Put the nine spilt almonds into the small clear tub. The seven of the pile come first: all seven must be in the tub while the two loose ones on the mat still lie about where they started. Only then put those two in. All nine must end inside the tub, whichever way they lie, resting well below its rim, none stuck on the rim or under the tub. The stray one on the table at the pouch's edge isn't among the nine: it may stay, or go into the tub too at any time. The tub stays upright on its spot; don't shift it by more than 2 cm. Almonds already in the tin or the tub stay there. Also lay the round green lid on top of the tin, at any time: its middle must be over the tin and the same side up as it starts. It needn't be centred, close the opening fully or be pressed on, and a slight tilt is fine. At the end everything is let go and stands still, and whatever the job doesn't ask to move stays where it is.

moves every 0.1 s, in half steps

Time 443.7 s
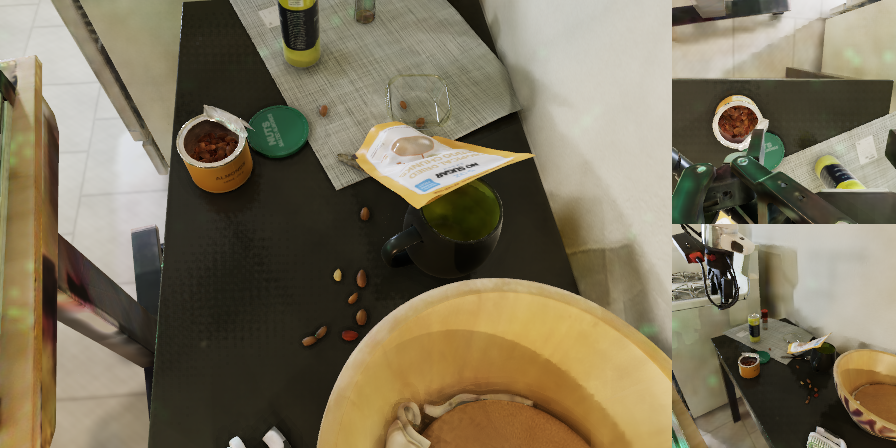C563 R450560351486597519489480597088e349467301

R517512488498500499460
R533524475495502496460
R569550448491502493460
R598572422486502492460
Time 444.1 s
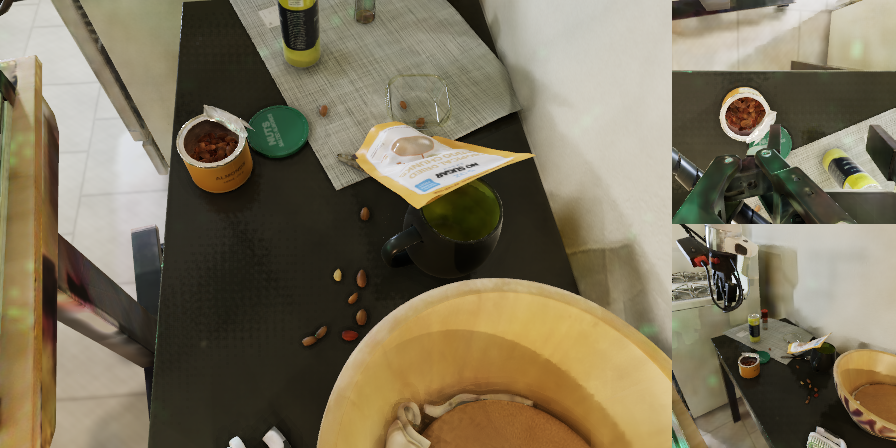C563 R455564347489598517490482598061e352466302

R618588405483502489460
R629596398482502491469
R629596401481502492479
R628592405482502494489
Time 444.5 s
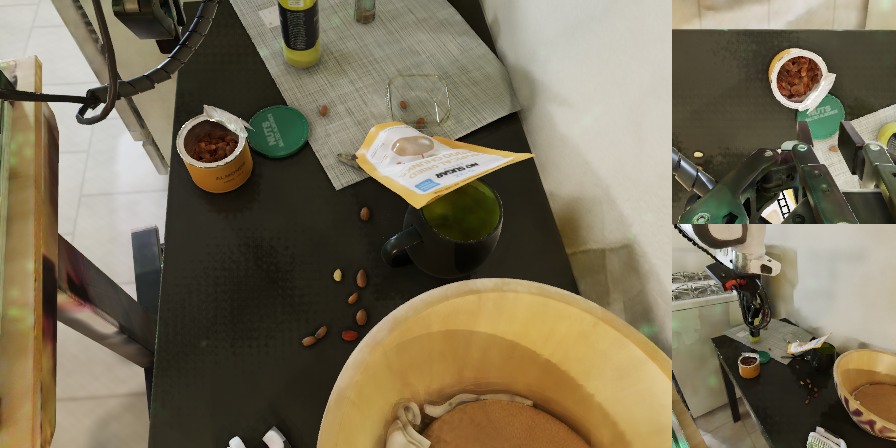C563 R471577333496600509492491599026e366462307

R616576421485500493500
R605562432487500494500
R584546449488500496500
R569532458491498495500
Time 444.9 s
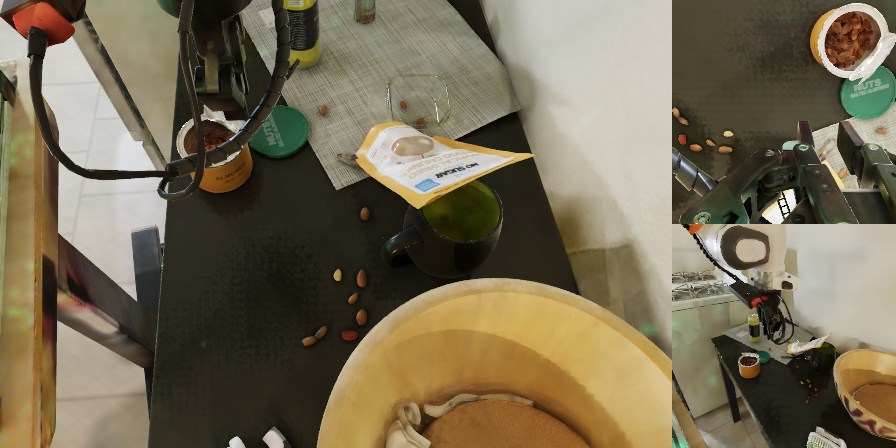C563 R483587324499600503493497600026e382460310

R553520468492498497500
R544514473494498498500
R532506479
R525502484
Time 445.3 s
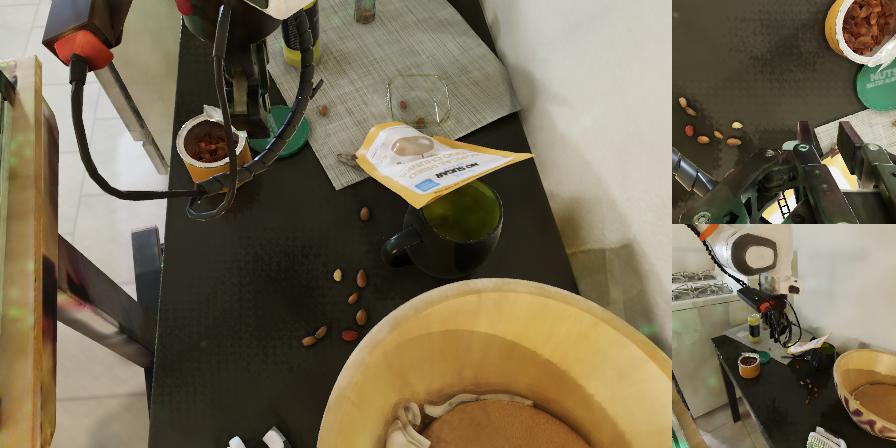C563 R488590322499600501493499600026e388461311

R520498488
R517496488
R516496487
R516496487
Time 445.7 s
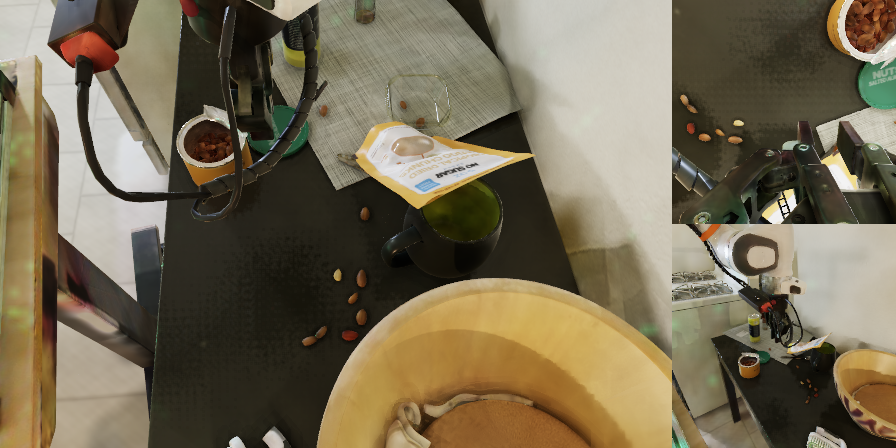C563 R489590321499600501493499600026e389461311

R513498490
R509500495
R504500498
hold
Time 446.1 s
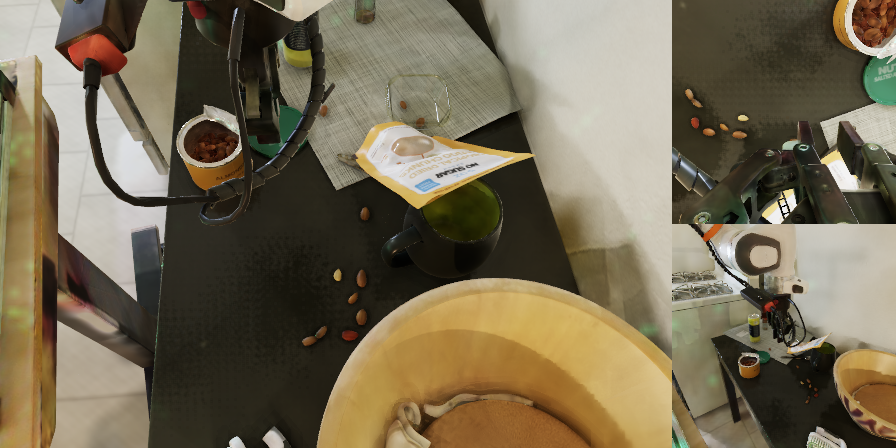C563 R490589320500600500492500600026e389461311

hold
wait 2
R500512487501498498500
R503526474501496498500
R508560445500490500500
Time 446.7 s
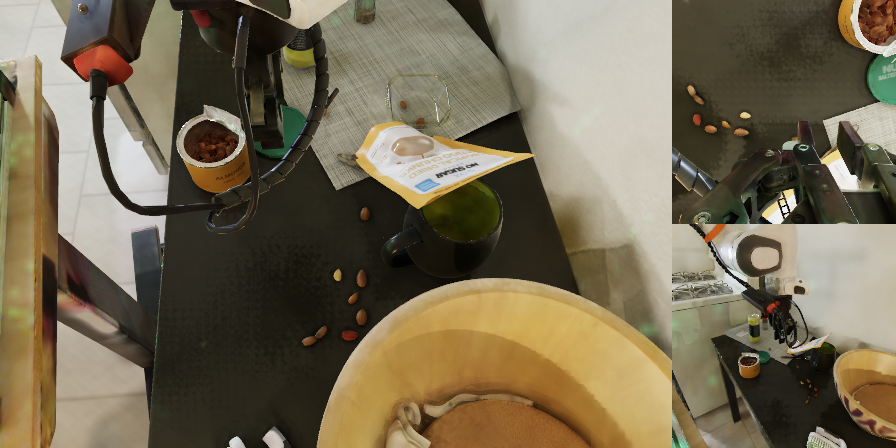C563 R491591318500600500491500600026e391461311

R508588422500484500500
R509610405500480500500
R511620396500478503500
R508614389500478503500
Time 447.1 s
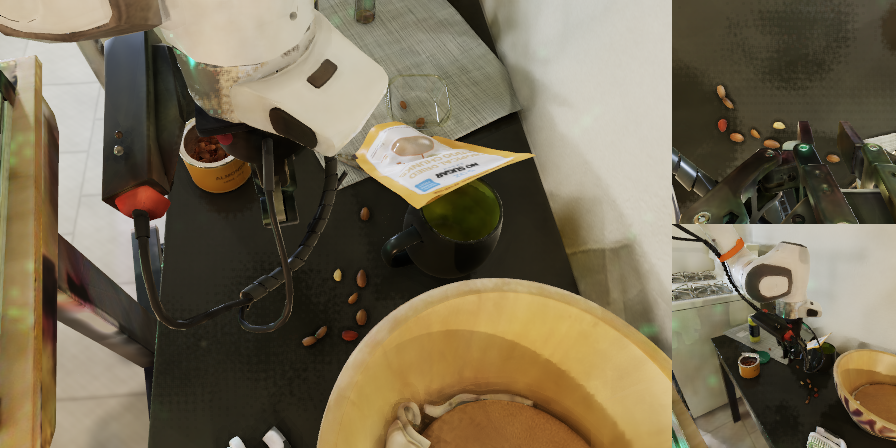C563 R493605303500600499480501598026e402464310

R510606388502480501500
R514588392503482500500
R517574398503484500500
R519562421503488500500
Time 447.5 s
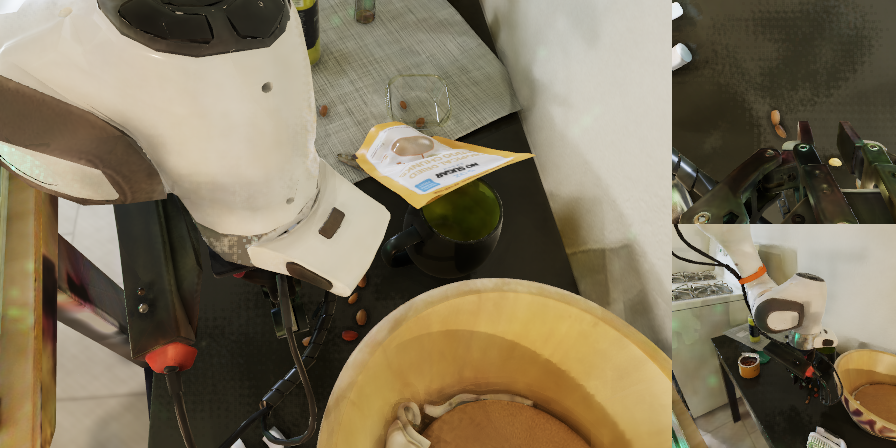C563 R493618285500600499470501595026e415469306

R523554439503490500500
R524546466503494500500
R526540483
R525532497
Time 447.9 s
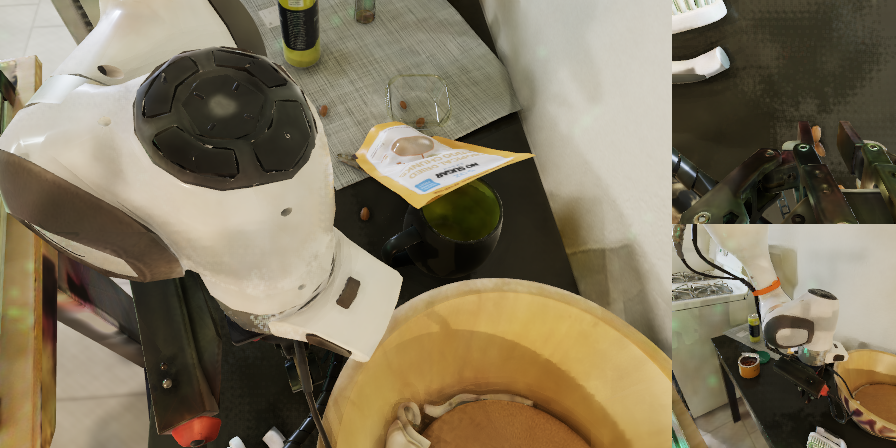C563 R495625278499600499466501594026e423473304

R523526503
R518516506
R514510508
R508504509
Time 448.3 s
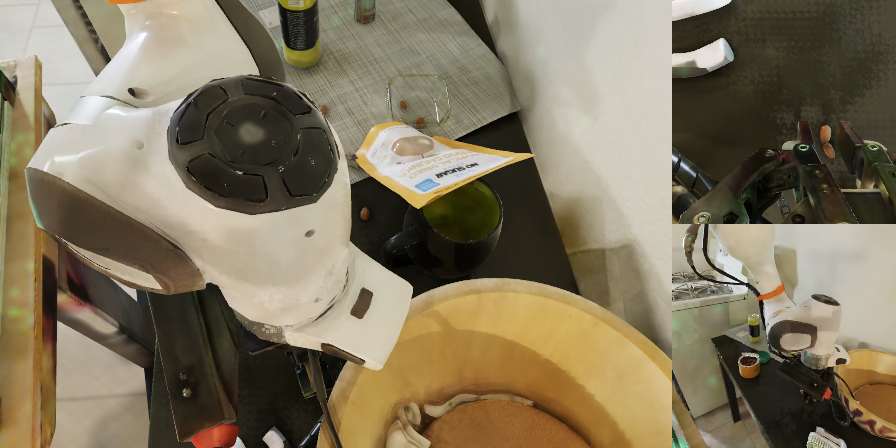C563 R497628277499600498466501594026e426475303

R507500511
R505498509
R504498511
R504498508
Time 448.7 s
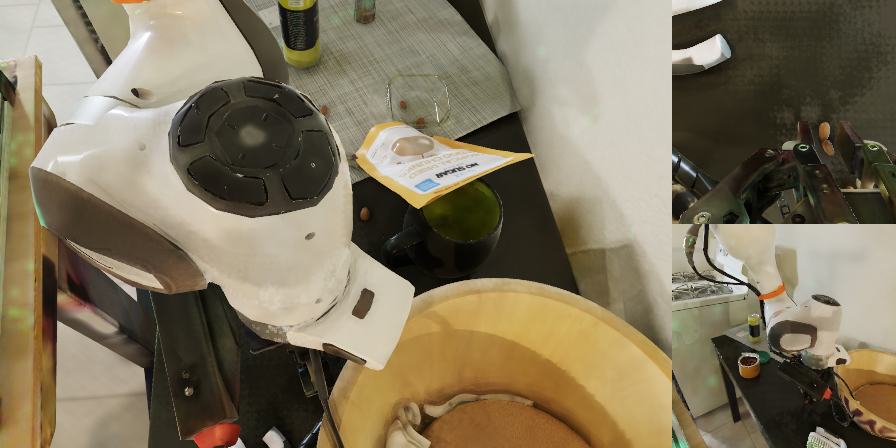C563 R497628278499600499467500594026e426476303

R502498507
hold
hold
hold
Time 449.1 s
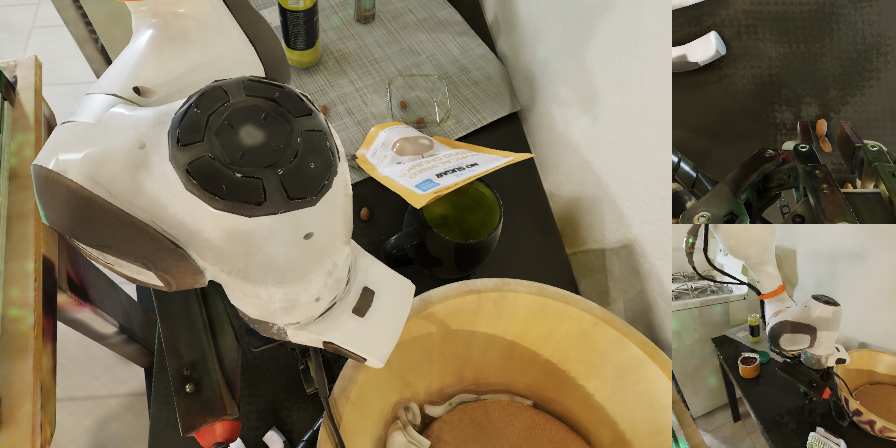C563 R498628278500600500467500594026e426476303

hold
R499504502
R500510503
R499516504
R499522504
R499520504
R499520502
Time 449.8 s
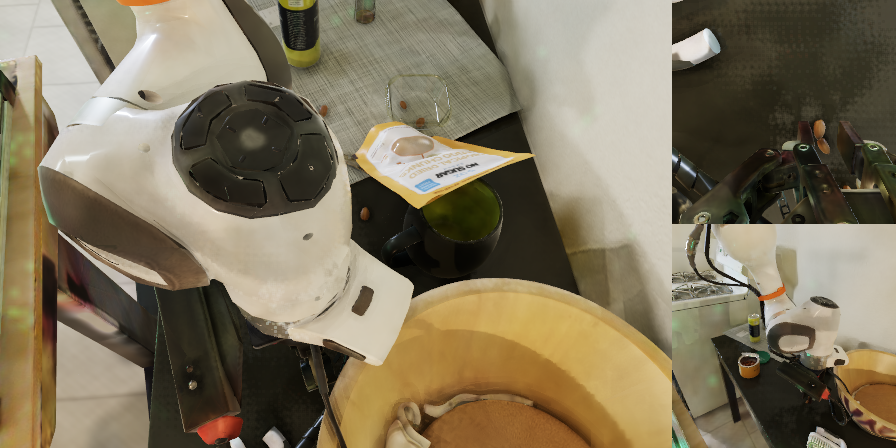C563 R498629279500600500467500594026e427476303

R500518503
R502518501
R502518501
R501518498
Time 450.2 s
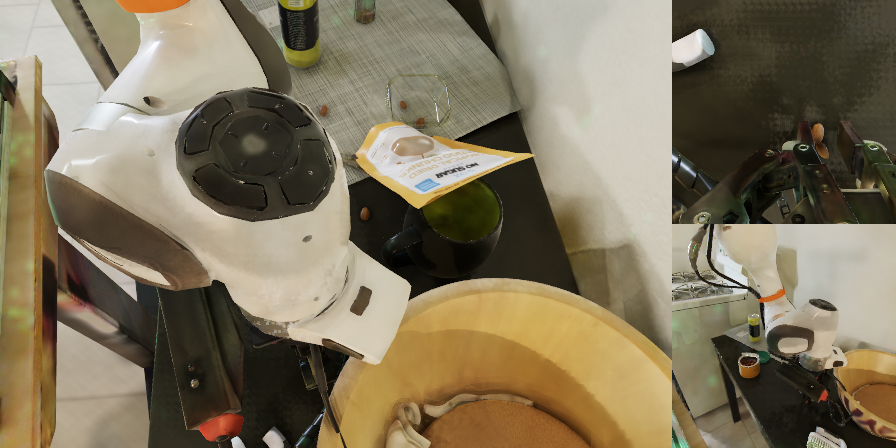C563 R497631280500600500467500594026e428477303

R501516498
R502516497
R504514498
R503516500
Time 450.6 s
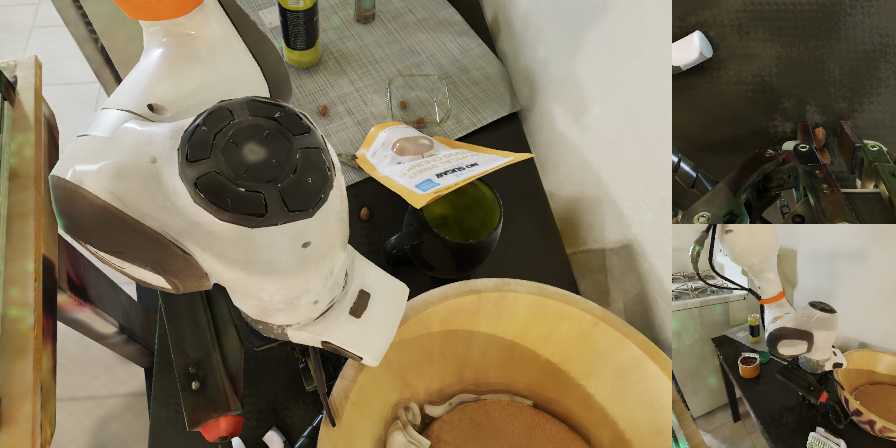C563 R497632280500600500467500594026e429478303

R503516500
R503516500
R504516498
R504516498
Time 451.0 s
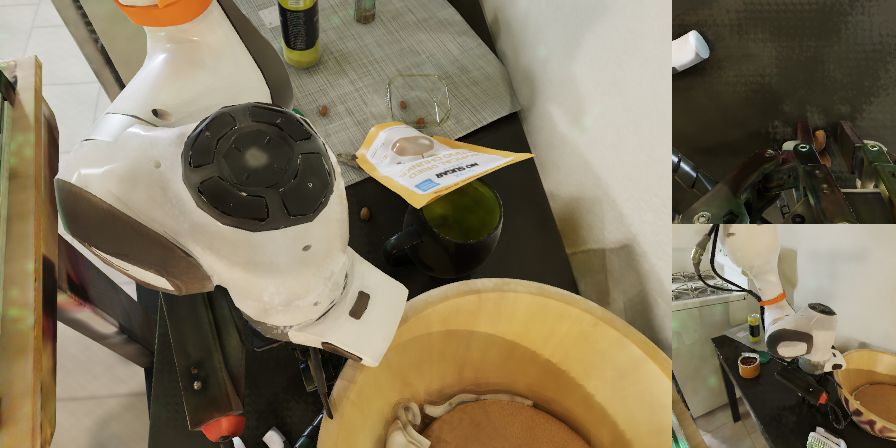C563 R497633280500600500467500594026e430478303

R504516498
R500500500
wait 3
R500502500500500500474
R500504500500500500474
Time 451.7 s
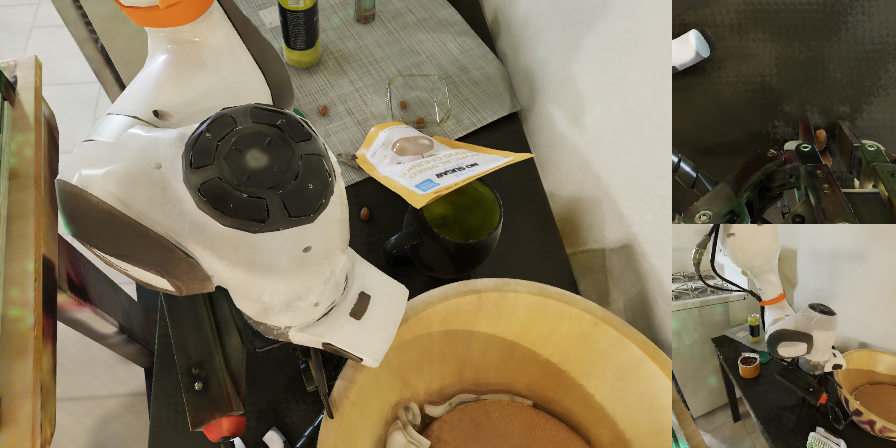C563 R498633280500600500467500594019e430479303

R500504500500500500476
R498504499500500500486
R498504499500500500492
R498504499500500500492
R498504499500500500492
R498504499
R498504499
R498504499
R500504500
R500504500
R500504500
R500504500
R493482502
R486460504
R484422536
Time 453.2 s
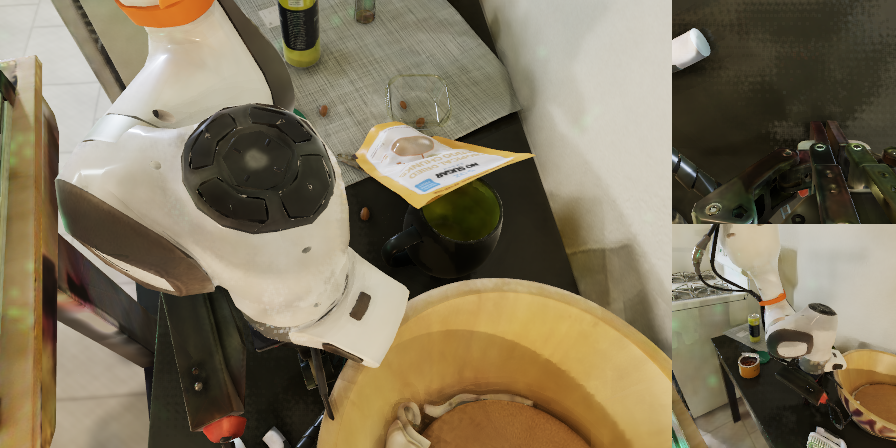C563 R498633280501600500467500594008e429478303

R481384566
R488372613
R492374646
R494390663
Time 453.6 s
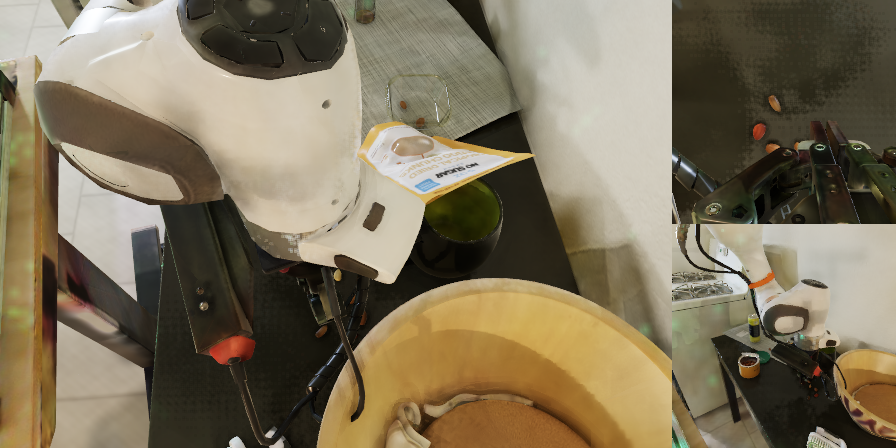C563 R501620295502600501466500594008e421472308

R495406664
R499418660498504506492
R503422655496504505492
R516428650496504505492
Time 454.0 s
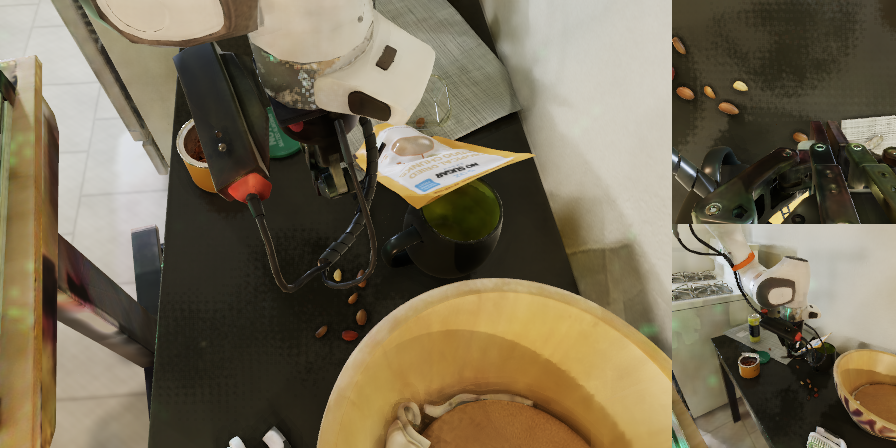C563 R503610320502600502465499594008e414468314

R527432649496504505492
R553458636495504506492
R577482625493504505492
R601512605493504505492
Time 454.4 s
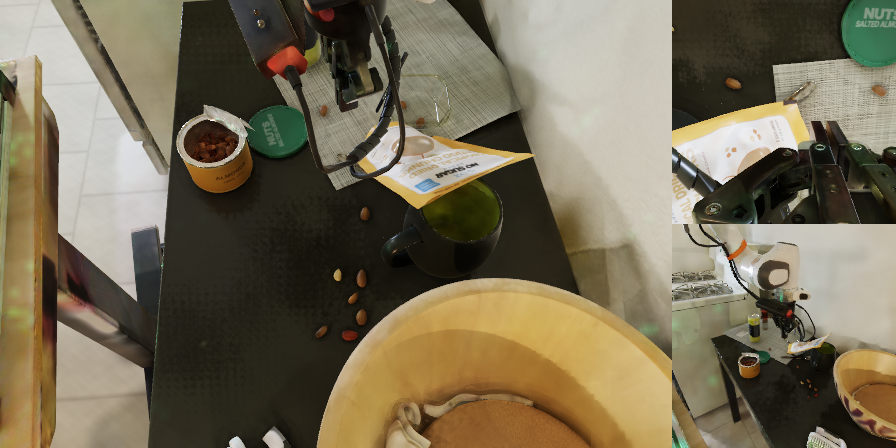C563 R511604343503600503465498594008e416470320

R616538592492506507492
R614552575492506507492
R609554566492504507492
R592552555492504507492
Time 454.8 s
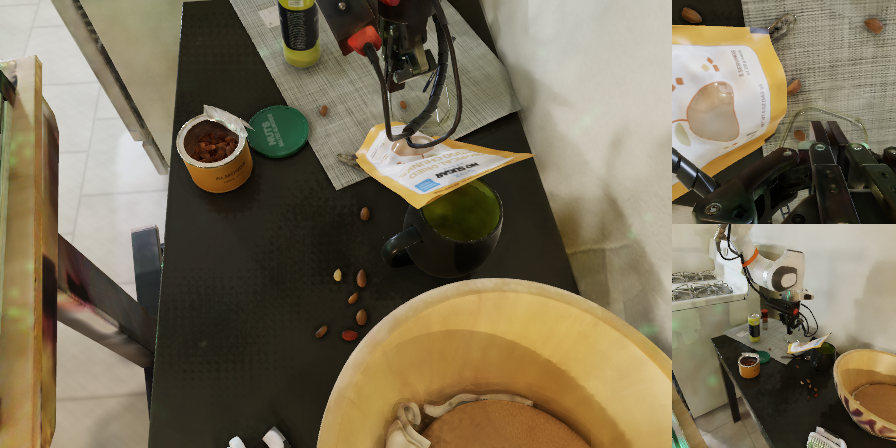C563 R526612355502600504465497594008e430480325

R575548547491504505492
R555544533492504504492
R541542525492504504492
R527538514492504504492
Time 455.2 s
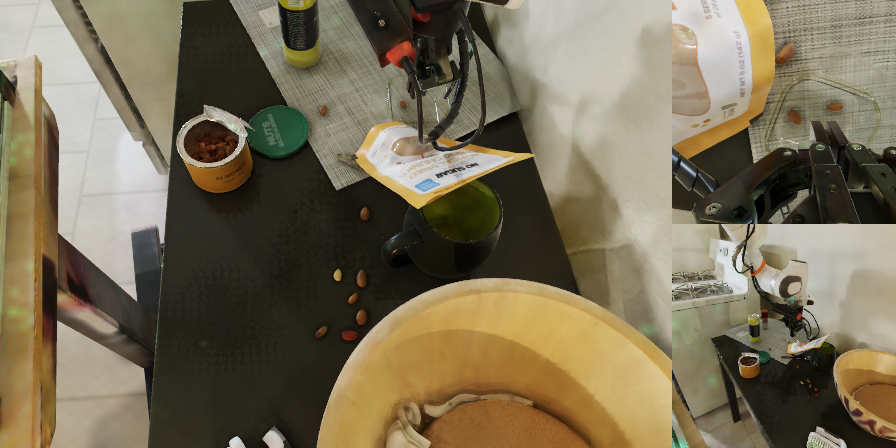C563 R533621360501600503466497594008e438489329

R521532509492504504492
R513526506493502502492
R512520504492502501492
R509514505493502499492
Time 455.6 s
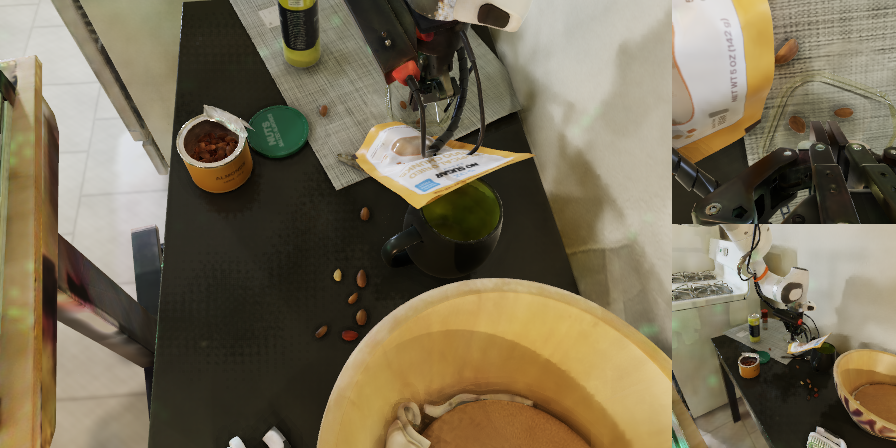C563 R534627361499600503466497594008e442494330

R509510505493502499492
R510500503494502498492
R510492503494502498492
R509488502494502498492
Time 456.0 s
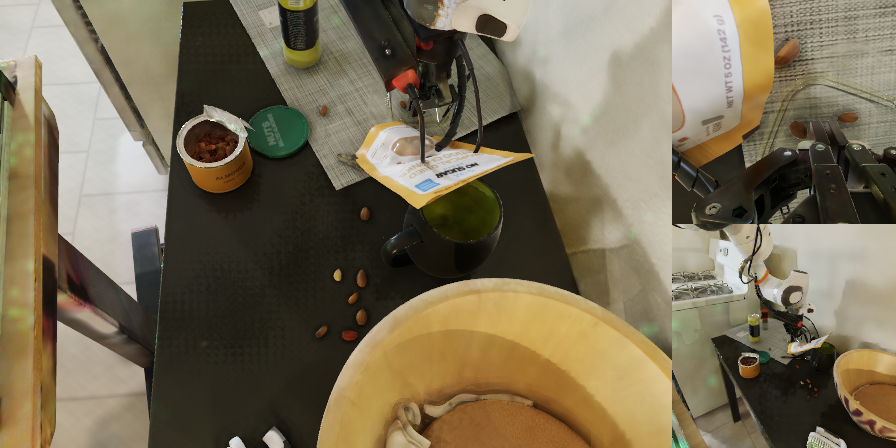C563 R535630361499600503466497594008e443495331

R508484503494502498492
R508484503494502498514
R508484503494502498510
R506486502494502498510
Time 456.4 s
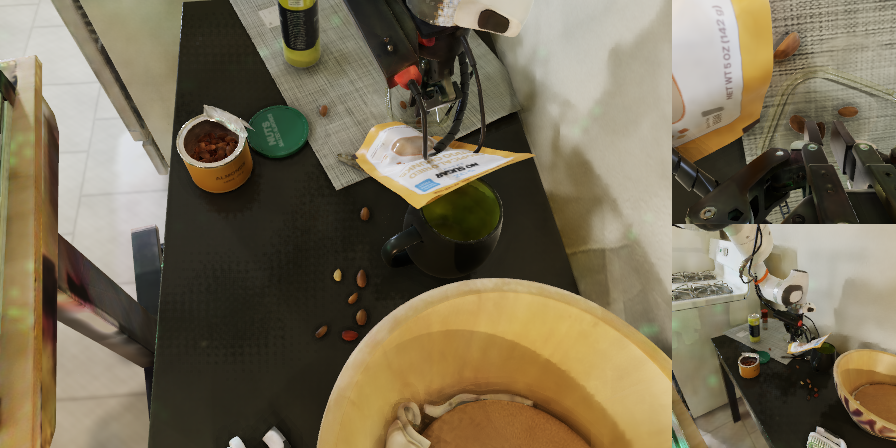C563 R536629361500600502466498594017e443496331

R500490500
R497492498
R495494493
R495496491
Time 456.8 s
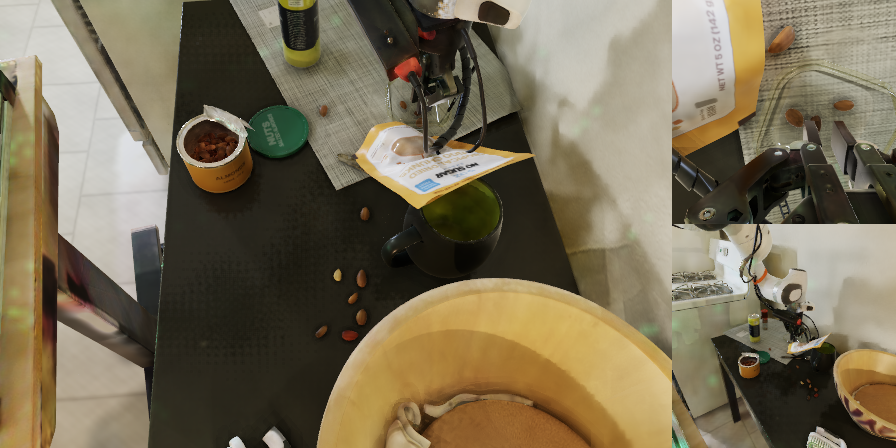C563 R536629362501600501467500594017e443496331

R495496491
R495494493
R496494499
R496494502
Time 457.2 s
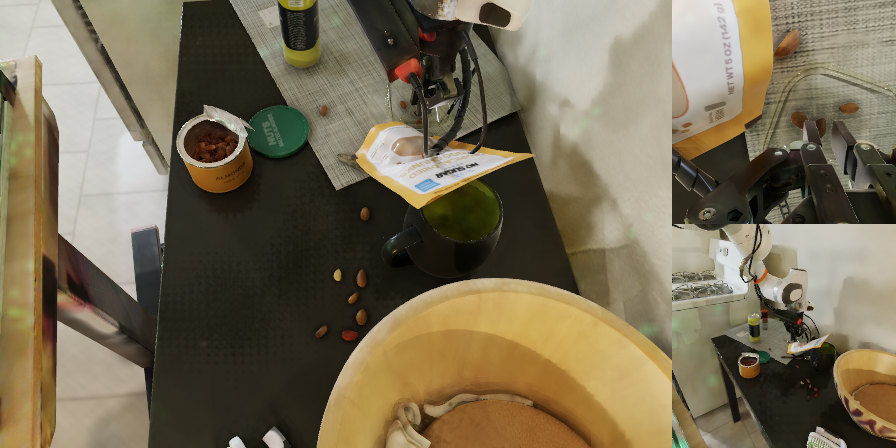C563 R536628361500600500467500594017e443495331

R496496502
hold
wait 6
R497480498
R497458498
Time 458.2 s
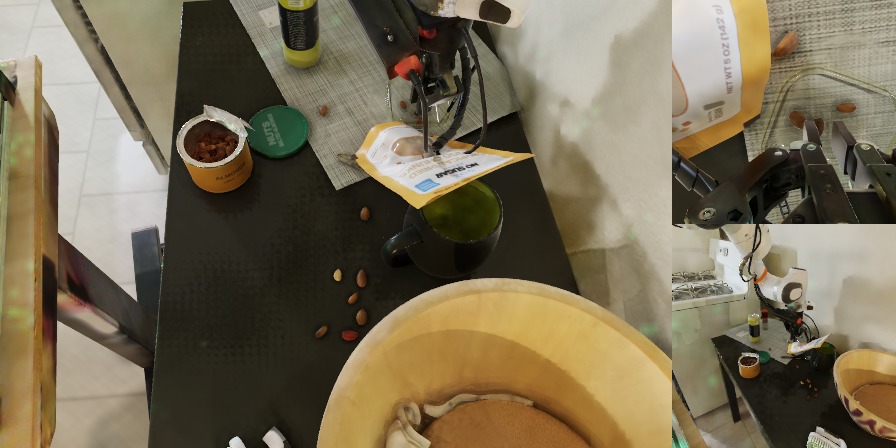C563 R536627361500600500467500594017e442494331

R475422480
R452392464
R414390437500498500509
R385398419502496501509
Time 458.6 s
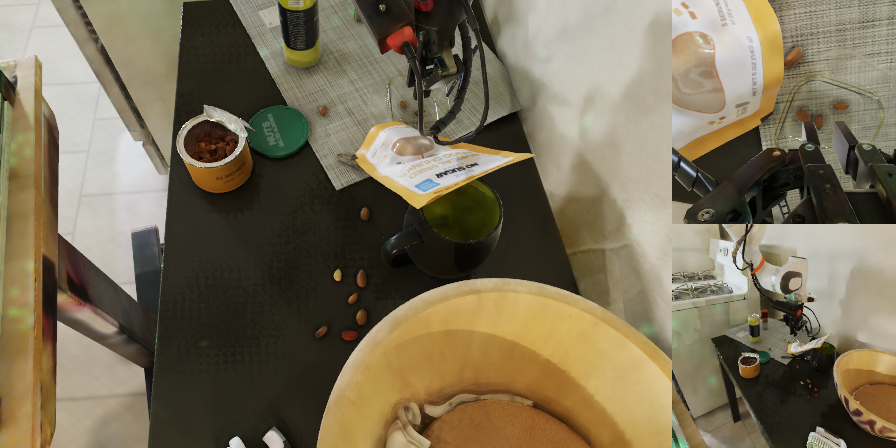C563 R531615357500600499468501595023e435485328

R364414405502492501507
R357428397502492501500
R366448386501492498500
R380464377502492497500
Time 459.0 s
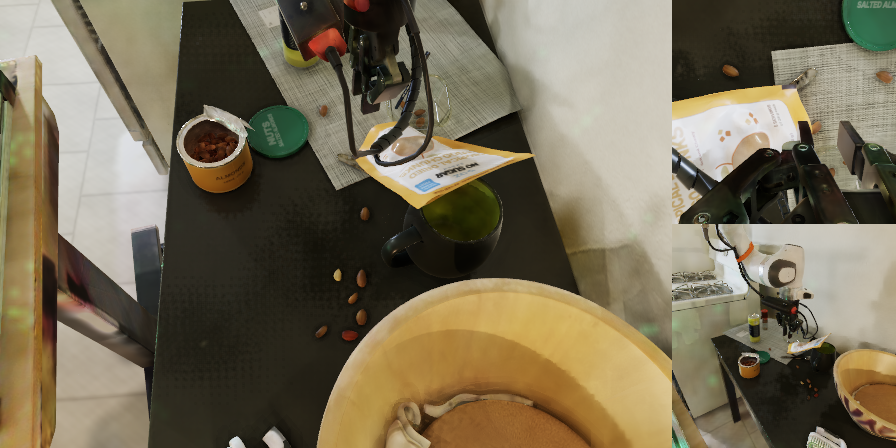C563 R512605341497600498466501594026e420472321

R410494362504492495500
R434516354503492492500
R458536350503492492500
R471546352503492492500
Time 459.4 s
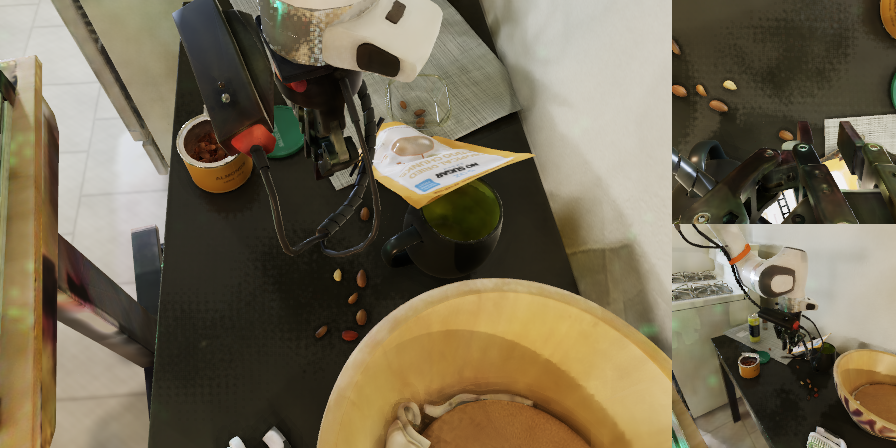C563 R501608318497600498464501593026e412467314

R480550354503492492500
R486552356505492494500
R493554364503492492500
R499556369503494492500
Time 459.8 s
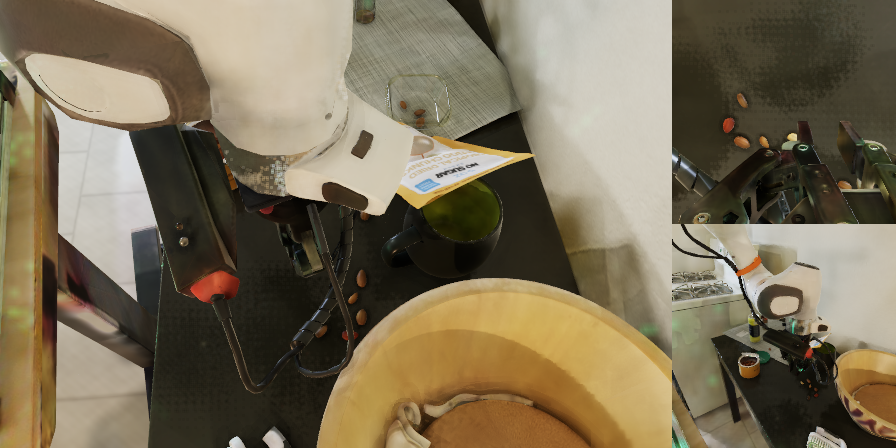C563 R495614296497600499461500592026e413468309

R509558392502494494500
R518558412502494494500
R529554441501496493500
R541550458501496493500
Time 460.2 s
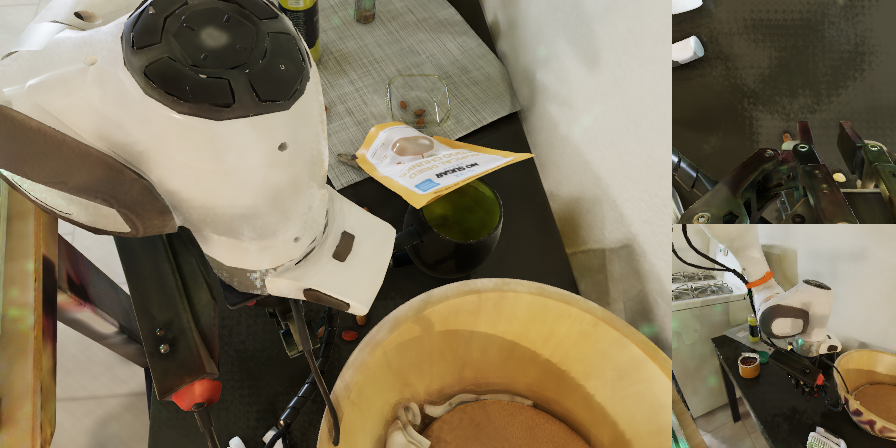C563 R493621284497600500460499592026e418471306

R545544475499496494500
R548538482499498494500
R544528486501498493500
R539520490501498493500
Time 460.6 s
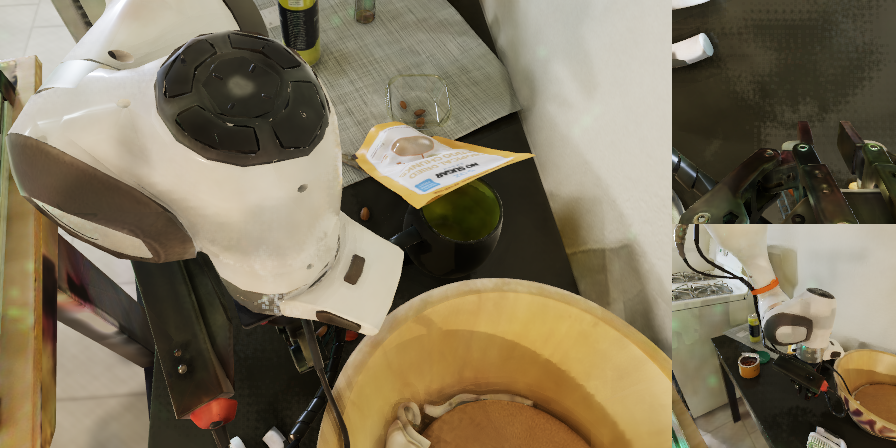C563 R494625282497600499460499591026e423473305

R535514492502498494500
R533510493502498494500
R532508495502498494500
R531508494502498494500
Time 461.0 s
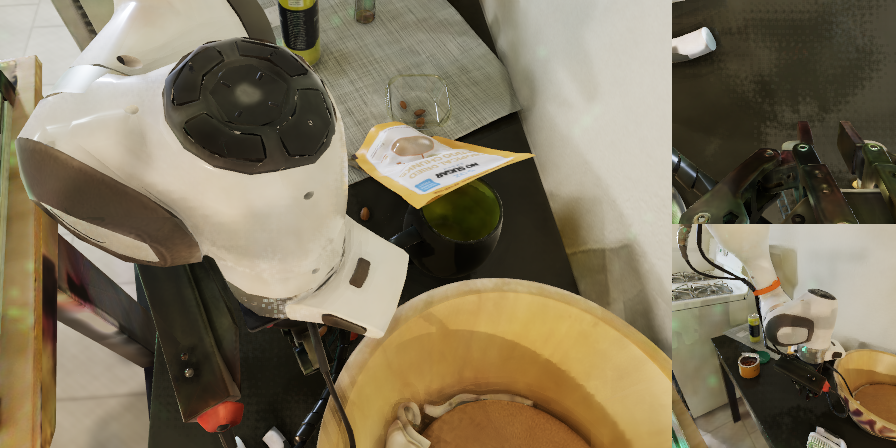C563 R496625281498600500459499591026e424474305

R525510494
R517510495
R510508497
R504502501
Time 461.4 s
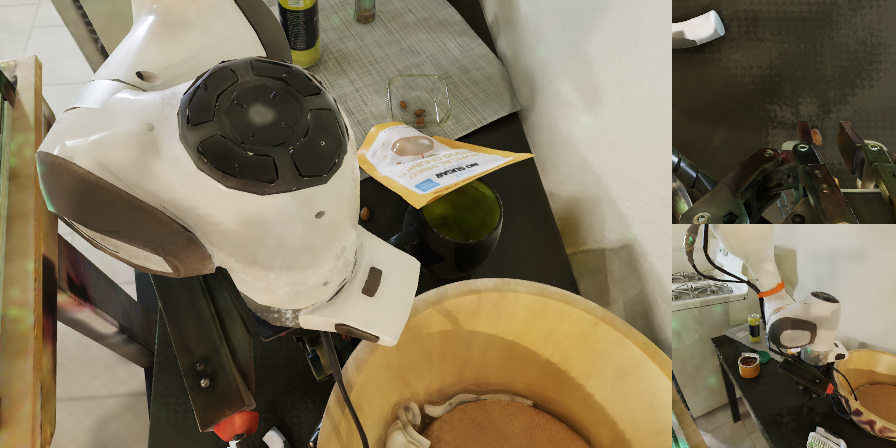C563 R499627280500600500459500591026e426475304

hold
R499496502
R497496500
R497496500
R497496500
R497496500
R497496500
R497496500
R497496500
R497496500
R497496500
R497496500
R497496500
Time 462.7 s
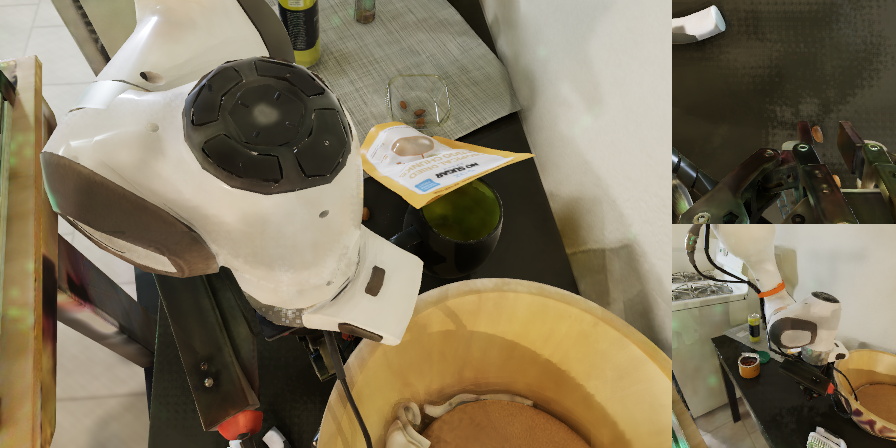C563 R499627281500600500459500591026e426475304

R496498502
R494498501
R494500501
R494500501
R502512504
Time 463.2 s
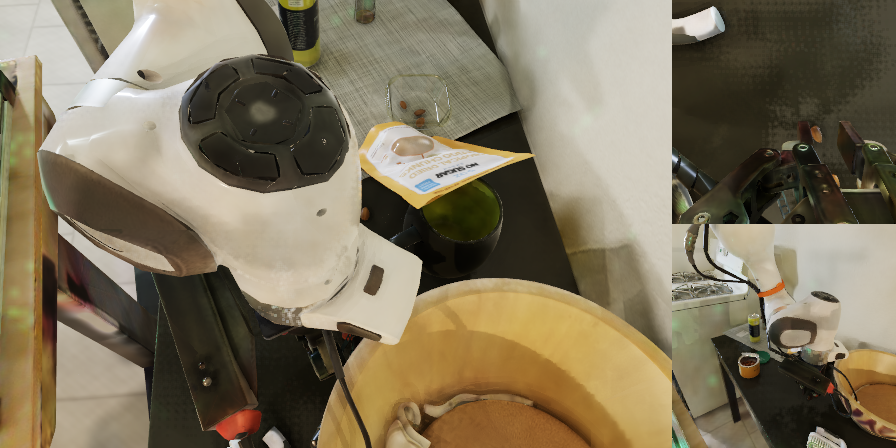C563 R499627281500600500459500591026e426475304

R509520505
R511522506
R515530507
R518534506
R521536506
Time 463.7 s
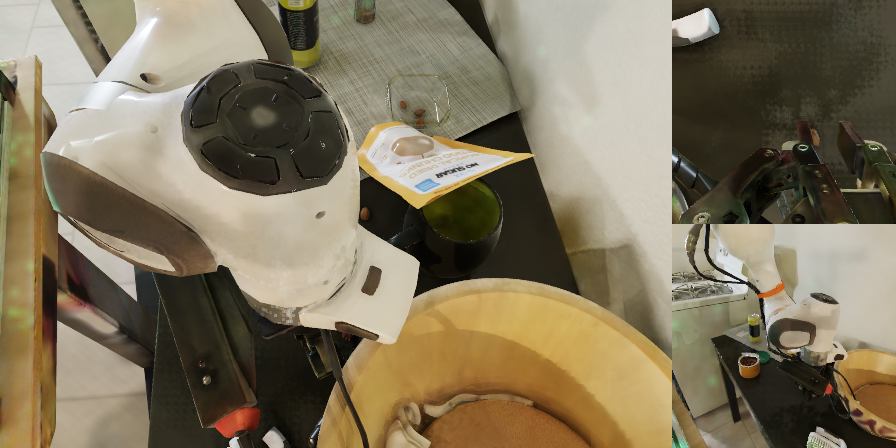C563 R498628281499600501459499591026e426476304

R523534506
R528532504
R528530504
R526528503
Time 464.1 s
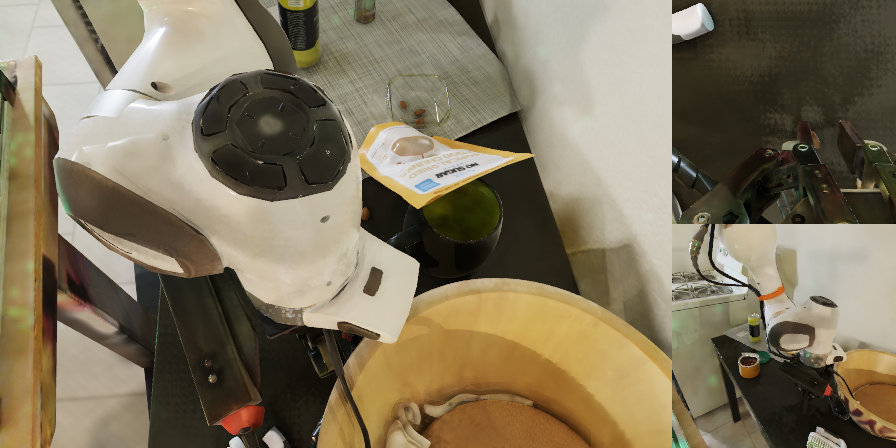C563 R499630282499600500459499591026e428477304

R524528501
R523526500
R522526502
R522524502
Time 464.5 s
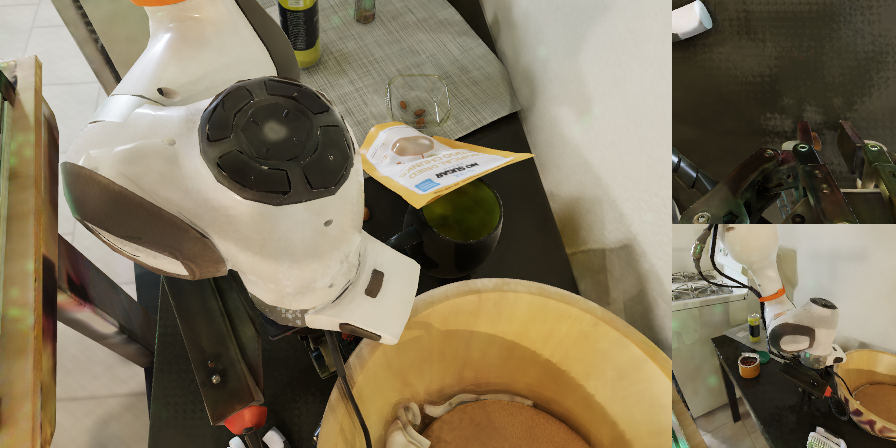C563 R499631282499600500459499591026e429478304

R522522502
R522520502
R522520502
R518518499
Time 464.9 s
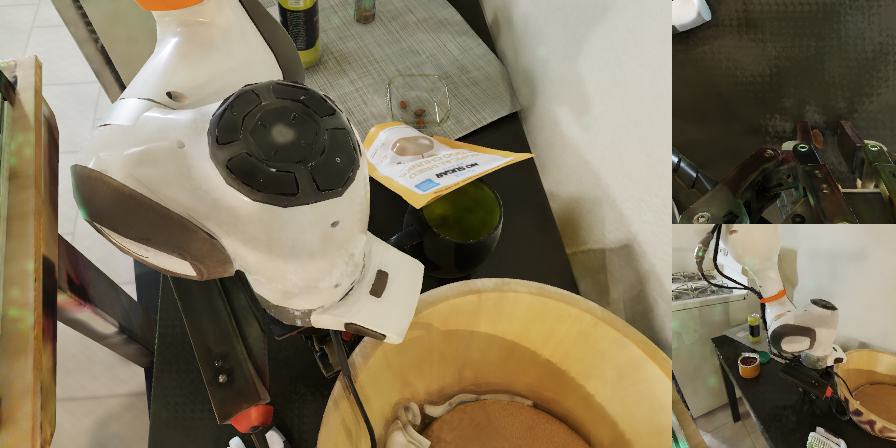C563 R500632282500600500459500591026e430479304

R513514500
R507508498
hold
R500500500
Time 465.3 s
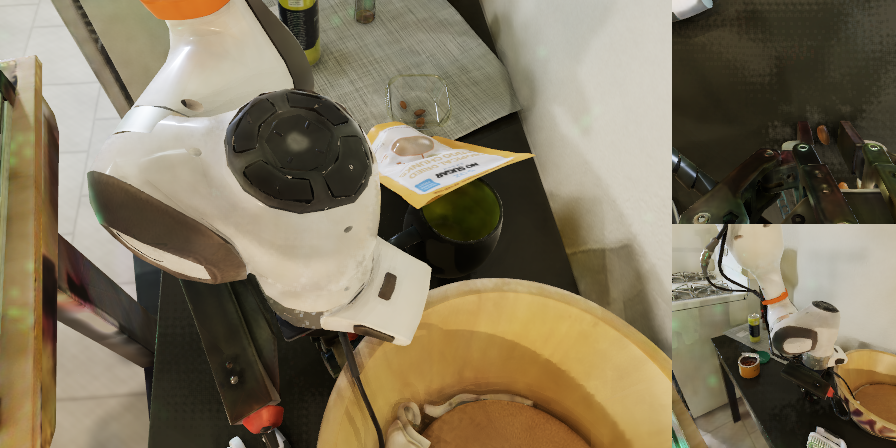C563 R502633282500600500459500591026e432480304

hold
hold
hold
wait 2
R497502500500500500473
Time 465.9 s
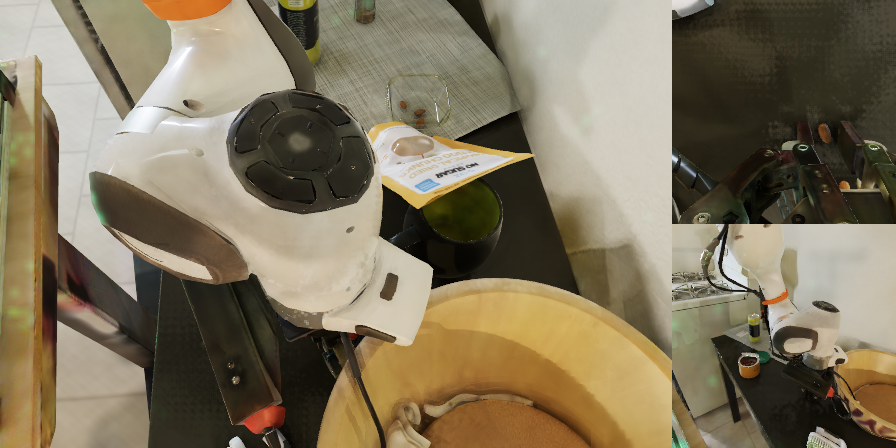C563 R502633282500600500459500591025e432480304

R497504500500500500473
R497504500500500500475
R496504499500500500486
R495504496500500500493
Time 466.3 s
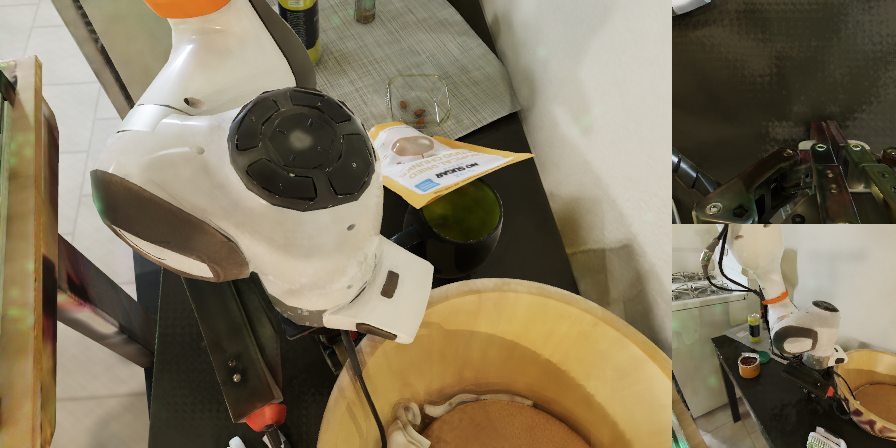C563 R502633282500600500459500591007e431479304

R495504496500500500493
R495504496500500500493
R495504496
R495504496
R495504496
R484488508
R472474516
R454442548
R438410578
R451396620
R466390644
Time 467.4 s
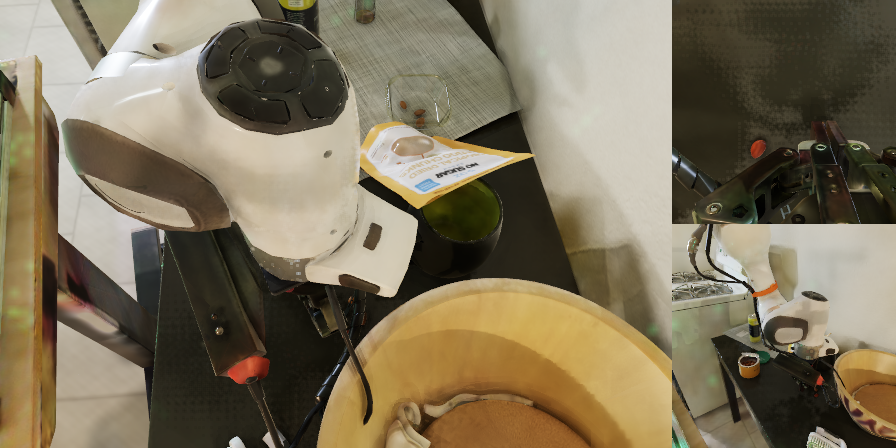C563 R500627293501600501458500591007e426475308

R483404657
R494420659
R505434655
R512444650496502505493
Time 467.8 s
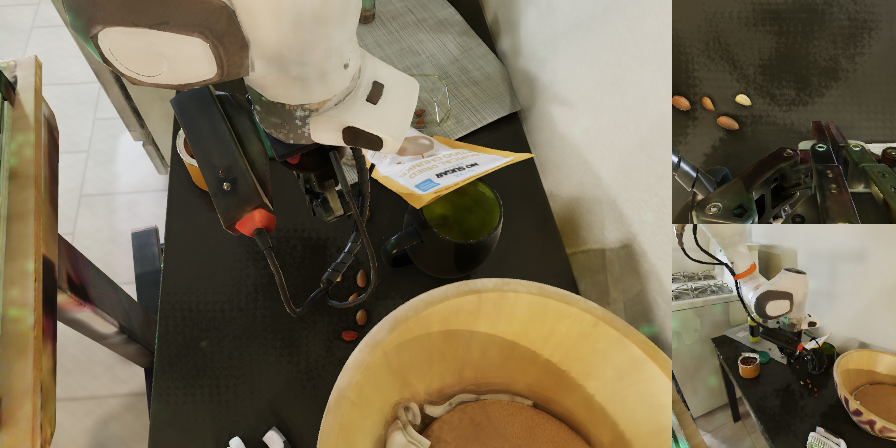C563 R501618318502600502458499591007e418471315

R531448644496502505493
R548450640496502505493
R573458627496504505493
R596472614496504505493
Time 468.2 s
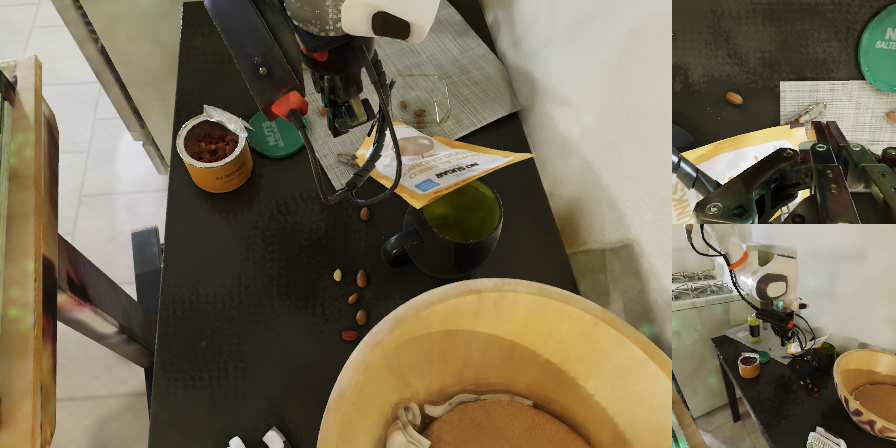C563 R508612340502600503458499591007e419472321

R610486597493502505493
R617496585493502505493
R609508571492502507493
R600516564493502505493
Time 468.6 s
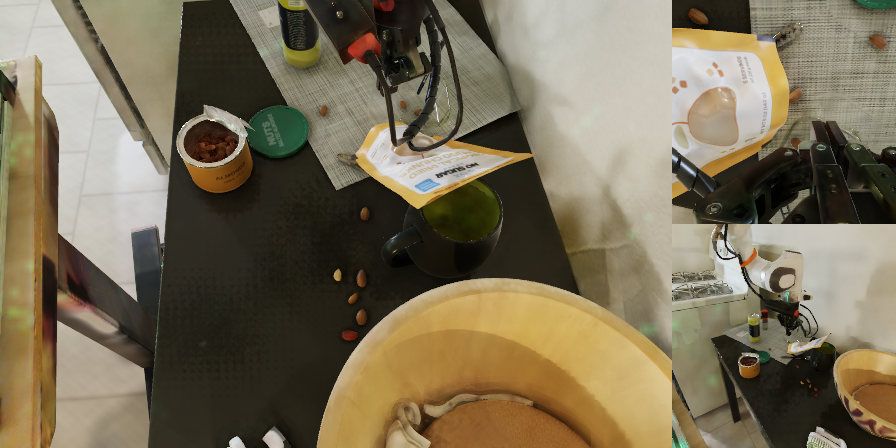C563 R524611354502600503458498591007e428479326

R580530548493502505493
R561542536492502504493
R541546522492502504493
R527546514492502504493
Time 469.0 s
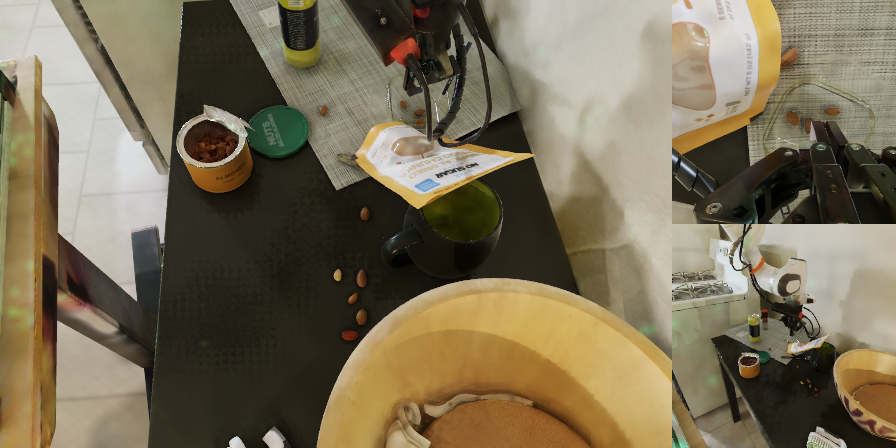C563 R532619360501600503458498591007e437487329

R518536506493502502493
R513528503493500502493
R512520501494500501493
R512516501
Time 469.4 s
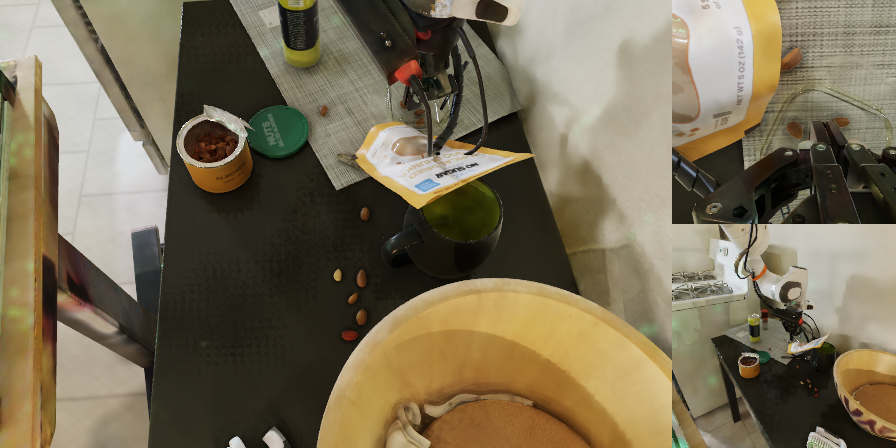C563 R532627360499600502459497591007e441492331

R512510501
R510508503
R510500503
R510492503
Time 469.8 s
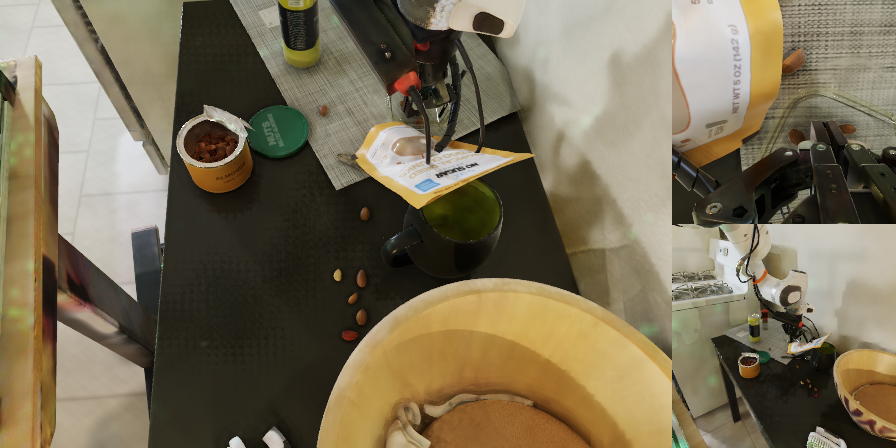C563 R533630360498600502459498591007e442494331

R509486502
R509484502
R507484501495502496514
R502488501496502499511
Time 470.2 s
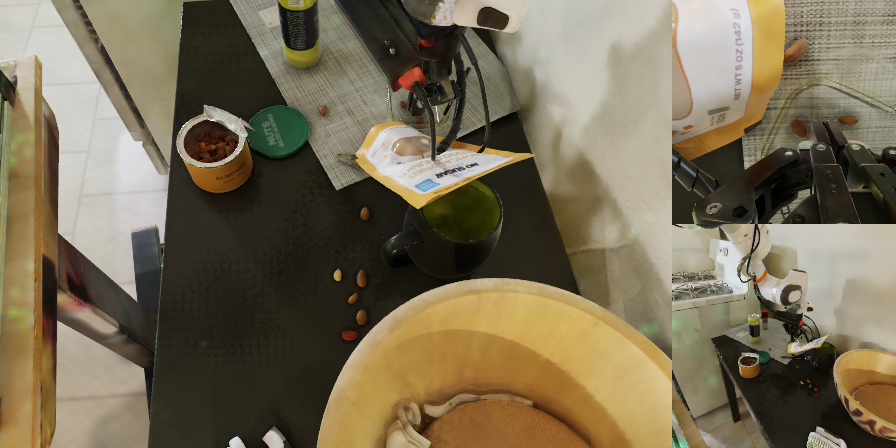C563 R534629361500600501459499591011e442495332

R496492499497500500511
R495494496
R494494495
R495494493
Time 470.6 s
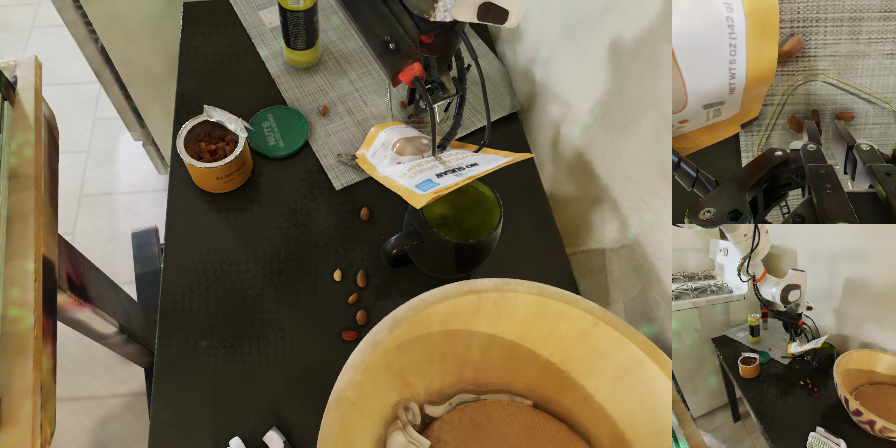C563 R534629361501600501459500591017e442495332

R495494493
R495496493
R494496495
R494498498
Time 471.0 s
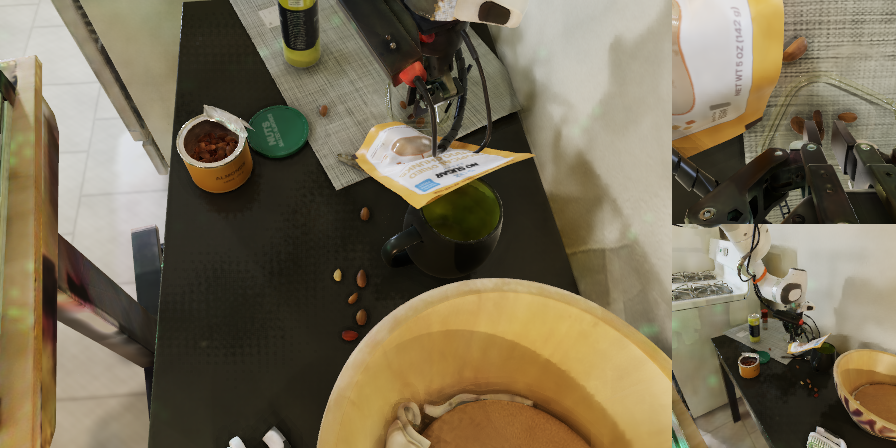C563 R534628360500600500459500591017e442494332

R496500499
R496500499
R496502499
hold
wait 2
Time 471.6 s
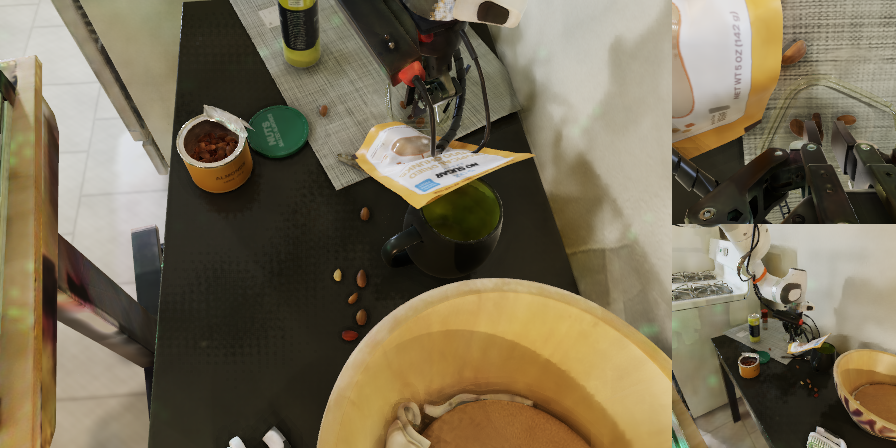C563 R534628360499600500459500591017e442494332

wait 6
R502476501
R502454501
R478416485
R451386469
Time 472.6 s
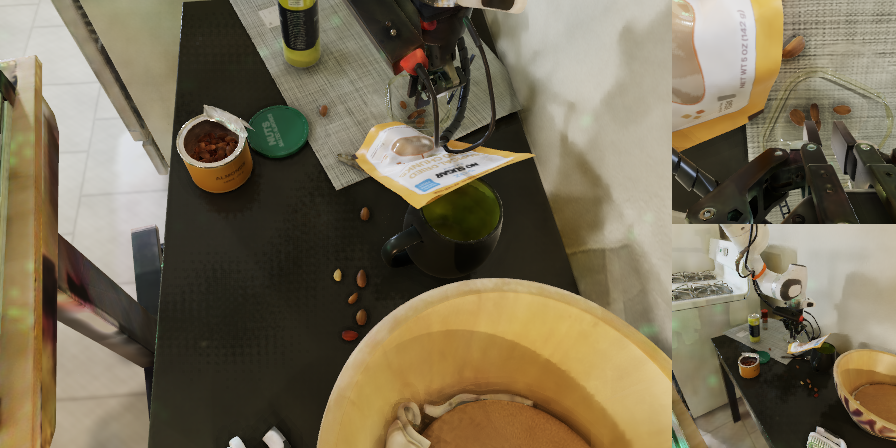C563 R534622360501600500459500591017e439490331

R407402440499500502513
R371426418500500503513
R344460400500500503511
R338482395
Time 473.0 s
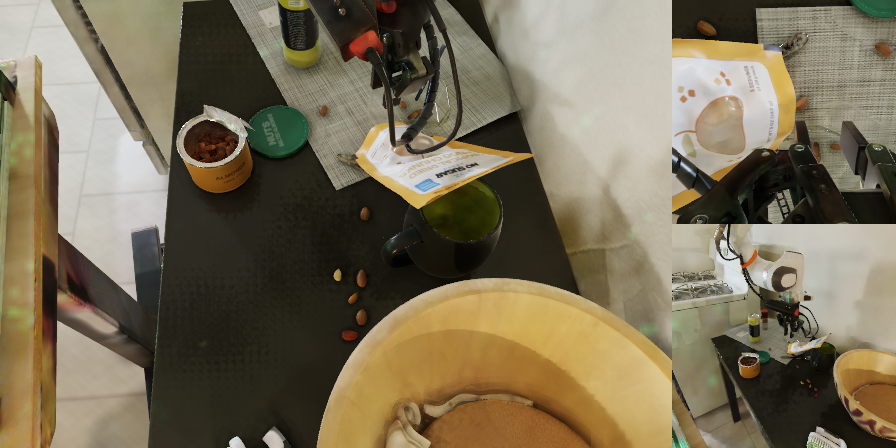C563 R518612349499600499460500591030e427477325

R361500380
R385508365
R433516350
R473522341
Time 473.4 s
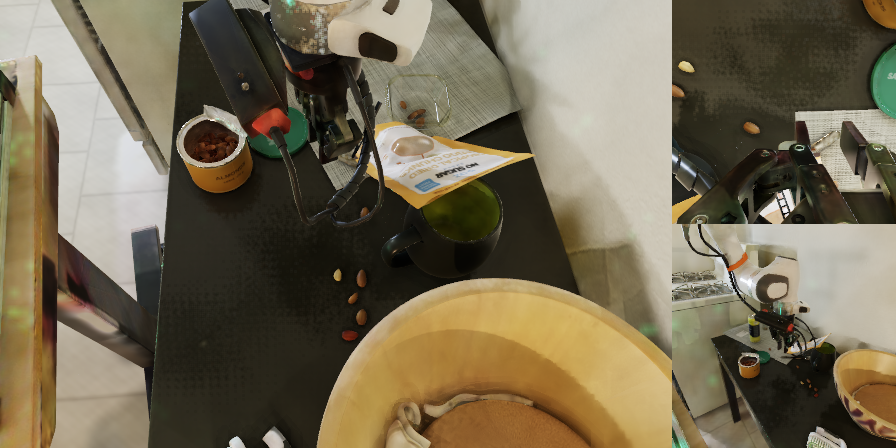C563 R501614328498600499459500591030e417470318

R504528343
R524534351
R534540379
R540548404
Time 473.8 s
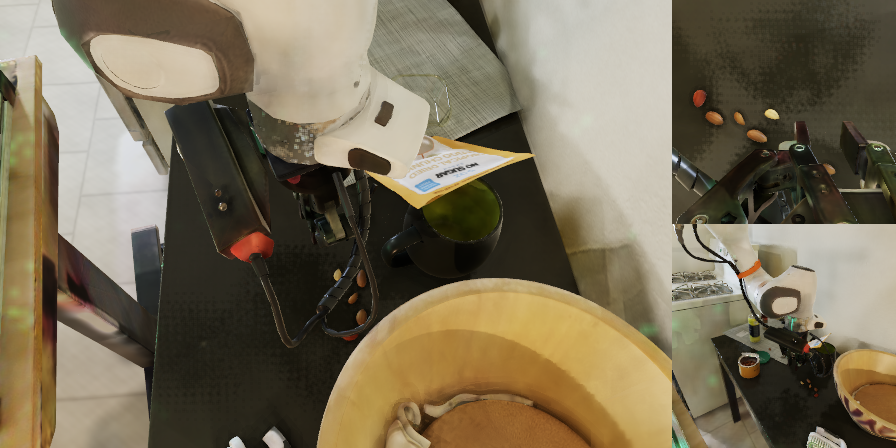C563 R500617305498600499460500591030e418470312

R546554442
R553554465
R555550482
R553544491
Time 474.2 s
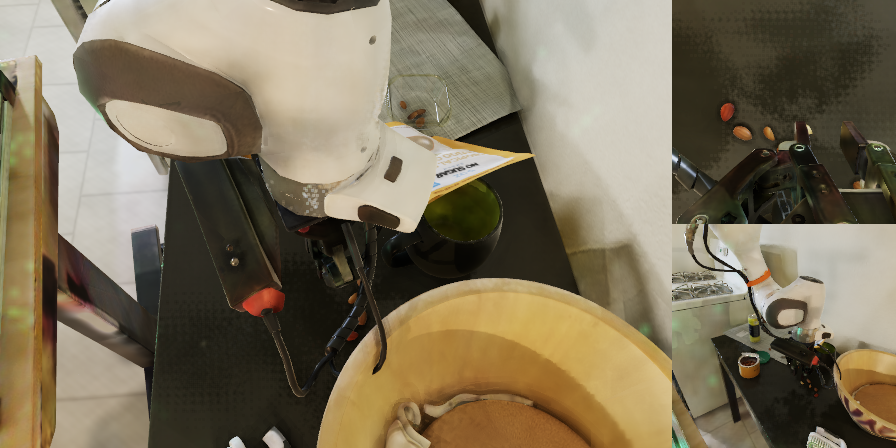C563 R502622299498600499459500591030e423473311

R547534496
R540524498
R536518500
R533512500
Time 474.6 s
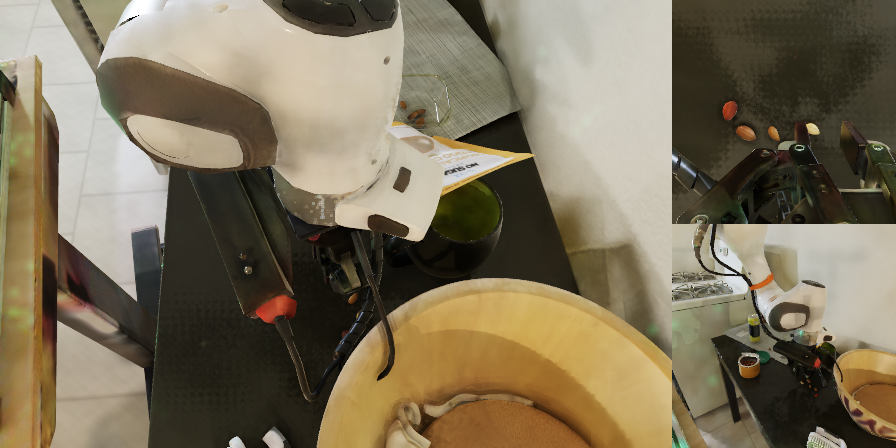C563 R504625299498600499459500591030e426475311

R533512500
R533512500
R528512500
R518512499
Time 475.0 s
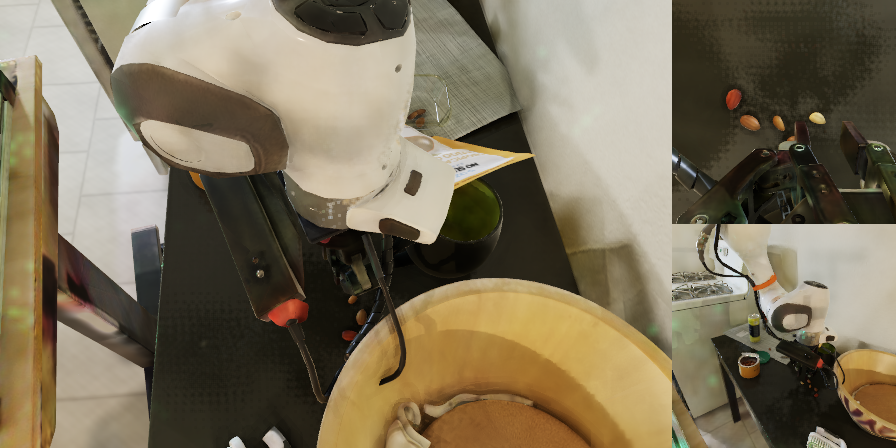C563 R507625299500600500459500591030e428476310

R510508500
R503504500
R499498502
R497494500
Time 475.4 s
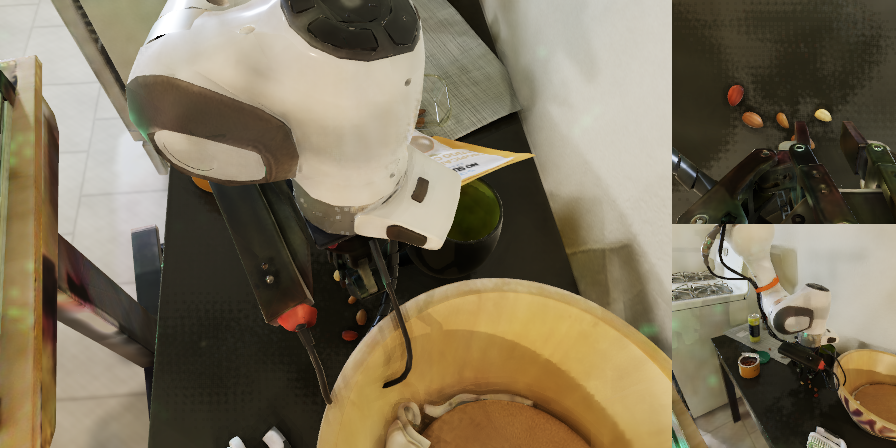C563 R508627299500600500459500591030e429477310

R497494500
R496494502
R496494502
R496494502
R496494502
R496494502
R496494502
R494496501
R494498501
R492498501
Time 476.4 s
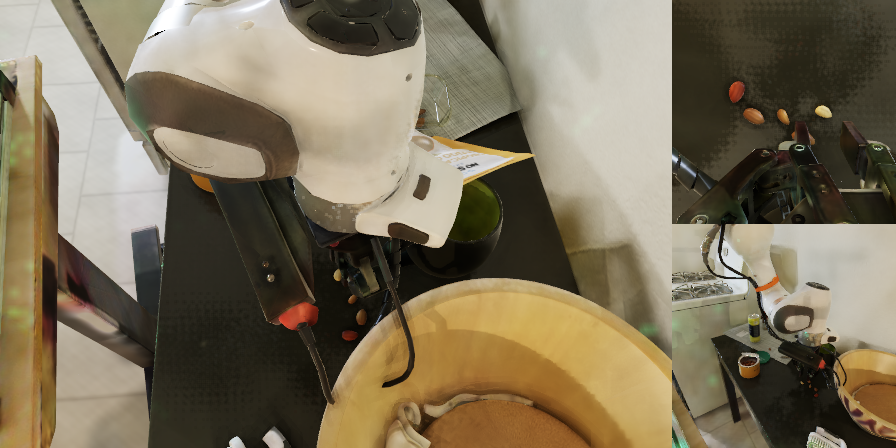C563 R509626299500600500459500591030e429477310

R492500501
R494500501
hold
hold
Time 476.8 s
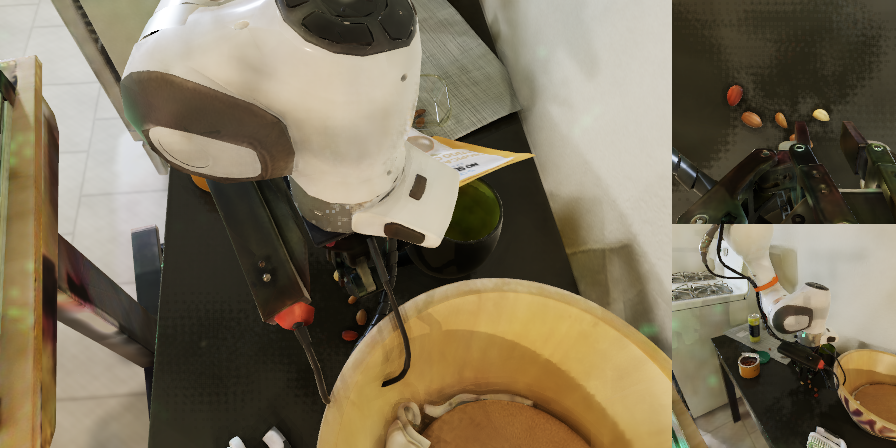C563 R508626299500600500459500591030e429477310

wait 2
R496512499
R492520501
R492524501
R494528501
R498530499
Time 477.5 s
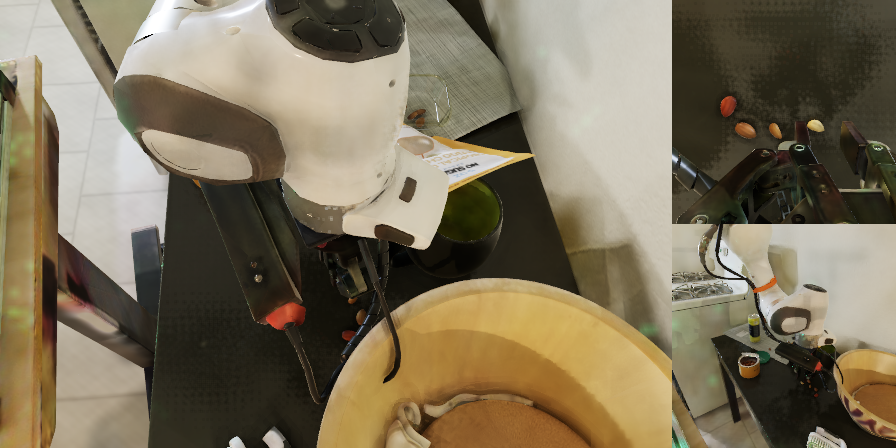C563 R505628299499600500459499591030e429477310

R501530498
R504530498
R505530497
R508528496
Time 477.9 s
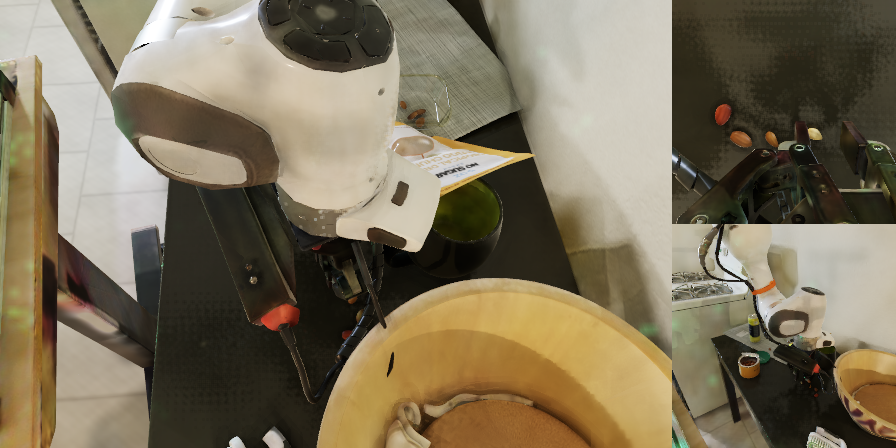C563 R504630299499600500459499591030e429478310

R508526496
R511524496
R511524496
R511522496
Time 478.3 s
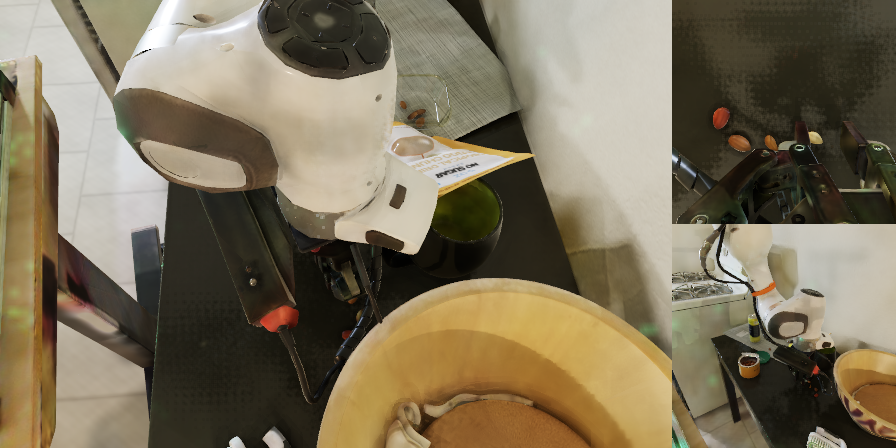C563 R504631299499600500459499591030e430478310

R511522496
R511520496
R511520496
R511518496
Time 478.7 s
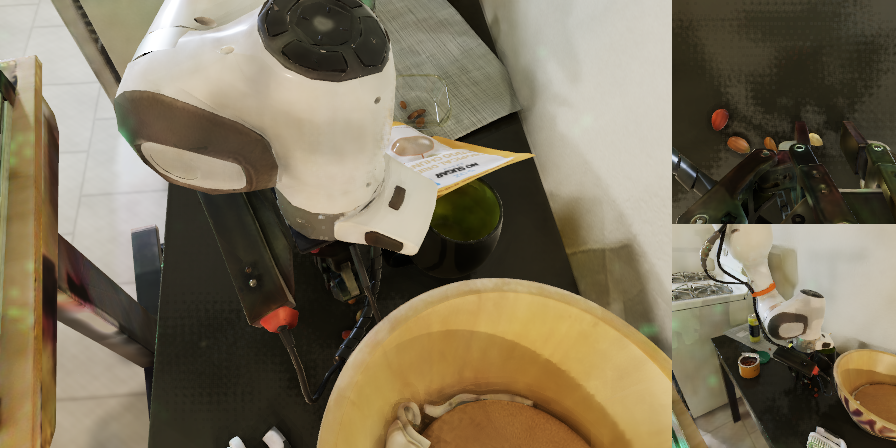C563 R504631300499600500459499591030e431479310

R511518496
R511516496
R511512496
R510506497
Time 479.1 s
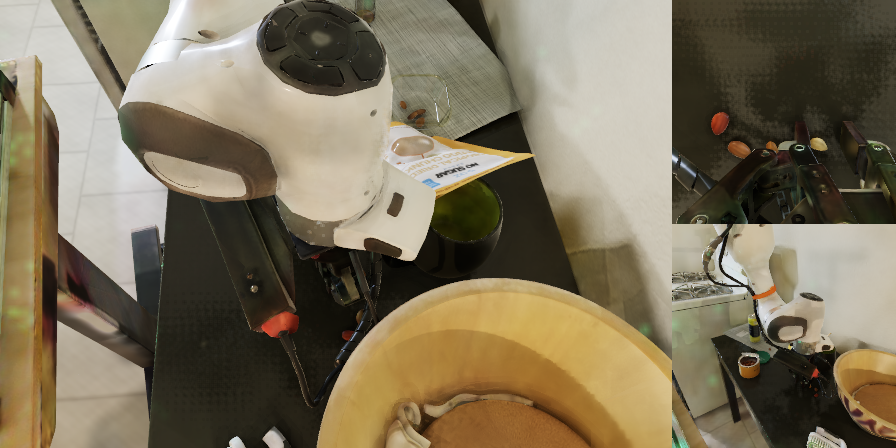C563 R504633299500600500459500591030e432480310

R508502499
R507500501
hold
hold
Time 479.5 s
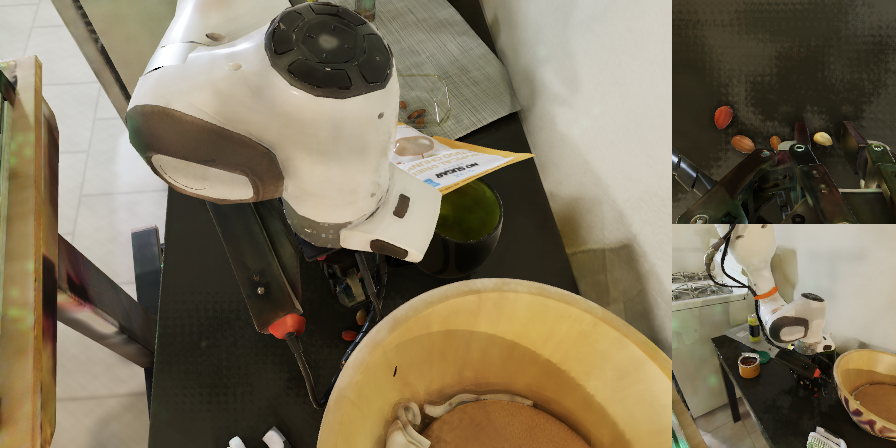C563 R506634299500600500459500591030e433480310

hold
hold
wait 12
R497500500499500502469
R497502500499500502469
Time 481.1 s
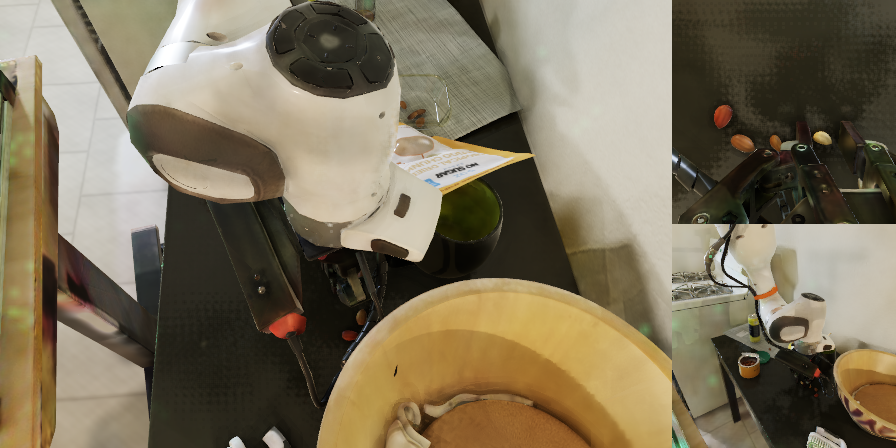C563 R506633299500600500459500591023e433480310

R497502500500500500472
R498502496500500500482
R497496498498500499487
R497496498498500499487
R497496498498500499487
R497496498
R497496498
R497496498
R497496498
R497496498
R497496498
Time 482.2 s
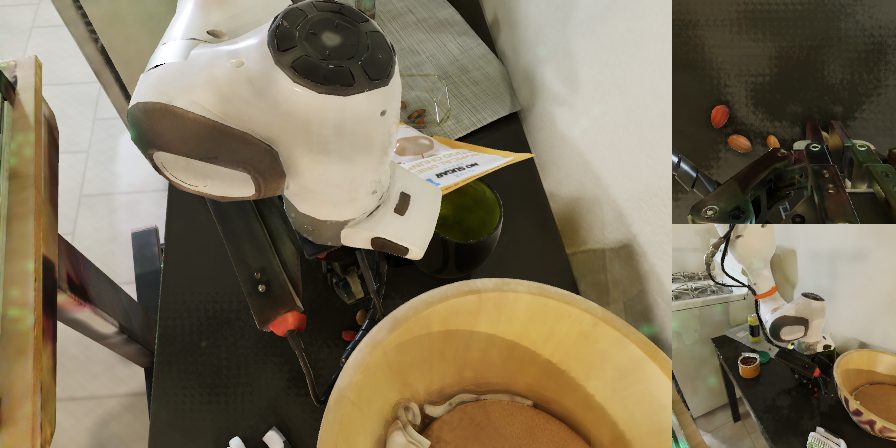C563 R506633299500600500459499591013e432480310

R497496498
R498496499
hold
hold
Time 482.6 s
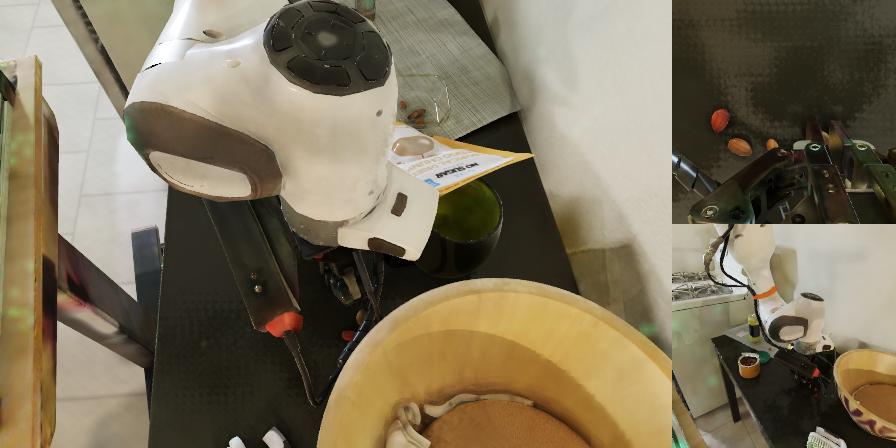C563 R505633299499600500459500591013e432480310

R503496500
R504496501
R504498501
R503498500
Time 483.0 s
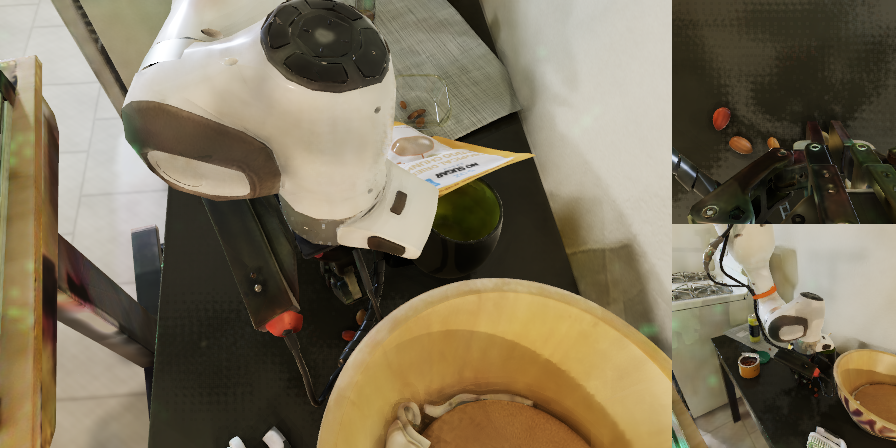C563 R505633299500600500459500591013e432480310

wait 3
R500490500
R500480500
R501454506
R498430509
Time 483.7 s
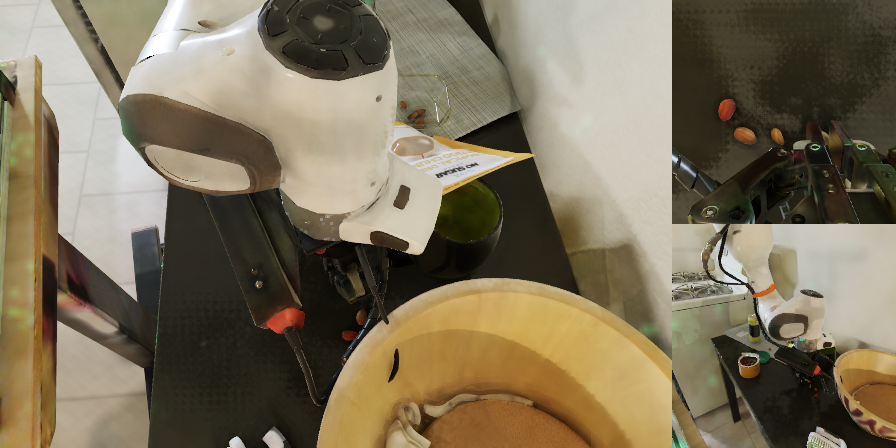C563 R506630299502600499459501591013e430478311

R492408539
R487392568
R483394606
R480402632
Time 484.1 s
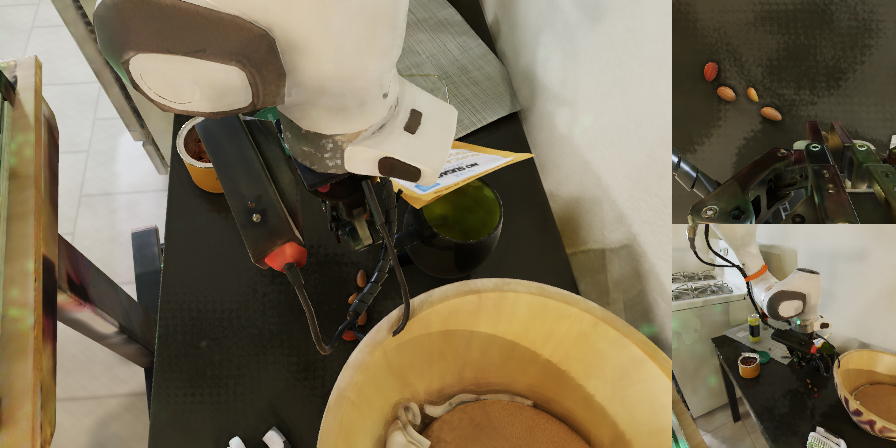C563 R507616309502600499459502591013e421472313

R478412644
R480418648501500506490
R500436645501500506490
R522452643501500506490
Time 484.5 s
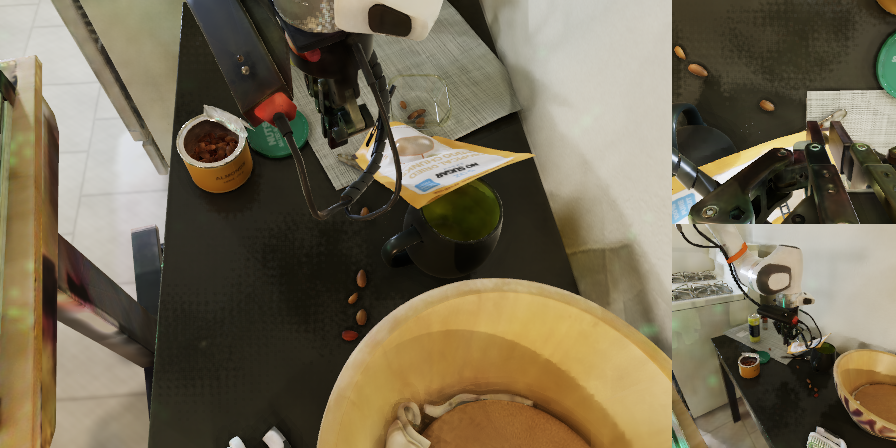C563 R506604332503600500459501591013e413468317

R566486626501500506490
R600518612499500507490
R622546597498500509490
R633568590498500509490
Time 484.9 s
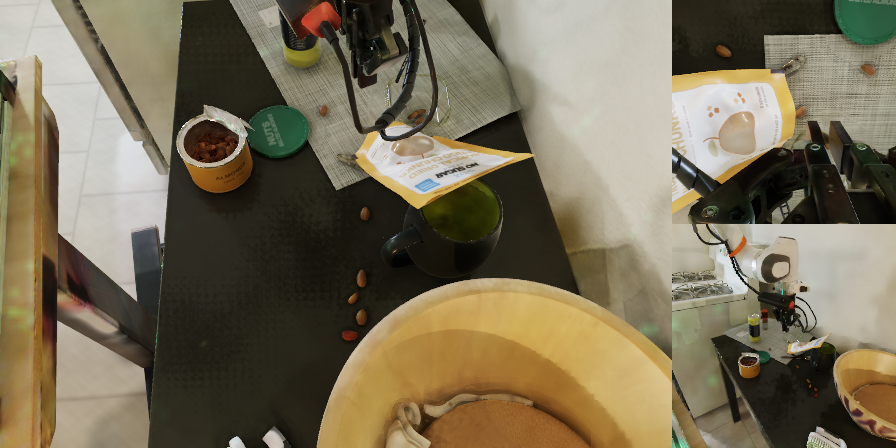C563 R516601348504600501459501591013e418471322

R626576582498500509490
R616576576498500509490
R594574564498500509490
R579572555499500507490
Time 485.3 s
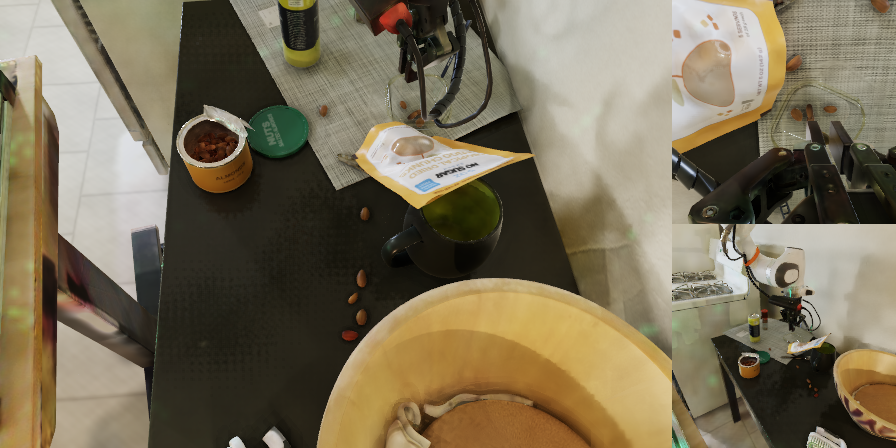C563 R530610358503600500459501591013e431482328

R559572541499500507490
R544572532499500507490
R530568524499500507490
R521564519499500507490
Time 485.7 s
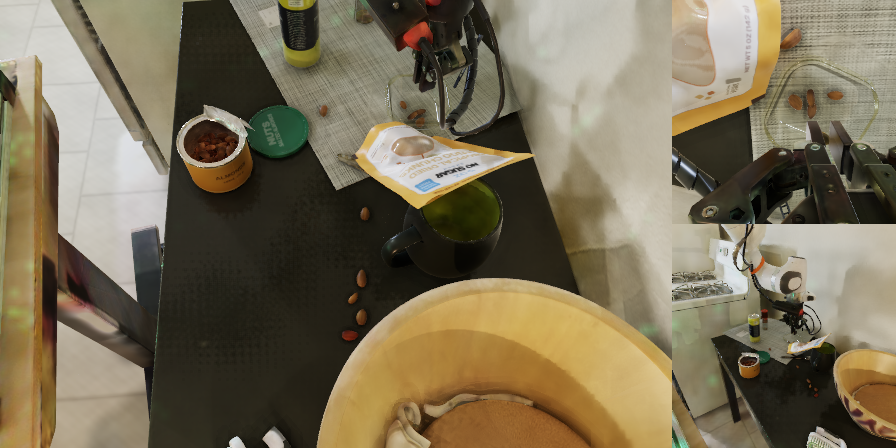C563 R535618361502600499459501591013e438489331

R516556515501500506490
R514550514
R514546514
R514542514
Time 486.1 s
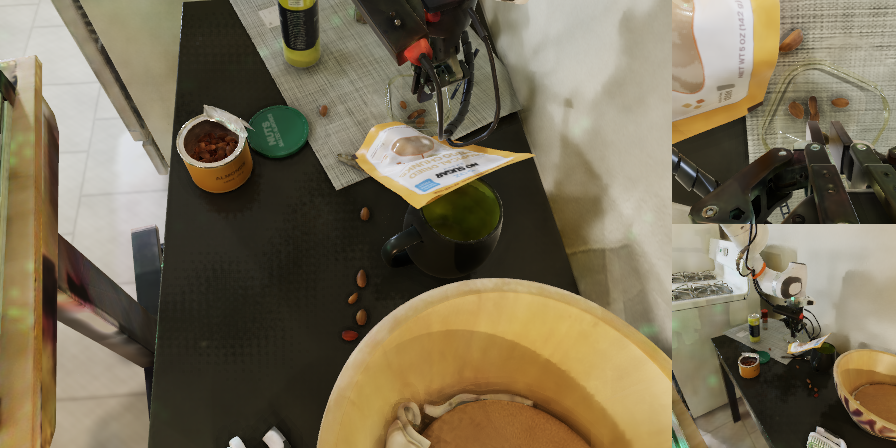C563 R535623361501600499459501591013e440492332

R514534514
R514528514
R514522514
R514520514
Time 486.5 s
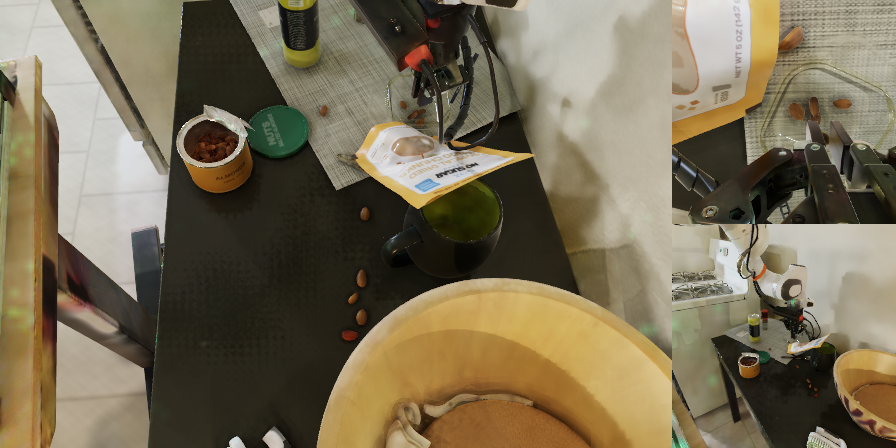C563 R536625362501600499459501591013e441494332

R511518511503500502514
R508514506503500502505
R503508502502500501505
hold
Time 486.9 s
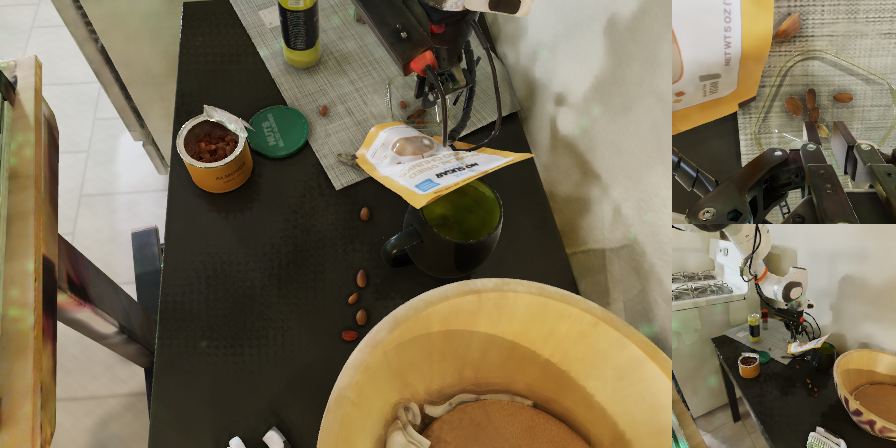C563 R537628363500600500459501591018e443496333

R498496499
R497494500
R494494501
R493496499
R493496499
R494496498
R494496498
R494496498
R494496498
R494496498
R494496498
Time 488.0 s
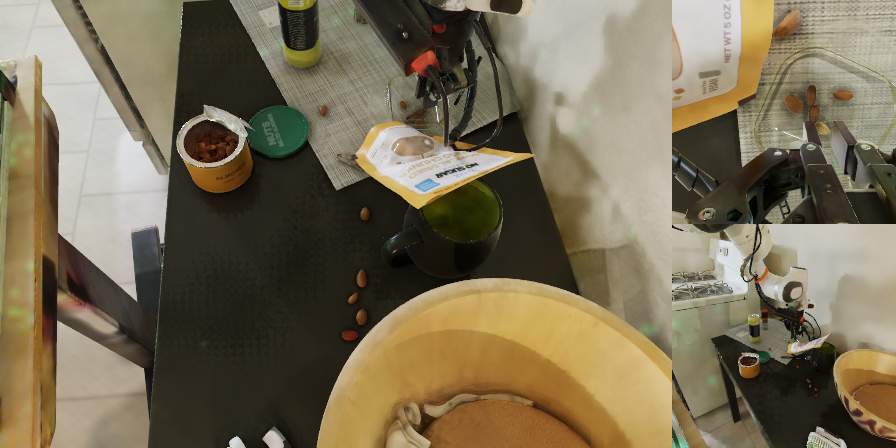C563 R538627363500600500459500591018e443496333

R494496498
R494498498
R496498499
R496500499
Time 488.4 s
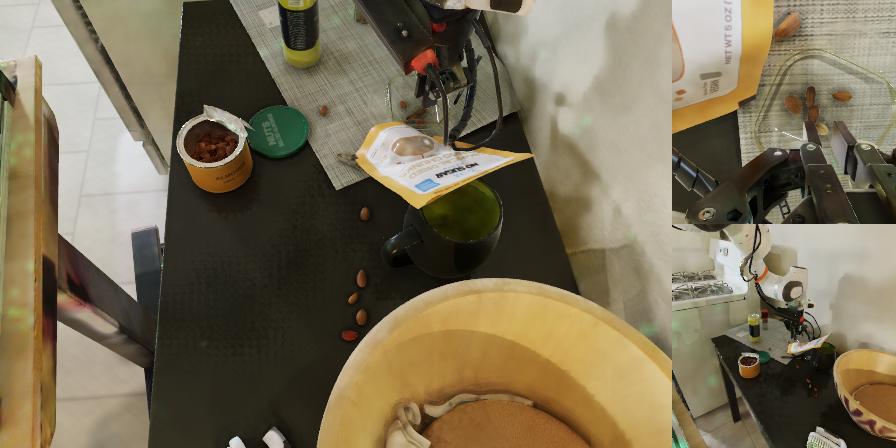C563 R537627363500600500459500591018e443496333

hold
hold
hold
hold
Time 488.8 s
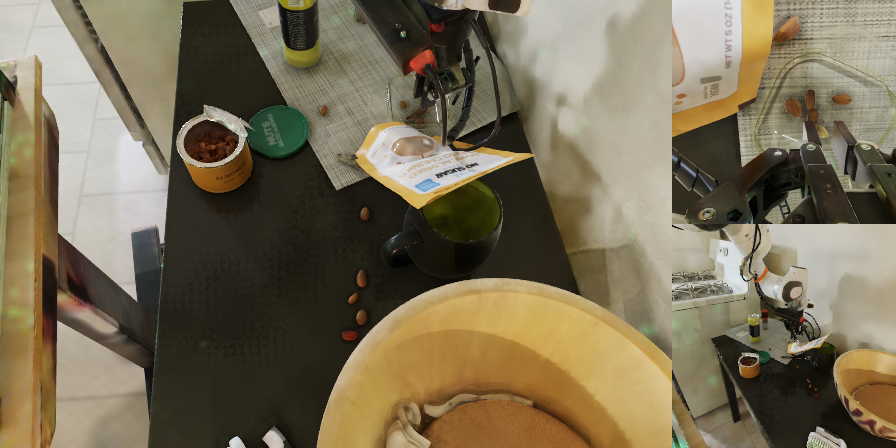C563 R537627363500600500459500591018e442495332

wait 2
R500478500
R500456500
R475422483500502500500
R449394465500506500500
R407410437501510498509
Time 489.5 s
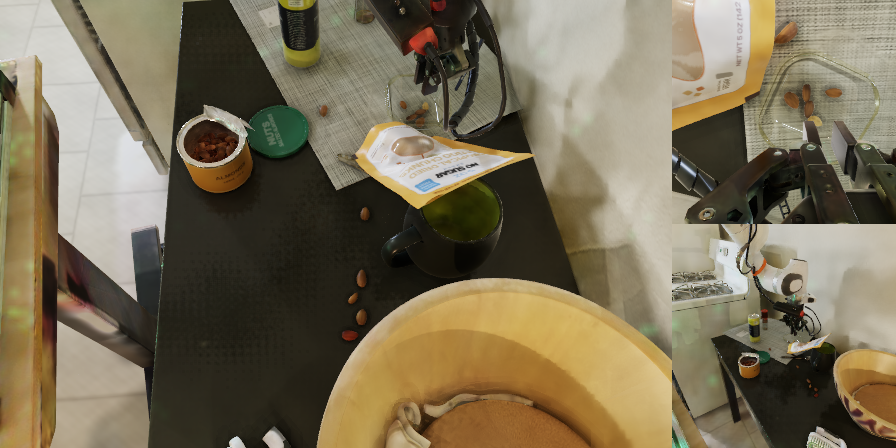C563 R535618362501600500460500591019e438489331

R373434415501514496509
R352466401501518496508
R344486397501520493500
R353496389502522491500
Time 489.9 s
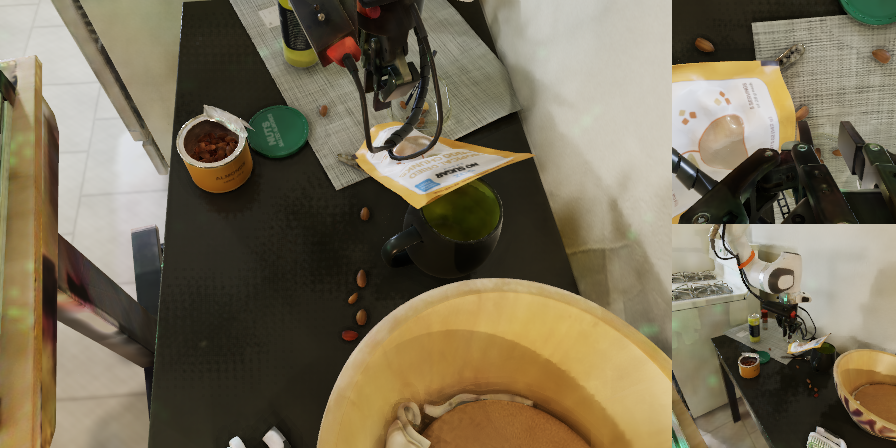C563 R516612348501600500465500594027e425476324

R365496383503522490500
R402500366503522487500
R436502352503522487500
R470508341503520487500
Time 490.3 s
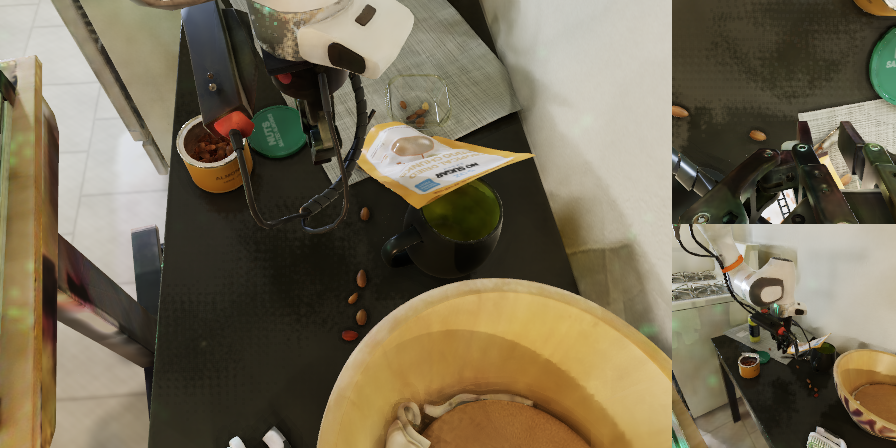C563 R500614328504600501476500597027e415469318

R494514337501518488500
R508518335501518488500
R516520337501516488500
R522524344500514490500
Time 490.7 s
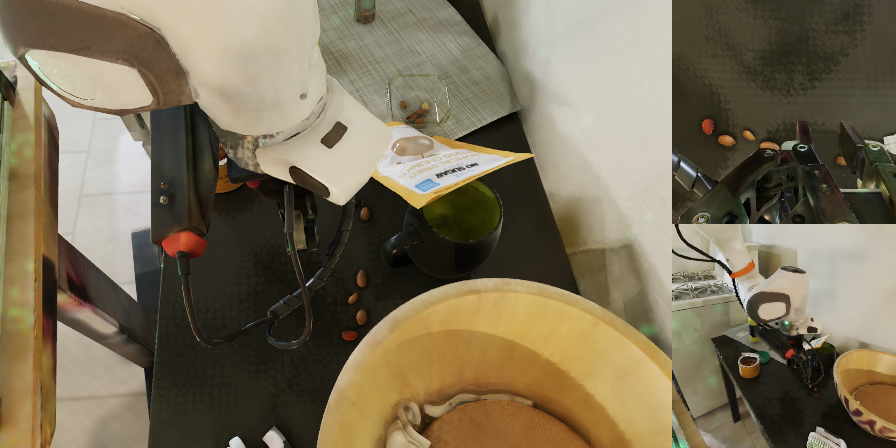C563 R498616303507600502485499599027e414468311

R525530349499514489500
R531538374497512490500
R538544397498508493500
R546548429497506495500
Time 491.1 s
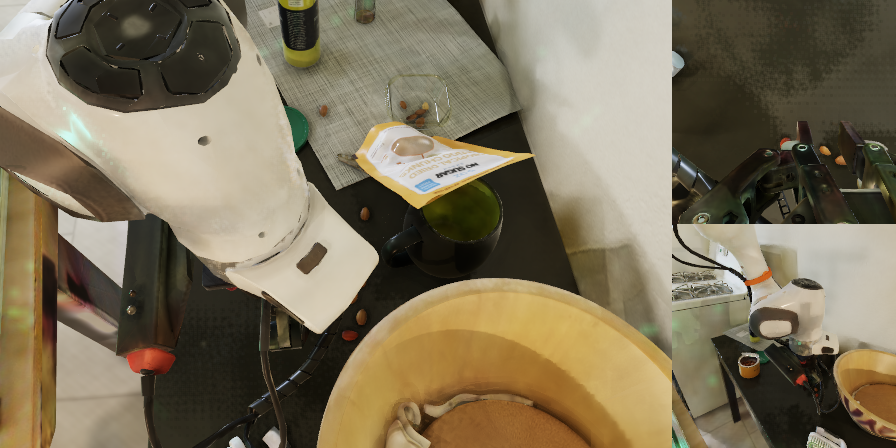C563 R497619285510599502492499600027e417470306

R553548453498502496500
R554546471
R552542480
R546532483
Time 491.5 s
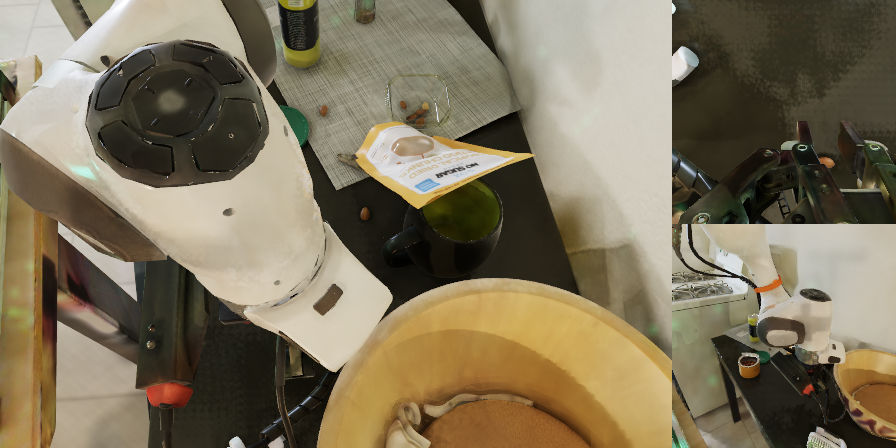C563 R499624281510600502492499600027e422473304

R541522487497500495500
R536516487497502495500
R533510488497502495500
R531510489
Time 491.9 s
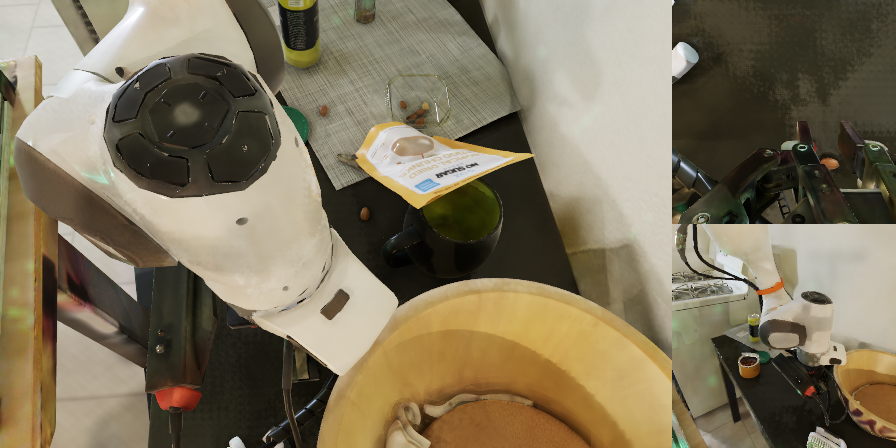C563 R501625281510599502492499600027e424474304

R531510489
R526510493
R519510495
R510508497
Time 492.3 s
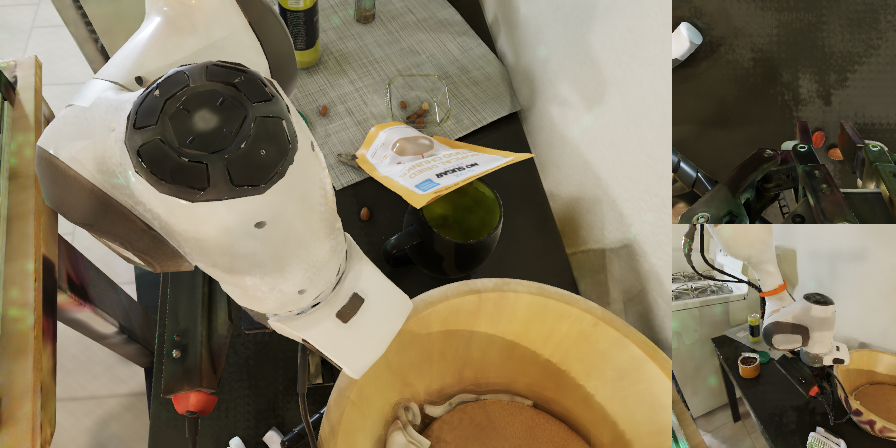C563 R504626280512599501492500600027e426476304

R504502498
hold
R499496502
R498494503
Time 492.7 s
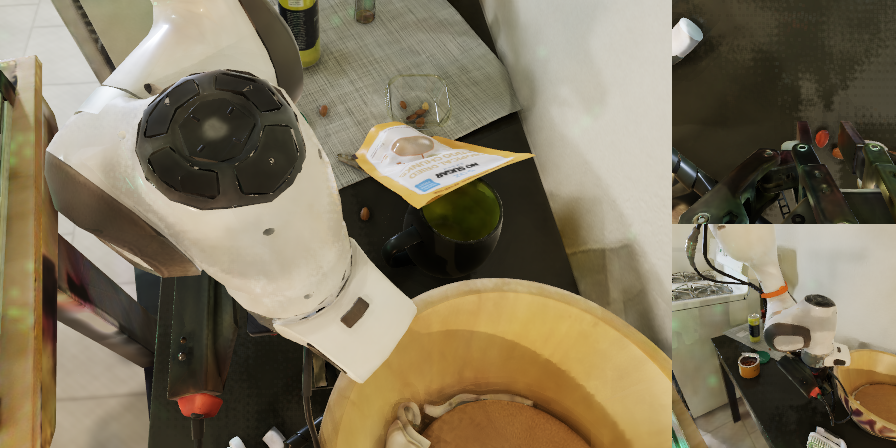C563 R505627279512599500493500600027e427476304

R496496502
R496496502
R496496502
R496496502
R496496502
R496496502
R496496502
R496496502
R496496502
R494496501
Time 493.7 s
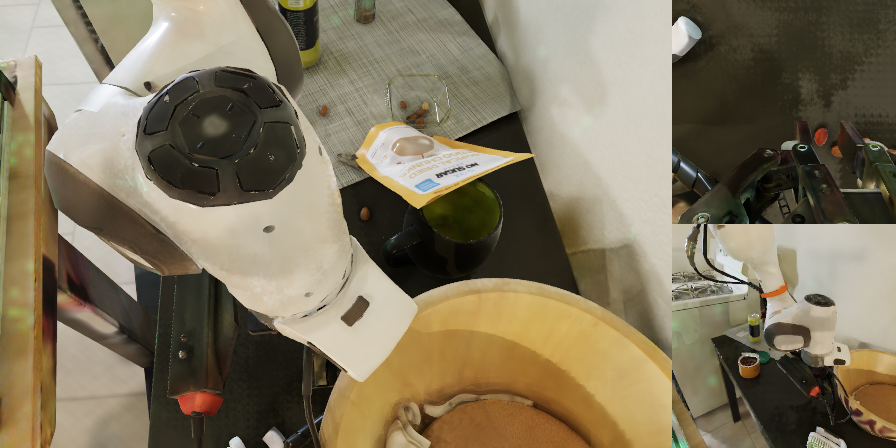C563 R505627280512599500493500600027e427476304

R494498501
R494498501
hold
hold
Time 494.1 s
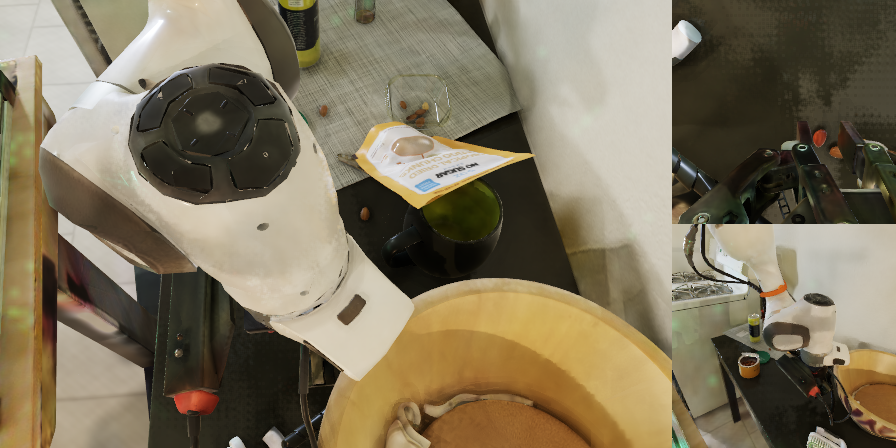C563 R504626280512599501493500600027e426476304

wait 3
R506512502
R512522504
R513524506
R516532505
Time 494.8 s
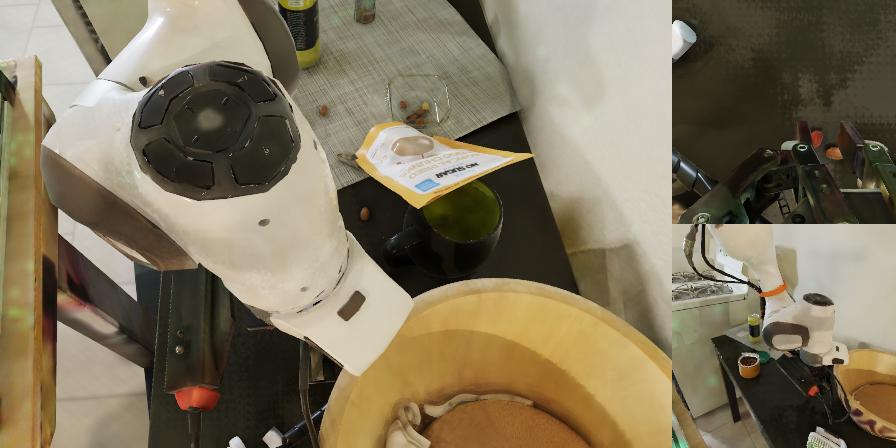C563 R504627281512599501493500600027e427476304

R520534503
R523536500
R527534498
R528532497
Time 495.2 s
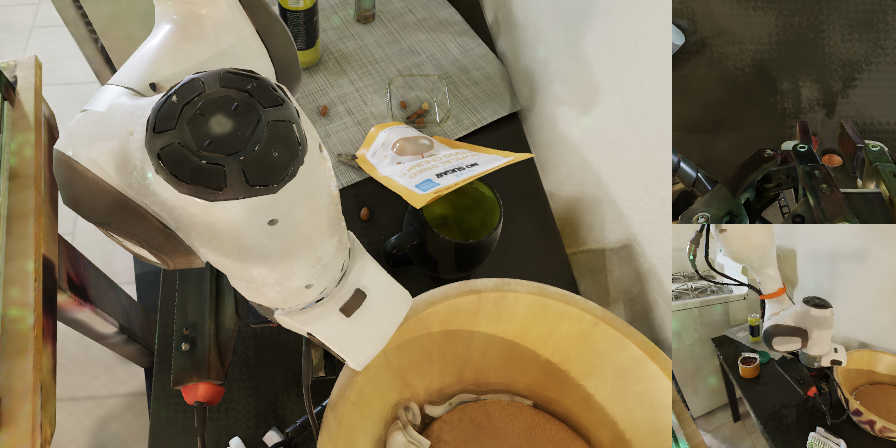C563 R504629282511599501492500600027e428477304

R527530495
R525528494
R522526495
R522526495
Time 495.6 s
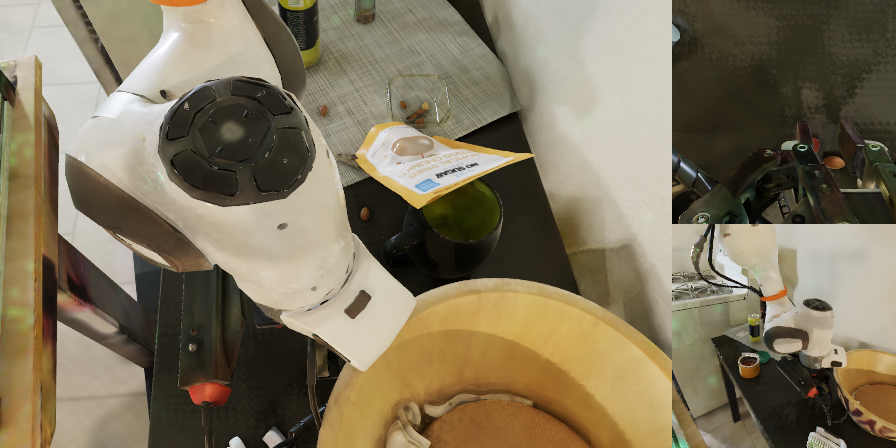C563 R505630282511599501492500600027e430478304

R522524495
R522524495
R521522493
R519520495
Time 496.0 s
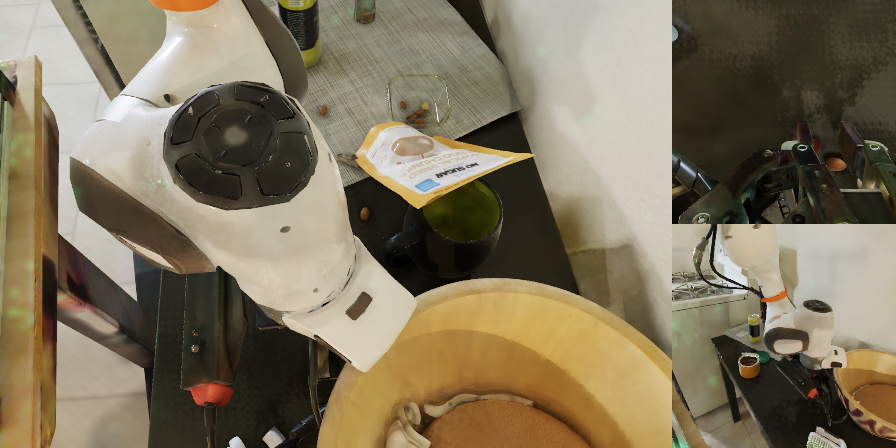C563 R505631282511599501492500600027e430479304

R519518495
R519518495
R517516495
R512514497
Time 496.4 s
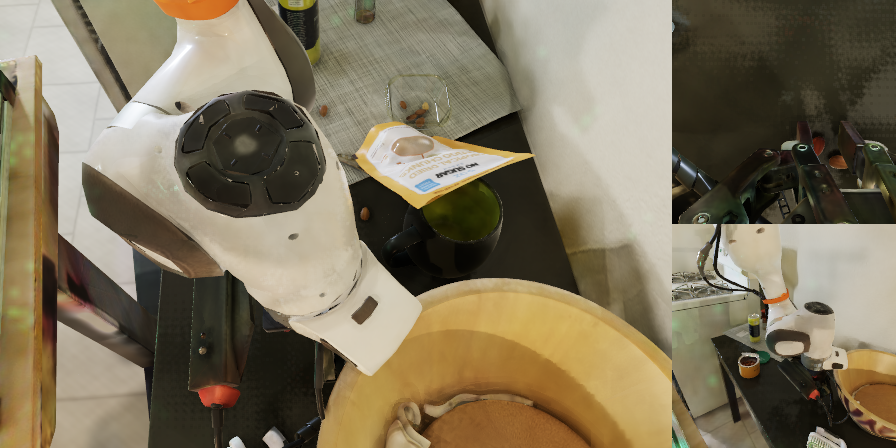C563 R507633281512599501493500600027e432480303

R507508498
R504502498
hold
hold
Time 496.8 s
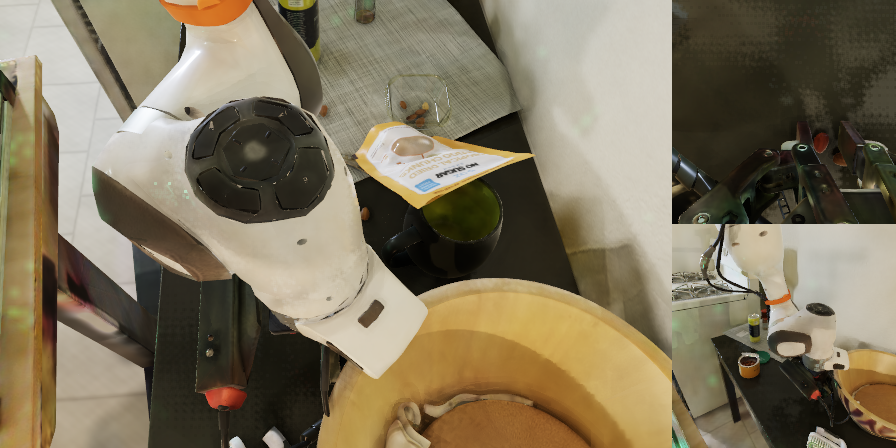C563 R508633281512599500494500600027e433481303

R496502499
R496502499
R496504499500498500472
R496504499500498500472
R496504499500498500475
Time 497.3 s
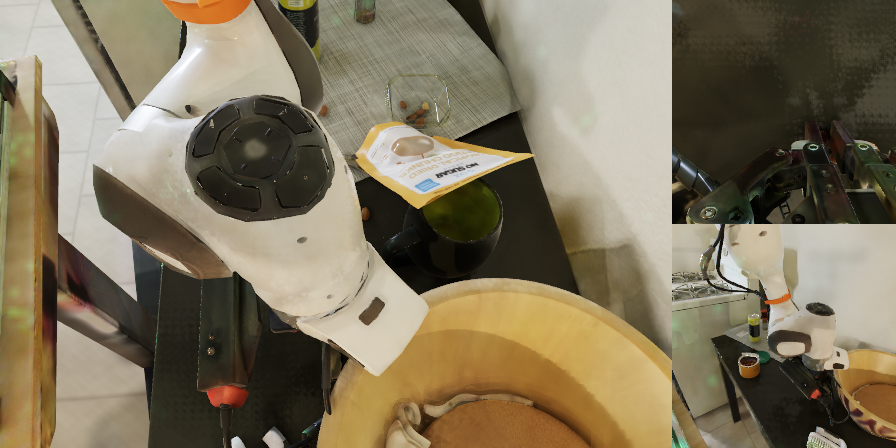C563 R508633282512599501493500600012e433481303

R494504495500498500485
R494504495500500500491
R494504495499500502491
R494504495499500502491
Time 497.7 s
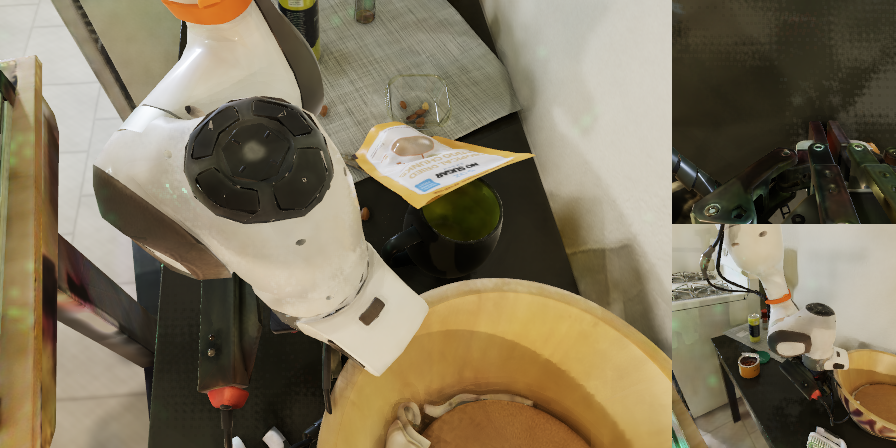C563 R508633282513599501492500600009e432480303

R494504495
R494504495
R494504495
R490494497
R483486499
R471460508
R461436517
R453408552
R452384587
R463378631
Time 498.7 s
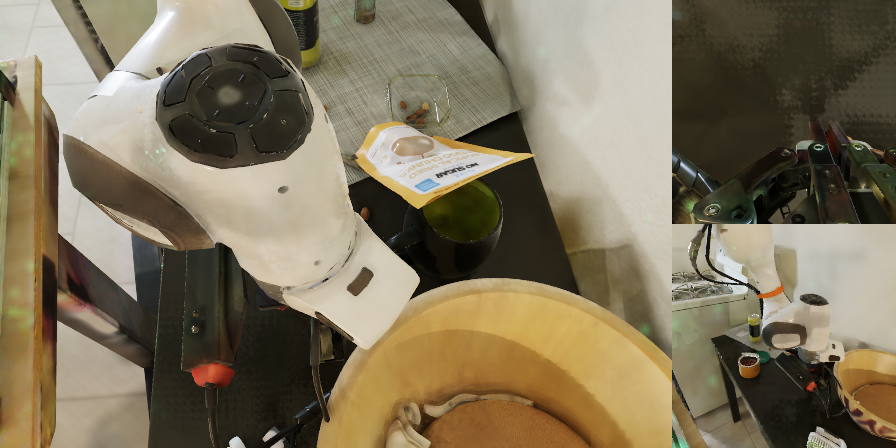C563 R506626287513599500491501600009e427476307

R469384659
R473394670
R477406668
R478412661502506501491
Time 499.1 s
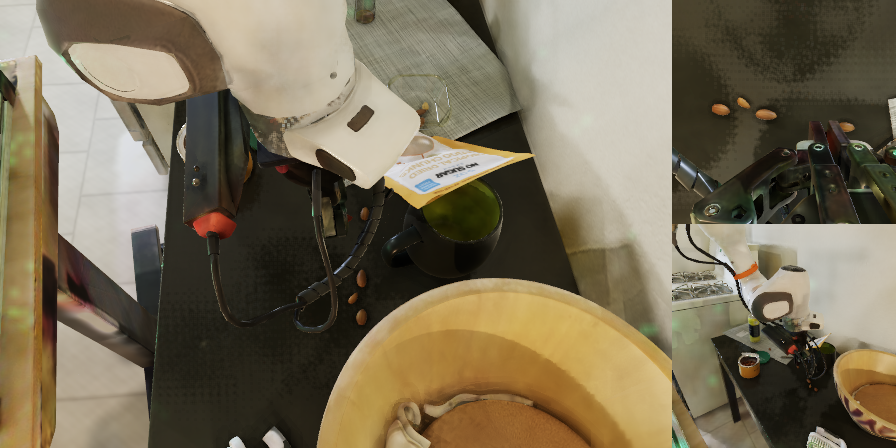C563 R507614312514599501490500600009e416469314

R481416653502506501491
R496426650
R513436648
R551466632
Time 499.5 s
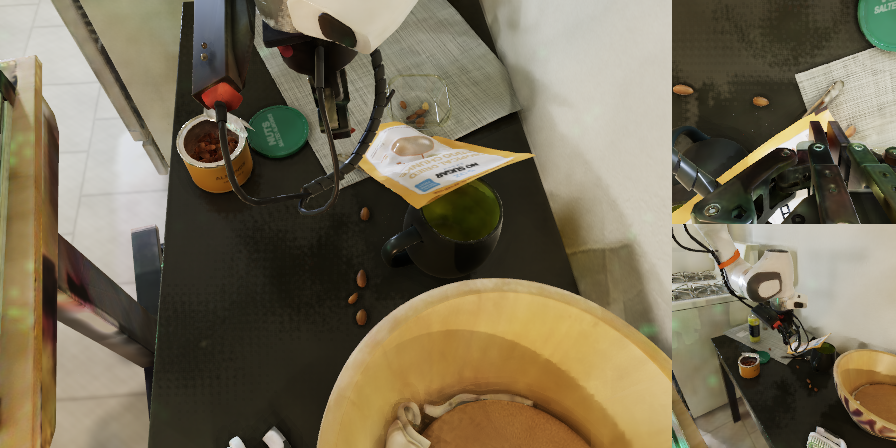C563 R508606336515599503490499600009e412468319

R585492618498504503491
R608520598496504505491
R623540587495504503491
R617548577493506505491
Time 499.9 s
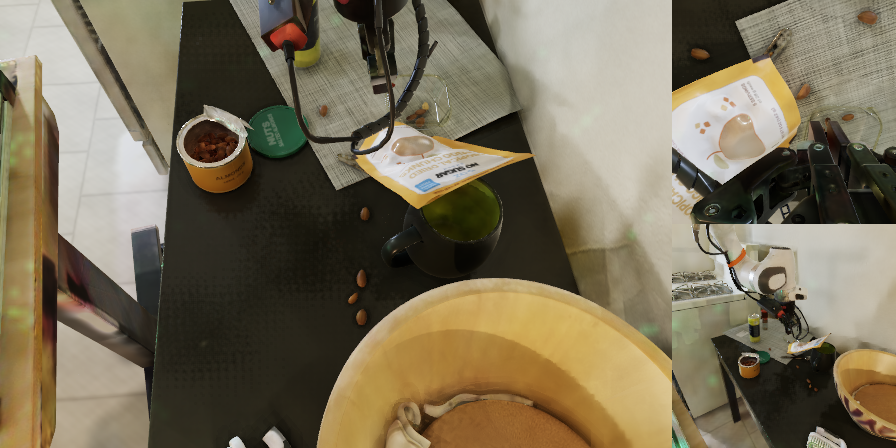C563 R522608351516599503490498600009e421474325

R611546572495506503491
R591542562496504505491
R576538555496504505491
R555536541496504505491
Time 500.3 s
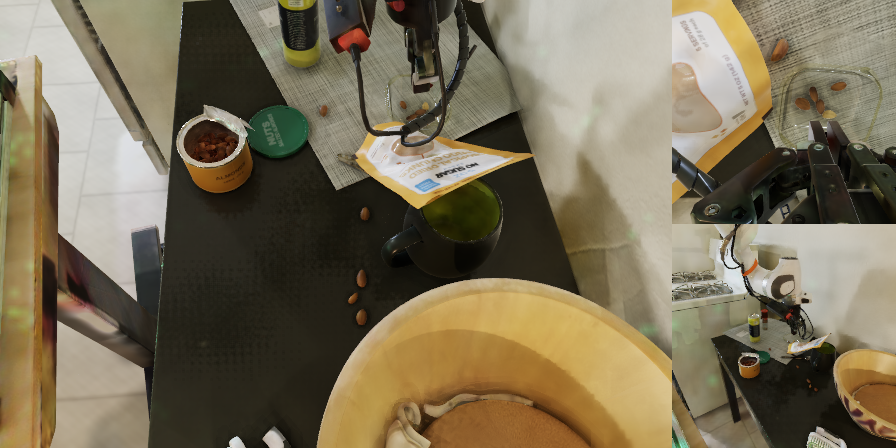C563 R534617359515599503490499600009e433484331

R541536532498506503491
R527532524498506503491
R518528519498506503491
R512522517
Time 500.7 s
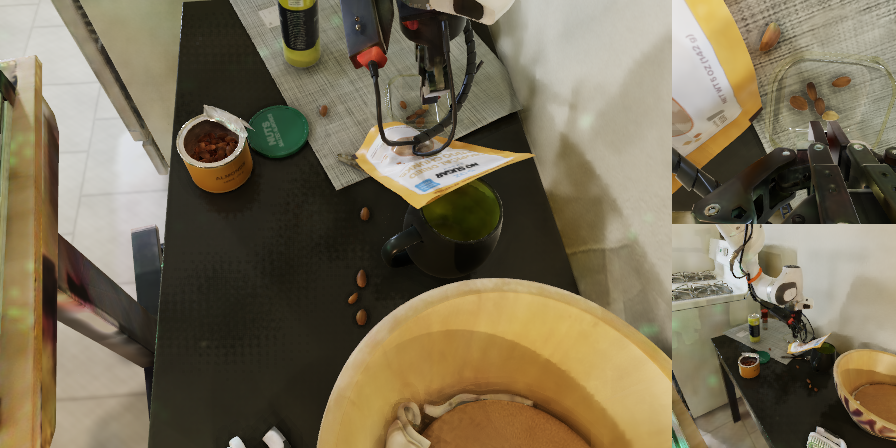C563 R538624361514599502491499600009e439491333

R509516515
R507510513
R507506513
R507496513
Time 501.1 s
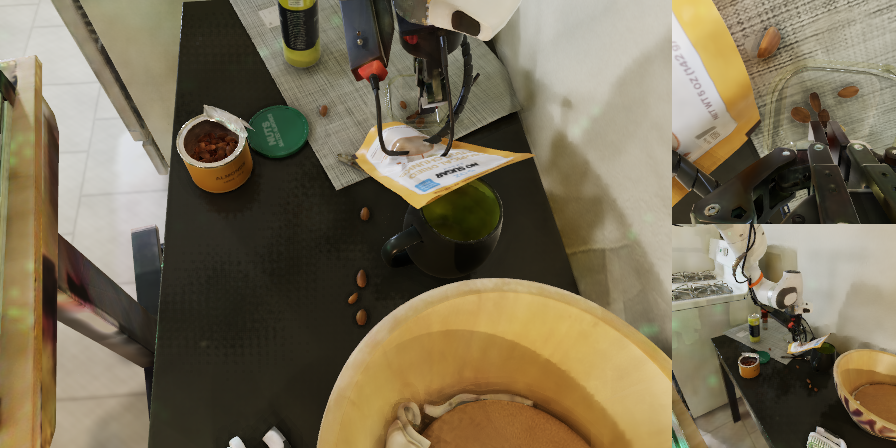C563 R538629361513599501491500600009e441494334

R509488515
R509482515
R507478513
R506478515500504497514
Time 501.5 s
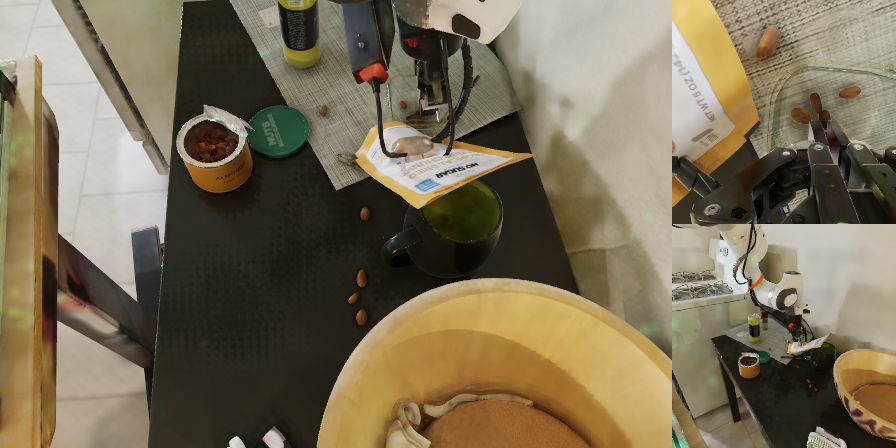C563 R538630361513599502491500600009e441494334

R504480514500504497509
R503482512498504499509
R499484507
R498488499
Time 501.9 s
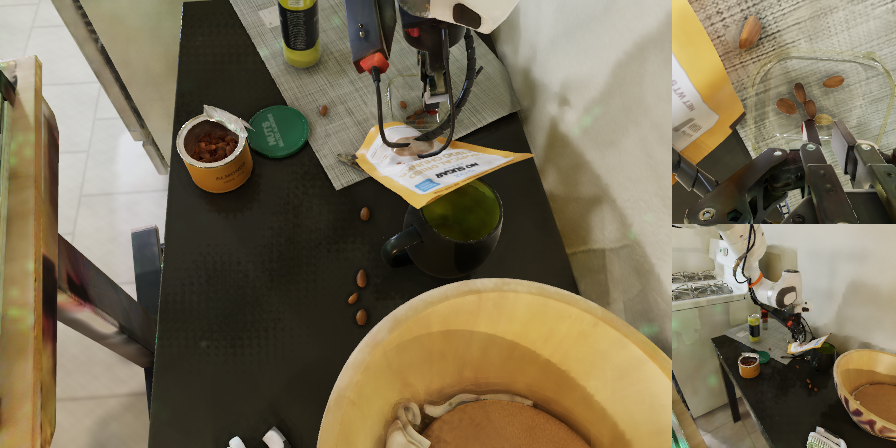C563 R539628364514599502493499600018e441494335

R496490492
R494494488
R494494488
R492496491
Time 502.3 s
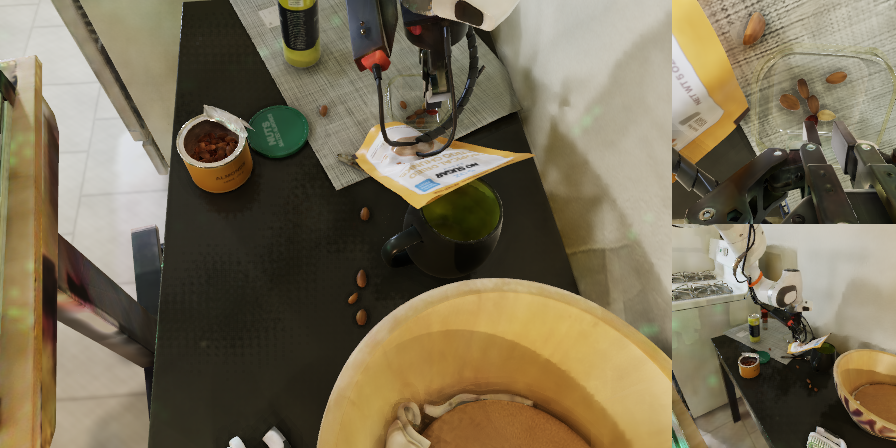C563 R540628363514599501493500600018e441494335

R492498497
R493500499
R494502501
R494502501
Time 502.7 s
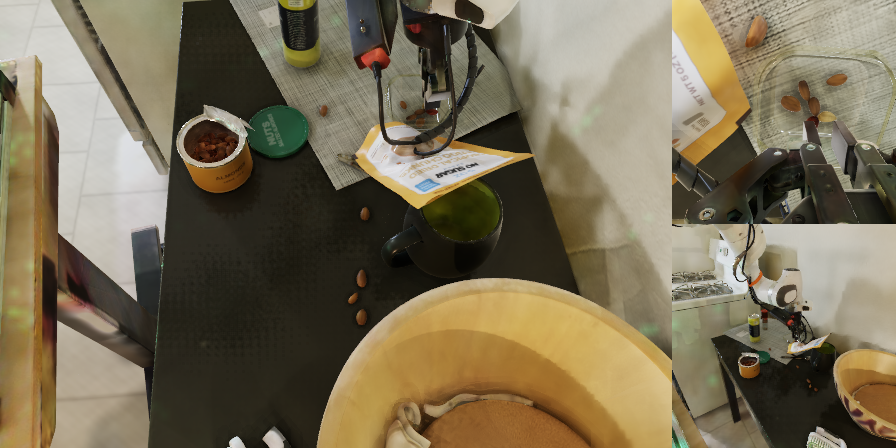C563 R539627363514599501493500600018e440494335

R496502499
hold
hold
hold
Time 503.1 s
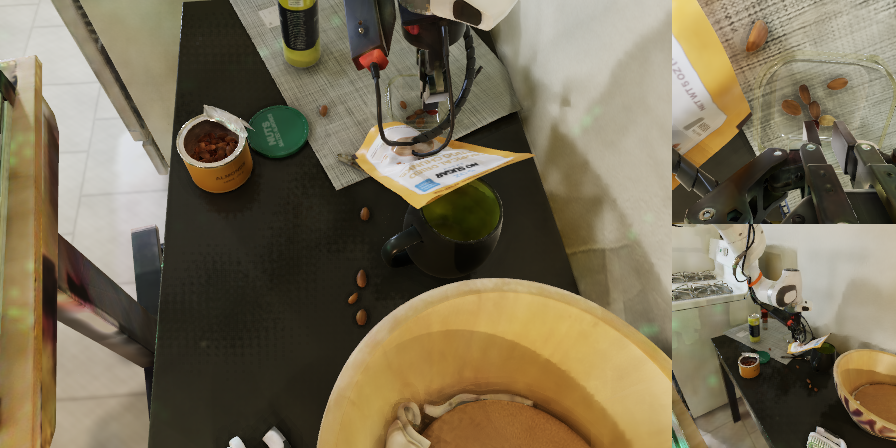C563 R539627363513599501493500600018e440493335

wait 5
R493482499
R485462496
R456428481501508498500
R429402464502516501500
R399398441502532501511
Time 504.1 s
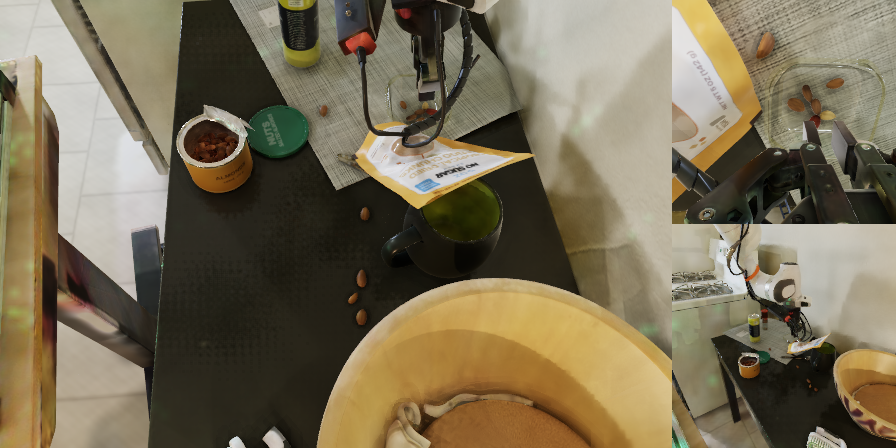C563 R535619360514599500498500600019e434486333

R376402422502542504511
R361416408501552506509
R355426403502556507500
R365444391503560505500
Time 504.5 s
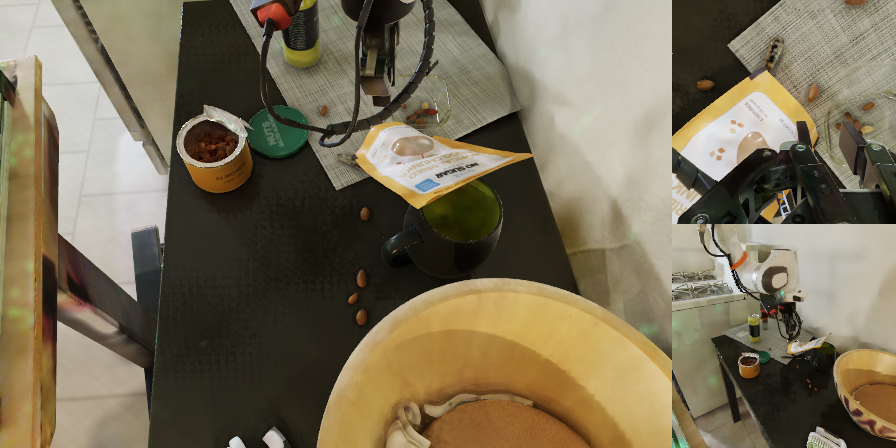C563 R518607346512599497524500597029e420473327

R377458382503562505500
R405490369505562504500
R431514361505562504500
R458536357503562502500
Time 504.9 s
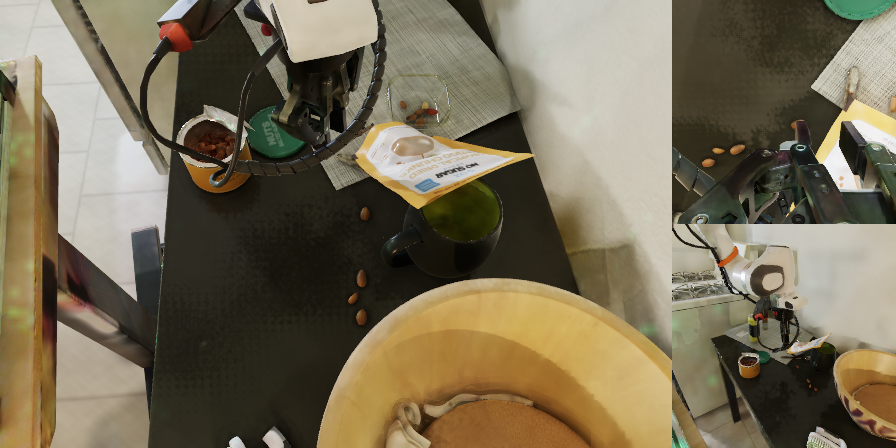C563 R503606326508600495553500584029e409467319

R479550356503560500500
R492558356503560500500
R502564356503560500500
R521568366503552500500
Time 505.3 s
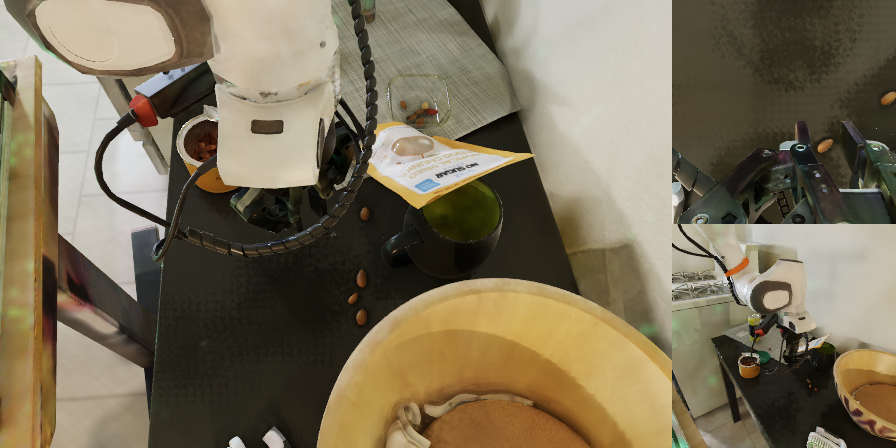C563 R498613304504600495576500564029e412468315

R539572373501546498500
R560566402498532499500
R575562424498520499500
R580552451498508499500
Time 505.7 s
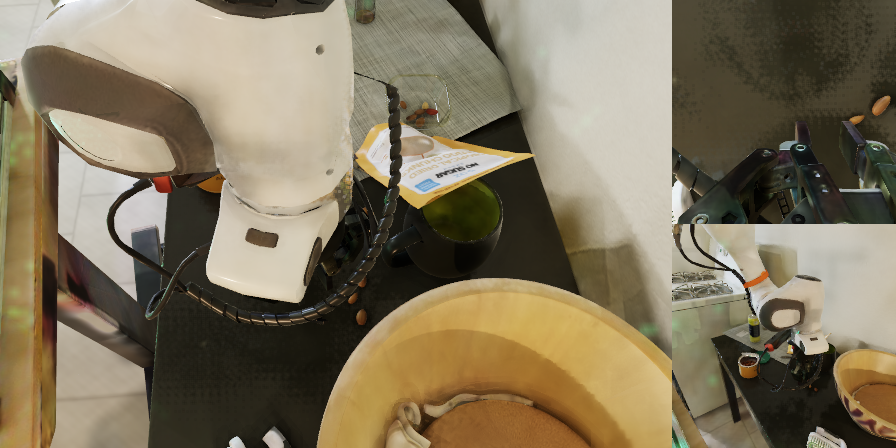C563 R500620289502600494587501549029e421472314

R579546468
R569538478
R561532484
R548524487
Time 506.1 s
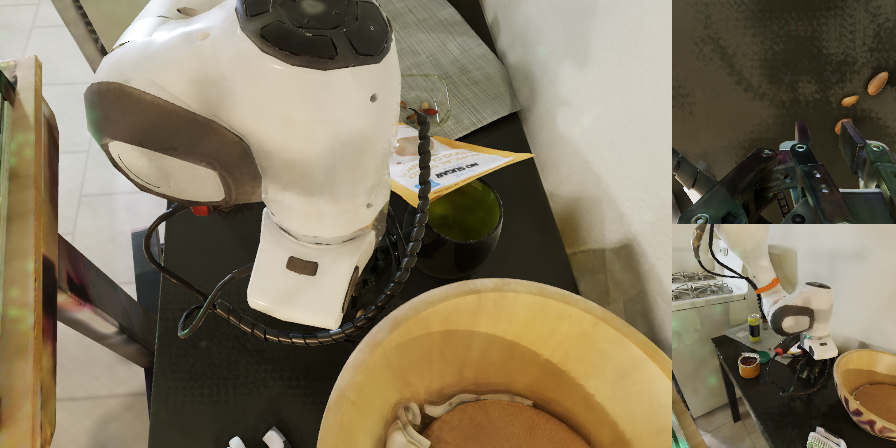C563 R506624286502600493588501548029e427476315

R539518493
R532514495
R528512497
R527512498
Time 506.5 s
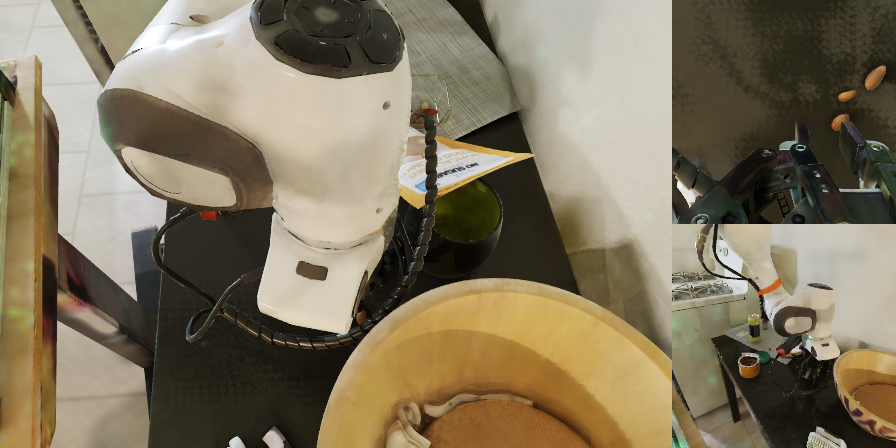C563 R508624286503600493588501548029e429477315

R525512497
R522512497
R515510497
R508508499
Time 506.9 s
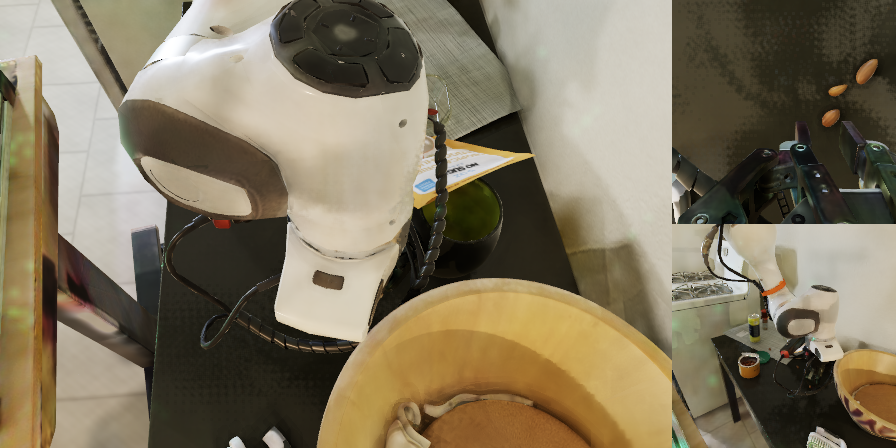C563 R511626285503600494587500549029e431479314

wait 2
R496496502
R496494502
R496494502
R496494502
R496494502
R496494502
R496494502
R497494500
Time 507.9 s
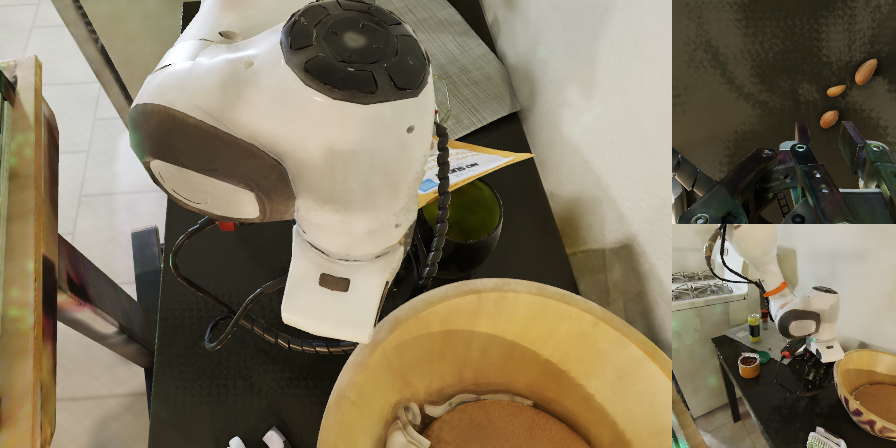C563 R511627285503600494587500549029e432480315

R497494500
R497496500
R496498499
R496500499
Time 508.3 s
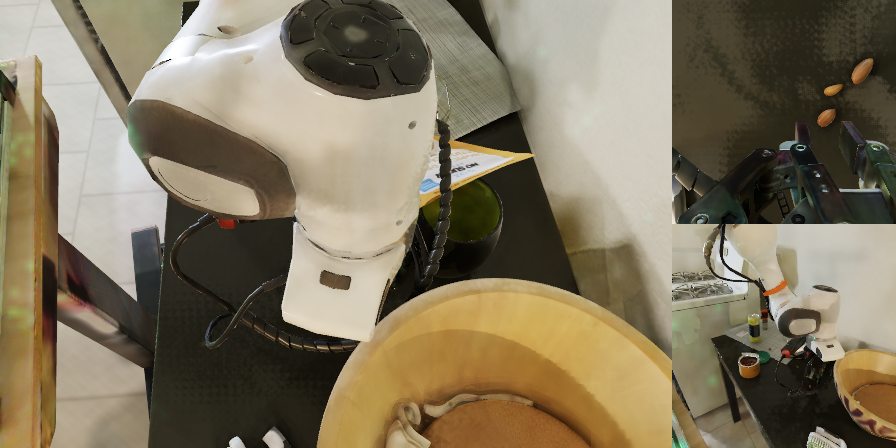C563 R511626286503600494587500549029e431479314

R494502498
R494502498
R496502499
hold
hold
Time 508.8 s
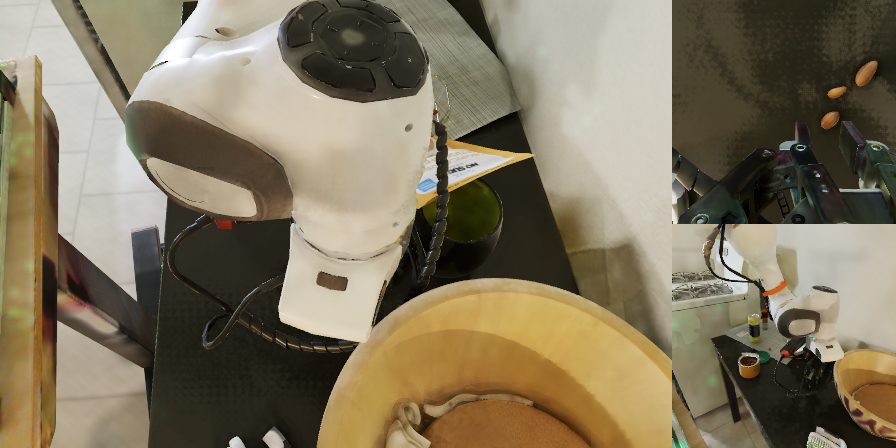C563 R511626285503600494587501549029e431479314

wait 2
R504510501
R508522503
R509526505
R513532506
R516536505
R519538505
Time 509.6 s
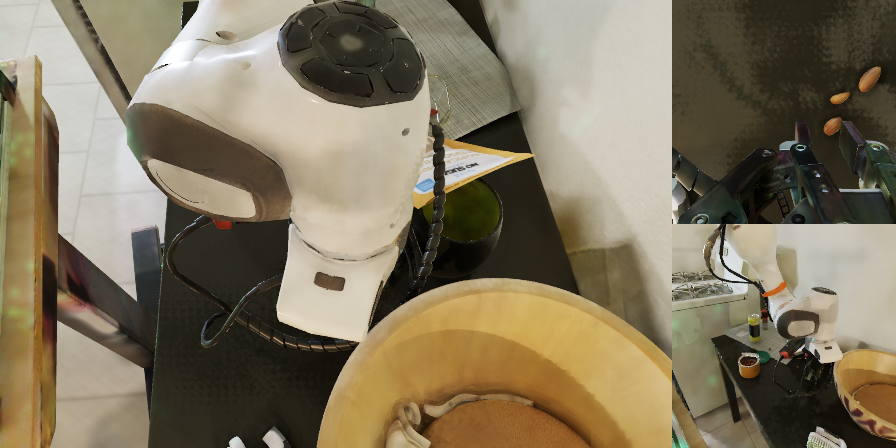C563 R510628286502600494587501549029e432480315

R522536502
R524534501
R526532500
R527530498
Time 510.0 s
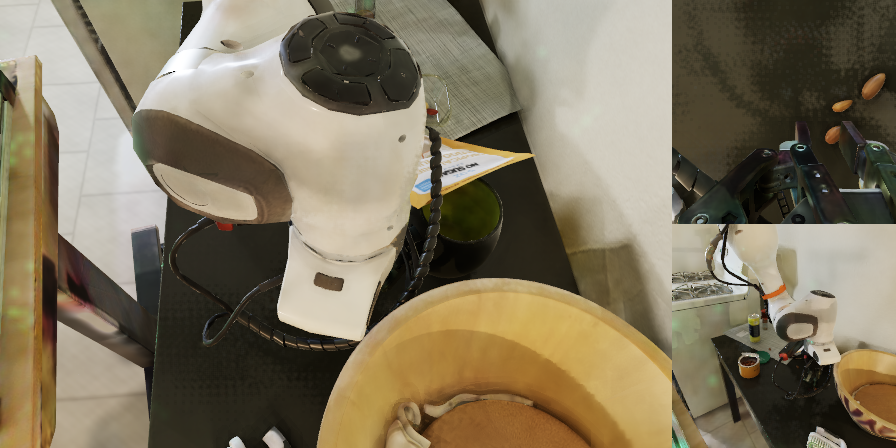C563 R510630287502600494587501549029e433481315

R525528497
R525528497
R524526499
R524526499
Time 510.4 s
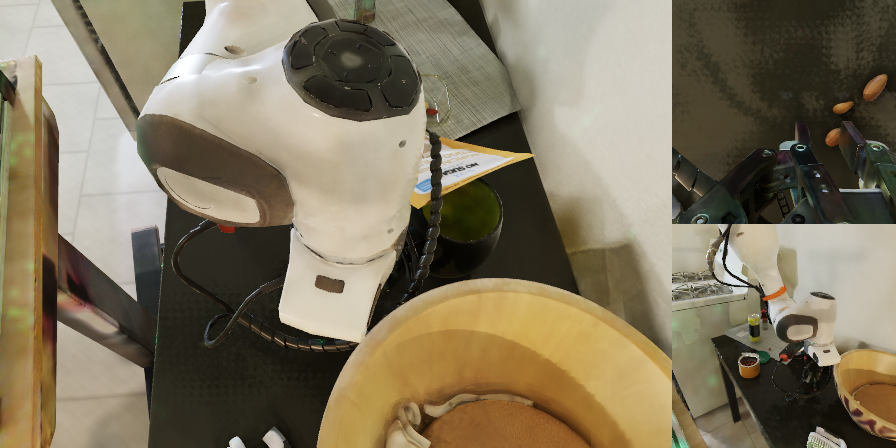C563 R510631287502600494587501548029e434481315

R524524499
R524522499
R524520499
R524520499
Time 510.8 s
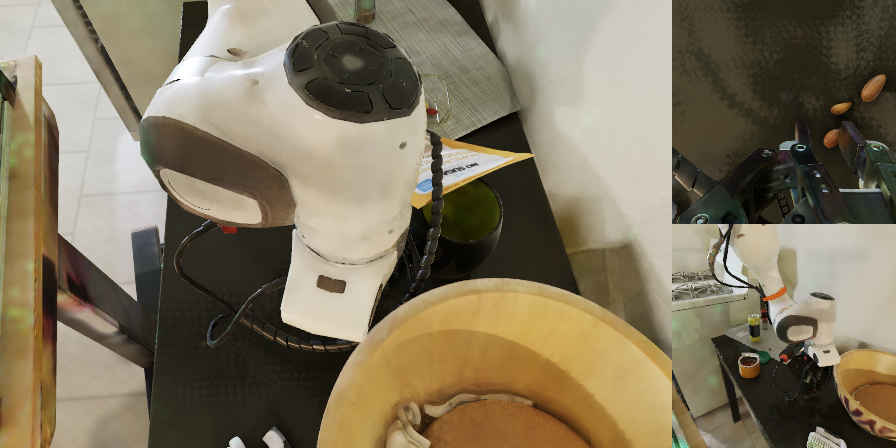C563 R511632287502600494587501548029e434482315

R520518498
R514516496
R508510496
R504502498
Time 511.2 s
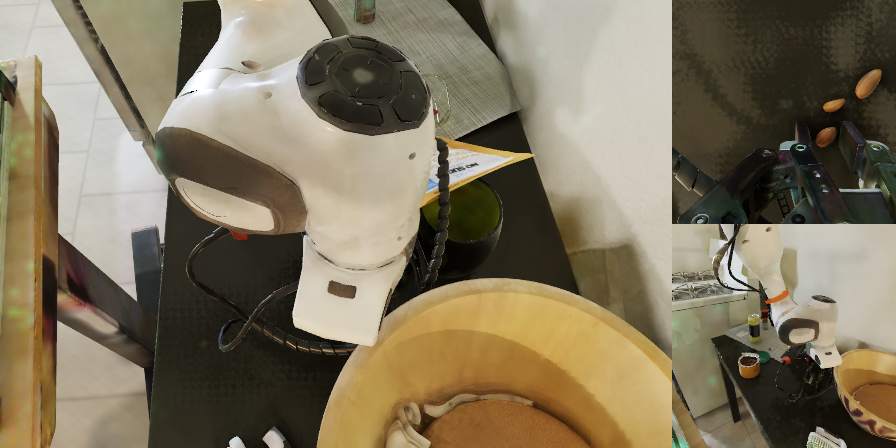C563 R513633286503600494587500549029e436484315

R500500500
hold
hold
hold
hold
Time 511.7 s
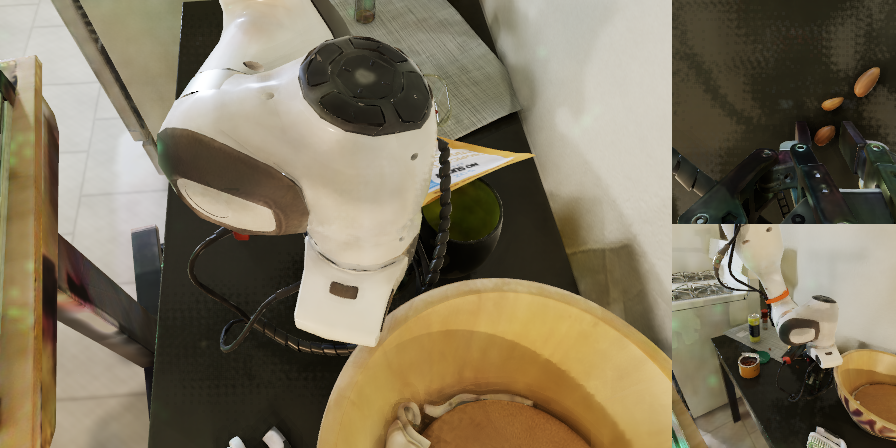C563 R513633286503600494587500549029e436484315

R497502500500500500471
R497504500500500500471
R497504500500500500473
R494504498499500502483
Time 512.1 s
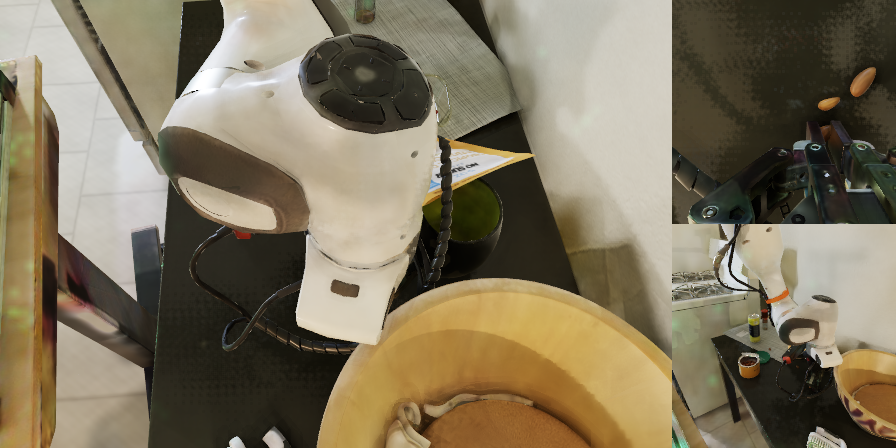C563 R514633287504600494587500549013e436484315

R494504498499500502487
R494504498499500502487
R494504498499500502487
R494504498
R494504498
R494504498
R487498497
R480490497
R460470496
R442452495
R424424519499492502490
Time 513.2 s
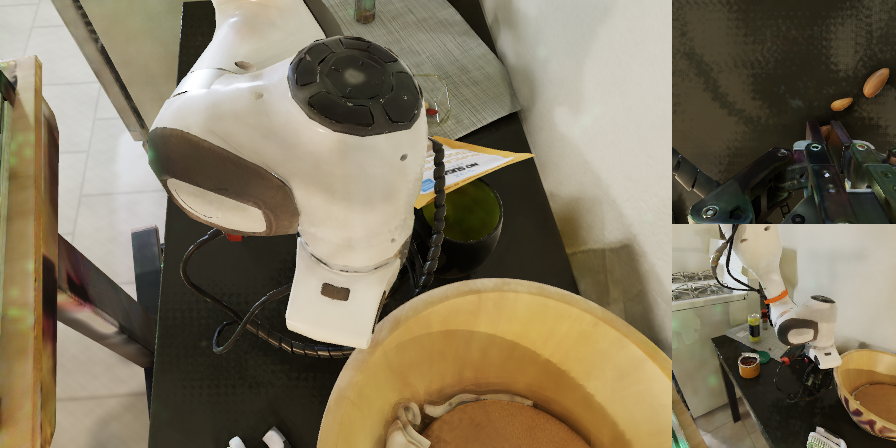C563 R510633285503600493587501549013e435482315

R417398544500484500490
R438394598502470497490
R457400642504460498490
R474416668506452499490
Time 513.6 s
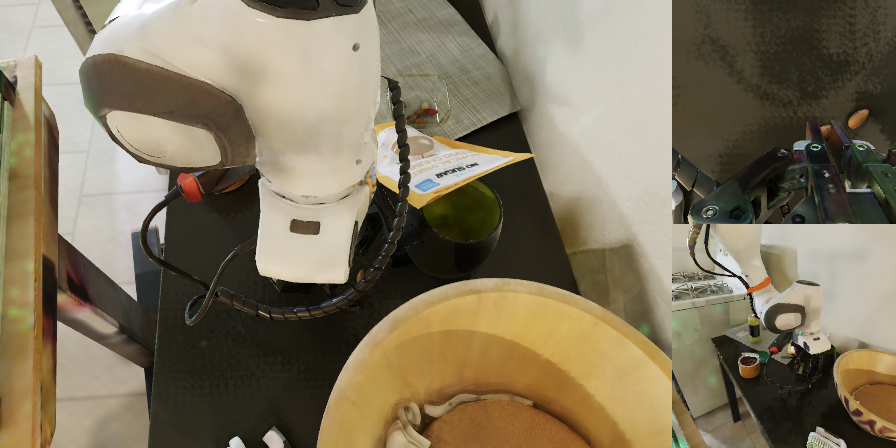C563 R505623297505600493578501563013e425475317

R482430674504450501490
R487440671503448502490
R491444663502448501490
R504448656500446503490
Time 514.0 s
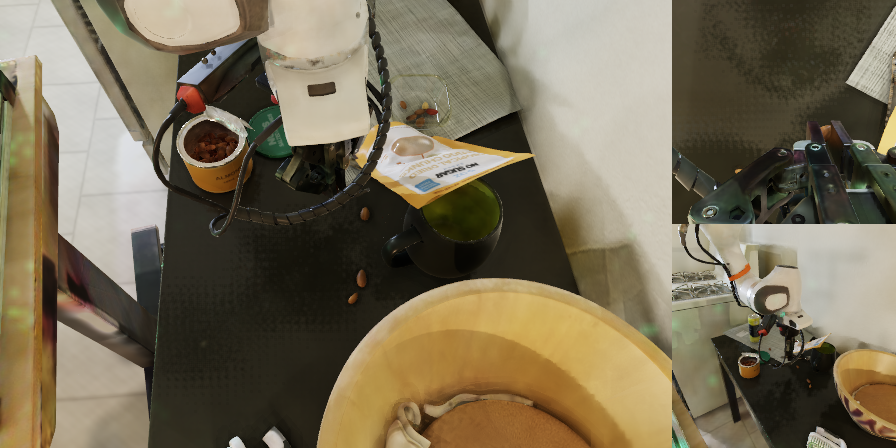C563 R505617323506600496559500581013e419471322

R522448650500444503490
R557452637499442502490
R587460625499442502490
R605472606496444502490
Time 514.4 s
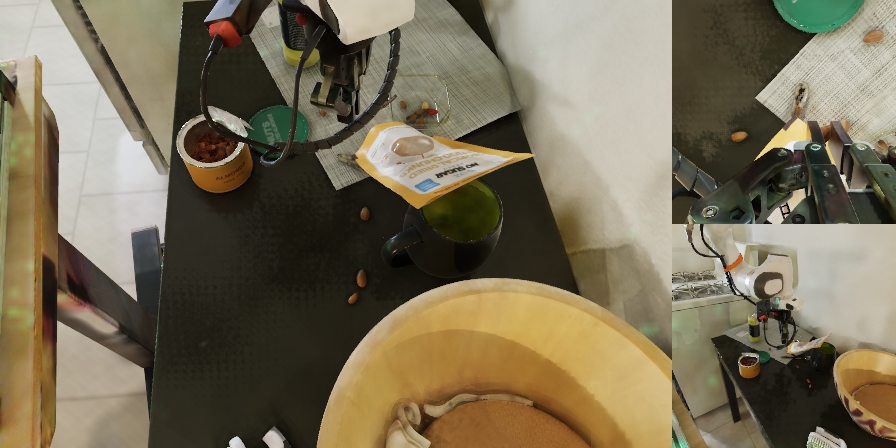C563 R512612345508600499533499594013e419473326

R614486595496448502490
R608500583498456503490
R600508574498460503490
R581524559498470503490
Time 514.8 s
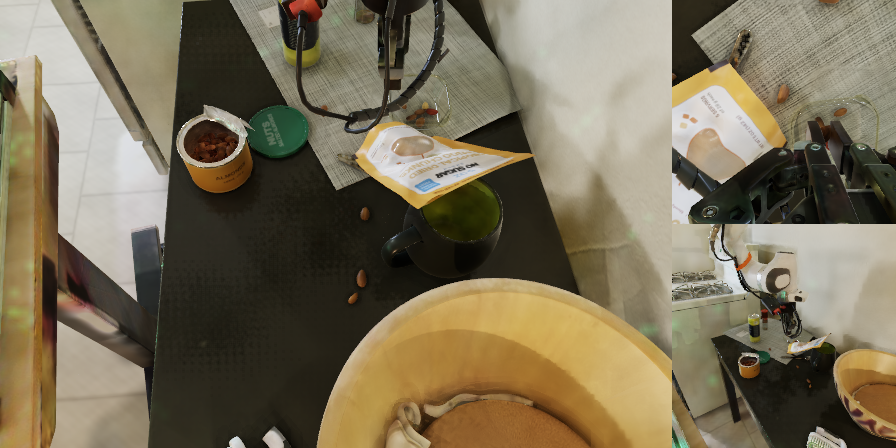C563 R525613357508600499510500599013e427480331

R565534546499476504490
R544542532499484504490
R531542522500490503490
R520534513
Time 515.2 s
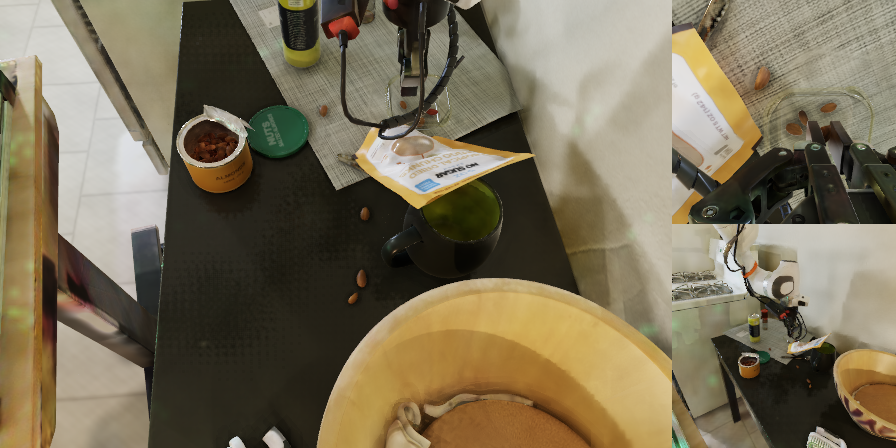C563 R530621361507600499502501600013e435487334

R517526511
R517518511
R517512511
R516508512
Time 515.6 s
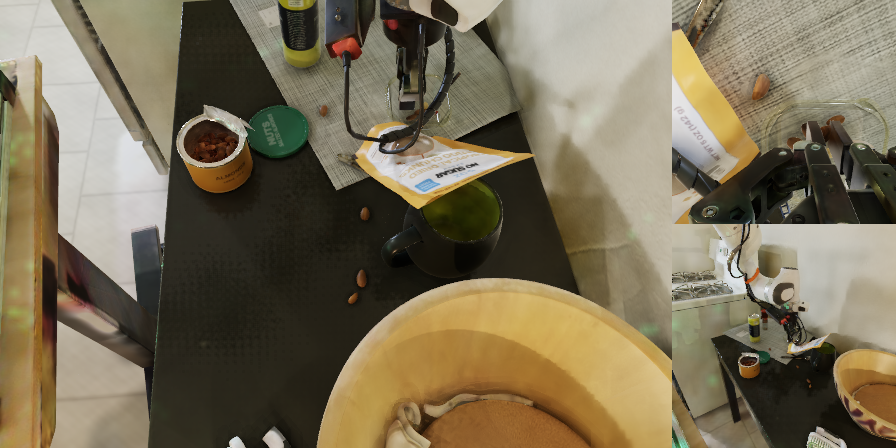C563 R531627361506600498501501600013e438491335

R516504512
R516496512
R516488512
R517482511
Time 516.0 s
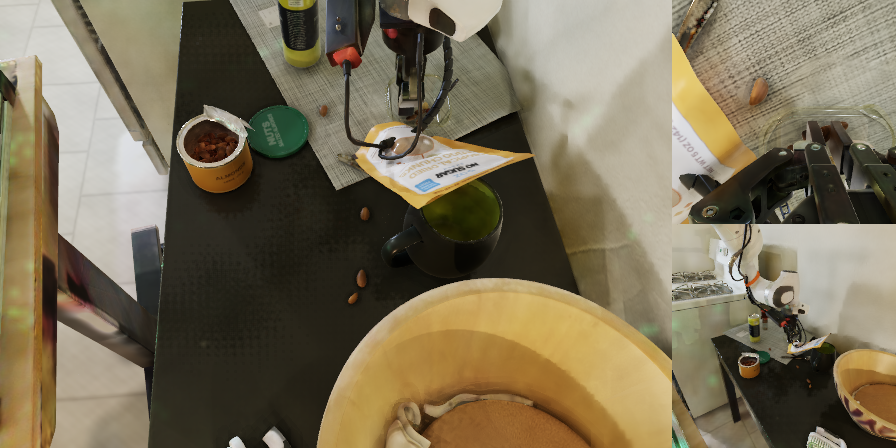C563 R531630361506600499501501600013e439492336

R514480511
R511482509502500497514
R505486504501500498505
R499492502500500500505
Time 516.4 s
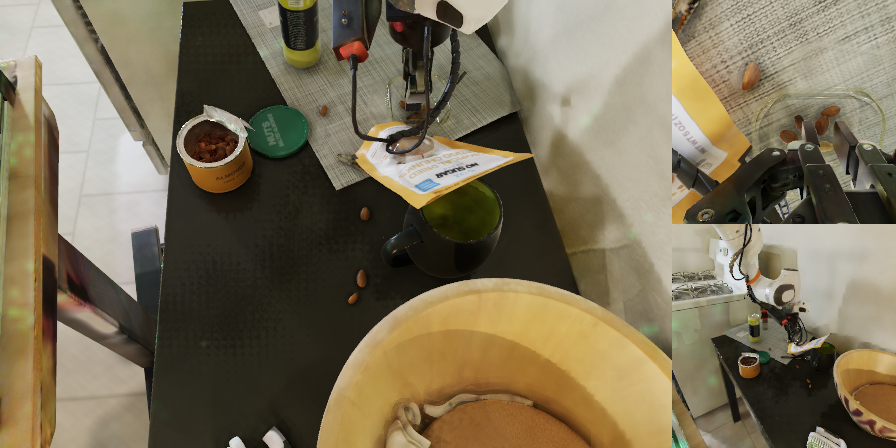C563 R533628363507600500501500600018e439492335

R496494499
R496494499
R494496498
R494496498
R494496498
R494496498
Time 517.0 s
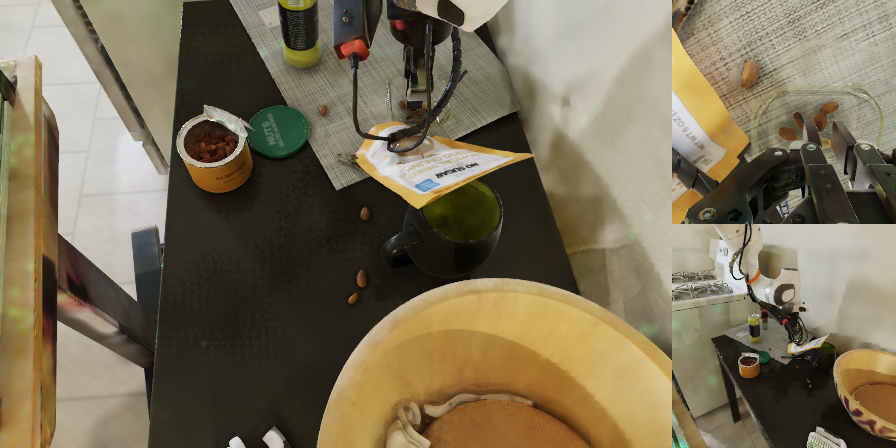C563 R533628363508600500501500600017e439492335

R494498498
R492500497
R492500497
R492500497
R494500498
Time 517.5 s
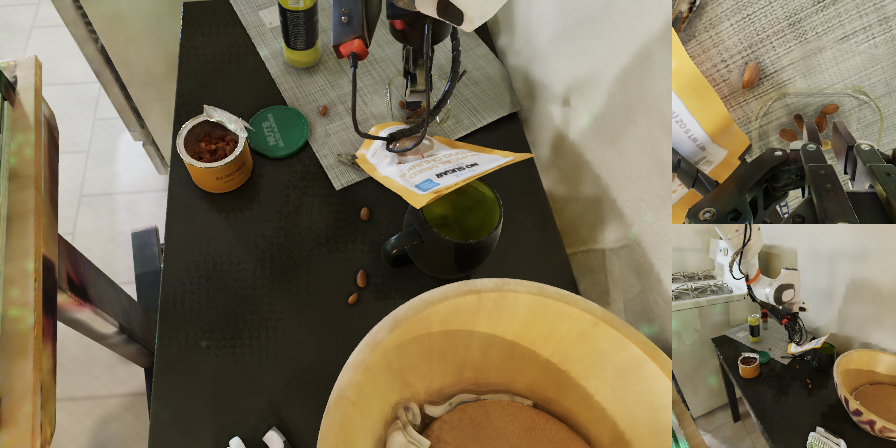C563 R533627363507600500501500600017e439492335

R496498499
hold
hold
hold
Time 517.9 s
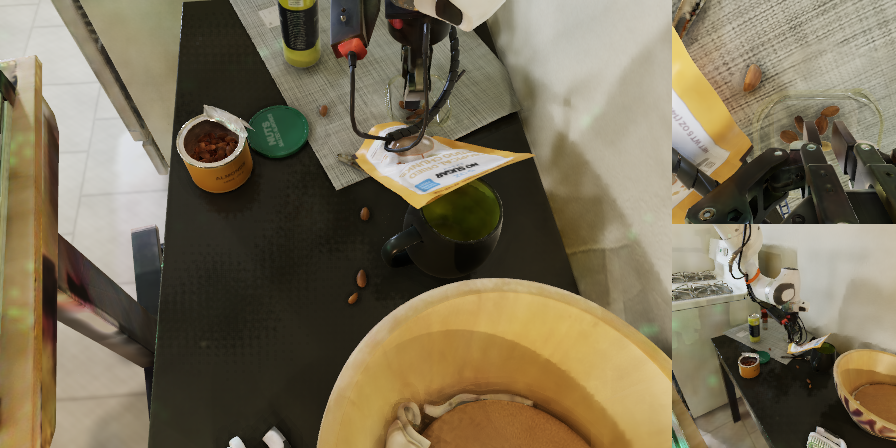C563 R532627363507600500501500600017e438491335

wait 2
R500480500
R500460500
R480424484500496500500
R459394468499494502500
R420408437499488502509
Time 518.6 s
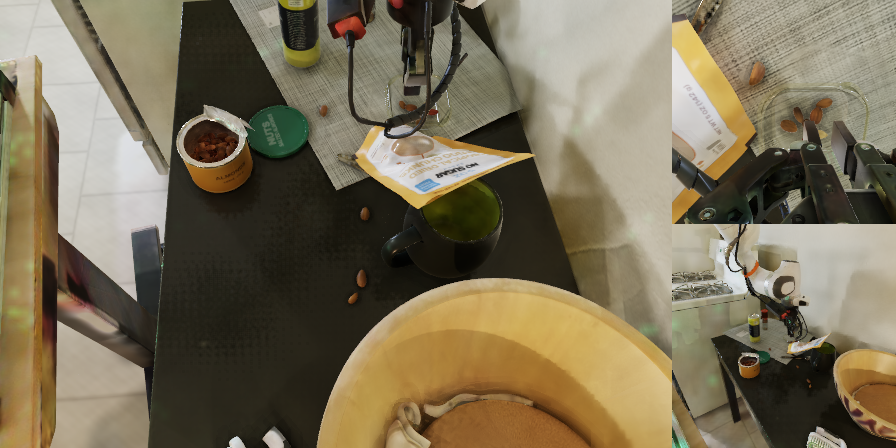C563 R530618362506600500500500600018e434486333

R390430410498482503509
R368462390498480503507
R360482384498478503500
R374496375498476499500
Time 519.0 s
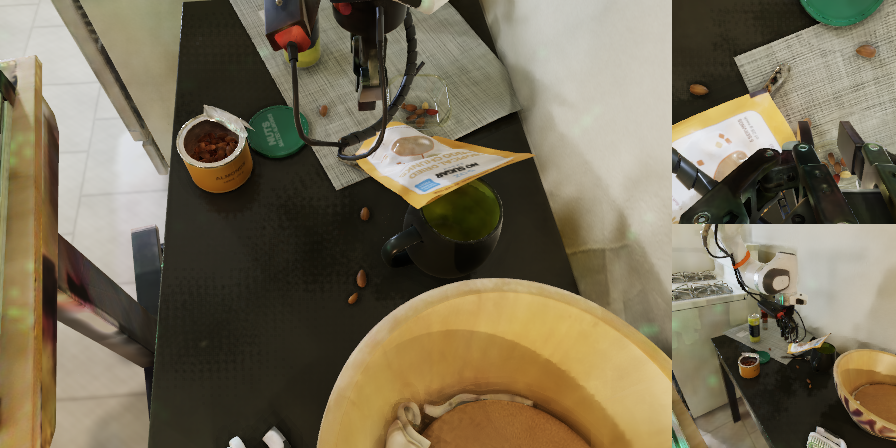C563 R513612348501600500491500600026e422474325

R393502367500476497500
R436512355500476497500
R472520345500476497500
R508528341500476497500
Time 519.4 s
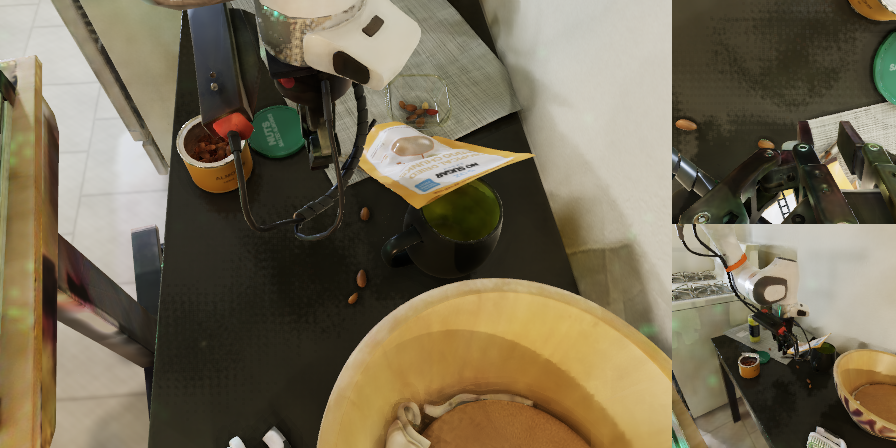C563 R500614326499600500478500598026e416469317

R530536343501478496500
R547544356501482496500
R557554367499484494500
R567556392498490496500
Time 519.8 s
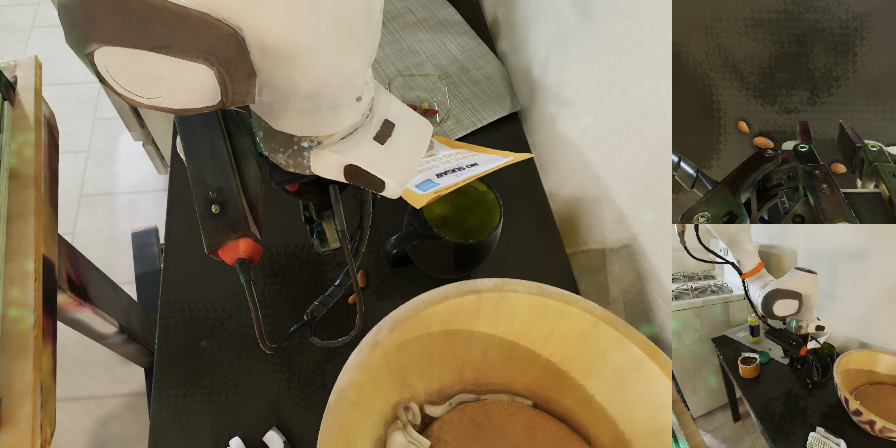C563 R501618304498600501469499595026e419471312

R572556412498492496500
R571550436498496496500
R568544449499498494500
R561536462498500493500
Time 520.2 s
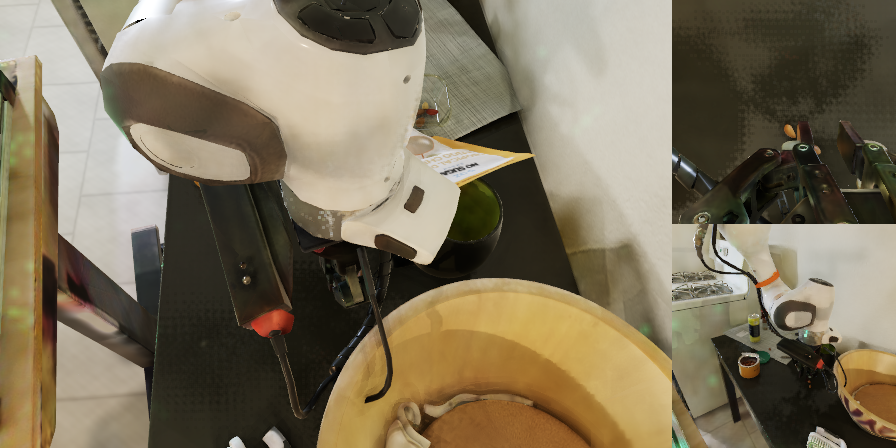C563 R506623295497600501467498594026e426475309

R555530469498500493500
R546524478498500493500
R541518484499500494500
R537514486499500494500
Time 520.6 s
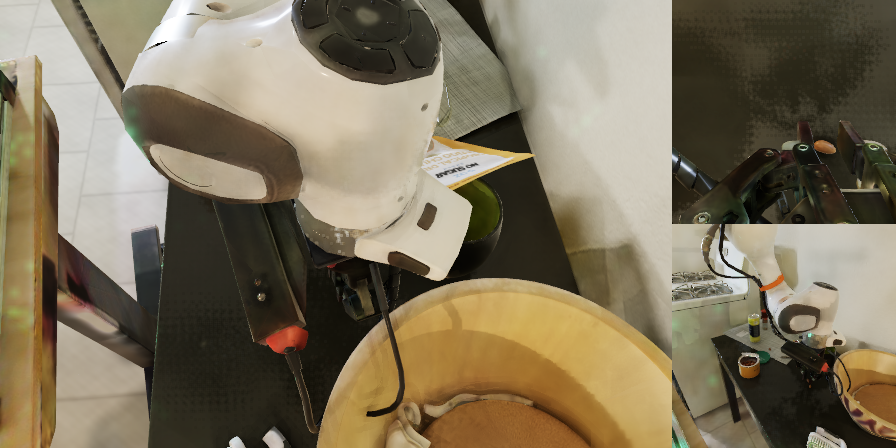C563 R508625293497600500467499594026e429477309

R536514487499500494500
R534512489
R531514489
R527514491
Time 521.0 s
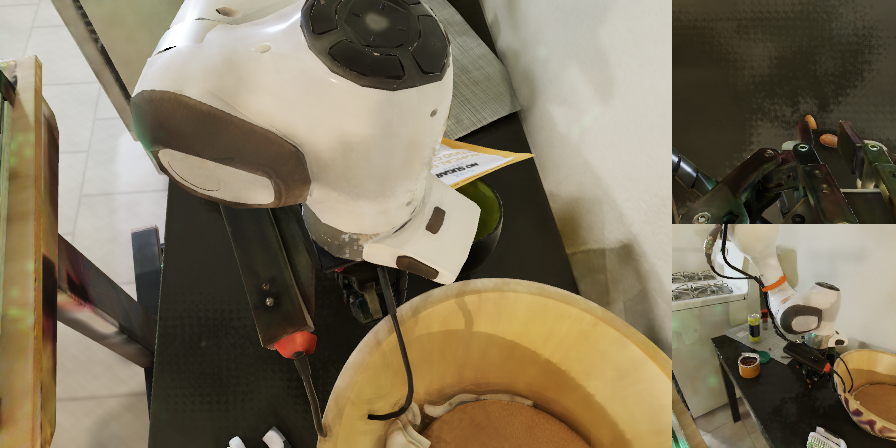C563 R510625292499600500467499594026e430478308

R521512493
R512508497
R506502499
hold
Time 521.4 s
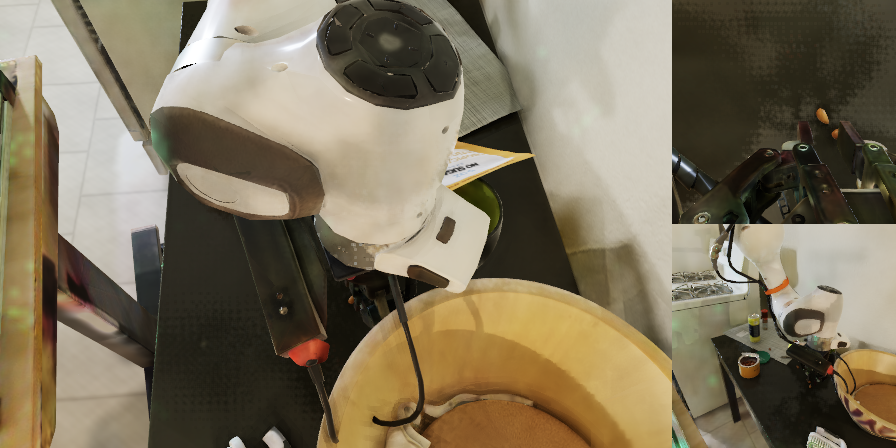C563 R513627292500600500467500594026e432480308

R498494503
R496494502
R496494502
R496494502
R494494501
R494494501
R494494501
R494494501
R494496501
R493498502
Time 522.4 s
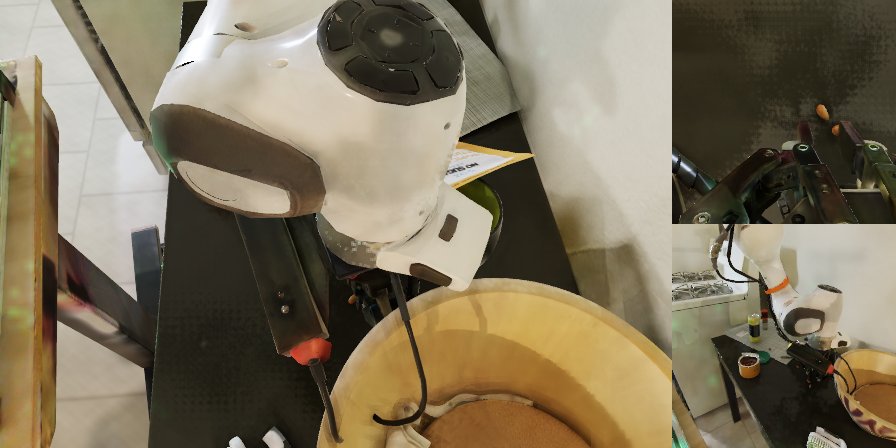C563 R513627292500600500467500594026e432480308

R493500502
R493500502
R496500502
hold
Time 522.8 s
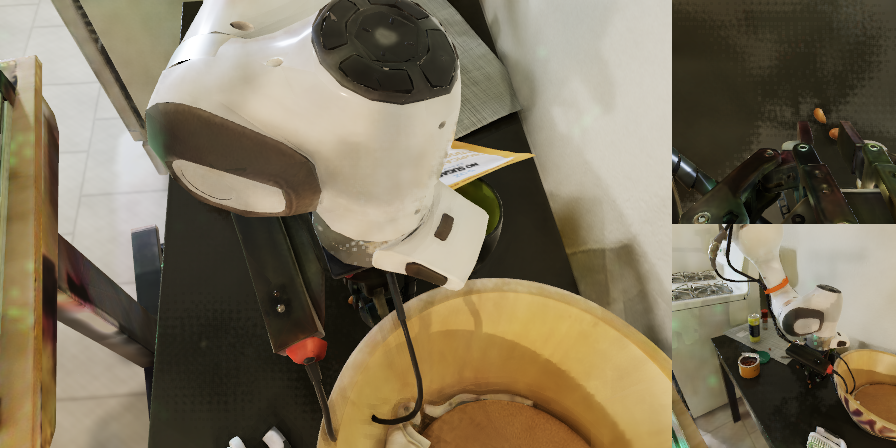C563 R512627292500600500467500594026e431479308

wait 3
R496512499
R491520498
R491524498
R492528497
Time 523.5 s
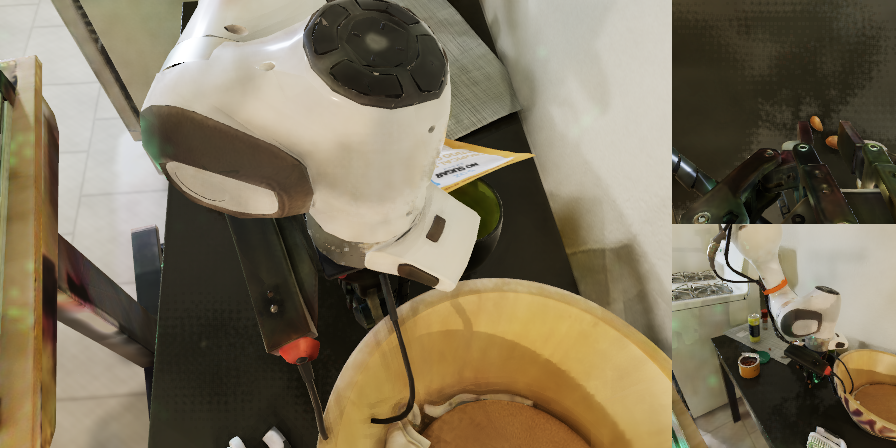C563 R510628292499600500467499594026e431479308

R495528496
R498530496
R501530496
R504530495
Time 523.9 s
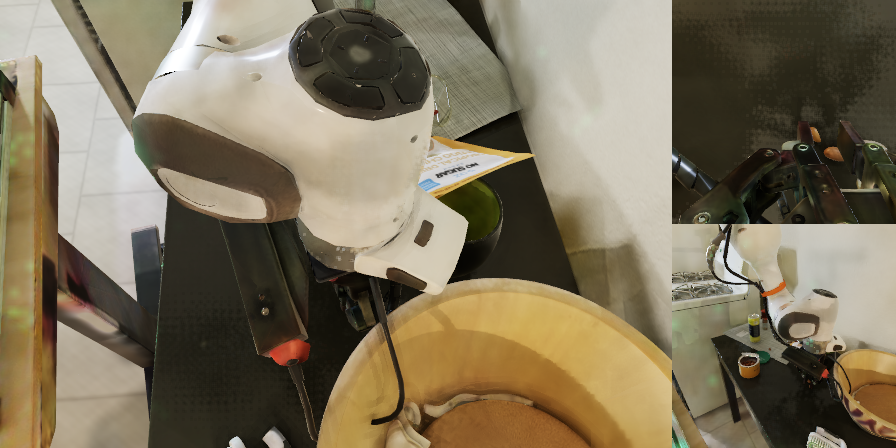C563 R509629292499600500467499594026e432479308

R505528497
R507526495
R508524496
R508522496
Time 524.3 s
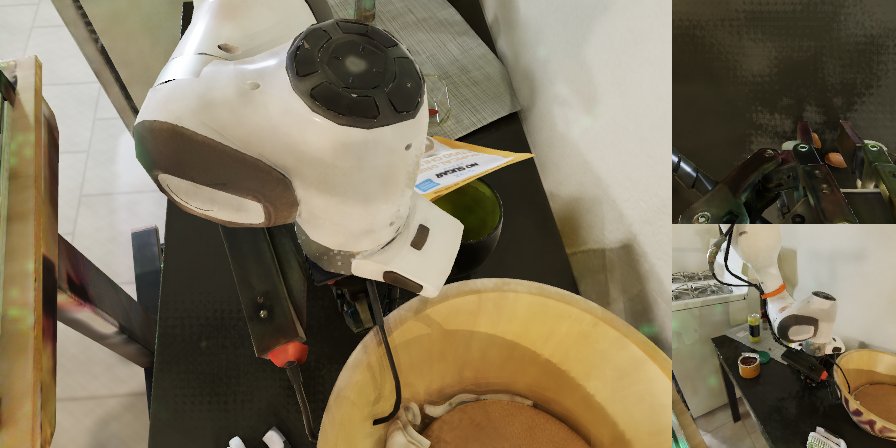C563 R508631292499600500467499594026e432480308

R508522496
R509522495
R509520495
R509518495
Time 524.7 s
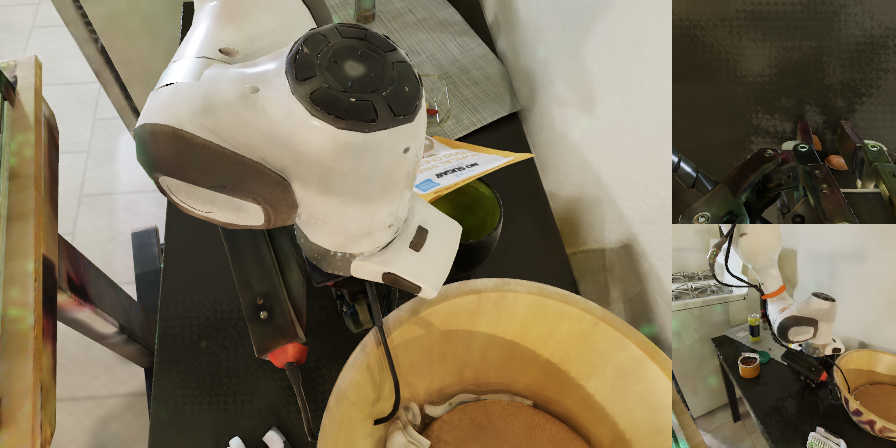C563 R508632292499600500467499594026e433481308

R511518496
R511516496
R510516497
R510512497
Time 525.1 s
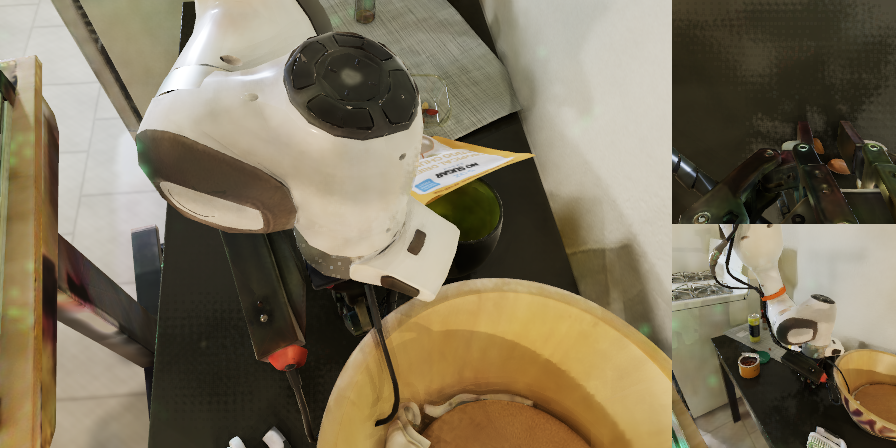C563 R508633292500600500467500594026e434481308

R510506497
R508502499
R506502499
hold
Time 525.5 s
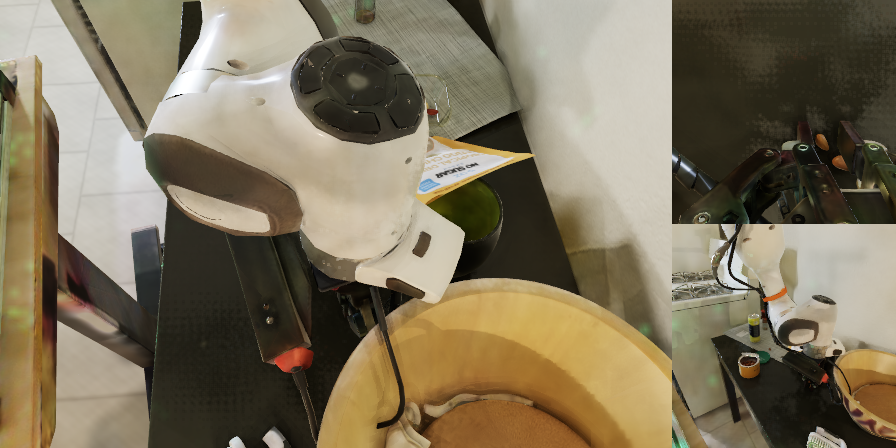C563 R510633292500600500467500594026e434482308

hold
hold
R497502500
R497502500
R497502500499500502473
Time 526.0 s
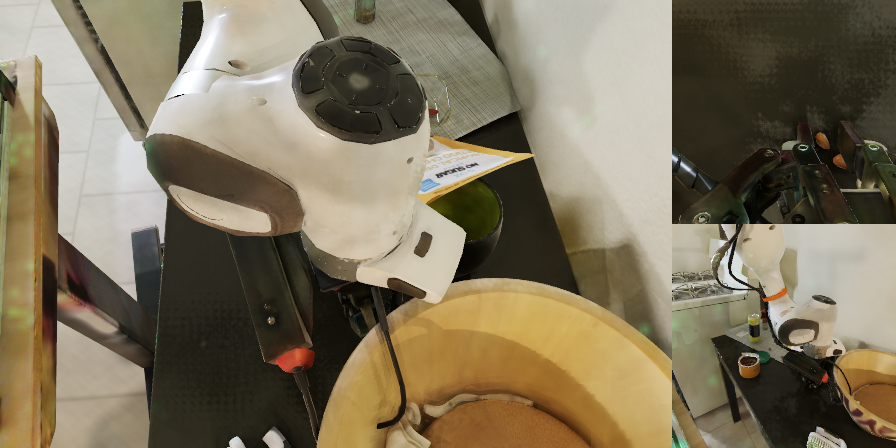C563 R510633292500600500467500594025e435482308

R497504500499500502473
R496504499499500502475
R494498498499500502486
R494498498499500502491
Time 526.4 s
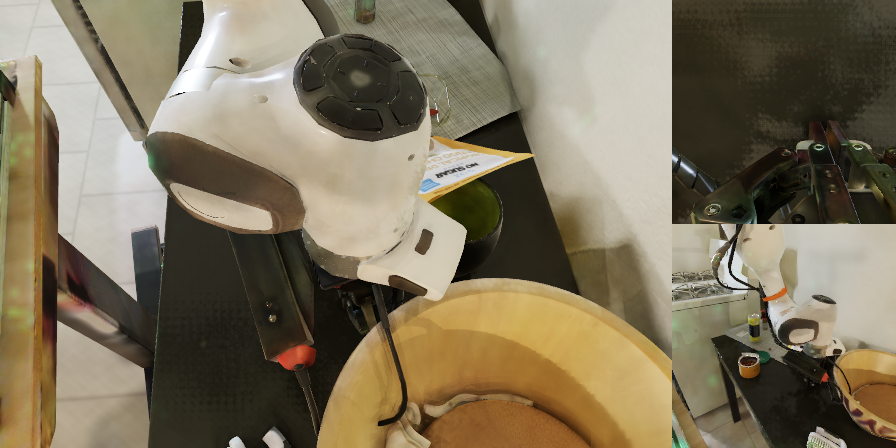C563 R510633292500600500467500594009e434482308

R494498498499500502491
R494498498499500502491
R494498498
R494498498
R494498498
R494498498
R494498498
R494498498
R491488498
R488478499
R481452505
R473426512
R467404548
R460390583
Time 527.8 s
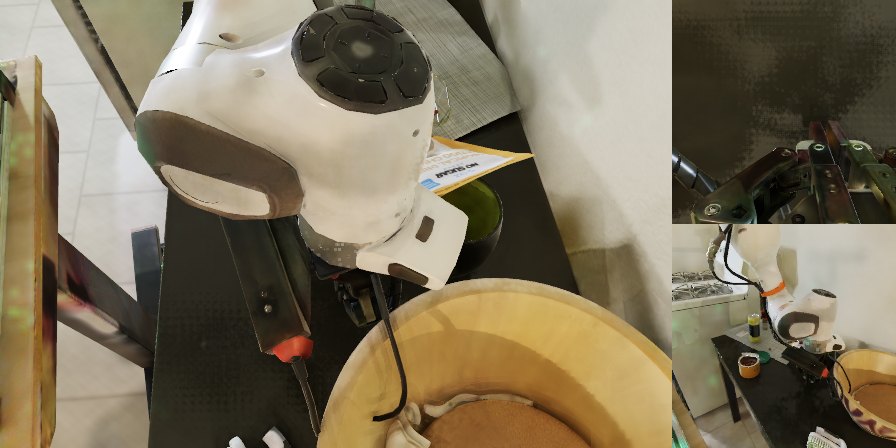C563 R509628294499600500466500594009e430479309

R456398626
R454412652
R455428663
R457438665
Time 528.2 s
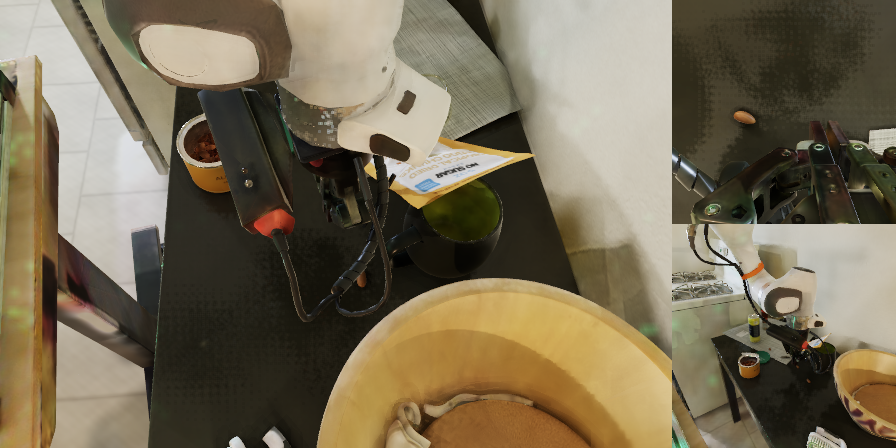C563 R505618316499600500465500594009e421472315

R472448661
R490452658
R535464640
R576476624
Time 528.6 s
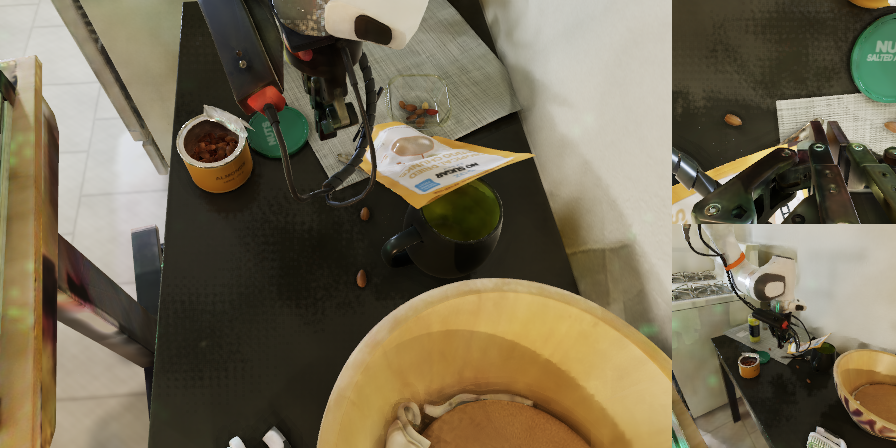C563 R504613340500600500465500594009e418471321

R609488607
R628504596
R625516586
R618520580
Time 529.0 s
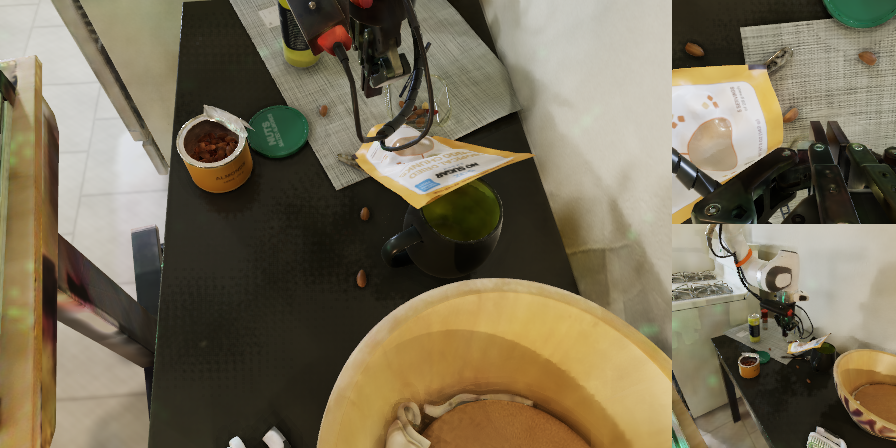C563 R519611353500600501466499594009e426477326

R601526569
R587530561
R567536548
R554542538
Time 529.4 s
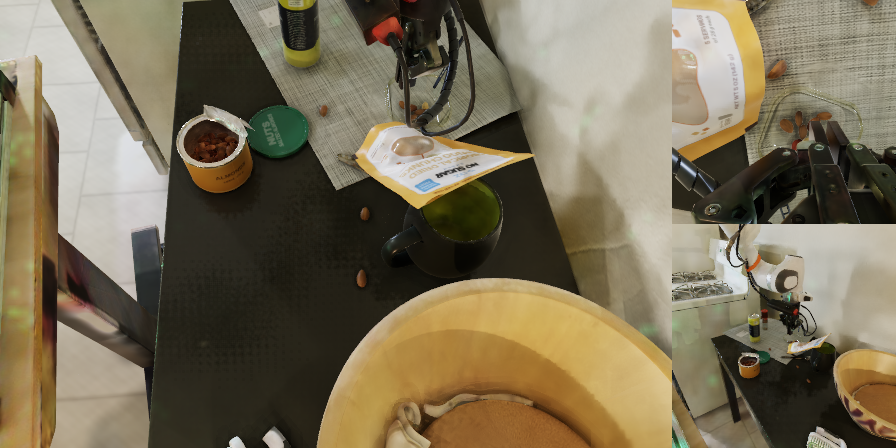C563 R529617361500600500466500594009e435486331

R537542527
R527538521
R520532516
R518526516
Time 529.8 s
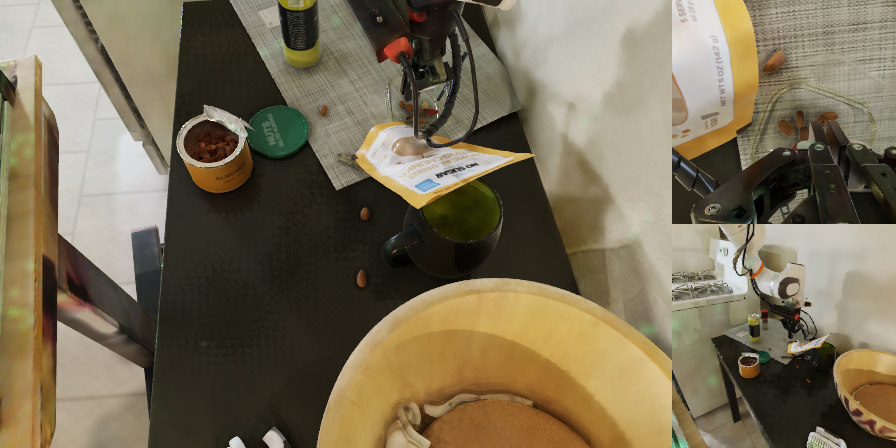C563 R531624362498600499466500594009e439491333

R518520516
R518516516501504496491
R518506516502504494491
R518500516502504494491
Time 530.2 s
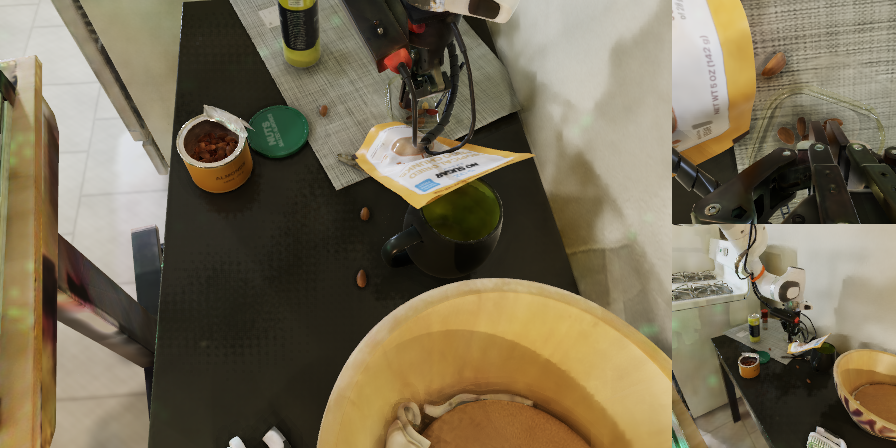C563 R531627362497600499466500594009e441493333

R516494515502502494491
R516492515502502494491
R516492515502502494514
R516492515502502494509
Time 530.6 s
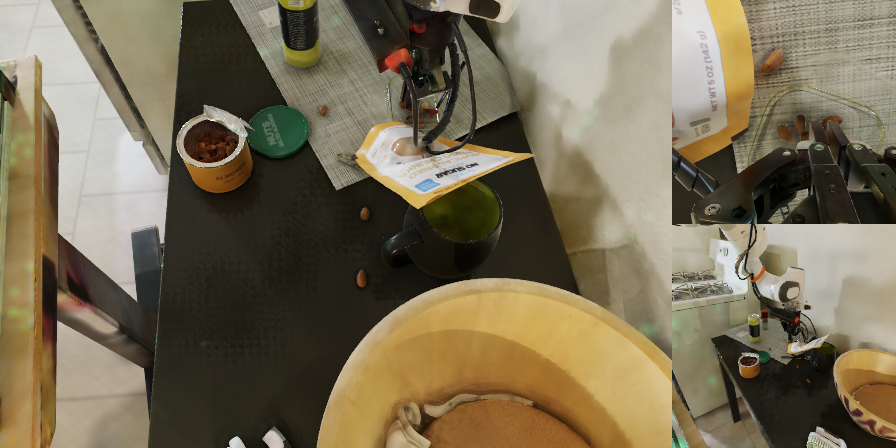C563 R532627363498600499466500594009e441494333

R513494513501502496509
R509496507501502496508
R506500502
hold
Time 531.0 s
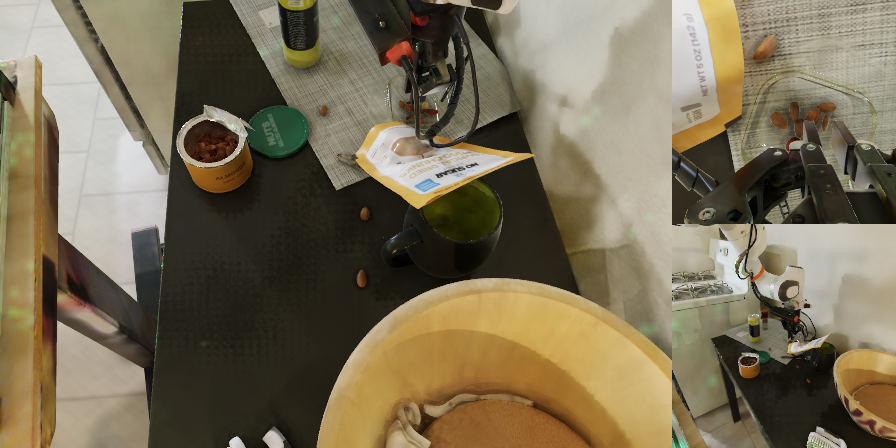C563 R534626364500600500467500594018e441494334

hold
hold
hold
hold
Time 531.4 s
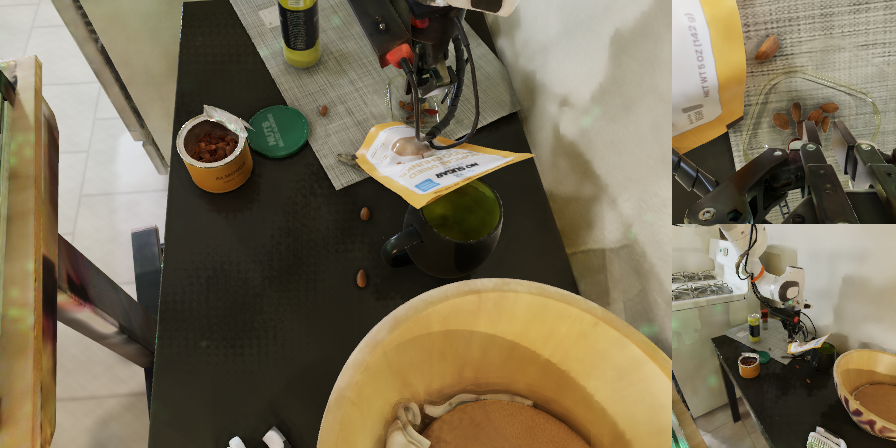C563 R534627364500600500467500594018e441493333

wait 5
R497478498
R495456496
R473422476501500498500
R448392456501502496500
R409388425502502494520
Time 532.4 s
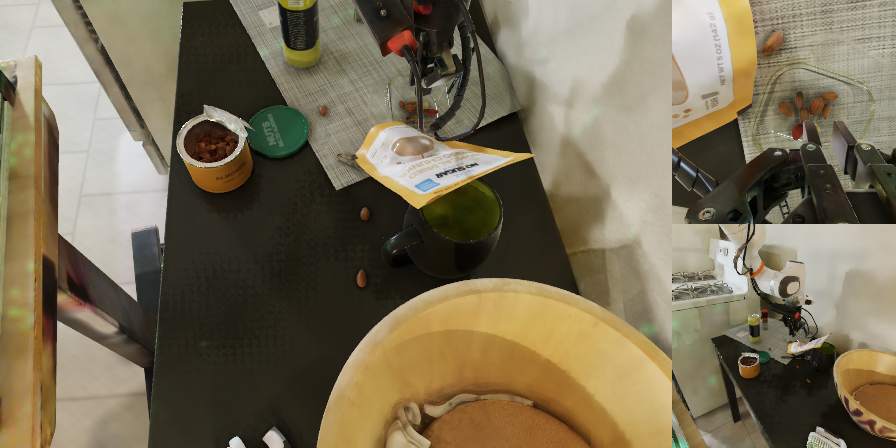C563 R534619362503600501468500595019e437489331

R378394403502504491520
R356408389503502490517
R345420380503502487508
R355444368504502485500
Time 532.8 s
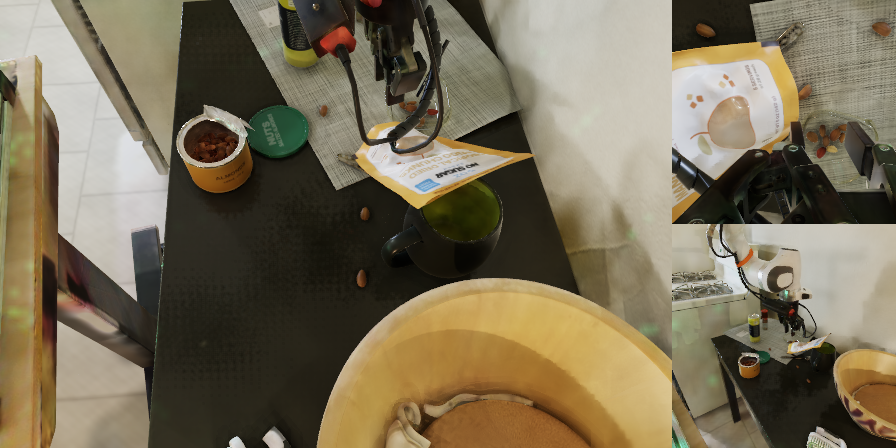C563 R520608348509600502471501596037e423475323

R368462357505502484500
R399496347505502484500
R428522343507502485500
R455544344507502485500
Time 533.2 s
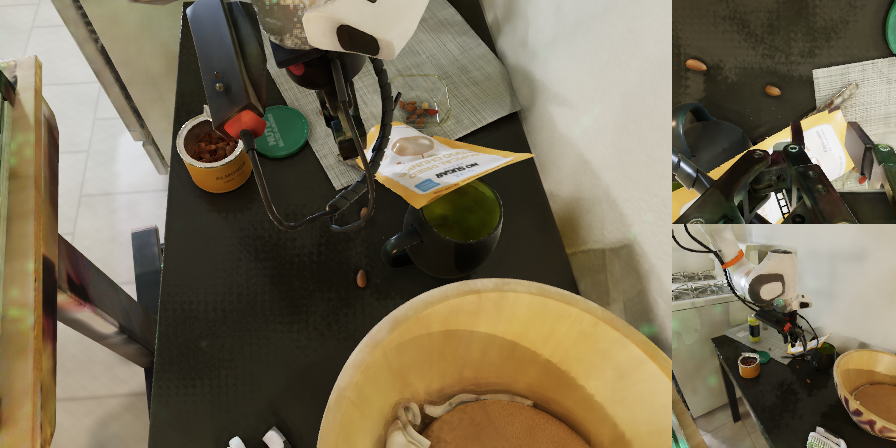C563 R508608326517598504474501596037e412468316

R473556346506502487500
R489562359504502485500
R501566373503500487500
R513566406502500491500
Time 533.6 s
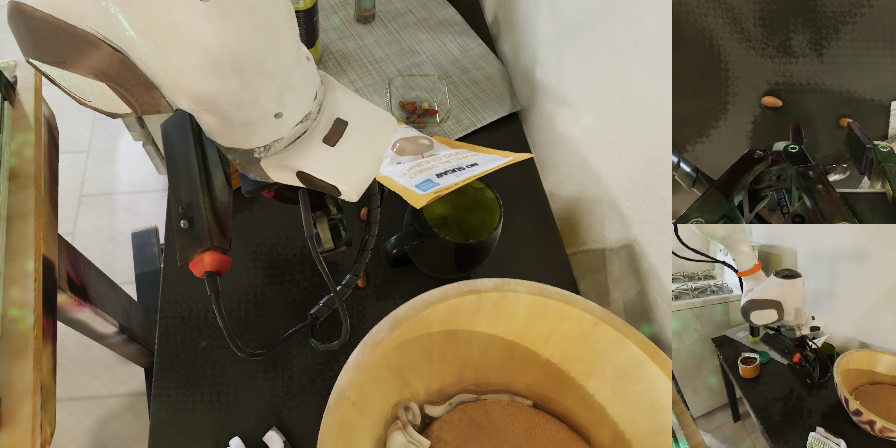C563 R506616305524597506476500597037e417470310

R525564430502500494500
R537554463
R545546482
R541536494
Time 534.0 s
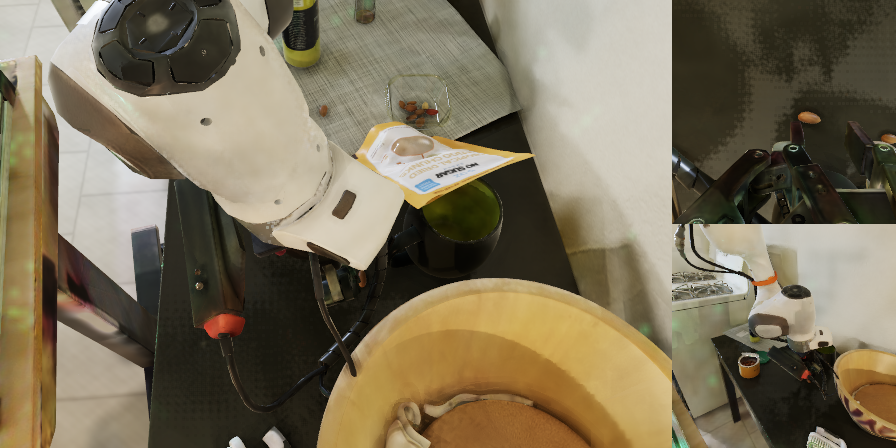C563 R510623298526596506476500597037e424474305

R534528499
R524518499
R514512496
R509506495
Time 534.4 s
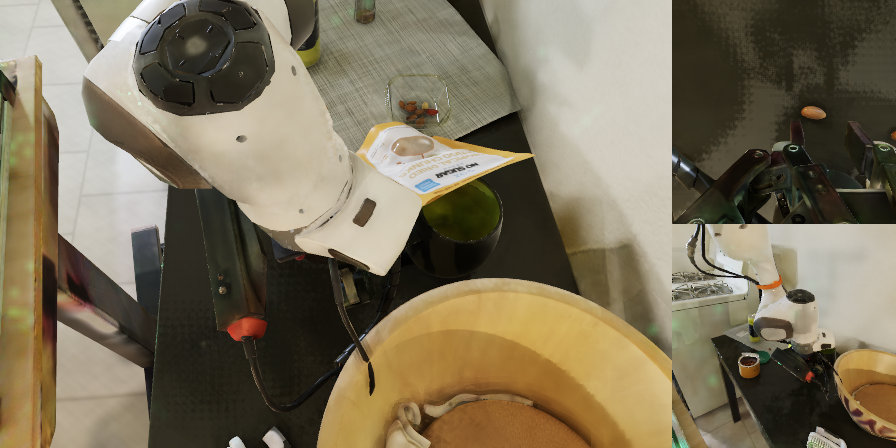C563 R513625299526596507476499597037e428477304

R505504494
R504502495
R502502494
R502502494
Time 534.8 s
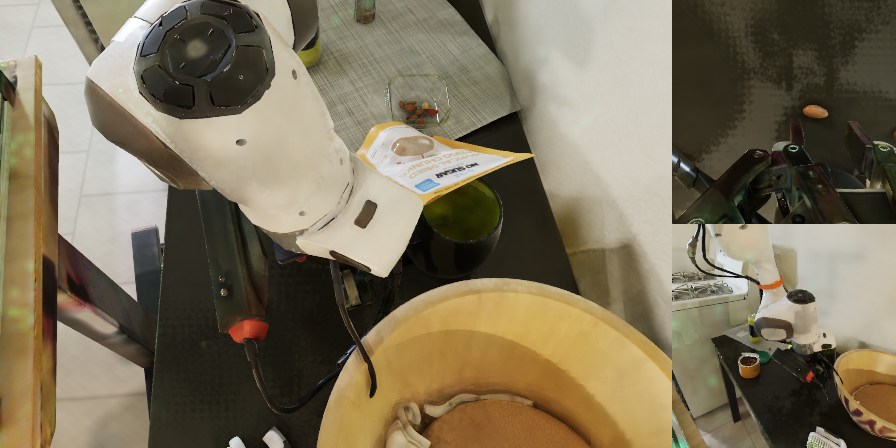C563 R513625298526596507476499597037e428477304

R502502497
hold
hold
hold
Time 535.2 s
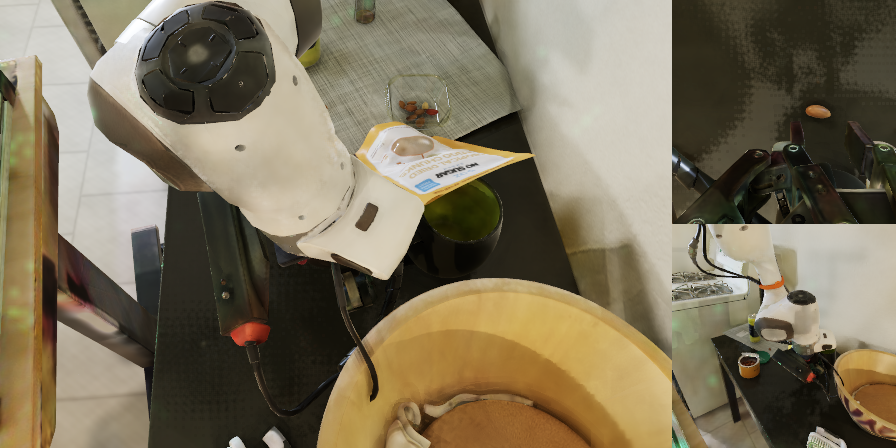C563 R514626298526596507476500597037e429478304

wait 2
R502512501
R502522501
R502526501
R505528504
R506526505
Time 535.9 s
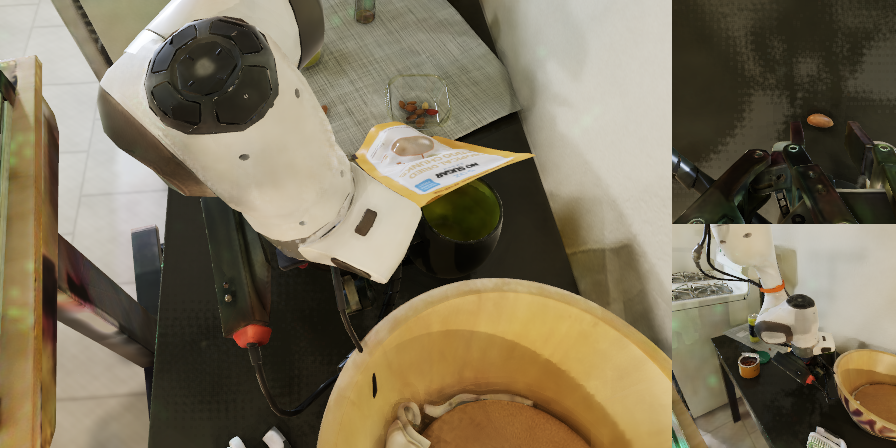C563 R513629298526596506476500597037e431479304

R506520505
R505516504
R505514504
R504510501
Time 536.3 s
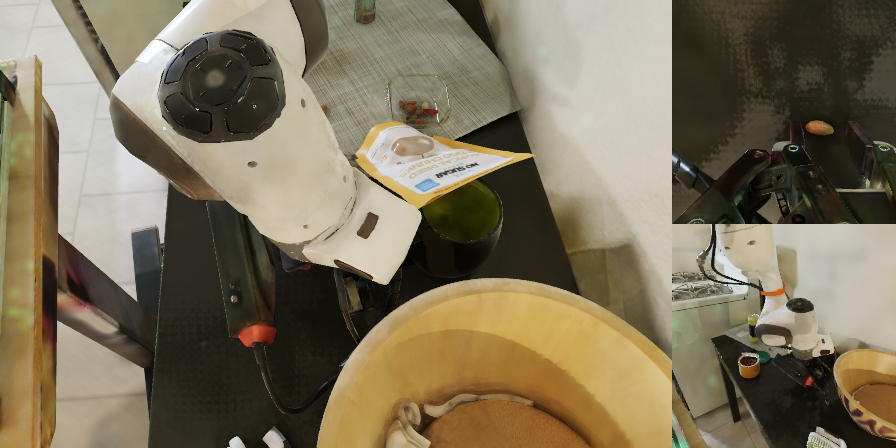C563 R514632299526596506476500597037e433481304

R504510501
R503508500
R503506500
R502504501
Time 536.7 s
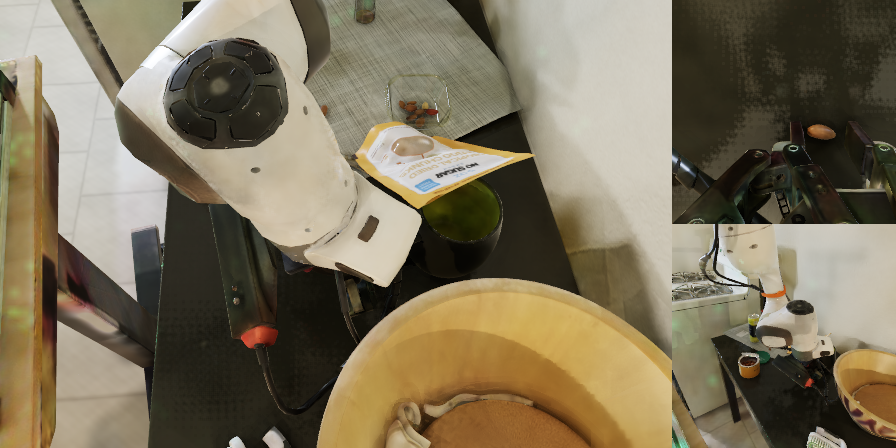C563 R514633299526596506476500597037e434482303

R502504501
hold
hold
hold
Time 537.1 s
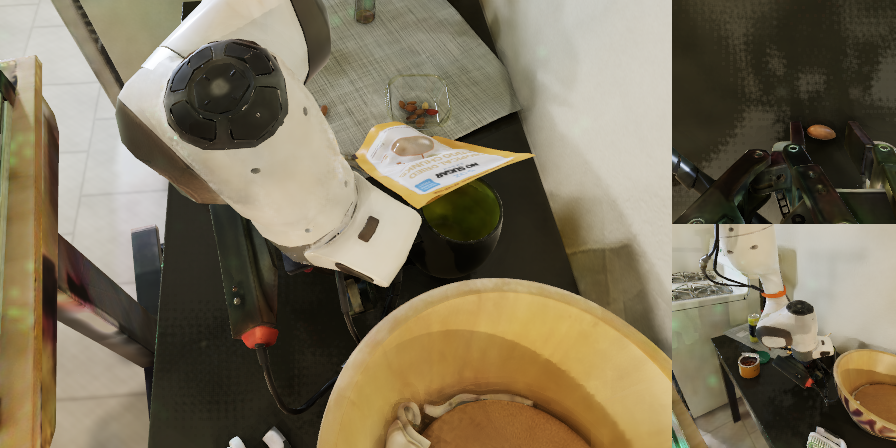C563 R514633299526596506476500597037e434482303

hold
hold
hold
R500504500500500500463
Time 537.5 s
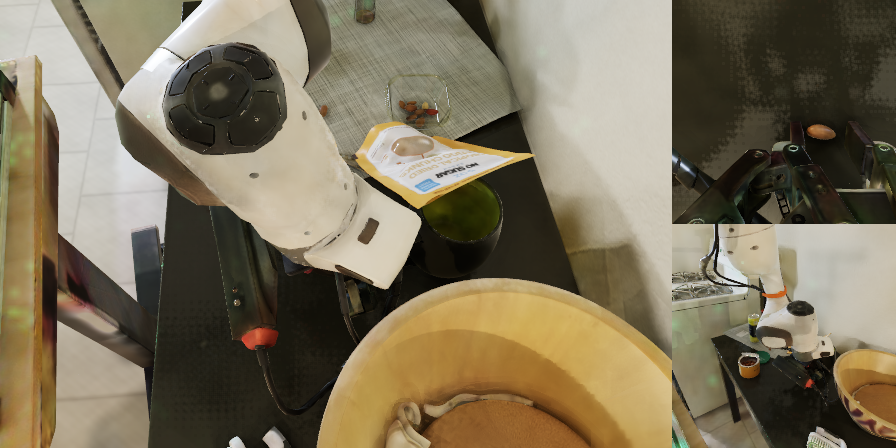C563 R514633299526596507476500597036e434482302

R500506500500498500463
R498506499500498500465
R497506495500500500475
R495508493499500502481
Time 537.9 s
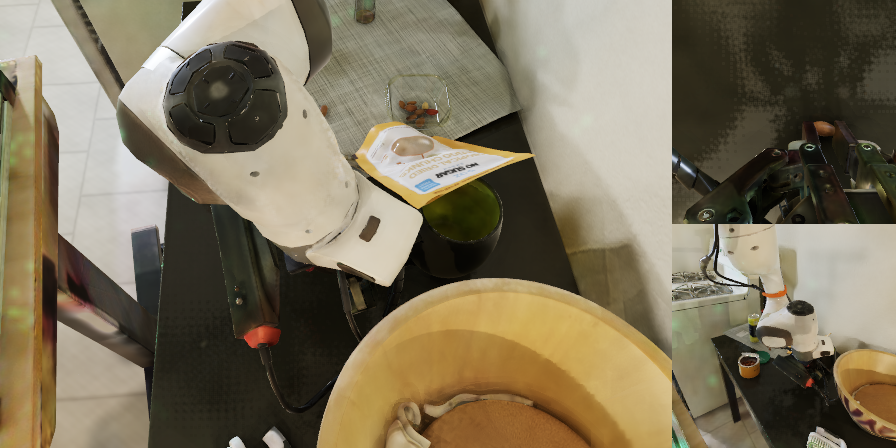C563 R515633299527596507475500597019e434482302

R495508493499500502481
R495508496499500502481
R495508496
R495508496
R495508496
R490498497
R484490498
R472466503
R459444506
R444418535
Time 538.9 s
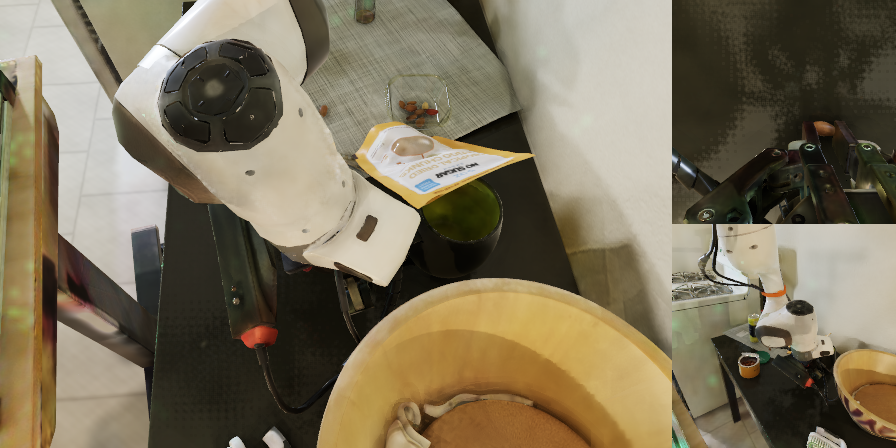C563 R514632299527596507475500597019e433481303

R432394564498500503490
R429394609499502507490
R429400645500502510490
R429414663501502511490
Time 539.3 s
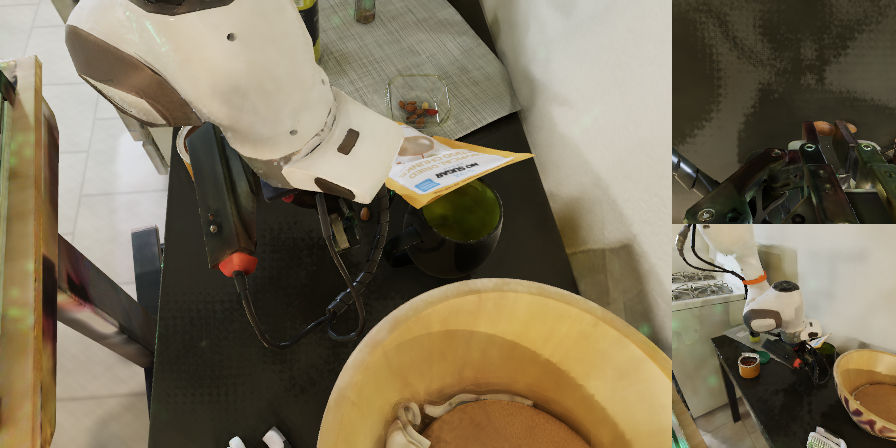C563 R509621314526596505473502596019e423474313

R431426665501504511490
R458438653500506513490
R488448641499508514490
R538460617499508514490
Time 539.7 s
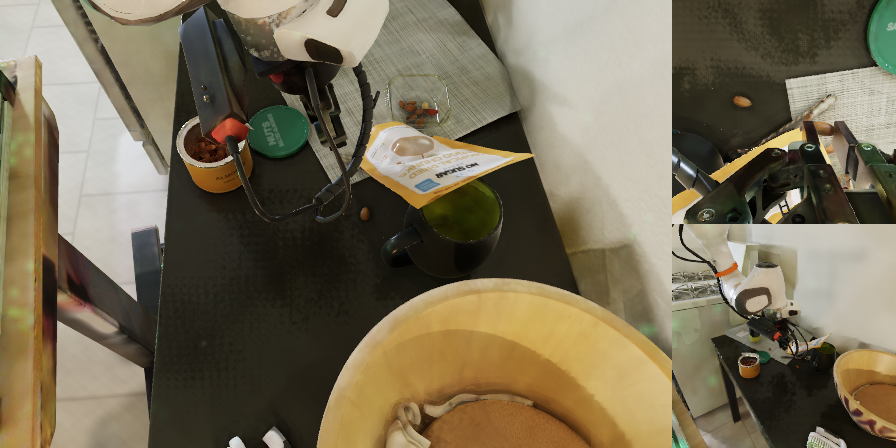C563 R506614339522597506473501596019e416470322

R582470600497508513490
R609480581497506513490
R621494570496506512490
R611510560493506512490
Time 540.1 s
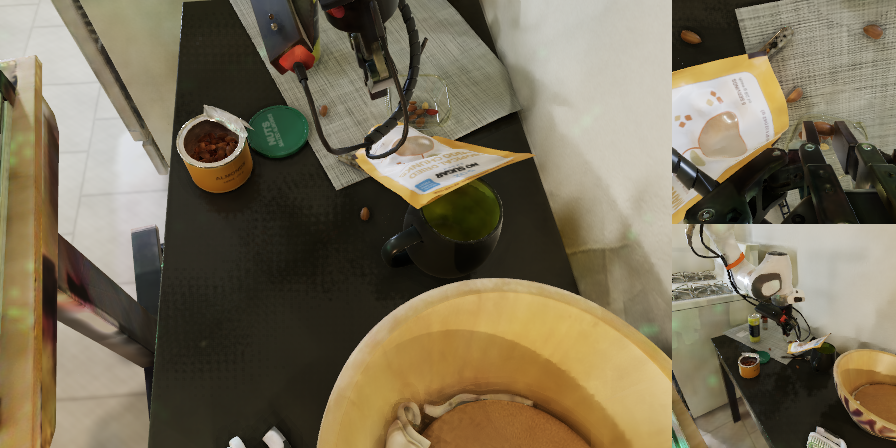C563 R520610353518598507473499596019e421474328

R599520558494506511490
R577536548493506509490
R559546539494506508490
R536552526494506508490
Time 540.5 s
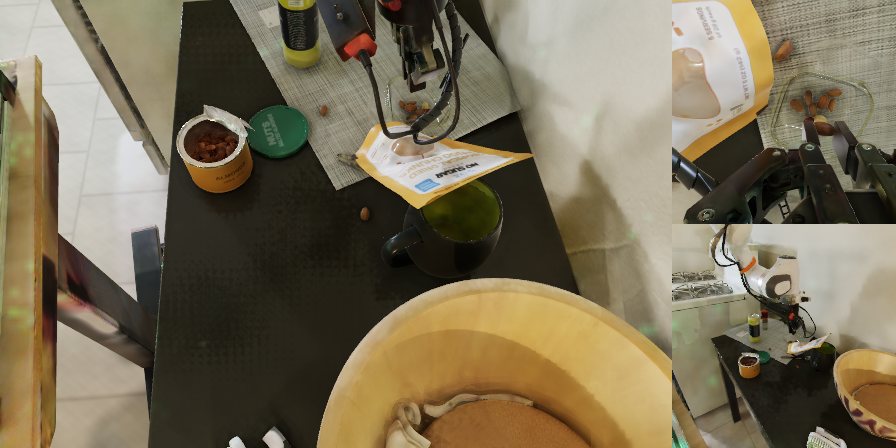C563 R532615359516599505473499596019e430482333

R520552516495506506490
R508544509498506506490
R505534507499506504490
R503524505
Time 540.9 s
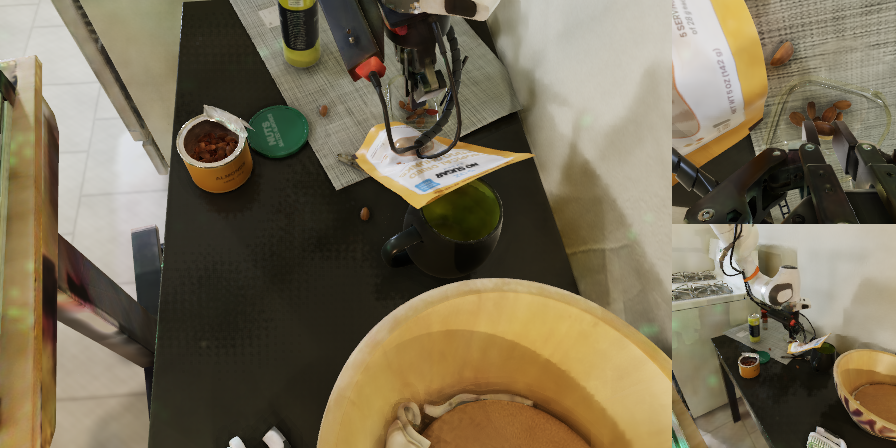C563 R533624360514599503473500596019e435488336

R505518507
R505514507
R505510507
R503502505
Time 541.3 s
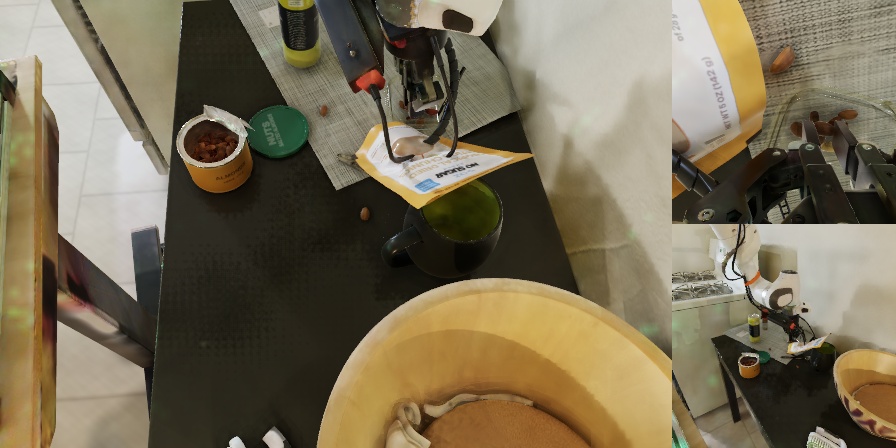C563 R533628360513599503473500596019e437491336

R503494505
R503490505
R502486507
R502486507500504500514
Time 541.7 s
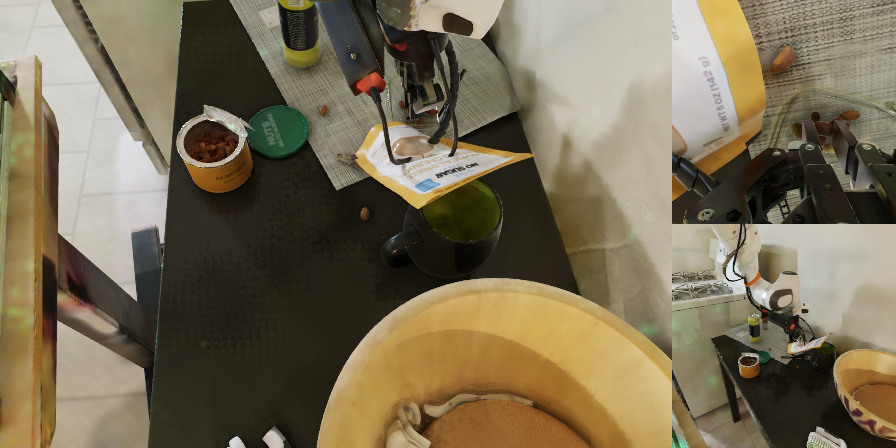C563 R534629360514599503474500597019e438491337

R501488506500504500505
R498490503500504500505
R494492501
R493494499
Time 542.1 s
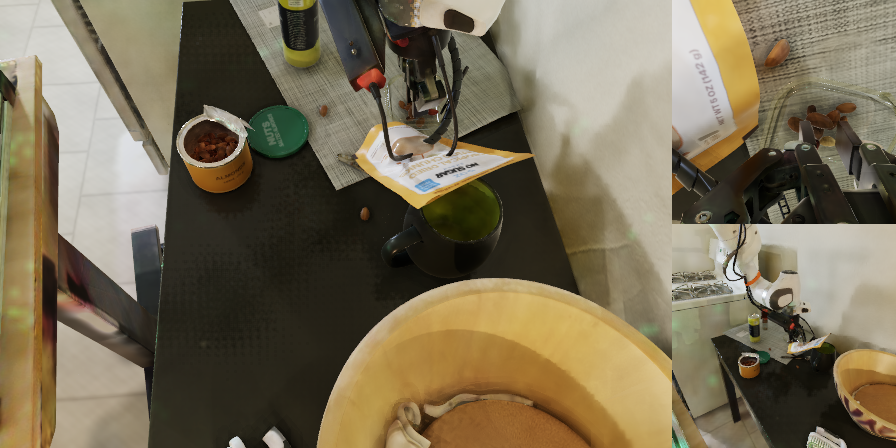C563 R535628361514599504476500597024e438491337

R494494498
R494494498
R494494498
R492496497
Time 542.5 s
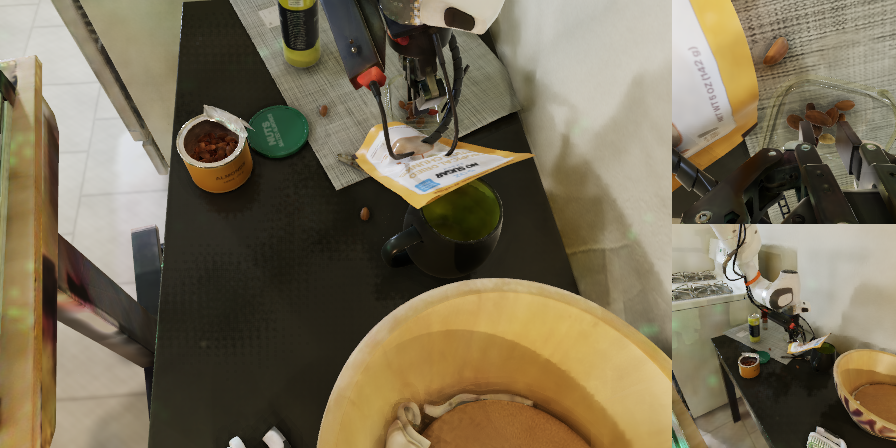C563 R535628361514599504476500597024e437491337

R492498497
R491500495
R492500494
R494500495
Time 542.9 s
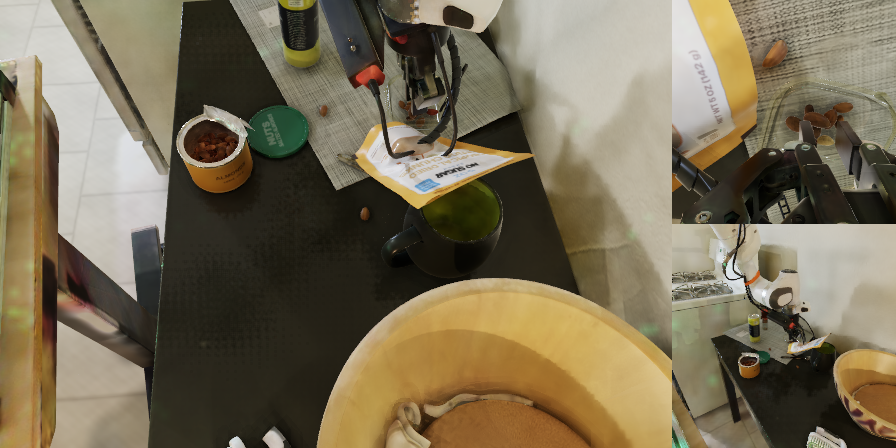C563 R534628361514599504476500597024e437491336

R497500498
R500498497
hold
hold
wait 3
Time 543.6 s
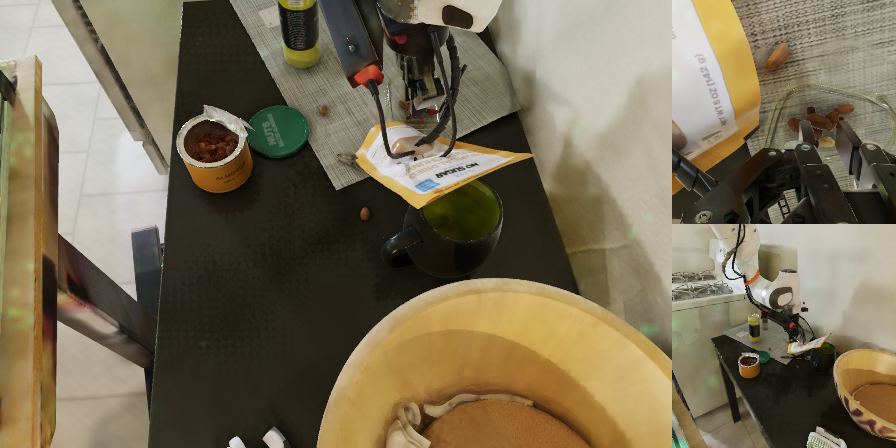C563 R534627361514599503476500597024e436490336

hold
R497480500
R497458500
R453438504498496506500
R410428508496492512500
R369450511495490516511
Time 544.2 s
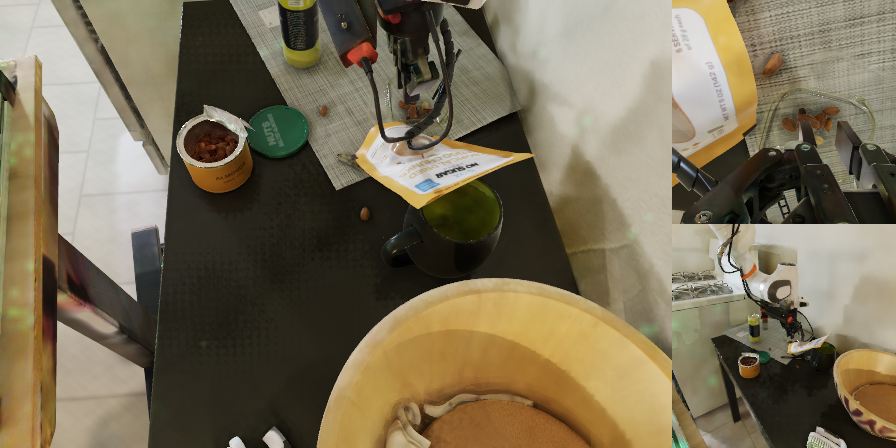C563 R528621362510599502474501596025e432485336

R345474513496488518511
R357502507498490516509
R378520503497490513500
R416530500498494509500
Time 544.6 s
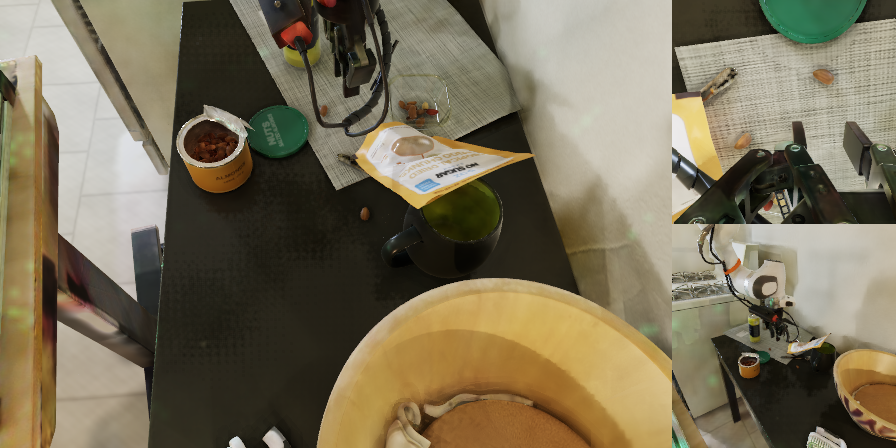C563 R508620363501600499469501595035e424478335

R448534502499496504500
R476530504
R497528508
R507520511504498495500
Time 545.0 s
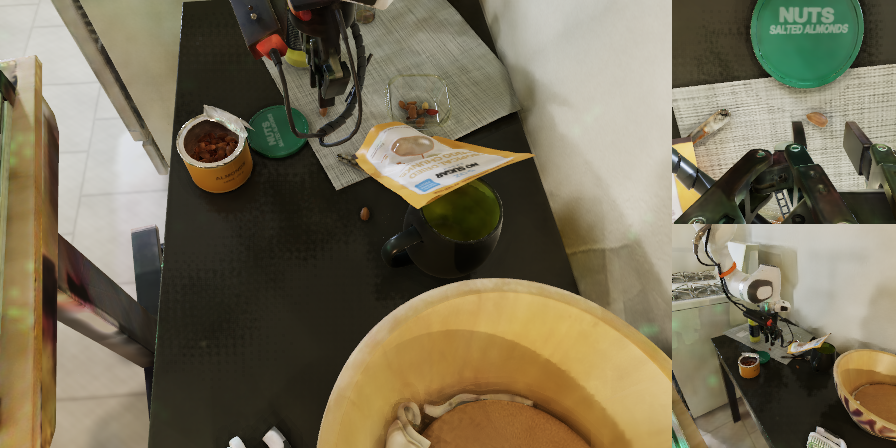C563 R501624362498600498468501595035e423477335

R513516513504498495500
R516514512504498495500
R517514511504498495500
R517514511504500495500
R517514511504500495500
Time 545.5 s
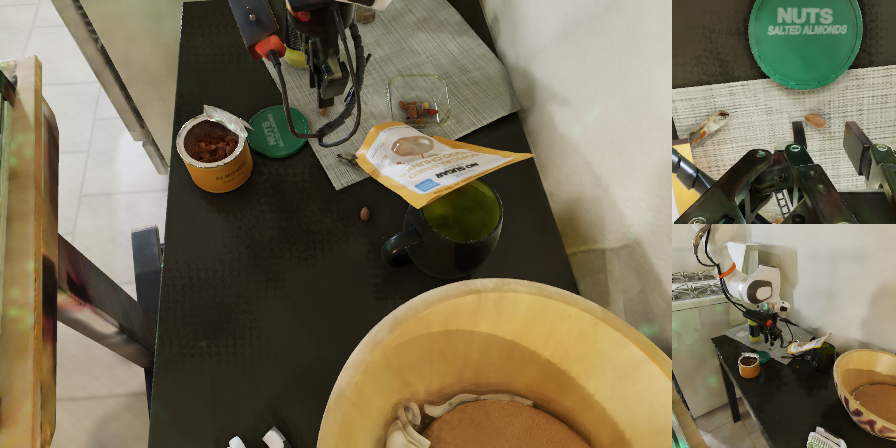C563 R501624362498600498467501594035e423478335

R515512510
R513510506
R510506503
R509502505
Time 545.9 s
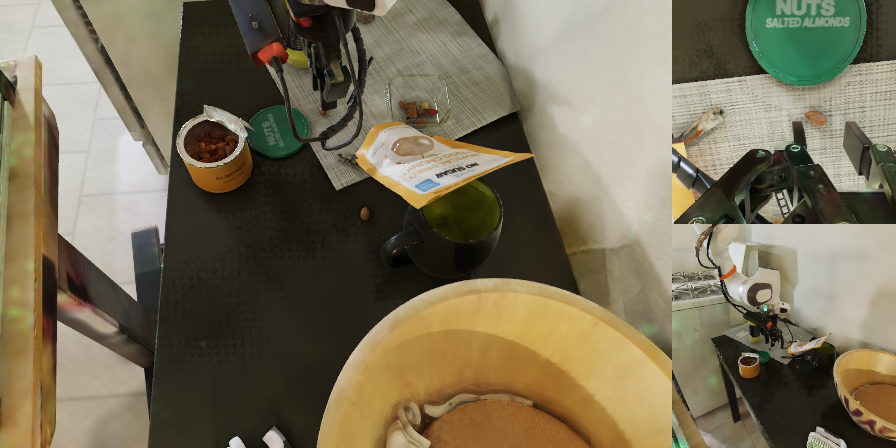C563 R502626363500600499467501595035e424479335

R506498505
R503498505
hold
hold
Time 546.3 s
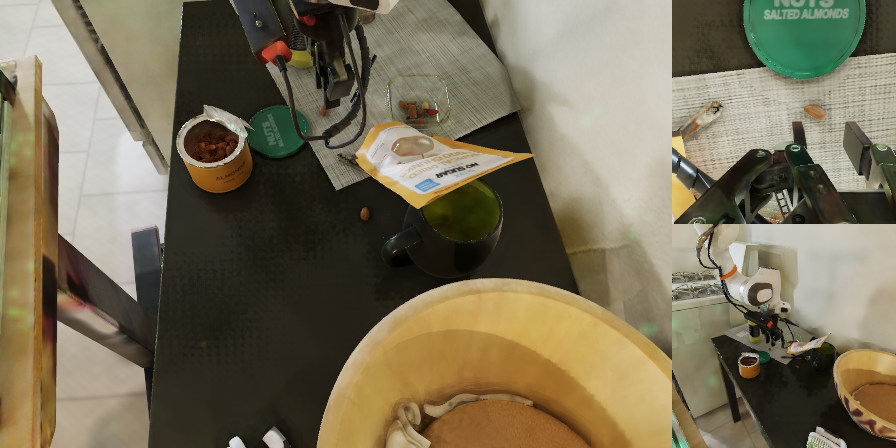C563 R503626363500600500468500595035e425479335

hold
hold
R494510498
R491520495
R491522495
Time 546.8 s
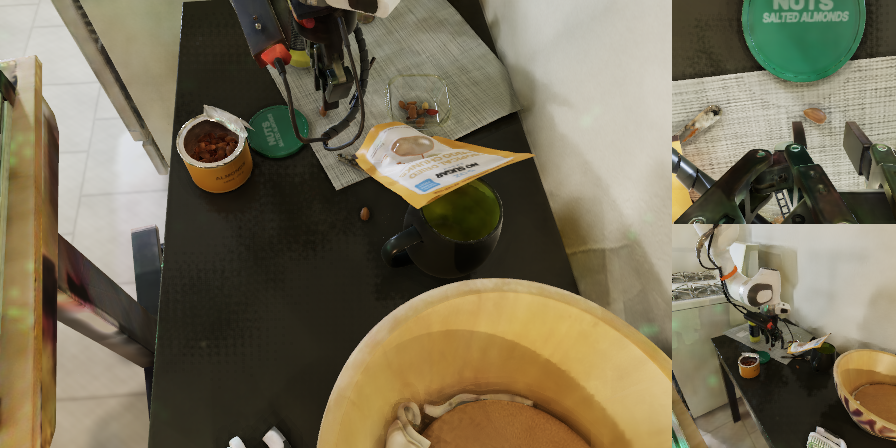C563 R502627363499600500468500595035e425479335

R492524497
R494522498
R495518496
R495516496
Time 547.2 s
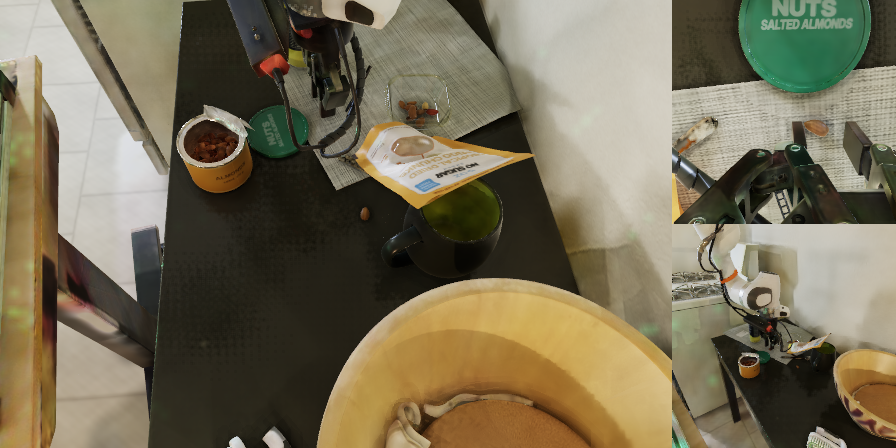C563 R501630363498600499468500595035e427481336

R495512496
R497510498
R497508498
R497508498
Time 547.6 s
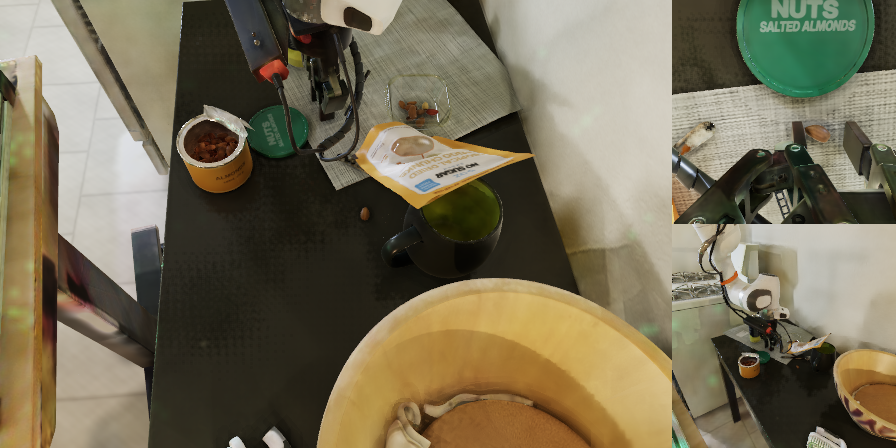C563 R501632363498600499468500595035e427482337

R498506496
R498506496
R498506496
R500504497
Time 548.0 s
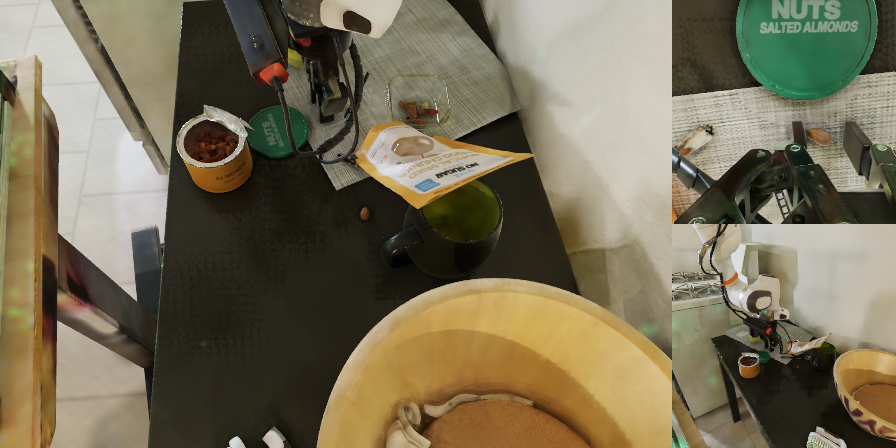C563 R501633363498600499468500595035e428482337

hold
hold
hold
R500502497501498496464
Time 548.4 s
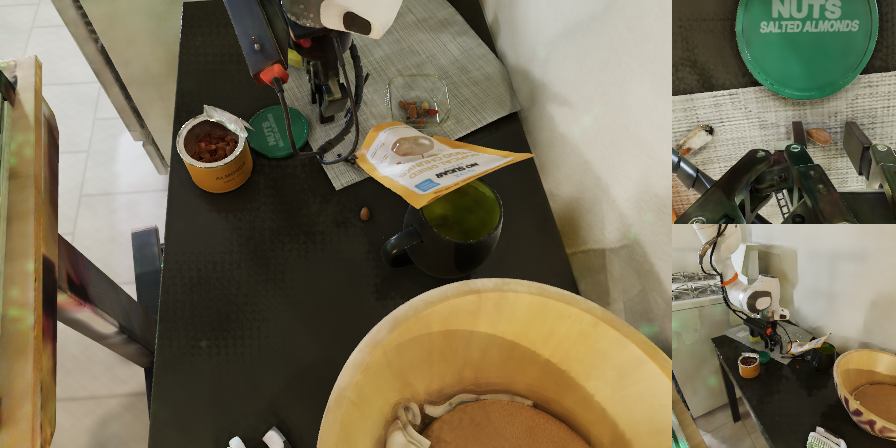C563 R501633363499600499468500595034e428482337

R497502498500498497465
R495504496501500498467
R492504494500500500477
R492504491500500500482
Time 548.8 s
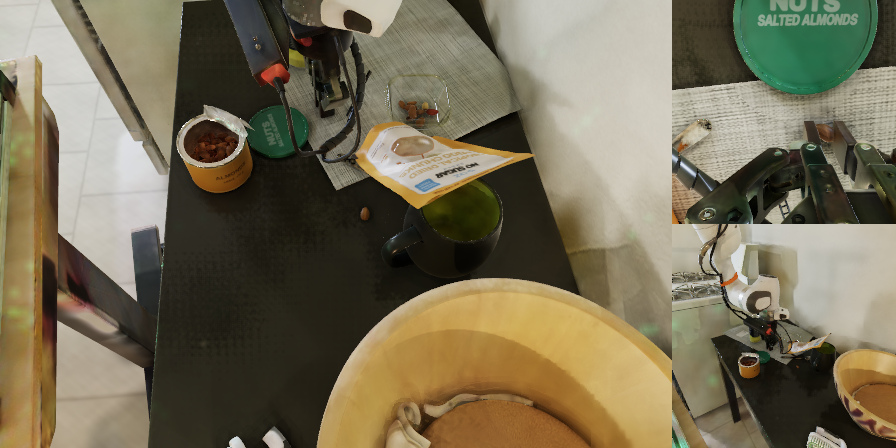C563 R502633363500600500467500594017e428482337

R492504491500500500482
R493504492499500502482
R493504492
R493504492
R493504492
R493484492
R495462491
R526428490
R558396487
R594396485
R619408482
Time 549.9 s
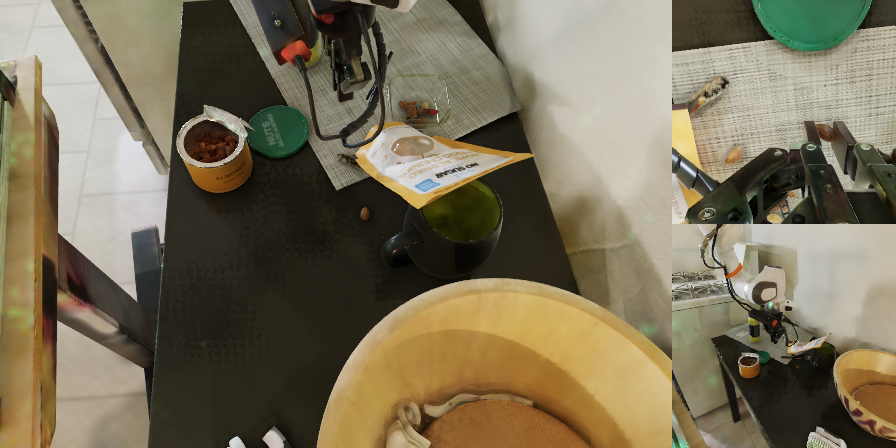C563 R511622363501600502468498595017e427480334

R621438479
R616464479495498503490
R602492484493498502490
R593512489492498504490
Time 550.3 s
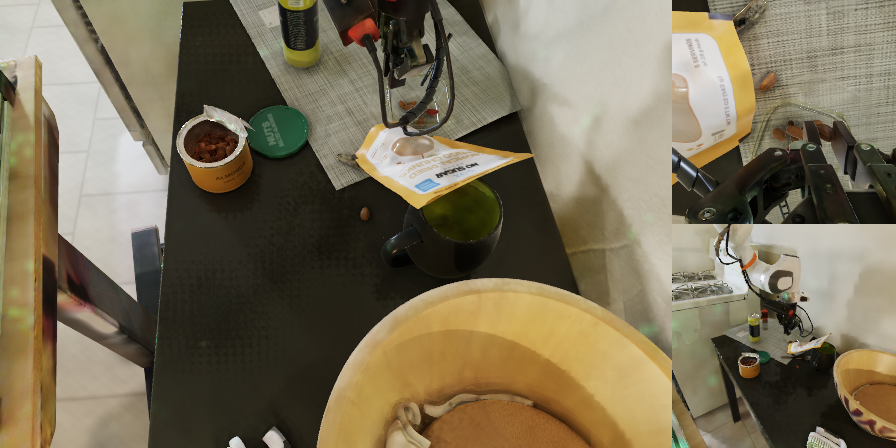C563 R526615361502600503468498595017e431483333

R575530493492498504490
R562538496493498505490
R544542496493498505490
R530540498493498505490
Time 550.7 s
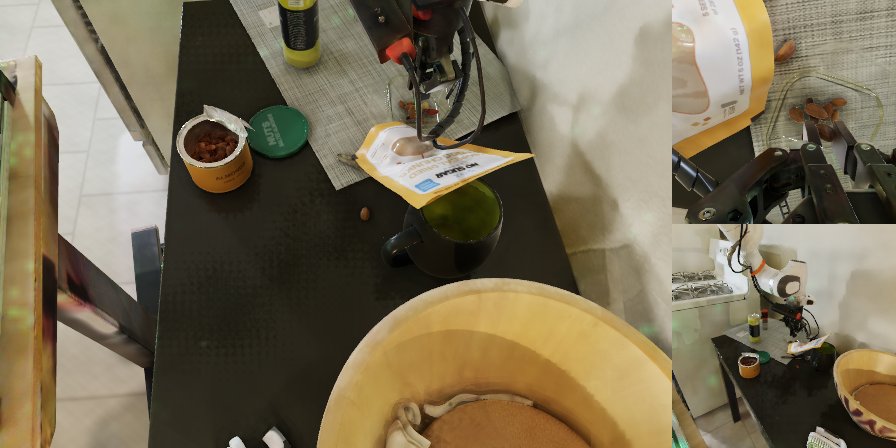C563 R534621360502600502468499595017e437490334

R518534499495498503490
R514528501
R512522501
R512516501
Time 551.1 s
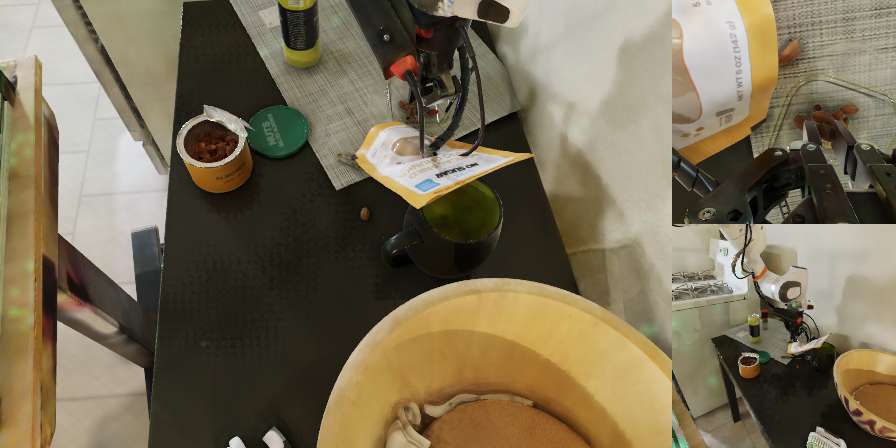C563 R535627360500600500468500595017e440493335

R512508501
R513502503
R513498503
R513496503
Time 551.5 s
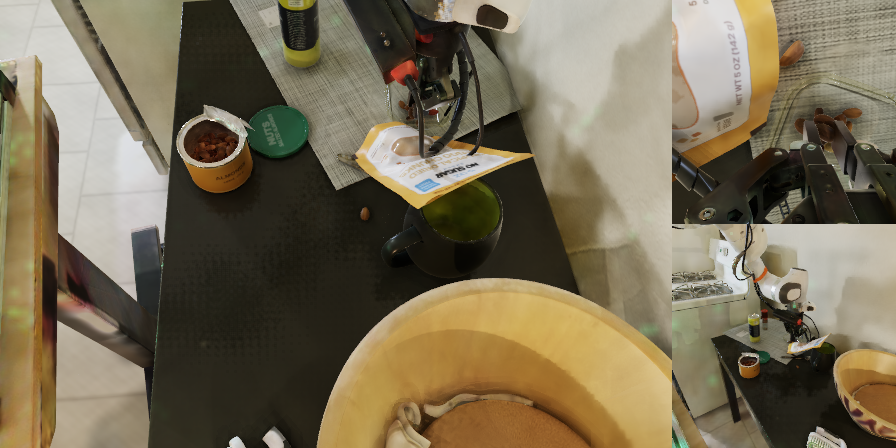C563 R535628359500600500468500595017e441494336

R512494504498498499514
R512496504498498499505
R510496503500500500505
R504498501
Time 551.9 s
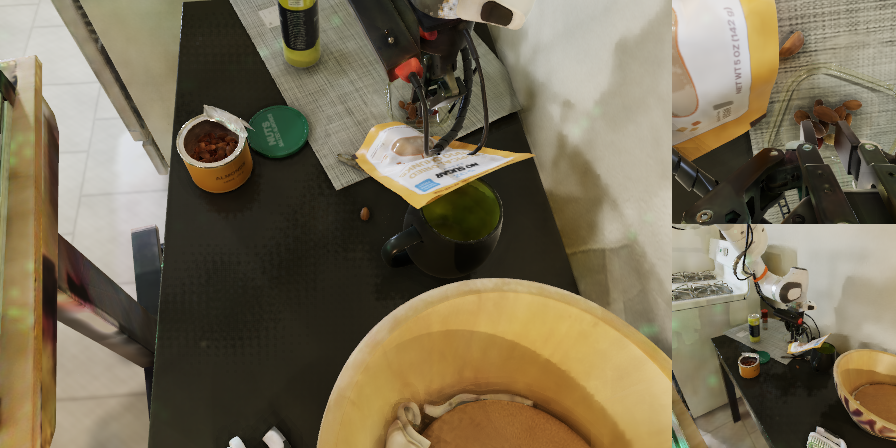C563 R536627360501600500467500594022e441495336

hold
hold
hold
R497498498
R497498498
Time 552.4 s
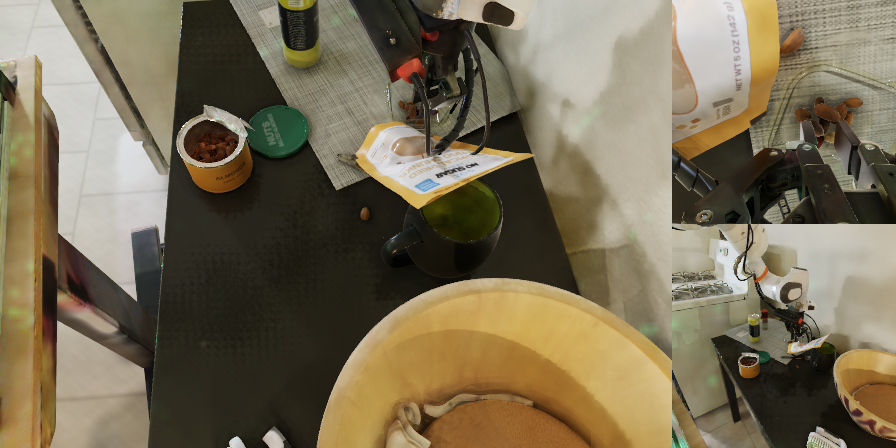C563 R536627360501600501467500595022e441495336

hold
hold
hold
hold
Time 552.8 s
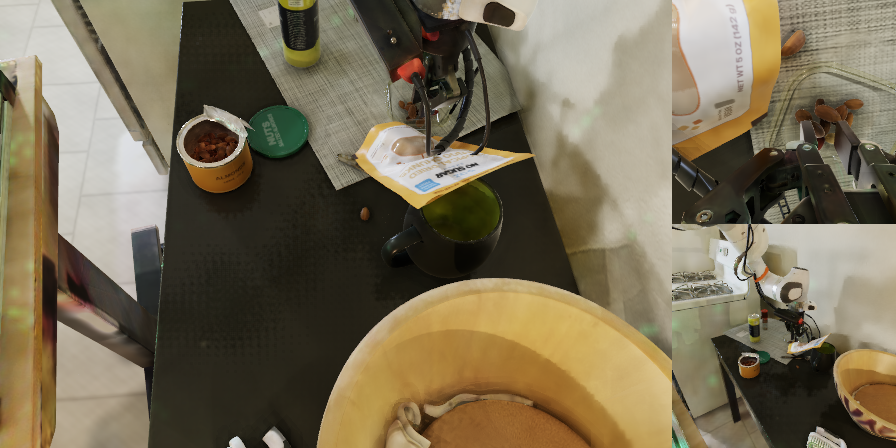C563 R536627360500600500467500594022e441495336

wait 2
R502500507
R504500514
R509500520
R511500524
R517502524
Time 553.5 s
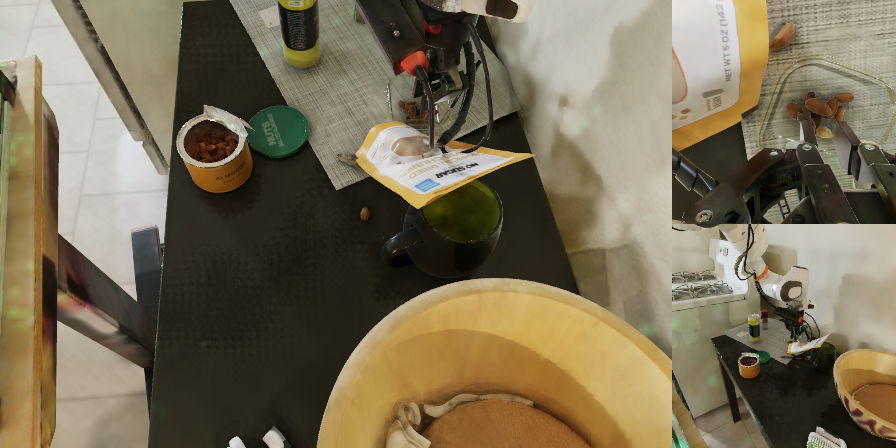C563 R537627362500600501466499594022e441496336

R521504522
R524506519
R525508517
R519508512
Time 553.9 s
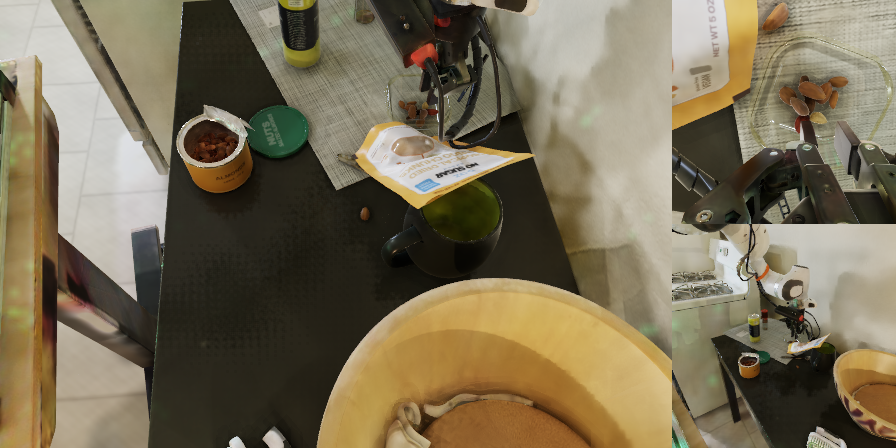C563 R540626364500600501466499594022e443498337

R513508510
R508506506
R505504507
R503504505
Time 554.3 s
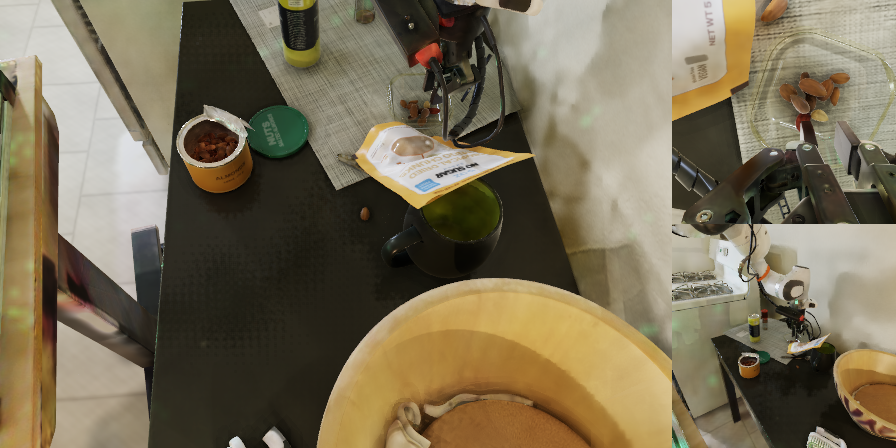C563 R541627365500600501467499594022e443499337

R502504504
hold
hold
hold
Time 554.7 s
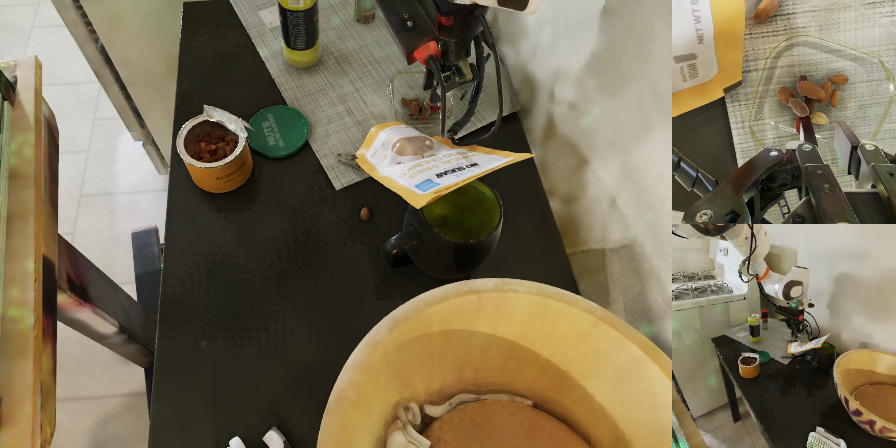C563 R541627366500600501467499595022e443499338

R501498496
R501498496
hold
hold
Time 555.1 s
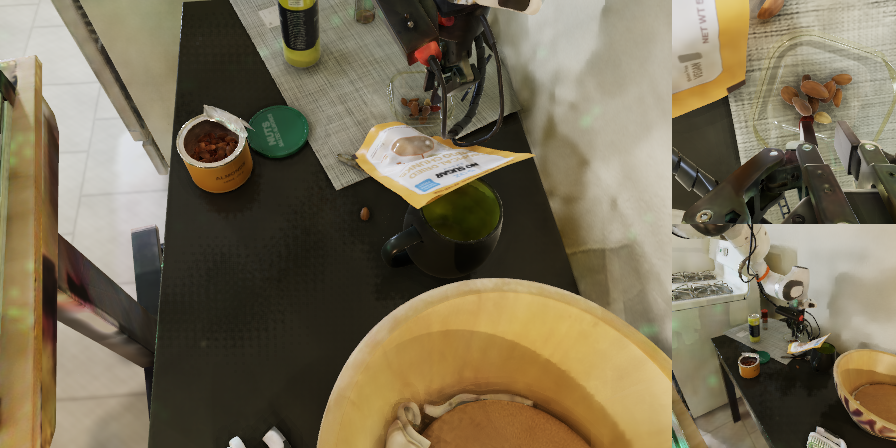C563 R541627366500600500468500595022e443499338

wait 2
R506498502
R512498504
R510500503
R509502502
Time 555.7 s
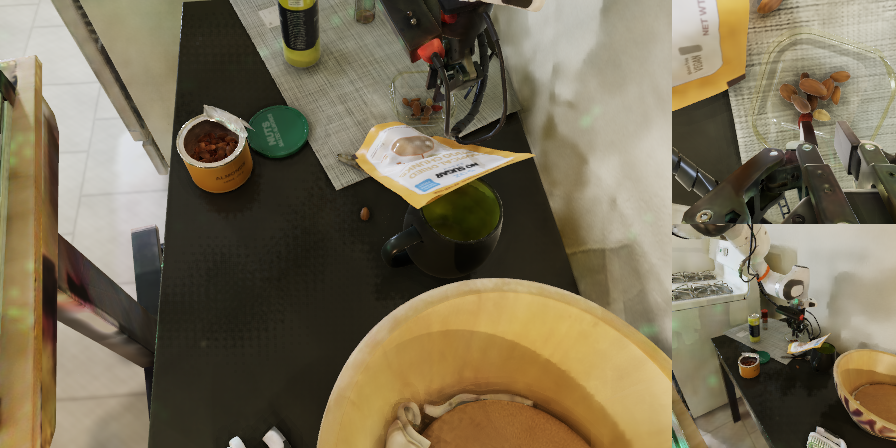C563 R542627366500600500467500595022e443500338

R504504501
R503504500
hold
hold
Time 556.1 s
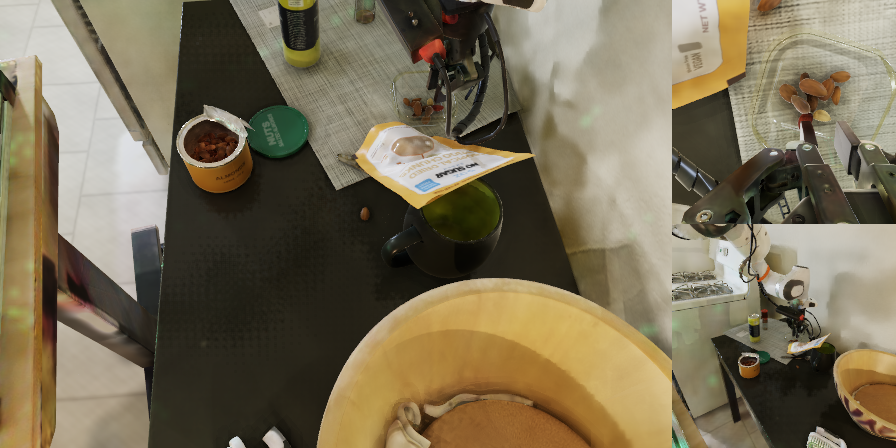C563 R542627366500600500467500595022e444500338

hold
hold
hold
hold
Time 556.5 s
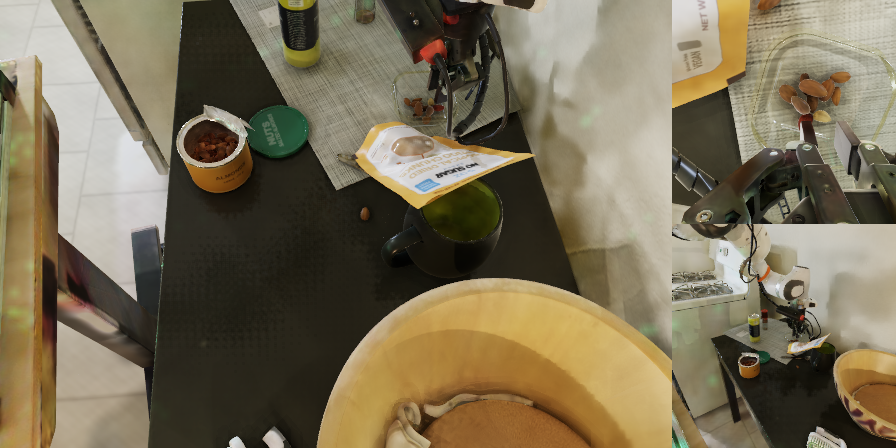C563 R542627366500600500467500595022e444500338

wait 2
R494496498
R487494494
R474478487
R462462480500502500500
R445444472500530497500
R431430468499556494500
R422436466497578490500
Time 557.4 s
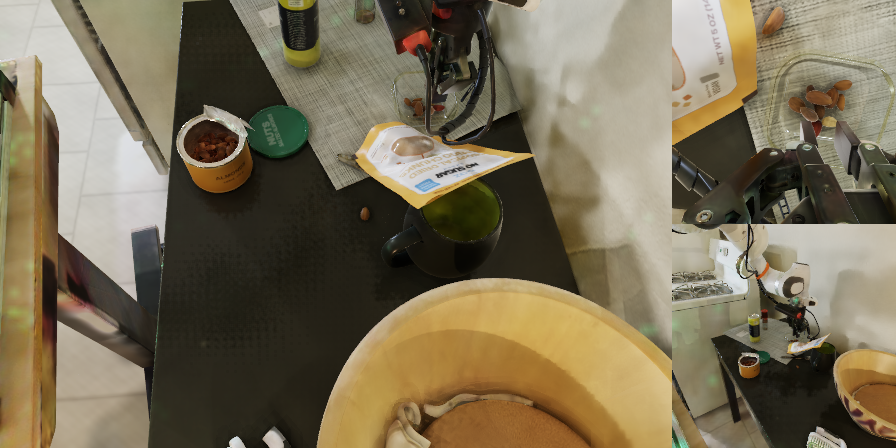C563 R539622362500600498483502599022e440496338

R415450469499588489500
R414472470500594487500
R414488470501596486500
R421498471501594486500
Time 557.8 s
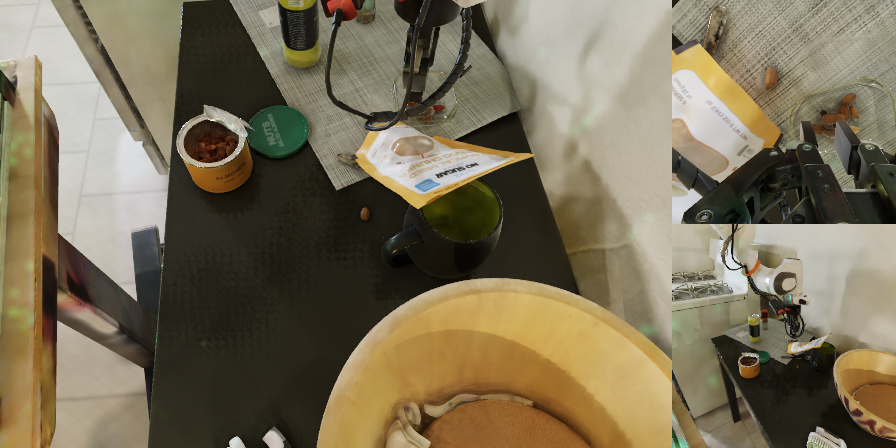C563 R531619358504600494530505595022e433488340

R427500470501592486500
R437498476503578487500
R444496481504566488500
R453494486505550491500
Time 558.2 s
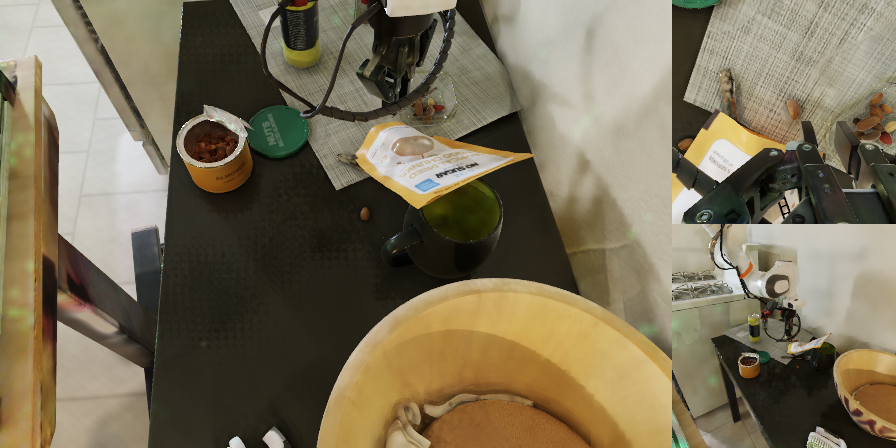C563 R525620354506599489564505577022e428485343

R460494489506540492500
R466492491505530494500
R469492494507522495500
R474492497507514495500
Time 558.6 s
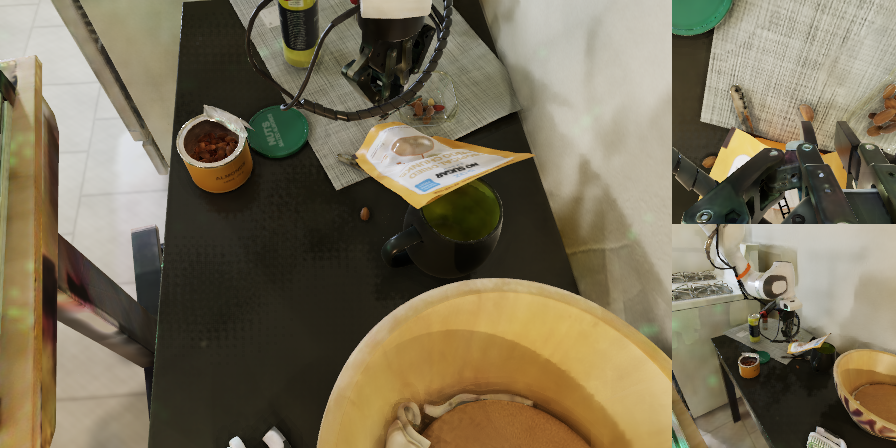C563 R523620353506599488574504567022e426485345

R474492500507508495500
R476492501507506495500
R478492503507504495500
R478490503507502498500
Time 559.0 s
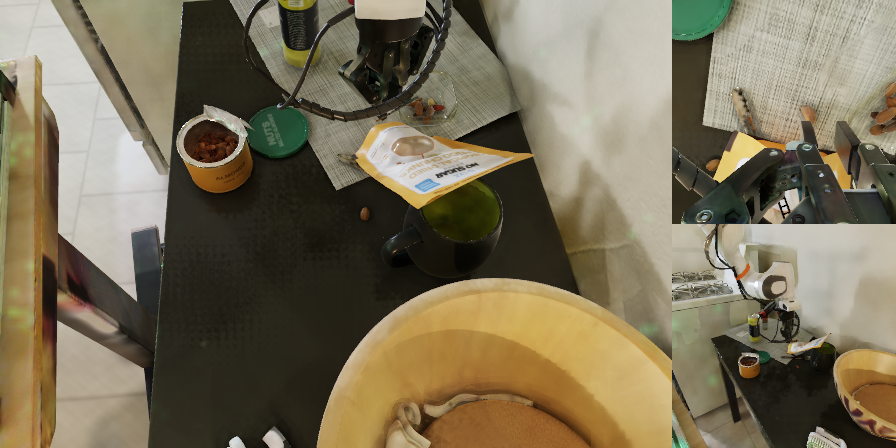C563 R523620353507599488576503565022e426484345

R479490501507502498500
R478492498
R481496498
R487500497
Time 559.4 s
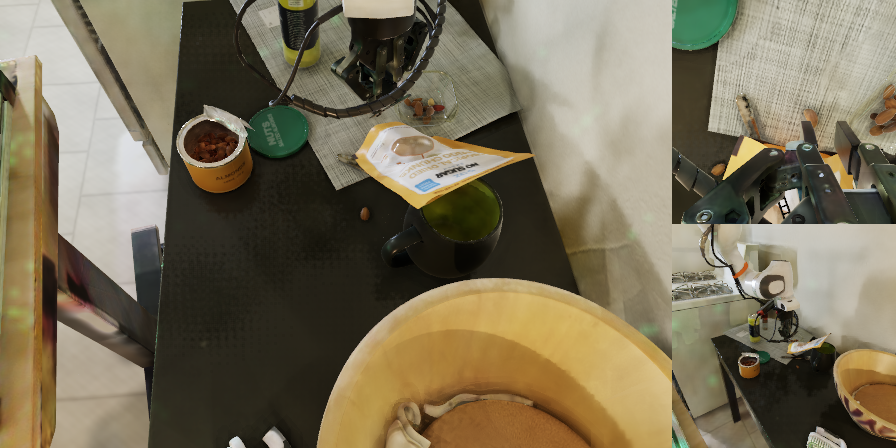C563 R520619353508599490577500564022e424482343

R494502498
hold
R503504500
R506502499
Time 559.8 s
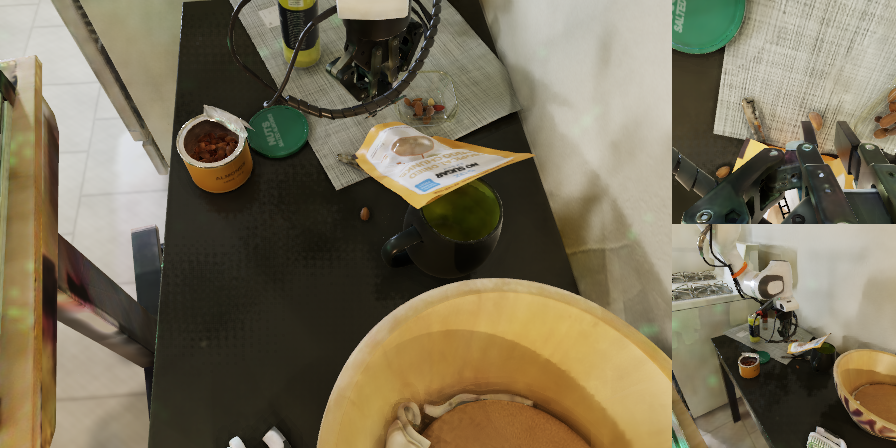C563 R519619353507599491577500564022e424482343

R506502499
R506502499
R506502499
R504502501
R504502501
R504502501
R504502501
R504502501
R504502501
R504504501
R503504500
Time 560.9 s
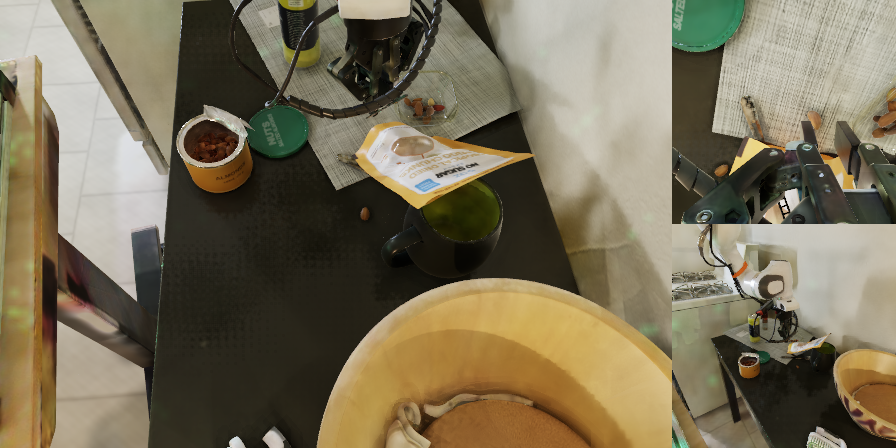C563 R520619353507599491576500565022e424482343

R503504500
hold
hold
hold
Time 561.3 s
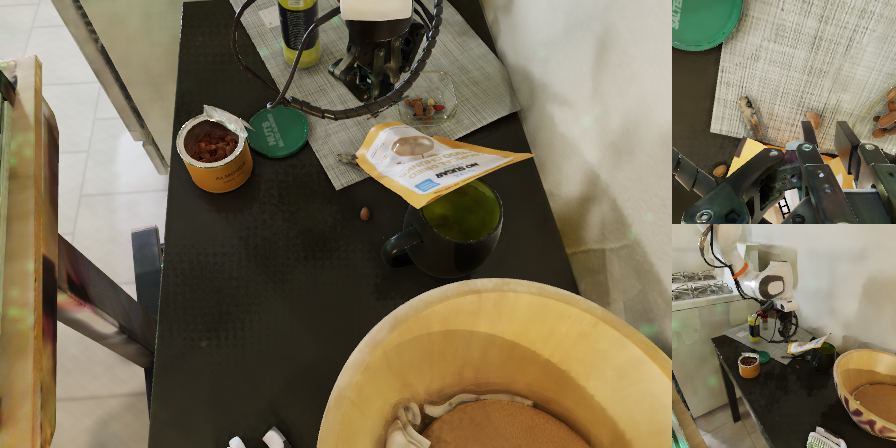C563 R520619353507599490576500565022e424482343

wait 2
R501512498
R501524498
R502536497
R504540498
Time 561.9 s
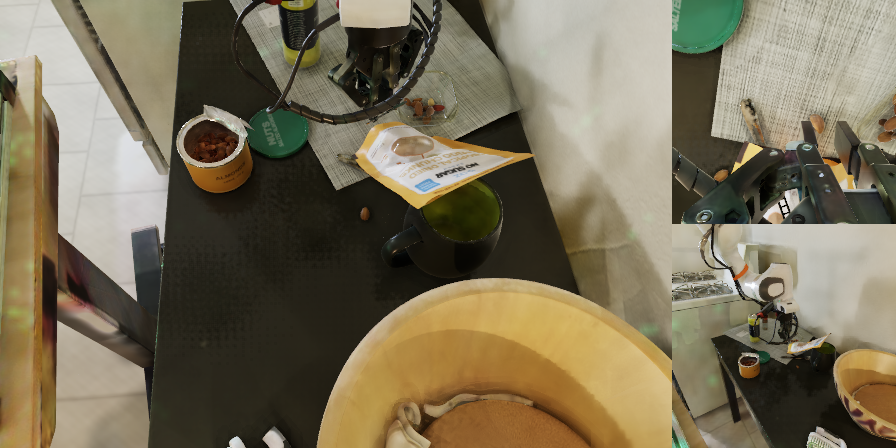C563 R520622352507599490577501564022e425484344

R506534499
R506530502
R506524505
R505522507
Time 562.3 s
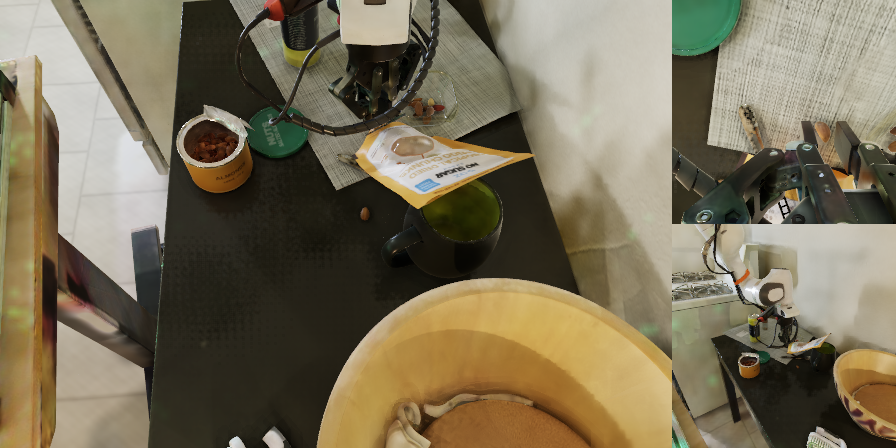C563 R520626351507599489577502564022e427486346

R505520507
R503522505
R503520505
R503518505
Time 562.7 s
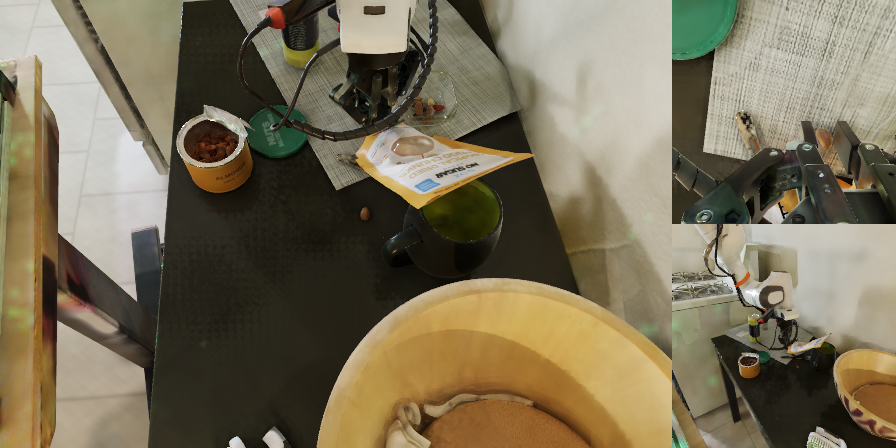C563 R520629352507599489577502564022e428488346

R503512505
R503506505
R503504505
R503502505
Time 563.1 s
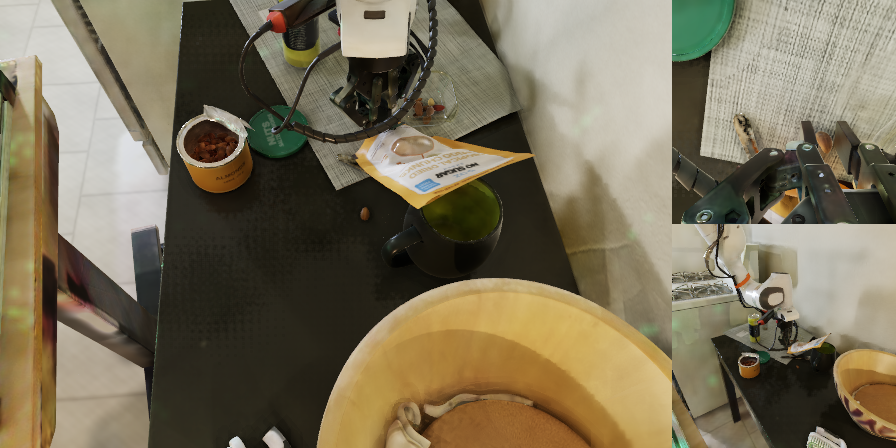C563 R520630352507599490577501564022e429488347

R502502504
hold
hold
hold
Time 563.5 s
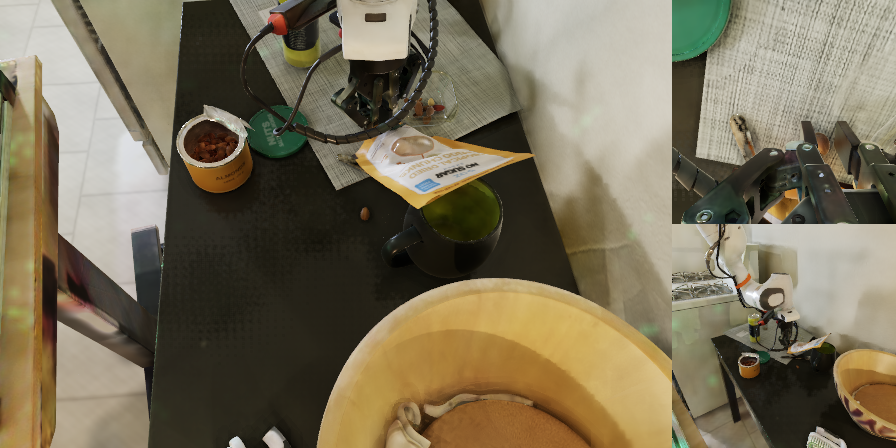C563 R521630352507599490576501565022e429488346

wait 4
R499502502
R499506502
R501506498
R502508497
R505508494
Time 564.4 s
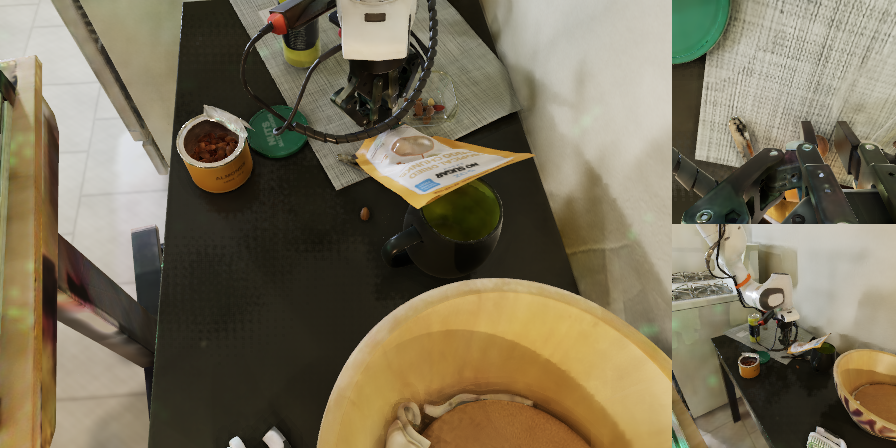C563 R520631352507599491576500565022e430488346

R506508492
R507508491
R508508493
R507510495
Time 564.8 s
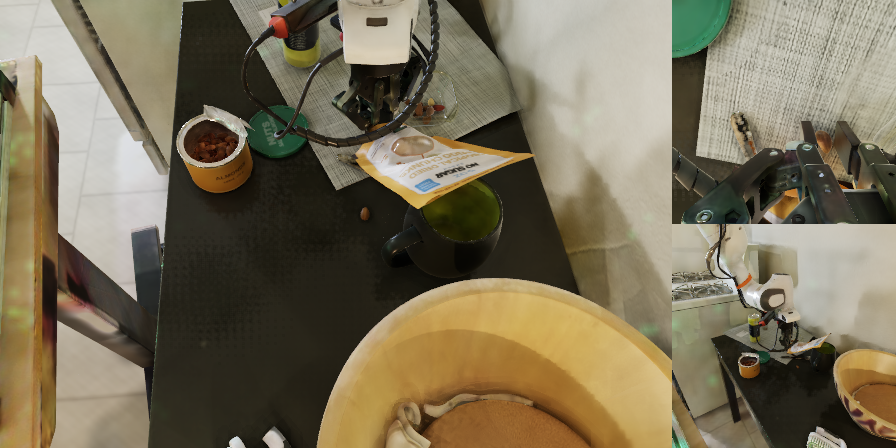C563 R521631351507599491576500564022e430489346

R506512499
R504514501
R504514501
R503512500
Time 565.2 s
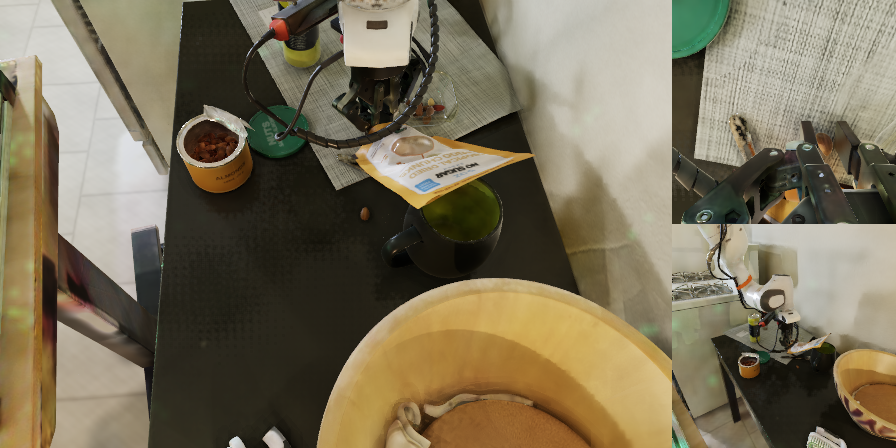C563 R521632351507599491576500565022e430489346

R504512498
R504510498
R504508498
R506506499
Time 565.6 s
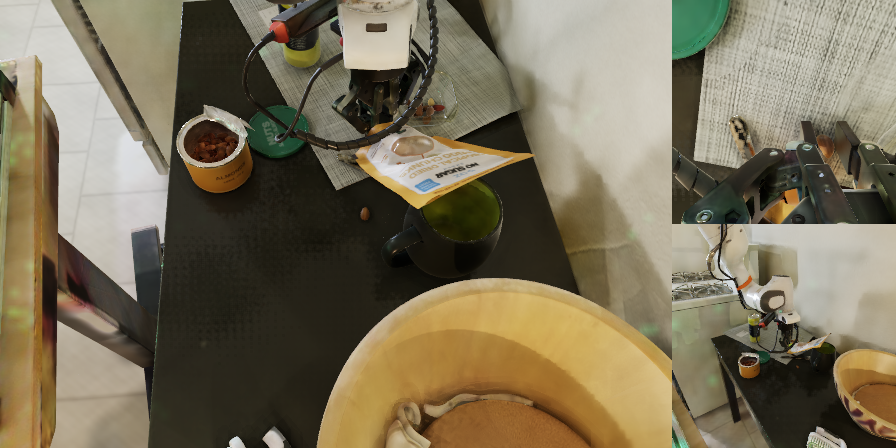C563 R521632351507599491576500565022e431489346

R506506499
R504506501
R503504500
R500504500
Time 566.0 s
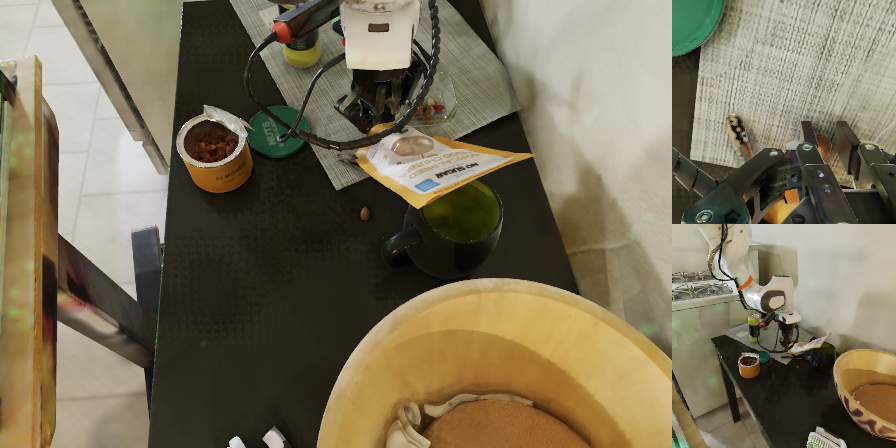C563 R522632351507599491576500565022e431490346

R498504499
R498504499
R498504499
R498504499
R498504499
R500502497
R501502496
R502502494
R502504494
R502504494
R501506496
R501504496
R501504496
R501504496
R501504496
R501504496
R501504496
R501504496
R501504496
R501506496500500500477
R501506496500500500478
R499506494499500502480
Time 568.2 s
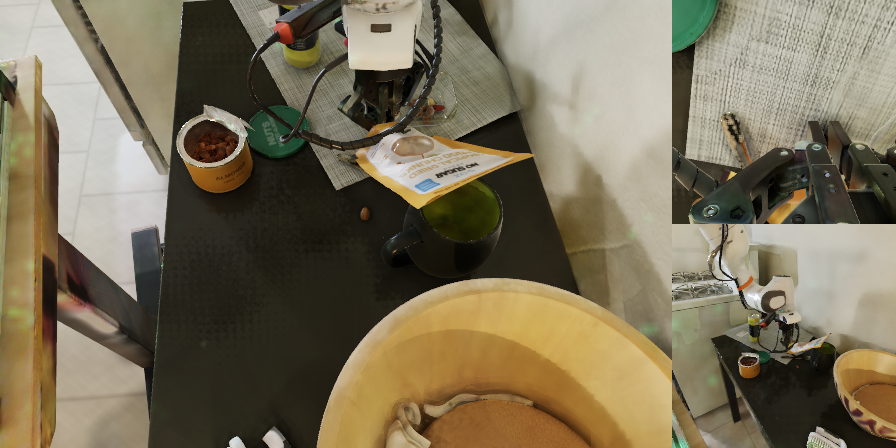C563 R522632351508599491576500565011e431490346

R495506493499500502488
R495506493499500502488
R495506493499500502488
R495506493
R495506493
R495506493
R495506493
R494500495
R491492495
R487476497
R483458499
R478430503
R469402506
R472382513499492502490
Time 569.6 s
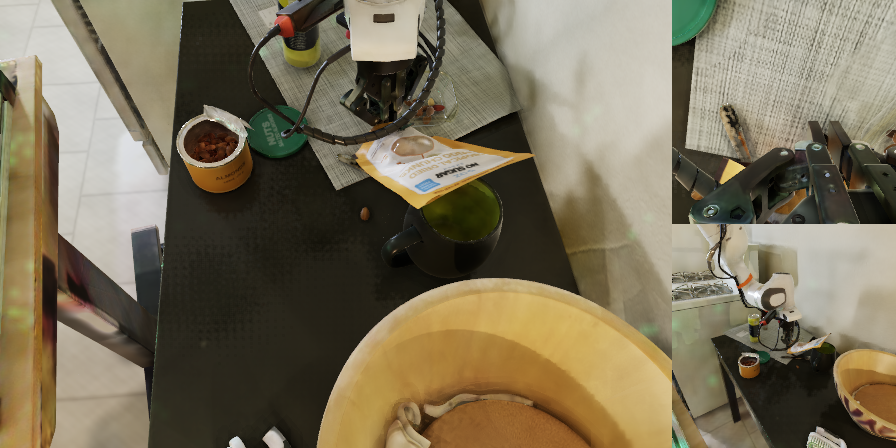C563 R523628352509599491575499566011e430488346

R474376517499484502490
R494410523499458502490
R516448525498434503490
R537472524498422503490
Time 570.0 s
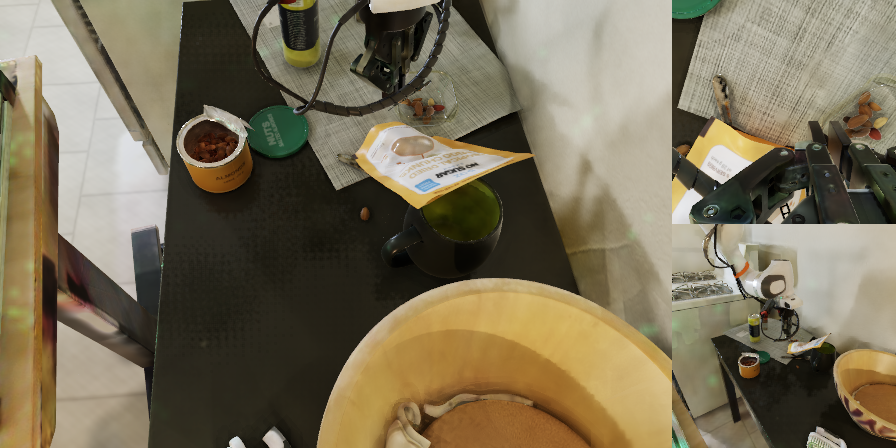C563 R525618357511599493559499581011e426484343

R558480523498418503490
R569478519497424500490
R572476519496430499490
R562484518496440499490
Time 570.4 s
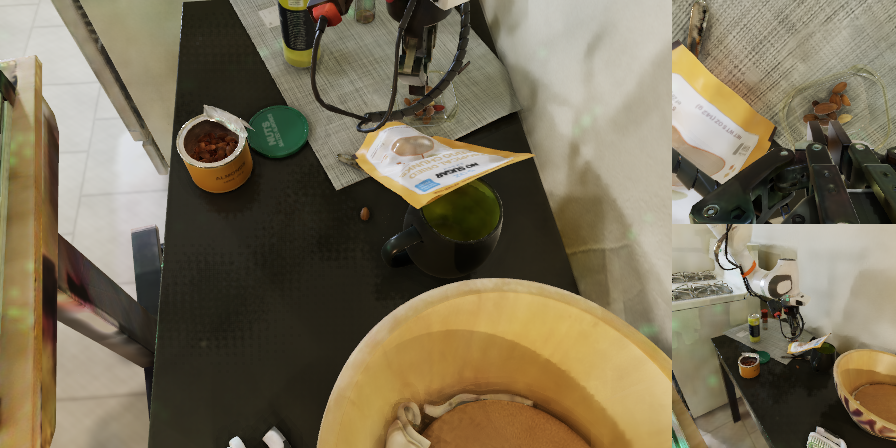C563 R534618359514599498525498597011e431487340

R554492519496446499490
R539508515496458502490
R530522511496468502490
R521528506496480502490
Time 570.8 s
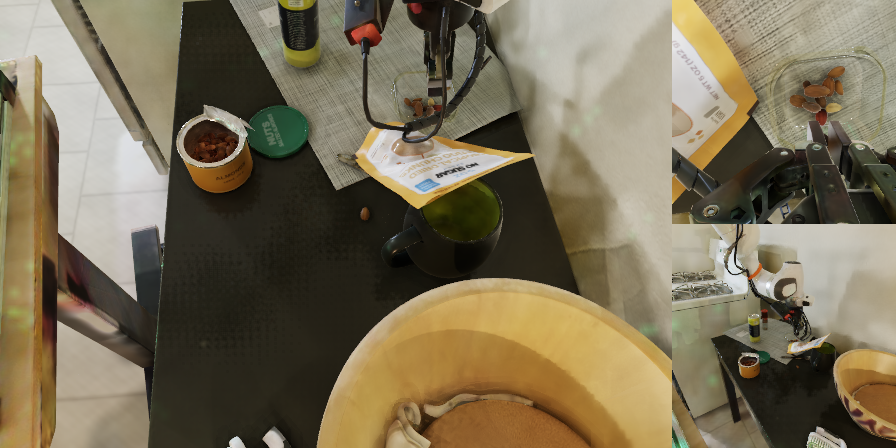C563 R540621361514599501506499600011e436491338

R513528506496488502490
R511520506496494499490
R509514507
R511506506
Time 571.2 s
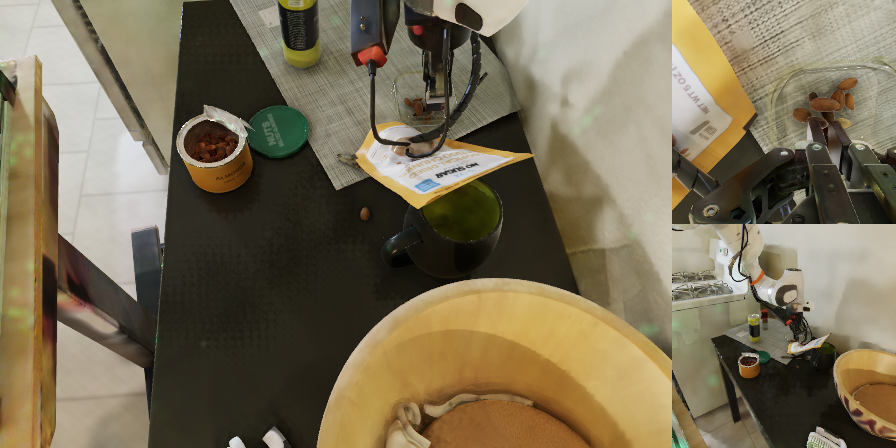C563 R540628361512599500503500600011e439495339

R511500506
R511492506
R511484506
R509486505
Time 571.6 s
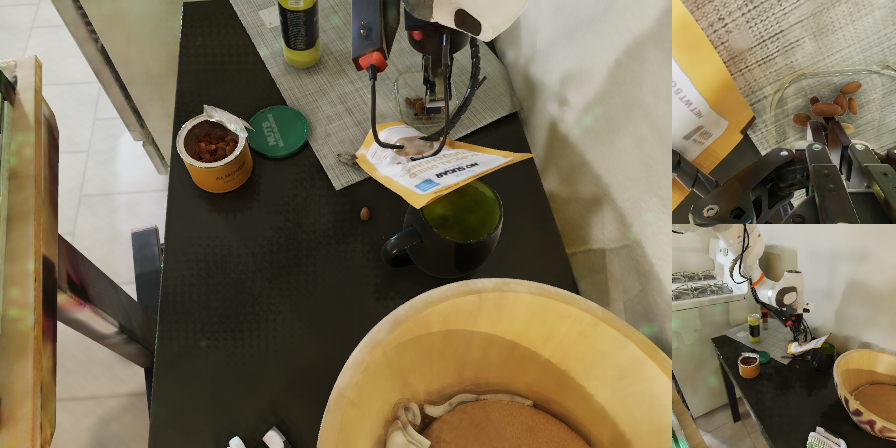C563 R540629361512599500503500600011e440496340

R508486503
R508486503500498497514
R508484503500498497506
R506486505500498497506
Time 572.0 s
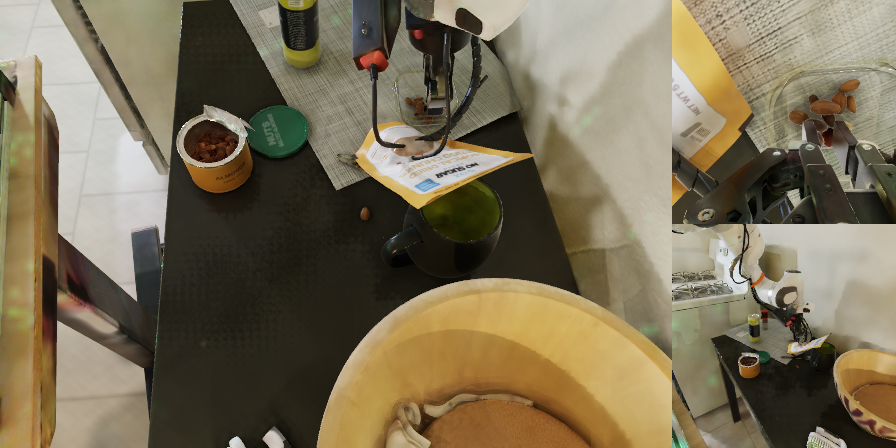C563 R541629362513599500502500600018e440496340

R503486502
R502490501
R498492499
R497492498
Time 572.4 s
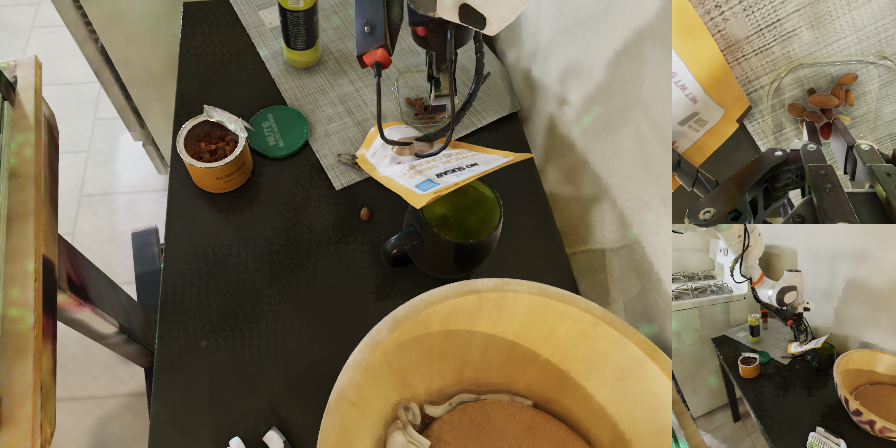C563 R542628362514599500501500600017e440496340

R496494499
R496494499
R494494501
R494494501
R493496499
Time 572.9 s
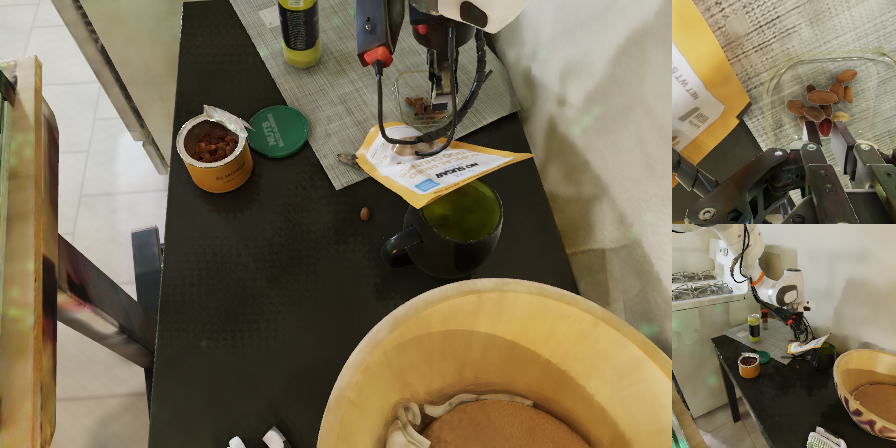C563 R542628362514599500501500600017e440496339

R494498498
R492500497
R492502497
R492502497
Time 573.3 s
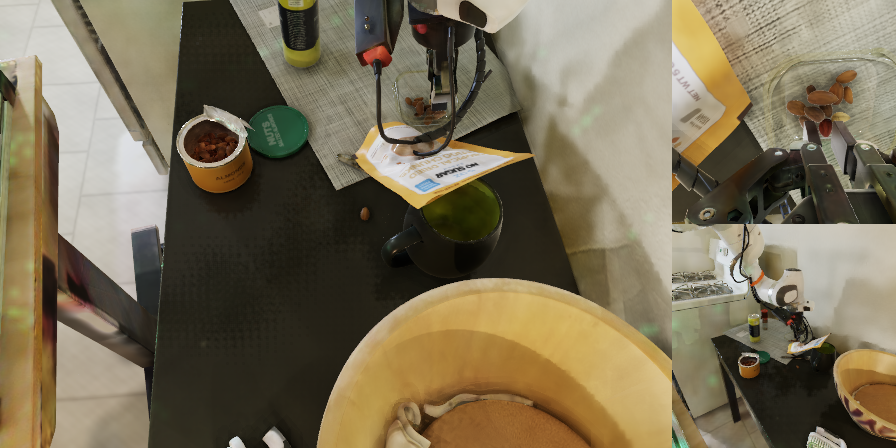C563 R542628362514599500502500600017e440496339

R496500499
hold
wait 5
R497482500
R497462500
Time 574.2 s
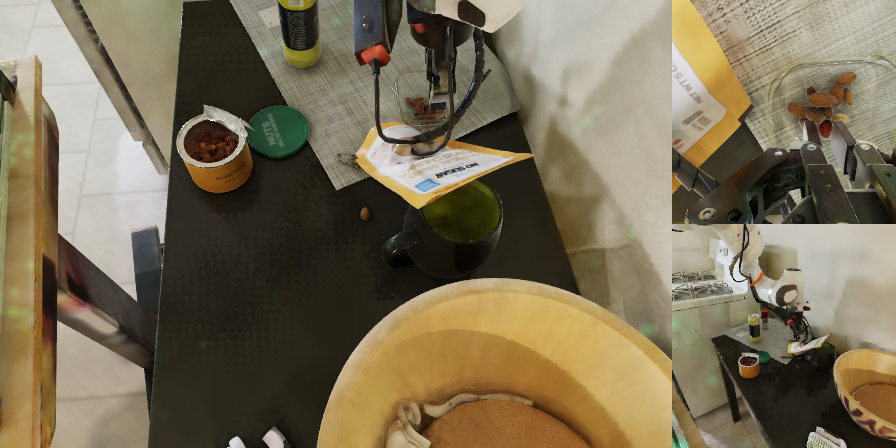C563 R542627362514599500502500600017e439494339

R460440496499488504500
R422424492497476508500
R375446488497464510540
R343472486497454513540
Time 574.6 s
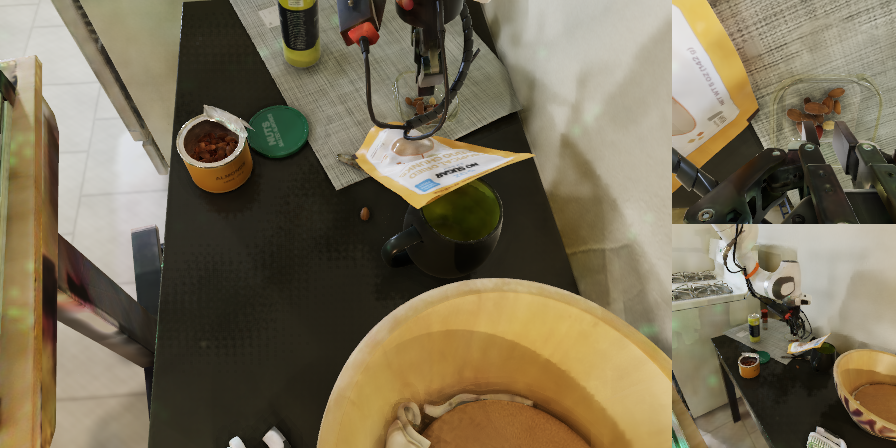C563 R533619362511599500492501600024e433487336

R323498482496448515540
R322512480497446513540
R338516479500448510540
R354518479499452507540
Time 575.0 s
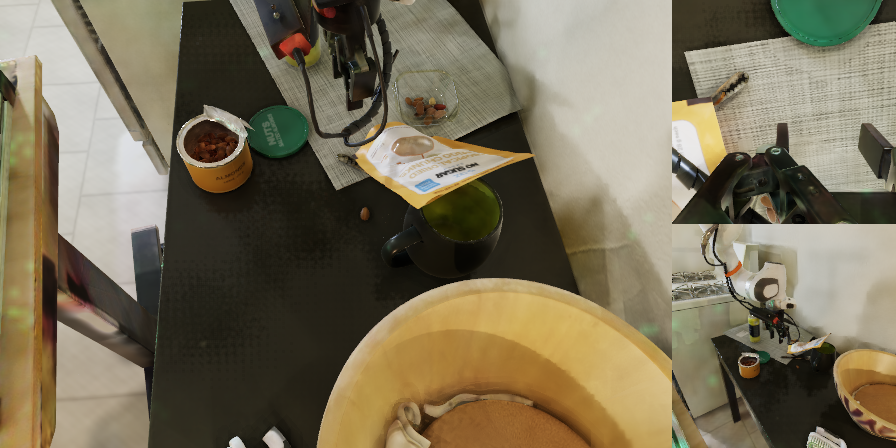C563 R507622360502600499468501595061e425478332

R387520482501460506532
R414524486502468501523
R450528489503478500513
R475534490502484497505
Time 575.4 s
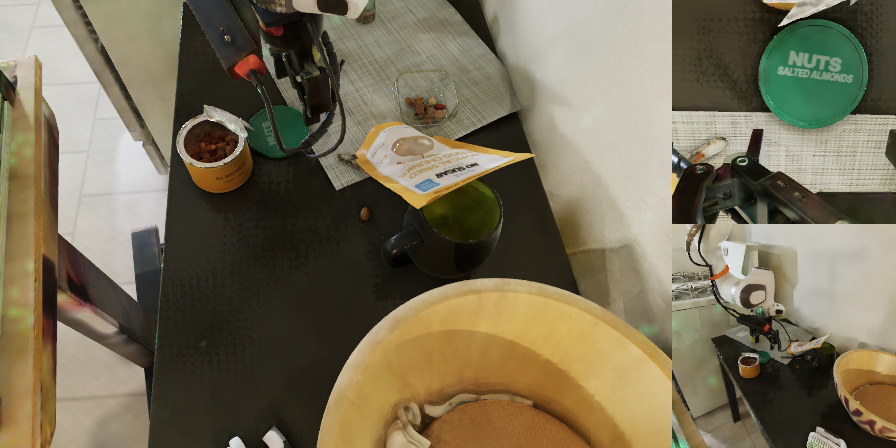C563 R492626358498600499454500589088e421475330

R495532493502490497500
R508530496502494497500
R516524500502496497500
R520520501
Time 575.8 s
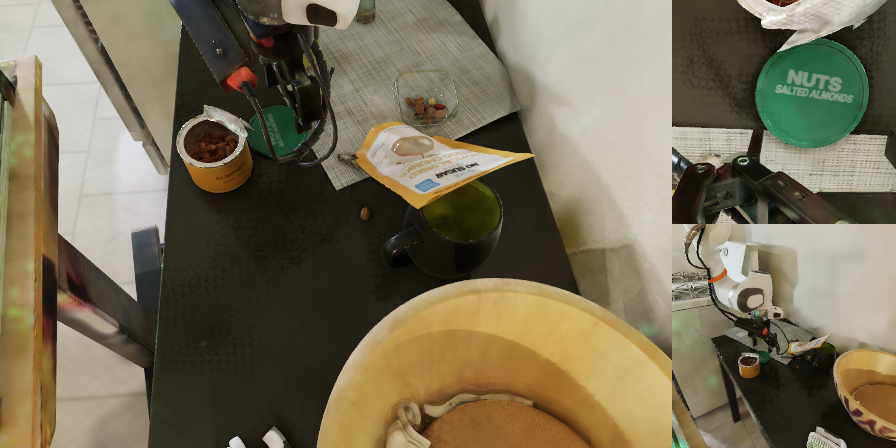C563 R490628358498600499452500588088e421475330

R520516501
R522514502
R519512502
R515510504
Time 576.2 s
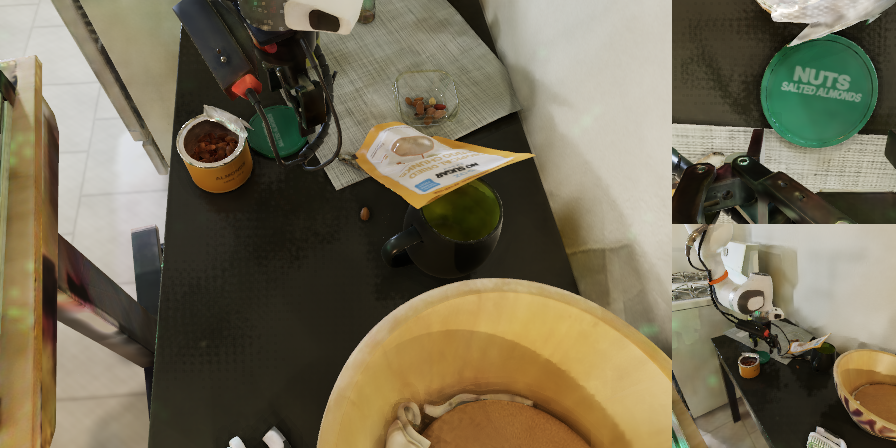C563 R491629357500600499451500587088e422476331

R512506504
R508502506
R505498504
hold
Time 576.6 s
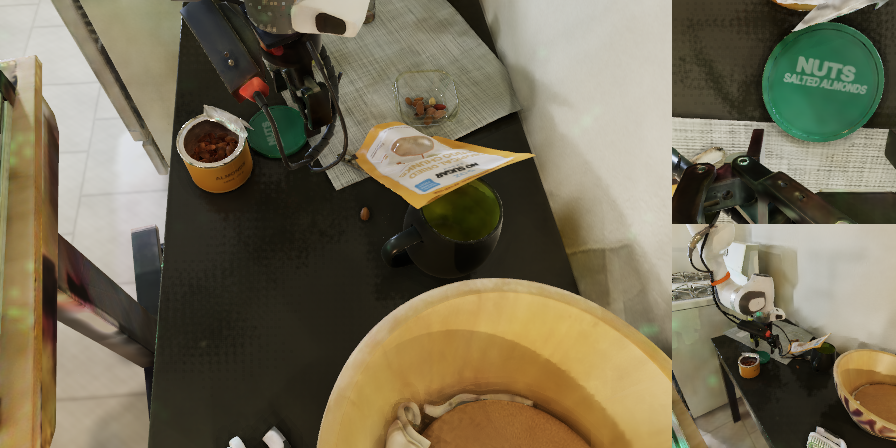C563 R493630358500600500451500587088e424477331

hold
R496498499
R496498499
R496498499
R496498499
R496498499
R496498499
R496498499
R496498499
R496498499
R496498499
R496498499
R496498499
R496498499
R496498499
R496498499
R499508502
R505518504
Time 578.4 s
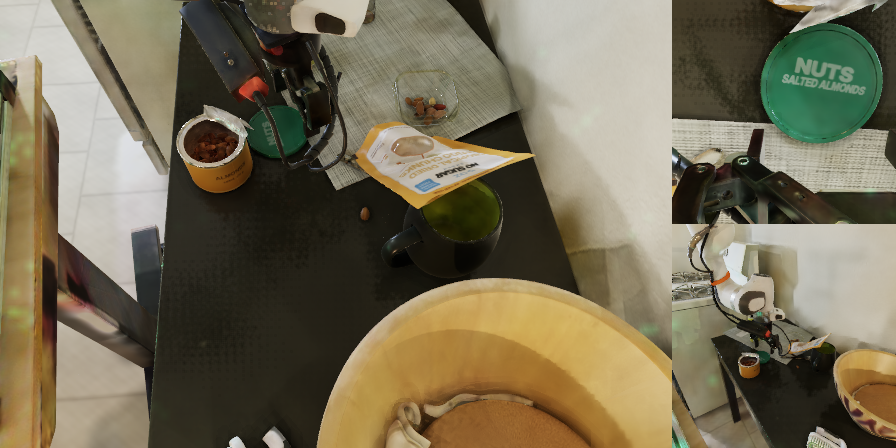C563 R492630358500600500451500587088e424477331

R505524504
R506530502
R508532503
R510532503
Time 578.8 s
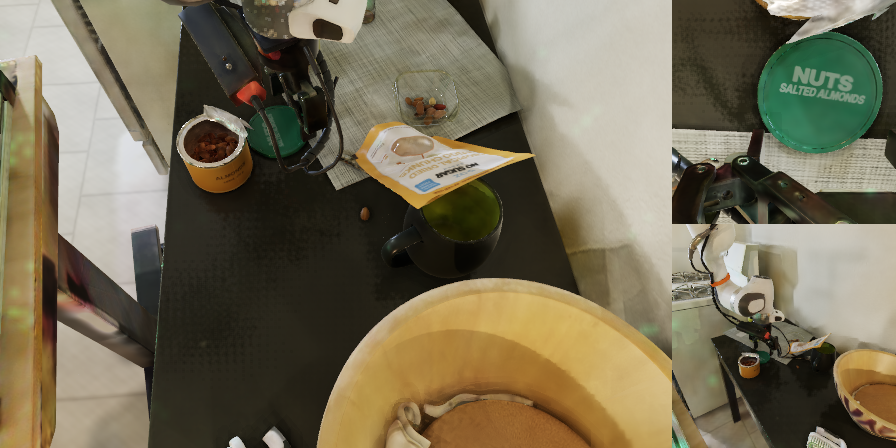C563 R491632358498600499451499587088e424478332

R510528503
R513524503
R510520500
R507518498
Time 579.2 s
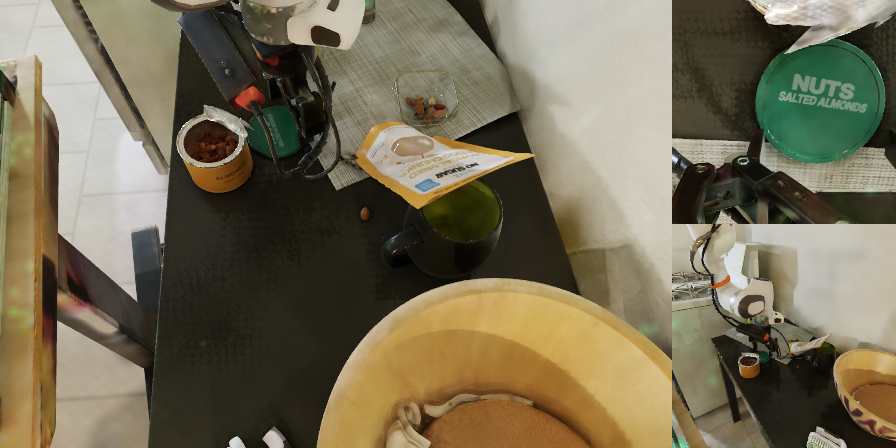C563 R490634357497600499452499587088e425478332

R502516497502500494500
R499514494502500494500
R499512494
R499510494
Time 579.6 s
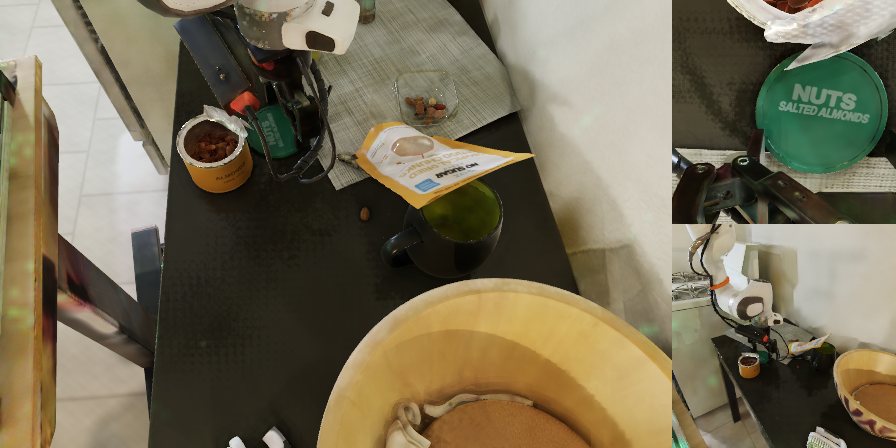C563 R489635357498600499452500588088e425478332

R502508497
R502506497
R502506497
R502506497
R502506497
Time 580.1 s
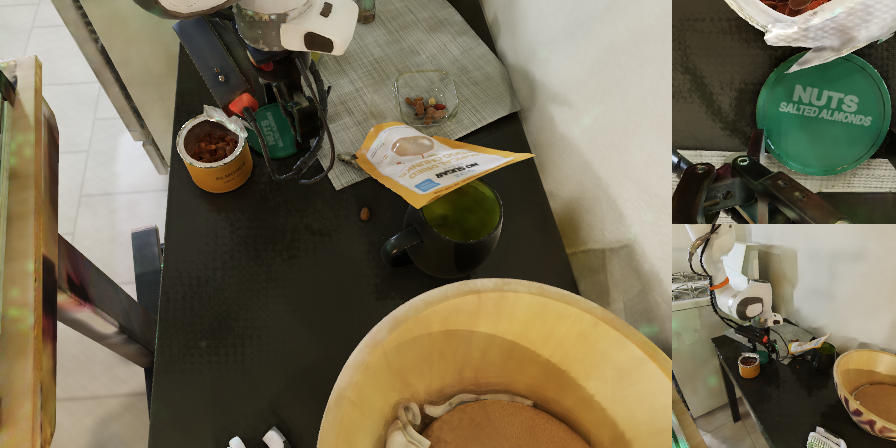C563 R489635356498600499452500588088e425478332

R502506497
R502506497
R502506497
R501504498
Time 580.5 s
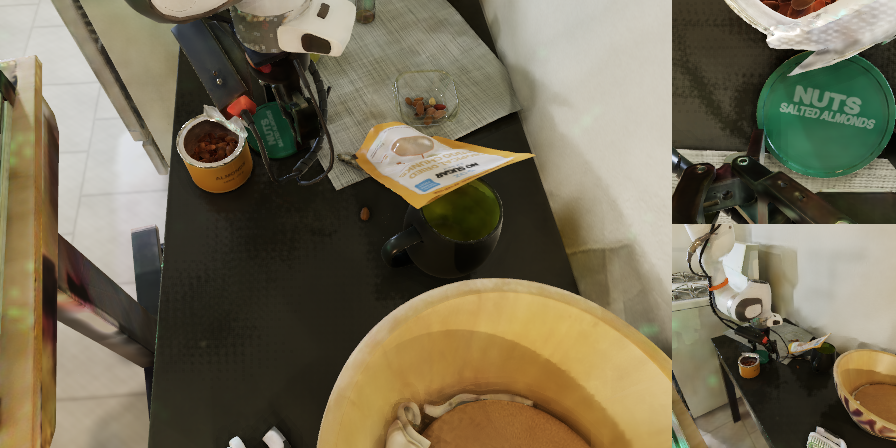C563 R489635356500600500451500587088e425478332

R501504498
R501504498
R501504498
R501504498499500502490
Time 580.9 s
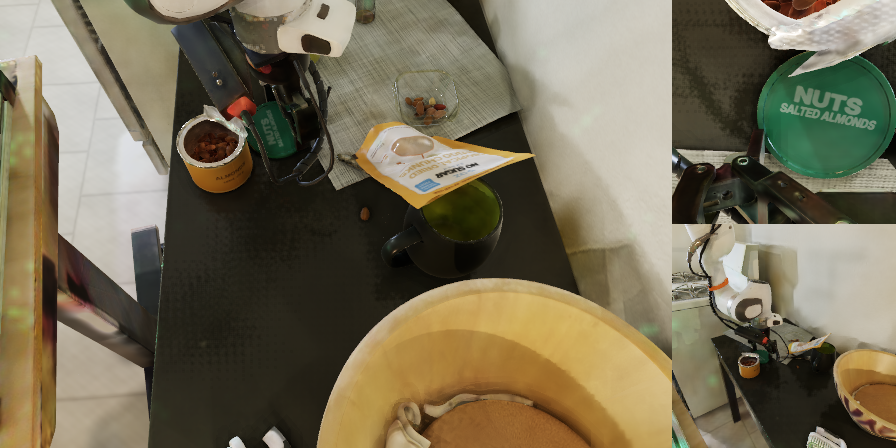C563 R489635356500600500451500587087e425478332

R501504498499500502490
R500504500499500502491
R494514501
R494514501
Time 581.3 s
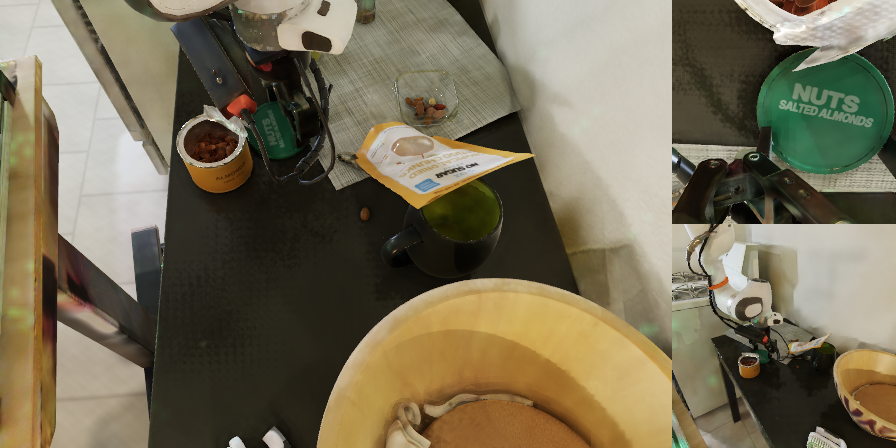C563 R490634356501600501452500588078e425478331

R496514502
R496514502
R496514502
R496514502
R496514502
R496514502
R496514502
R496514502
R496514502
R496514502
R496514502
R496514502
R496514502
R498506503499498502510
R499498504499498502510
R502498507499500502509
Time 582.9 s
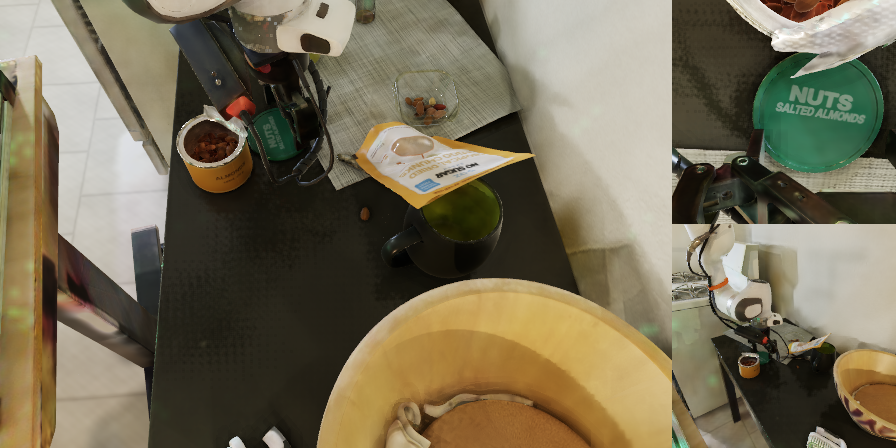C563 R489635356500600500451500587088e425478332

R511494509
R520494513
R523494516
R528494520
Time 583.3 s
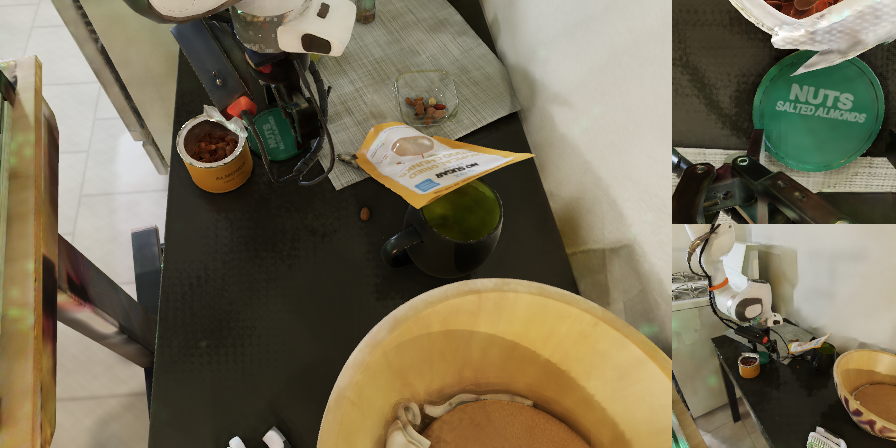C563 R489635356501600501451500587088e425478332

R531498519
R531500519
R526500518
R520504516
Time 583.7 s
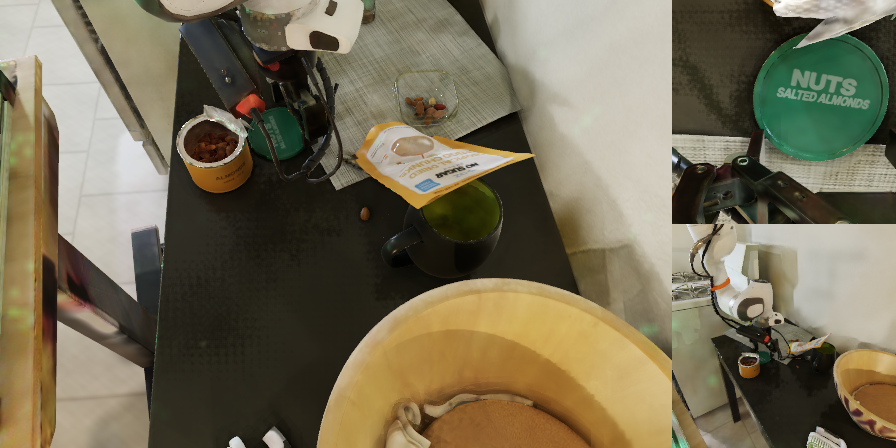C563 R492635357501600501451500587088e426479332

R516506512
R514502511
R514498511
R514496511
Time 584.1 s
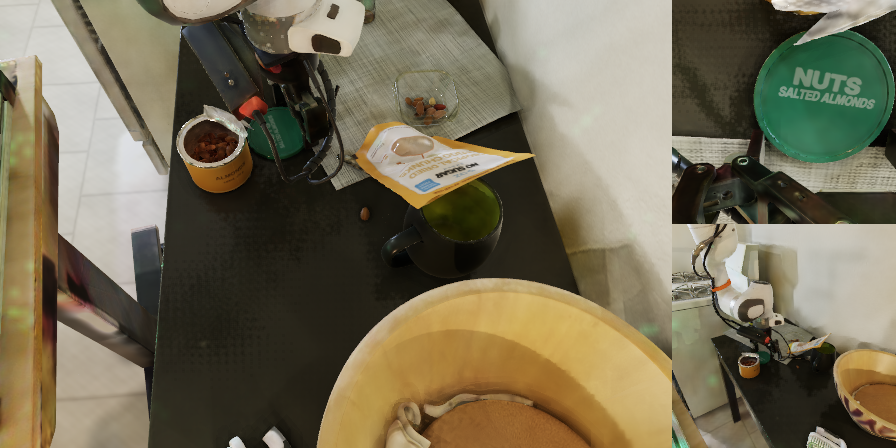C563 R492636357501600501451500587088e427480333

R514496511
R514496511
R513496510
R507496508
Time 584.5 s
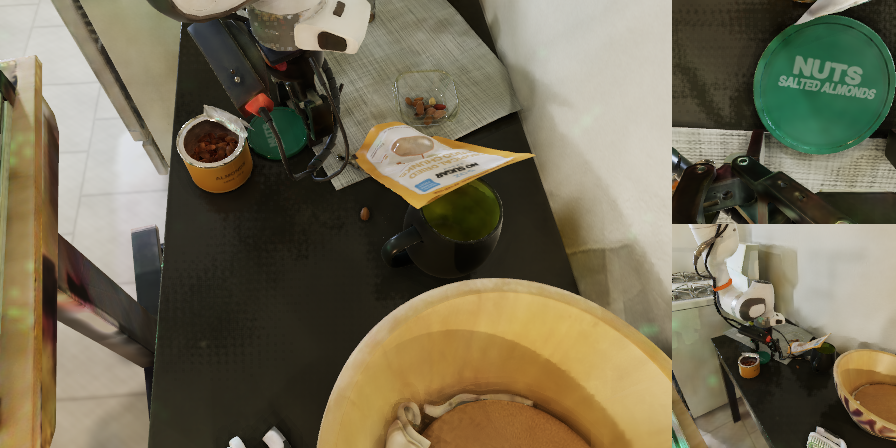C563 R494636358500600501451500587088e428480333

R503496505
hold
hold
R498500496
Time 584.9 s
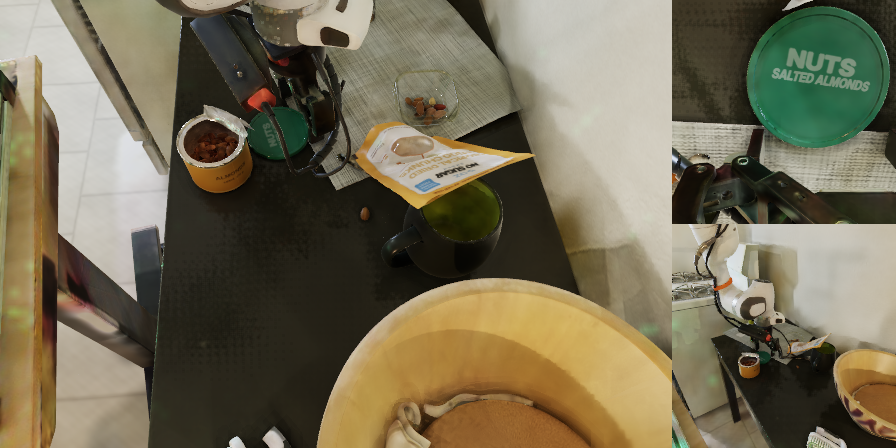C563 R494636360500600501451500587088e428481333

R499500494
R499500494
R499500494
R498500496
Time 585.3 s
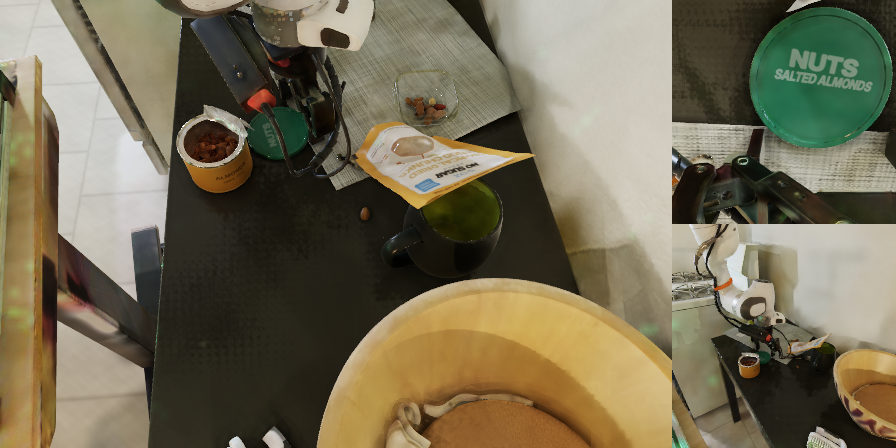C563 R494636359500600500452500588088e428481333

hold
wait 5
R496500492
R497500488
R494500485
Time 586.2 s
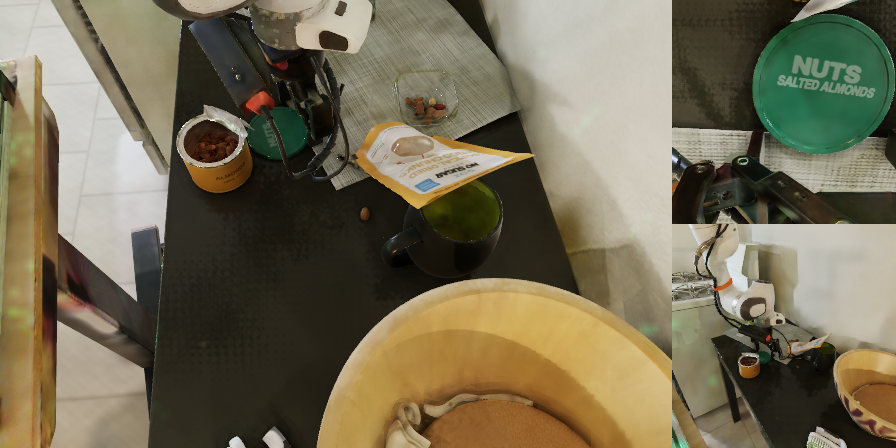C563 R493636358500600500452500588088e428481333

R490498484
R491498485
R487498484
R482498484
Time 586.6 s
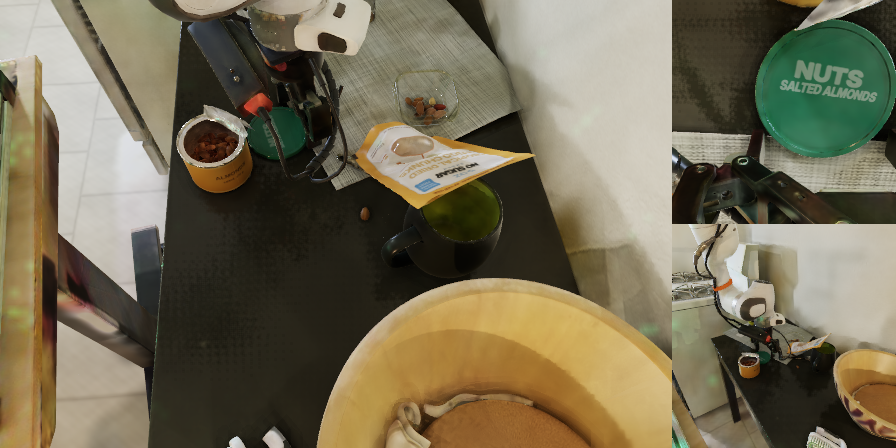C563 R493636358499600500452500588088e428480333

R482498484
R482498484
R486498486
R489498489
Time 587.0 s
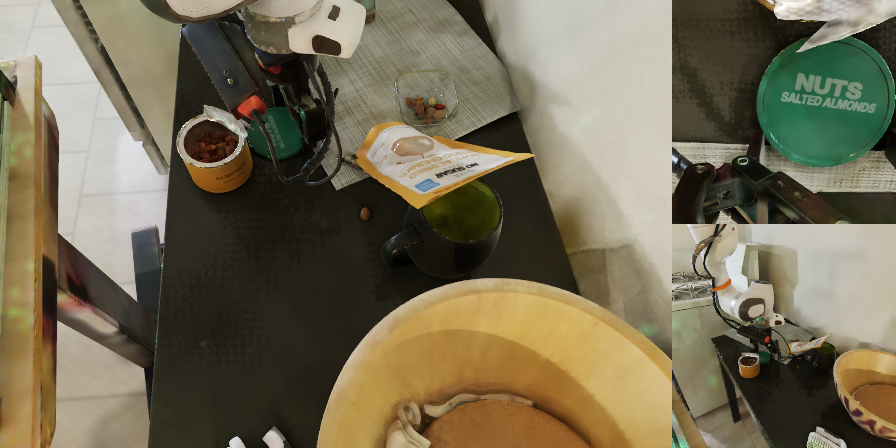C563 R491636356499600499452500588088e427480333

R490498490
R492498491
R493498492
R497498495
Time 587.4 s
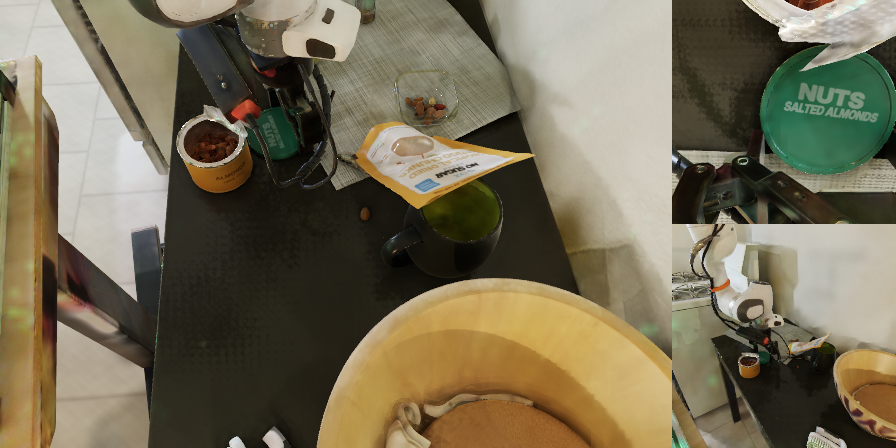C563 R490636355500600499452500588088e427479332

hold
R505496504
R508494509
R507494511
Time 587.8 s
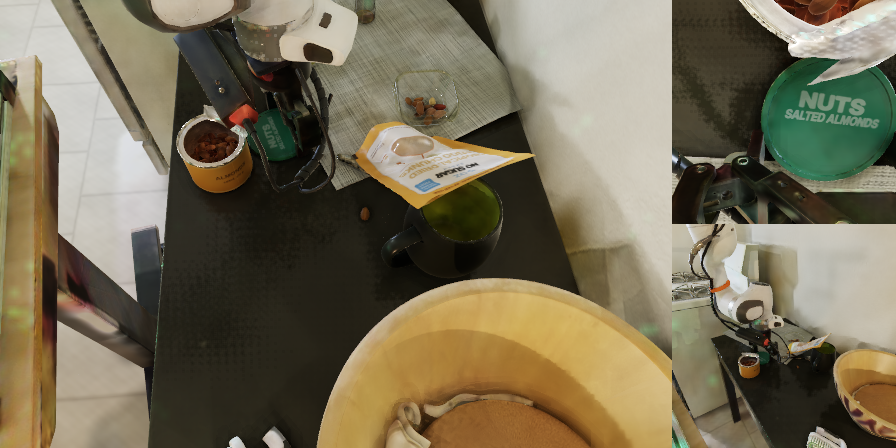C563 R489636354500600500452500588088e427479332

R507494508
R506496505
R506498502
hold
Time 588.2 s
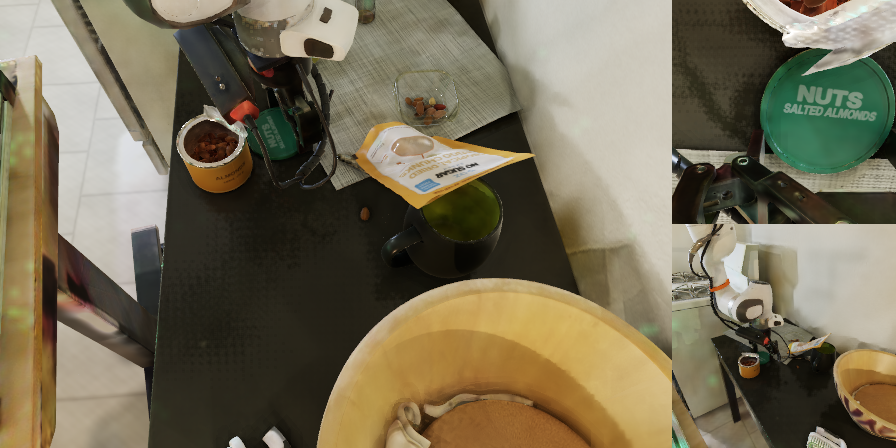C563 R490636355501600500451500587088e426479332

hold
hold
hold
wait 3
R497504500499500502490
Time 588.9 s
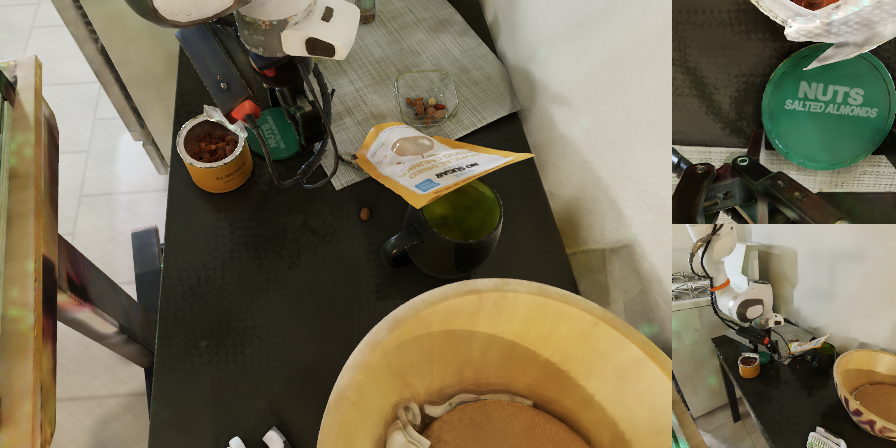C563 R491635355501600500451500587087e426479332

R497504500499500502490
R497504500499500502491
R497504500499500502495
R497504500499500502494
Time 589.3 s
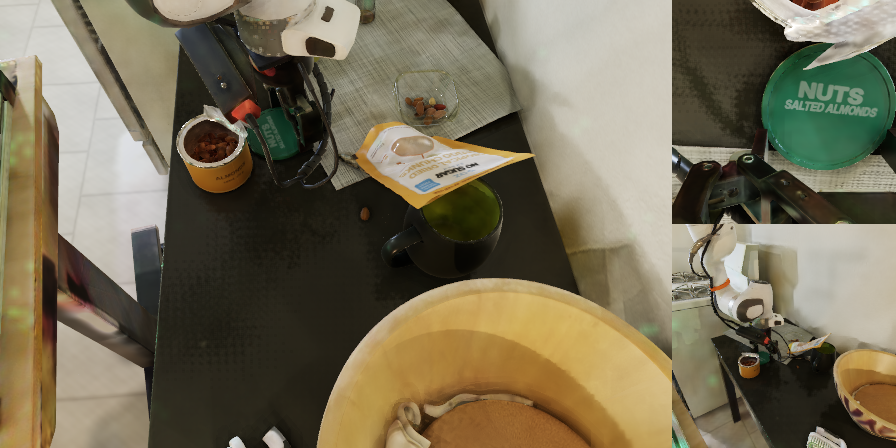C563 R490635355501600500451500587083e426479332

R498504499499500502495
R498504499
hold
hold
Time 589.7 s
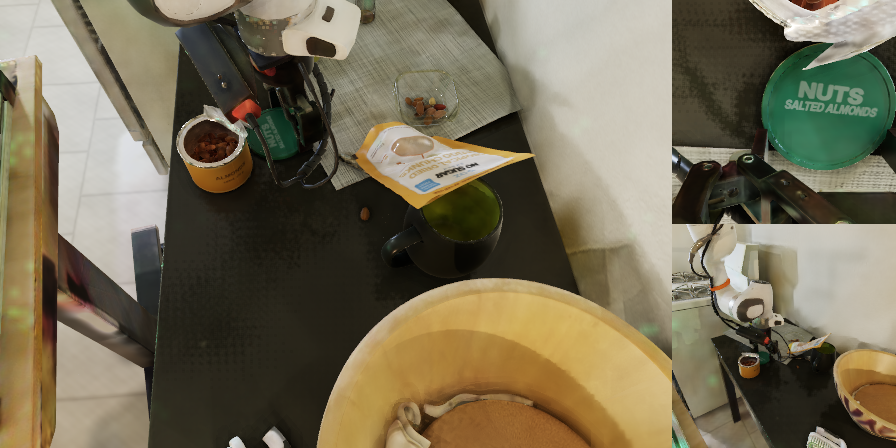C563 R490635355500600500451500587083e426479332

hold
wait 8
R503484502500500500477
R506466505
R513434510
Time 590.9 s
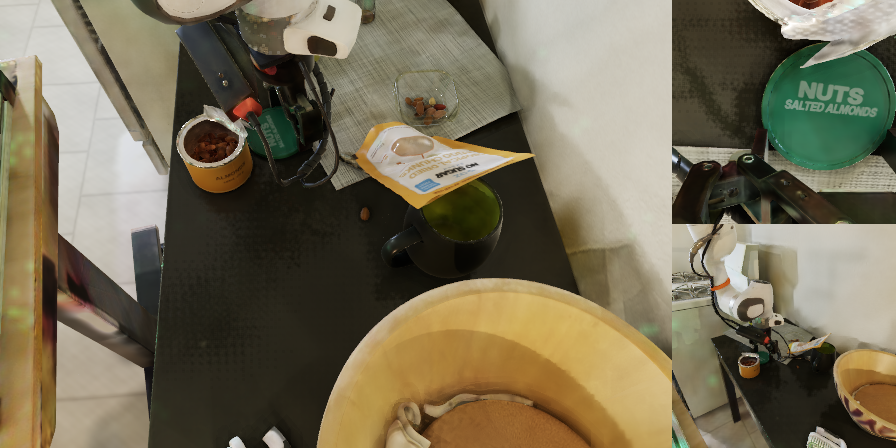C563 R490635356499600500451500587083e426478332

R520404513
R523378513
R521362512
R495372493
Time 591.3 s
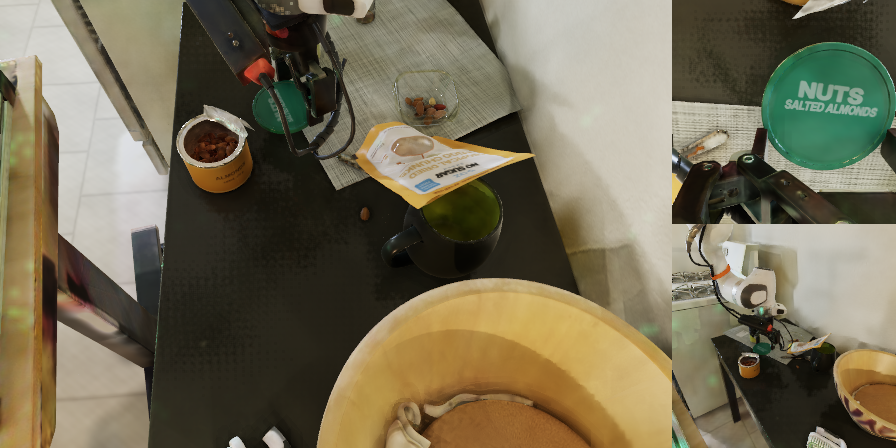C563 R494623358499600500450499587083e420474329

R470388476
R438422453
R412450438
R398470429
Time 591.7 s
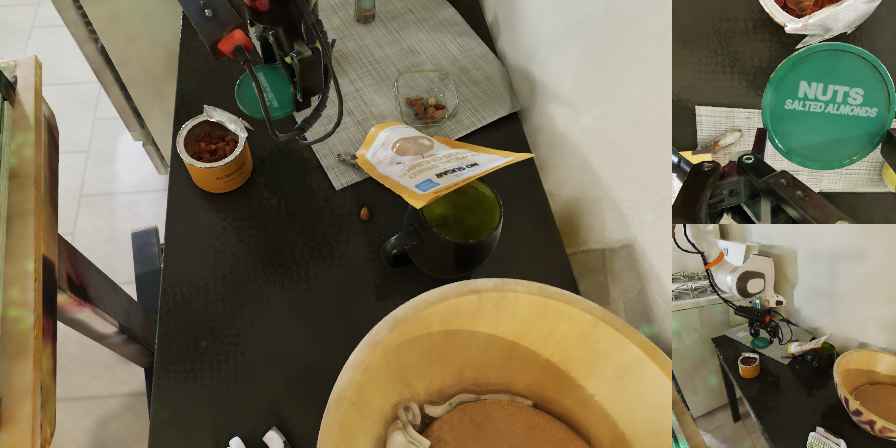C563 R488614354498600499450500587083e411468324

R398476429
R410478437502502494490
R423480442502500491490
R442490454503500490490
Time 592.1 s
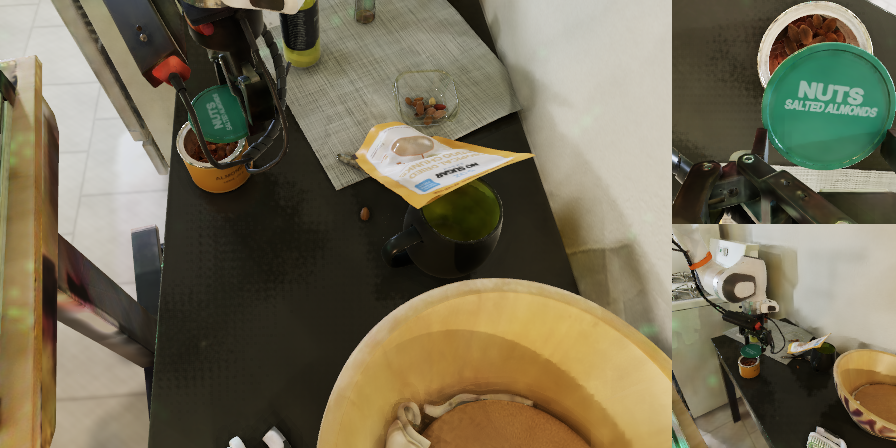C563 R476614345496600498451500587083e404465320

R454500464503500490490
R470508474505502491490
R482512481505500491490
R493512487505500491490
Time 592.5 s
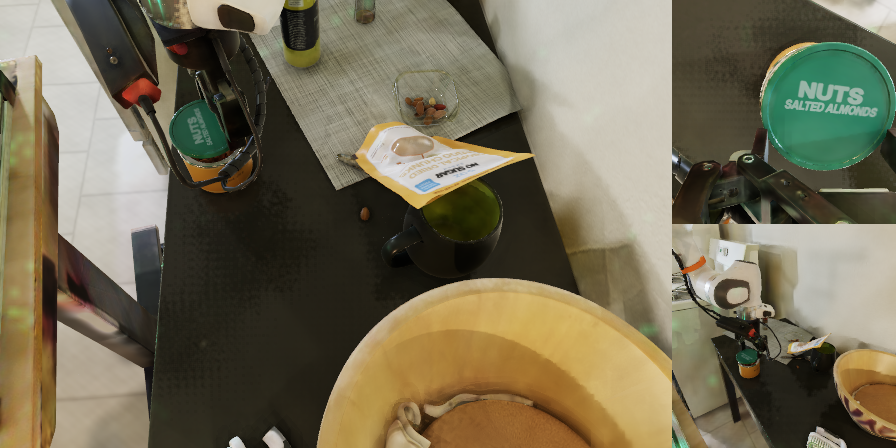C563 R471617342496600498451500587083e402464319

R499512492505500491490
R502508494503500492490
R502504494503500492490
R504498495503500492490
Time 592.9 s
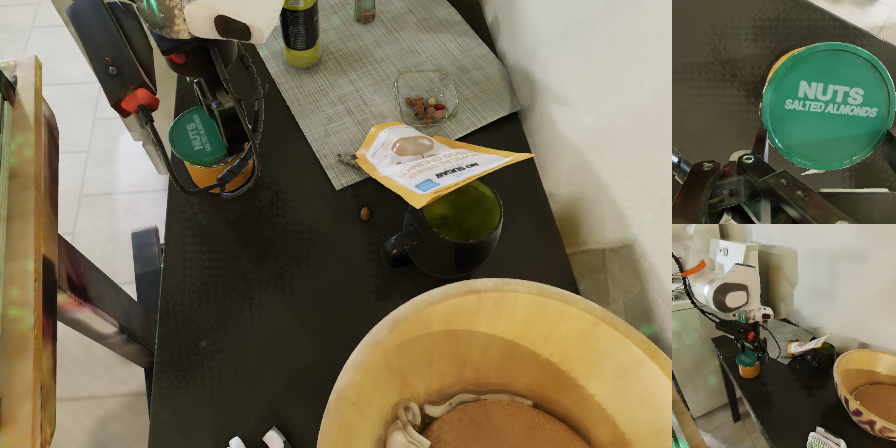C563 R470619342497600498451500587083e403464319

R505494497503500492490
R504494495503500492490
R504494495503500492490
R502494494504500495490
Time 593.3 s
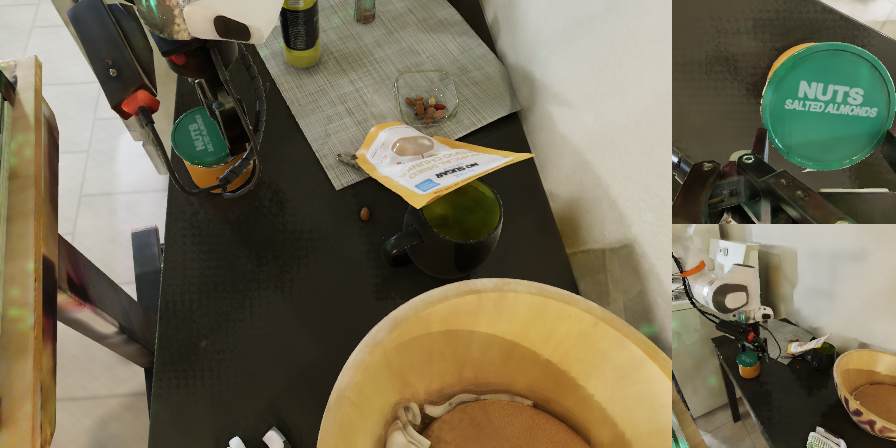C563 R471619342499600499451501587083e403464319

R499494494
R498494496
R497492500
R496492505
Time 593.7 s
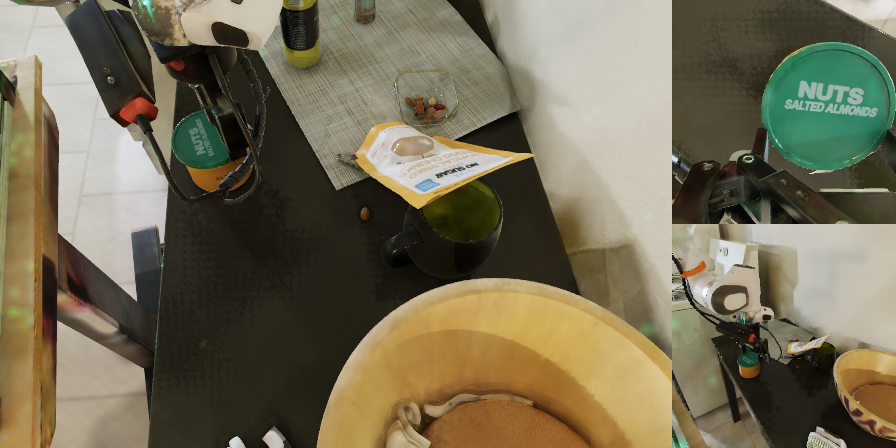C563 R471619340500600499451501587083e403464319

R498492506
R498496506
R498498503
hold
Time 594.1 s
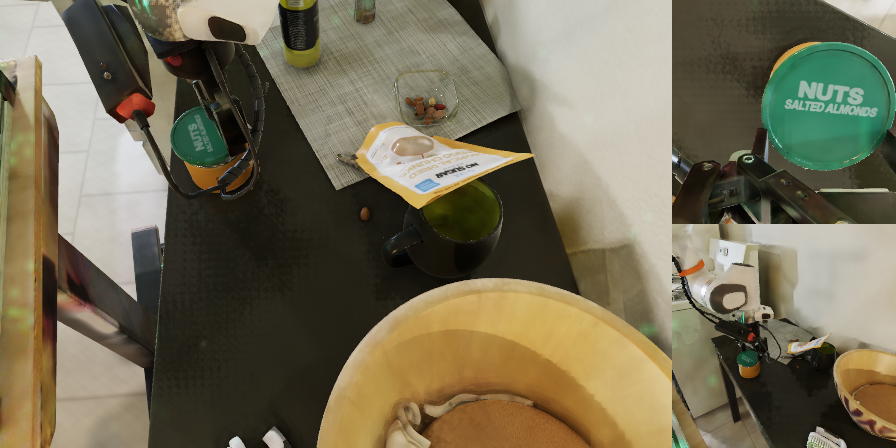C563 R471618341500600500451500587083e402464318

hold
hold
hold
R500502500500500500514
R500502500500500500505
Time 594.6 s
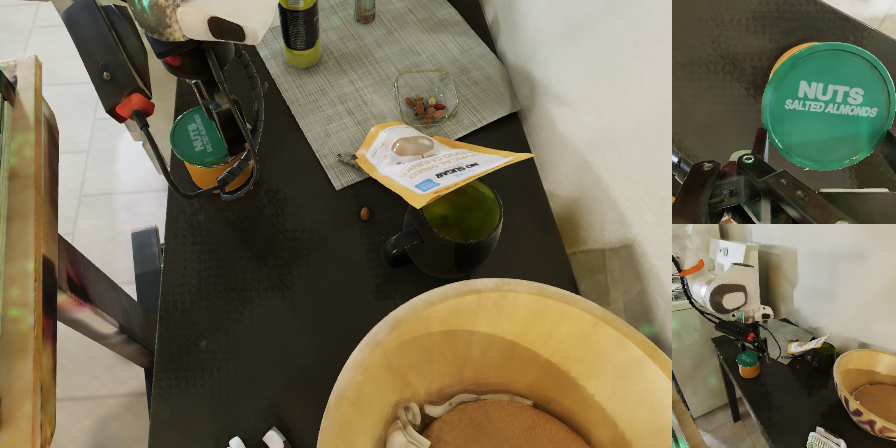C563 R471618341500600500451500587085e402464318

R500502500500500500505
hold
hold
hold
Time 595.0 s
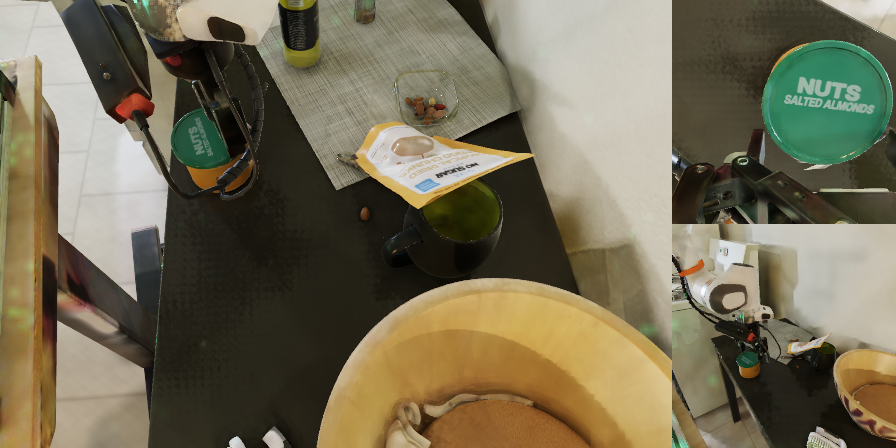C563 R471618341500600500451500587088e401464318

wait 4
R515488507
R529476515
R539430521
R544386525
R541366522
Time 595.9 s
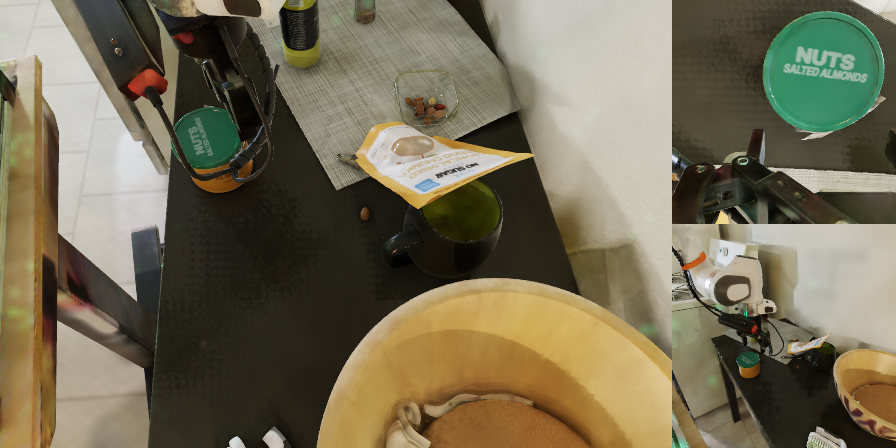C563 R476611344500600501450499587088e398463317

R535362517
R523390510
R513420503
R507456498494504501500
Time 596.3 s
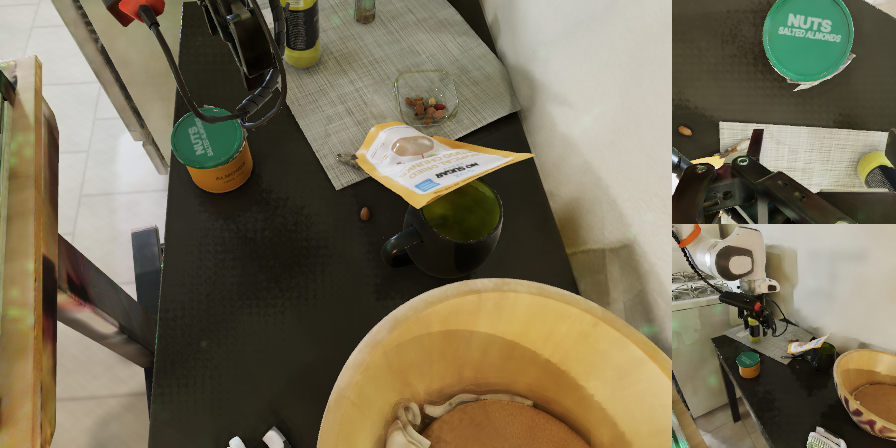C563 R479595347501600503450498586088e389461313

R505478494493504502500
R505492494493504502500
R505494494493504502500
R507494495494504501500
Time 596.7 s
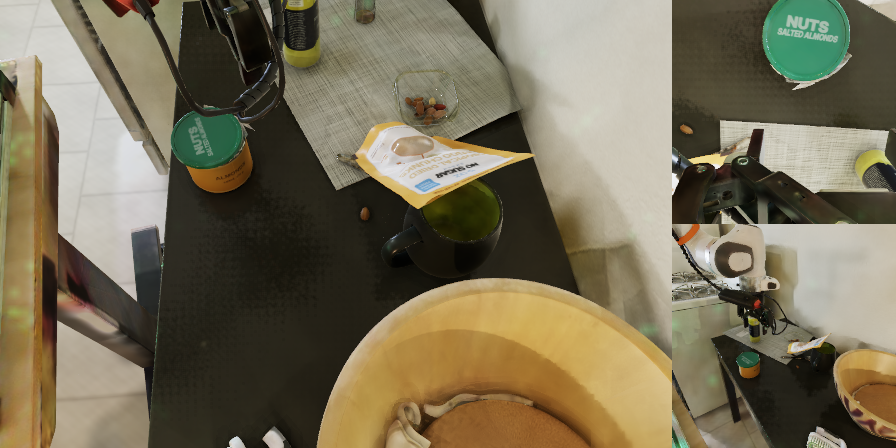C563 R479594347500600502450498587088e387461312

R507494495494504501500
R507494495494502501500
R505496497
hold
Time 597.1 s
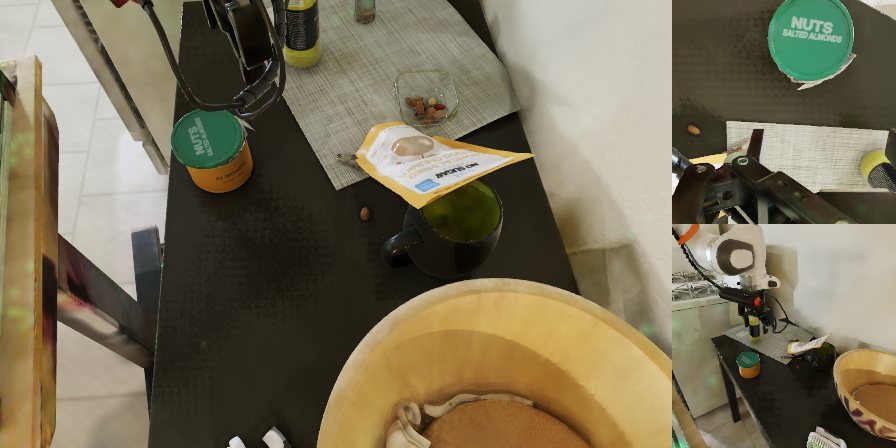C563 R480593346500600500451500587088e387461312

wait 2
R499504502
R500504503
R502504501
hold
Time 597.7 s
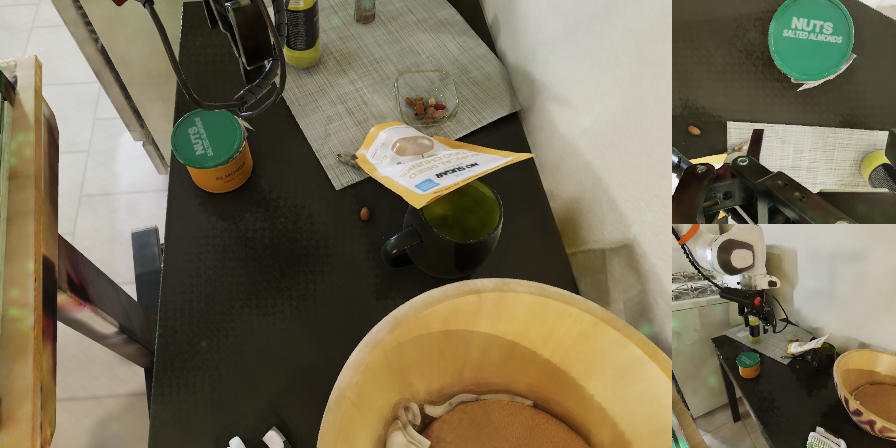C563 R480593346500600500451500587088e388461312

hold
hold
hold
hold
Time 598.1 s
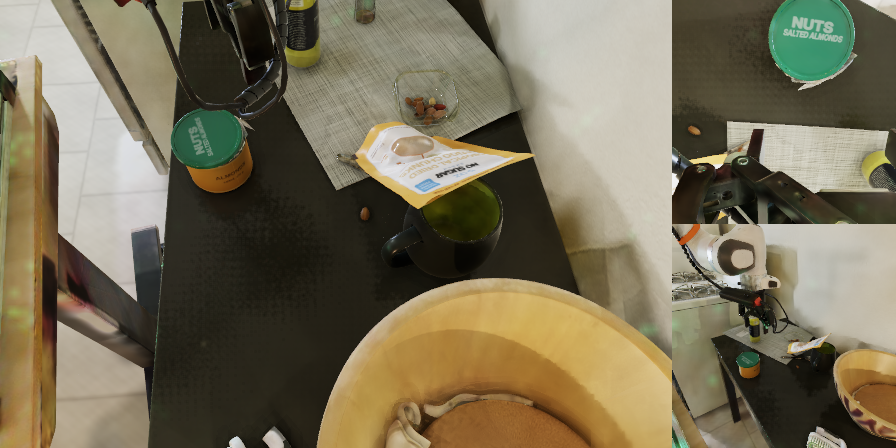C563 R480593346500600499451500587088e388461312

hold
hold
hold
hold
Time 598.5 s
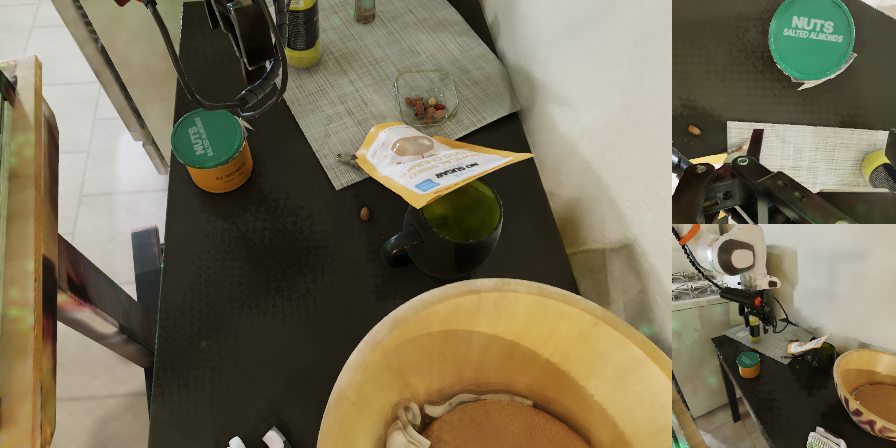C563 R480593346500600499451500587088e388461312

hold
hold
hold
hold
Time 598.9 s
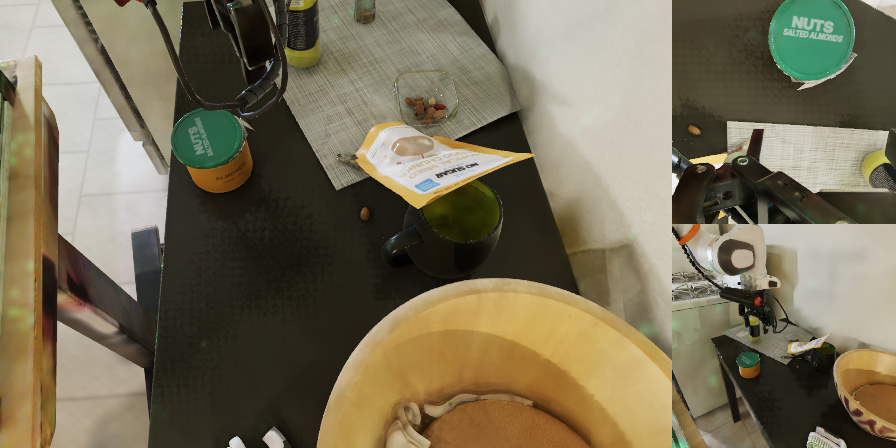C563 R480593346500600499451500587088e388461312

hold
hold
hold
hold
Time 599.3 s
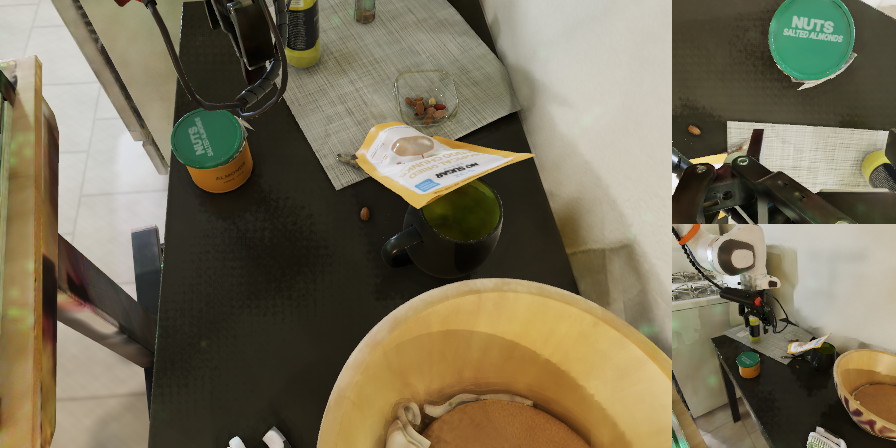C563 R480593346500600499451500587088e388461312

done
